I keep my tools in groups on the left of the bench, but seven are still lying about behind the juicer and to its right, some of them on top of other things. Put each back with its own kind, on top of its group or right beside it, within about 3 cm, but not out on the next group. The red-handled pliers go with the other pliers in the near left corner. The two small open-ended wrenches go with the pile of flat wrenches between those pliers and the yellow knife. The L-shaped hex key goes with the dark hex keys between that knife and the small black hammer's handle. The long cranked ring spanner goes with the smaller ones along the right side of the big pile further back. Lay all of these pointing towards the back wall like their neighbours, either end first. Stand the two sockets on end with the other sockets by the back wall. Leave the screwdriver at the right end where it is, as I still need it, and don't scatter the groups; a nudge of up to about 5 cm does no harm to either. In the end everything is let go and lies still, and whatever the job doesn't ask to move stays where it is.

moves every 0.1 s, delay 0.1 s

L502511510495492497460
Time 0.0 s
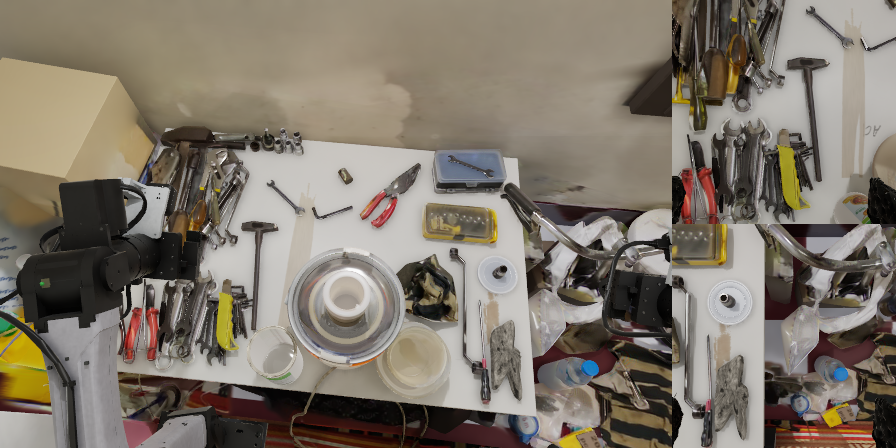C567 R613670294501589546599504490094 L436667312507588548599497490094

L503522521489485494460
L510536536485479493460
L515542546483475494479
L522540552487473498489
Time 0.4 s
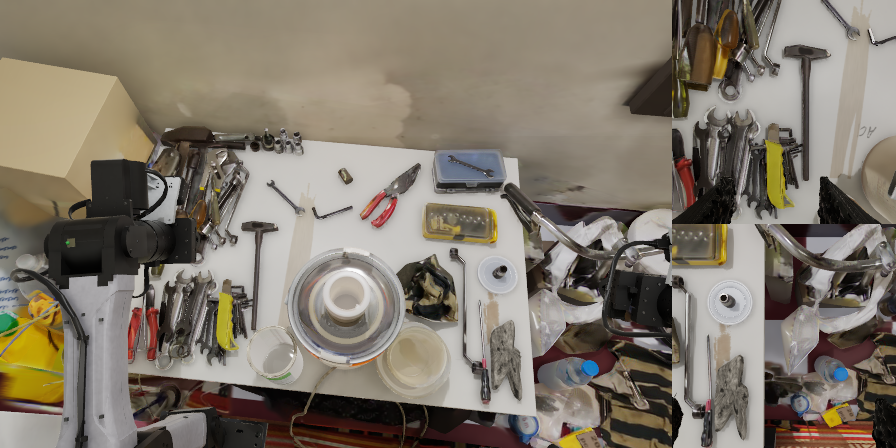C567 R613670294501589546599504490094 L441680320508595531599491503034

L525536556492471501500
L526536557496470504500
L526537558499469506500
L525539558503468508500
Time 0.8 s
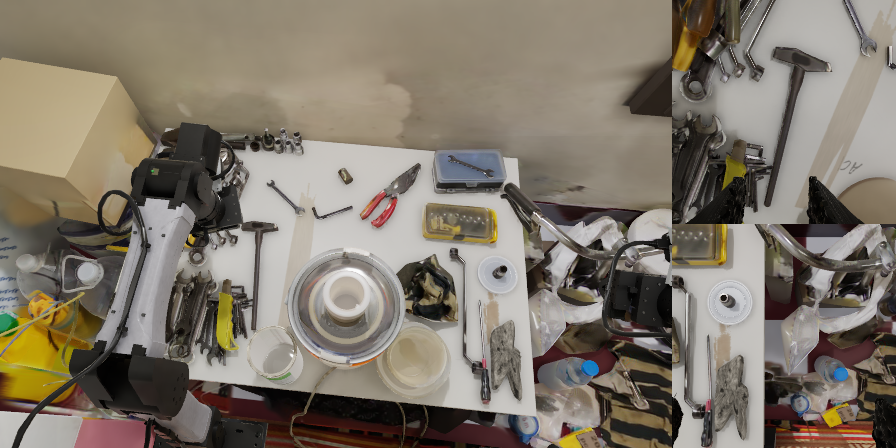C567 R613670294501589546599504490094 L451693334502598520597494524034

L525541558506467509500
L525542557510467509500
L526542558514467509500
L527540556517471508500
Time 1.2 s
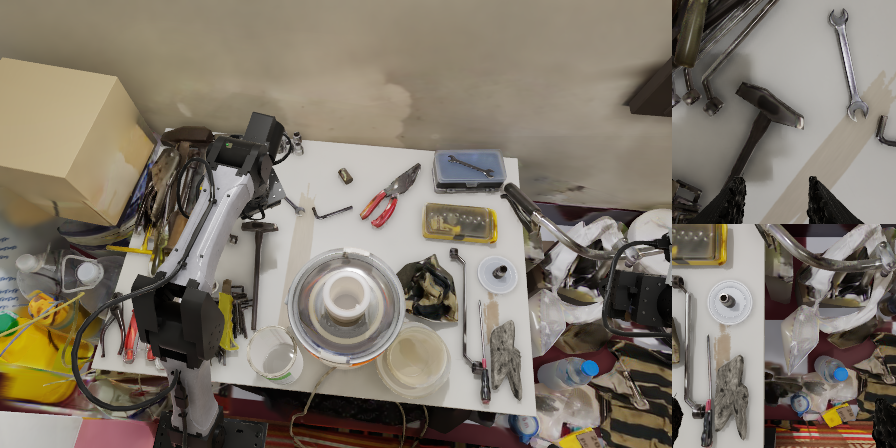C567 R613670294501589546599504490094 L464712353487597520586501551034

L528538555519475506500
L522533545517482504500
L515529537515487503500
L502521523510491503500
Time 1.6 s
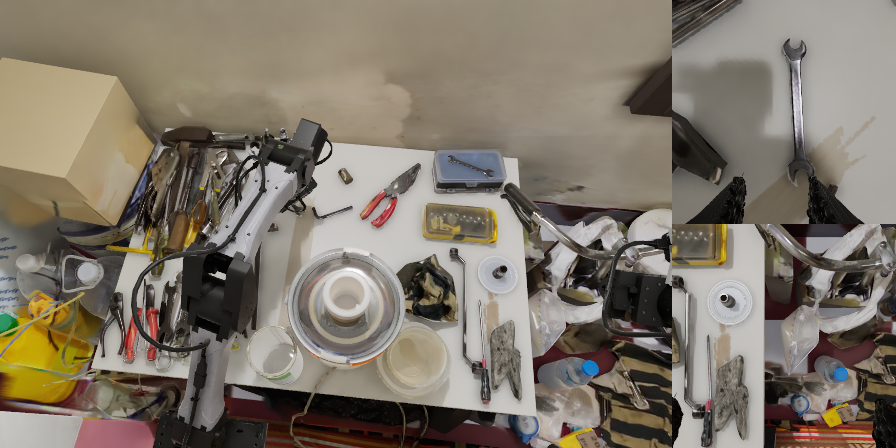C567 R613670294501589546599504490094 L473726364480594528577497564034

L495516514506493504500
L493511506502495504500
L492511502500497505500
L492511500499497505500
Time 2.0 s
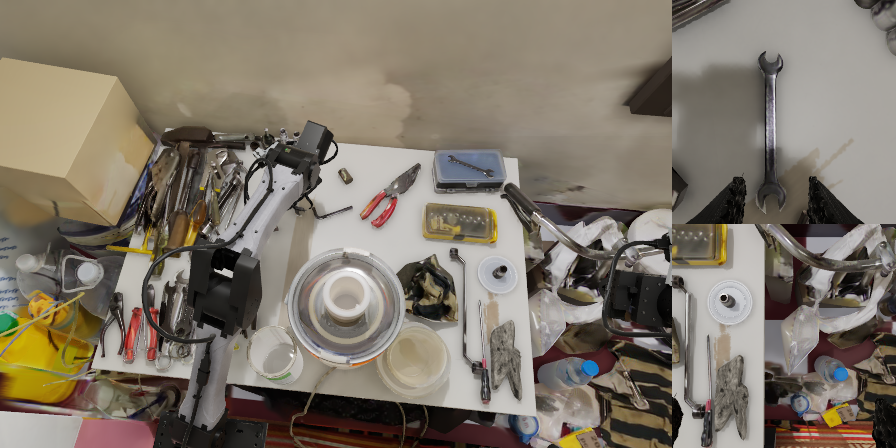C567 R613670294501589546599504490094 L474728369480592533574492567034

L493510500499498505500
L493510499499498505500
L493510499498498505500
L493509498498498504500
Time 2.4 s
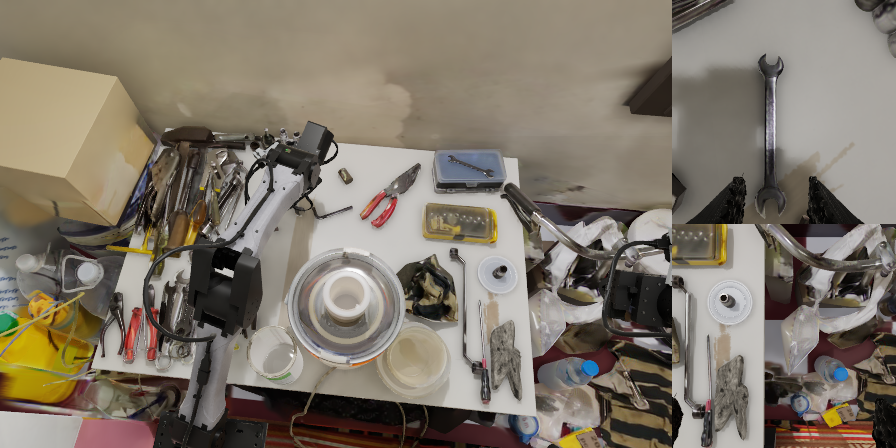C567 R613670294501589546599504490094 L474730369478592533573493568034

L495505498499499503500
L497500499
L499497499
L499497499
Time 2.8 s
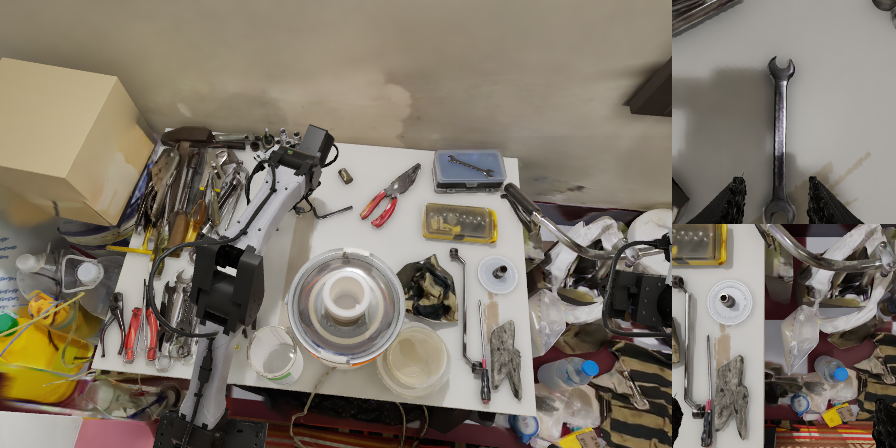C567 R613670294501589546599504490094 L473732369475591532573495569034

L500497499
L500498499
L500498499
L500498499
L500498499
L501498499
L501497499
L501497500
L500497500
L500505507502500499500
L500515515503501498500
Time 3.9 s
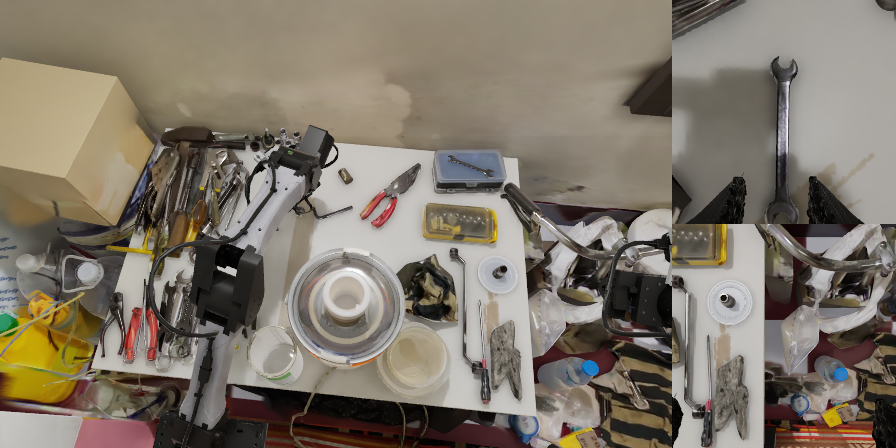C567 R613670294501589546599504490094 L472732369475591532573496569034

L499521516503501498500
L498529515
L496535510
L496538507498501500500
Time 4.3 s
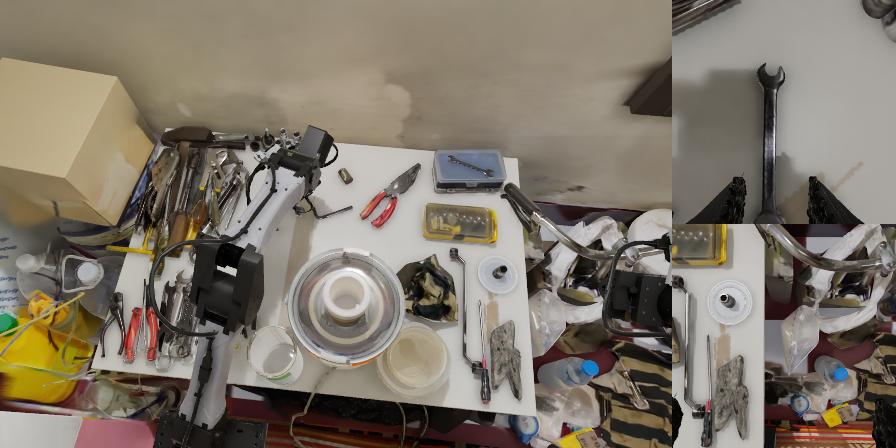C567 R613670294501589546599504490094 L472735371476590535572493569034

L498532504497501500500
L499527503
L499520503
L499517503
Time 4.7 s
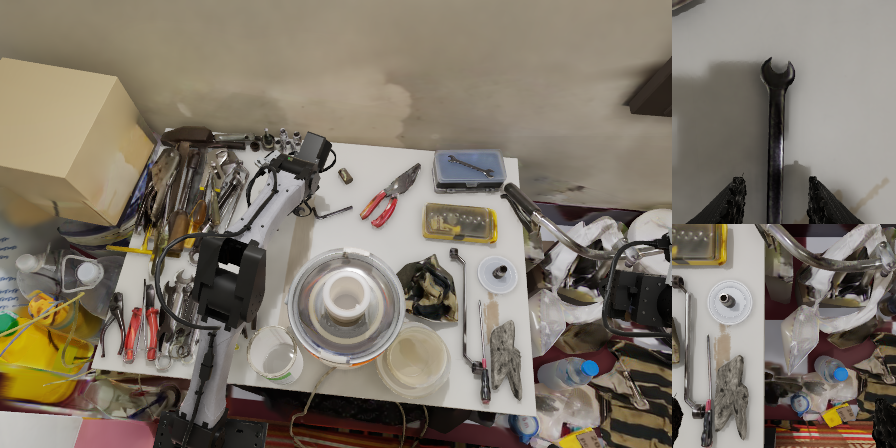C567 R613670294501589546599504490094 L472740371475591533572494569034

L499514504
L499514503
L499515503
L499515503
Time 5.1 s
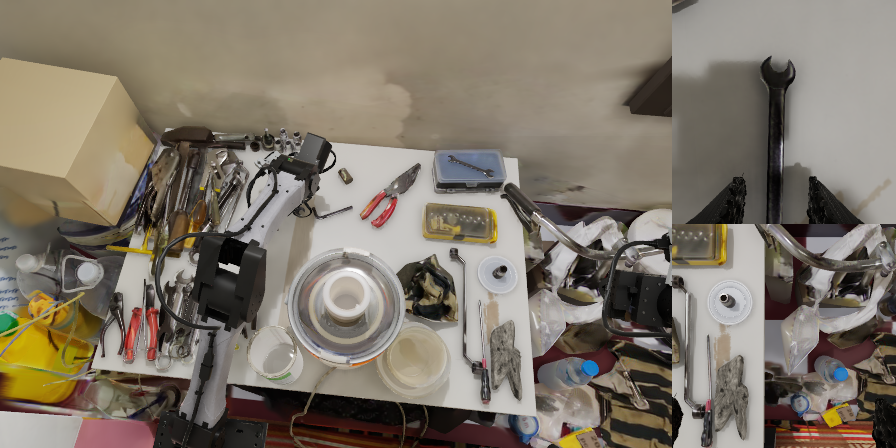C567 R613670294501589546599504490094 L472741372475591534572494569034

L499514502
L500510501
L502504501
L502503500
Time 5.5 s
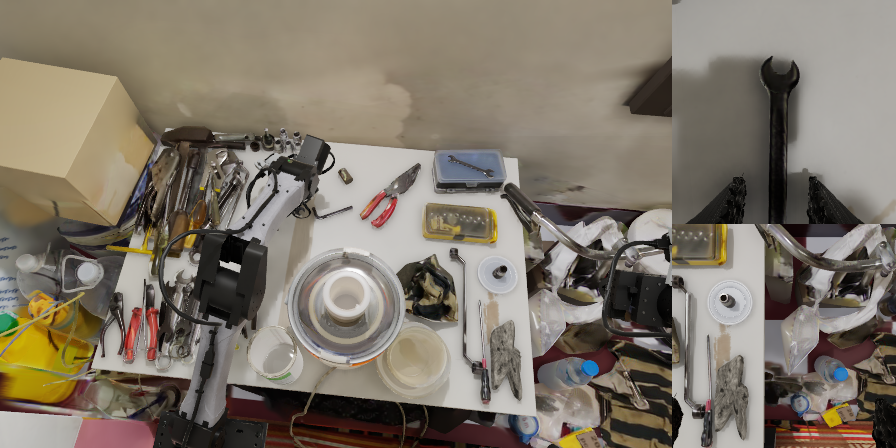C567 R613670294501589546599504490094 L471743372475591533573495568034

L502502500
L502502500
L502502500
L502502500
L502502500
L502502500
L502502500
L501502500
L501502501
L501502500
L501499500500500500466
L501496500500500500466
L500495499500500500487
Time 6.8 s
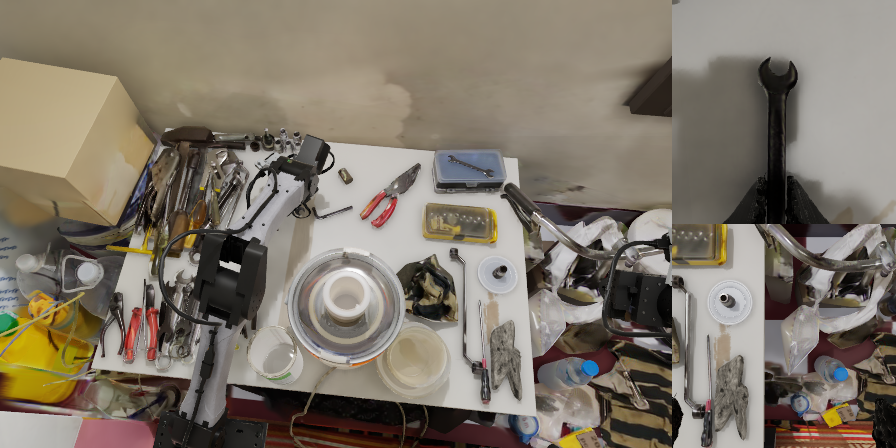C567 R613670294501589546599504490094 L471743372475591533573495568009

L500495499500500500492
L500495499500500500492
L500495499500500500492
L500495499
L500495499
L500495499
L500495499
L500495499
L500495499
L500496499
L500496499
L500496499
L502481499
L504465498502500499491
L503438493502505498491
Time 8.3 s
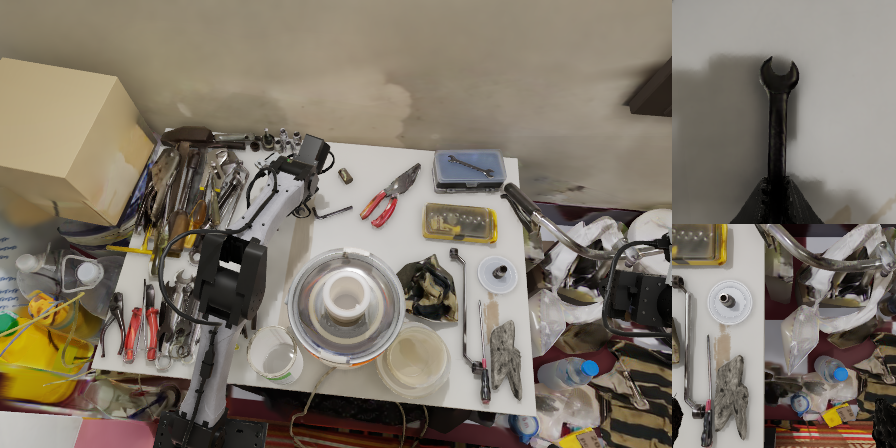C567 R613670294501589546599504490094 L472742372477592532573494568009

L501415489503509498491
L490406474500524496491
L480405462497538494491
L465429443494549495491
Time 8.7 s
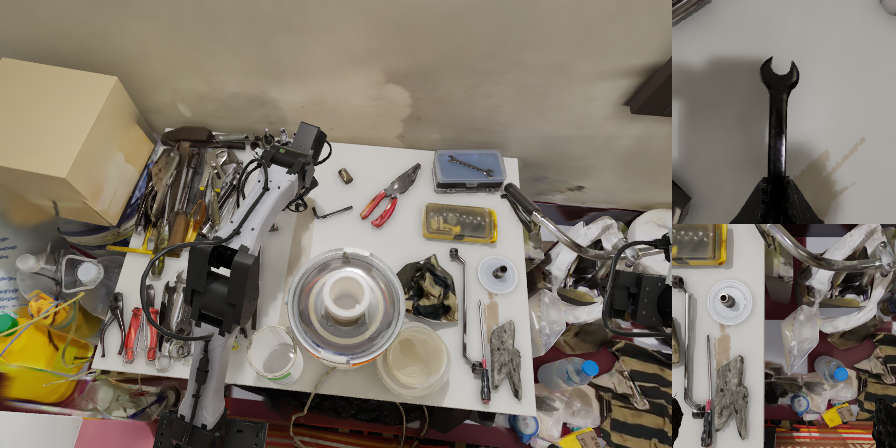C567 R613670294501589546599504490094 L472727367486594532581492558009

L457459432492556497492
L456485426494555498492
L459494429498552497492
L459495434506545496492
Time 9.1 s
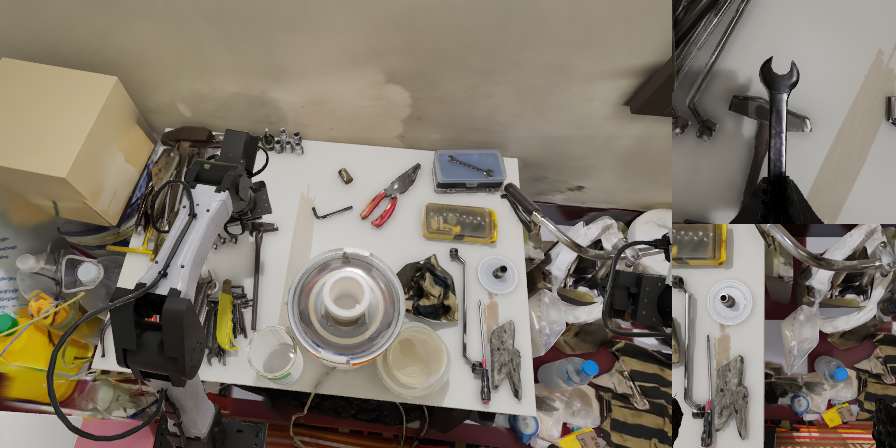C567 R613670294501589546599504490094 L453716341507598519598490515009

L457492441513539496492
L454496447518530499492
L452501451520523501492
L452505459521516506492
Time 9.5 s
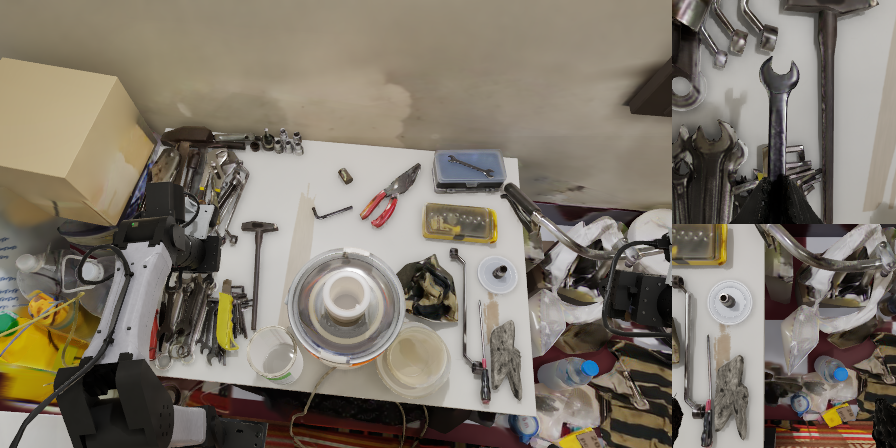C567 R613670294501589546599504490094 L435718318518596522598483490009

L451506466521511509492
L455511478520505511492
L457517485519500512492
L472527494514500510492
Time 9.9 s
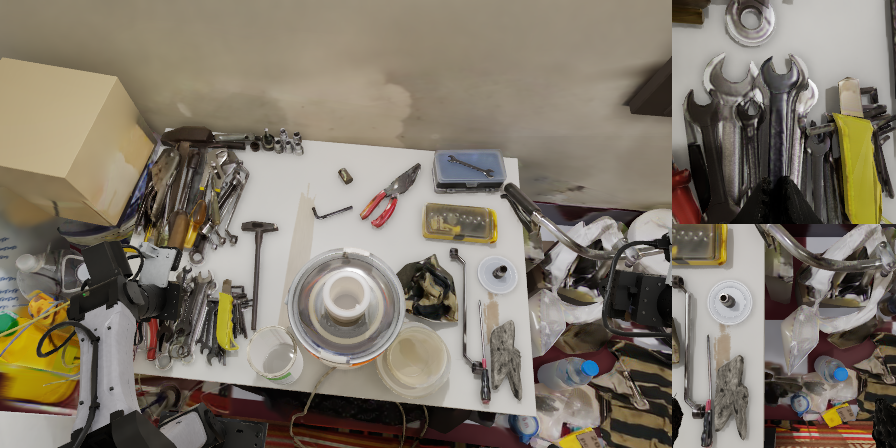C567 R613670294501589546599504490094 L419725304514593534599489489009

L484531501510501507492
L493526509508503506492
L496523512507503504491
L498518511505503503492
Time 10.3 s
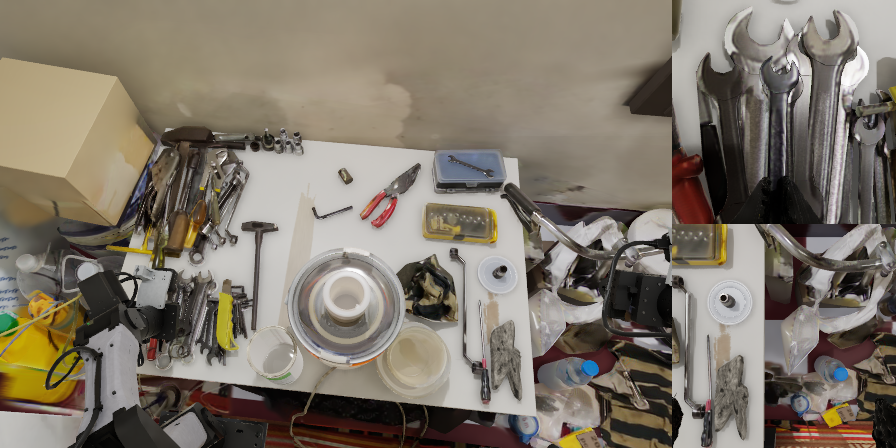C567 R613670294501589546599504490094 L417734301511592536599492490009

L500514508504503503492
L500506508504502503492
L499502507504502503492
L500501506503502502492
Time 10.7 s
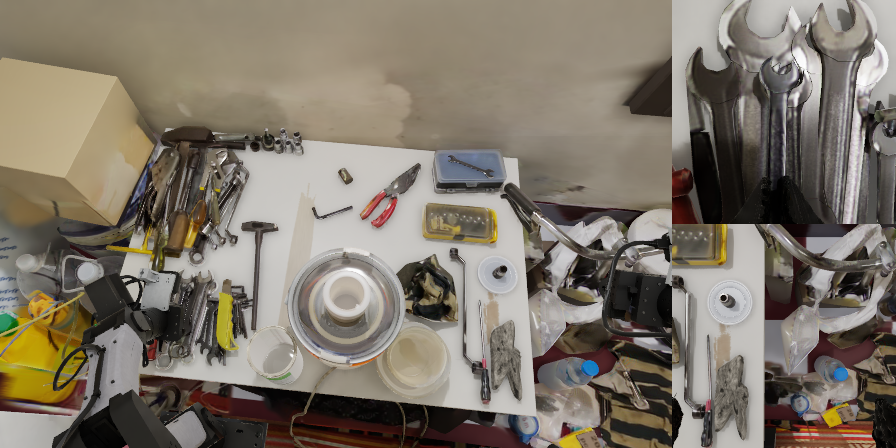C567 R613670294501589546599504490094 L417739302511592537599492490009

L500501505503502502492
L501501504502502502492
L501501504502502502492
L501501503
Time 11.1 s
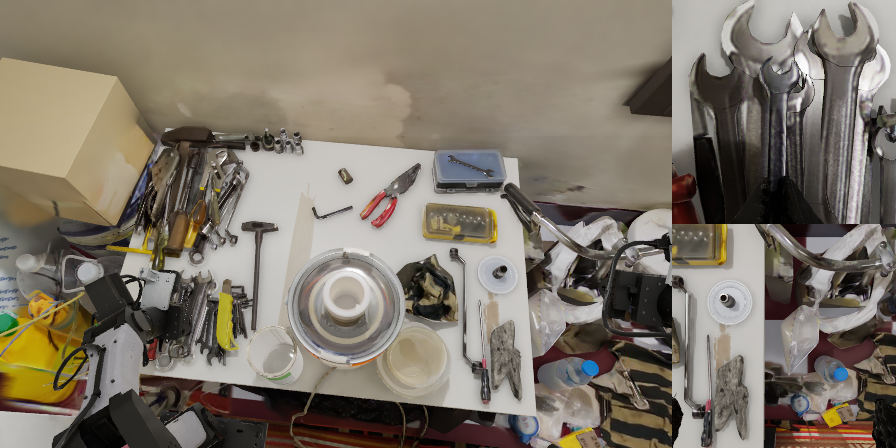C567 R613670294501589546599504490094 L417739302511592538599493489009

L500500502
hold
hold
hold
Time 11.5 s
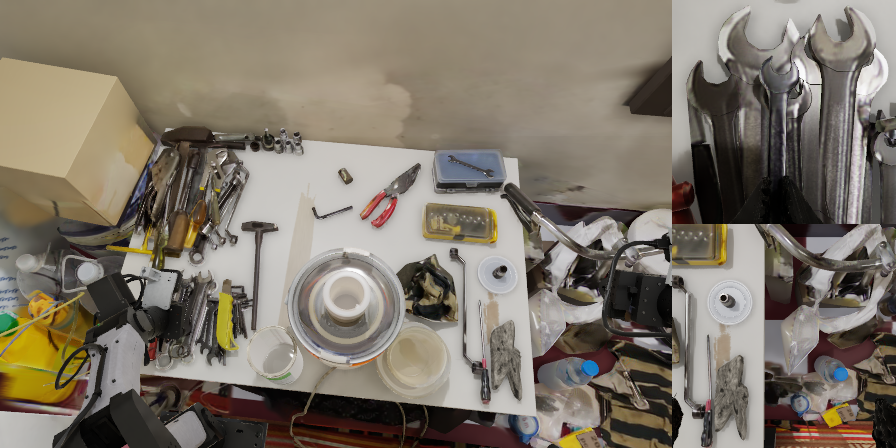C567 R613670294501589546599504490094 L417739303510592539599494488009

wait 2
L500500499500499500514
L501499498500499499513
L499485499501499500511
L497472501502500502500
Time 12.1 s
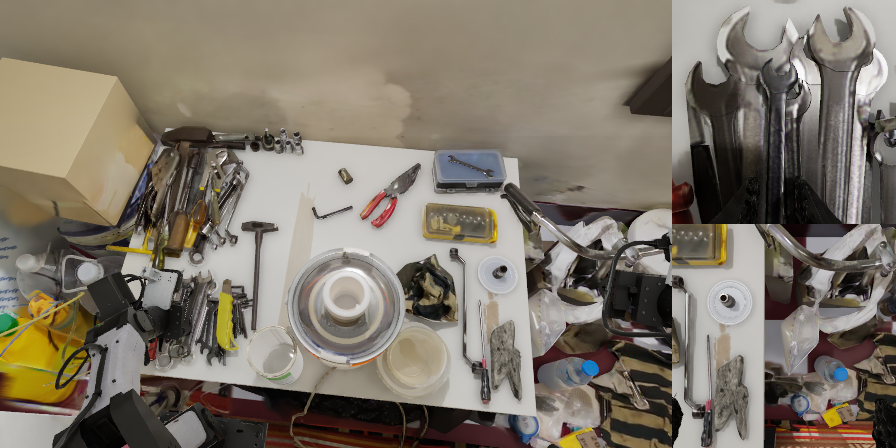C567 R613670294501589546599504490094 L417739303510592539599494488021

L497452499502500501500
L496435498501499500500
L504439502496496496500
L515453504490492490500
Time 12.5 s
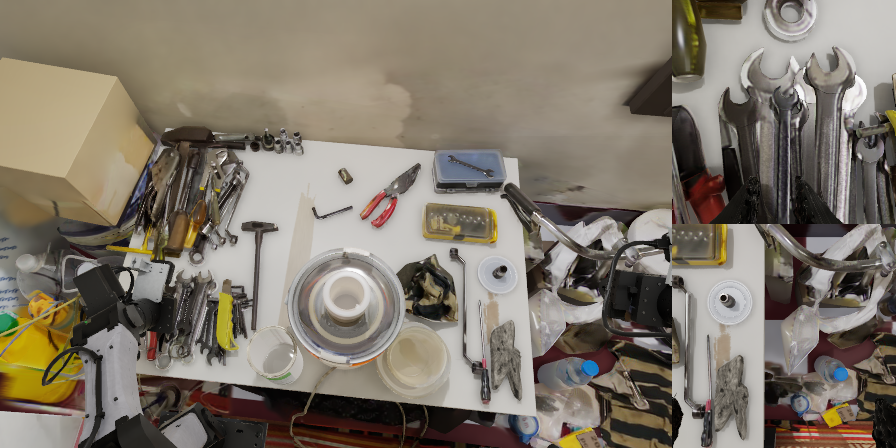C567 R613670294501589546599504490094 L415723306507590544599499487021

L533479512482488486500
L544499521476484485500
L551509529475482490500
L550508535477481497500
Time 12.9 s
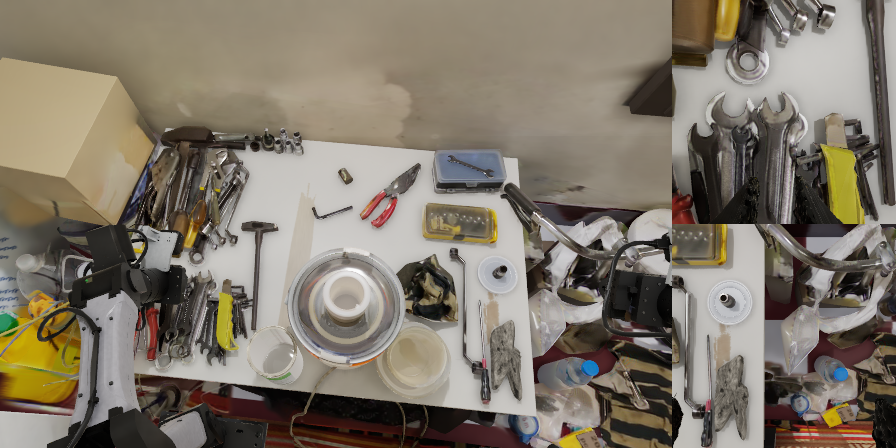C567 R613670294501589546599504490094 L430718316518594529598484491021

L549503541484479503500
L547502545488478507500
L546505544493475510500
L545508544496473512500
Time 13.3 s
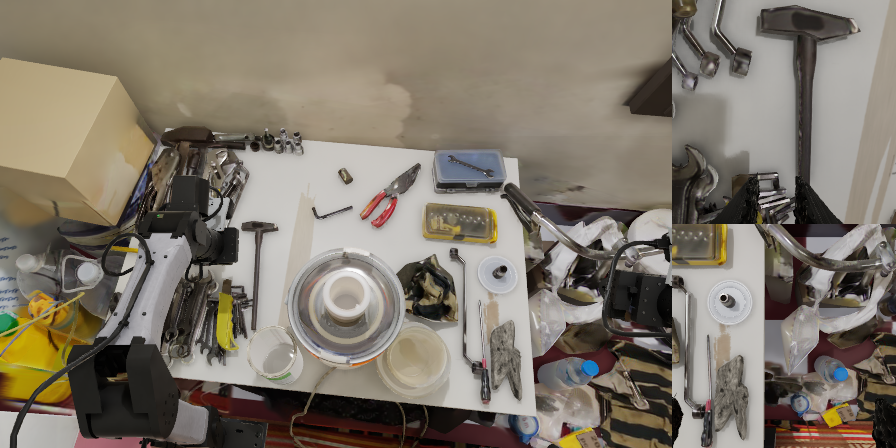C567 R613670294501589546599504490094 L452720332514597520599485501021

L545508545501470513500
L544505548506469513500
L546502550512470511500
L548500552517472509500
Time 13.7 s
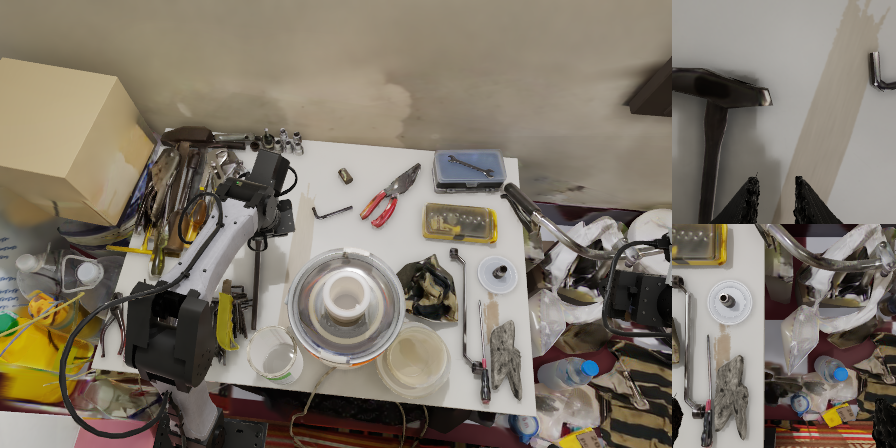C567 R613670294501589546599504490094 L474724347502597525598493519021

L542504545517478506500
L536508541516483503500
L514511529511487503500
L500511521508490504500
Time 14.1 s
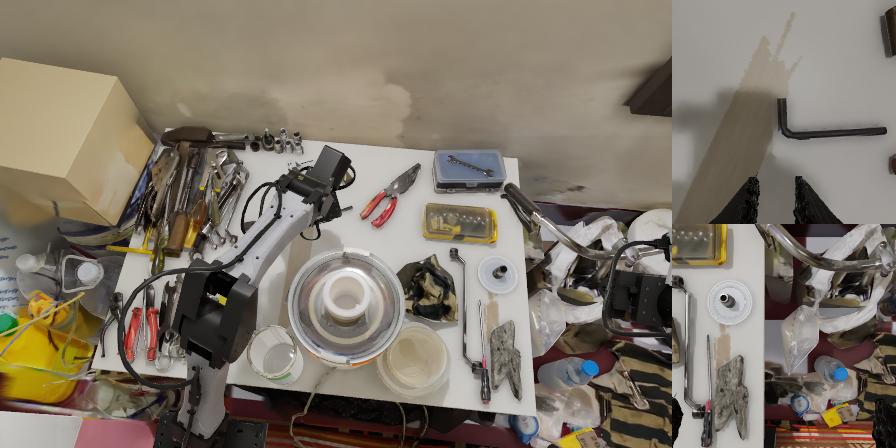C567 R613670294501589546599504490094 L490727355498594535596492528021

L490505515506491504500
L489501513505493504500
L489502510503494504500
L489502508503495504500
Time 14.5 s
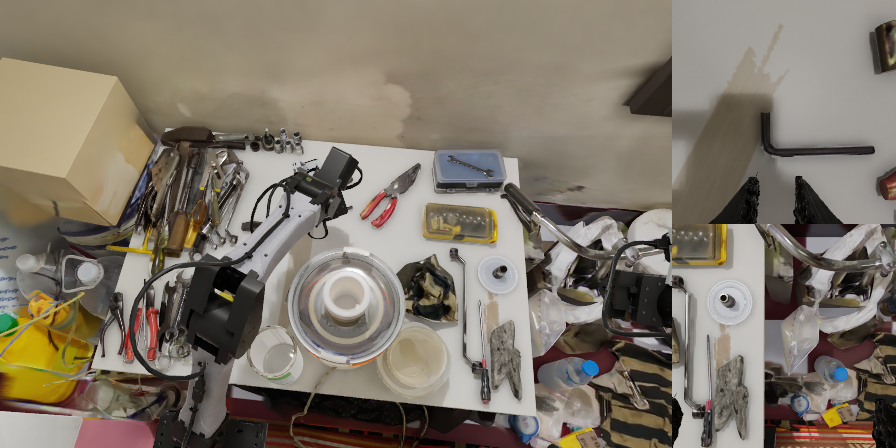C567 R613670294501589546599504490094 L491728358496592538594491531021

L489503508502495504500
L489503508502495504500
L490503507502495504500
L492501506502496503500
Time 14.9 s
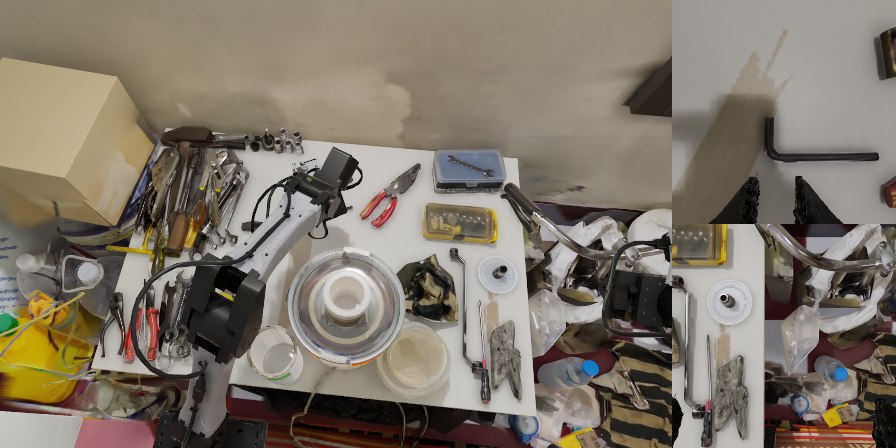C567 R613670294501589546599504490094 L490729358494592538594492533021

L495497505502498501500
L498495504
L500496503
L501497501
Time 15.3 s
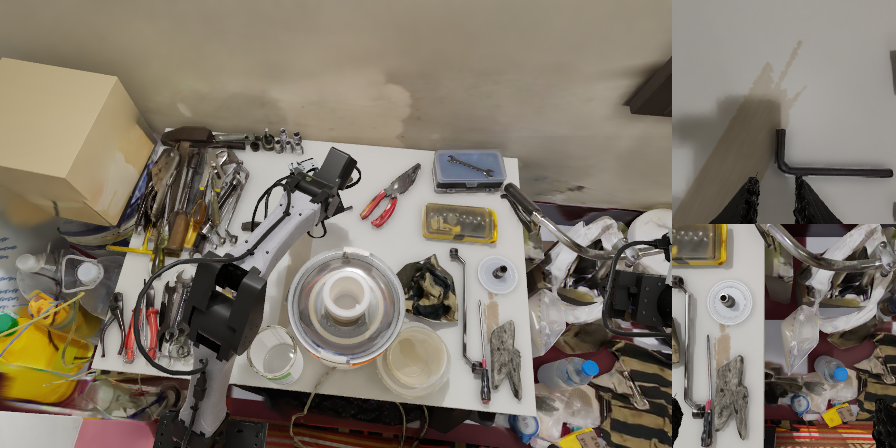C567 R613670294501589546599504490094 L488730360491591539593494536021

L502498500
L502499500
L502499499
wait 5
L502509507501501499513
L503519514502501499513
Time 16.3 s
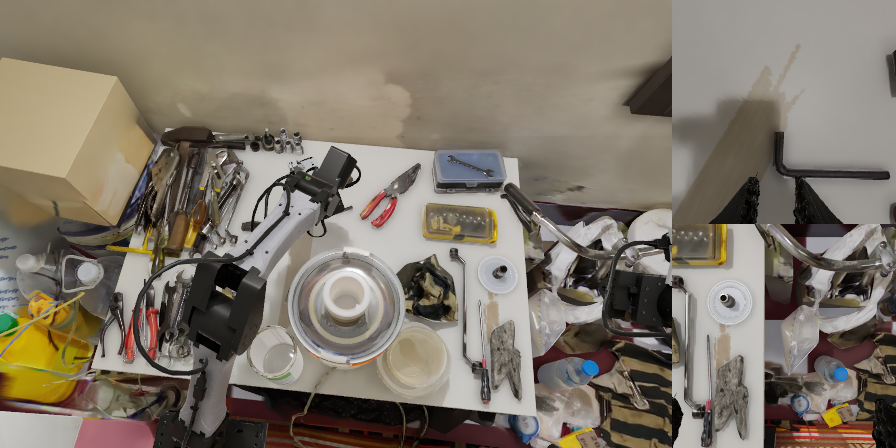C567 R613670294501589546599504490094 L488729360491591540593493536027

L501528515501501499506
L498536512
L497534507
L497529503498500500500
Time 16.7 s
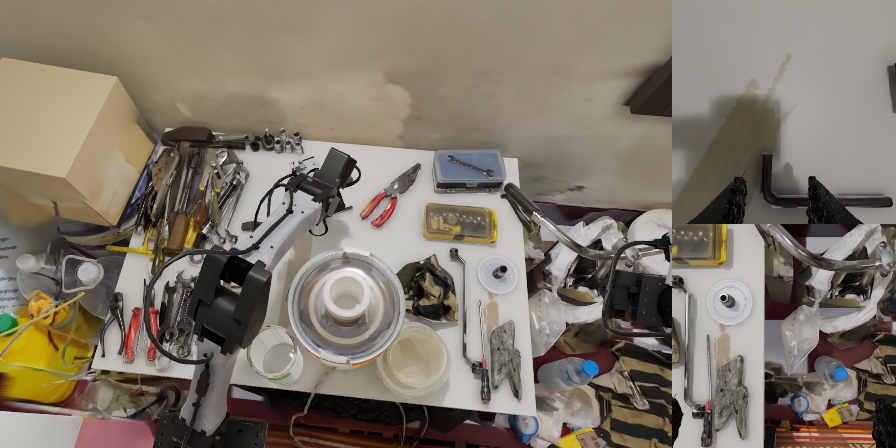C567 R613670294501589546599504490094 L489735364492590542593491536033

L497527497497501501500
L496527494496501502500
L495525492495501502500
L496521492495501502500
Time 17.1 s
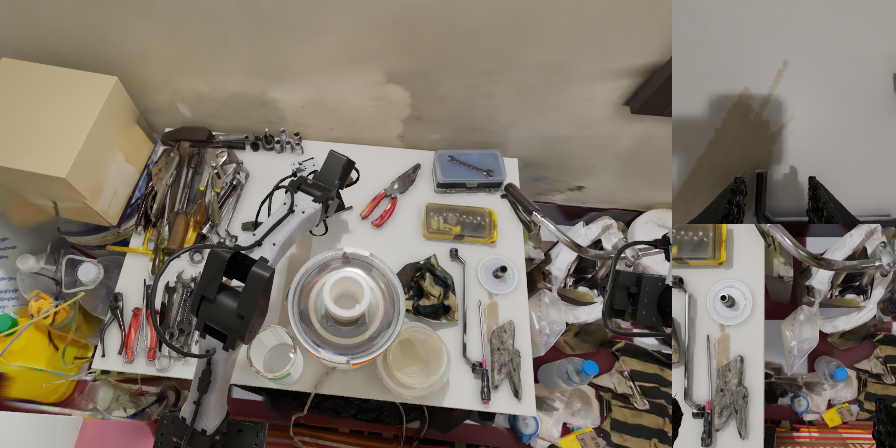C567 R613670294501589546599504490094 L489738366492590544593490536033

L496518493496501502500
L496518493496501502500
L495518492496501502500
L495518492495501502500
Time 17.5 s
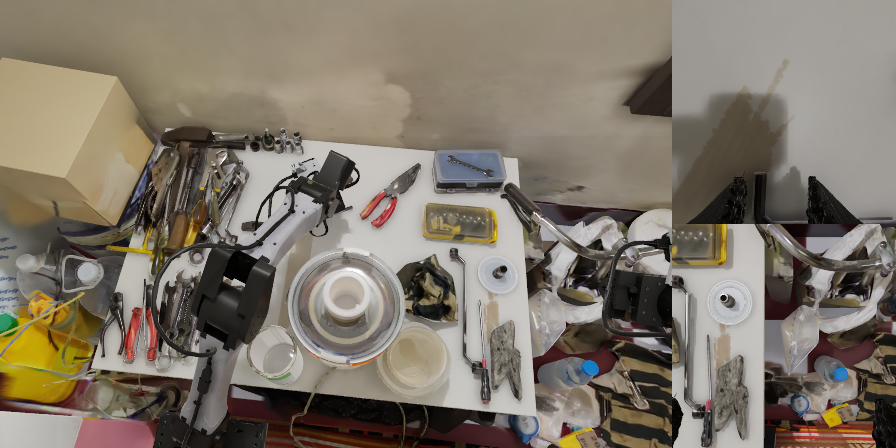C567 R613670294501589546599504490094 L489739366493590544593490536033

L496516492495501502500
L497510496497500501500
L498504497
L499501498
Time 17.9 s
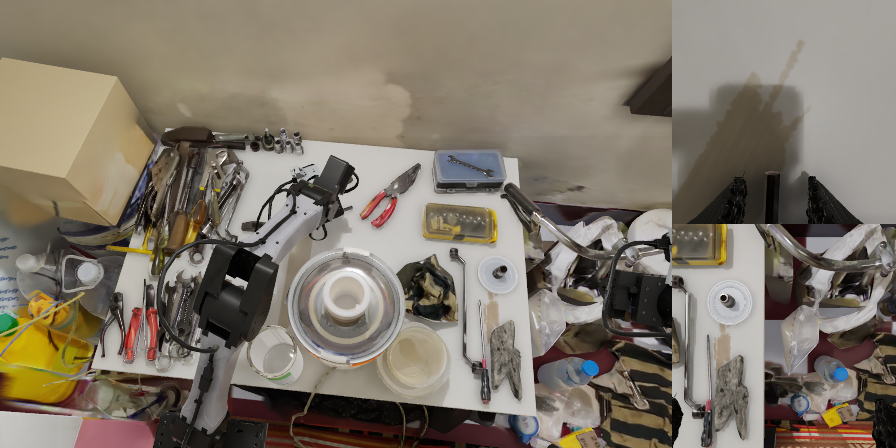C567 R613670294501589546599504490094 L488743364491591541593493536033

hold
hold
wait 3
L500499499499500499466
L500499499500500500466
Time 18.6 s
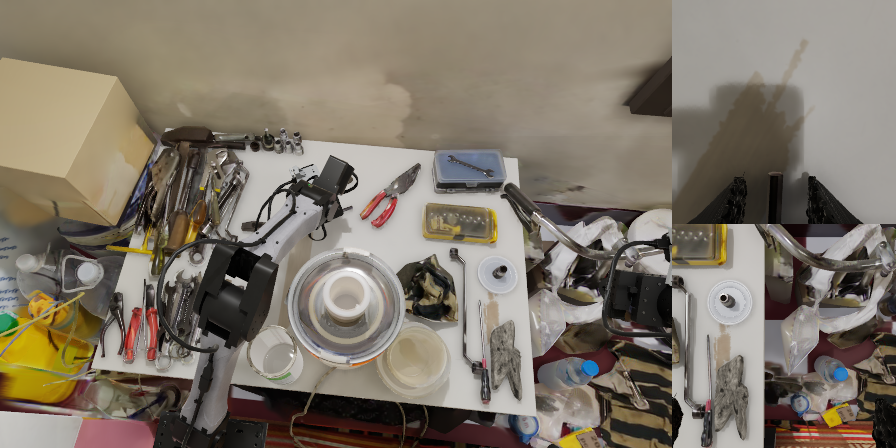C567 R613670294501589546599504490094 L488743364491591540593493536012

L500499499500500500488
L500499499500500500494
L500499499500500500494
L500499499500500500494
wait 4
L501484498
L502468497502500499494
L502445493501507499494
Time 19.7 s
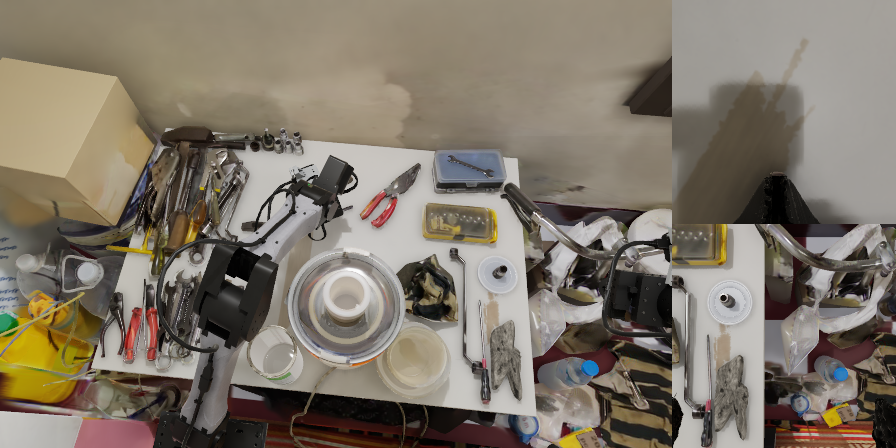C567 R613670294501589546599504490094 L488743364491591540593494536007

L502422490501513499494
L495416484499532499494
L488419481497549500494
L475443470494564503494
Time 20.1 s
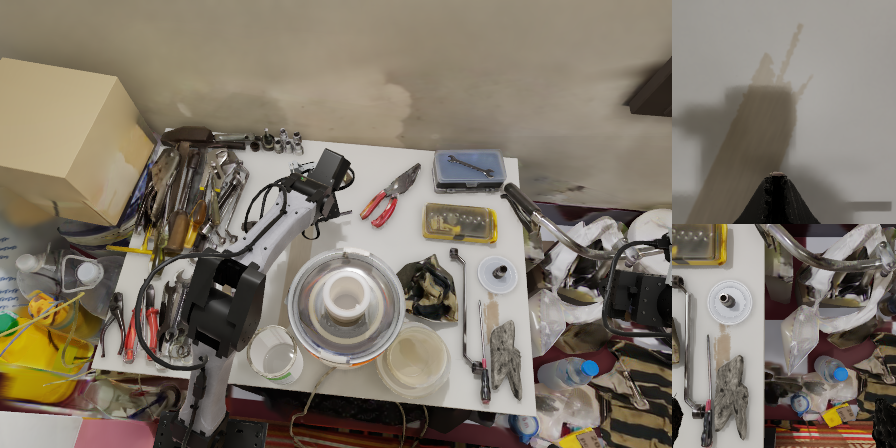C567 R613670294501589546599504490094 L486727358499593536599496515007

L467471459490572508494
L468491451491574508494
L474495450493574505494
L478491450498570498494
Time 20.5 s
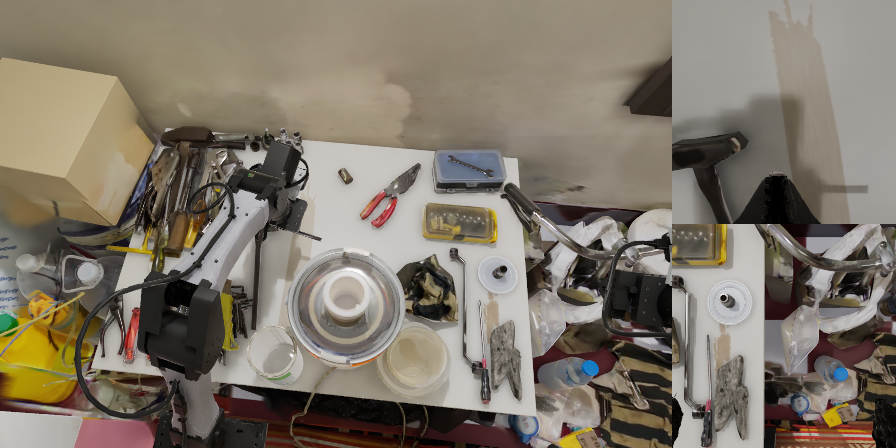C567 R613670294501589546599504490094 L472724347508597522592501461007

L479485453502567493494
L480485452505561489494
L482488451506556487494
L486490455507549485494
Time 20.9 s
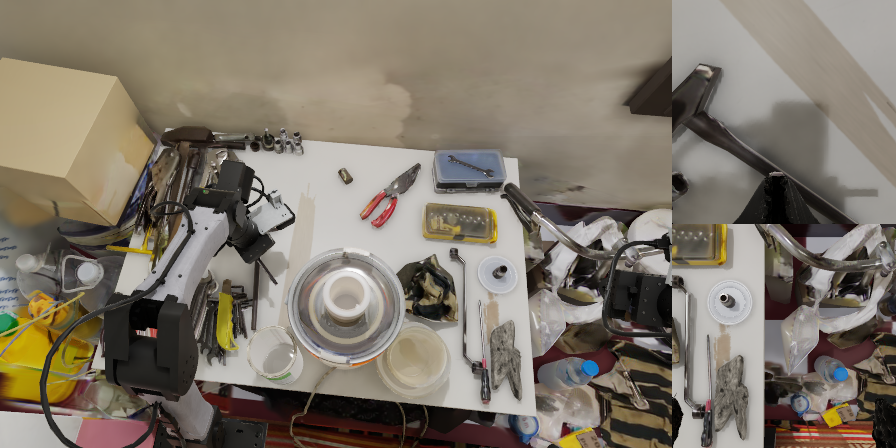C567 R613670294501589546599504490094 L460726332521597508556495417007

L488489459509543484494
L490498470510531486494
L491507476510521488494
L500516485507513490494
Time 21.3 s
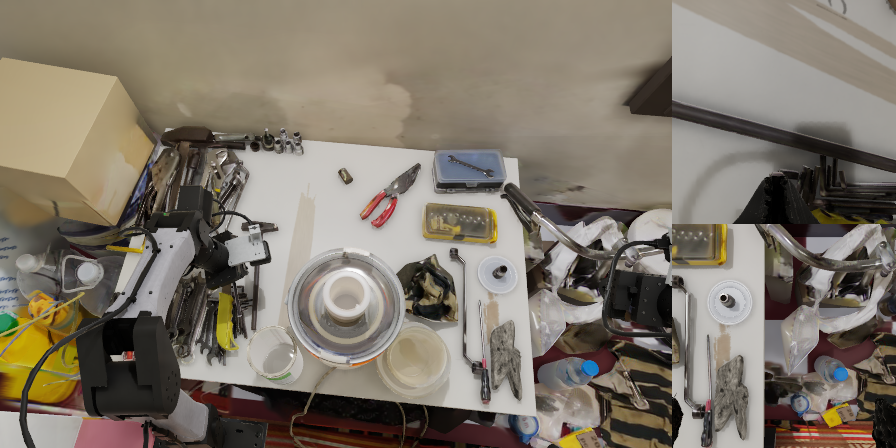C567 R613670294501589546599504490094 L451730317534594499522491403007

L507520496507509492494
L511516505507506494494
L512515507506504495494
L511512506504503495494
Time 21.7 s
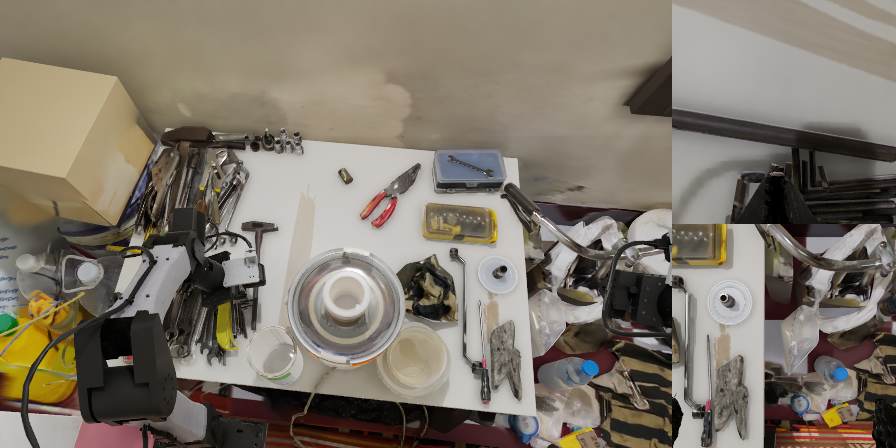C567 R613670294501589546599504490094 L451737314537593499516493402007

L511511503502502495494
L510505504501502495494
L510501505501502495494
L510498506502502495494
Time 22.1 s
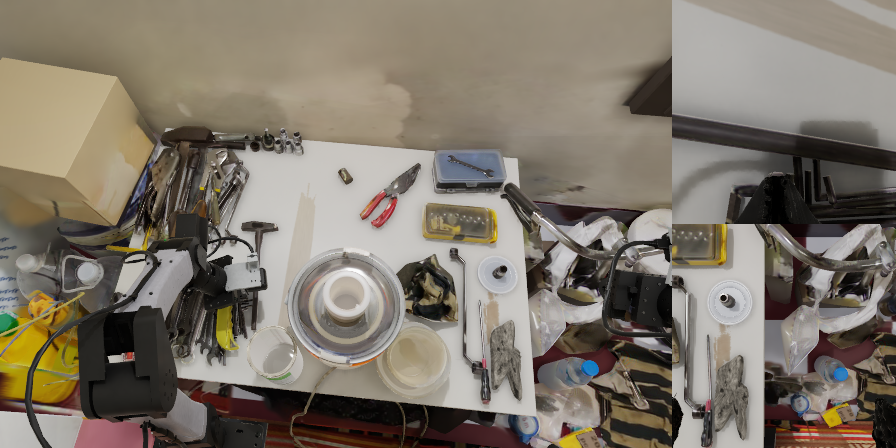C567 R613670294501589546599504490094 L451740313537593499516493402007

L509498505501502496494
L509498505501502496494
L509498504501502496494
L508498504501502496494
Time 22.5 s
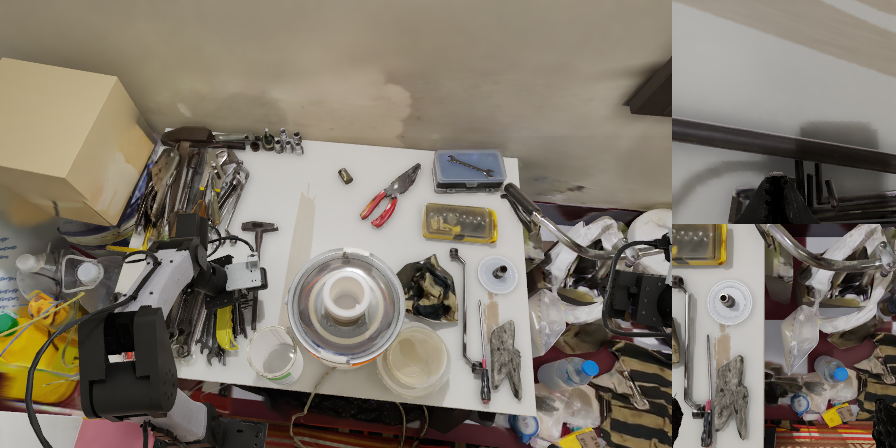C567 R613670294501589546599504490094 L452740313538592500516493401007

L506498504501501497494
L505498504
L505498503
L505499503
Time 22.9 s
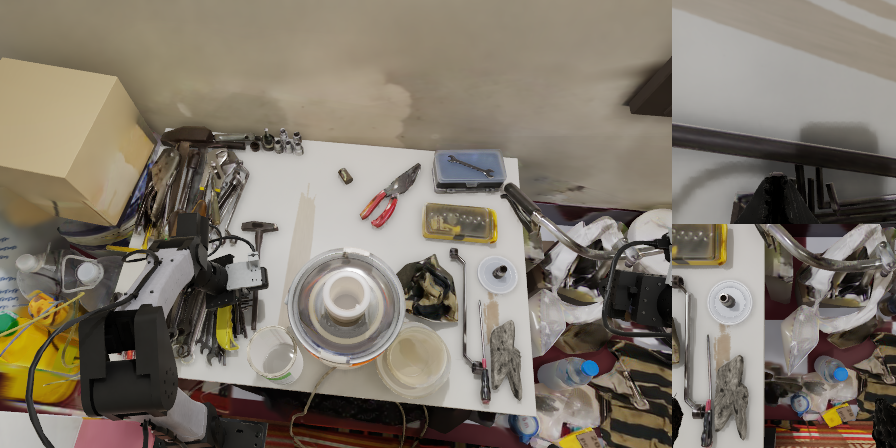C567 R613670294501589546599504490094 L452740314539592499515493401007

L504499503
L504499502
L504499502
L504499502
L504499502
L504499502
L504499502
L504499502
L504499502
L504499501
L504499501
L503499501
L502499500500500499514
L501498499500500500513
L500485502501500500510
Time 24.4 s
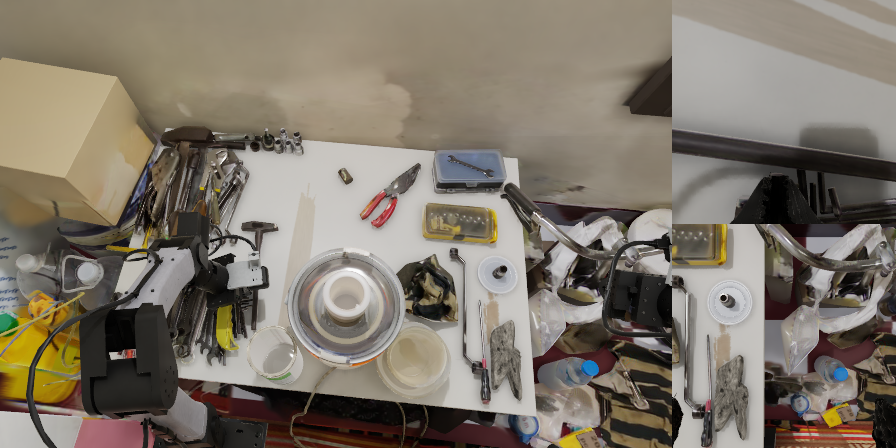C567 R613670294501589546599504490094 L454741314542591499513493401019

L494471504503499502500
L490449505502498503500
L488433501501498503500
L493432511503494501500
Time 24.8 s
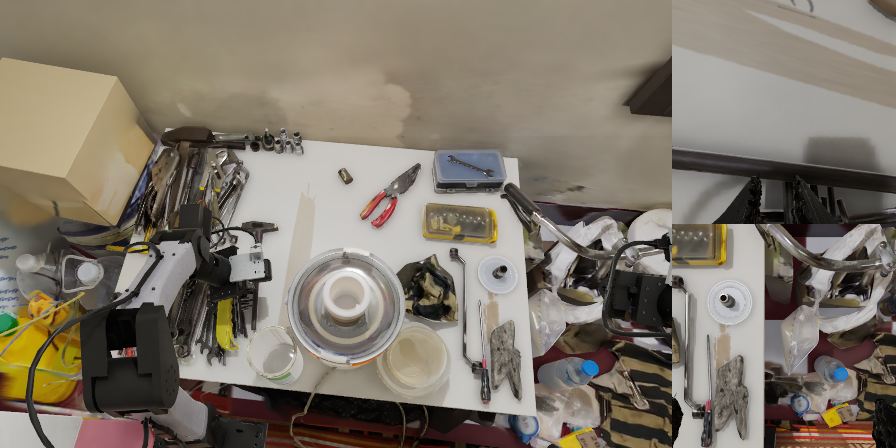C567 R613670294501589546599504490094 L455732319544590502512496401019

L500440519504490499500
L513464534503485496500
L523481548503481493500
L532496560503480491500
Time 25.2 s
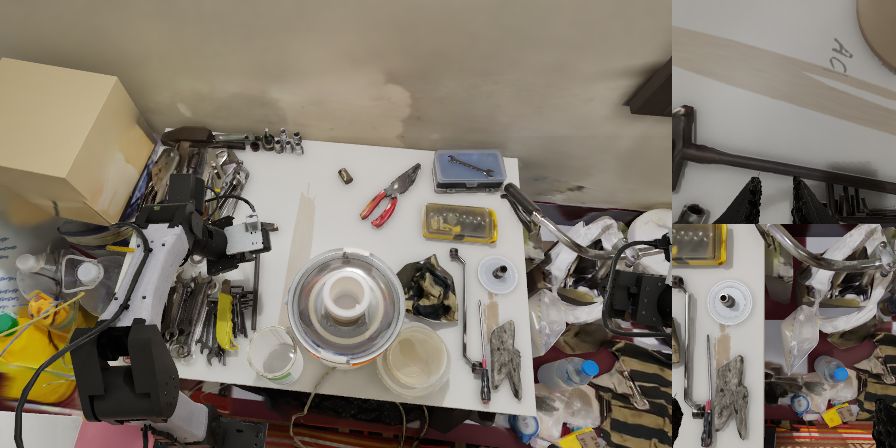C567 R613670294501589546599504490094 L461717330549586512518503402019

L533504570505479490500
L534503577508479489500
L535498582510479487500
L536497584512479485500
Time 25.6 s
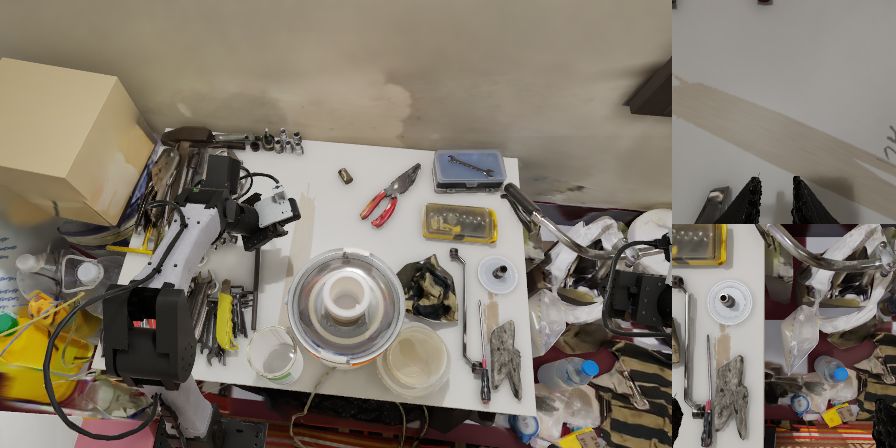C567 R613670294501589546599504490094 L475723345556581517529500404019

L536498585512479484500
L535498582513480484500
L534496582514481484500
L528496570514484488500
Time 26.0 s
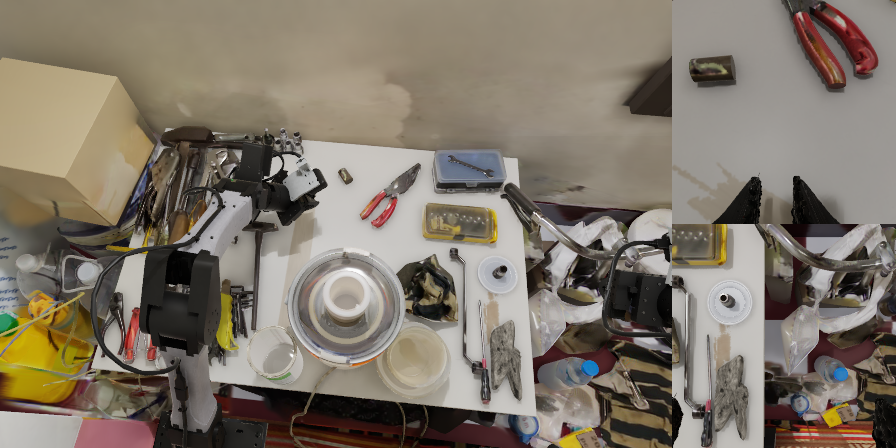C567 R613670294501589546599504490094 L492730368566569530543499410019

L523497560513487491500
L513494545511490495500
L506490536510491498500
L496486528509492499500
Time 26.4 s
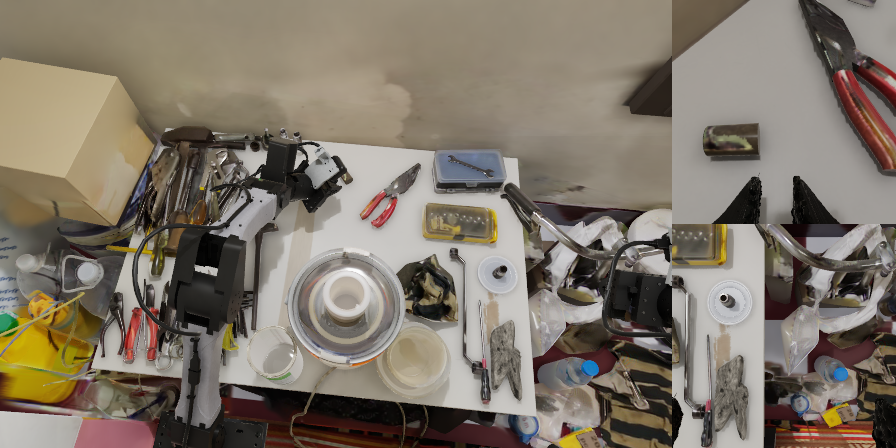C567 R613670294501589546599504490094 L503735377570562535545500411019

L490484524508492500500
L487485522507492501500
L486487521506492501500
L486488520506492501500
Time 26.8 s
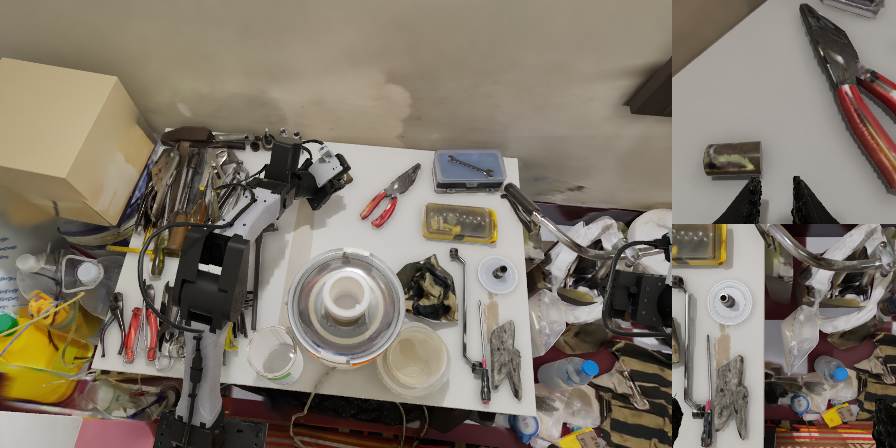C567 R613670294501589546599504490094 L504734378571560537545501411019

L486488520506492502500
L488490517505492502500
L489493514504493502500
L489496510502495502500
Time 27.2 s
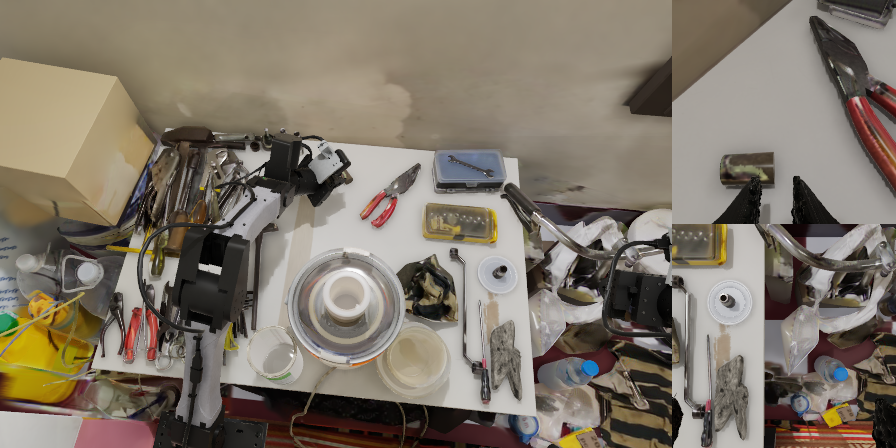C567 R613670294501589546599504490094 L503732381570559541548504413019

L492497506501496502500
L495497504
L498499500
L501498499
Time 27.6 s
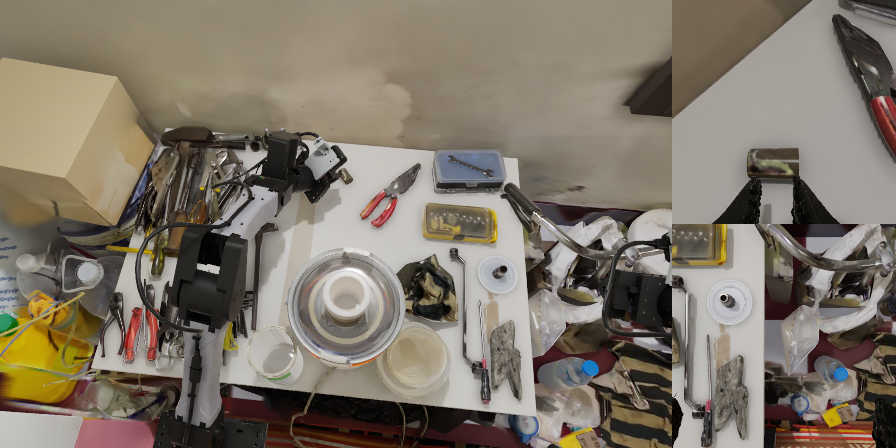C567 R613670294501589546599504490094 L501732383567559545552506415019

L501498498
L501498498
L501498498
L501498498
L501498498
L501498498
L501498498
L501498498
L501498498500501500540
L501498498500501500540
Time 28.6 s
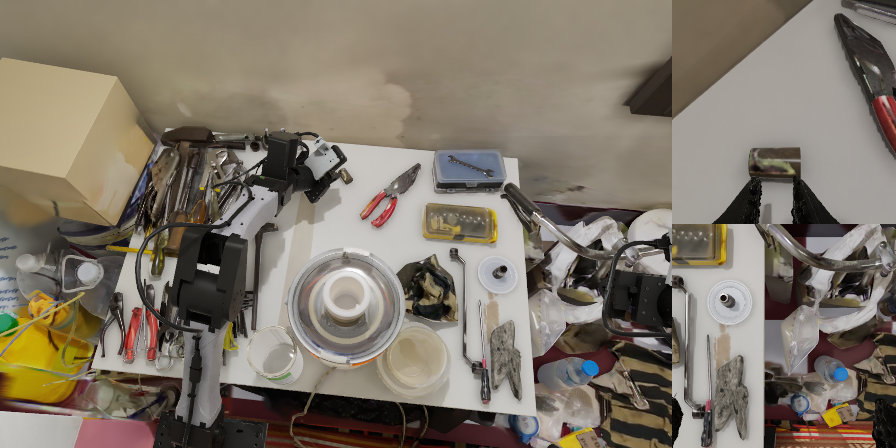C567 R613670294501589546599504490094 L501732384567560545552506415038

L501498498500501500525
L501498499500501499505
L501498499
L501498499
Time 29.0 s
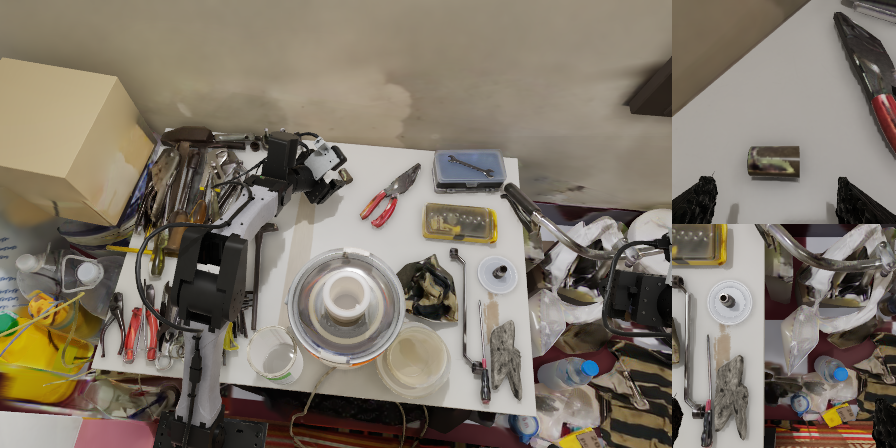C567 R613670294501589546599504490094 L501732383567560544552506415063

L501498499
L501498499
L507508505500499500500
L513518512499497500500
L517524515500497500500
L519534516500497500500
L515545510498498501500
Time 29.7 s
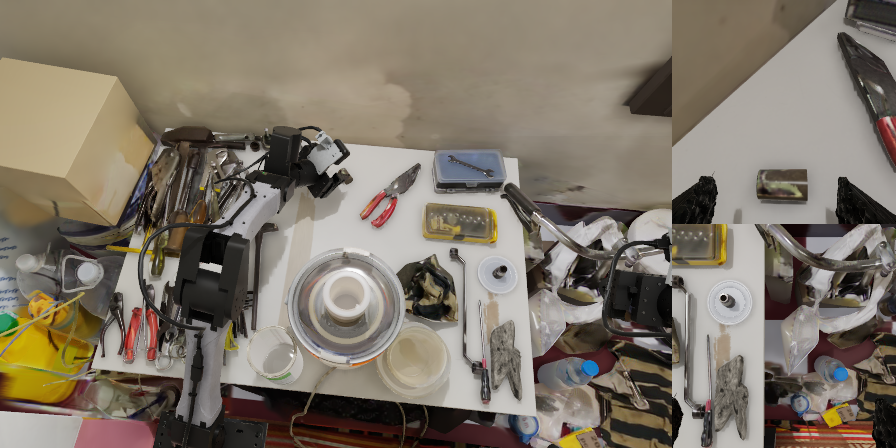C567 R613670294501589546599504490094 L504729386568557546552507415063

L510545508498497502500
L504536508499497502500
L502527509501496502500
L501521509501497501500
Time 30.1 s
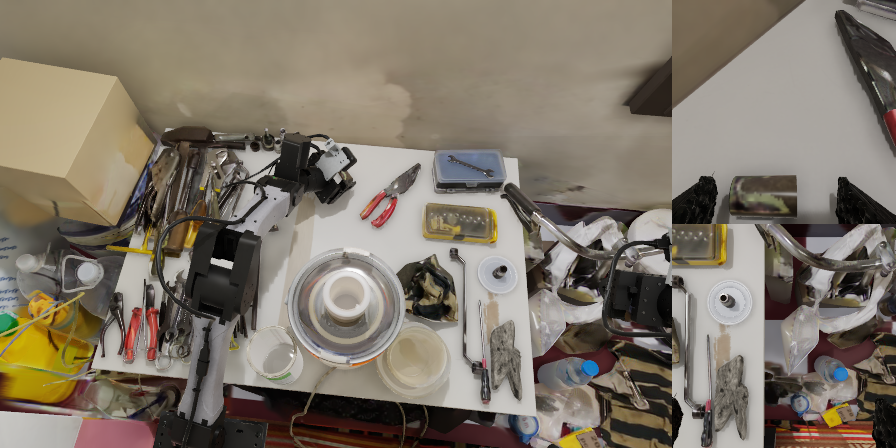C567 R613670294501589546599504490094 L507737386568559544551505414063

L501521508501497501500
L501522507500497501500
L501523506500497502500
L501524505499497502500
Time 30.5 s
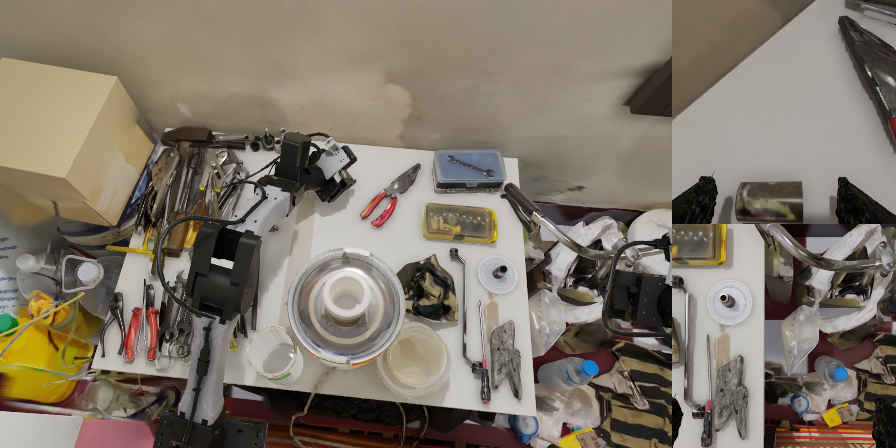C567 R613670294501589546599504490094 L507737387568558545551506414063

L501523505499497502500
L500521503499497502500
L500514502
L500504502
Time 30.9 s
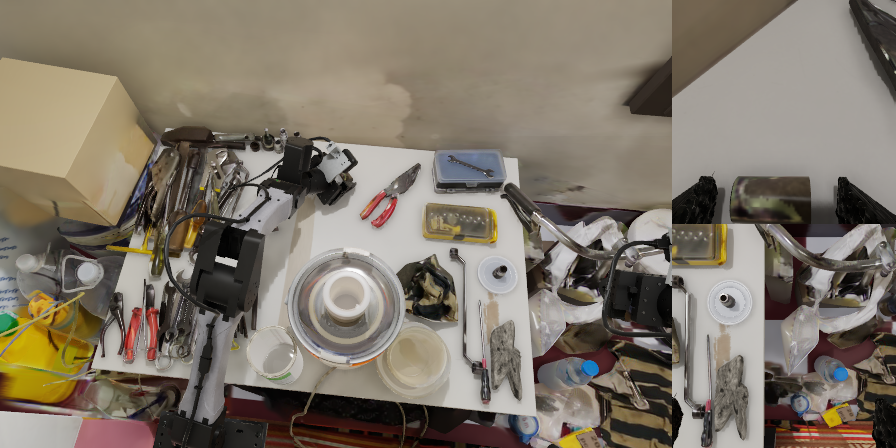C567 R613670294501589546599504490094 L507742388566559545553506415063

hold
hold
hold
hold
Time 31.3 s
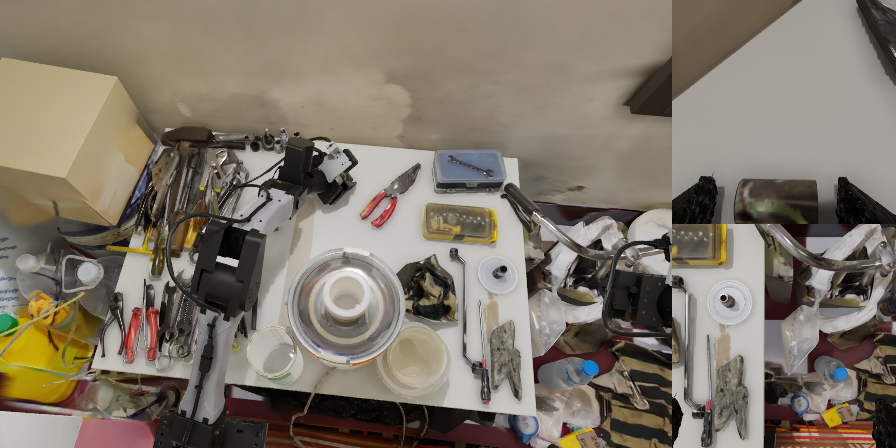C567 R613670294501589546599504490094 L507742389566559547554507416063

hold
L500501499499501500460
L500501499499501500460
L500501499499501500460
L500501499499501500464
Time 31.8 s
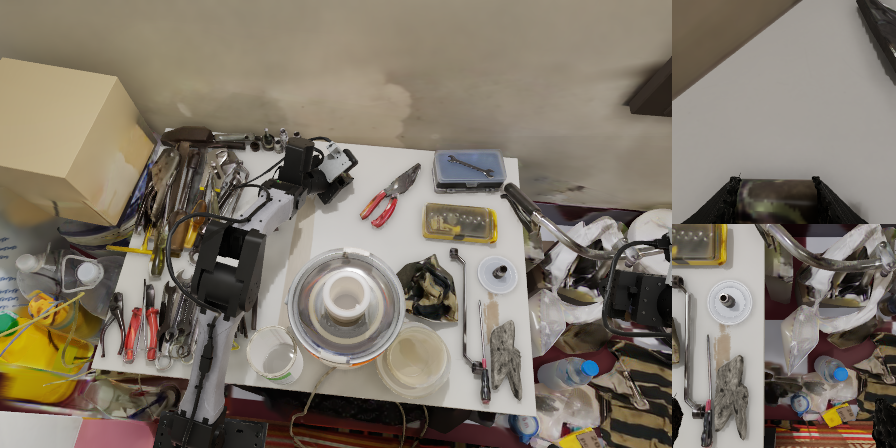C567 R613670294501589546599504490094 L507742389566559547554507416037

L500501499499501500464
L500501499499501500464
L500501498
L500501498
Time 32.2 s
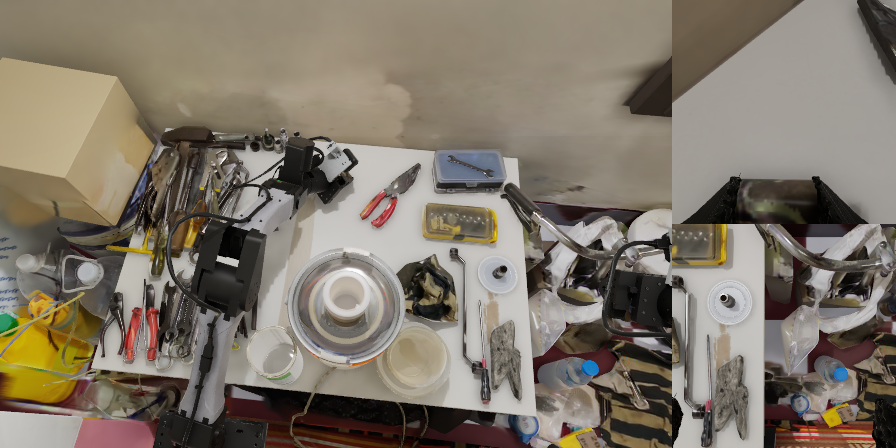C567 R613670294501589546599504490094 L507742389566559547554507416037

L500501498
L500501498
L500501498
L500501498
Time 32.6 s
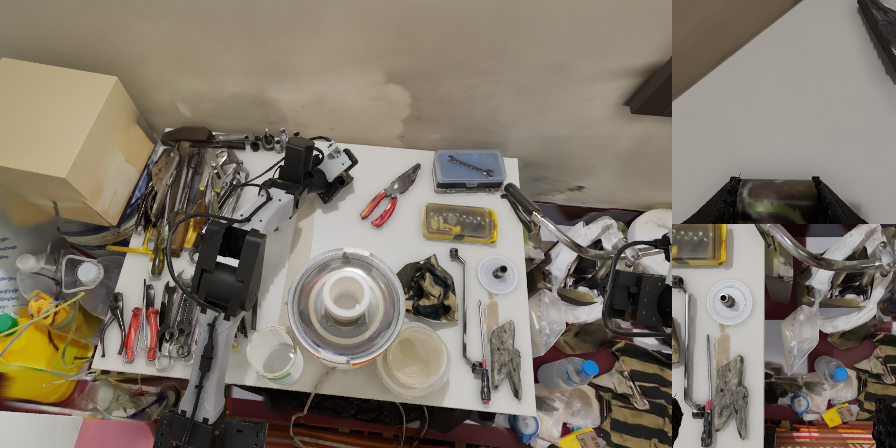C567 R613670294501589546599504490094 L507742389566559547554507416037

L500501498
L500501498
hold
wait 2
L497481498502500499490
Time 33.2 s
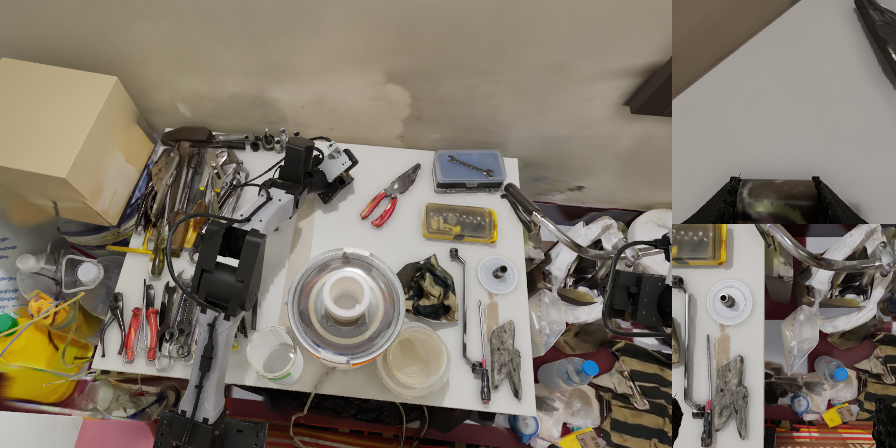C567 R613670294501589546599504490094 L507742389566559546553506416037

L494461497503500499490
L489446490499497499490
L485431483495494500490
L480434471482484503490
L476444462471474507490
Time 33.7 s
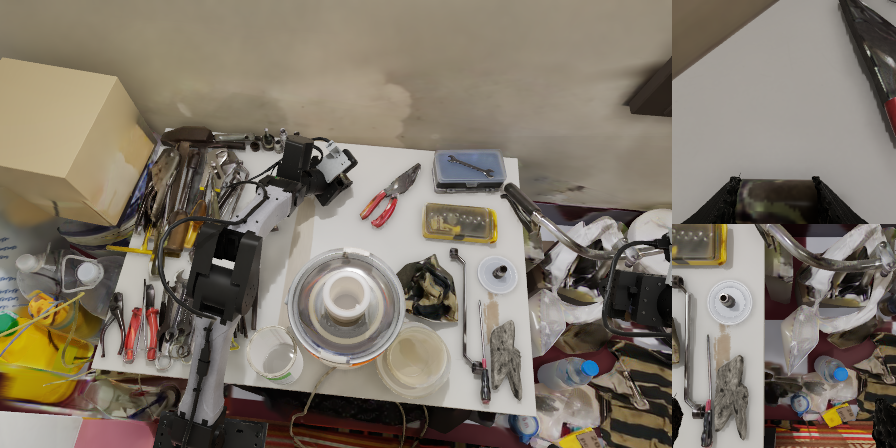C567 R613670294501589546599504490094 L506735383564565541555498416037

L470468445461465515490
L466487432454459522490
L470494424457461527490
L471491423463463531490
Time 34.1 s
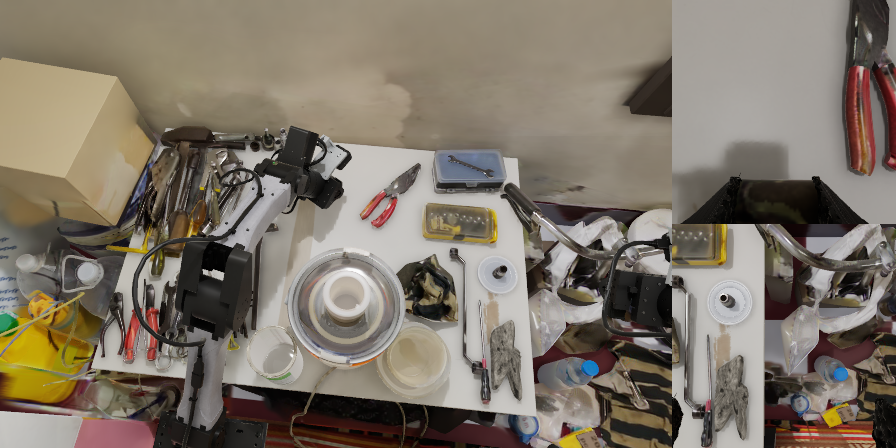C567 R613670294501589546599504490094 L499732366541588523579478443037

L472485430472468532490
L473481436478472532490
L482488455488480526490
L490498471495486521490
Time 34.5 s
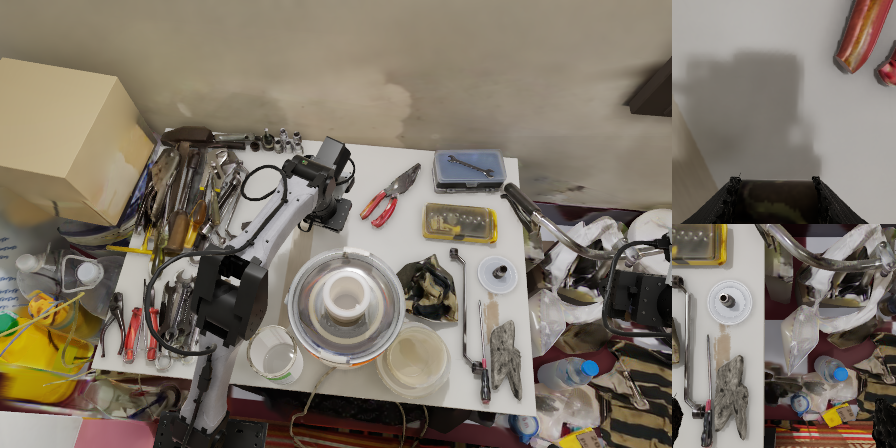C567 R613670294501589546599504490094 L498731348516599505593487465037

L490513482498491515490
L488524490499494512490
L484531492499495510490
L485532495500496509490
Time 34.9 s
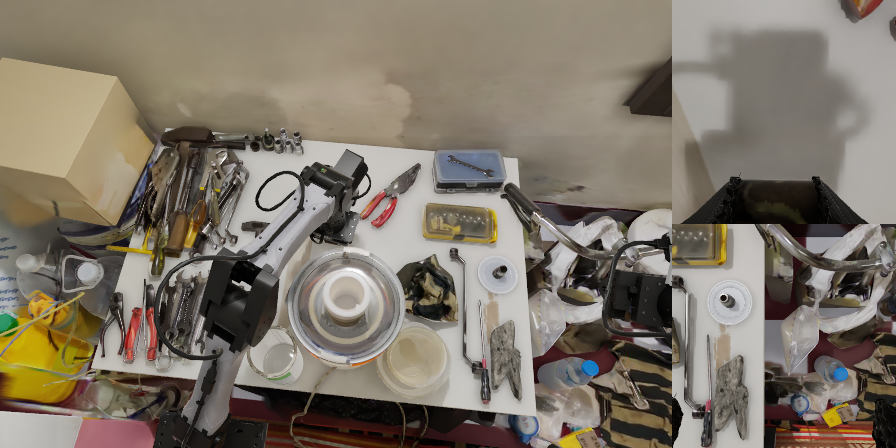C567 R613670294501589546599504490094 L499734341505600499596495471037

L487525499501497507490
L489518502502498506490
L490511503503498506490
L490507503503498506490
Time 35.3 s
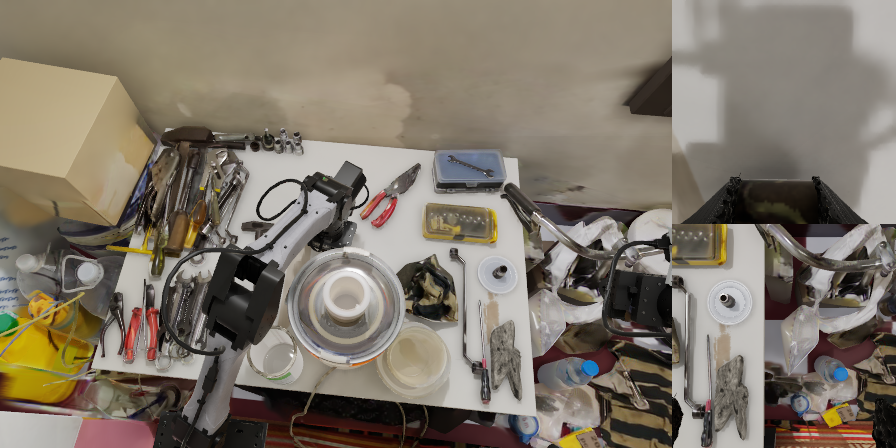C567 R613670294501589546599504490094 L497741339503600497596496472037

L489505502503498506490
L489505502503498506490
L489505501502498506490
L489504502502498506490
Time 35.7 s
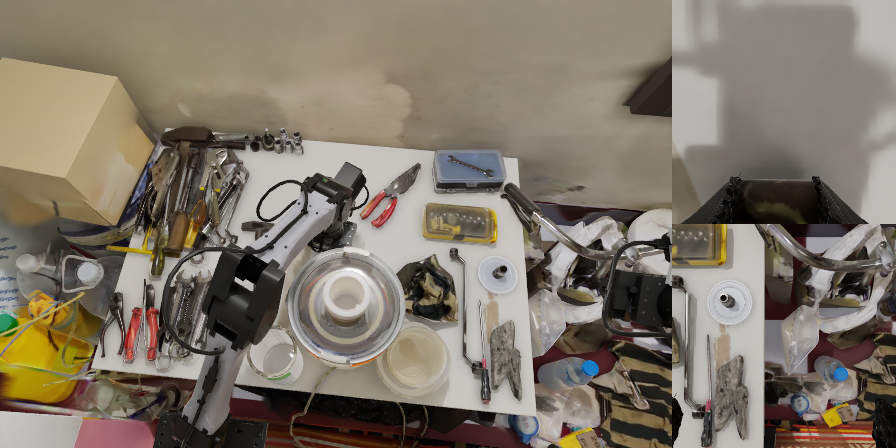C567 R613670294501589546599504490094 L497742339502600497596497472037

L491502502502498505490
L494501501502499504490
L496501501
L497500501
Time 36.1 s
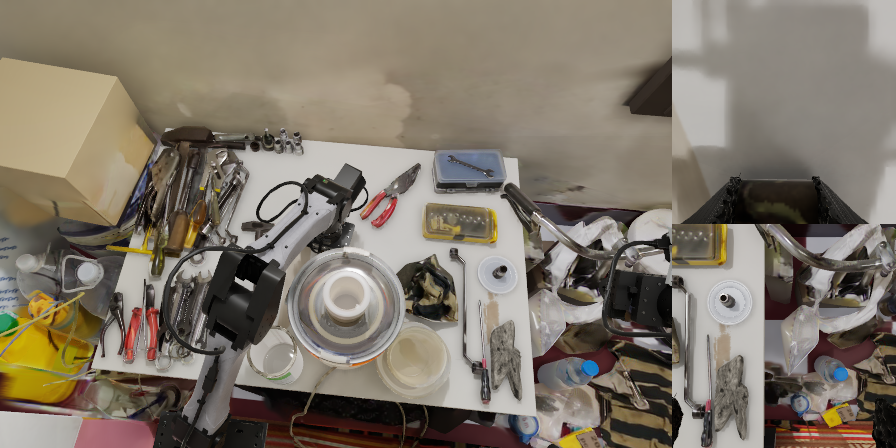C567 R613670294501589546599504490094 L495743339499600499596501473037

L498500500
hold
hold
hold
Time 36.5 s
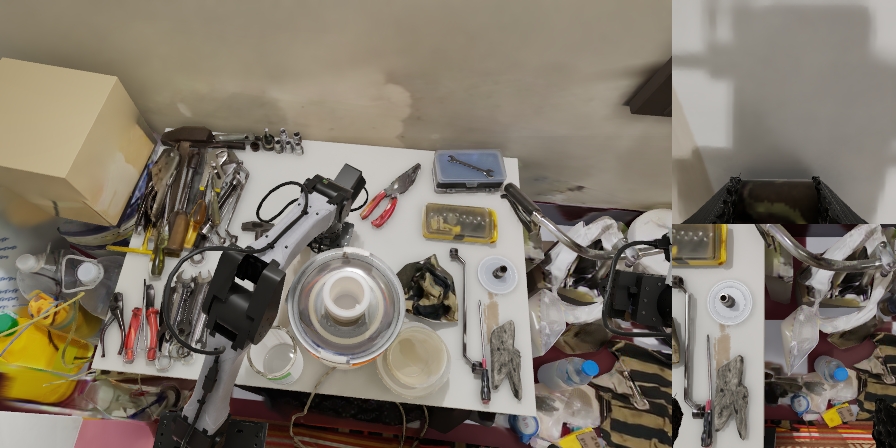C567 R613670294501589546599504490094 L495743340498600500596502474037

hold
L500498499500500499526
L501495499500500499526
L501484499500500499523
L504470501
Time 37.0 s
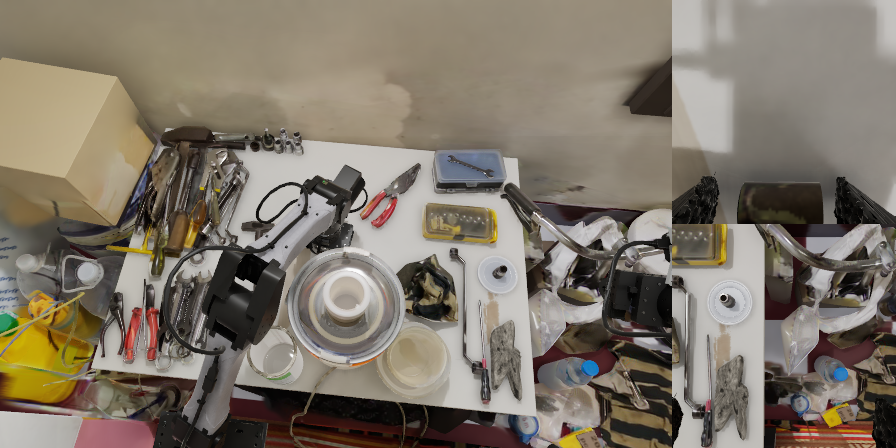C567 R613670294501589546599504490094 L494743339497600499596503474061

L506449503502490493500
L509430504504479488500
L509431501501461481500
L509434497498446475500
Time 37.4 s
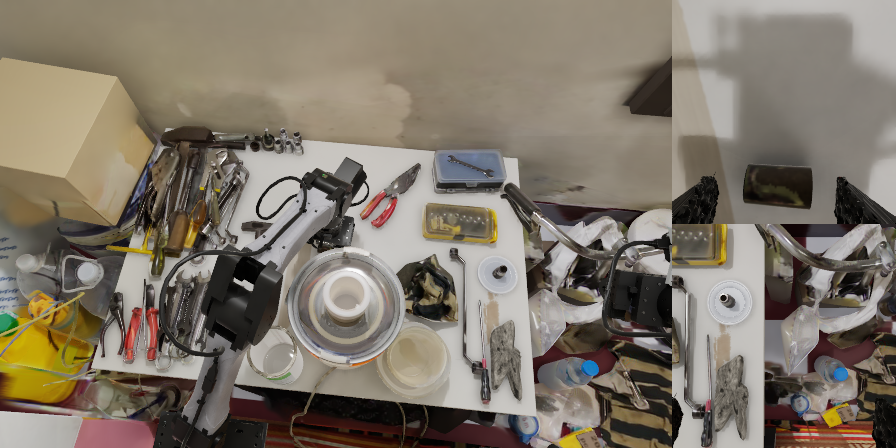C567 R613670294501589546599504490094 L495736341499600501599501484061

L505446496493435472500
L503458495487429471500
L503471492482430472500
L505477494481433472500
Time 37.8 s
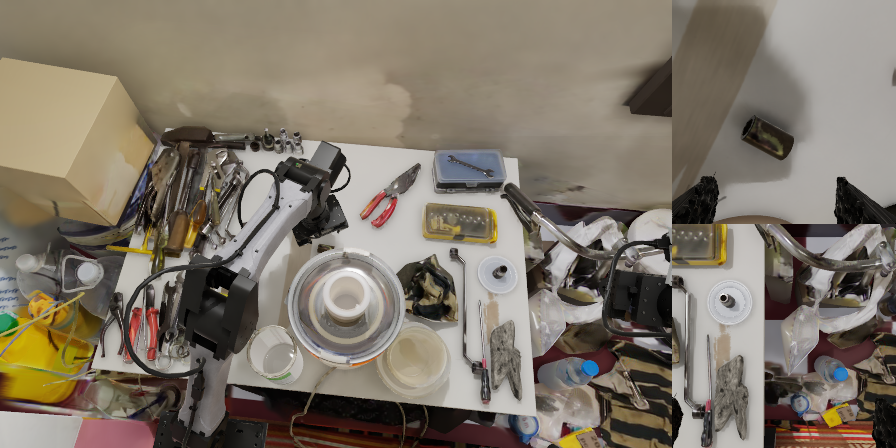C567 R613670294501589546599504490094 L494726340517599501588485544061

L505477497482440474500
L504473500484445476500
L505480506489457479500
L507489508493466482500
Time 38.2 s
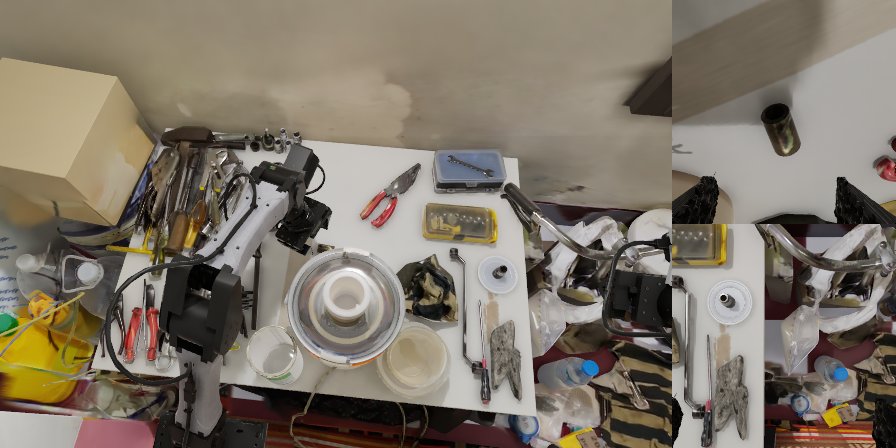C567 R613670294501589546599504490094 L491727339534594498539488592061

L511497503495480486500
L513500498497489489500
L513491500500495490500
L512486502501498491500
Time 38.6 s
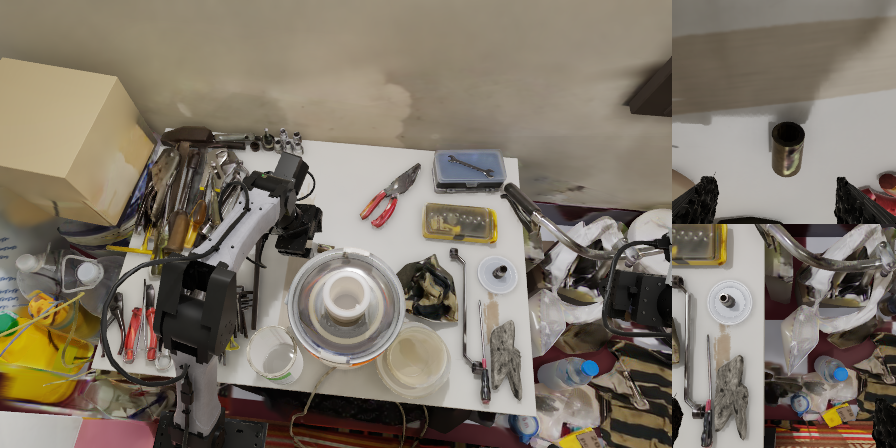C567 R613670294501589546599504490094 L490733337538593497522494597061

L512480505503499492500
L511480504503500492500
L511480504503500492500
L510480503502500492500
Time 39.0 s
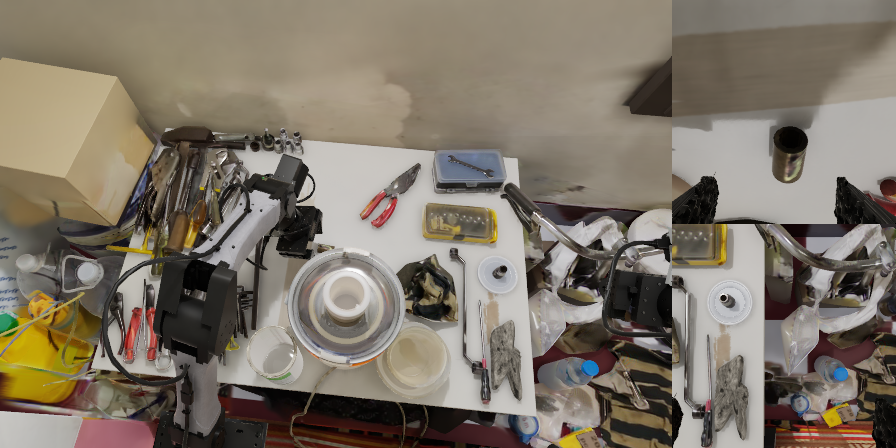C567 R613670294501589546599504490094 L491733338539592498521494598061

L509481503502500493500
L507483503503500495500
L504485504503500497500
L502490504
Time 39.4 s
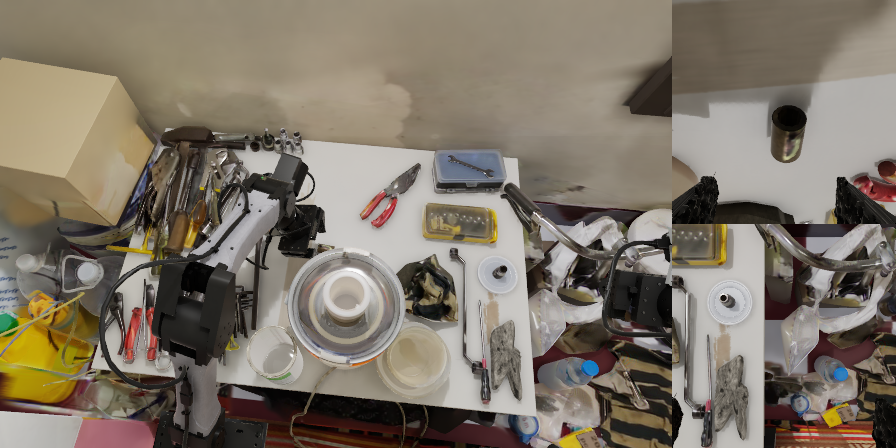C567 R613670294501589546599504490094 L493729337544590499520492598061

L501496503
hold
L499502499
L499502499
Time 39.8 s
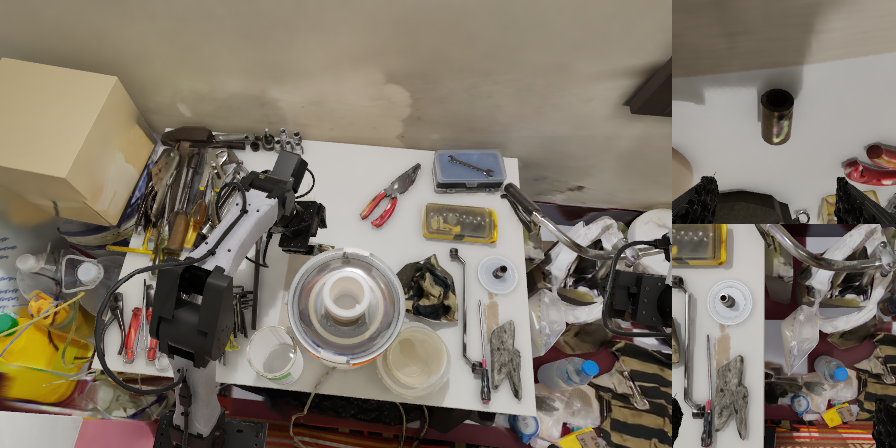C567 R613670294501589546599504490094 L494728338545589500520490597061

L499502500
L499502500
L499502500
L499502499
L499502499
L499502499
L499502499
L505511503501501500488
L510521507502501500488
L512529506501501500494
L512538504
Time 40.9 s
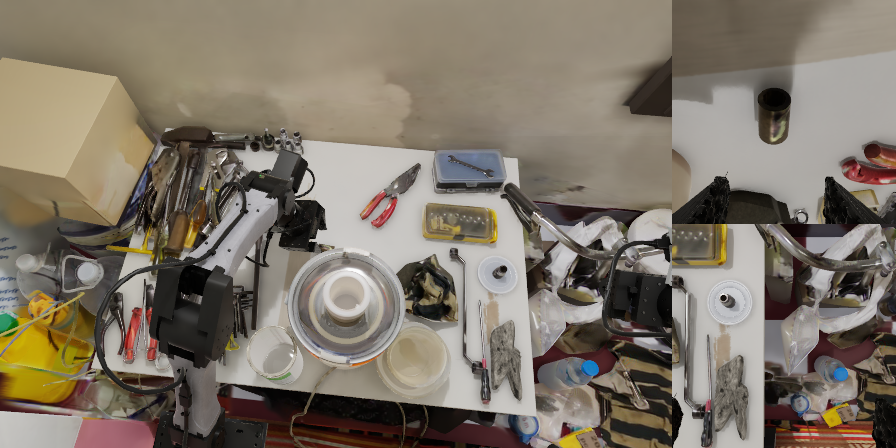C567 R613670294501589546599504490094 L495728340546589502520487597050

L510545498497501501500
L506547494496501502500
L503541493496501502500
L502534493496501502500
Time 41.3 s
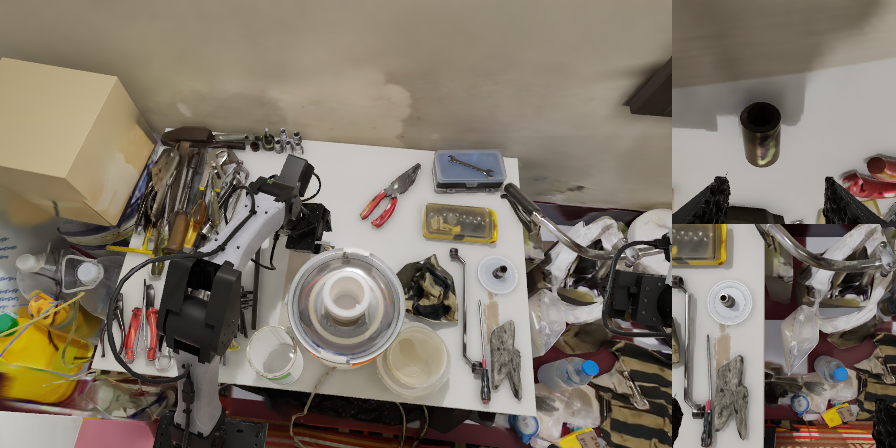C567 R613670294501589546599504490094 L497735340546589501520488597050

L501528494497501502500
L501526493496501502500
L501525492496501502500
L500525492496501502500
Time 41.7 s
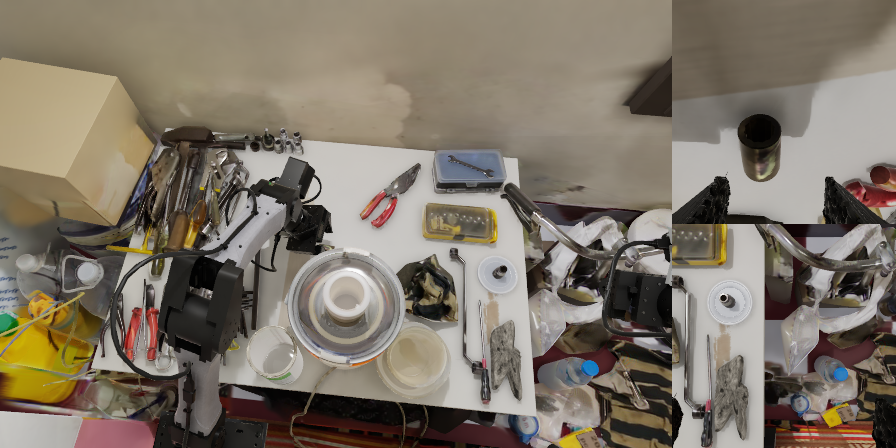C567 R613670294501589546599504490094 L497735340546589502520487597050

L500525492496501502500
L500525492496501502500
L501521493496501502500
L501512496
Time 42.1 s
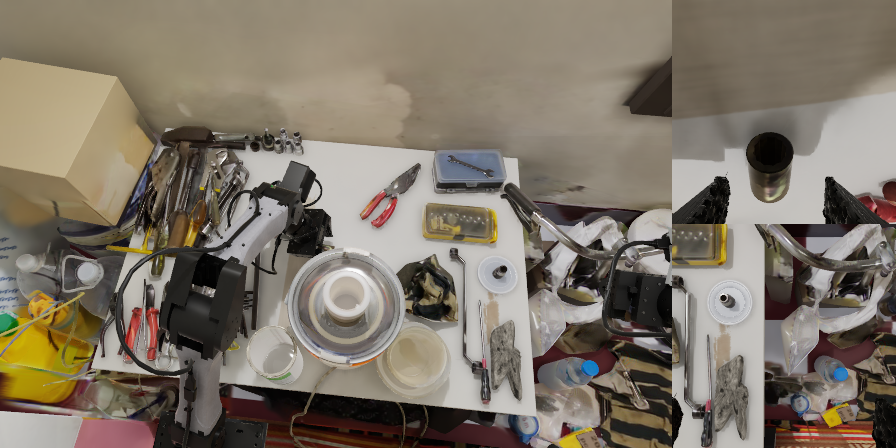C567 R613670294501589546599504490094 L497741338545589498521491597050

L500503500
hold
hold
hold
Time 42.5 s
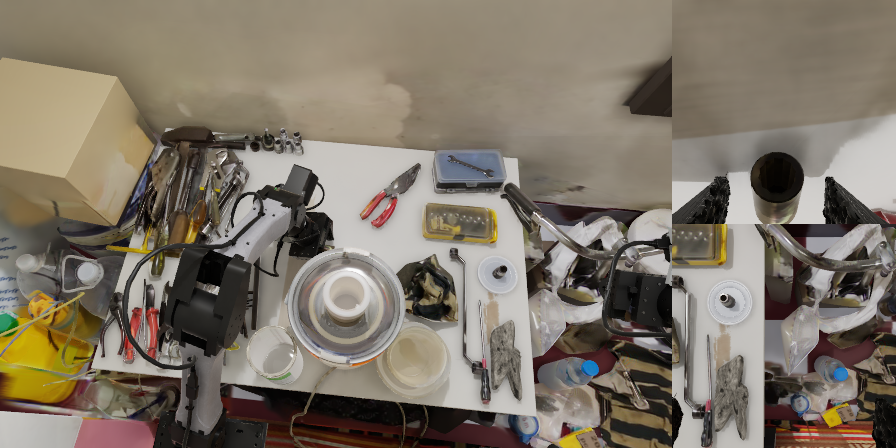C567 R613670294501589546599504490094 L498742339545589499521491597050

hold
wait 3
L499499499500500500460
L500499499500500500460
L500499499500500500469
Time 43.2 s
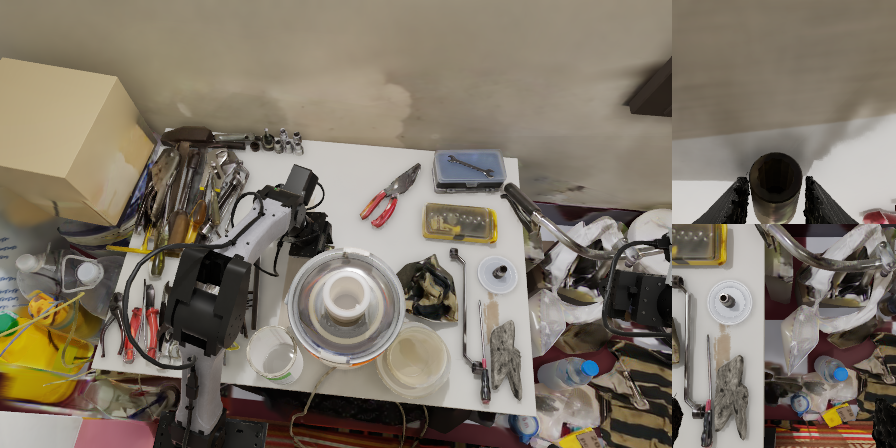C567 R613670294501589546599504490094 L497742339545589499521491597026

L500499499500500500480
L499499499500500500480
L500499499500500500480
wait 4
L498483501501500500490
L496467502502500499490
L491449511510504501490
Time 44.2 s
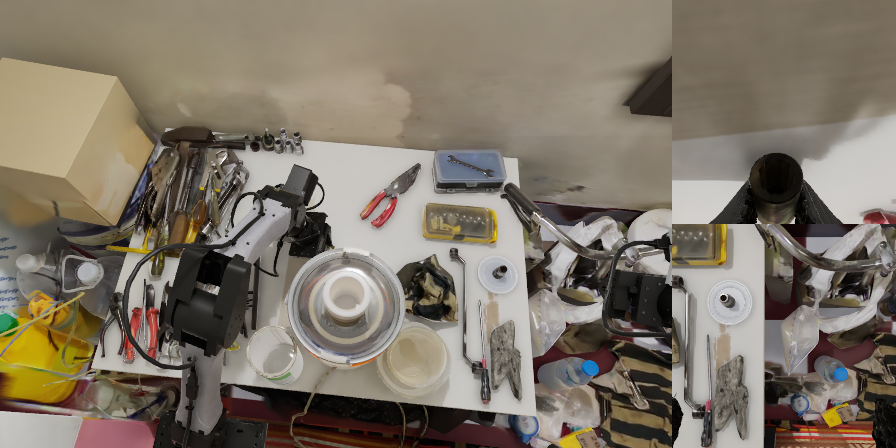C567 R613670294501589546599504490094 L497742338545590498521491597021

L489431523519509502490
L483428551539520507490
L477435571554529512490
L469453581562535523490
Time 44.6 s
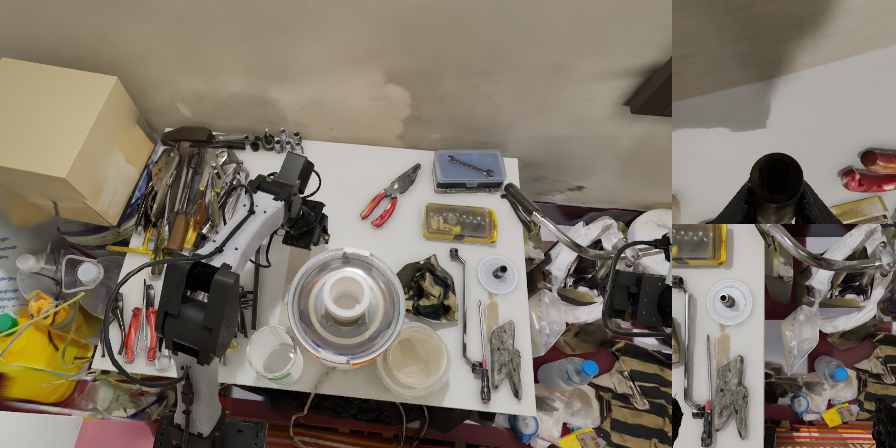C567 R613670294501589546599504490094 L493728345540591512536472589021

L466465590567538532490
L464473589564535539490
L463471589562531543490
L464467588559526545490
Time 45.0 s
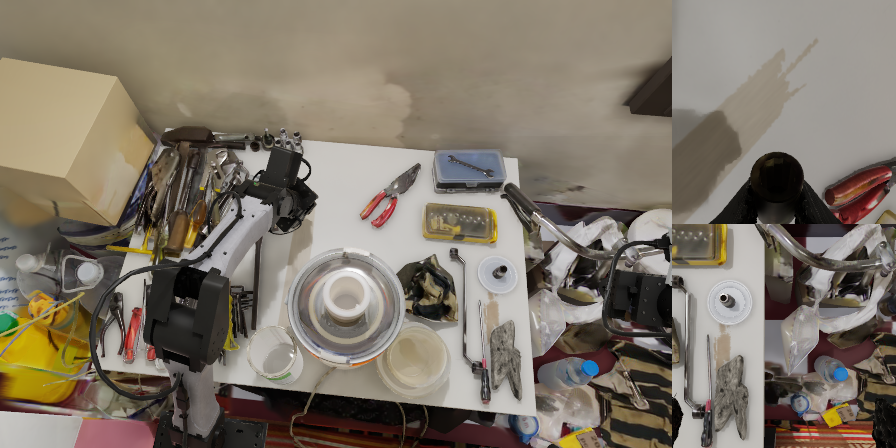C567 R613670294501589546599504490094 L484729361527587542570453554021

L463469586556521546490
L464477577549515545490
L465486569543510544490
L470498558535506537490
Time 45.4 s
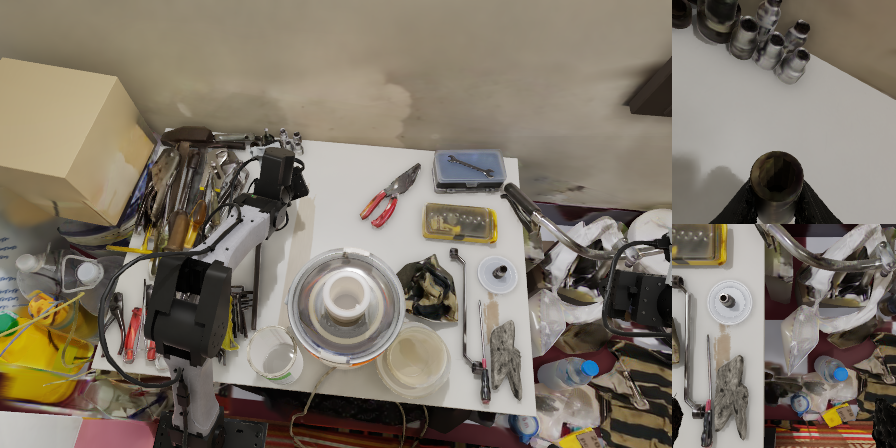C567 R613670294501589546599504490094 L472730382507566575596476513021

L474502551530503530490
L481505544524501519490
L486507538519500511490
L491503534516499505490
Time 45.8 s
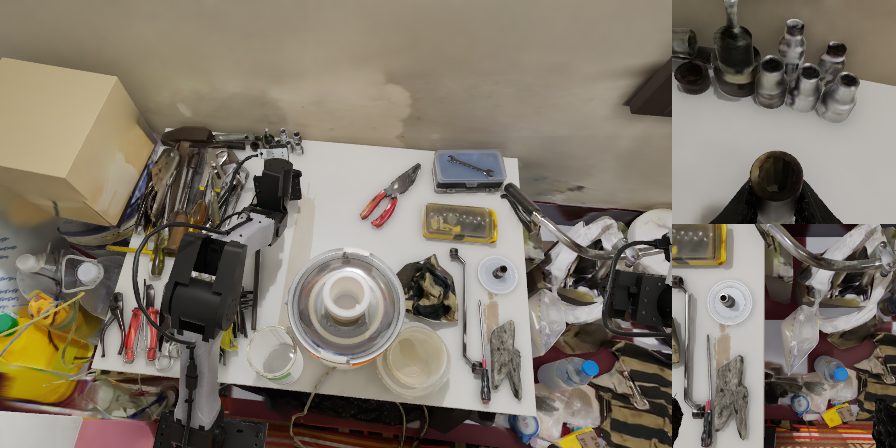C567 R613670294501589546599504490094 L466741390497556583600498505021

L494497534515499502490
L495498528511498501490
L495500523509498501490
L495500517507499501490
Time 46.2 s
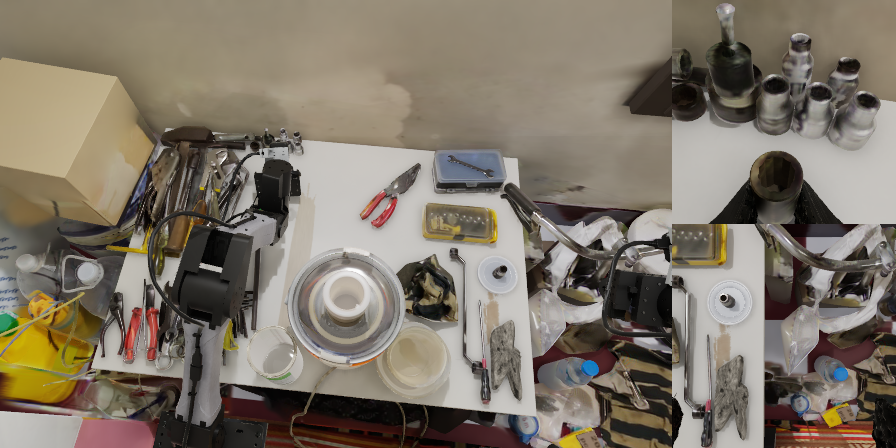C567 R613670294501589546599504490094 L466742396496549587600499505021

L495500513505499501490
L495500511504499501490
L495500511504499500490
L495500511504499500490
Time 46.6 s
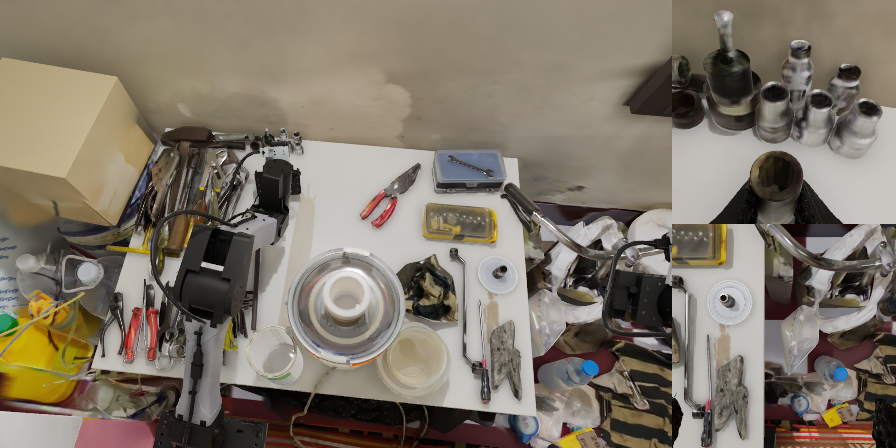C567 R613670294501589546599504490094 L466742397496548588600499505021

L495500511504499500490
L496500509504499500490
L498500505
L499500504
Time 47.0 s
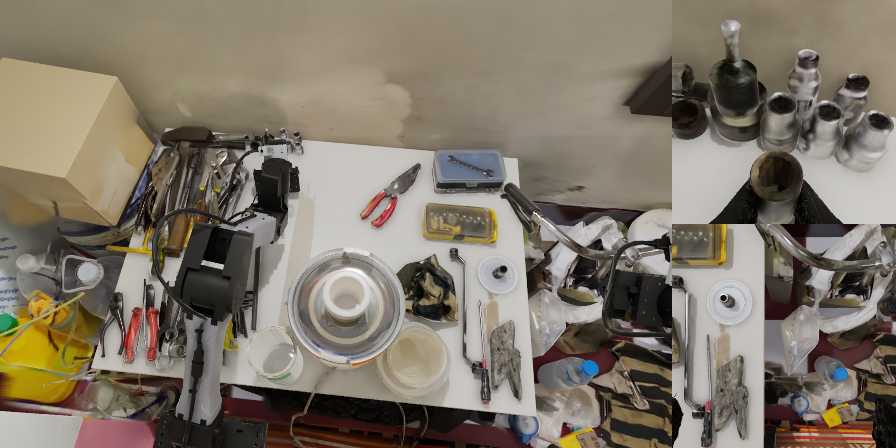C567 R613670294501589546599504490094 L465742399495545589600499506021

L499500503
hold
hold
hold
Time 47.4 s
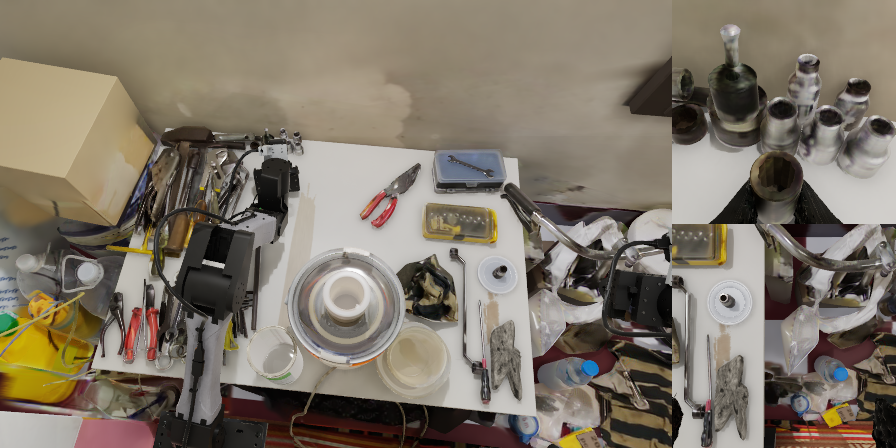C567 R613670294501589546599504490094 L464742399495544590600499506021

hold
R500500500500500500460 L501500500500500500519
R500500500500500500460 L501499499500500500519
R494509511500484499477 L501479495502500500516
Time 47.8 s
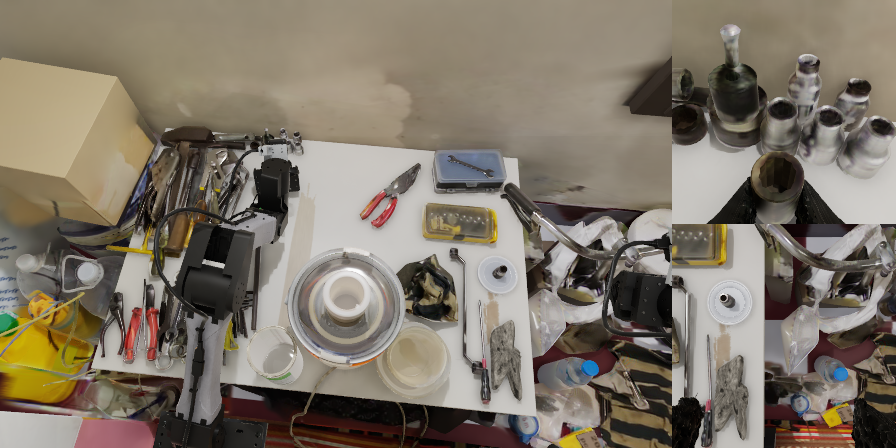C567 R613670294501589546599504490065 L464742399495544590600499506030

R487519522499469499500 L502454492504500499500
R482537535499454500500 L503432482505500499500
R480551545500445502500 L504411473506500499500
R478561549505442504500 L517417468500505501500
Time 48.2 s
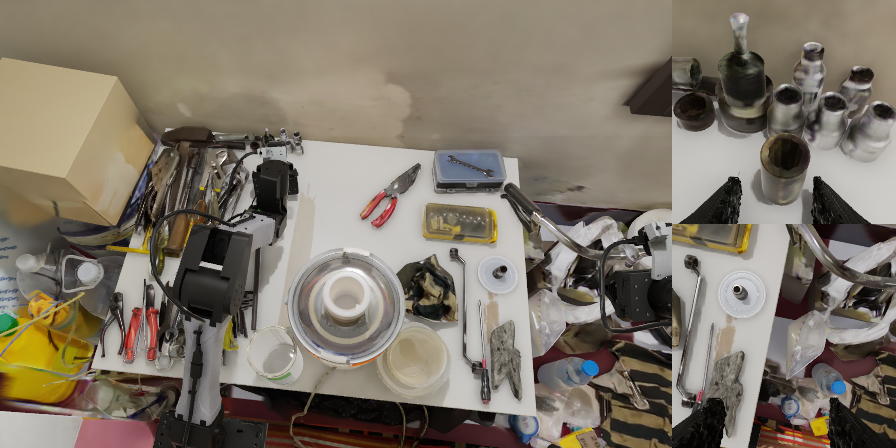C567 R610679301487591539597505522052 L463737395494546588600500507038

R478562550510441506500 L528436465492511504500
R477563548517443508500 L550478455477522508500
R477562548522445509500 L566514444464531512500
R478564543523454510500 L577520440461537511500
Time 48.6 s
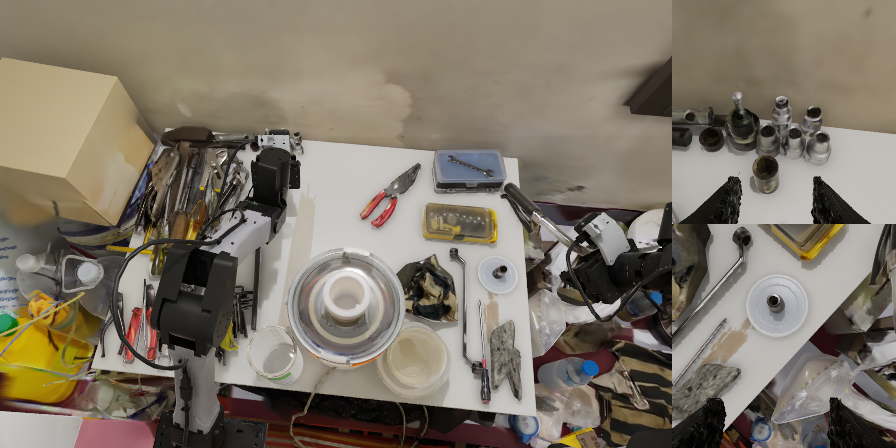C567 R606702314461588528571509570052 L472725386501557582600507494038

R480562539523462510500 L581507440464539508500
R480555528518474509500 L581499439467539504500
R478547519513482508500 L578502437468539503500
R479533509508488507500 L574507441471536502500
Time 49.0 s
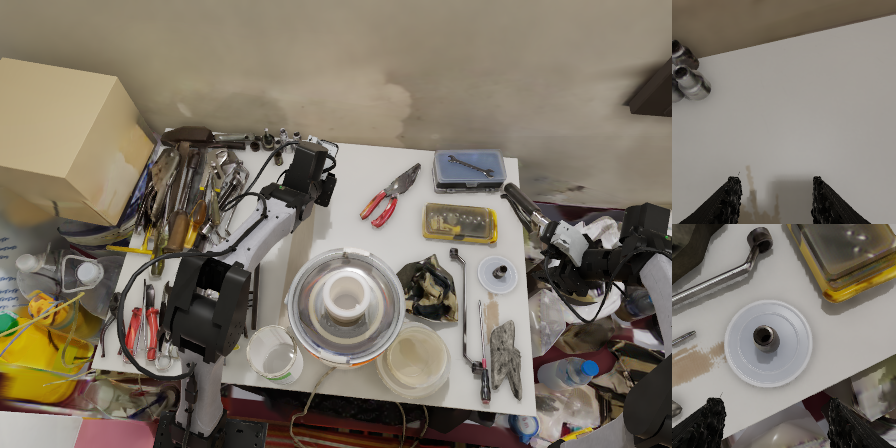C567 R603720322449582526550504586052 L493724376519576562592508462038

R478524503504491506500 L570511444474533501500
R481514500502494506500 L559513457481526500500
R485509498501496505500 L550509469488519498500
R489506498500497505500 L533509478492513497500
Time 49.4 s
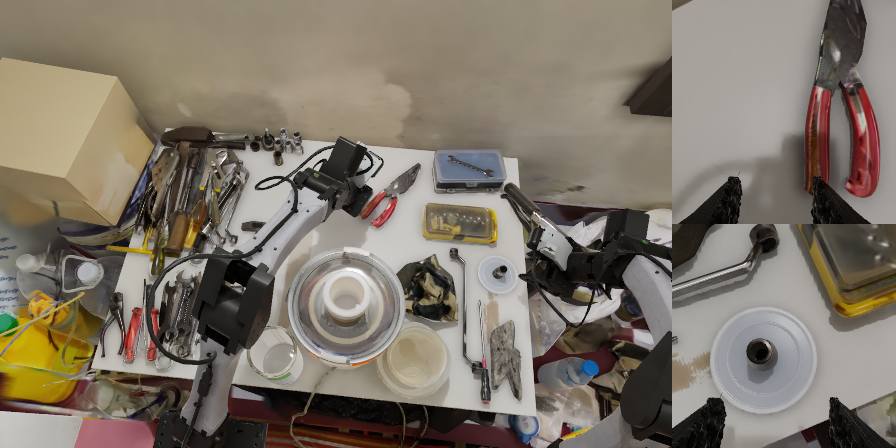C567 R600727324446580527544500590052 L513727367532586540577501437038

R490505497499497505500 L521509482494508498500
R489505496499497506500 L512504485495506498500
R489505496498497506500 L510498487496505498500
R490505496498497505500 L510496487496505497500
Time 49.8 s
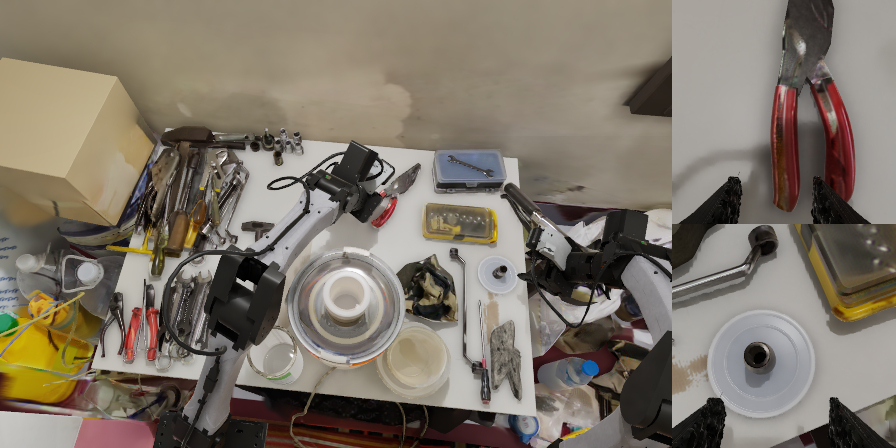C567 R599727324445579527544499590052 L518731365534587536574499433038

R493505496498498503500 L510495487496504497500
R496502497 L510495487496504497500
R499500498 L510495487496504497500
L509495489497503498500
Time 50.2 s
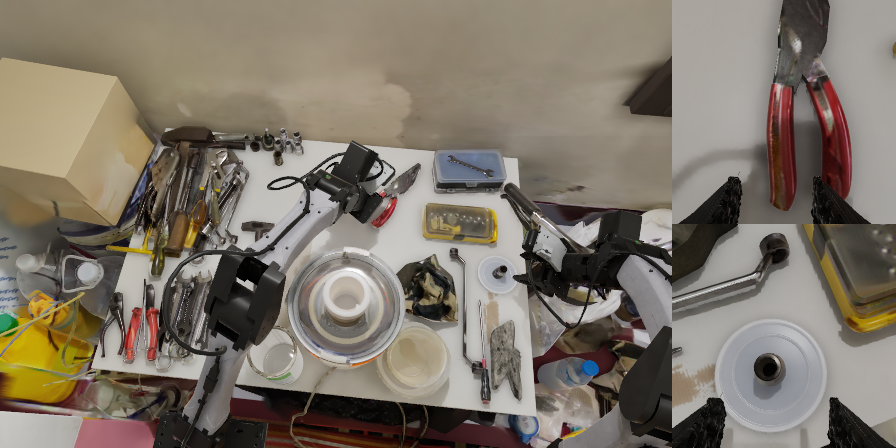C567 R597728323442577525542501591052 L518731364535588533573497432038

L507494492498503498500
L505494496
L501495499
L499496501
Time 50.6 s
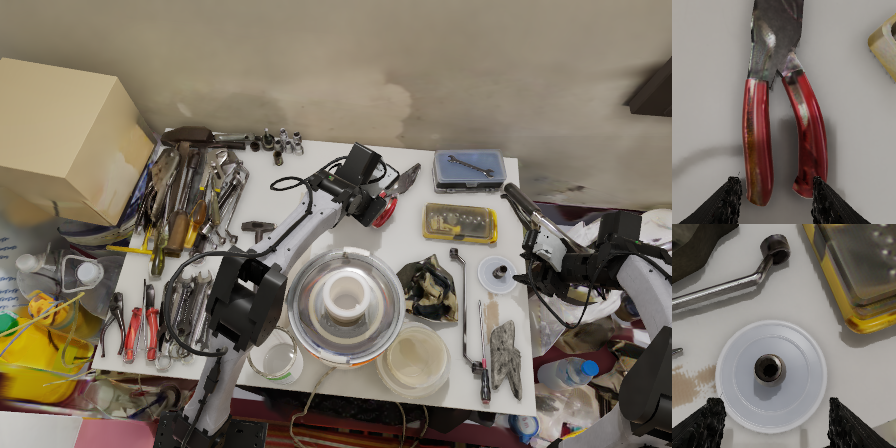C567 R597728323442577525542501591052 L520731361537588530571494430038

L499496501
L499496501
L499496501
L499496502
L499496501
L499497501
L499497502
L499497501
L499497501
L500497501
L499497501
L500497501
L500497501
L500497501
L500497501501499500540
L500497501501499500540
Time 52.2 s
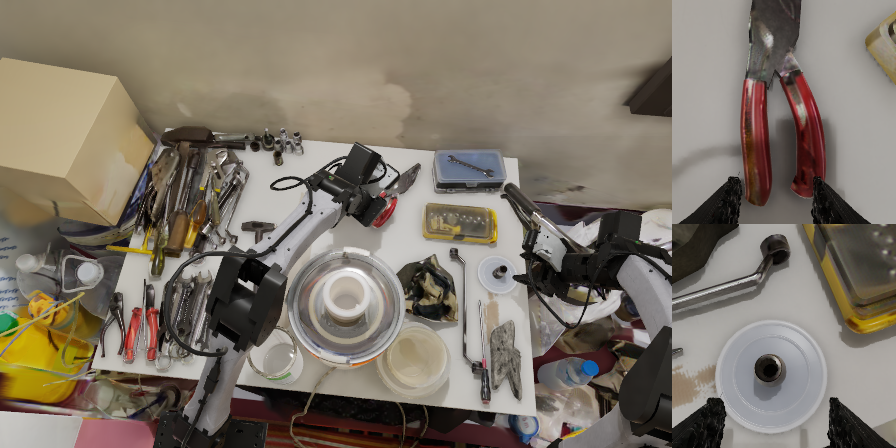C567 R597728323442577525542501591052 L520731361537588530571494430058

L499497501501499500536
L499497501501499500516
L499497501501499500508
L499497501
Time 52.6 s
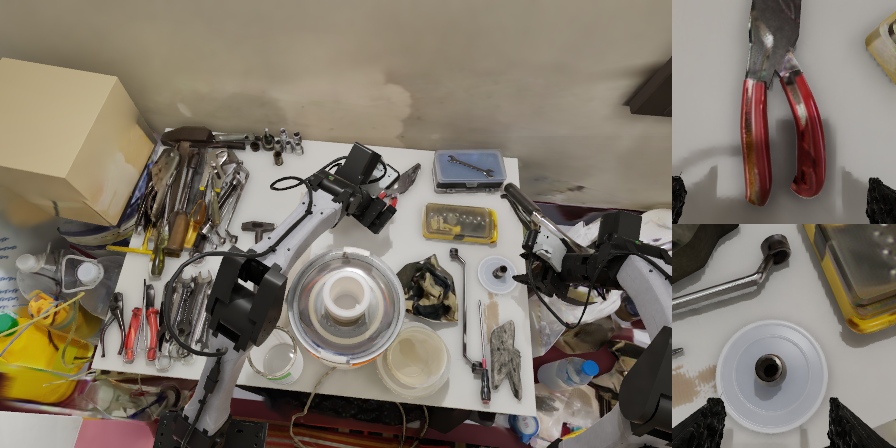C567 R597728323442577525542502591052 L520731361537588530571494430093

L499498501
hold
hold
L499502500
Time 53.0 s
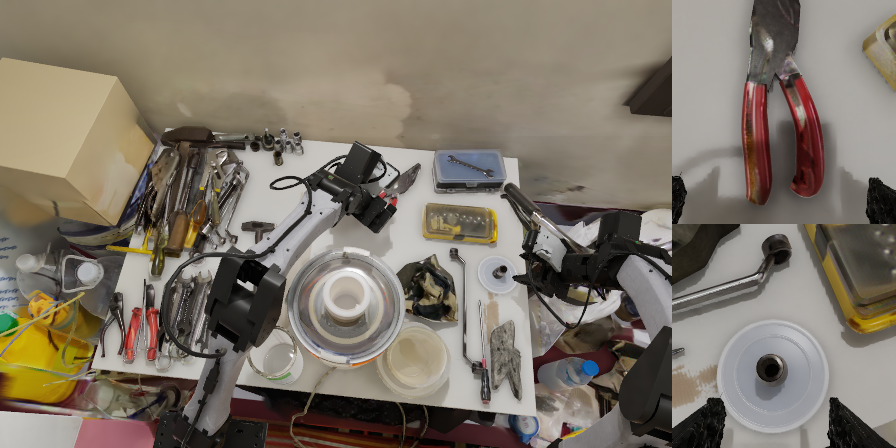C567 R597728323442577525542502591052 L520729361538587531571494430093

L505513505
L510524510
L513530512501500500500
L515537513
L513546508
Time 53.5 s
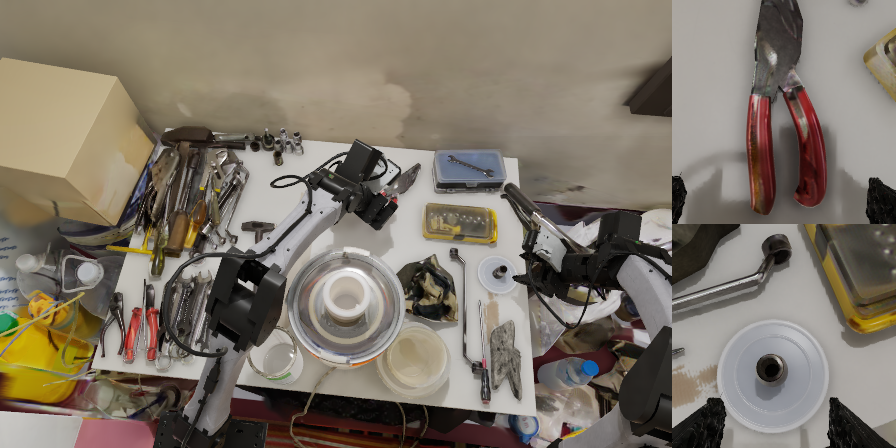C567 R597728323442577525542502591052 L522729364539586534571496430093

L510549505
L507544502497500501500
L505539501497500501500
L504537499497500501500
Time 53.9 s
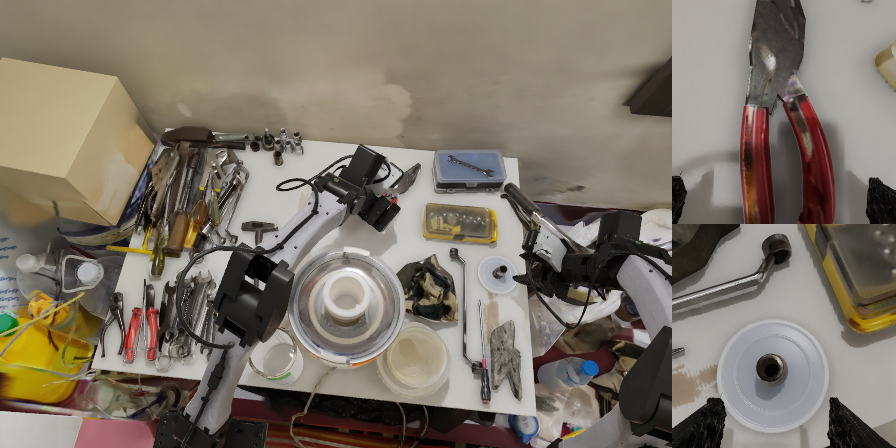C567 R597728323442577525542502591052 L524734365539586534571496429093

L502538497495500502500
L501539495495500503500
L501539495494500503500
L501539495494500503500
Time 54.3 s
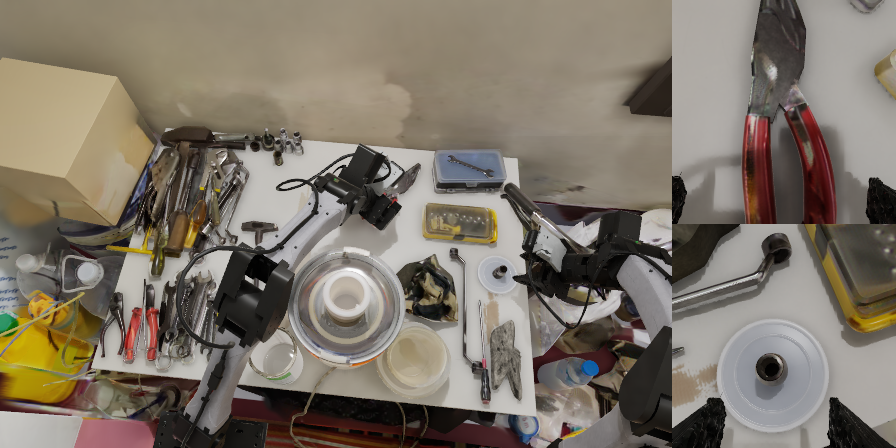C567 R597728323442577525542502591052 L524733366540585535571496429093

L501539495494500503500
L501535494495500503500
L501524495496500502500
L501510498
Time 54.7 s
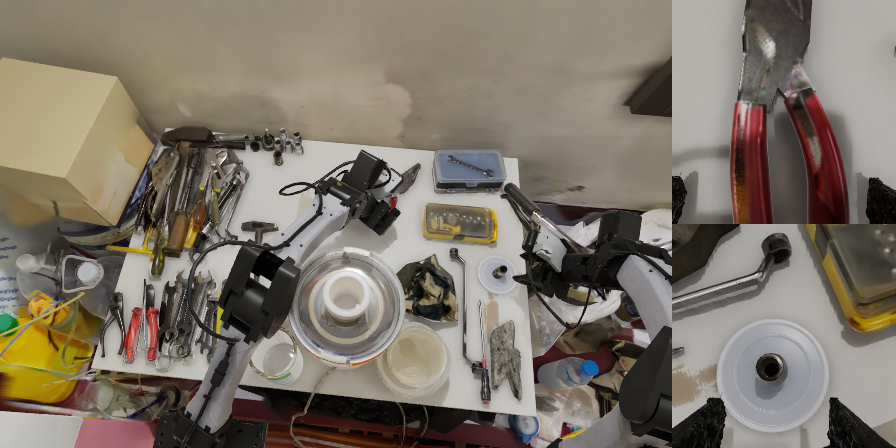C567 R597728323442577525542502591052 L524743364537588531571495429093

hold
hold
hold
L500499501500500500460
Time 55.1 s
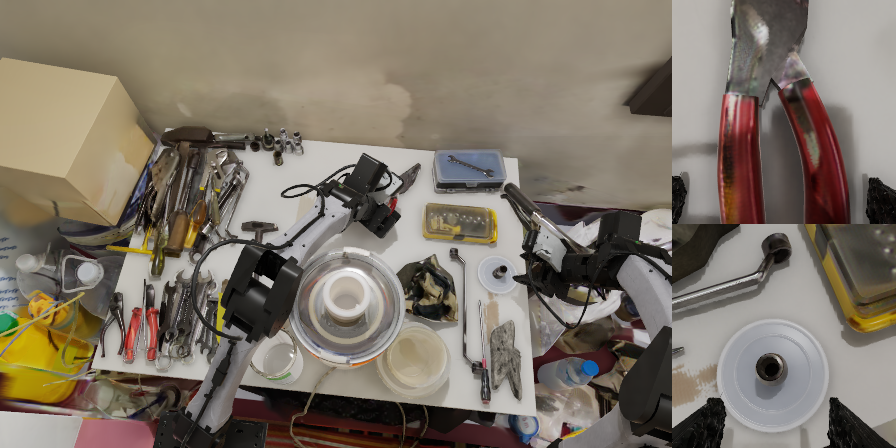C567 R597728323442577525542502591052 L524743364537588531571495429093

L499499501500500500460
L500499501500500499460
L499499501500500500460
L500500501500500500460
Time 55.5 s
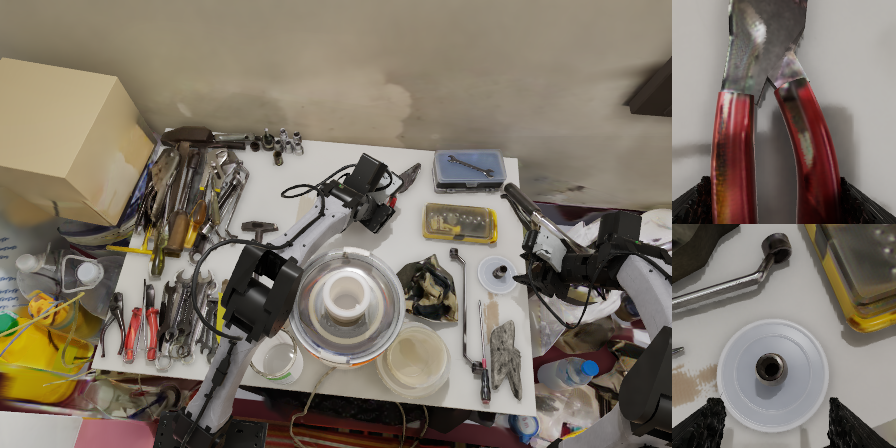C567 R597728323442577525542502591052 L524743364537588531571495430061

L500500500500500500460
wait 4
L500481500501500499490
L499463499502500499490
L496444496
L494426494501500499490
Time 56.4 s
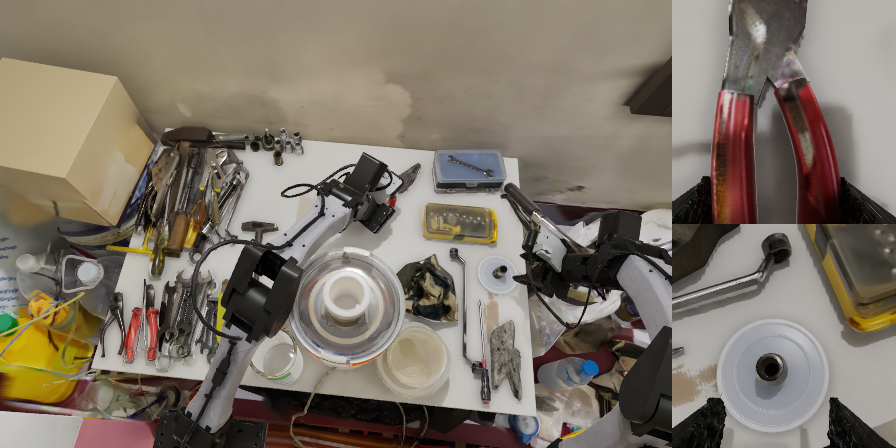C567 R597728323442577525542502591052 L524742364536589529571495430061

L495426496
L498426498504500497490
L501435501507501495490
L501441502508501495490
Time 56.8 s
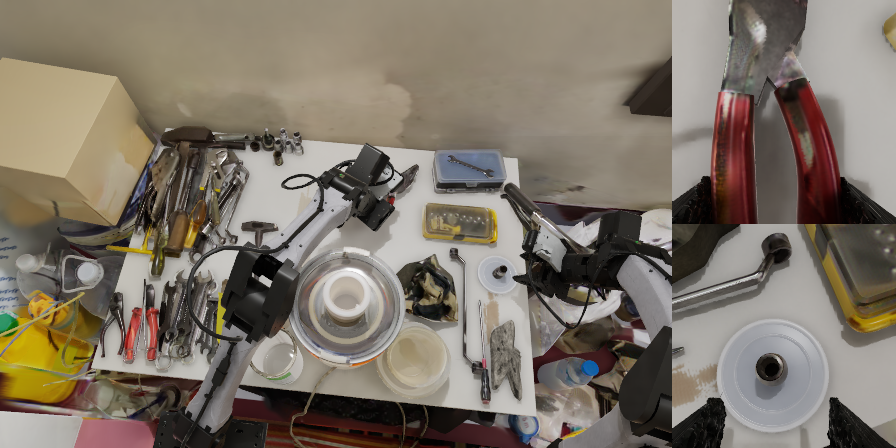C567 R597728323442577525542502591052 L522736361532592524571493430061

L503445504509501494490
L504444505509501494490
L505443507510500493490
L505443507510500493490
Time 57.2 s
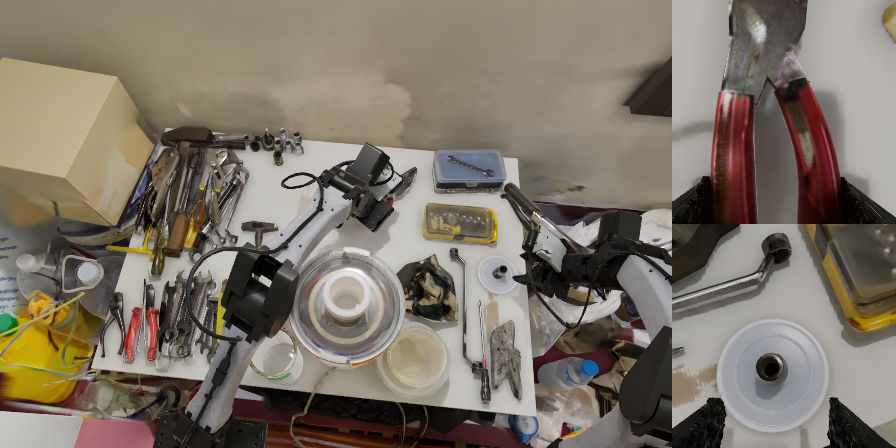C567 R597728323442577525542502591052 L521737360531592522571493430061

L505444508511500493490
L505448508510501493490
L505458506508501494490
L504474505505500496490
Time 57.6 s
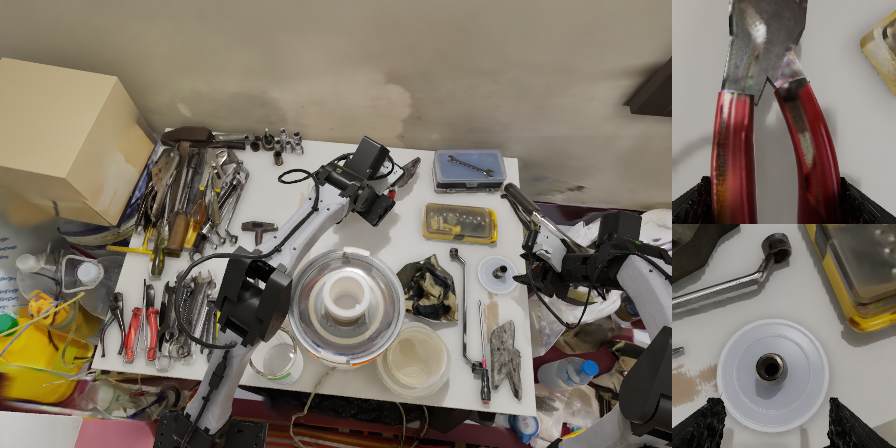C567 R597728323442577525542502591052 L522725362535589529571495430061

L502492502
L501504500
L500509499
L500508499
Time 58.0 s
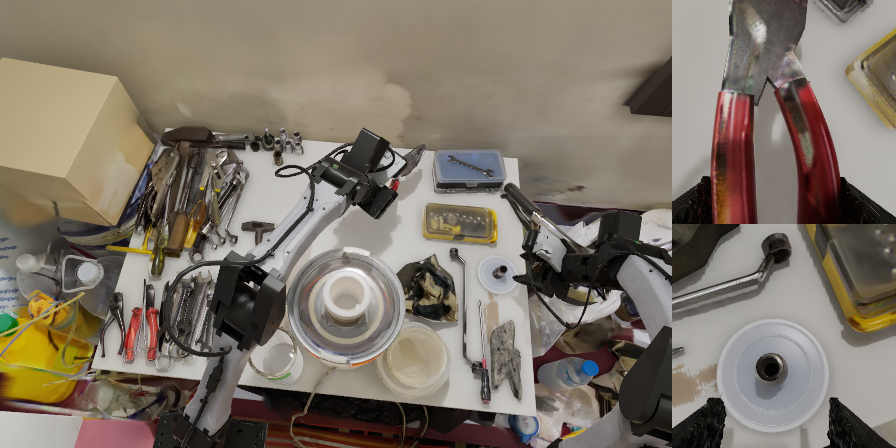C567 R597728323442577525542502591052 L523720363537587532571495430061

L500508499
L500508499
L500508499
L500508499
L500508499
L500508499
L499507500
L500506500
L500505501
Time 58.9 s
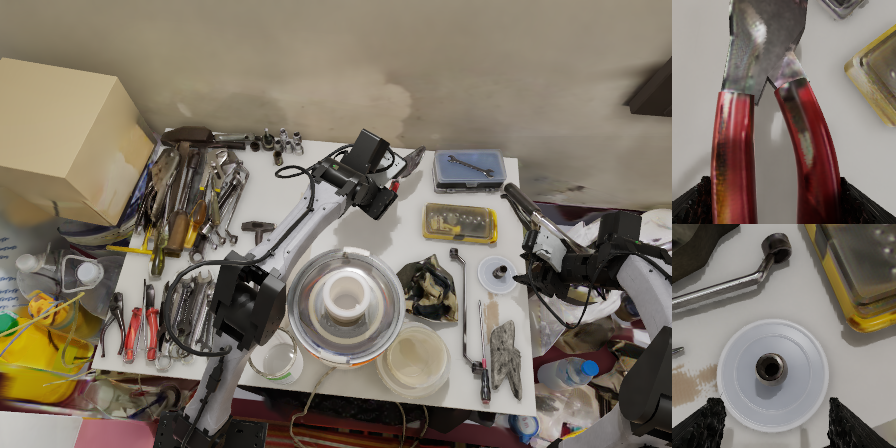C567 R597728323442577525542502591052 L523721362537588531571495430061

L500504501
L500504501
L500504501
L500504501
L500503501
L500503501
L500503501
L500503500
L500503501
L500502500
hold
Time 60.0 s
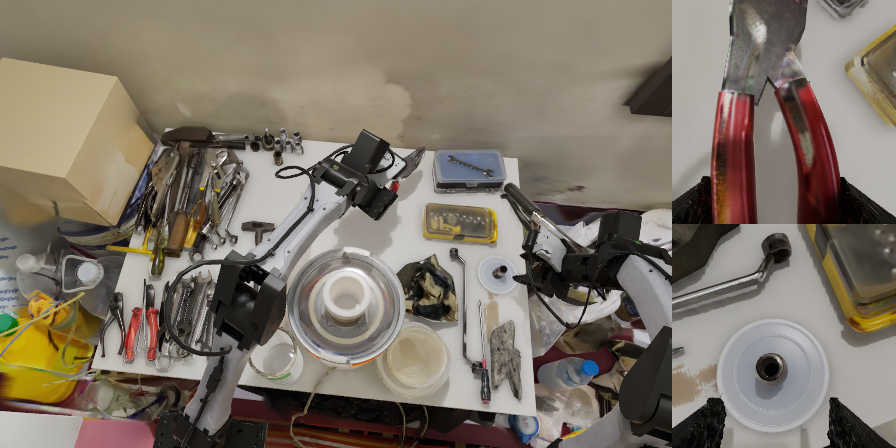C567 R597728323442577525542502591052 L523722362537588531571495430061

hold
hold
hold
R495507507501501500500 L492488492501509499490
R490514513503502500500 L483477484501518499490
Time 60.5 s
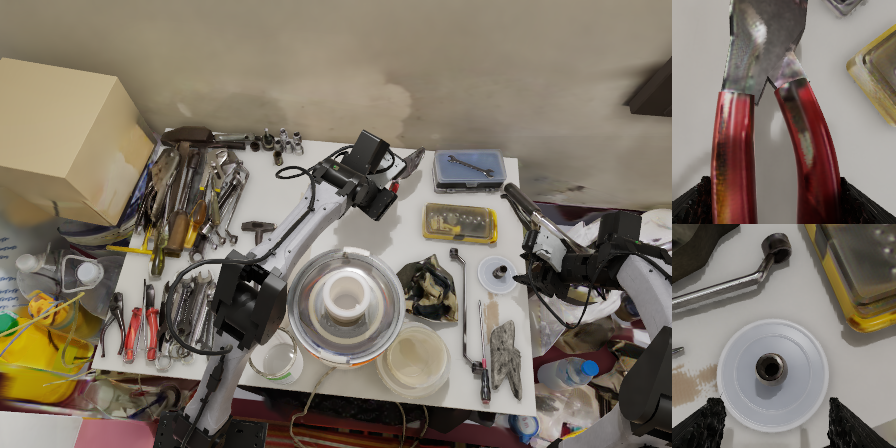C567 R597728323442577525542502591052 L523723362537588530570494429061

R485523513502501500500 L461468476500522498490
R482532509 L443450470500522497490
R486538501498500501500 L428437465501518495490
R490541498497500501500 L424433462501514494490
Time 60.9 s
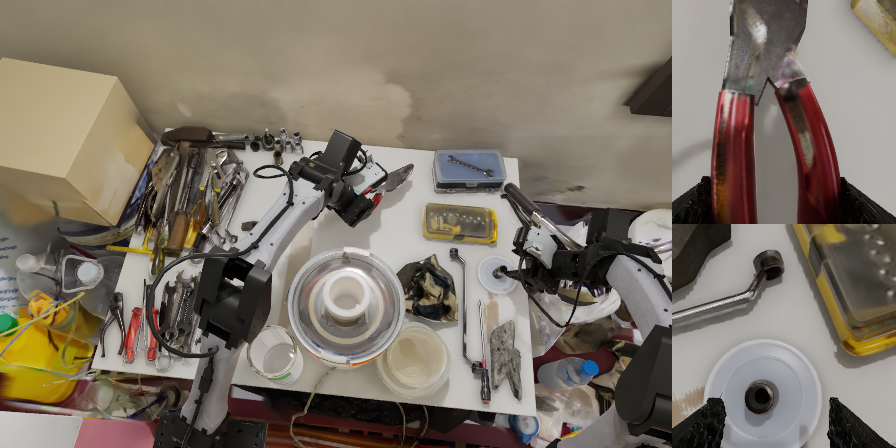C567 R593731326442577527541499591052 L506722358541589519559490420061

R494537497496500501500 L425443455499511494490
R495531496496500501500 L427457448496509494490
R495525496497500501500 L430470441493506494490
R496522495497500501500 L431474438492503493490
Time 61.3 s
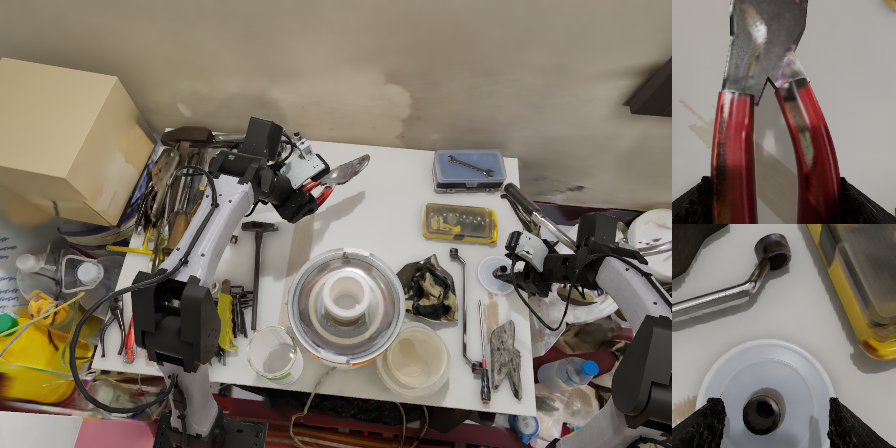C567 R592736326442577527541500591052 L478710352545587520558488419061

R495521494497500501500 L433474436493501493490
R495520494496500501500 L436471436495499492490
R495520494496500501500 L440472433496497491490
R496519494496500501500 L443475431497495491490
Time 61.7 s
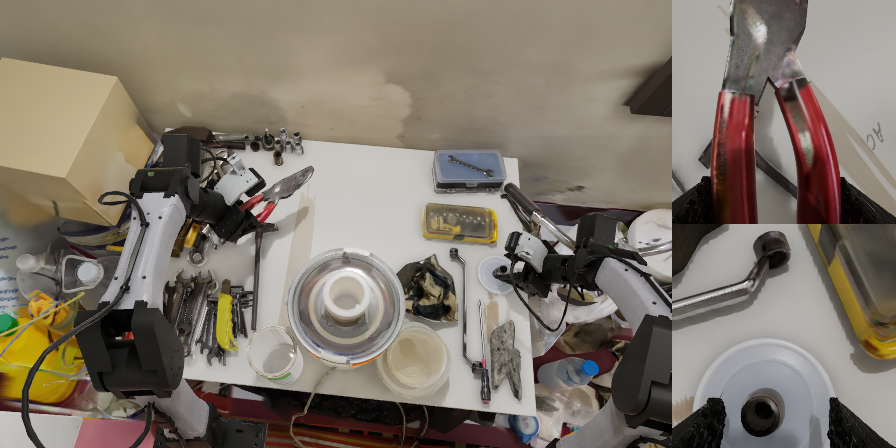C567 R592737326442577527541500591052 L450705340546586522565485426061

R496517495497500500500 L446480428497492491490
R498511497 L448483428498490492490
R500504500 L450488429500487494490
R501500502 L451493431501485495490
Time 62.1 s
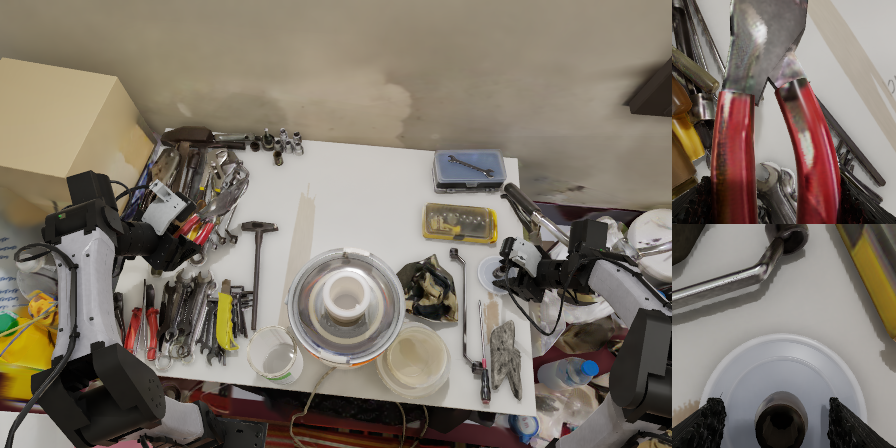C567 R591741325441577524541503591052 L423703324540585533579486440061

L452500432502483498490
L453505435502482500490
L456512439502482503490
L457516444502482506490
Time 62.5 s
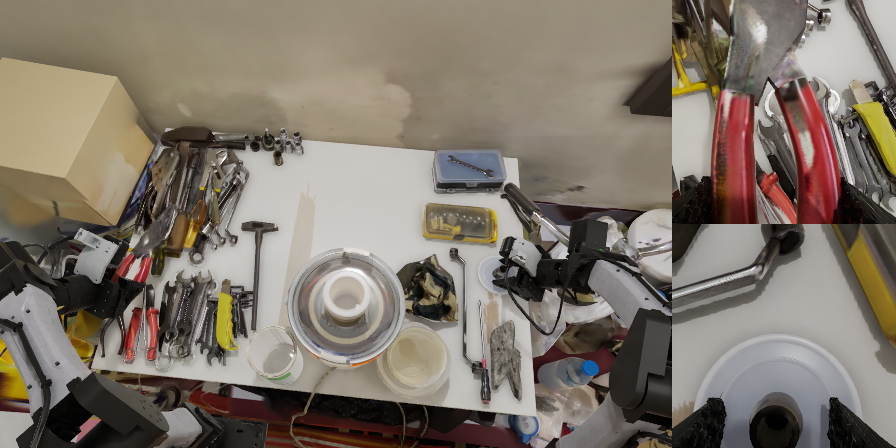C567 R591741325442577525541502591052 L402706307528586543591489461061

L461523452501483508490
L465527457501485509490
L480535469500490506490
L491539478500493504490
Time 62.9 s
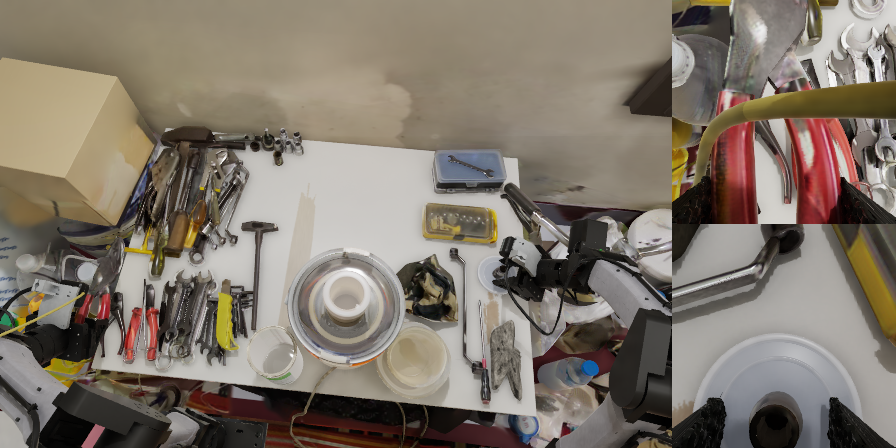C567 R591741325442578525541502591052 L385716291510587548599497484061

L504540490500498501490
L511540496501500498490
L500500500500500500490
L500500500500500500490
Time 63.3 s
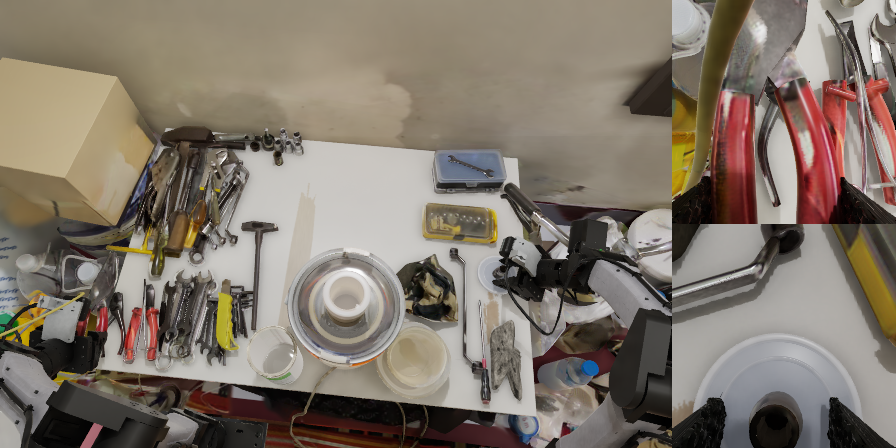C567 R591741325442578525541502591052 L382727288504588547599503487061

L499484500
L503482499
L507487498500500497490
L513493496499501494490
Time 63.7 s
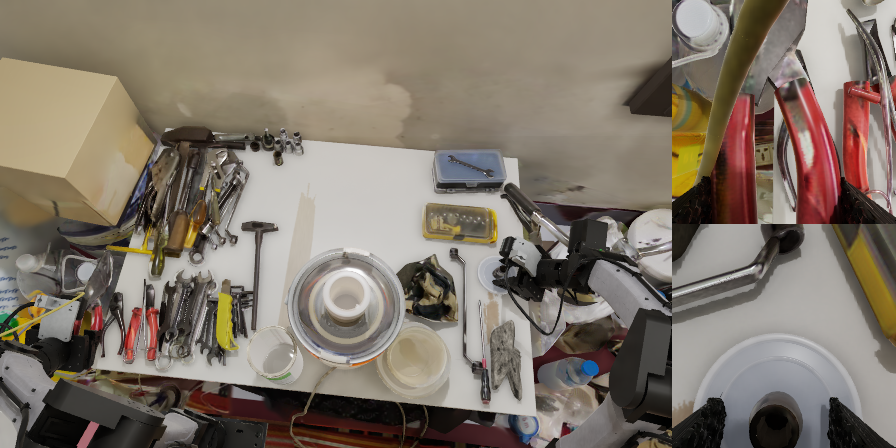C567 R591741325442578525541502591052 L378725289499587549599507488061

L515494496499501494490
L515494496499501494490
L515494497499501494490
L514494497499501494490
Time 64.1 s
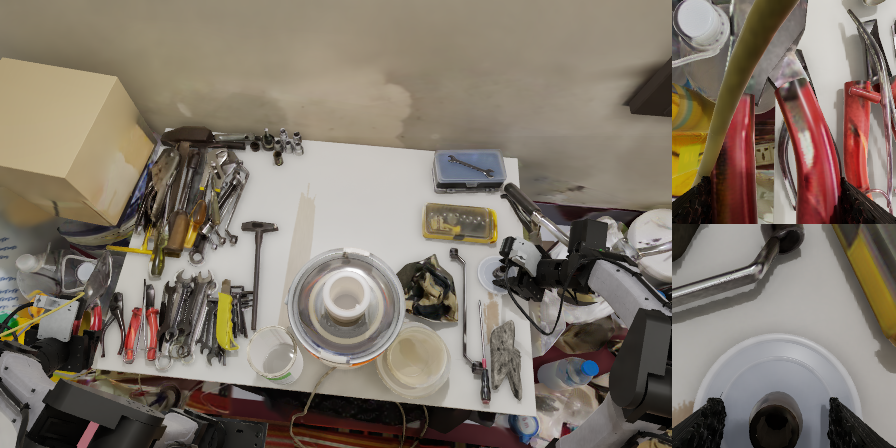C567 R591741325442578525541502591052 L379725288500588548599506488061

L512494498500501495490
L510495498500501496490
L508496499
L506497500
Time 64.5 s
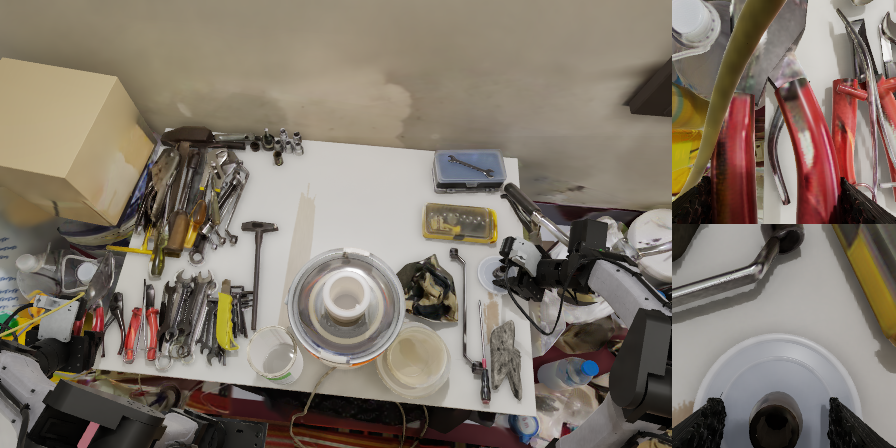C567 R591741325442578525541502591052 L380724288503588547599503488061

L503497501
L501498502
L500499502
L499499502
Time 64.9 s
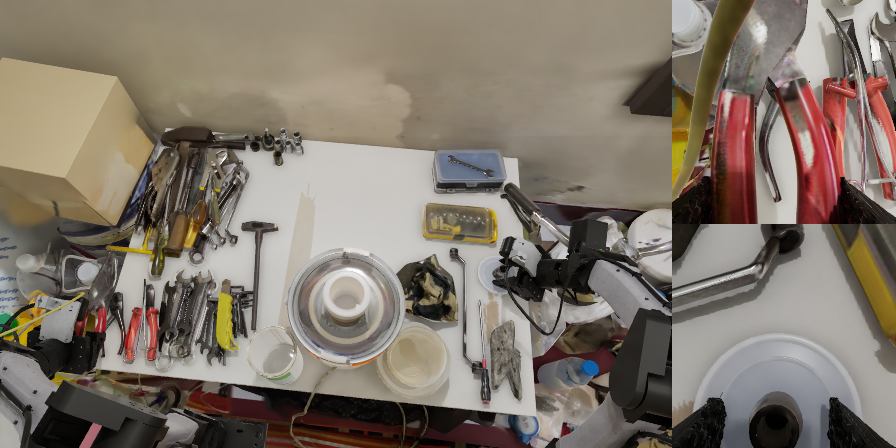C567 R591741325442578525541502591052 L381723288504588547599502488061

hold
hold
hold
hold
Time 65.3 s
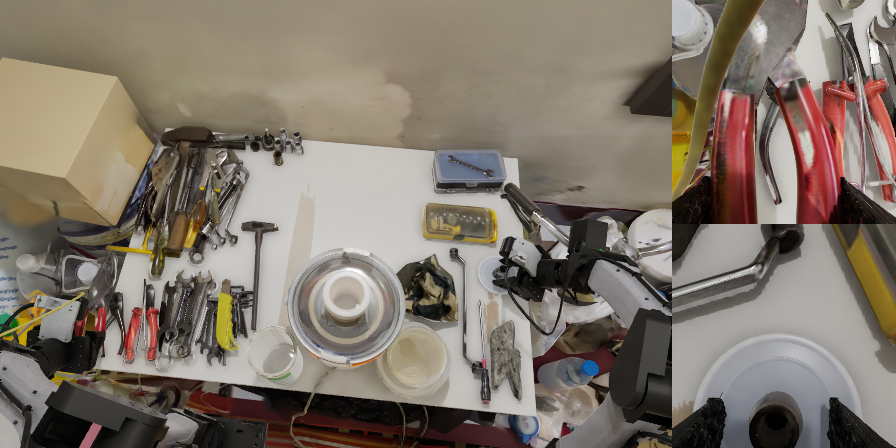C567 R591741325442578525541502591052 L381723288504588548599502487061

hold
L504506496501500499490
L508511491
L512523491501499497490
L515536489500498495490
L514541490499497495490
L500500500500500500490
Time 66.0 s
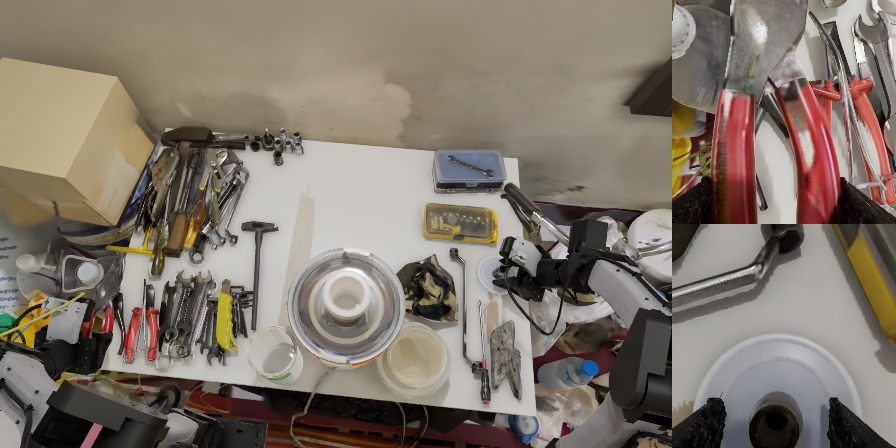C567 R591741325442578525541502591052 L384725288507587549599500485061

L500500500
L494488499
L495493499
L501499498
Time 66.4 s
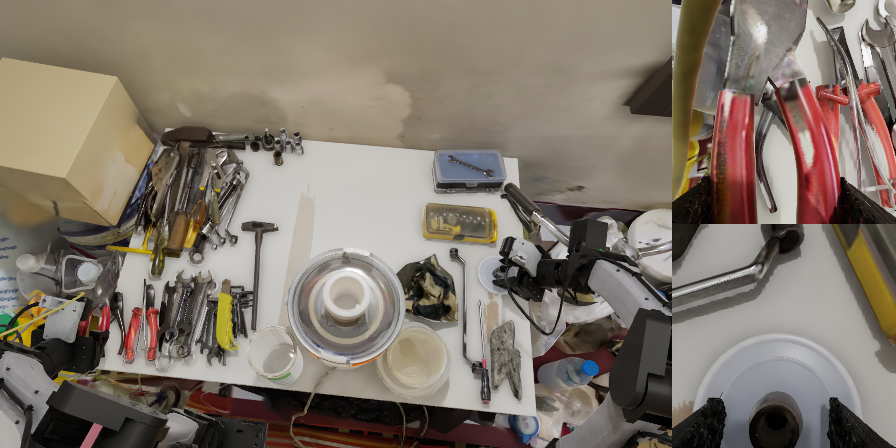C567 R591741325442578525541502591052 L382723289505587550599503485061

L505503497
L504503497
L503503498
L502503498
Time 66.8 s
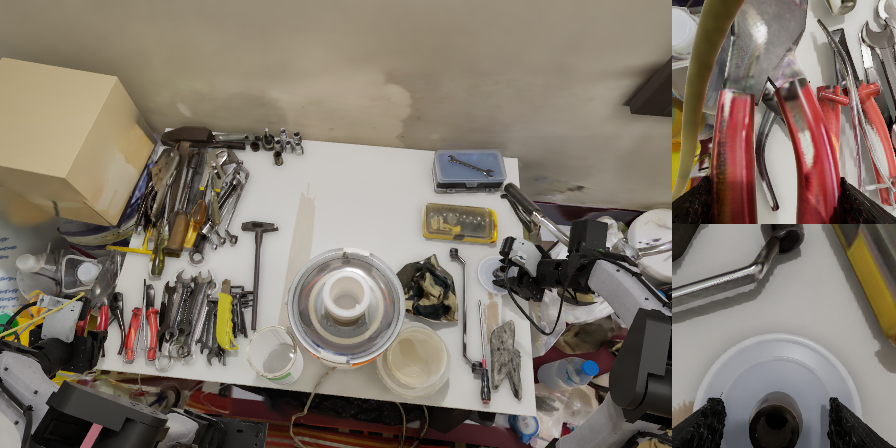C567 R591741325442578525541502591052 L382723289506587550599502485061

L502503498
L501503498
L501503498
L501503499
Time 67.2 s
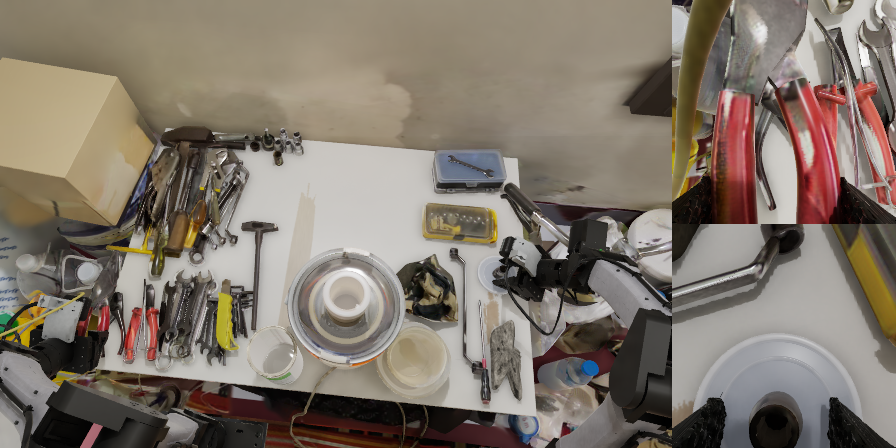C567 R591741325442578525541502591052 L383723288506587549599502484061

L500503499
L505501495499498502490
L509499491498496505490
L516500487498495506490
L521500483498494507490
L516502483498494506490
L500500500500500500490
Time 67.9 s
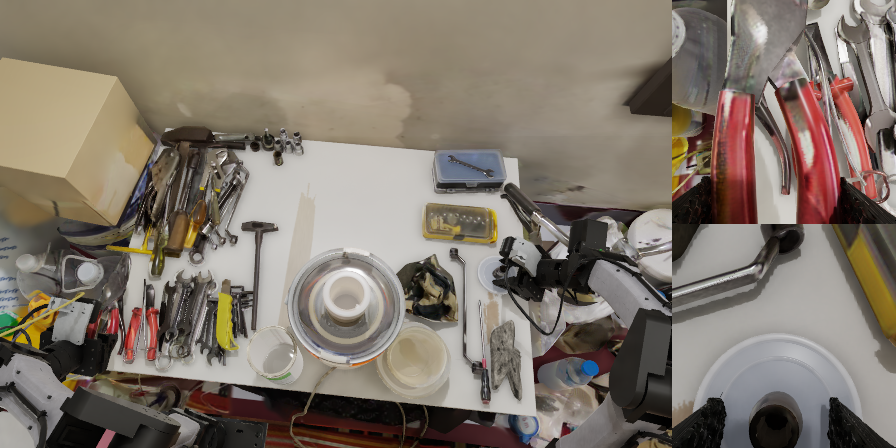C567 R591741325442578525541502591052 L387723287508587548599500484061

L500500500
L491501504
L494502502
L497502501
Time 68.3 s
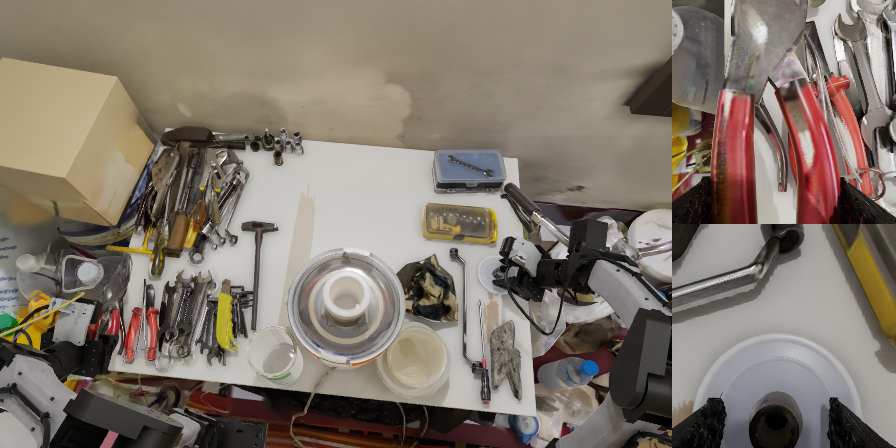C567 R591741325442578525541502591052 L388723287507588548599501484061

L496502502
L496504501500499500490
L496506501
L498508501500498500490
L498510500
L498512500
L499514500
L500516499500497499490
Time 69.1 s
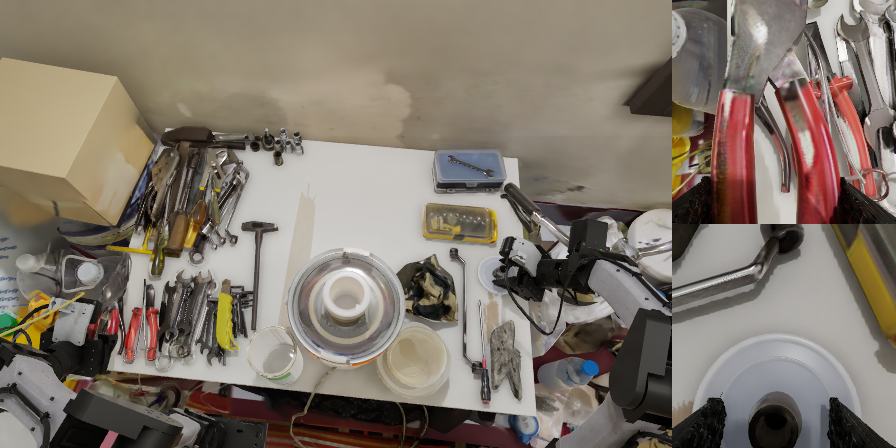C567 R591741325442578525541502591052 L387723287506587548599502484061

L502518498499497499490
L503519498499497498490
L502519498499497498490
L501519498499497499490
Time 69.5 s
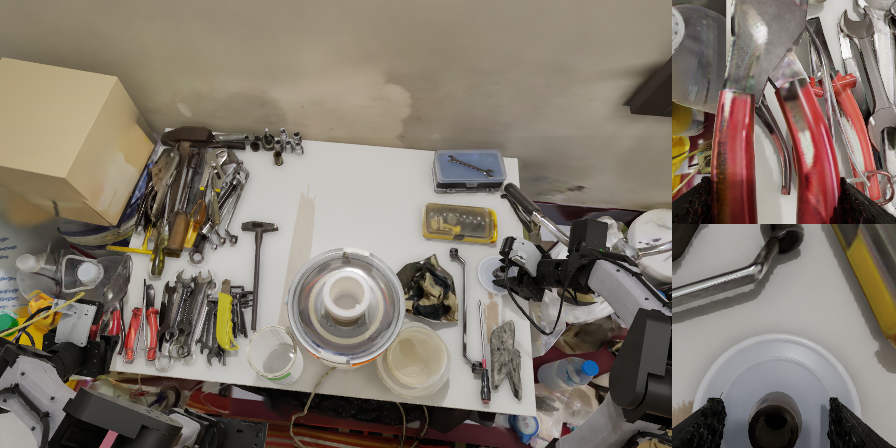C567 R591741325442578525541502591052 L388725287506587548599502484061

L501520498499497499490
L502520498499497499490
L502520498499497499490
L502520498500497499490
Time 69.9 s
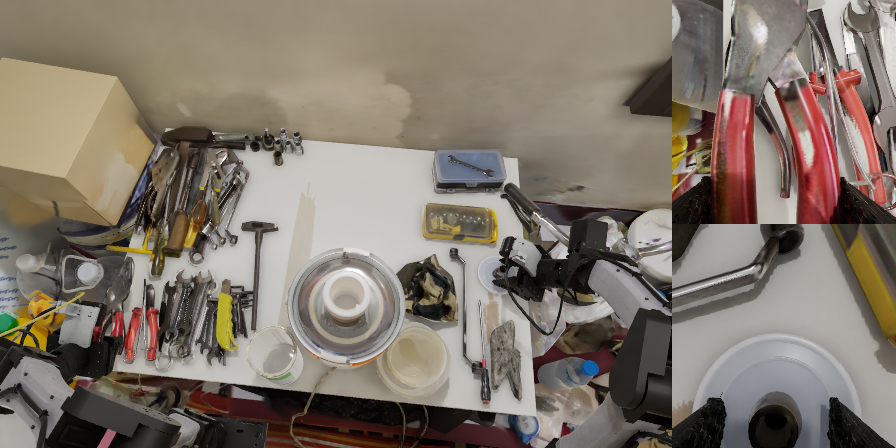C567 R591741325442578525541502591052 L388727287506587548599502485061

L502520497
L502520497
L502520497
L500500500500500500490
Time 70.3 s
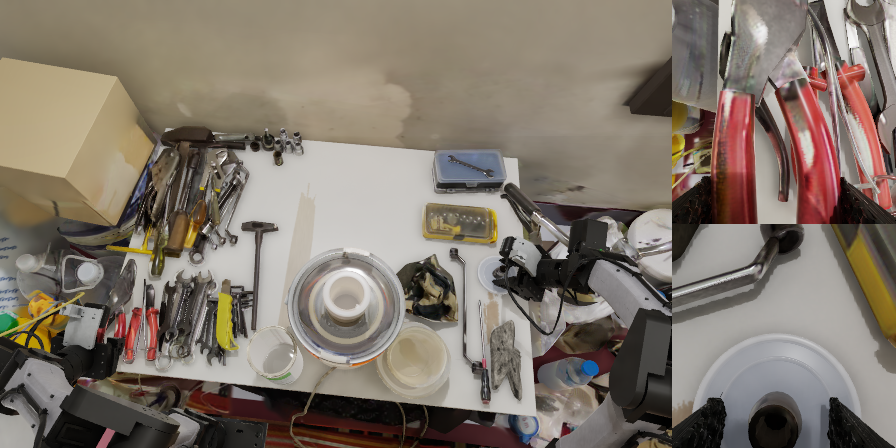C567 R591741325442578525541502591052 L388730286505587548599502485061

L500500500
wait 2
L499502500500499499490
L500506500500499497490
L500508499499498497490
L500510499499498496490
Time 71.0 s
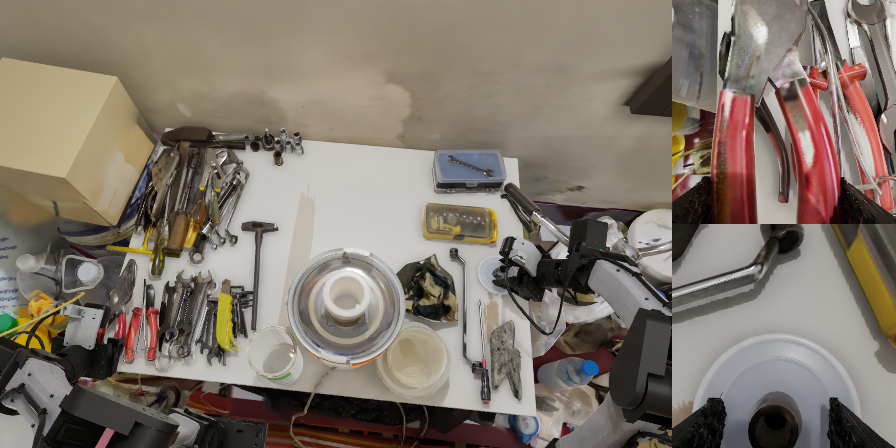C567 R591741325442578525541502591052 L388731286506587548599501485061

L500511499499498497490
L501511498500498497490
L501511498
L501511498
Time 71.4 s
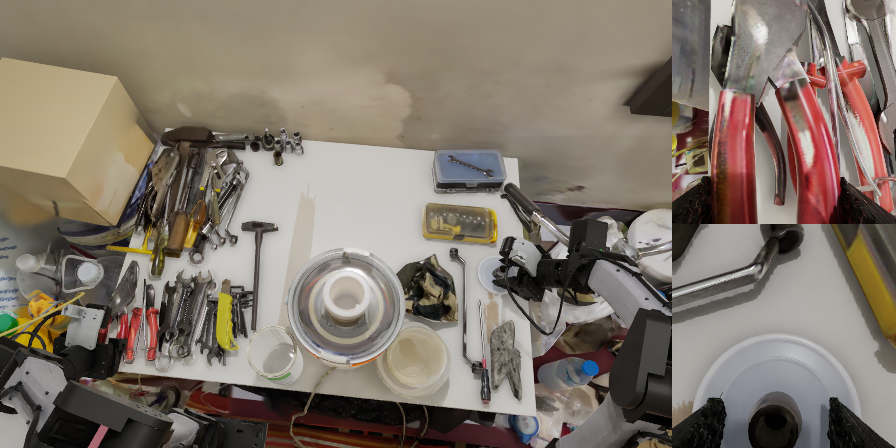C567 R591741325442578525541502591052 L388732286508588547599499485061

L502512498
L502514498
L502515497
L503516497
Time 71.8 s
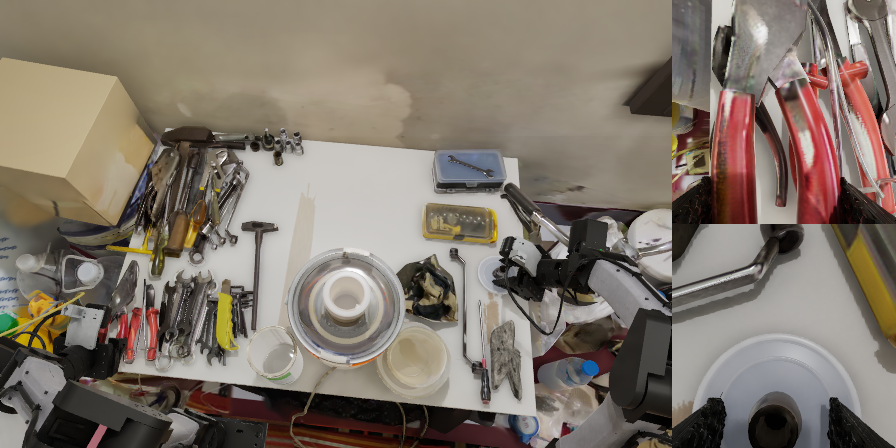C567 R591741325442578525541502591052 L388732287507587548599500485061

L504517496499498497490
L505518495499498497490
L505517495499498498490
L505517495499498498490
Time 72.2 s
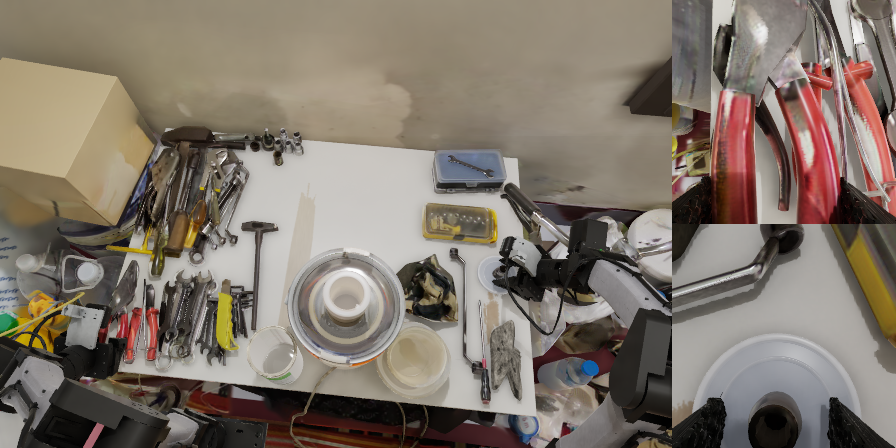C567 R591741325442578525541502591052 L388733287508587548599499485061

L505516495499498498490
L505514495499498498490
L505514495499498498490
L505514495499498498490
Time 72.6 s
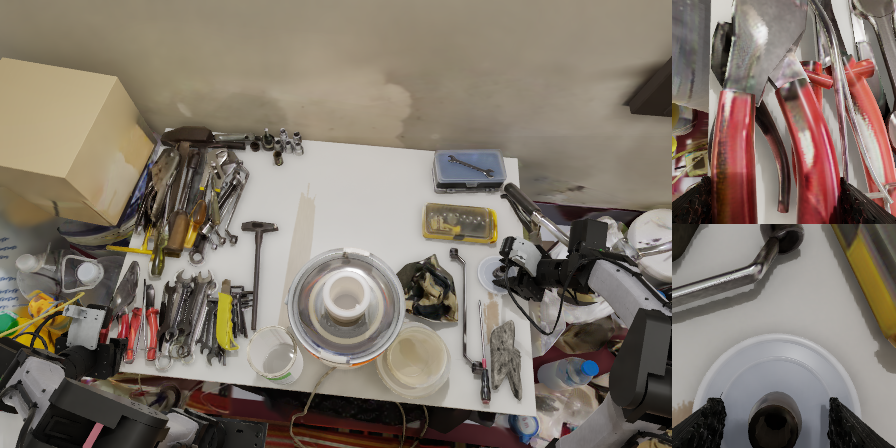C567 R591741325442578525541502591052 L388734287508587548599499485061

L505514495499498498490
L504511495499498498490
L500500500500500500490
L500500500
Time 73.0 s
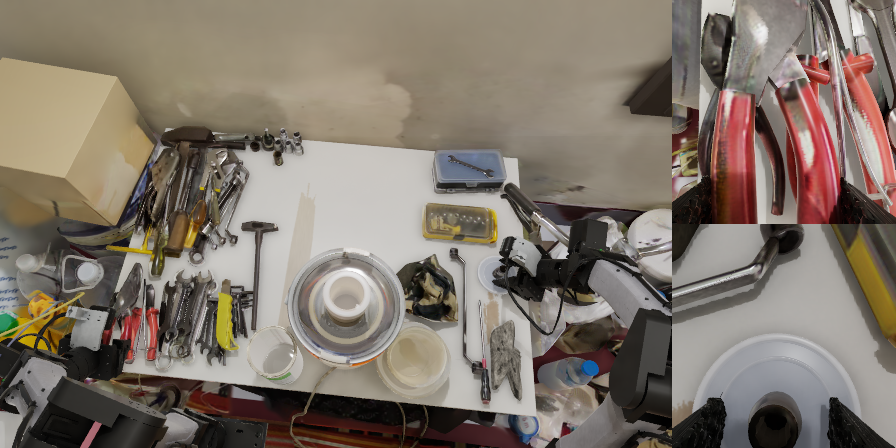C567 R591741325442578525541502591052 L389736286509587548599498485061

hold
hold
R500501500500500500460 L500499500500500500514
R500500500500500500460 L500499500500500500513
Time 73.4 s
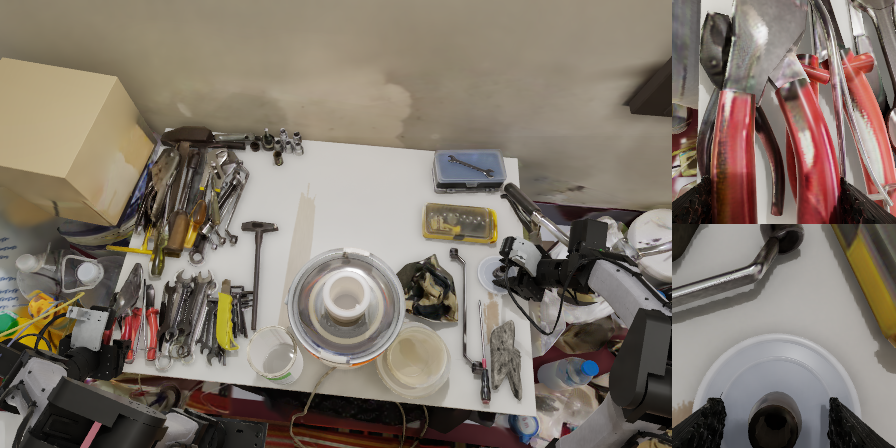C567 R591741325442578525541502591033 L389736286509587548599498485061

R500500500500500500467 L500499500500500500512
R500501499500500500480 L499501498
R500501499500500500480 L498501497
R500500499500500500480 L498501497
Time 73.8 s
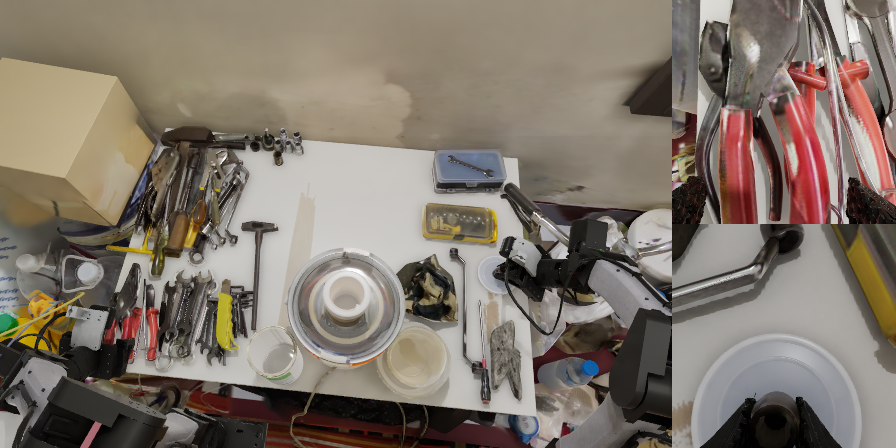C567 R591741325442578525541502591021 L389735287509587549599498485073

L498501497
L498501497
L498501497
L498501497
L498501498
L498501498
L498500499
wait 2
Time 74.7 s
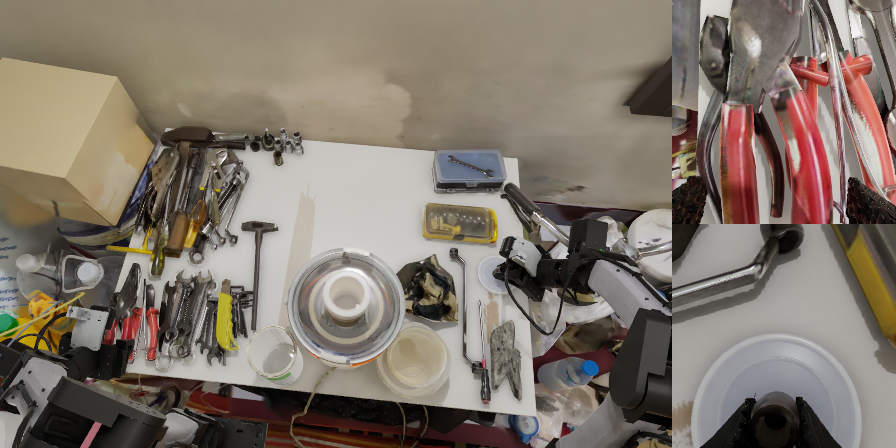C567 R591741325442578525541502591021 L389736287509587548599498485073

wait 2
R503485499 L505484499501500503500
R506470499502500500490 L512470498502500505500
R504452502502501499490 L531455496503499506500
R503436505502501498490 L552446495504498505500
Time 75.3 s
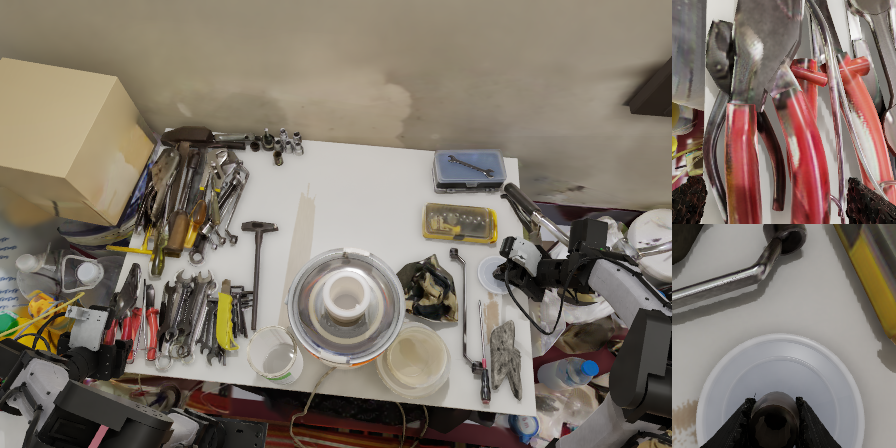C567 R591739324442578524541503591021 L389729286502587550599506485073

R486433518501505497490 L573461504503498497500
R469441525498508497490 L589483512502498489500
R447461529493511498490 L585507519499497482500
R433476532490514498490 L571515522498494482500
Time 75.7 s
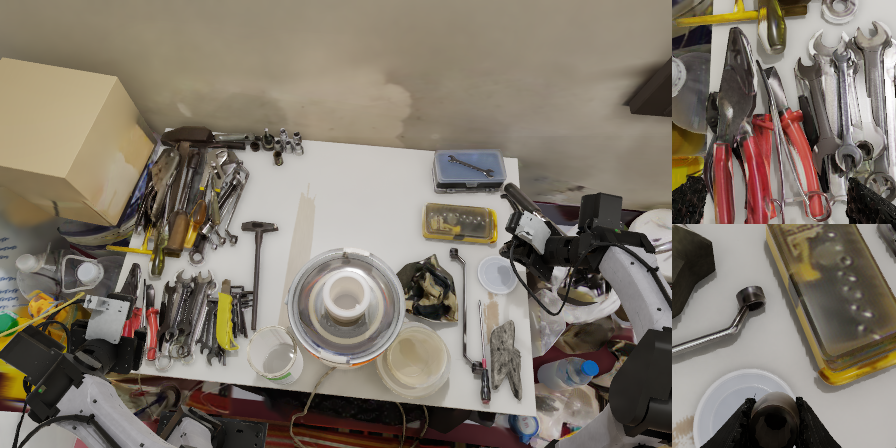C567 R587723333445579529544498590021 L406714290497582557598514484073

R430490536490517498490 L555516529497493486500
R432505541490519497490 L546514537499494490500
R433519542491521497490 L544511550500497494500
R433522546496523498490 L544512559500499496500
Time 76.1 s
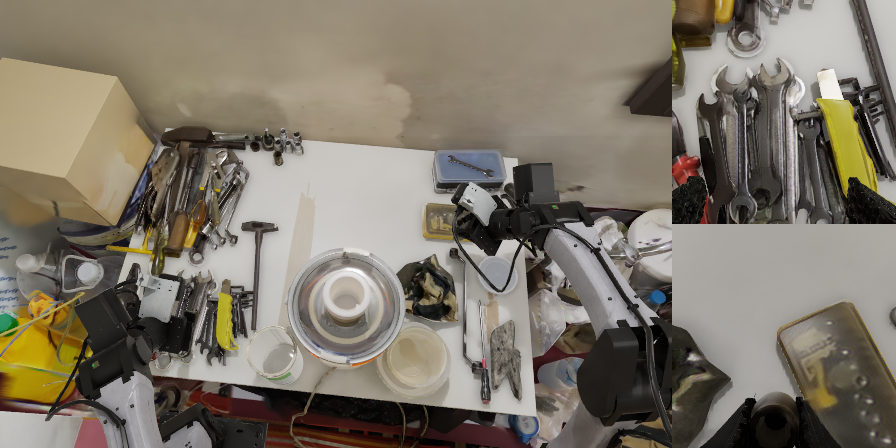C567 R561719342449582526551504586021 L427717299510584554598501479073

R433519547501524499490 L545512567499501497500
R433516549505524501490 L541504574501501499500
R436509550509523503490 L535489582505501500500
R439505549512522505490 L533482586507501501500
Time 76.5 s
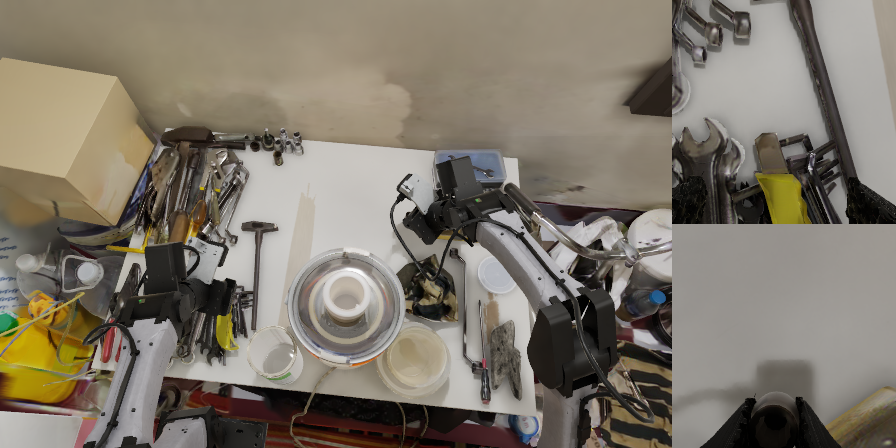C567 R538728351456585529564507576021 L442723317518588544596495472073

R446505544513518506490 L528479579508500500500
R450506541514514507490 L525478570507500500500
R463512535512510506490 L520478553508500500500
R474518530510507505490 L517478542508500500500
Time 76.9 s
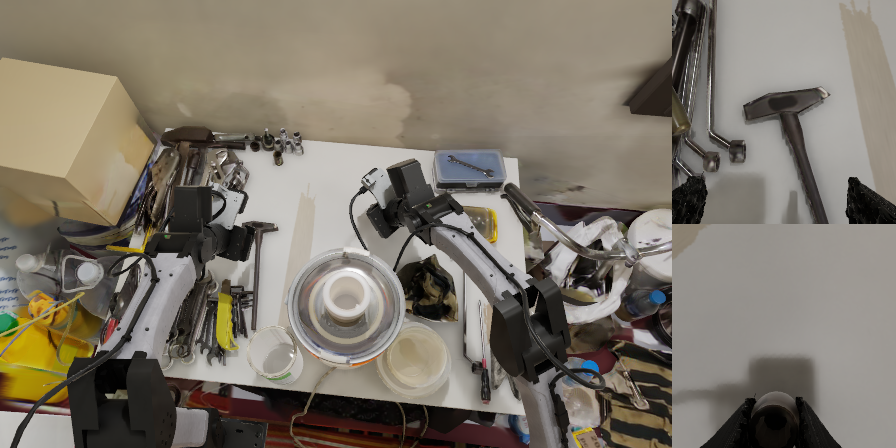C567 R519736359458582539573505568021 L450716344519585549595497469073

R485517526509506503490 L514488521505501500500
R490514525508505503490 L512495511
R490505523509504503490 L511502504
R491504519508503502490 L511503503
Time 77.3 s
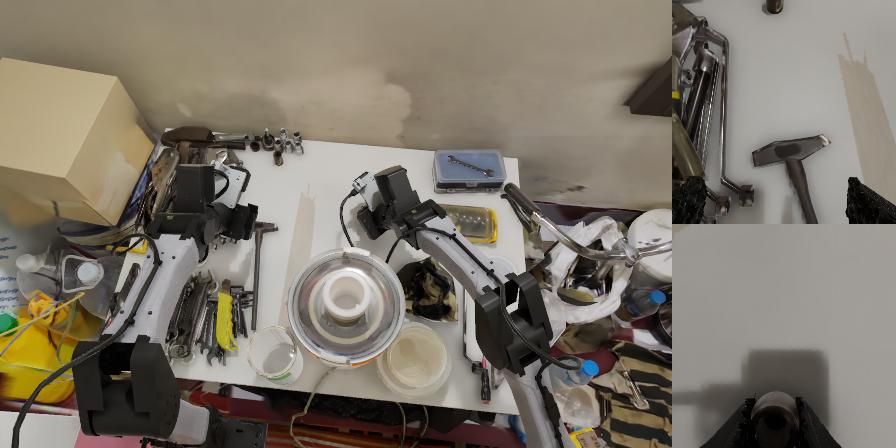C567 R516742362457581541575506566021 L450712349519583553595498469073

R493504516506503501490 L511503503
R494504514505502501490 L511503503
R495504512505502500490 L510502503
R496504510504502500490 L505500503
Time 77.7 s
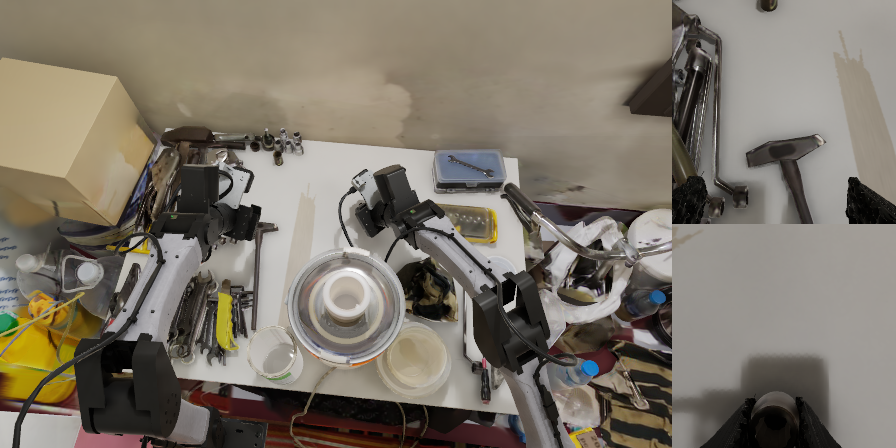C567 R516742363457579543575505566021 L452713349519583552595498468073

R495504510504502500490 L501499503
R495504510504502500490 L500498503
R496504509504502500490
R498504505
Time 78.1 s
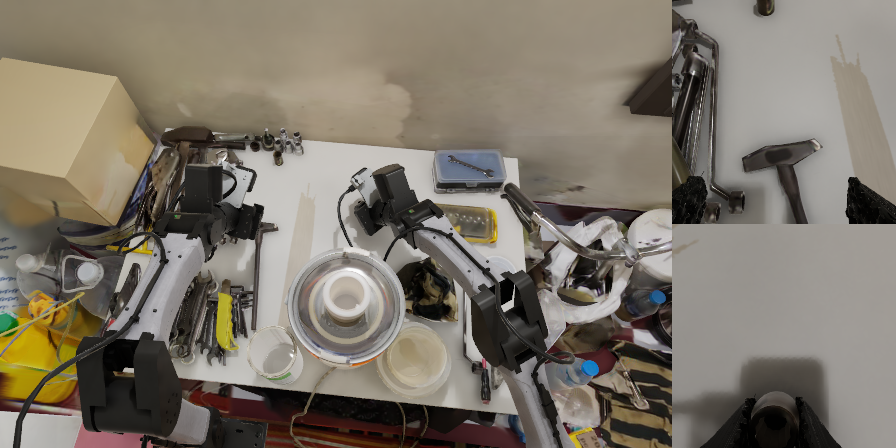C567 R515742365457578545575504566021 L453713350519583553595498469073

R500505502
R501504500
R501504499
R501505498
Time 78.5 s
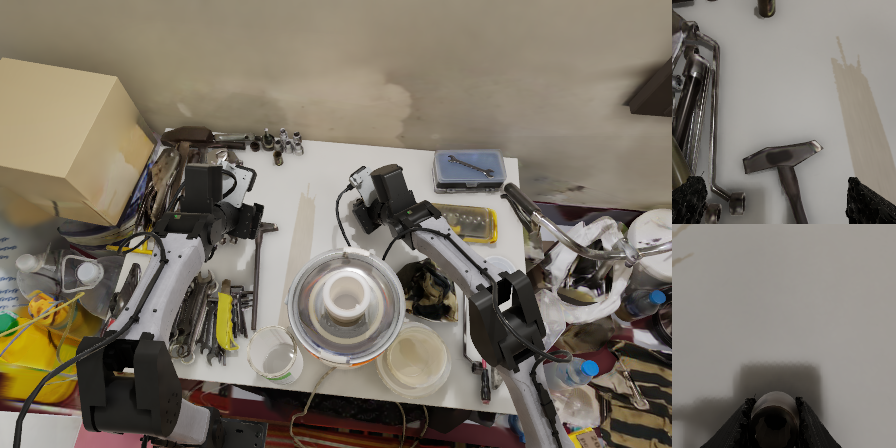C567 R514742366457577548576502565021 L453713350519583553595498469073

R501504498
R501504498
R501504498
R501504498
R501504498
R501504498
R501500499499500500526 L500500499499500500479
R500497500500500500526 L500500499499500500479
R500497500500500500522 L500500499499500500488
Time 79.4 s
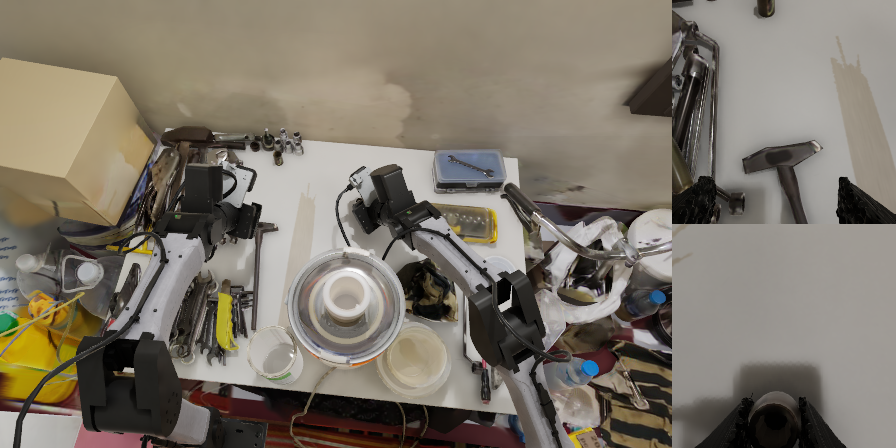C567 R514744366457577547576502565045 L453713350519583553595498469052

R500493500
R503476497501500501500 L514504503500506499500
R505460494502500501500 L529508507501511498500
R511436488 L551512512502519497500
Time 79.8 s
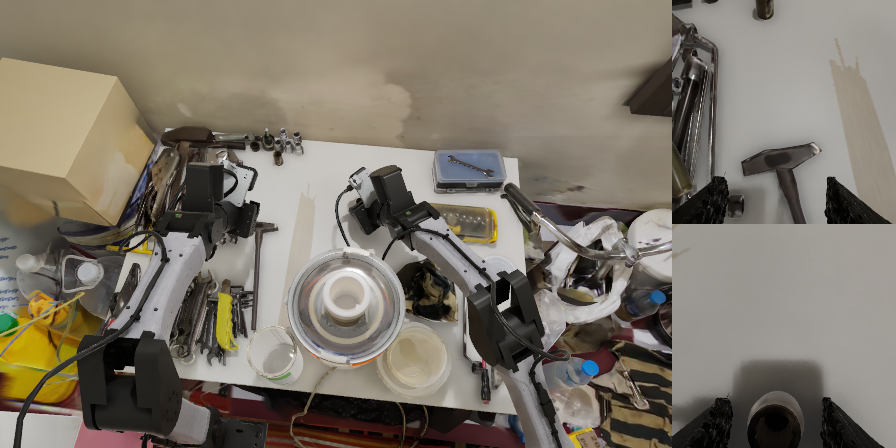C567 R514744366458577547576502565046 L455713351520583553594498467052

R516412481 L568512516504525495500
R529407471496504501500 L581509520508529493500
R539408466491508501500 L587507522510530492500
R558436453478516498500 L588506522512529492500
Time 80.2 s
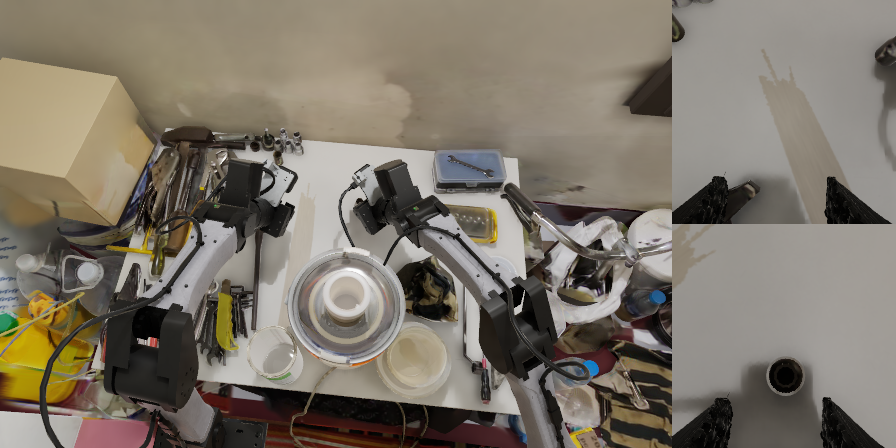C567 R517731361459580544577504564046 L475720354533582547585496447052

R577467442466522494500 L587506523513527492500
R587482439462527492500 L574510520512522493500
R588479439463529492500 L561515518510517493500
R583469438466530492500 L539513513507511495500
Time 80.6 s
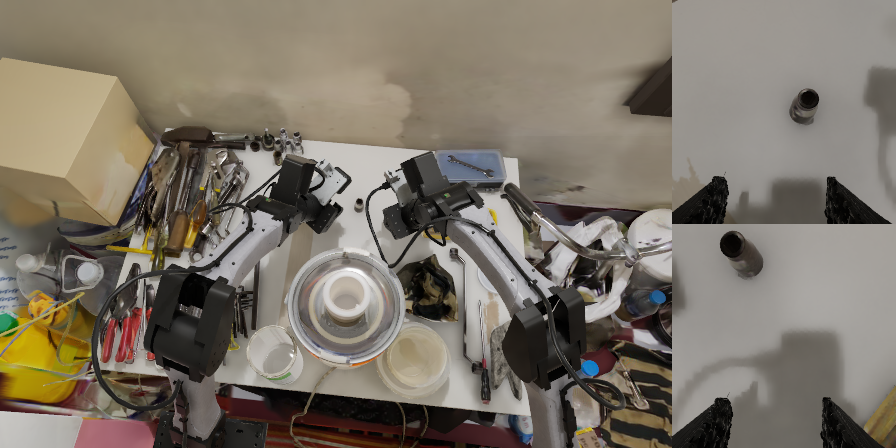C567 R536728347473593524589515544046 L500726360548577543569497428052

R579463438469530492500 L525509509505507496500
R574463446473529492500 L514500506504505496500
R570468451475528492500 L509495505504504496500
R556478464482523495500 L507494504503504496500
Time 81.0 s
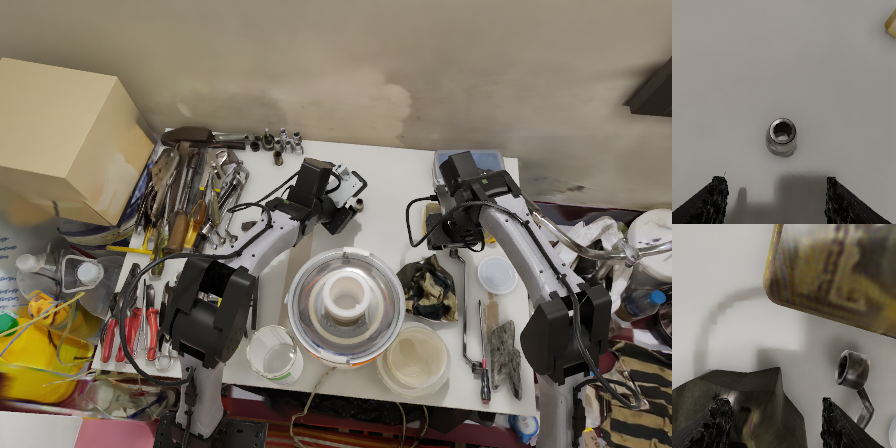C567 R561727333486599496599514507046 L507731362551575543566498425052

R542487473489517497500 L506496502503504497500
R525495474491510498500 L506497501502504497500
R515500469491505498500 L506498501502504497500
R509491477495503499500 L504499501501503498500
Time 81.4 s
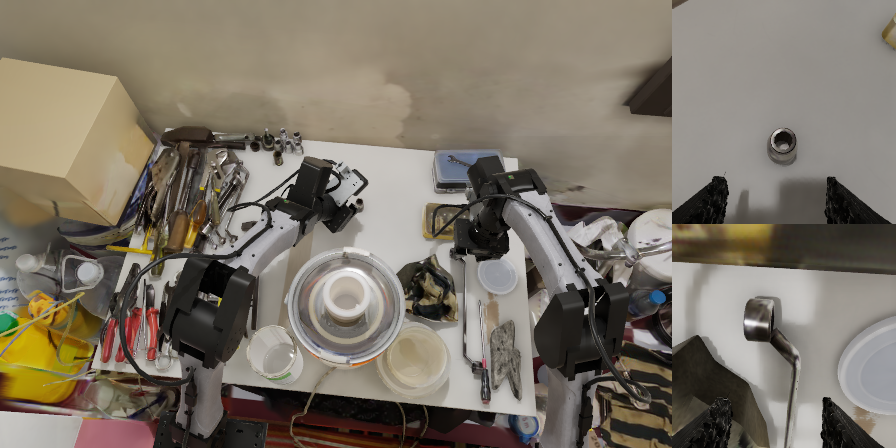C567 R570731327489598485599510492046 L508730363553573543564499423052

R506484484 L503500500
R505478492
R505477493
R505477493
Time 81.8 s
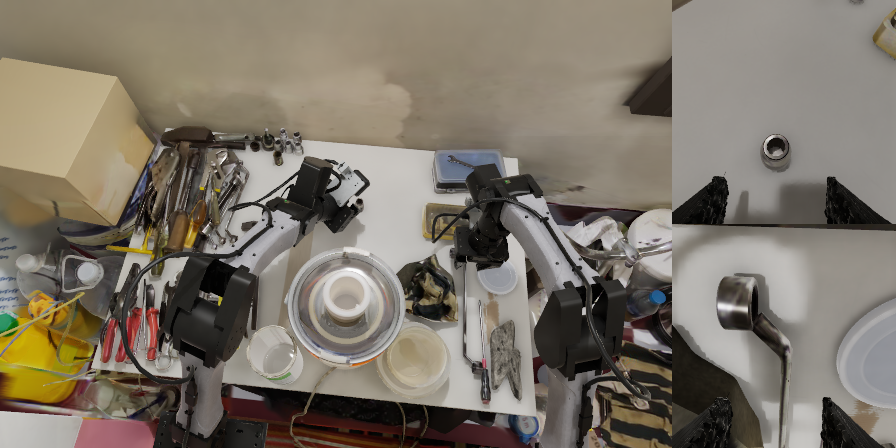C567 R570733325489598482599509491046 L509730363554573542563498422052

R505477493
R504478493
R504479494
R504484495
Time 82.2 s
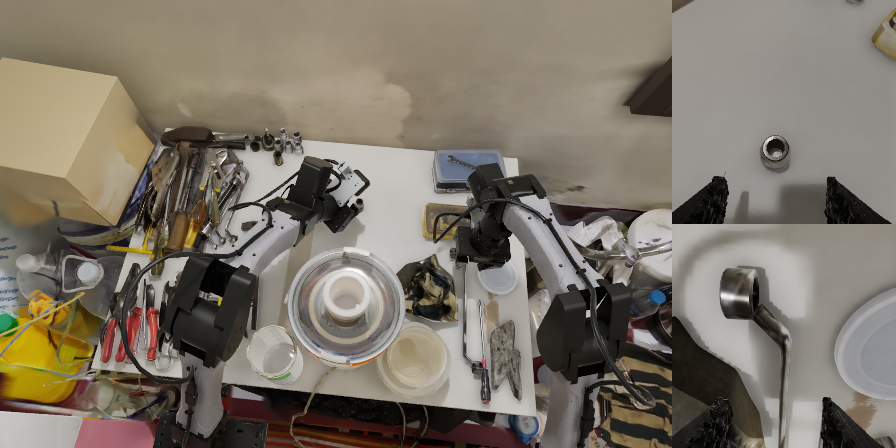C567 R571729325489598485599510490046 L509730363554572542563498422052

R503493494
R502500494
R500503496
R499503498
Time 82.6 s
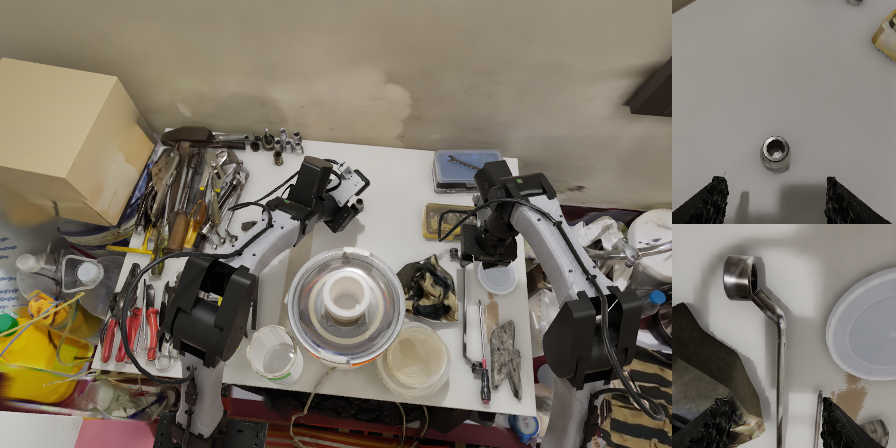C567 R572727323489598485599510490046 L509730363554572542563498422052

R499503499
R499502500
R499502500
R499502501
R499502501
R499502500
R499502500
R499502501
R499502500
R499502500
R499502500 L505510506
R499502500 L510521512
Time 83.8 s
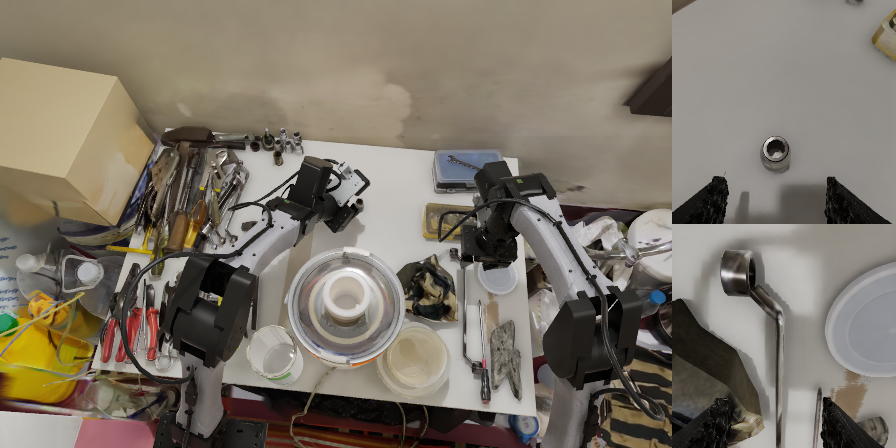C567 R572727323489598484599510490046 L509730363555572542563498422052

R499502501 L513526514
R500502501 L514527511501500500500
L512519507
L510512507503499499500
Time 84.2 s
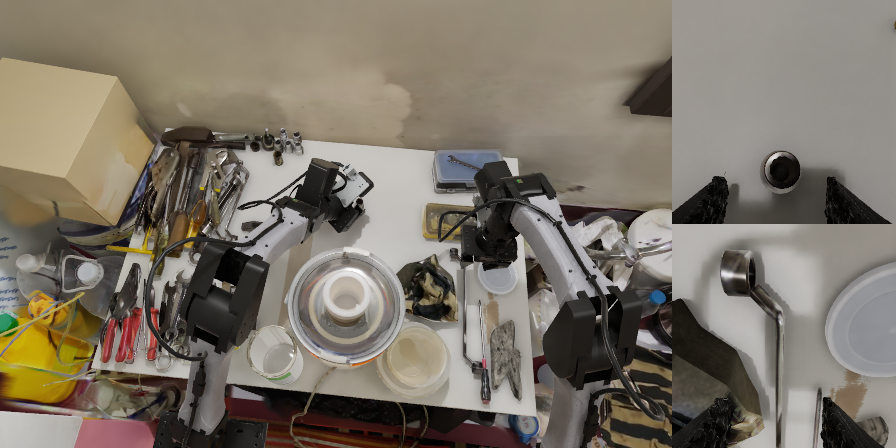C567 R572727323489598484599510490046 L512739366554574540562497422052

L506506507503499499500
L504505506503498499500
L502503504
L502502503
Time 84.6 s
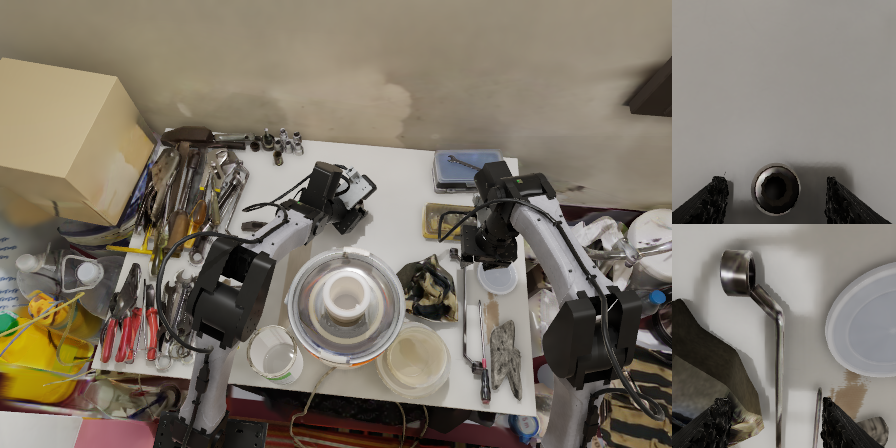C567 R572727323489598484599510490046 L514742367555573541562498421052

L501503501
L501504500
L500504499
L500504499
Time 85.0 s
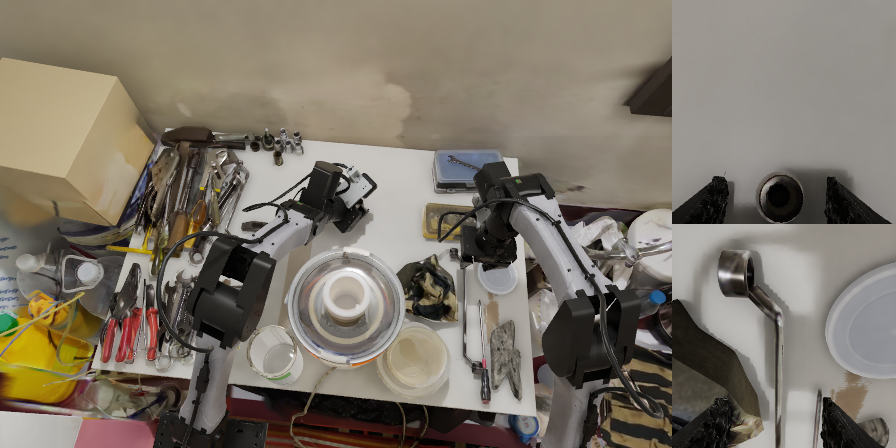C567 R572727323489598483599510490046 L514741368555572542562499422052

L500505498
L500505498
L499506497
L498506497
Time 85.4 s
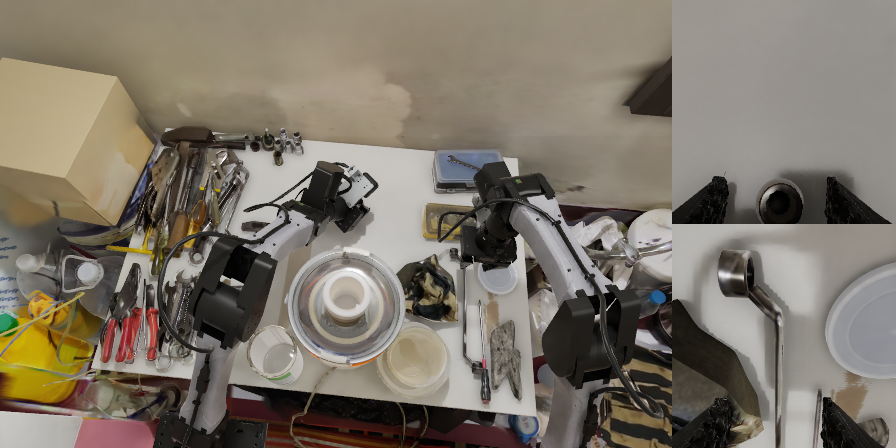C567 R572727323489598483599510490046 L515741368555571544563499422052

L498505497
L499503498
hold
hold
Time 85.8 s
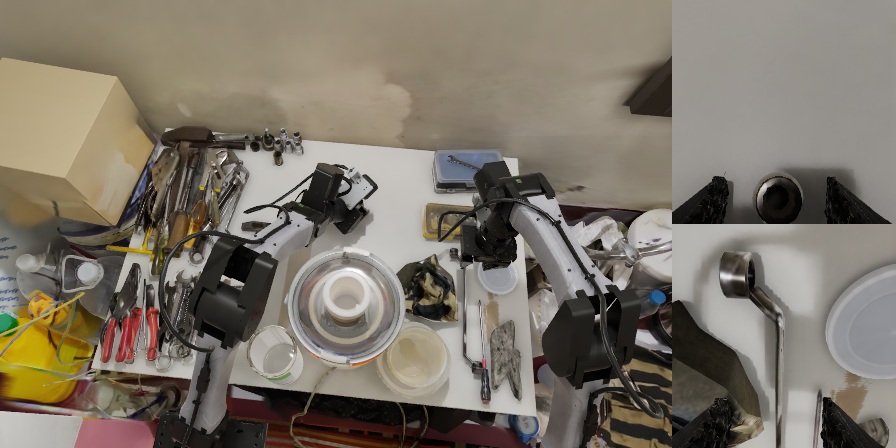C567 R572727323489598484599510490046 L514742368554572543563499422052

hold
L500500499499500500460
L499501499499500500460
L500500499499501500468
L500500499499501500479
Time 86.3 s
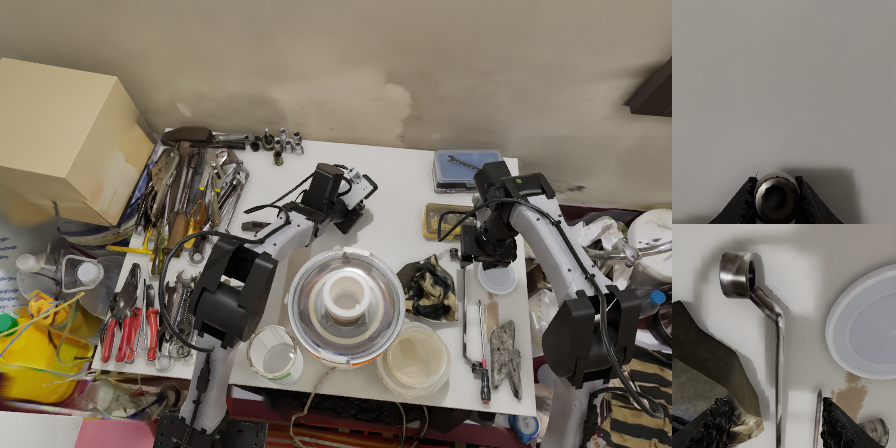C567 R572727323489598484599510490046 L514742368554572543563499422021

L500500499499501500480
L500500499499501500480
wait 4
R497510503502500501489 L498480498501500500490
R495520507504501501489 L496460497502500499490
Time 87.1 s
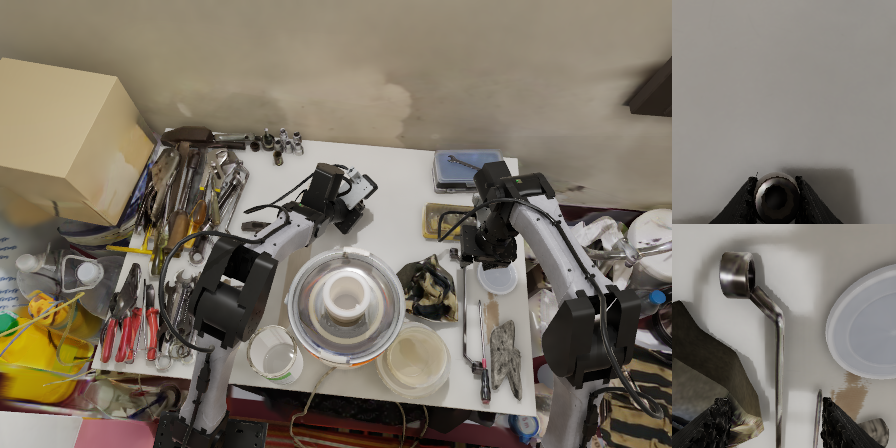C567 R572727323489598484599510490044 L514742368554572543563499422021

R496530505503500501493 L488447499502497499490
R497536501 L482434501502494499490
R498534500501501500500 L467432522503481499490
R498531500 L451435543505468499490
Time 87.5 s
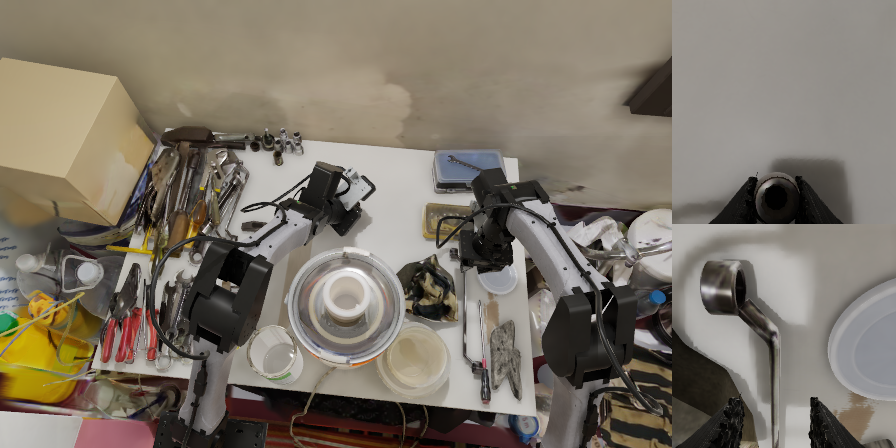C567 R572735322489598483599509489035 L511738364551577539565495424021

R497524501501501500500 L435448560506458500490
R498520499 L424462563506452501490
R497514499 L426473559506454500490
R497511499 L431486555506457500490
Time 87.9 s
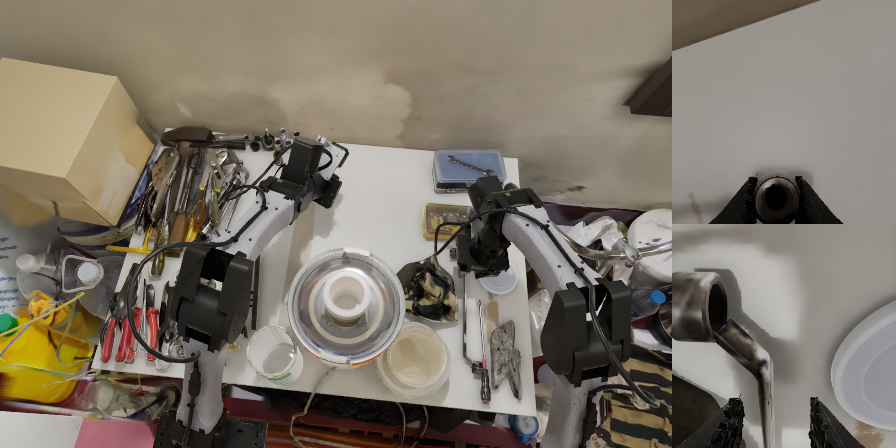C567 R572739322489598483599509489035 L495728379535576556587497450021

R497509500 L443503547505465500490
R497508500 L453510543506472500490
R497508499 L467517534506480500490
R497508499 L479519528506487500490
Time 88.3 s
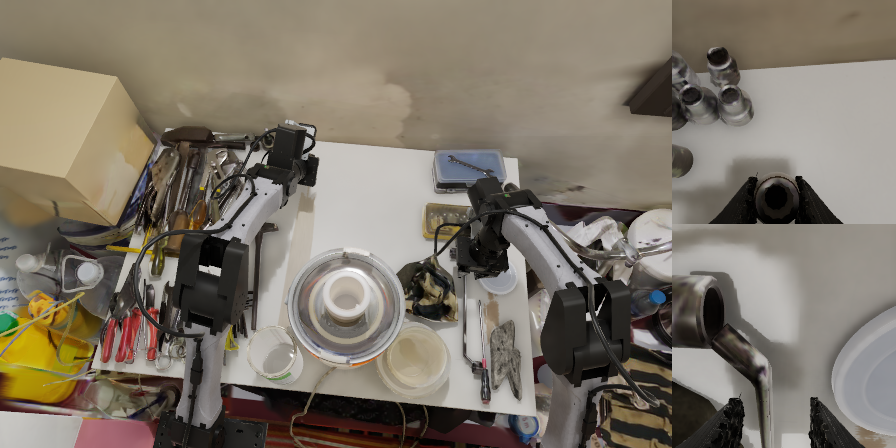C567 R572740322489598484599509489035 L479736392514577562598498481021

R497506499 L488513525508491500490
R498503501 L493504525510494500490
R499501501 L493498523510494500490
L492500518508495500490
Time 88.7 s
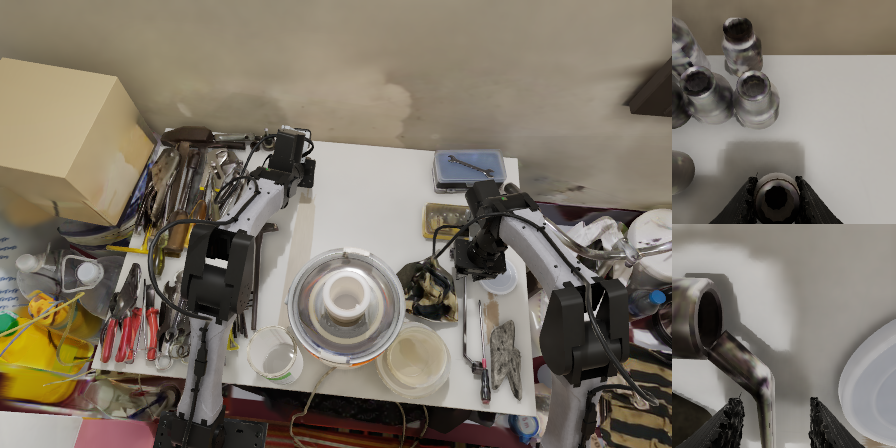C567 R571741322489598484599509489035 L478742396513576564599497484021

L491500514506495501490
L490500510504495501490
L490500509504495501490
L490500508503495501490
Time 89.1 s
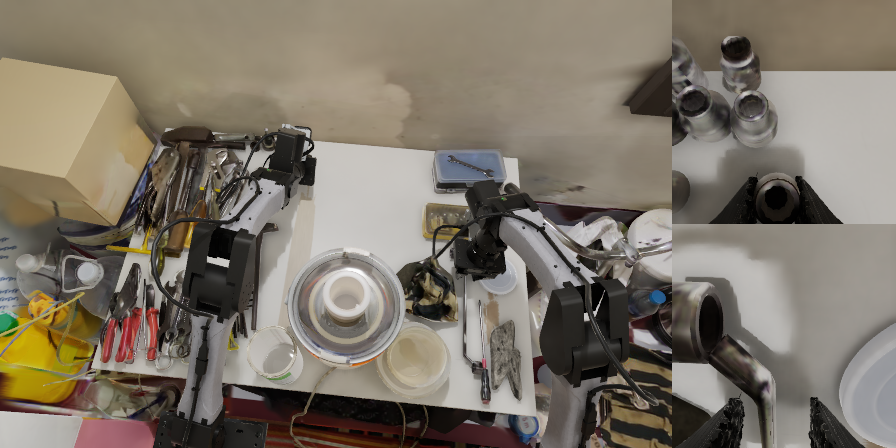C567 R571742322489598484599509489035 L479742397513574566599497484021

L490500508503495501490
L490500508503495501490
L490500507503496501490
L492500505502496501490
L494500503501498501490
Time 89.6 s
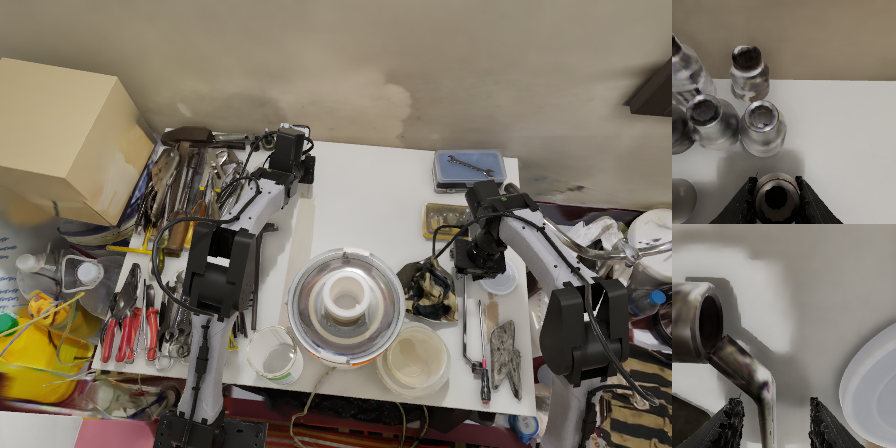C567 R571742322489598484599509489035 L477742399511573568599498487021

L497500501
hold
hold
hold
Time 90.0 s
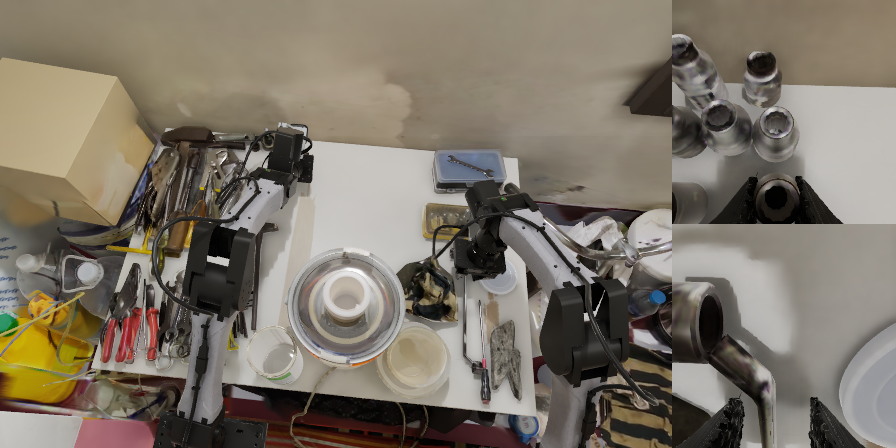C567 R571742322489598484599509489035 L476742399510572568599498488021

R499499499499500500466 L499500499500500500519
R497499499499500500466 L499501499500500500519
R497499500499500500487 L499501499500500500517
L501498499
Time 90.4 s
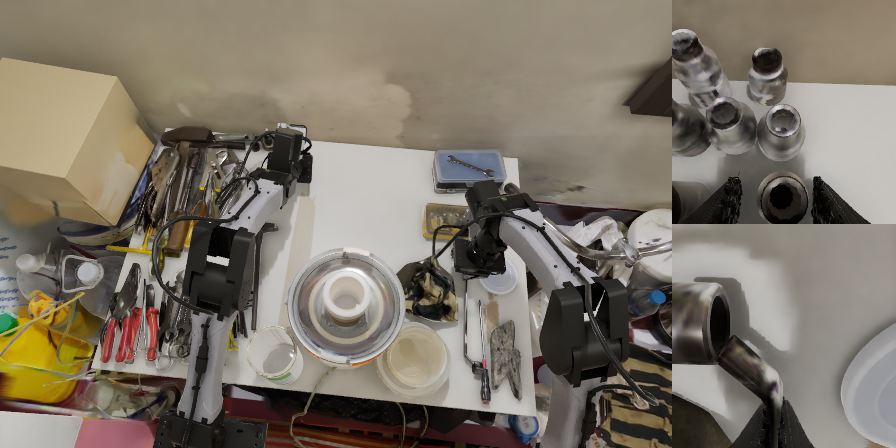C567 R571742322489598484599510488005 L475743399509573568599499489038

L503496499
L504496499
L504497499
L503497499
L503496499
L503497499
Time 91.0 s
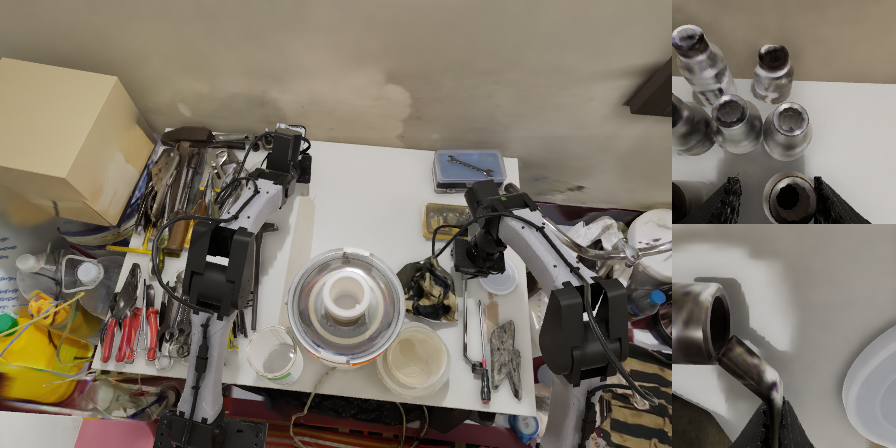C567 R571742322489598484599510489005 L475743399509573568599499489039

L503497499
L502497499
R501499498 L501497499
R501499498 L500497499
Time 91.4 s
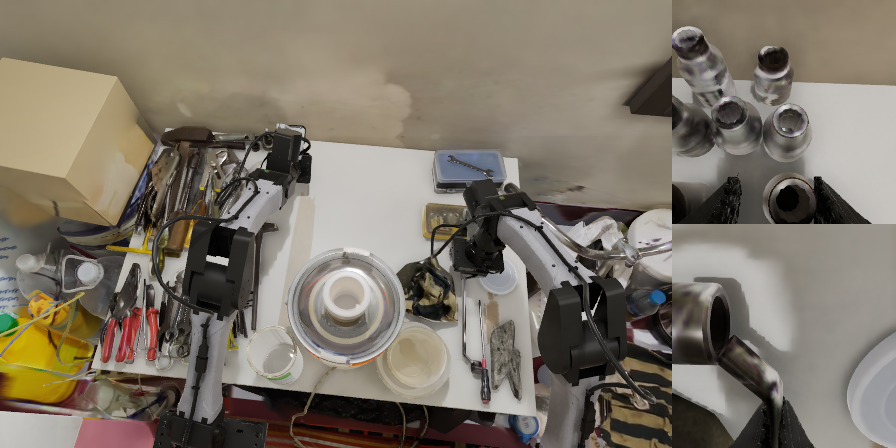C567 R570742322489598484599510489005 L475743400509572569599498489039

R501499498 L500497499
L500497499
R501500498 L501498499
L501498499
L501498499
L500498499
L500498499
R501486500 L500498499499500500493
R501472501501500500496 L500498499499500500493
R502444503503501503496 L500498500
R503422506505502507496 L500498500
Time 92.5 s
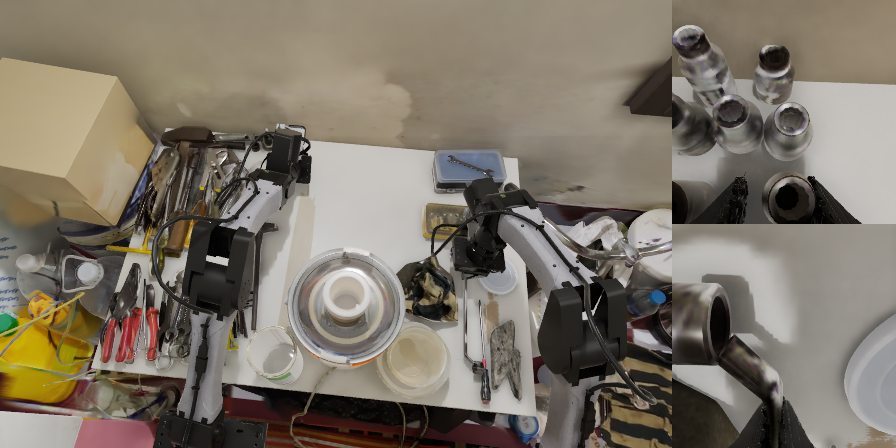C567 R570739322489598483599509489005 L475743399508572569599499489032

R513406513509512516496 L501498500
R522397518512522525496 L501498500
R534408521511536527496 L501498500
R535423523508545526496 L500498501
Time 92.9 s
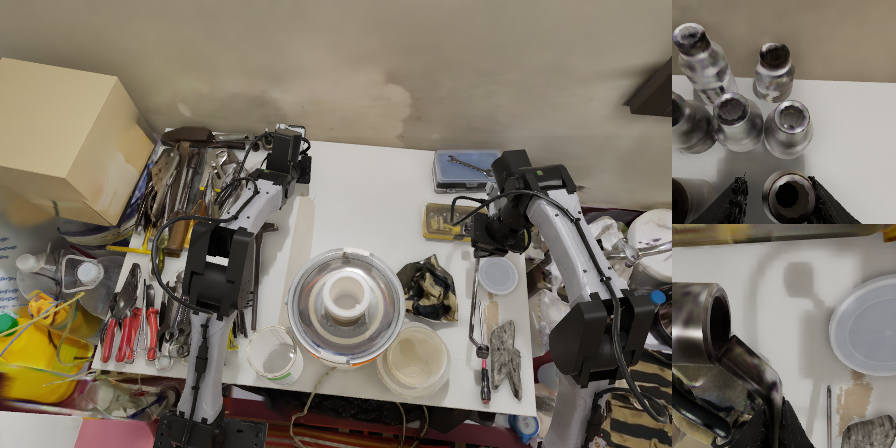C567 R577714330473596495593525472005 L475743399508573568599499489032

R521445522503548522496 L502475498502500499500
R508459524500549519496 L503453494505500499500
R494468528498549516496 L504424485506502500500
R490473534498551514496 L506402479508504500500
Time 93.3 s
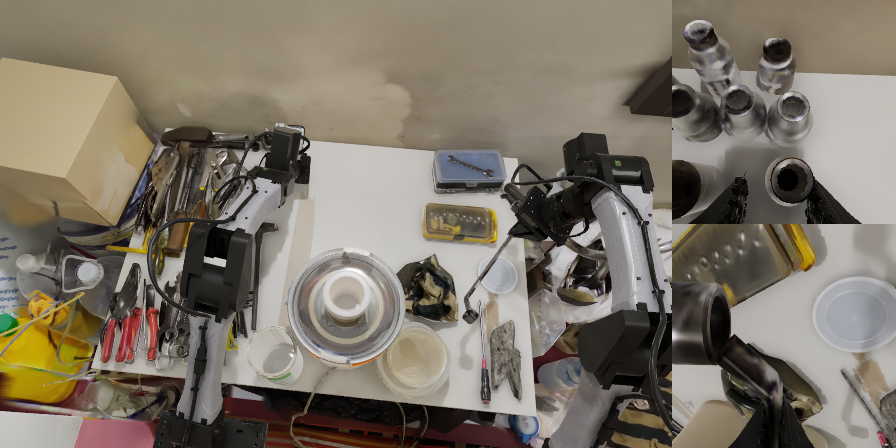C567 R585706335462592507569533436005 L474739397508575566599499489032

R485482544499552510496 L520402466507521508500
R479491553501552506496 L532418454505537517500
R458500559507542502496 L546447441502552524500
R443509562511533497496 L556470435500561528500
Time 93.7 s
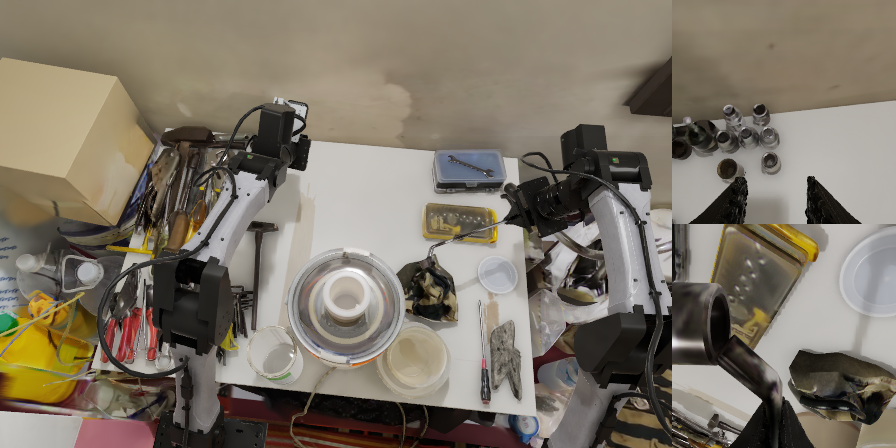C567 R579704343466592517525526407005 L480702385519569570593510465032

R427513557515523496496 L558482433503564528500
R420511553519516497496 L557482433507564527500
R426505546520511501496 L551485434508559523500
R435501541519508504496 L548487436509553519500
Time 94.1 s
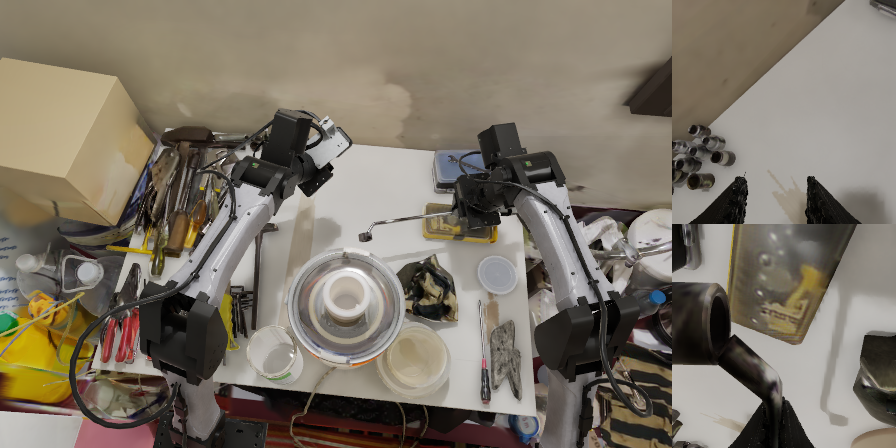C567 R552713350475594523516527405005 L496694365538576554551531420032

R453496537517506505496 L544506450506541514500
R466492534516505505496 L541524463503531511500
R482486534516504505496 L531532481501520507500
R490481532516504505496 L523532492499513504500
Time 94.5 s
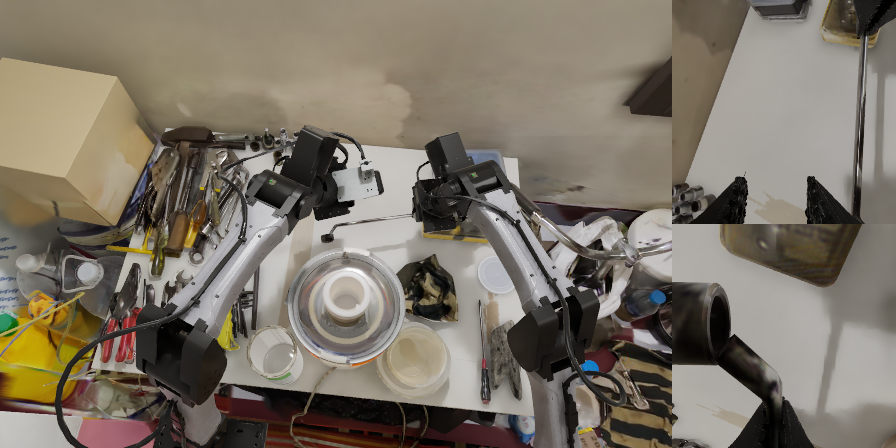C567 R540718351475594525514529405005 L509695351545579542516539409032

R494480532515503505496 L515524501500507501500
R494480530515502505496 L511520504500505500500
R494481529514501505496 L510520505499503500500
R494481529514501505496 L510519506499503500500
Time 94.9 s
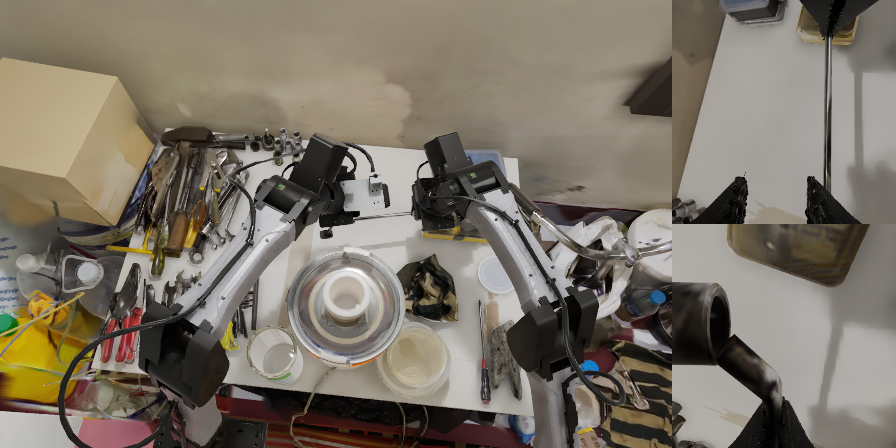C567 R540717352475593527512530405005 L510696350545580540512539409032

R494481527513501505496 L510519506499503499500
R494484524512501504496 L510519506499503499500
R495488519510501503496 L509516506
R496492514507500502496 L507509504
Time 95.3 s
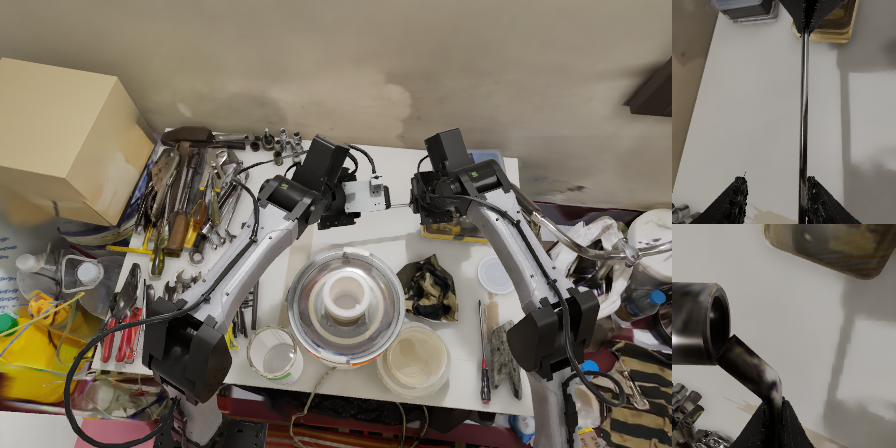C567 R539714356473590534511538408005 L511701350545581538511537408032

R497494509505500502496 L505501503
R498496505 L503497502
R499498502 L501497502
hold
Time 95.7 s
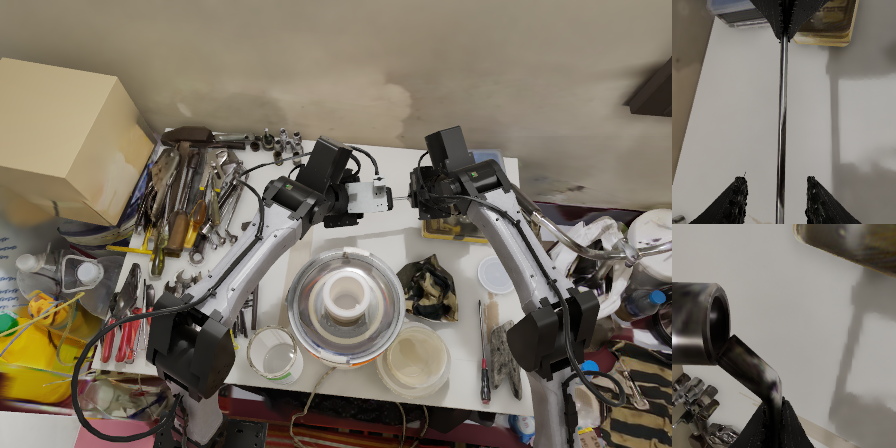C567 R538713359472588538510542410005 L512701351547579538510538408032

R501500498
R501501497
R501501497
R501501497
R501500497
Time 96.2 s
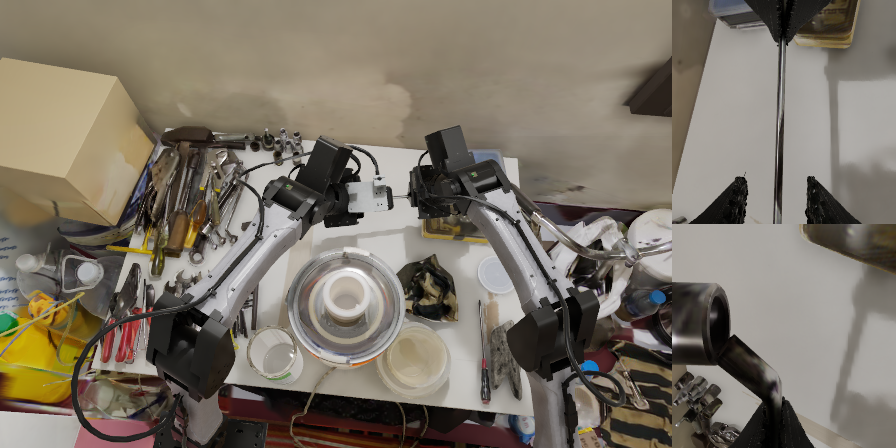C567 R538713359472588538510543410005 L512701351547579538510539408032

R501499497
R501498498
R501496499
R500495500
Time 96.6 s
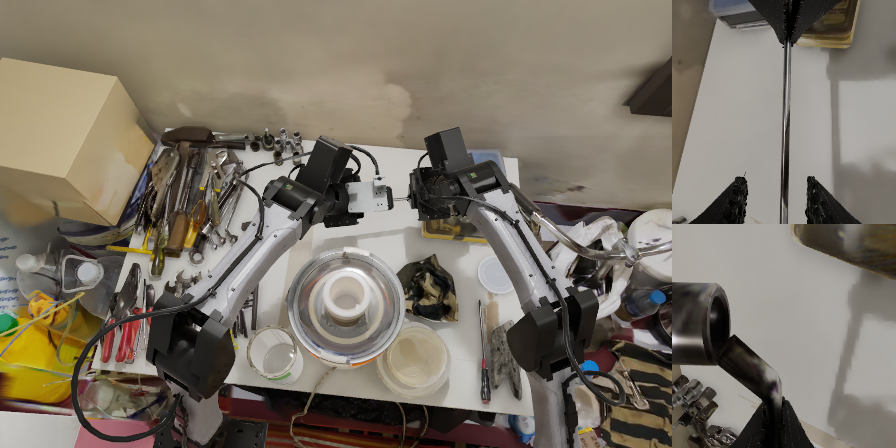C567 R538714359472588537510541410005 L512701351547579538510539408032

R500495500
R500495500 L505512506
R501496500 L511523512501499500500
R500496500 L515532515
R500496500 L518537515500499501500
R500496500 L517530513
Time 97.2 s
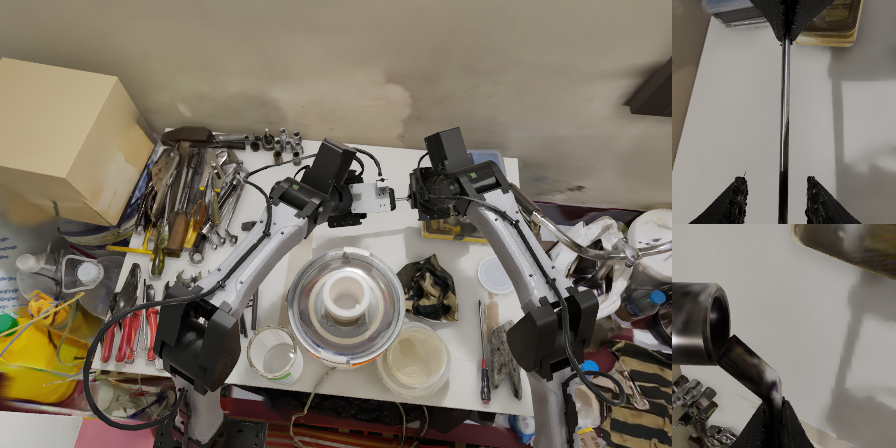C567 R538714359472588537510541410005 L515707353547580537509538408032

R500496500 L515522513
R500496500 L511511512503498500500
R500496500 L508504512503497500500
R500496500 L505500511503497500500
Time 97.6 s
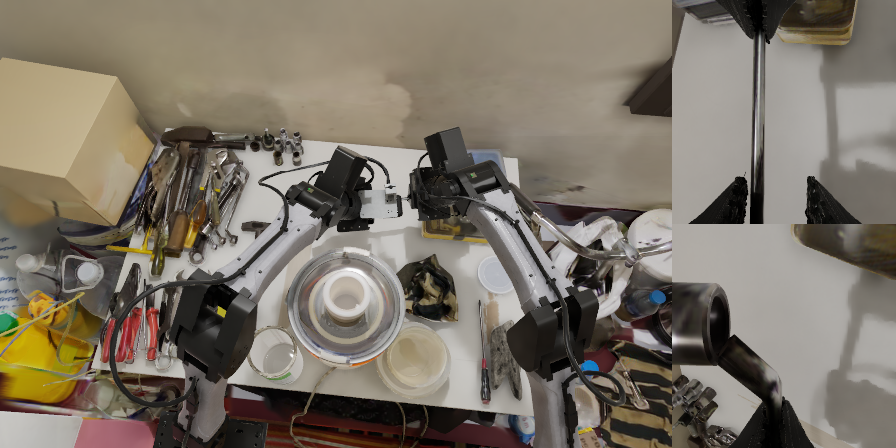C567 R538714359472588537510541410005 L519716354547581535507536407032

R500496500 L504498510503497500500
R500496500 L503496510504497499500
R500496500 L503495510504497499500
R500496500 L503495510503497500500
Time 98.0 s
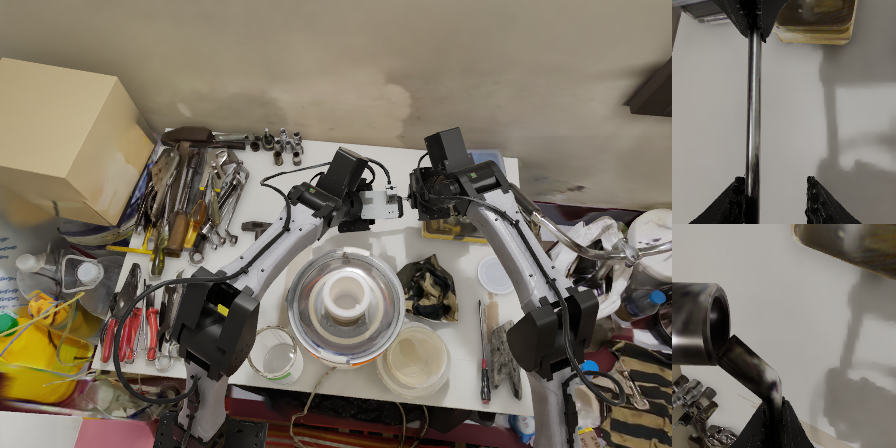C567 R538714359472588537510541410005 L519717355547581535507536407032

R500497500 L502496508503497500500
R500498499 L502496508502497500500
L502497506502498500500
L501497505
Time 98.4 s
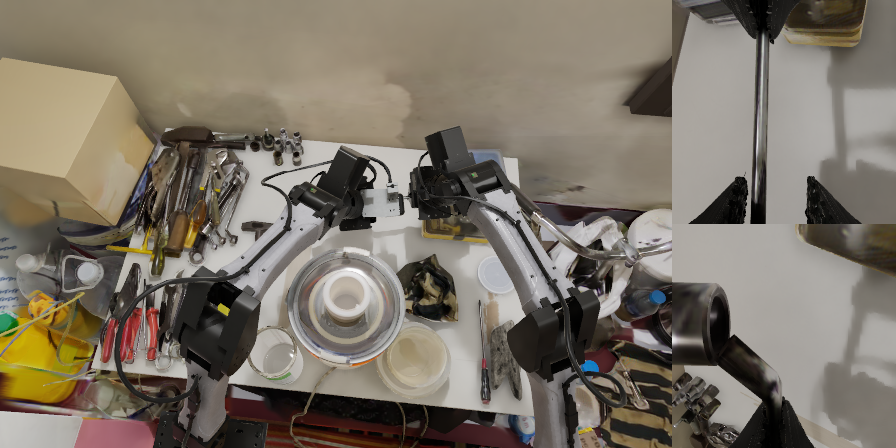C567 R538713359472588538510542410005 L520716356546580537509537408032

R501502499 L500498502
R501503499
R501503499
R501503499
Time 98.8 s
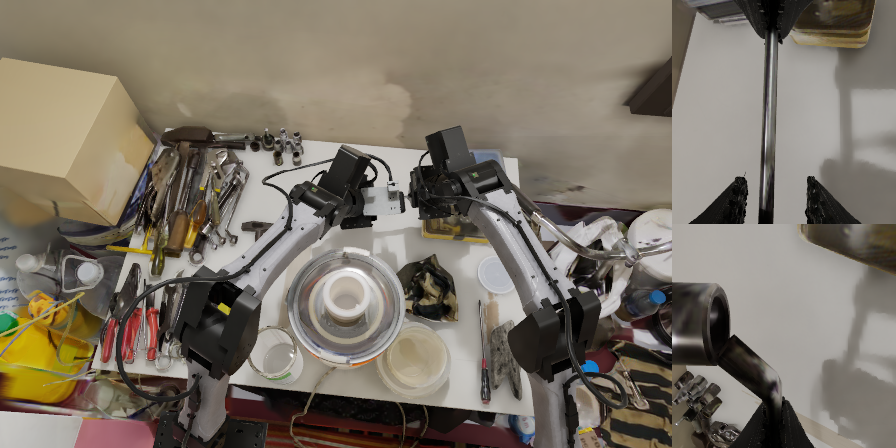C567 R538712359472588539510543410005 L520716357546580538510538408032

R501503499 L500499501500500500467
R501503499 L500498502500500500467
R501503499 L500499502500500500488
R500503500 L500500500499500500495
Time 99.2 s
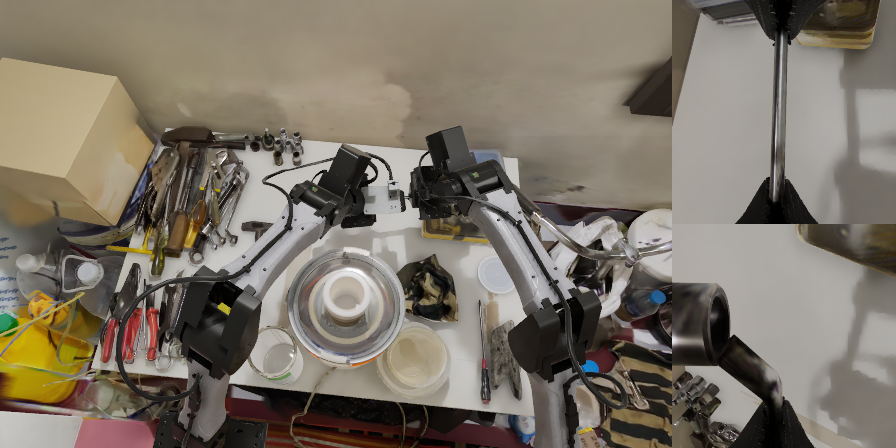C567 R538712359472588538510542410005 L520715357546580539510539408005

R499503500 L499500500499500500495
R499503500 L499500500499500500495
R499503500
R499503500
R499503500
R499503500
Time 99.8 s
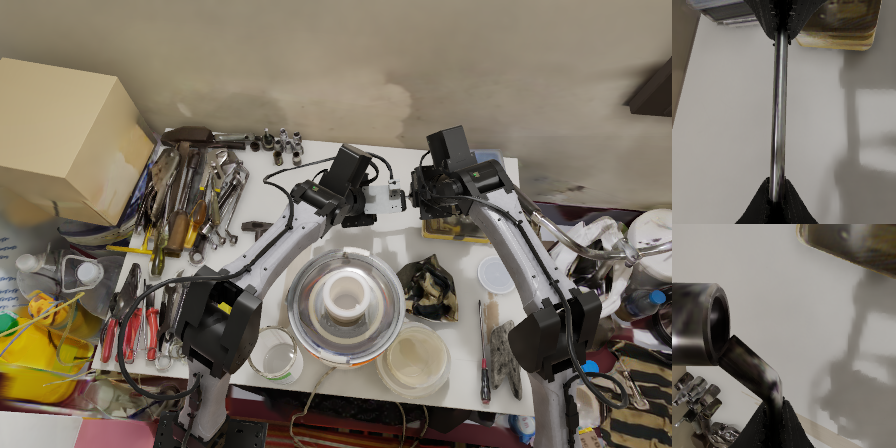C567 R539712359472588538510542410005 L520715358546580539510539408005

R499503500
R499503500
R500502500
R500502500
R500502500
R500502500
R500502500
R500499500500500500528
R500496500500500500528
R504487490499500499520
R509477480497499499500 L502497501
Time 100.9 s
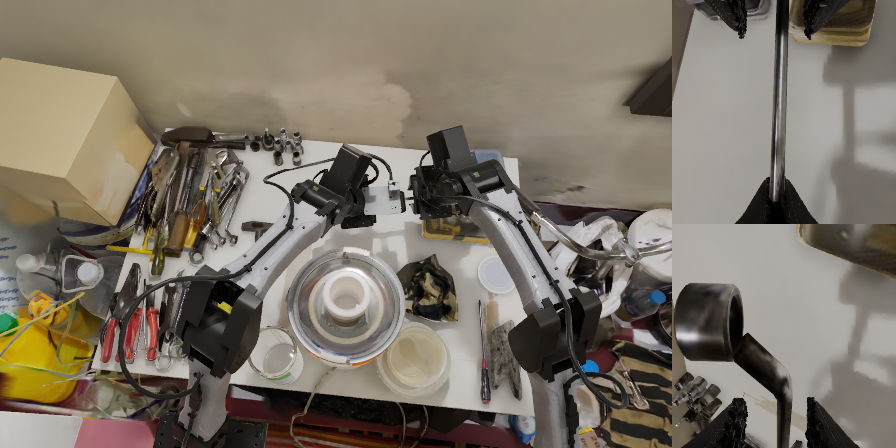C567 R539712359472588538510542410032 L519716357545581537509537408005

R513461471498493498500 L502496501
R515451464499487496500 L502496502
R520456474506474494500 L489491501497493496495
R523464488511463492500 L476487501493485494495
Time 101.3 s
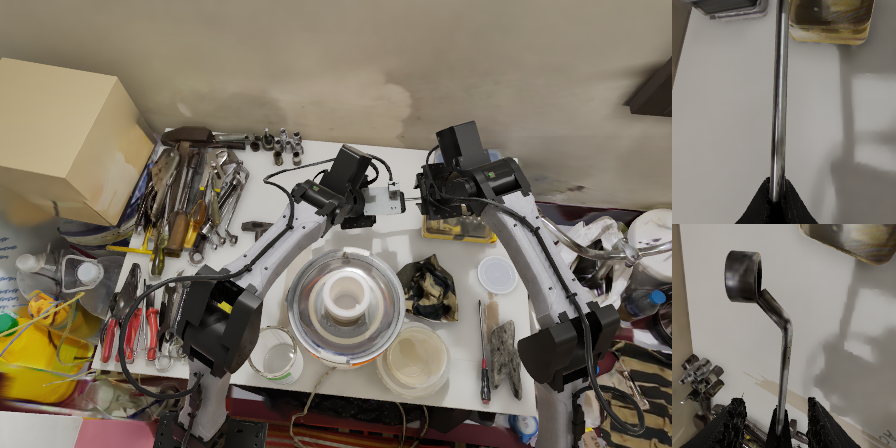C567 R541698353470587540518546413032 L519716357545581537510537408005

R532482503517454489500 L454482502489474491495
R536496512520447486500 L433477503487467490495
R536507515523443484500 L417471503488462489495
R534511518526440483500 L412464503490461488495
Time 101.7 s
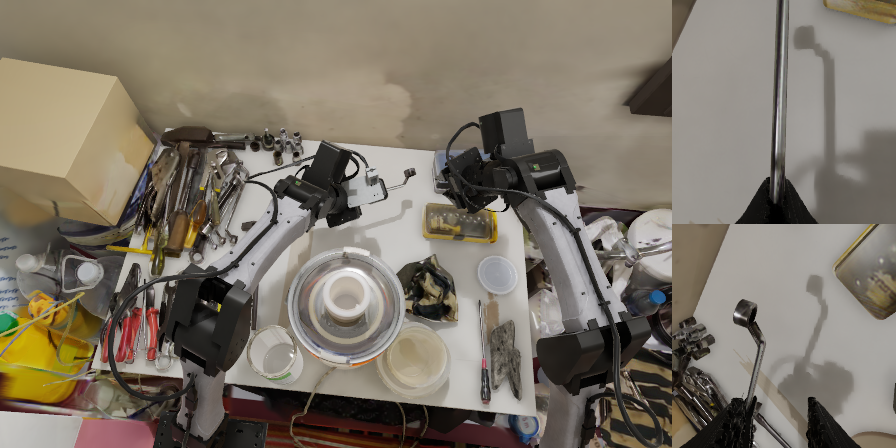C567 R552693355463583541550555433032 L506717359540583538534525409005

R531517523530440483500 L412466502493461487495
R529523528533439483500 L413473500494461488495
R528532533535441482500 L413484498494461488495
R527542535536442481500 L413490498494461489495
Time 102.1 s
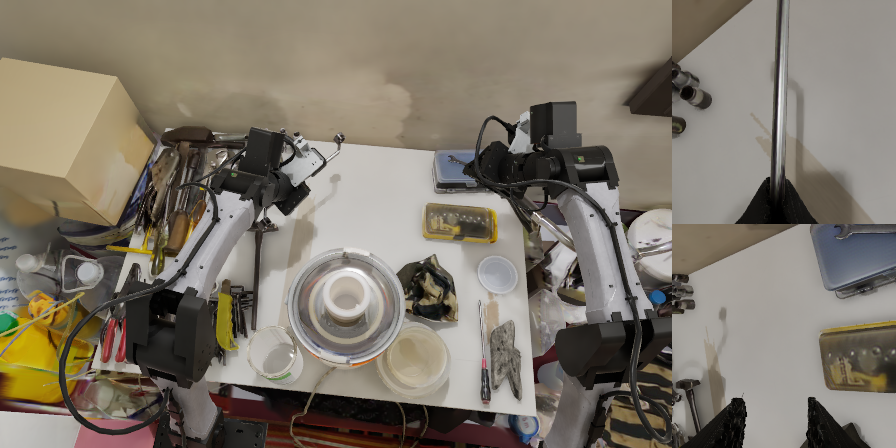C567 R566692359455578544582556485032 L478710364532583547570513430005

R525545535538443480500 L415495502497462490495
R525545533539444480500 L418496507500464491495
R525543532539449480500 L433507509503471494495
R526542532539454481500 L447515514507478497495
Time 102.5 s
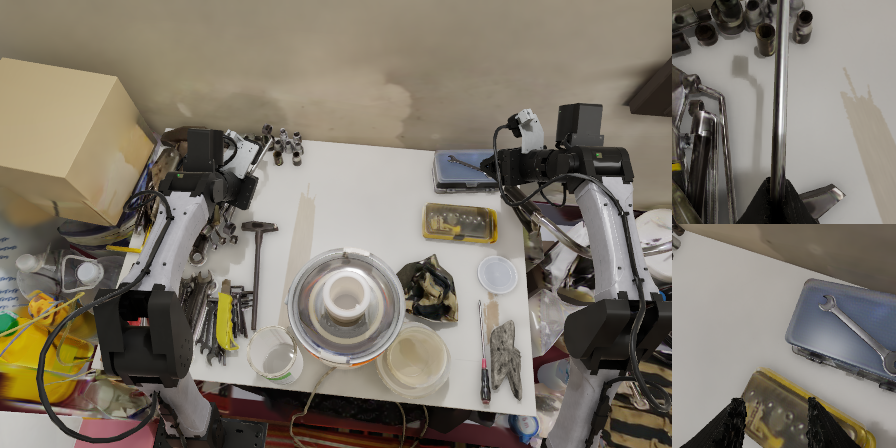C567 R578700368448572545584533544032 L451713365521584550592500462005

R521542531533465486500 L468531510506486499495
R516544530526474490500 L481544507504492501495
R504545521515482495500 L491549506502496502495
R494547512506487498500 L494549505501497502495
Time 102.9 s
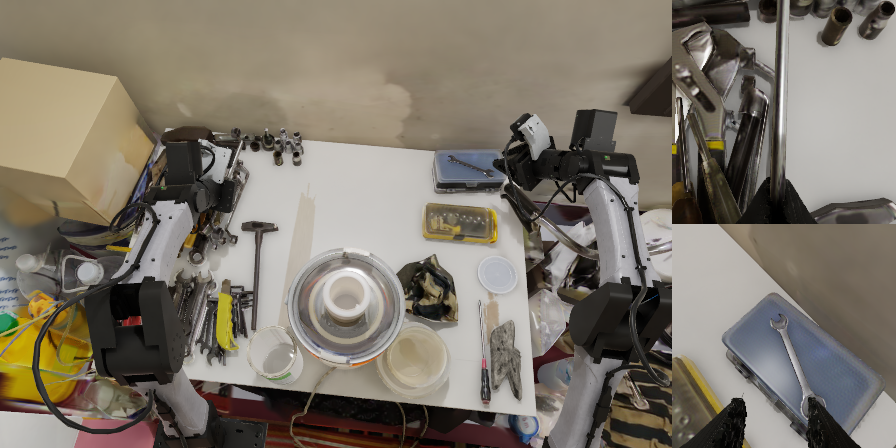C567 R588709378445566551568500573032 L441725366517583553597497475005

R492540506501491500500 L496539504502498503495
R492532503500494502500 L496529504504498503495
R494528502499495503500 L495520504504498503495
R494528501498495503500 L495516503503498503495
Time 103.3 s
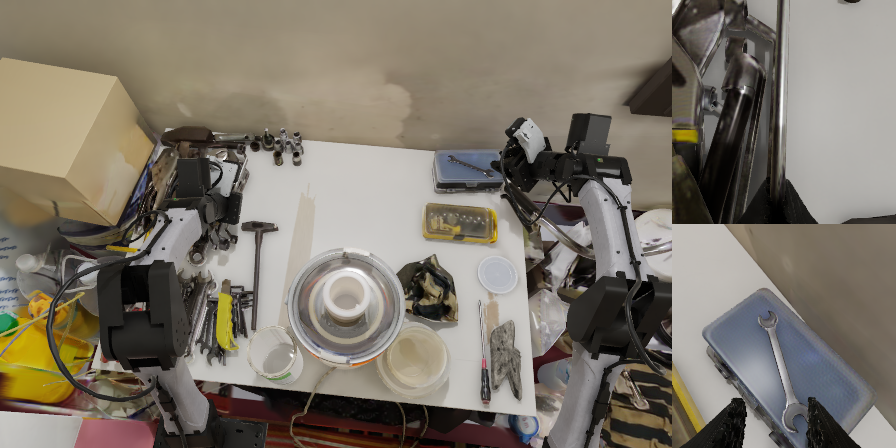C567 R588712379444566551565497576032 L441735366517584552597496476005

R494523501498496503500 L495511502502498503495
R494523501498496503500 L495509500501498503495
R496522501498497502500 L494507499501498503495
R497518500498498502500 L494507498501498503495
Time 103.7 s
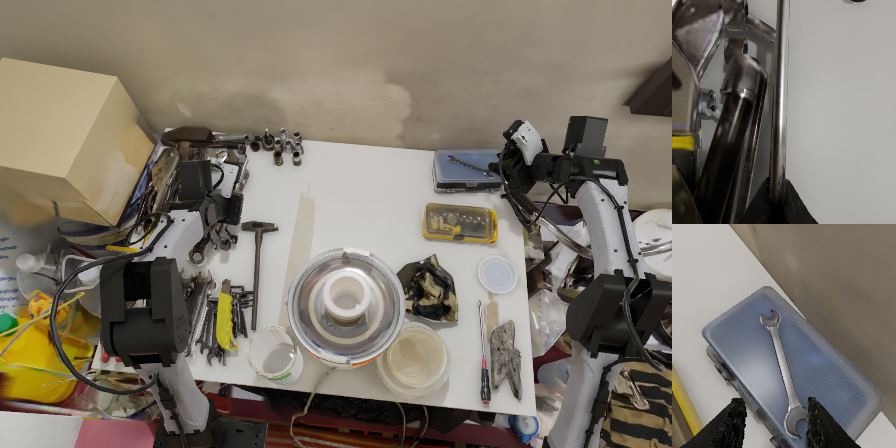C567 R587715379443565550564498577032 L441737367517583553597496476005

R498511499 L495507498501498503495
R499503499 L495507498501498503495
L496506498
L497502500
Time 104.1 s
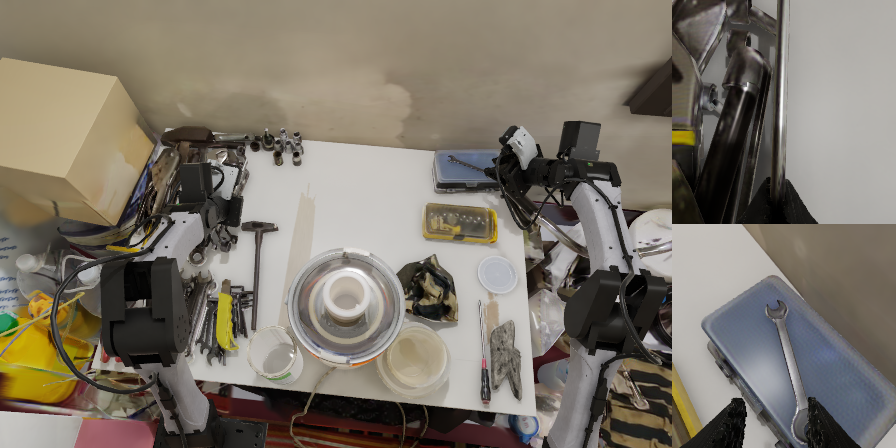C567 R586719379441565548563500578032 L440739366515583553597498477005

L498500501
hold
hold
hold
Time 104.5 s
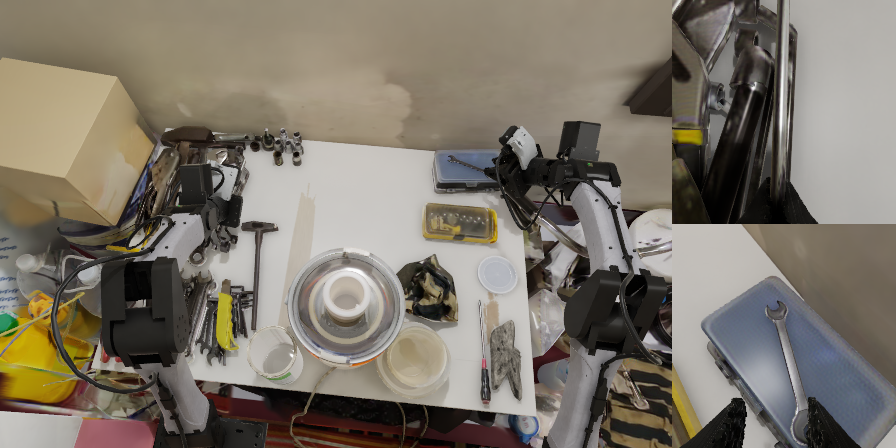C567 R586719379441565548563500578032 L440739366513583554597499478005

hold
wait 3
R500498500500500499514 L500500499500500500514
R500498500500500499514 L499500499500500500513
R497512502497498500507 L500486500501500500510
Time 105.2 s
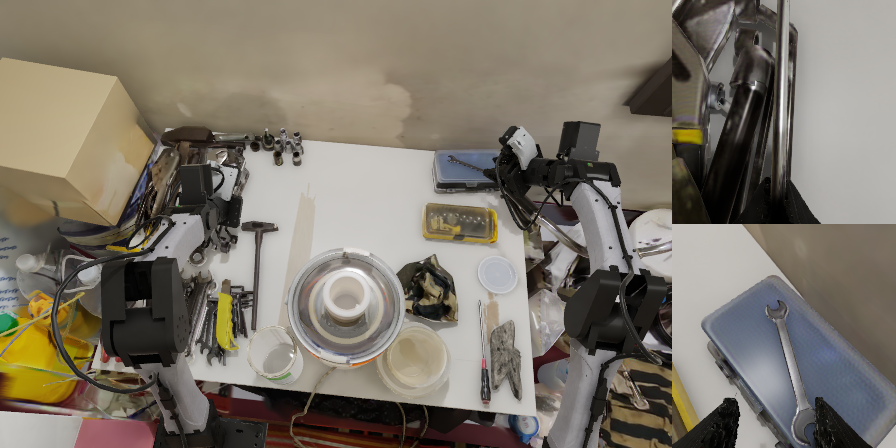C567 R586719379441565548563500578042 L440739367513583555597499478012

R493526504495497500500 L501473498
R490529510497497500500 L501454495501500500500
R486530511497497500500 L500433494
R483523509498497500500 L499429493501500500500
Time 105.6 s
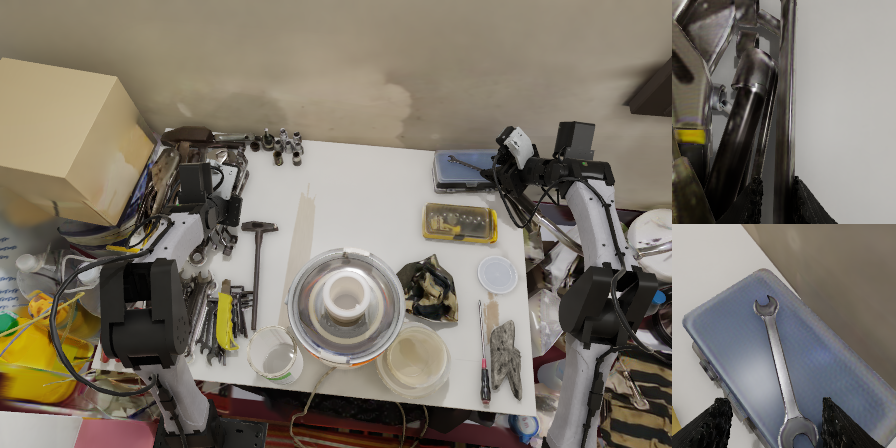C567 R586725382440565547562500579046 L440735366513583554597499478017

R483515509 L500439491498500500500
R487509505 L501464487495500499500
R491507504 L501483485492500499500
R495505504 L501492485493500499500
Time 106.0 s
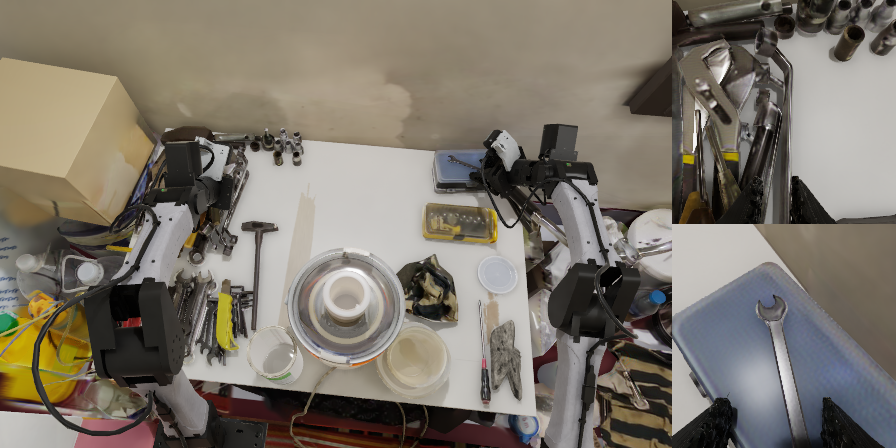C567 R582730384439565545560501580046 L439719367513581557598500478017

R497504503 L501490489496501499500
R497503503 L501489492
R496503502 L501488494
R496503502 L502487494
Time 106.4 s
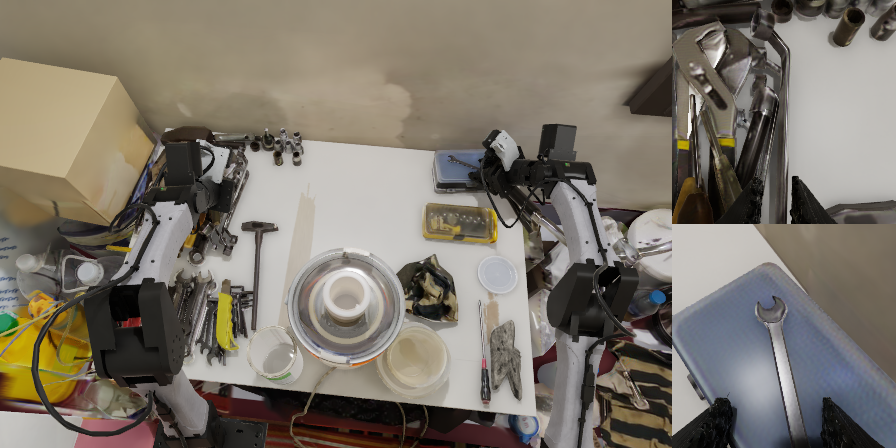C567 R582730384439565545560500580046 L439720366513582555598500478017

R497503502 L502487494
R497504501 L502487495
R498504500 L502488496
R499503499 L502491498
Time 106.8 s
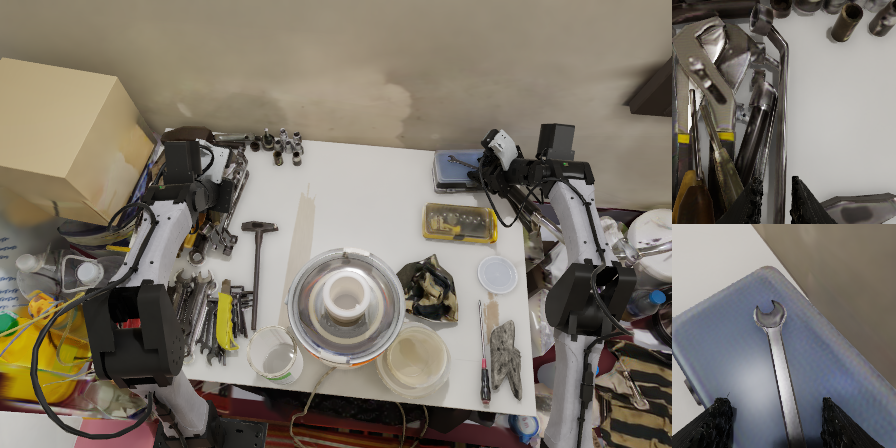C567 R581730385439565545559500581046 L439718365513583554598499478017

R500502500 L502496499
R501502499
R501502499 L501502500
R501502498
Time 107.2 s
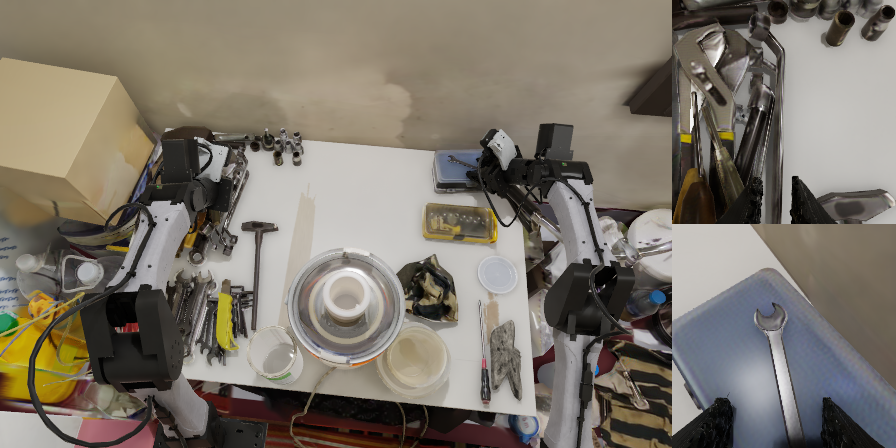C567 R581730385439565545559500580046 L440716365514583554597498477017

R501502498
R501502498
R501502498
R501502498
R501502499
R501502499
R501502499
R501500499500500500460
R500499500500500500460
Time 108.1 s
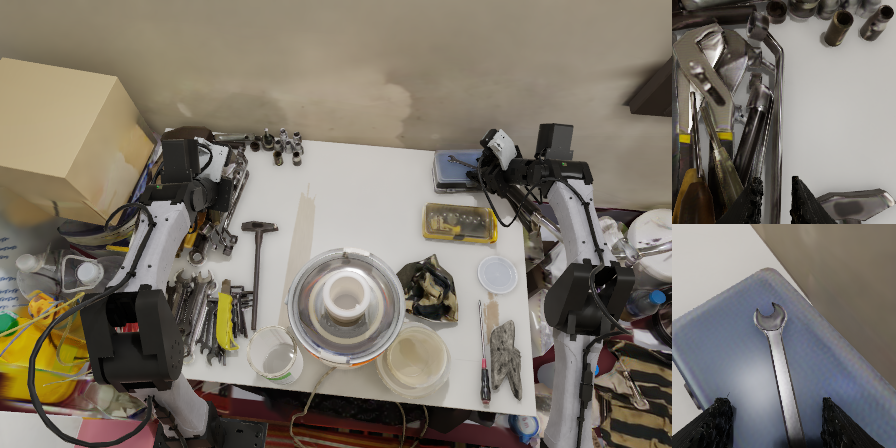C567 R581731385439565545560501580036 L440716365514583554597498477017

R501497501501500500475
R501496501501500500491
R501496501501500500491
R501496501501500500491
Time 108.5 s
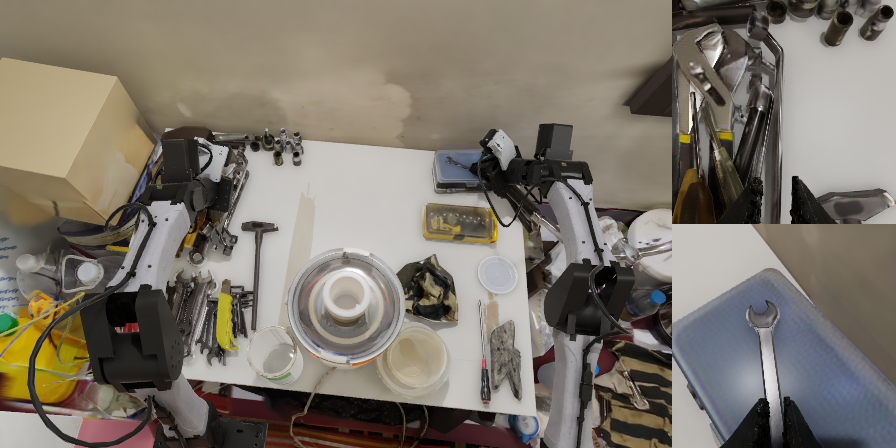C567 R581731385439565545560501580010 L440716365514583554597498477017

R501496501
R501496501
R501496501
R501496501
R501496501
R501496501
R501497501
R501497501
R501497501
R501497501
R501497501
R505478497503500500491
R509460492504500499491
R507444484505498500491
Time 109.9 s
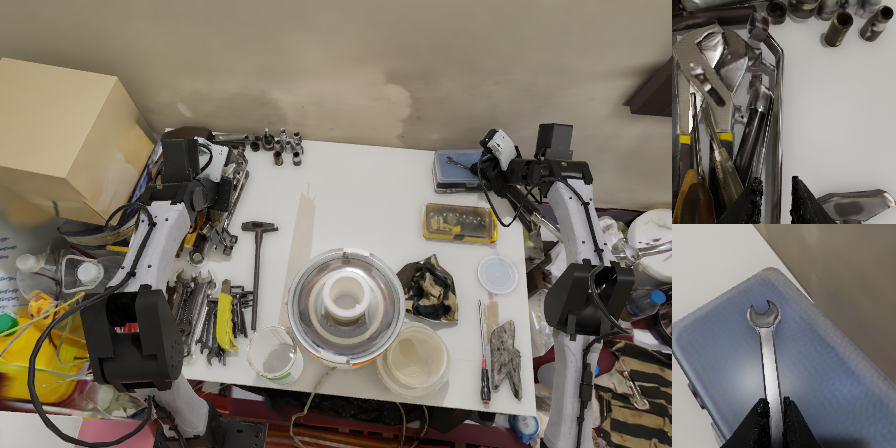C567 R581730384439566544560502580010 L440716365514583554597498477017

R505430478506497500491
R485430476507493501491
R465439475507489503491
R439467472502484504491
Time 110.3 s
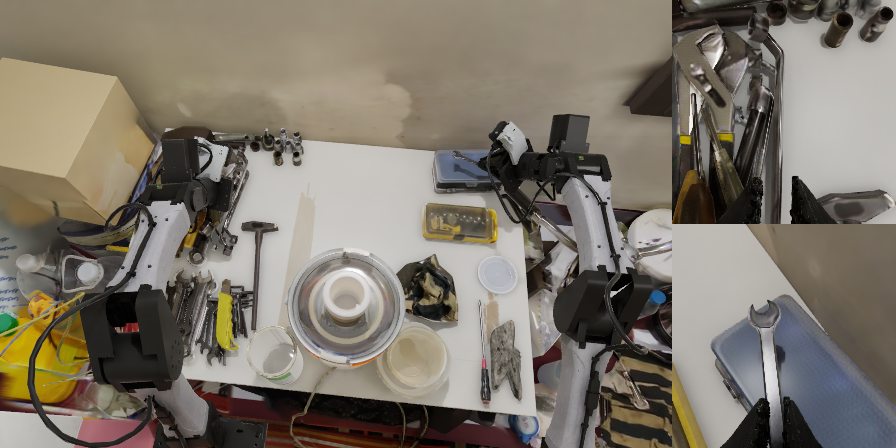C567 R581713380439565546559497581010 L440716365514583554597499477017

R419490468498480505491
R404506464496477504491
R404512463496477504491
R411514464497479503491
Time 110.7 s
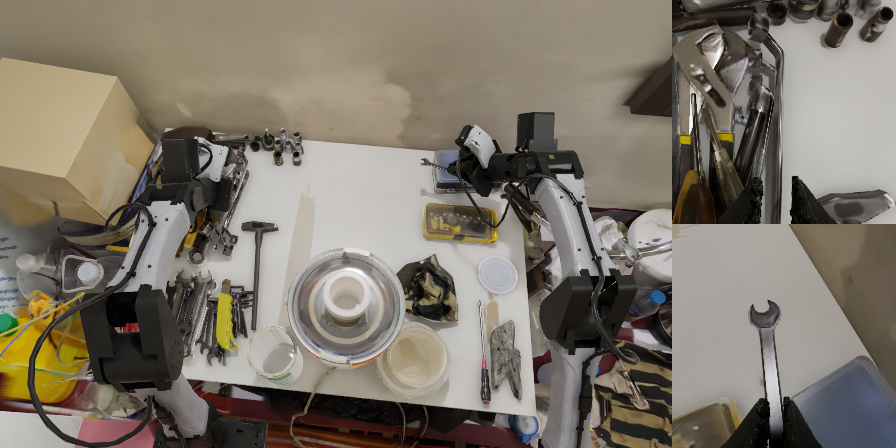C567 R555715372432566531542501591010 L440716365514583554597499477017

R417517466498480503491
R422524467498482502491
R424531468499482502491
R429536471500483502491
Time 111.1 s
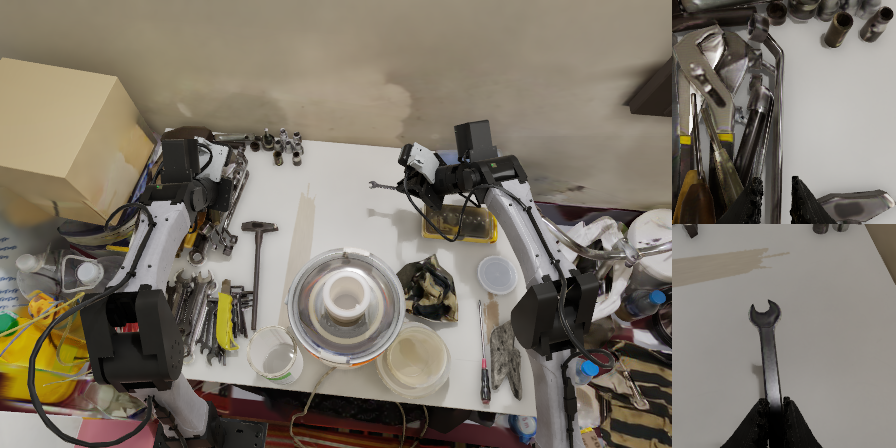C567 R529717362428567517525503597010 L440716365514583554597499477017

R433537476503485502491
R442536482504487503491
R449534488506490504491
R462538494505493503491
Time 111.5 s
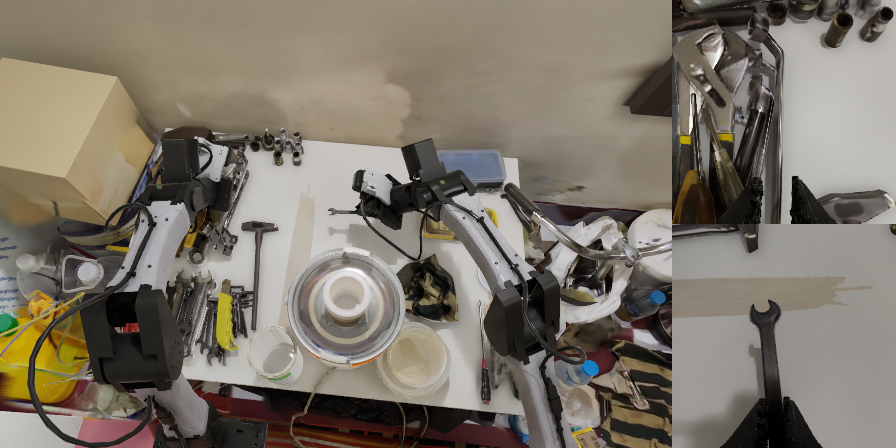C567 R511726354426567507512503599010 L440716365514583554597499477017

R473543498503496503491
R482543501502498502491
R487541502
R489532501501499502491
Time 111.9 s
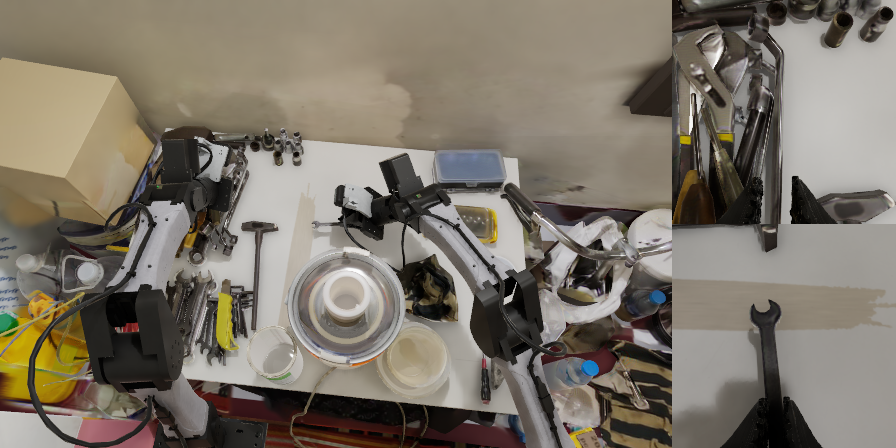C567 R504735352426567505507501600010 L440716365514583554597499477017

R489524500
R490517500
R492513499
R493513499
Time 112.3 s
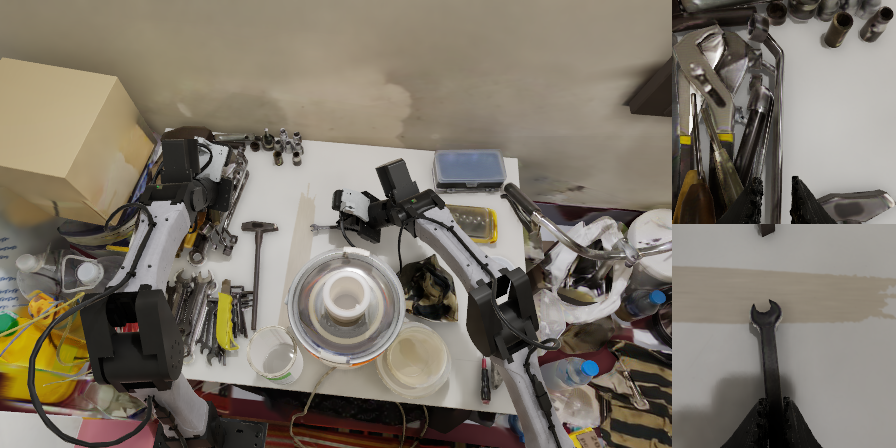C567 R503739352425566505507500600010 L440716365514583554597499477017

R493514498
R494514498
R494514498
R495513497
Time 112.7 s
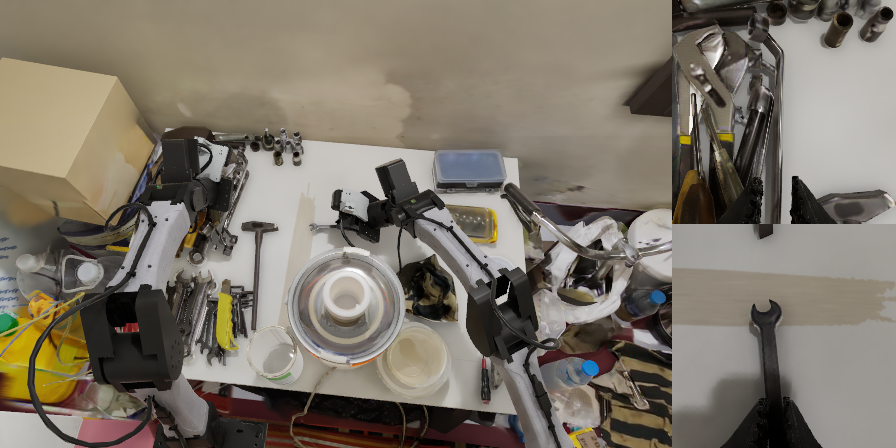C567 R502741353425566506507500600010 L440716365514583554597499477017

R496509497
R497502499
R498497500
R499498500
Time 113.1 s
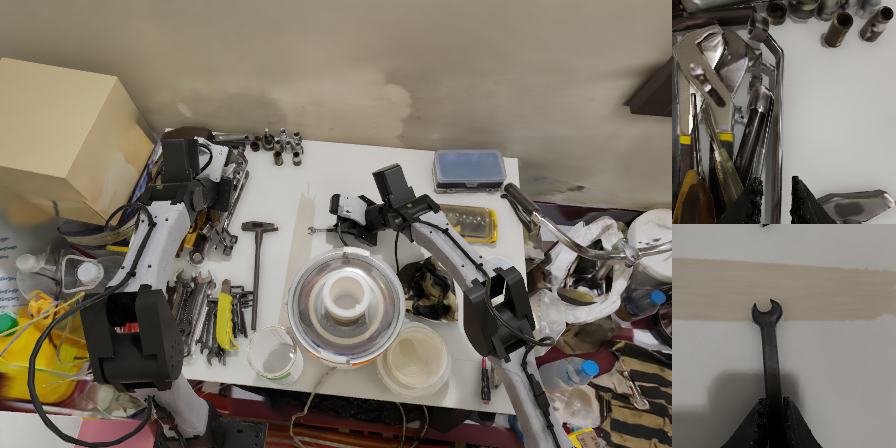C567 R501743352425566505507500600010 L440716365514583554597498477017

R500498499
hold
hold
hold
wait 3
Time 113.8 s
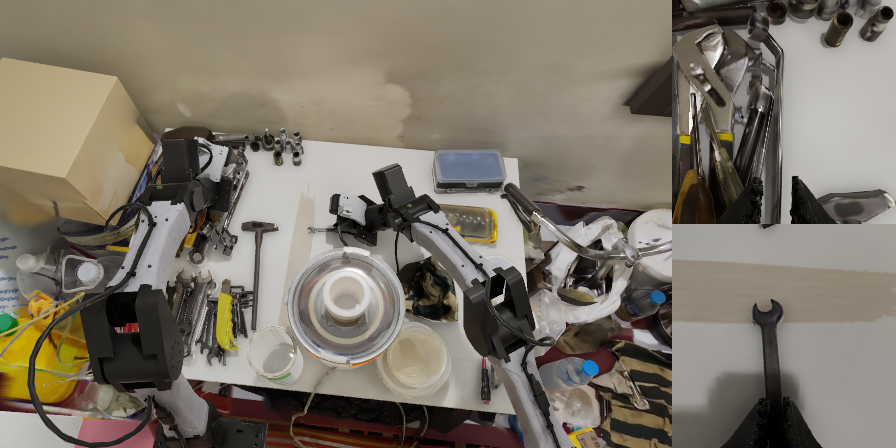C567 R501743352424565505507500600010 L440716365514583554597498477017

hold
R500499500500500500526 L500500500499500500516
R500499501500500499526 L500500500499500500516
R501483501501500500520 L514509491493514504509
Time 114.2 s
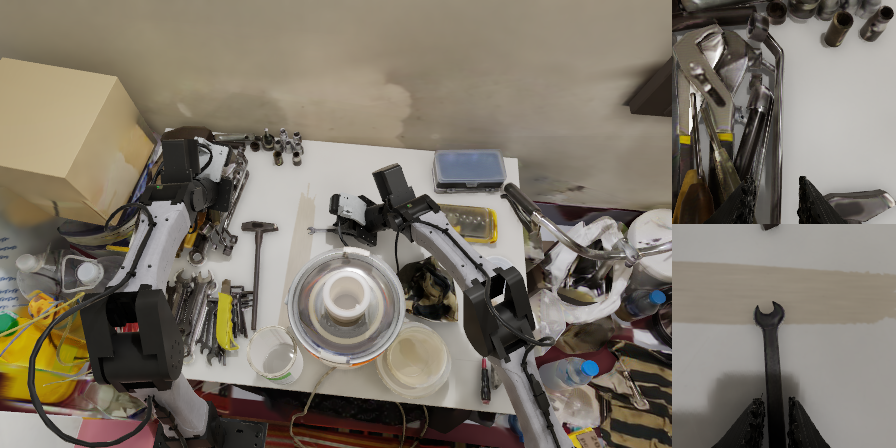C567 R501743352424565505506500600034 L440716365514583554597498477033

R503466501 L528516481488529508500
R507437500 L549518475484545509500
R510408499502502500500 L568514473484557508500
R528390498501510498500 L582508471486565505500
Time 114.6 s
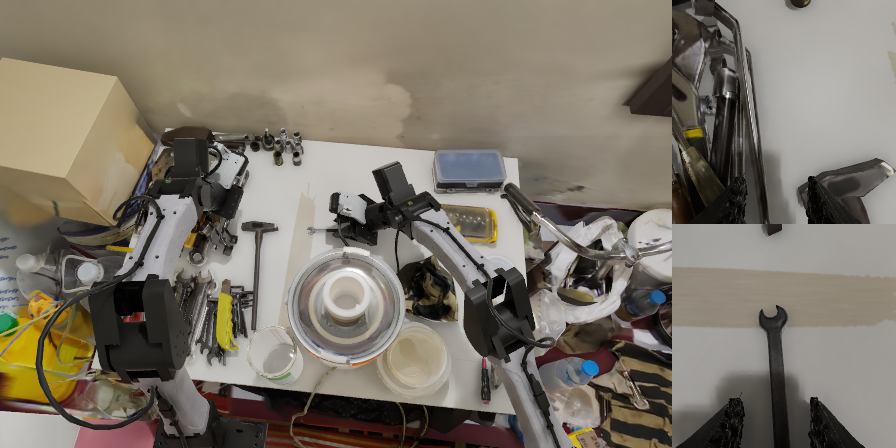C567 R501739352425566504506502600034 L447722362519589541588502453033

R545383493498518495500 L587507467487569503500
R572404490493529490500 L587505467490568500500
R592435488487538484500 L586503468492566498500
R603469482484543482500 L576504475497552497500
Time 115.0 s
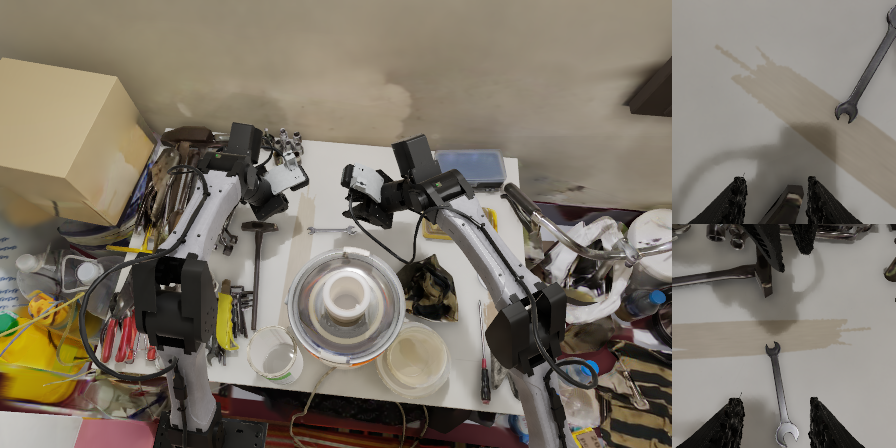C567 R514707349428568515524505597034 L477725360535593514533502406033

R602485481485544482500 L565504481500539496500
R600486476490545484500 L541509479497524496500
R597475477496545486500 L523511481495513497500
R596468477502545488500 L510507483494507498500
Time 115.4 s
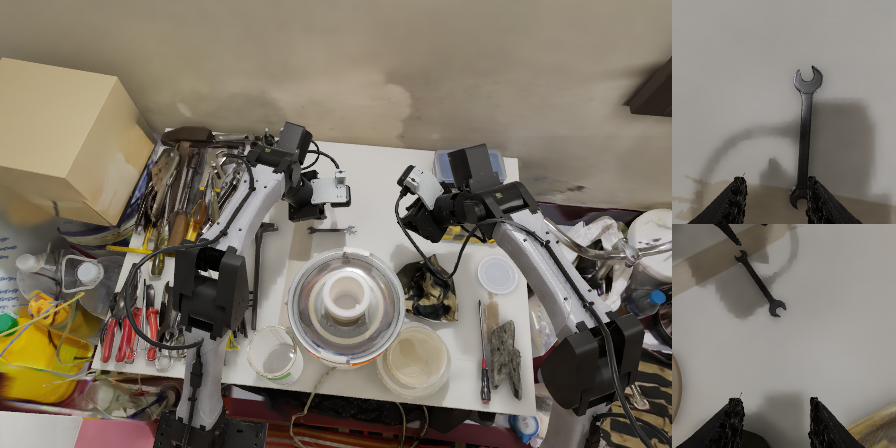C567 R542707338448582525561515578034 L494729356539592504501504400033

R594465481507545490500 L504504487495503499500
R584472483509540491500 L503503487494502499500
R575478486509536492500 L502503487494502499500
R556485491508527493500 L501503488494501499500
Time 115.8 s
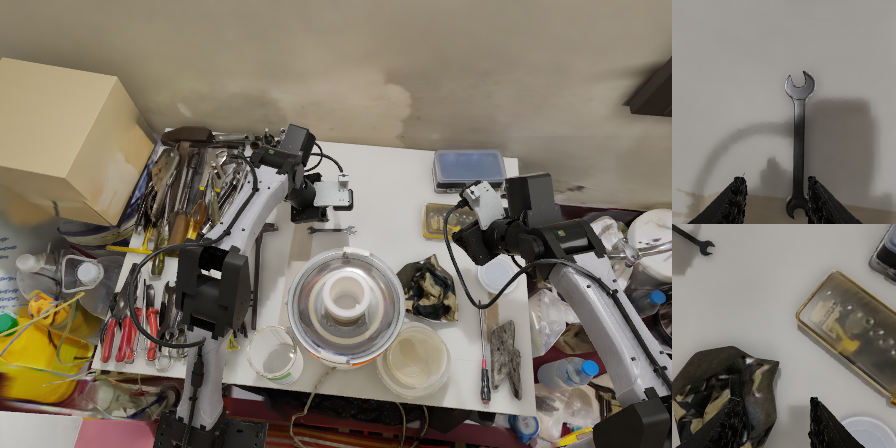C567 R563702330465585539584510553034 L494729356539592503500504400033

R544489494507520494500 L502503488494501499500
R530488499507513495500 L502503488494501499500
R521485503508509496500 L501503490495501499500
R516481505508507496500 L500502492496501500500
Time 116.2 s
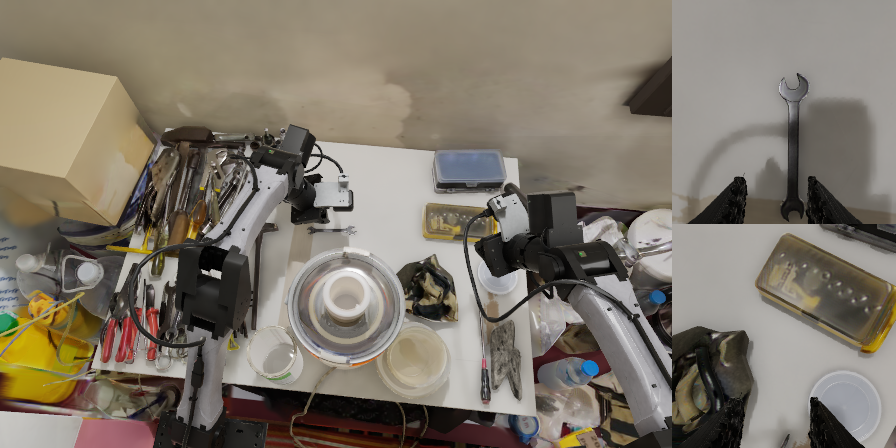C567 R572704326473586543591509540034 L495730355540591500499501400033

R515480505508506496500 L500501495
R515480504508506495500 L500500497
R515480504508506495500 L500500500
R513482504507505496500
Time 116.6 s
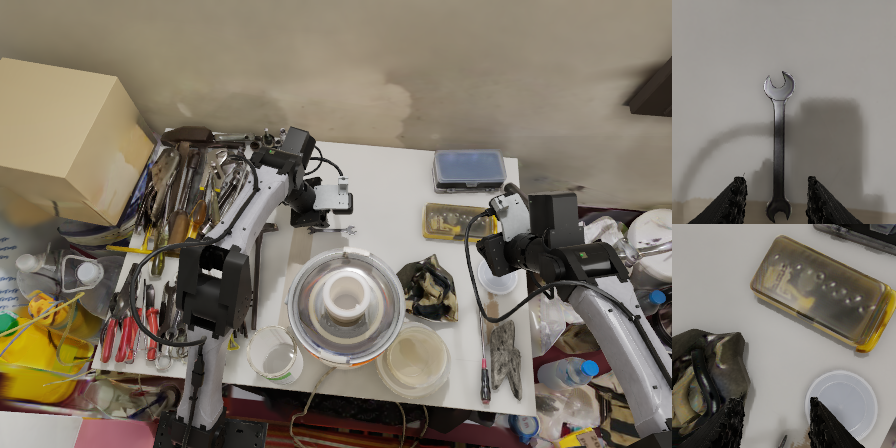C567 R573702326475585547592506538034 L494730353540592498499498400033

R510489503504504497500
R506497502502502498500
R502501502 L500499501
L500499501
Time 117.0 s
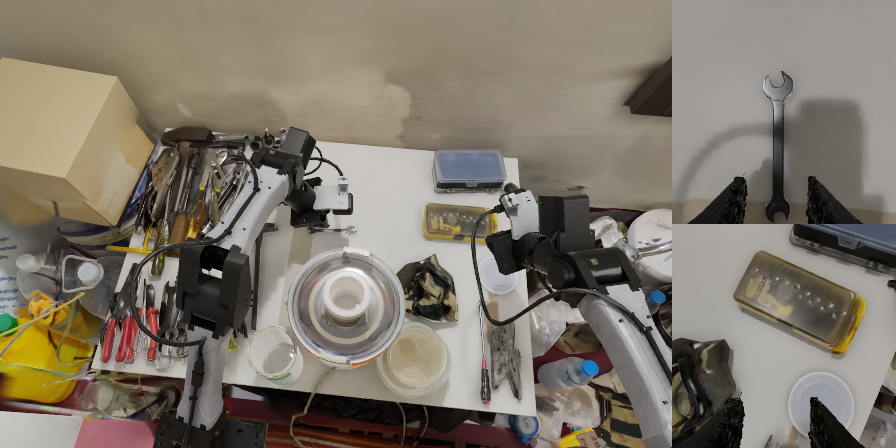C567 R575699327479583551594502535034 L494730353540592498498498400033

L500499501
R499502499 L500499501
R499502499 L500499501
R499502499 L500499501
R499502499
R499502499
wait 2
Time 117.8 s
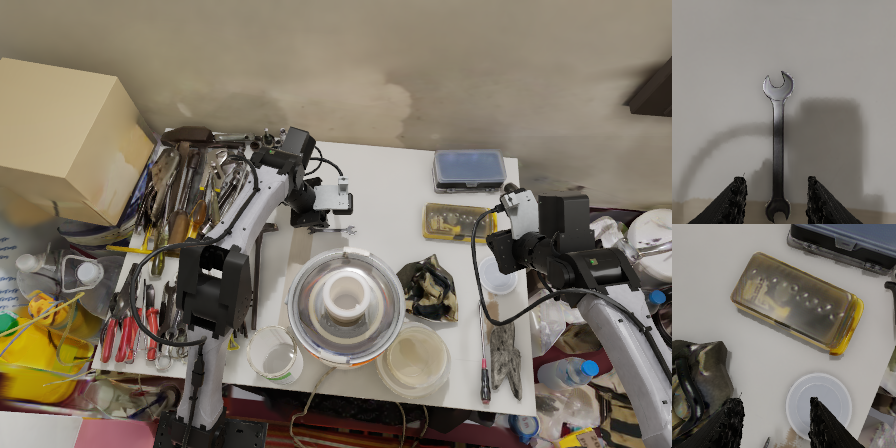C567 R576699327479583551594502535034 L494730353540592498498498400033

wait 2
L506507506503498499500
L512516511504496498500
L514524508503496499500
L515528506503497499500
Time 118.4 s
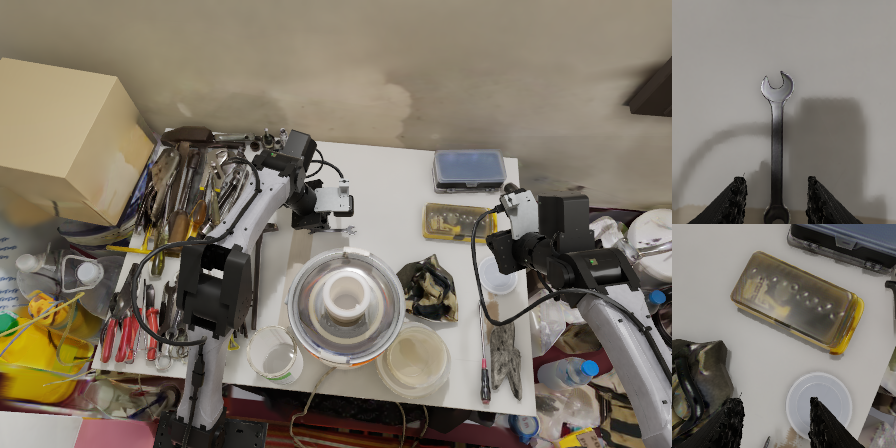C567 R576699327479583551594502535034 L496734353541591499499499400033

L510529504
L505529503500498500500
L502522504
L501517504500497501500
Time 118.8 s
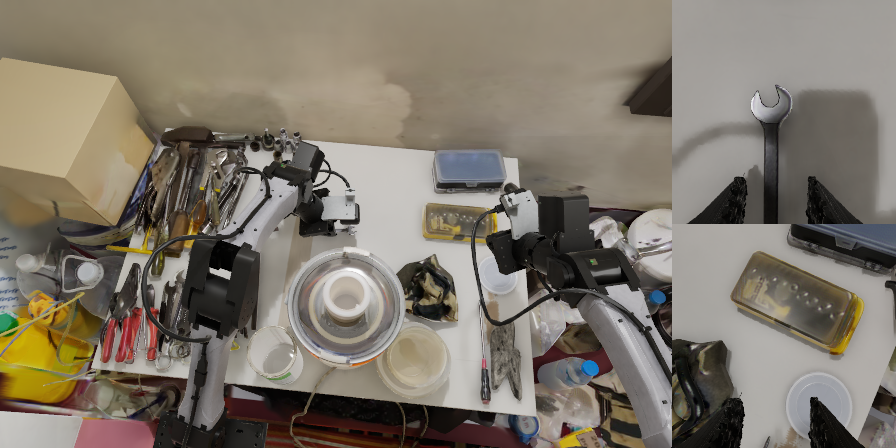C567 R576699327479583551594502535034 L498741352541591498499499400033

L501511503
L501508503
L500506503
L500507502
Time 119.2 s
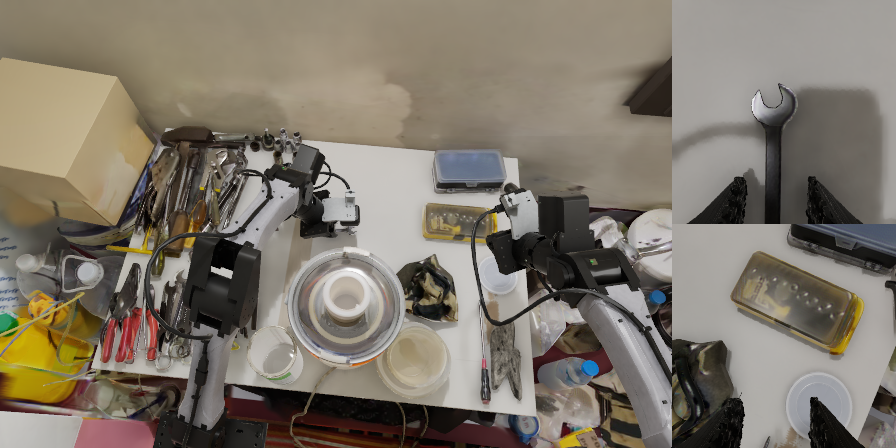C567 R576699327479583551594502535034 L499742352541591498499499400033

L500507502
L500507502
L499506501
L499505501
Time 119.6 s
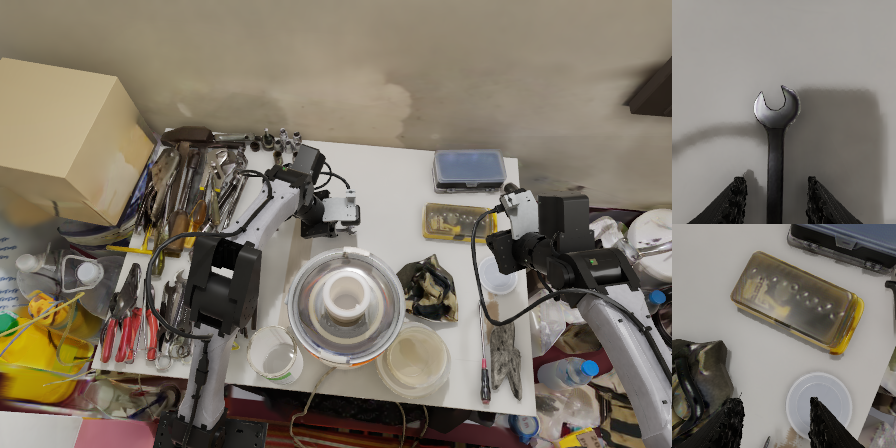C567 R576699327479583551594502535034 L499743352541591499500498400033

L498502501
L499502501
L498502502
L498502501
L499502501
L498502501
L498502501
L498502501
L498502501
L498502502
L499502501501500501466
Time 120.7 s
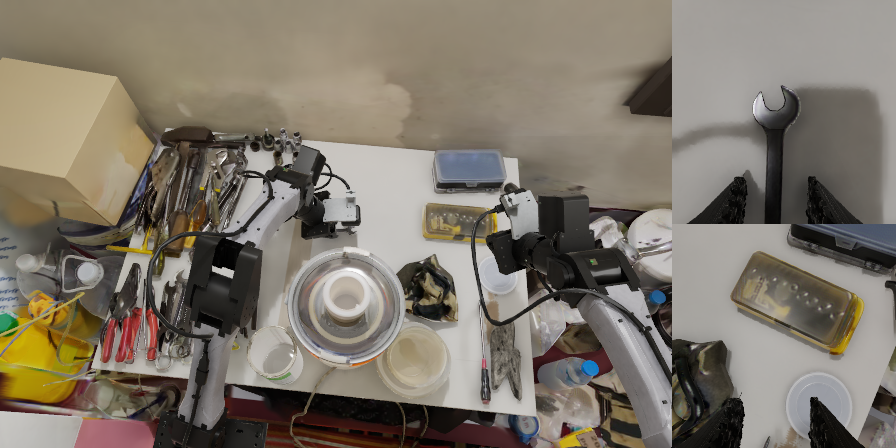C567 R576699327479583551594502535034 L499744352541591498501498400033

L499501501501500501466
L499502499499500501487
L498502497498501501491
L498502497498501501491
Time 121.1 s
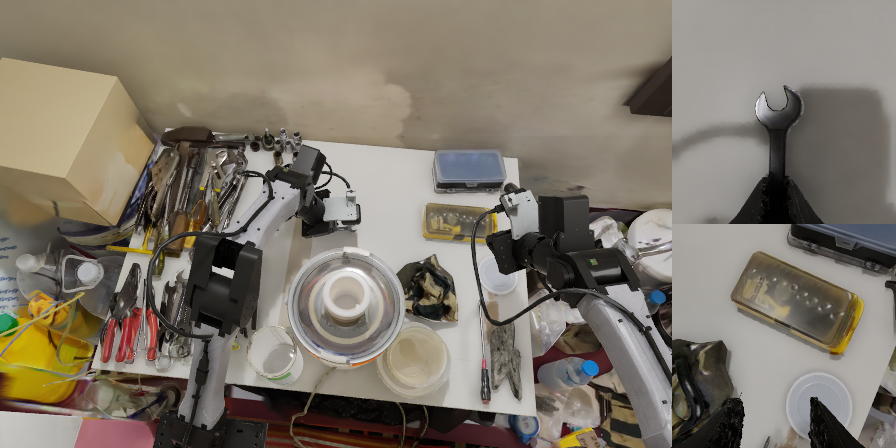C567 R576699327479583551594502535034 L499744354541591501501500400009

L499501498499500501491
L499501498
L499501498
L499501498
L499501498
L499501498
L499501498
L499501498
L499501498
L499501498
L499501498
L499501498
L499501498
L499501498
L498486499500501500491
L496471500
L490447500502498498491
L488424503505495496491
L472419497505485495491
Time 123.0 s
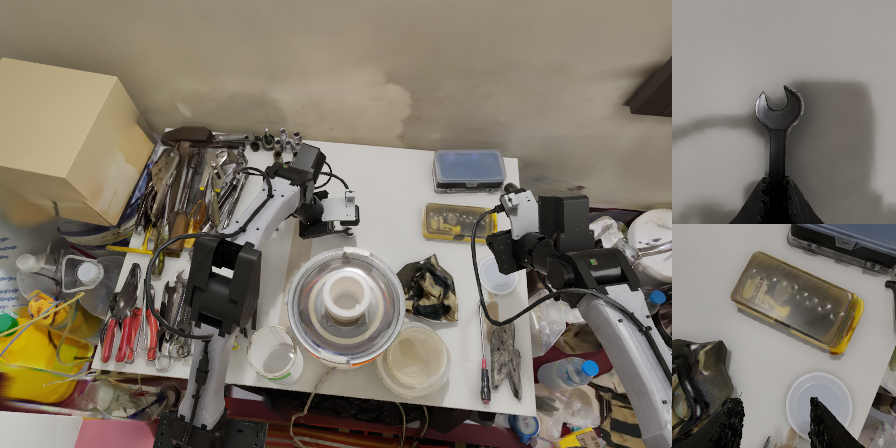C567 R576699327479583551594502535034 L497741350537593495502494400009

L456412493506475494491
L439424482505465495491
L429445473502460497491
L429465467502458498491
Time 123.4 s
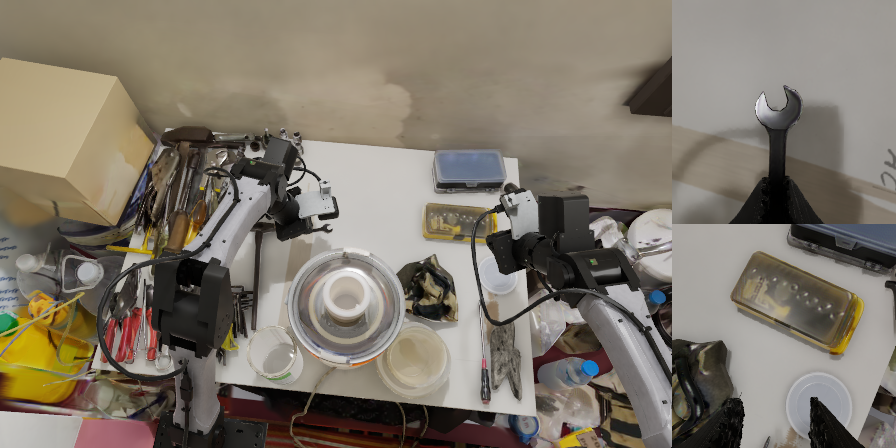C567 R576699327479583551594502535034 L479725340535594499529488405009

L431473470505458498491
L433474472510456498491
L432473476515455499491
L434476477519454500491
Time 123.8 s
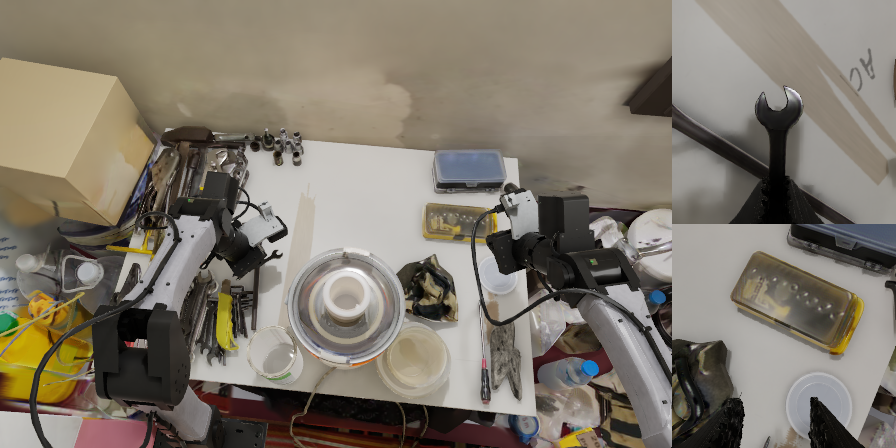C567 R576699327479583551594502535035 L455725321529595504567483428009

L435481477520455502491
L439484482523456503491
L440484488525457505491
L447491498526463507491
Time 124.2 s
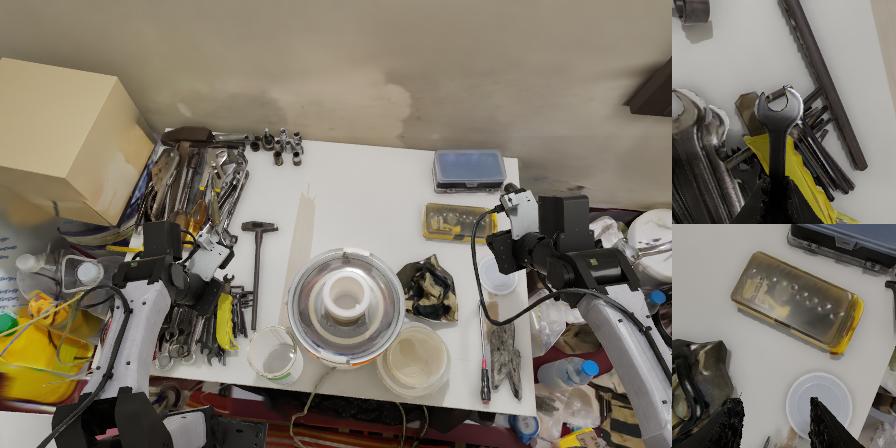C567 R576699327479583551594502535035 L438725307520596519591489460009

L451498505526468508491
L467510513522479506491
L478516518519487505491
L486512525518494504491
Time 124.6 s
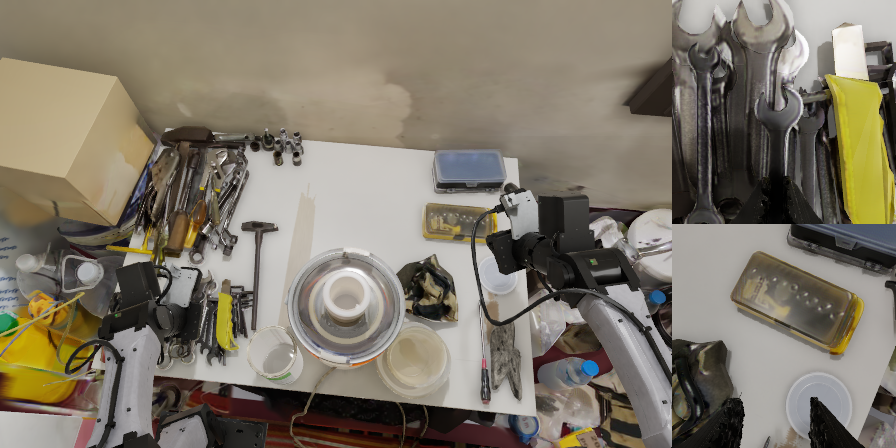C567 R576699327479583551594502535035 L427735298508596528599495489009

L489508528517496504491
L489502528515497504491
L491499524514498503491
L492498518512498503491
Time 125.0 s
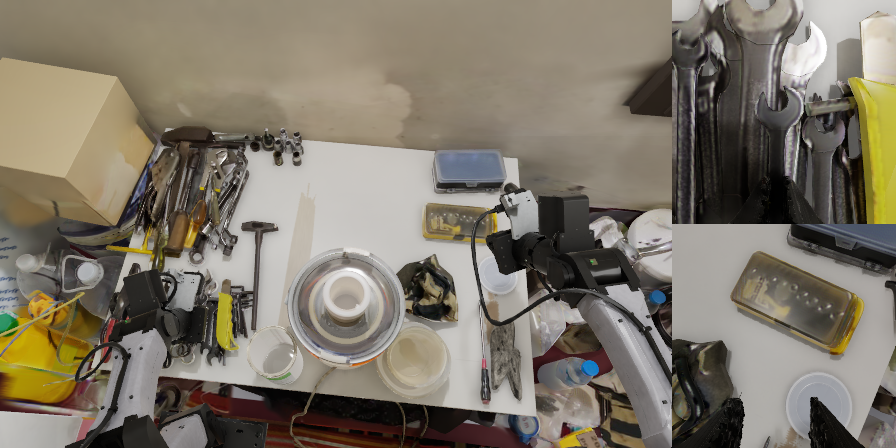C567 R576699327479583551594502535035 L427740300508594532599495490009

L492497514510497503491
L493496511509497503491
L493496511509497503491
L493496511509497503491
L493496511509497503491
L493496511508497503491
L493496511508497503491
L492496511509497503491
L492496511509497503491
L492496511508497503491
L493496511508497503491
L493496511508497503491
L496498505504498501514
L500500500500500500513
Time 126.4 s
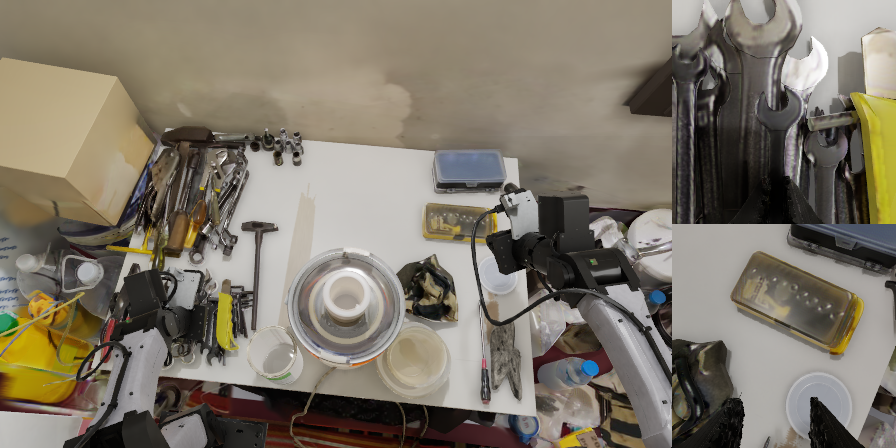C567 R576699327479583551594502535035 L427740301508594534599495489010

L495482506506498502511
L488462514513497505500
L487436514514496505500
L488414514513497505500
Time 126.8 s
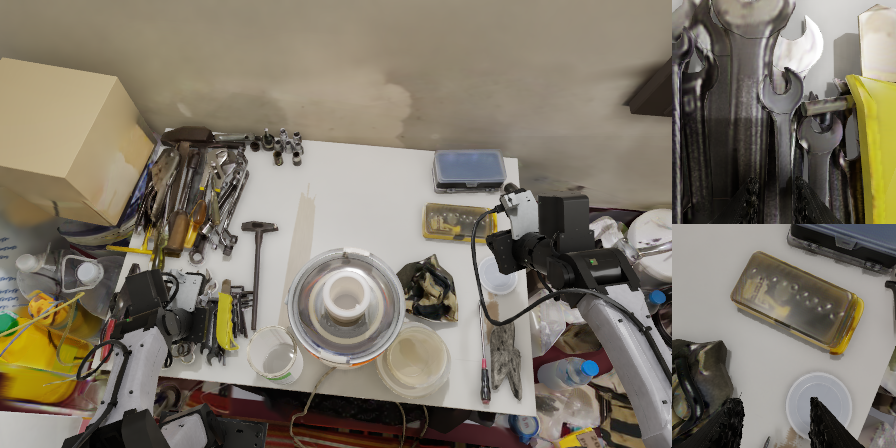C567 R576699327479583551594502535035 L427738299508595530599495490021

L494399514511497502500
L502399507507496500500
L511408500502496498500
L518414497500496497500
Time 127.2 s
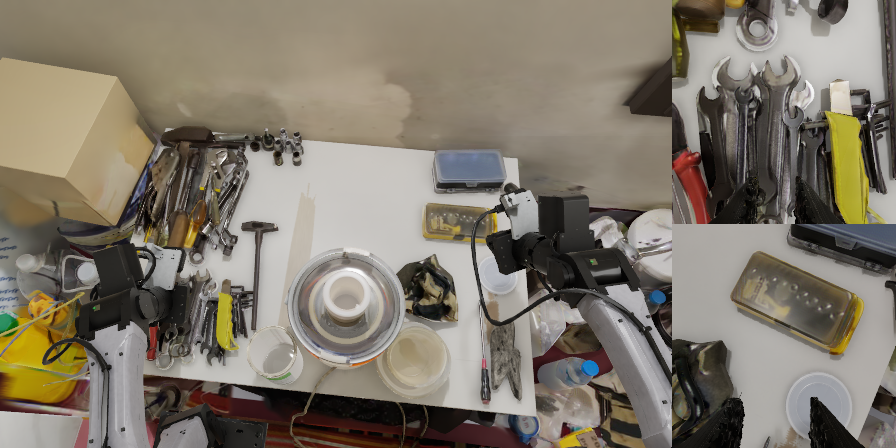C567 R576699327479583551594502535035 L426708305505593536600498492021

L521417503502497497500
L521418508505497497500
L519423511510498498500
L517427512513499499500
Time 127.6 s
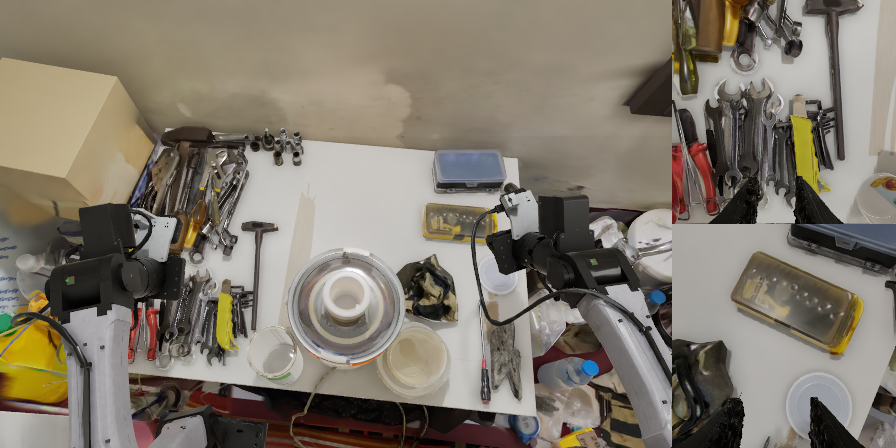C567 R576699327479583551594502535035 L433684309507593535599496490021

L513442509513499500500
L509453510514500500500
L505469506512499500500
L501476505511499499500
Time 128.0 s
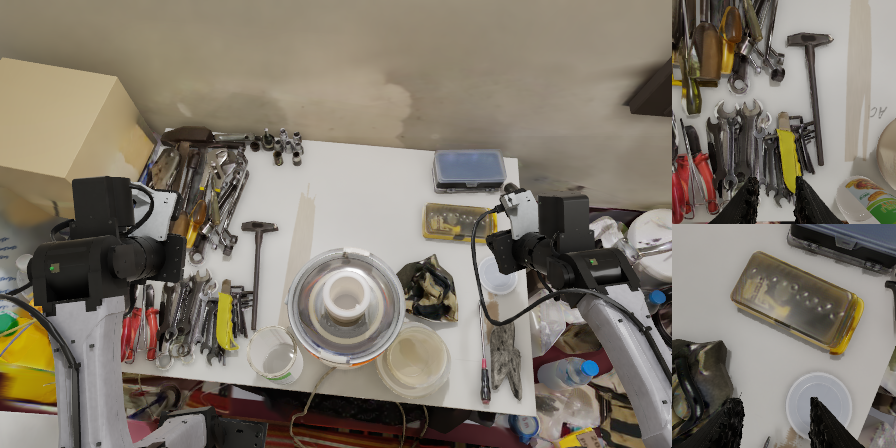C567 R576699327479583551594502535035 L436672311508592539599497489021

L500479505511499499500
L500478507512499500500
L500478508513499500500
L500477508513499500500
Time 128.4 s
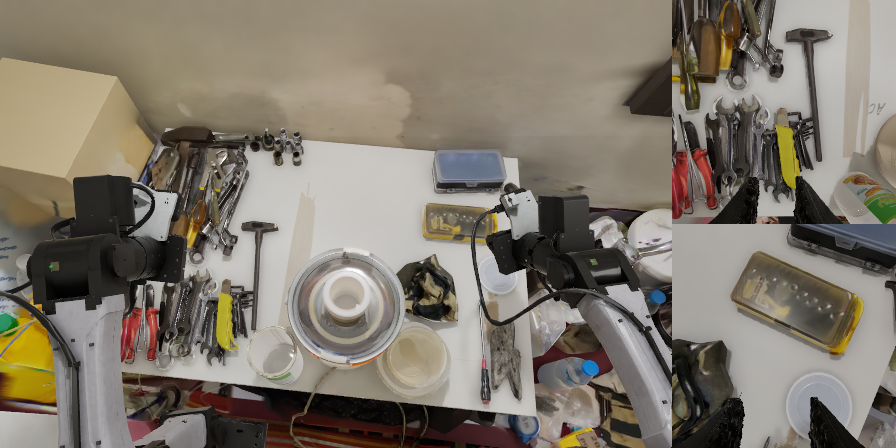C567 R576699327479583551594502535035 L436673310508592538599496489021

L500479508512499500500
L500480507512499500500
L500485506510499500500
L500490504507500500500
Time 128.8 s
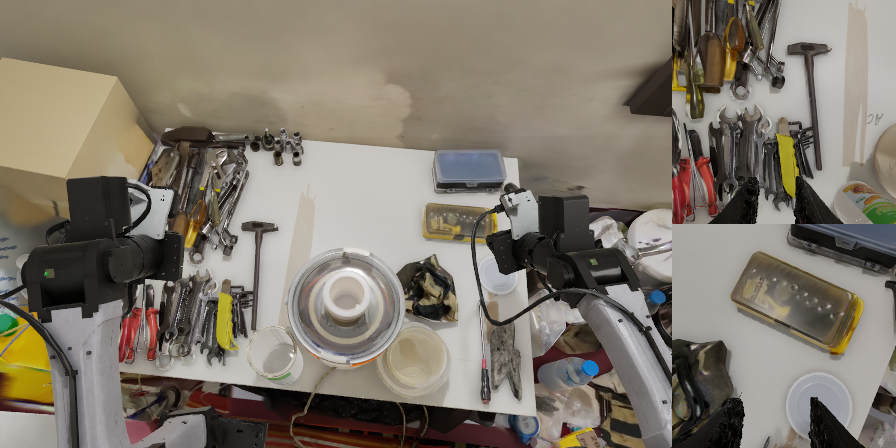C567 R576699327479583551594502535035 L436668311507589545599498490021

L500496504503500500500
L501500503
L501502502
L500502501
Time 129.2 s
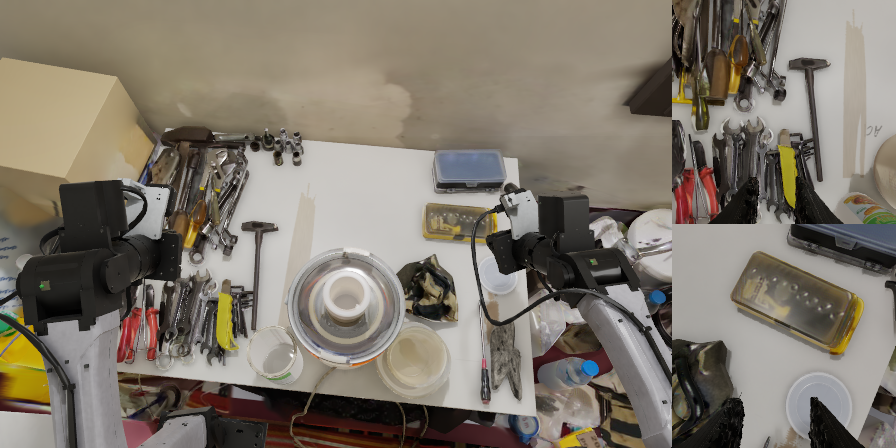C567 R576699327479583551594502535035 L436667312506587548599498490021

L500502501
L501502501
L501502501
L500502501
L500503501
L500503500
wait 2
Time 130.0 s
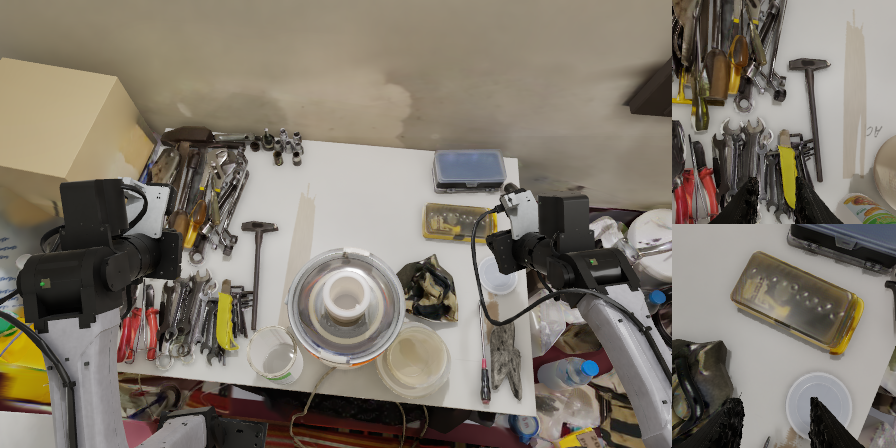C567 R576699327479583551594502535035 L436667312506588548599498490021

hold
hold
hold
hold
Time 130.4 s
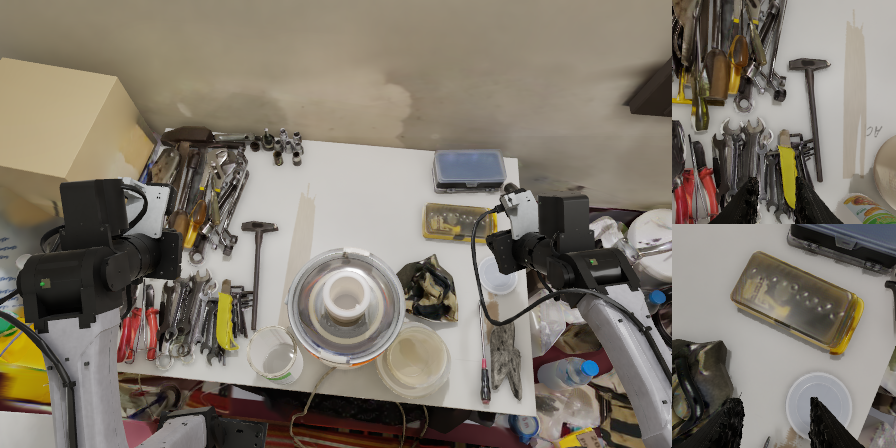C567 R576699327479583551594502535035 L436667312506588548599498490021

hold
hold
hold
hold
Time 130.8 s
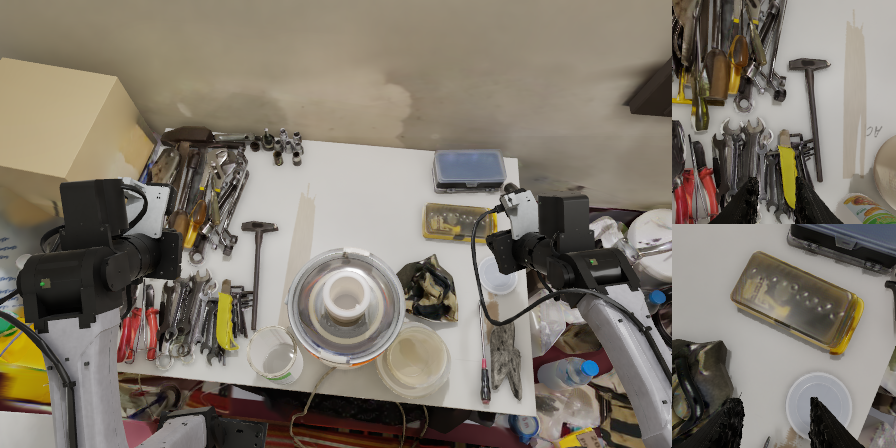C567 R576699327479583551594502535035 L436667312506588548599498490021

hold
hold
hold
hold
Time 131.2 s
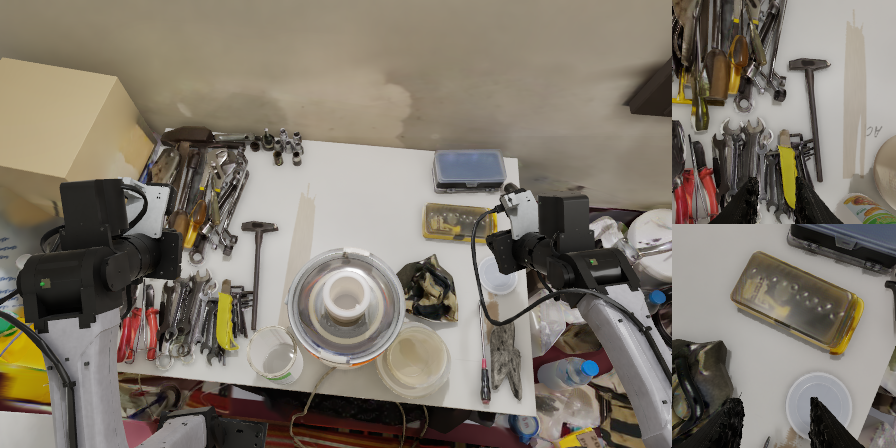C567 R576699327479583551594502535035 L436667312506588548599498490021

done
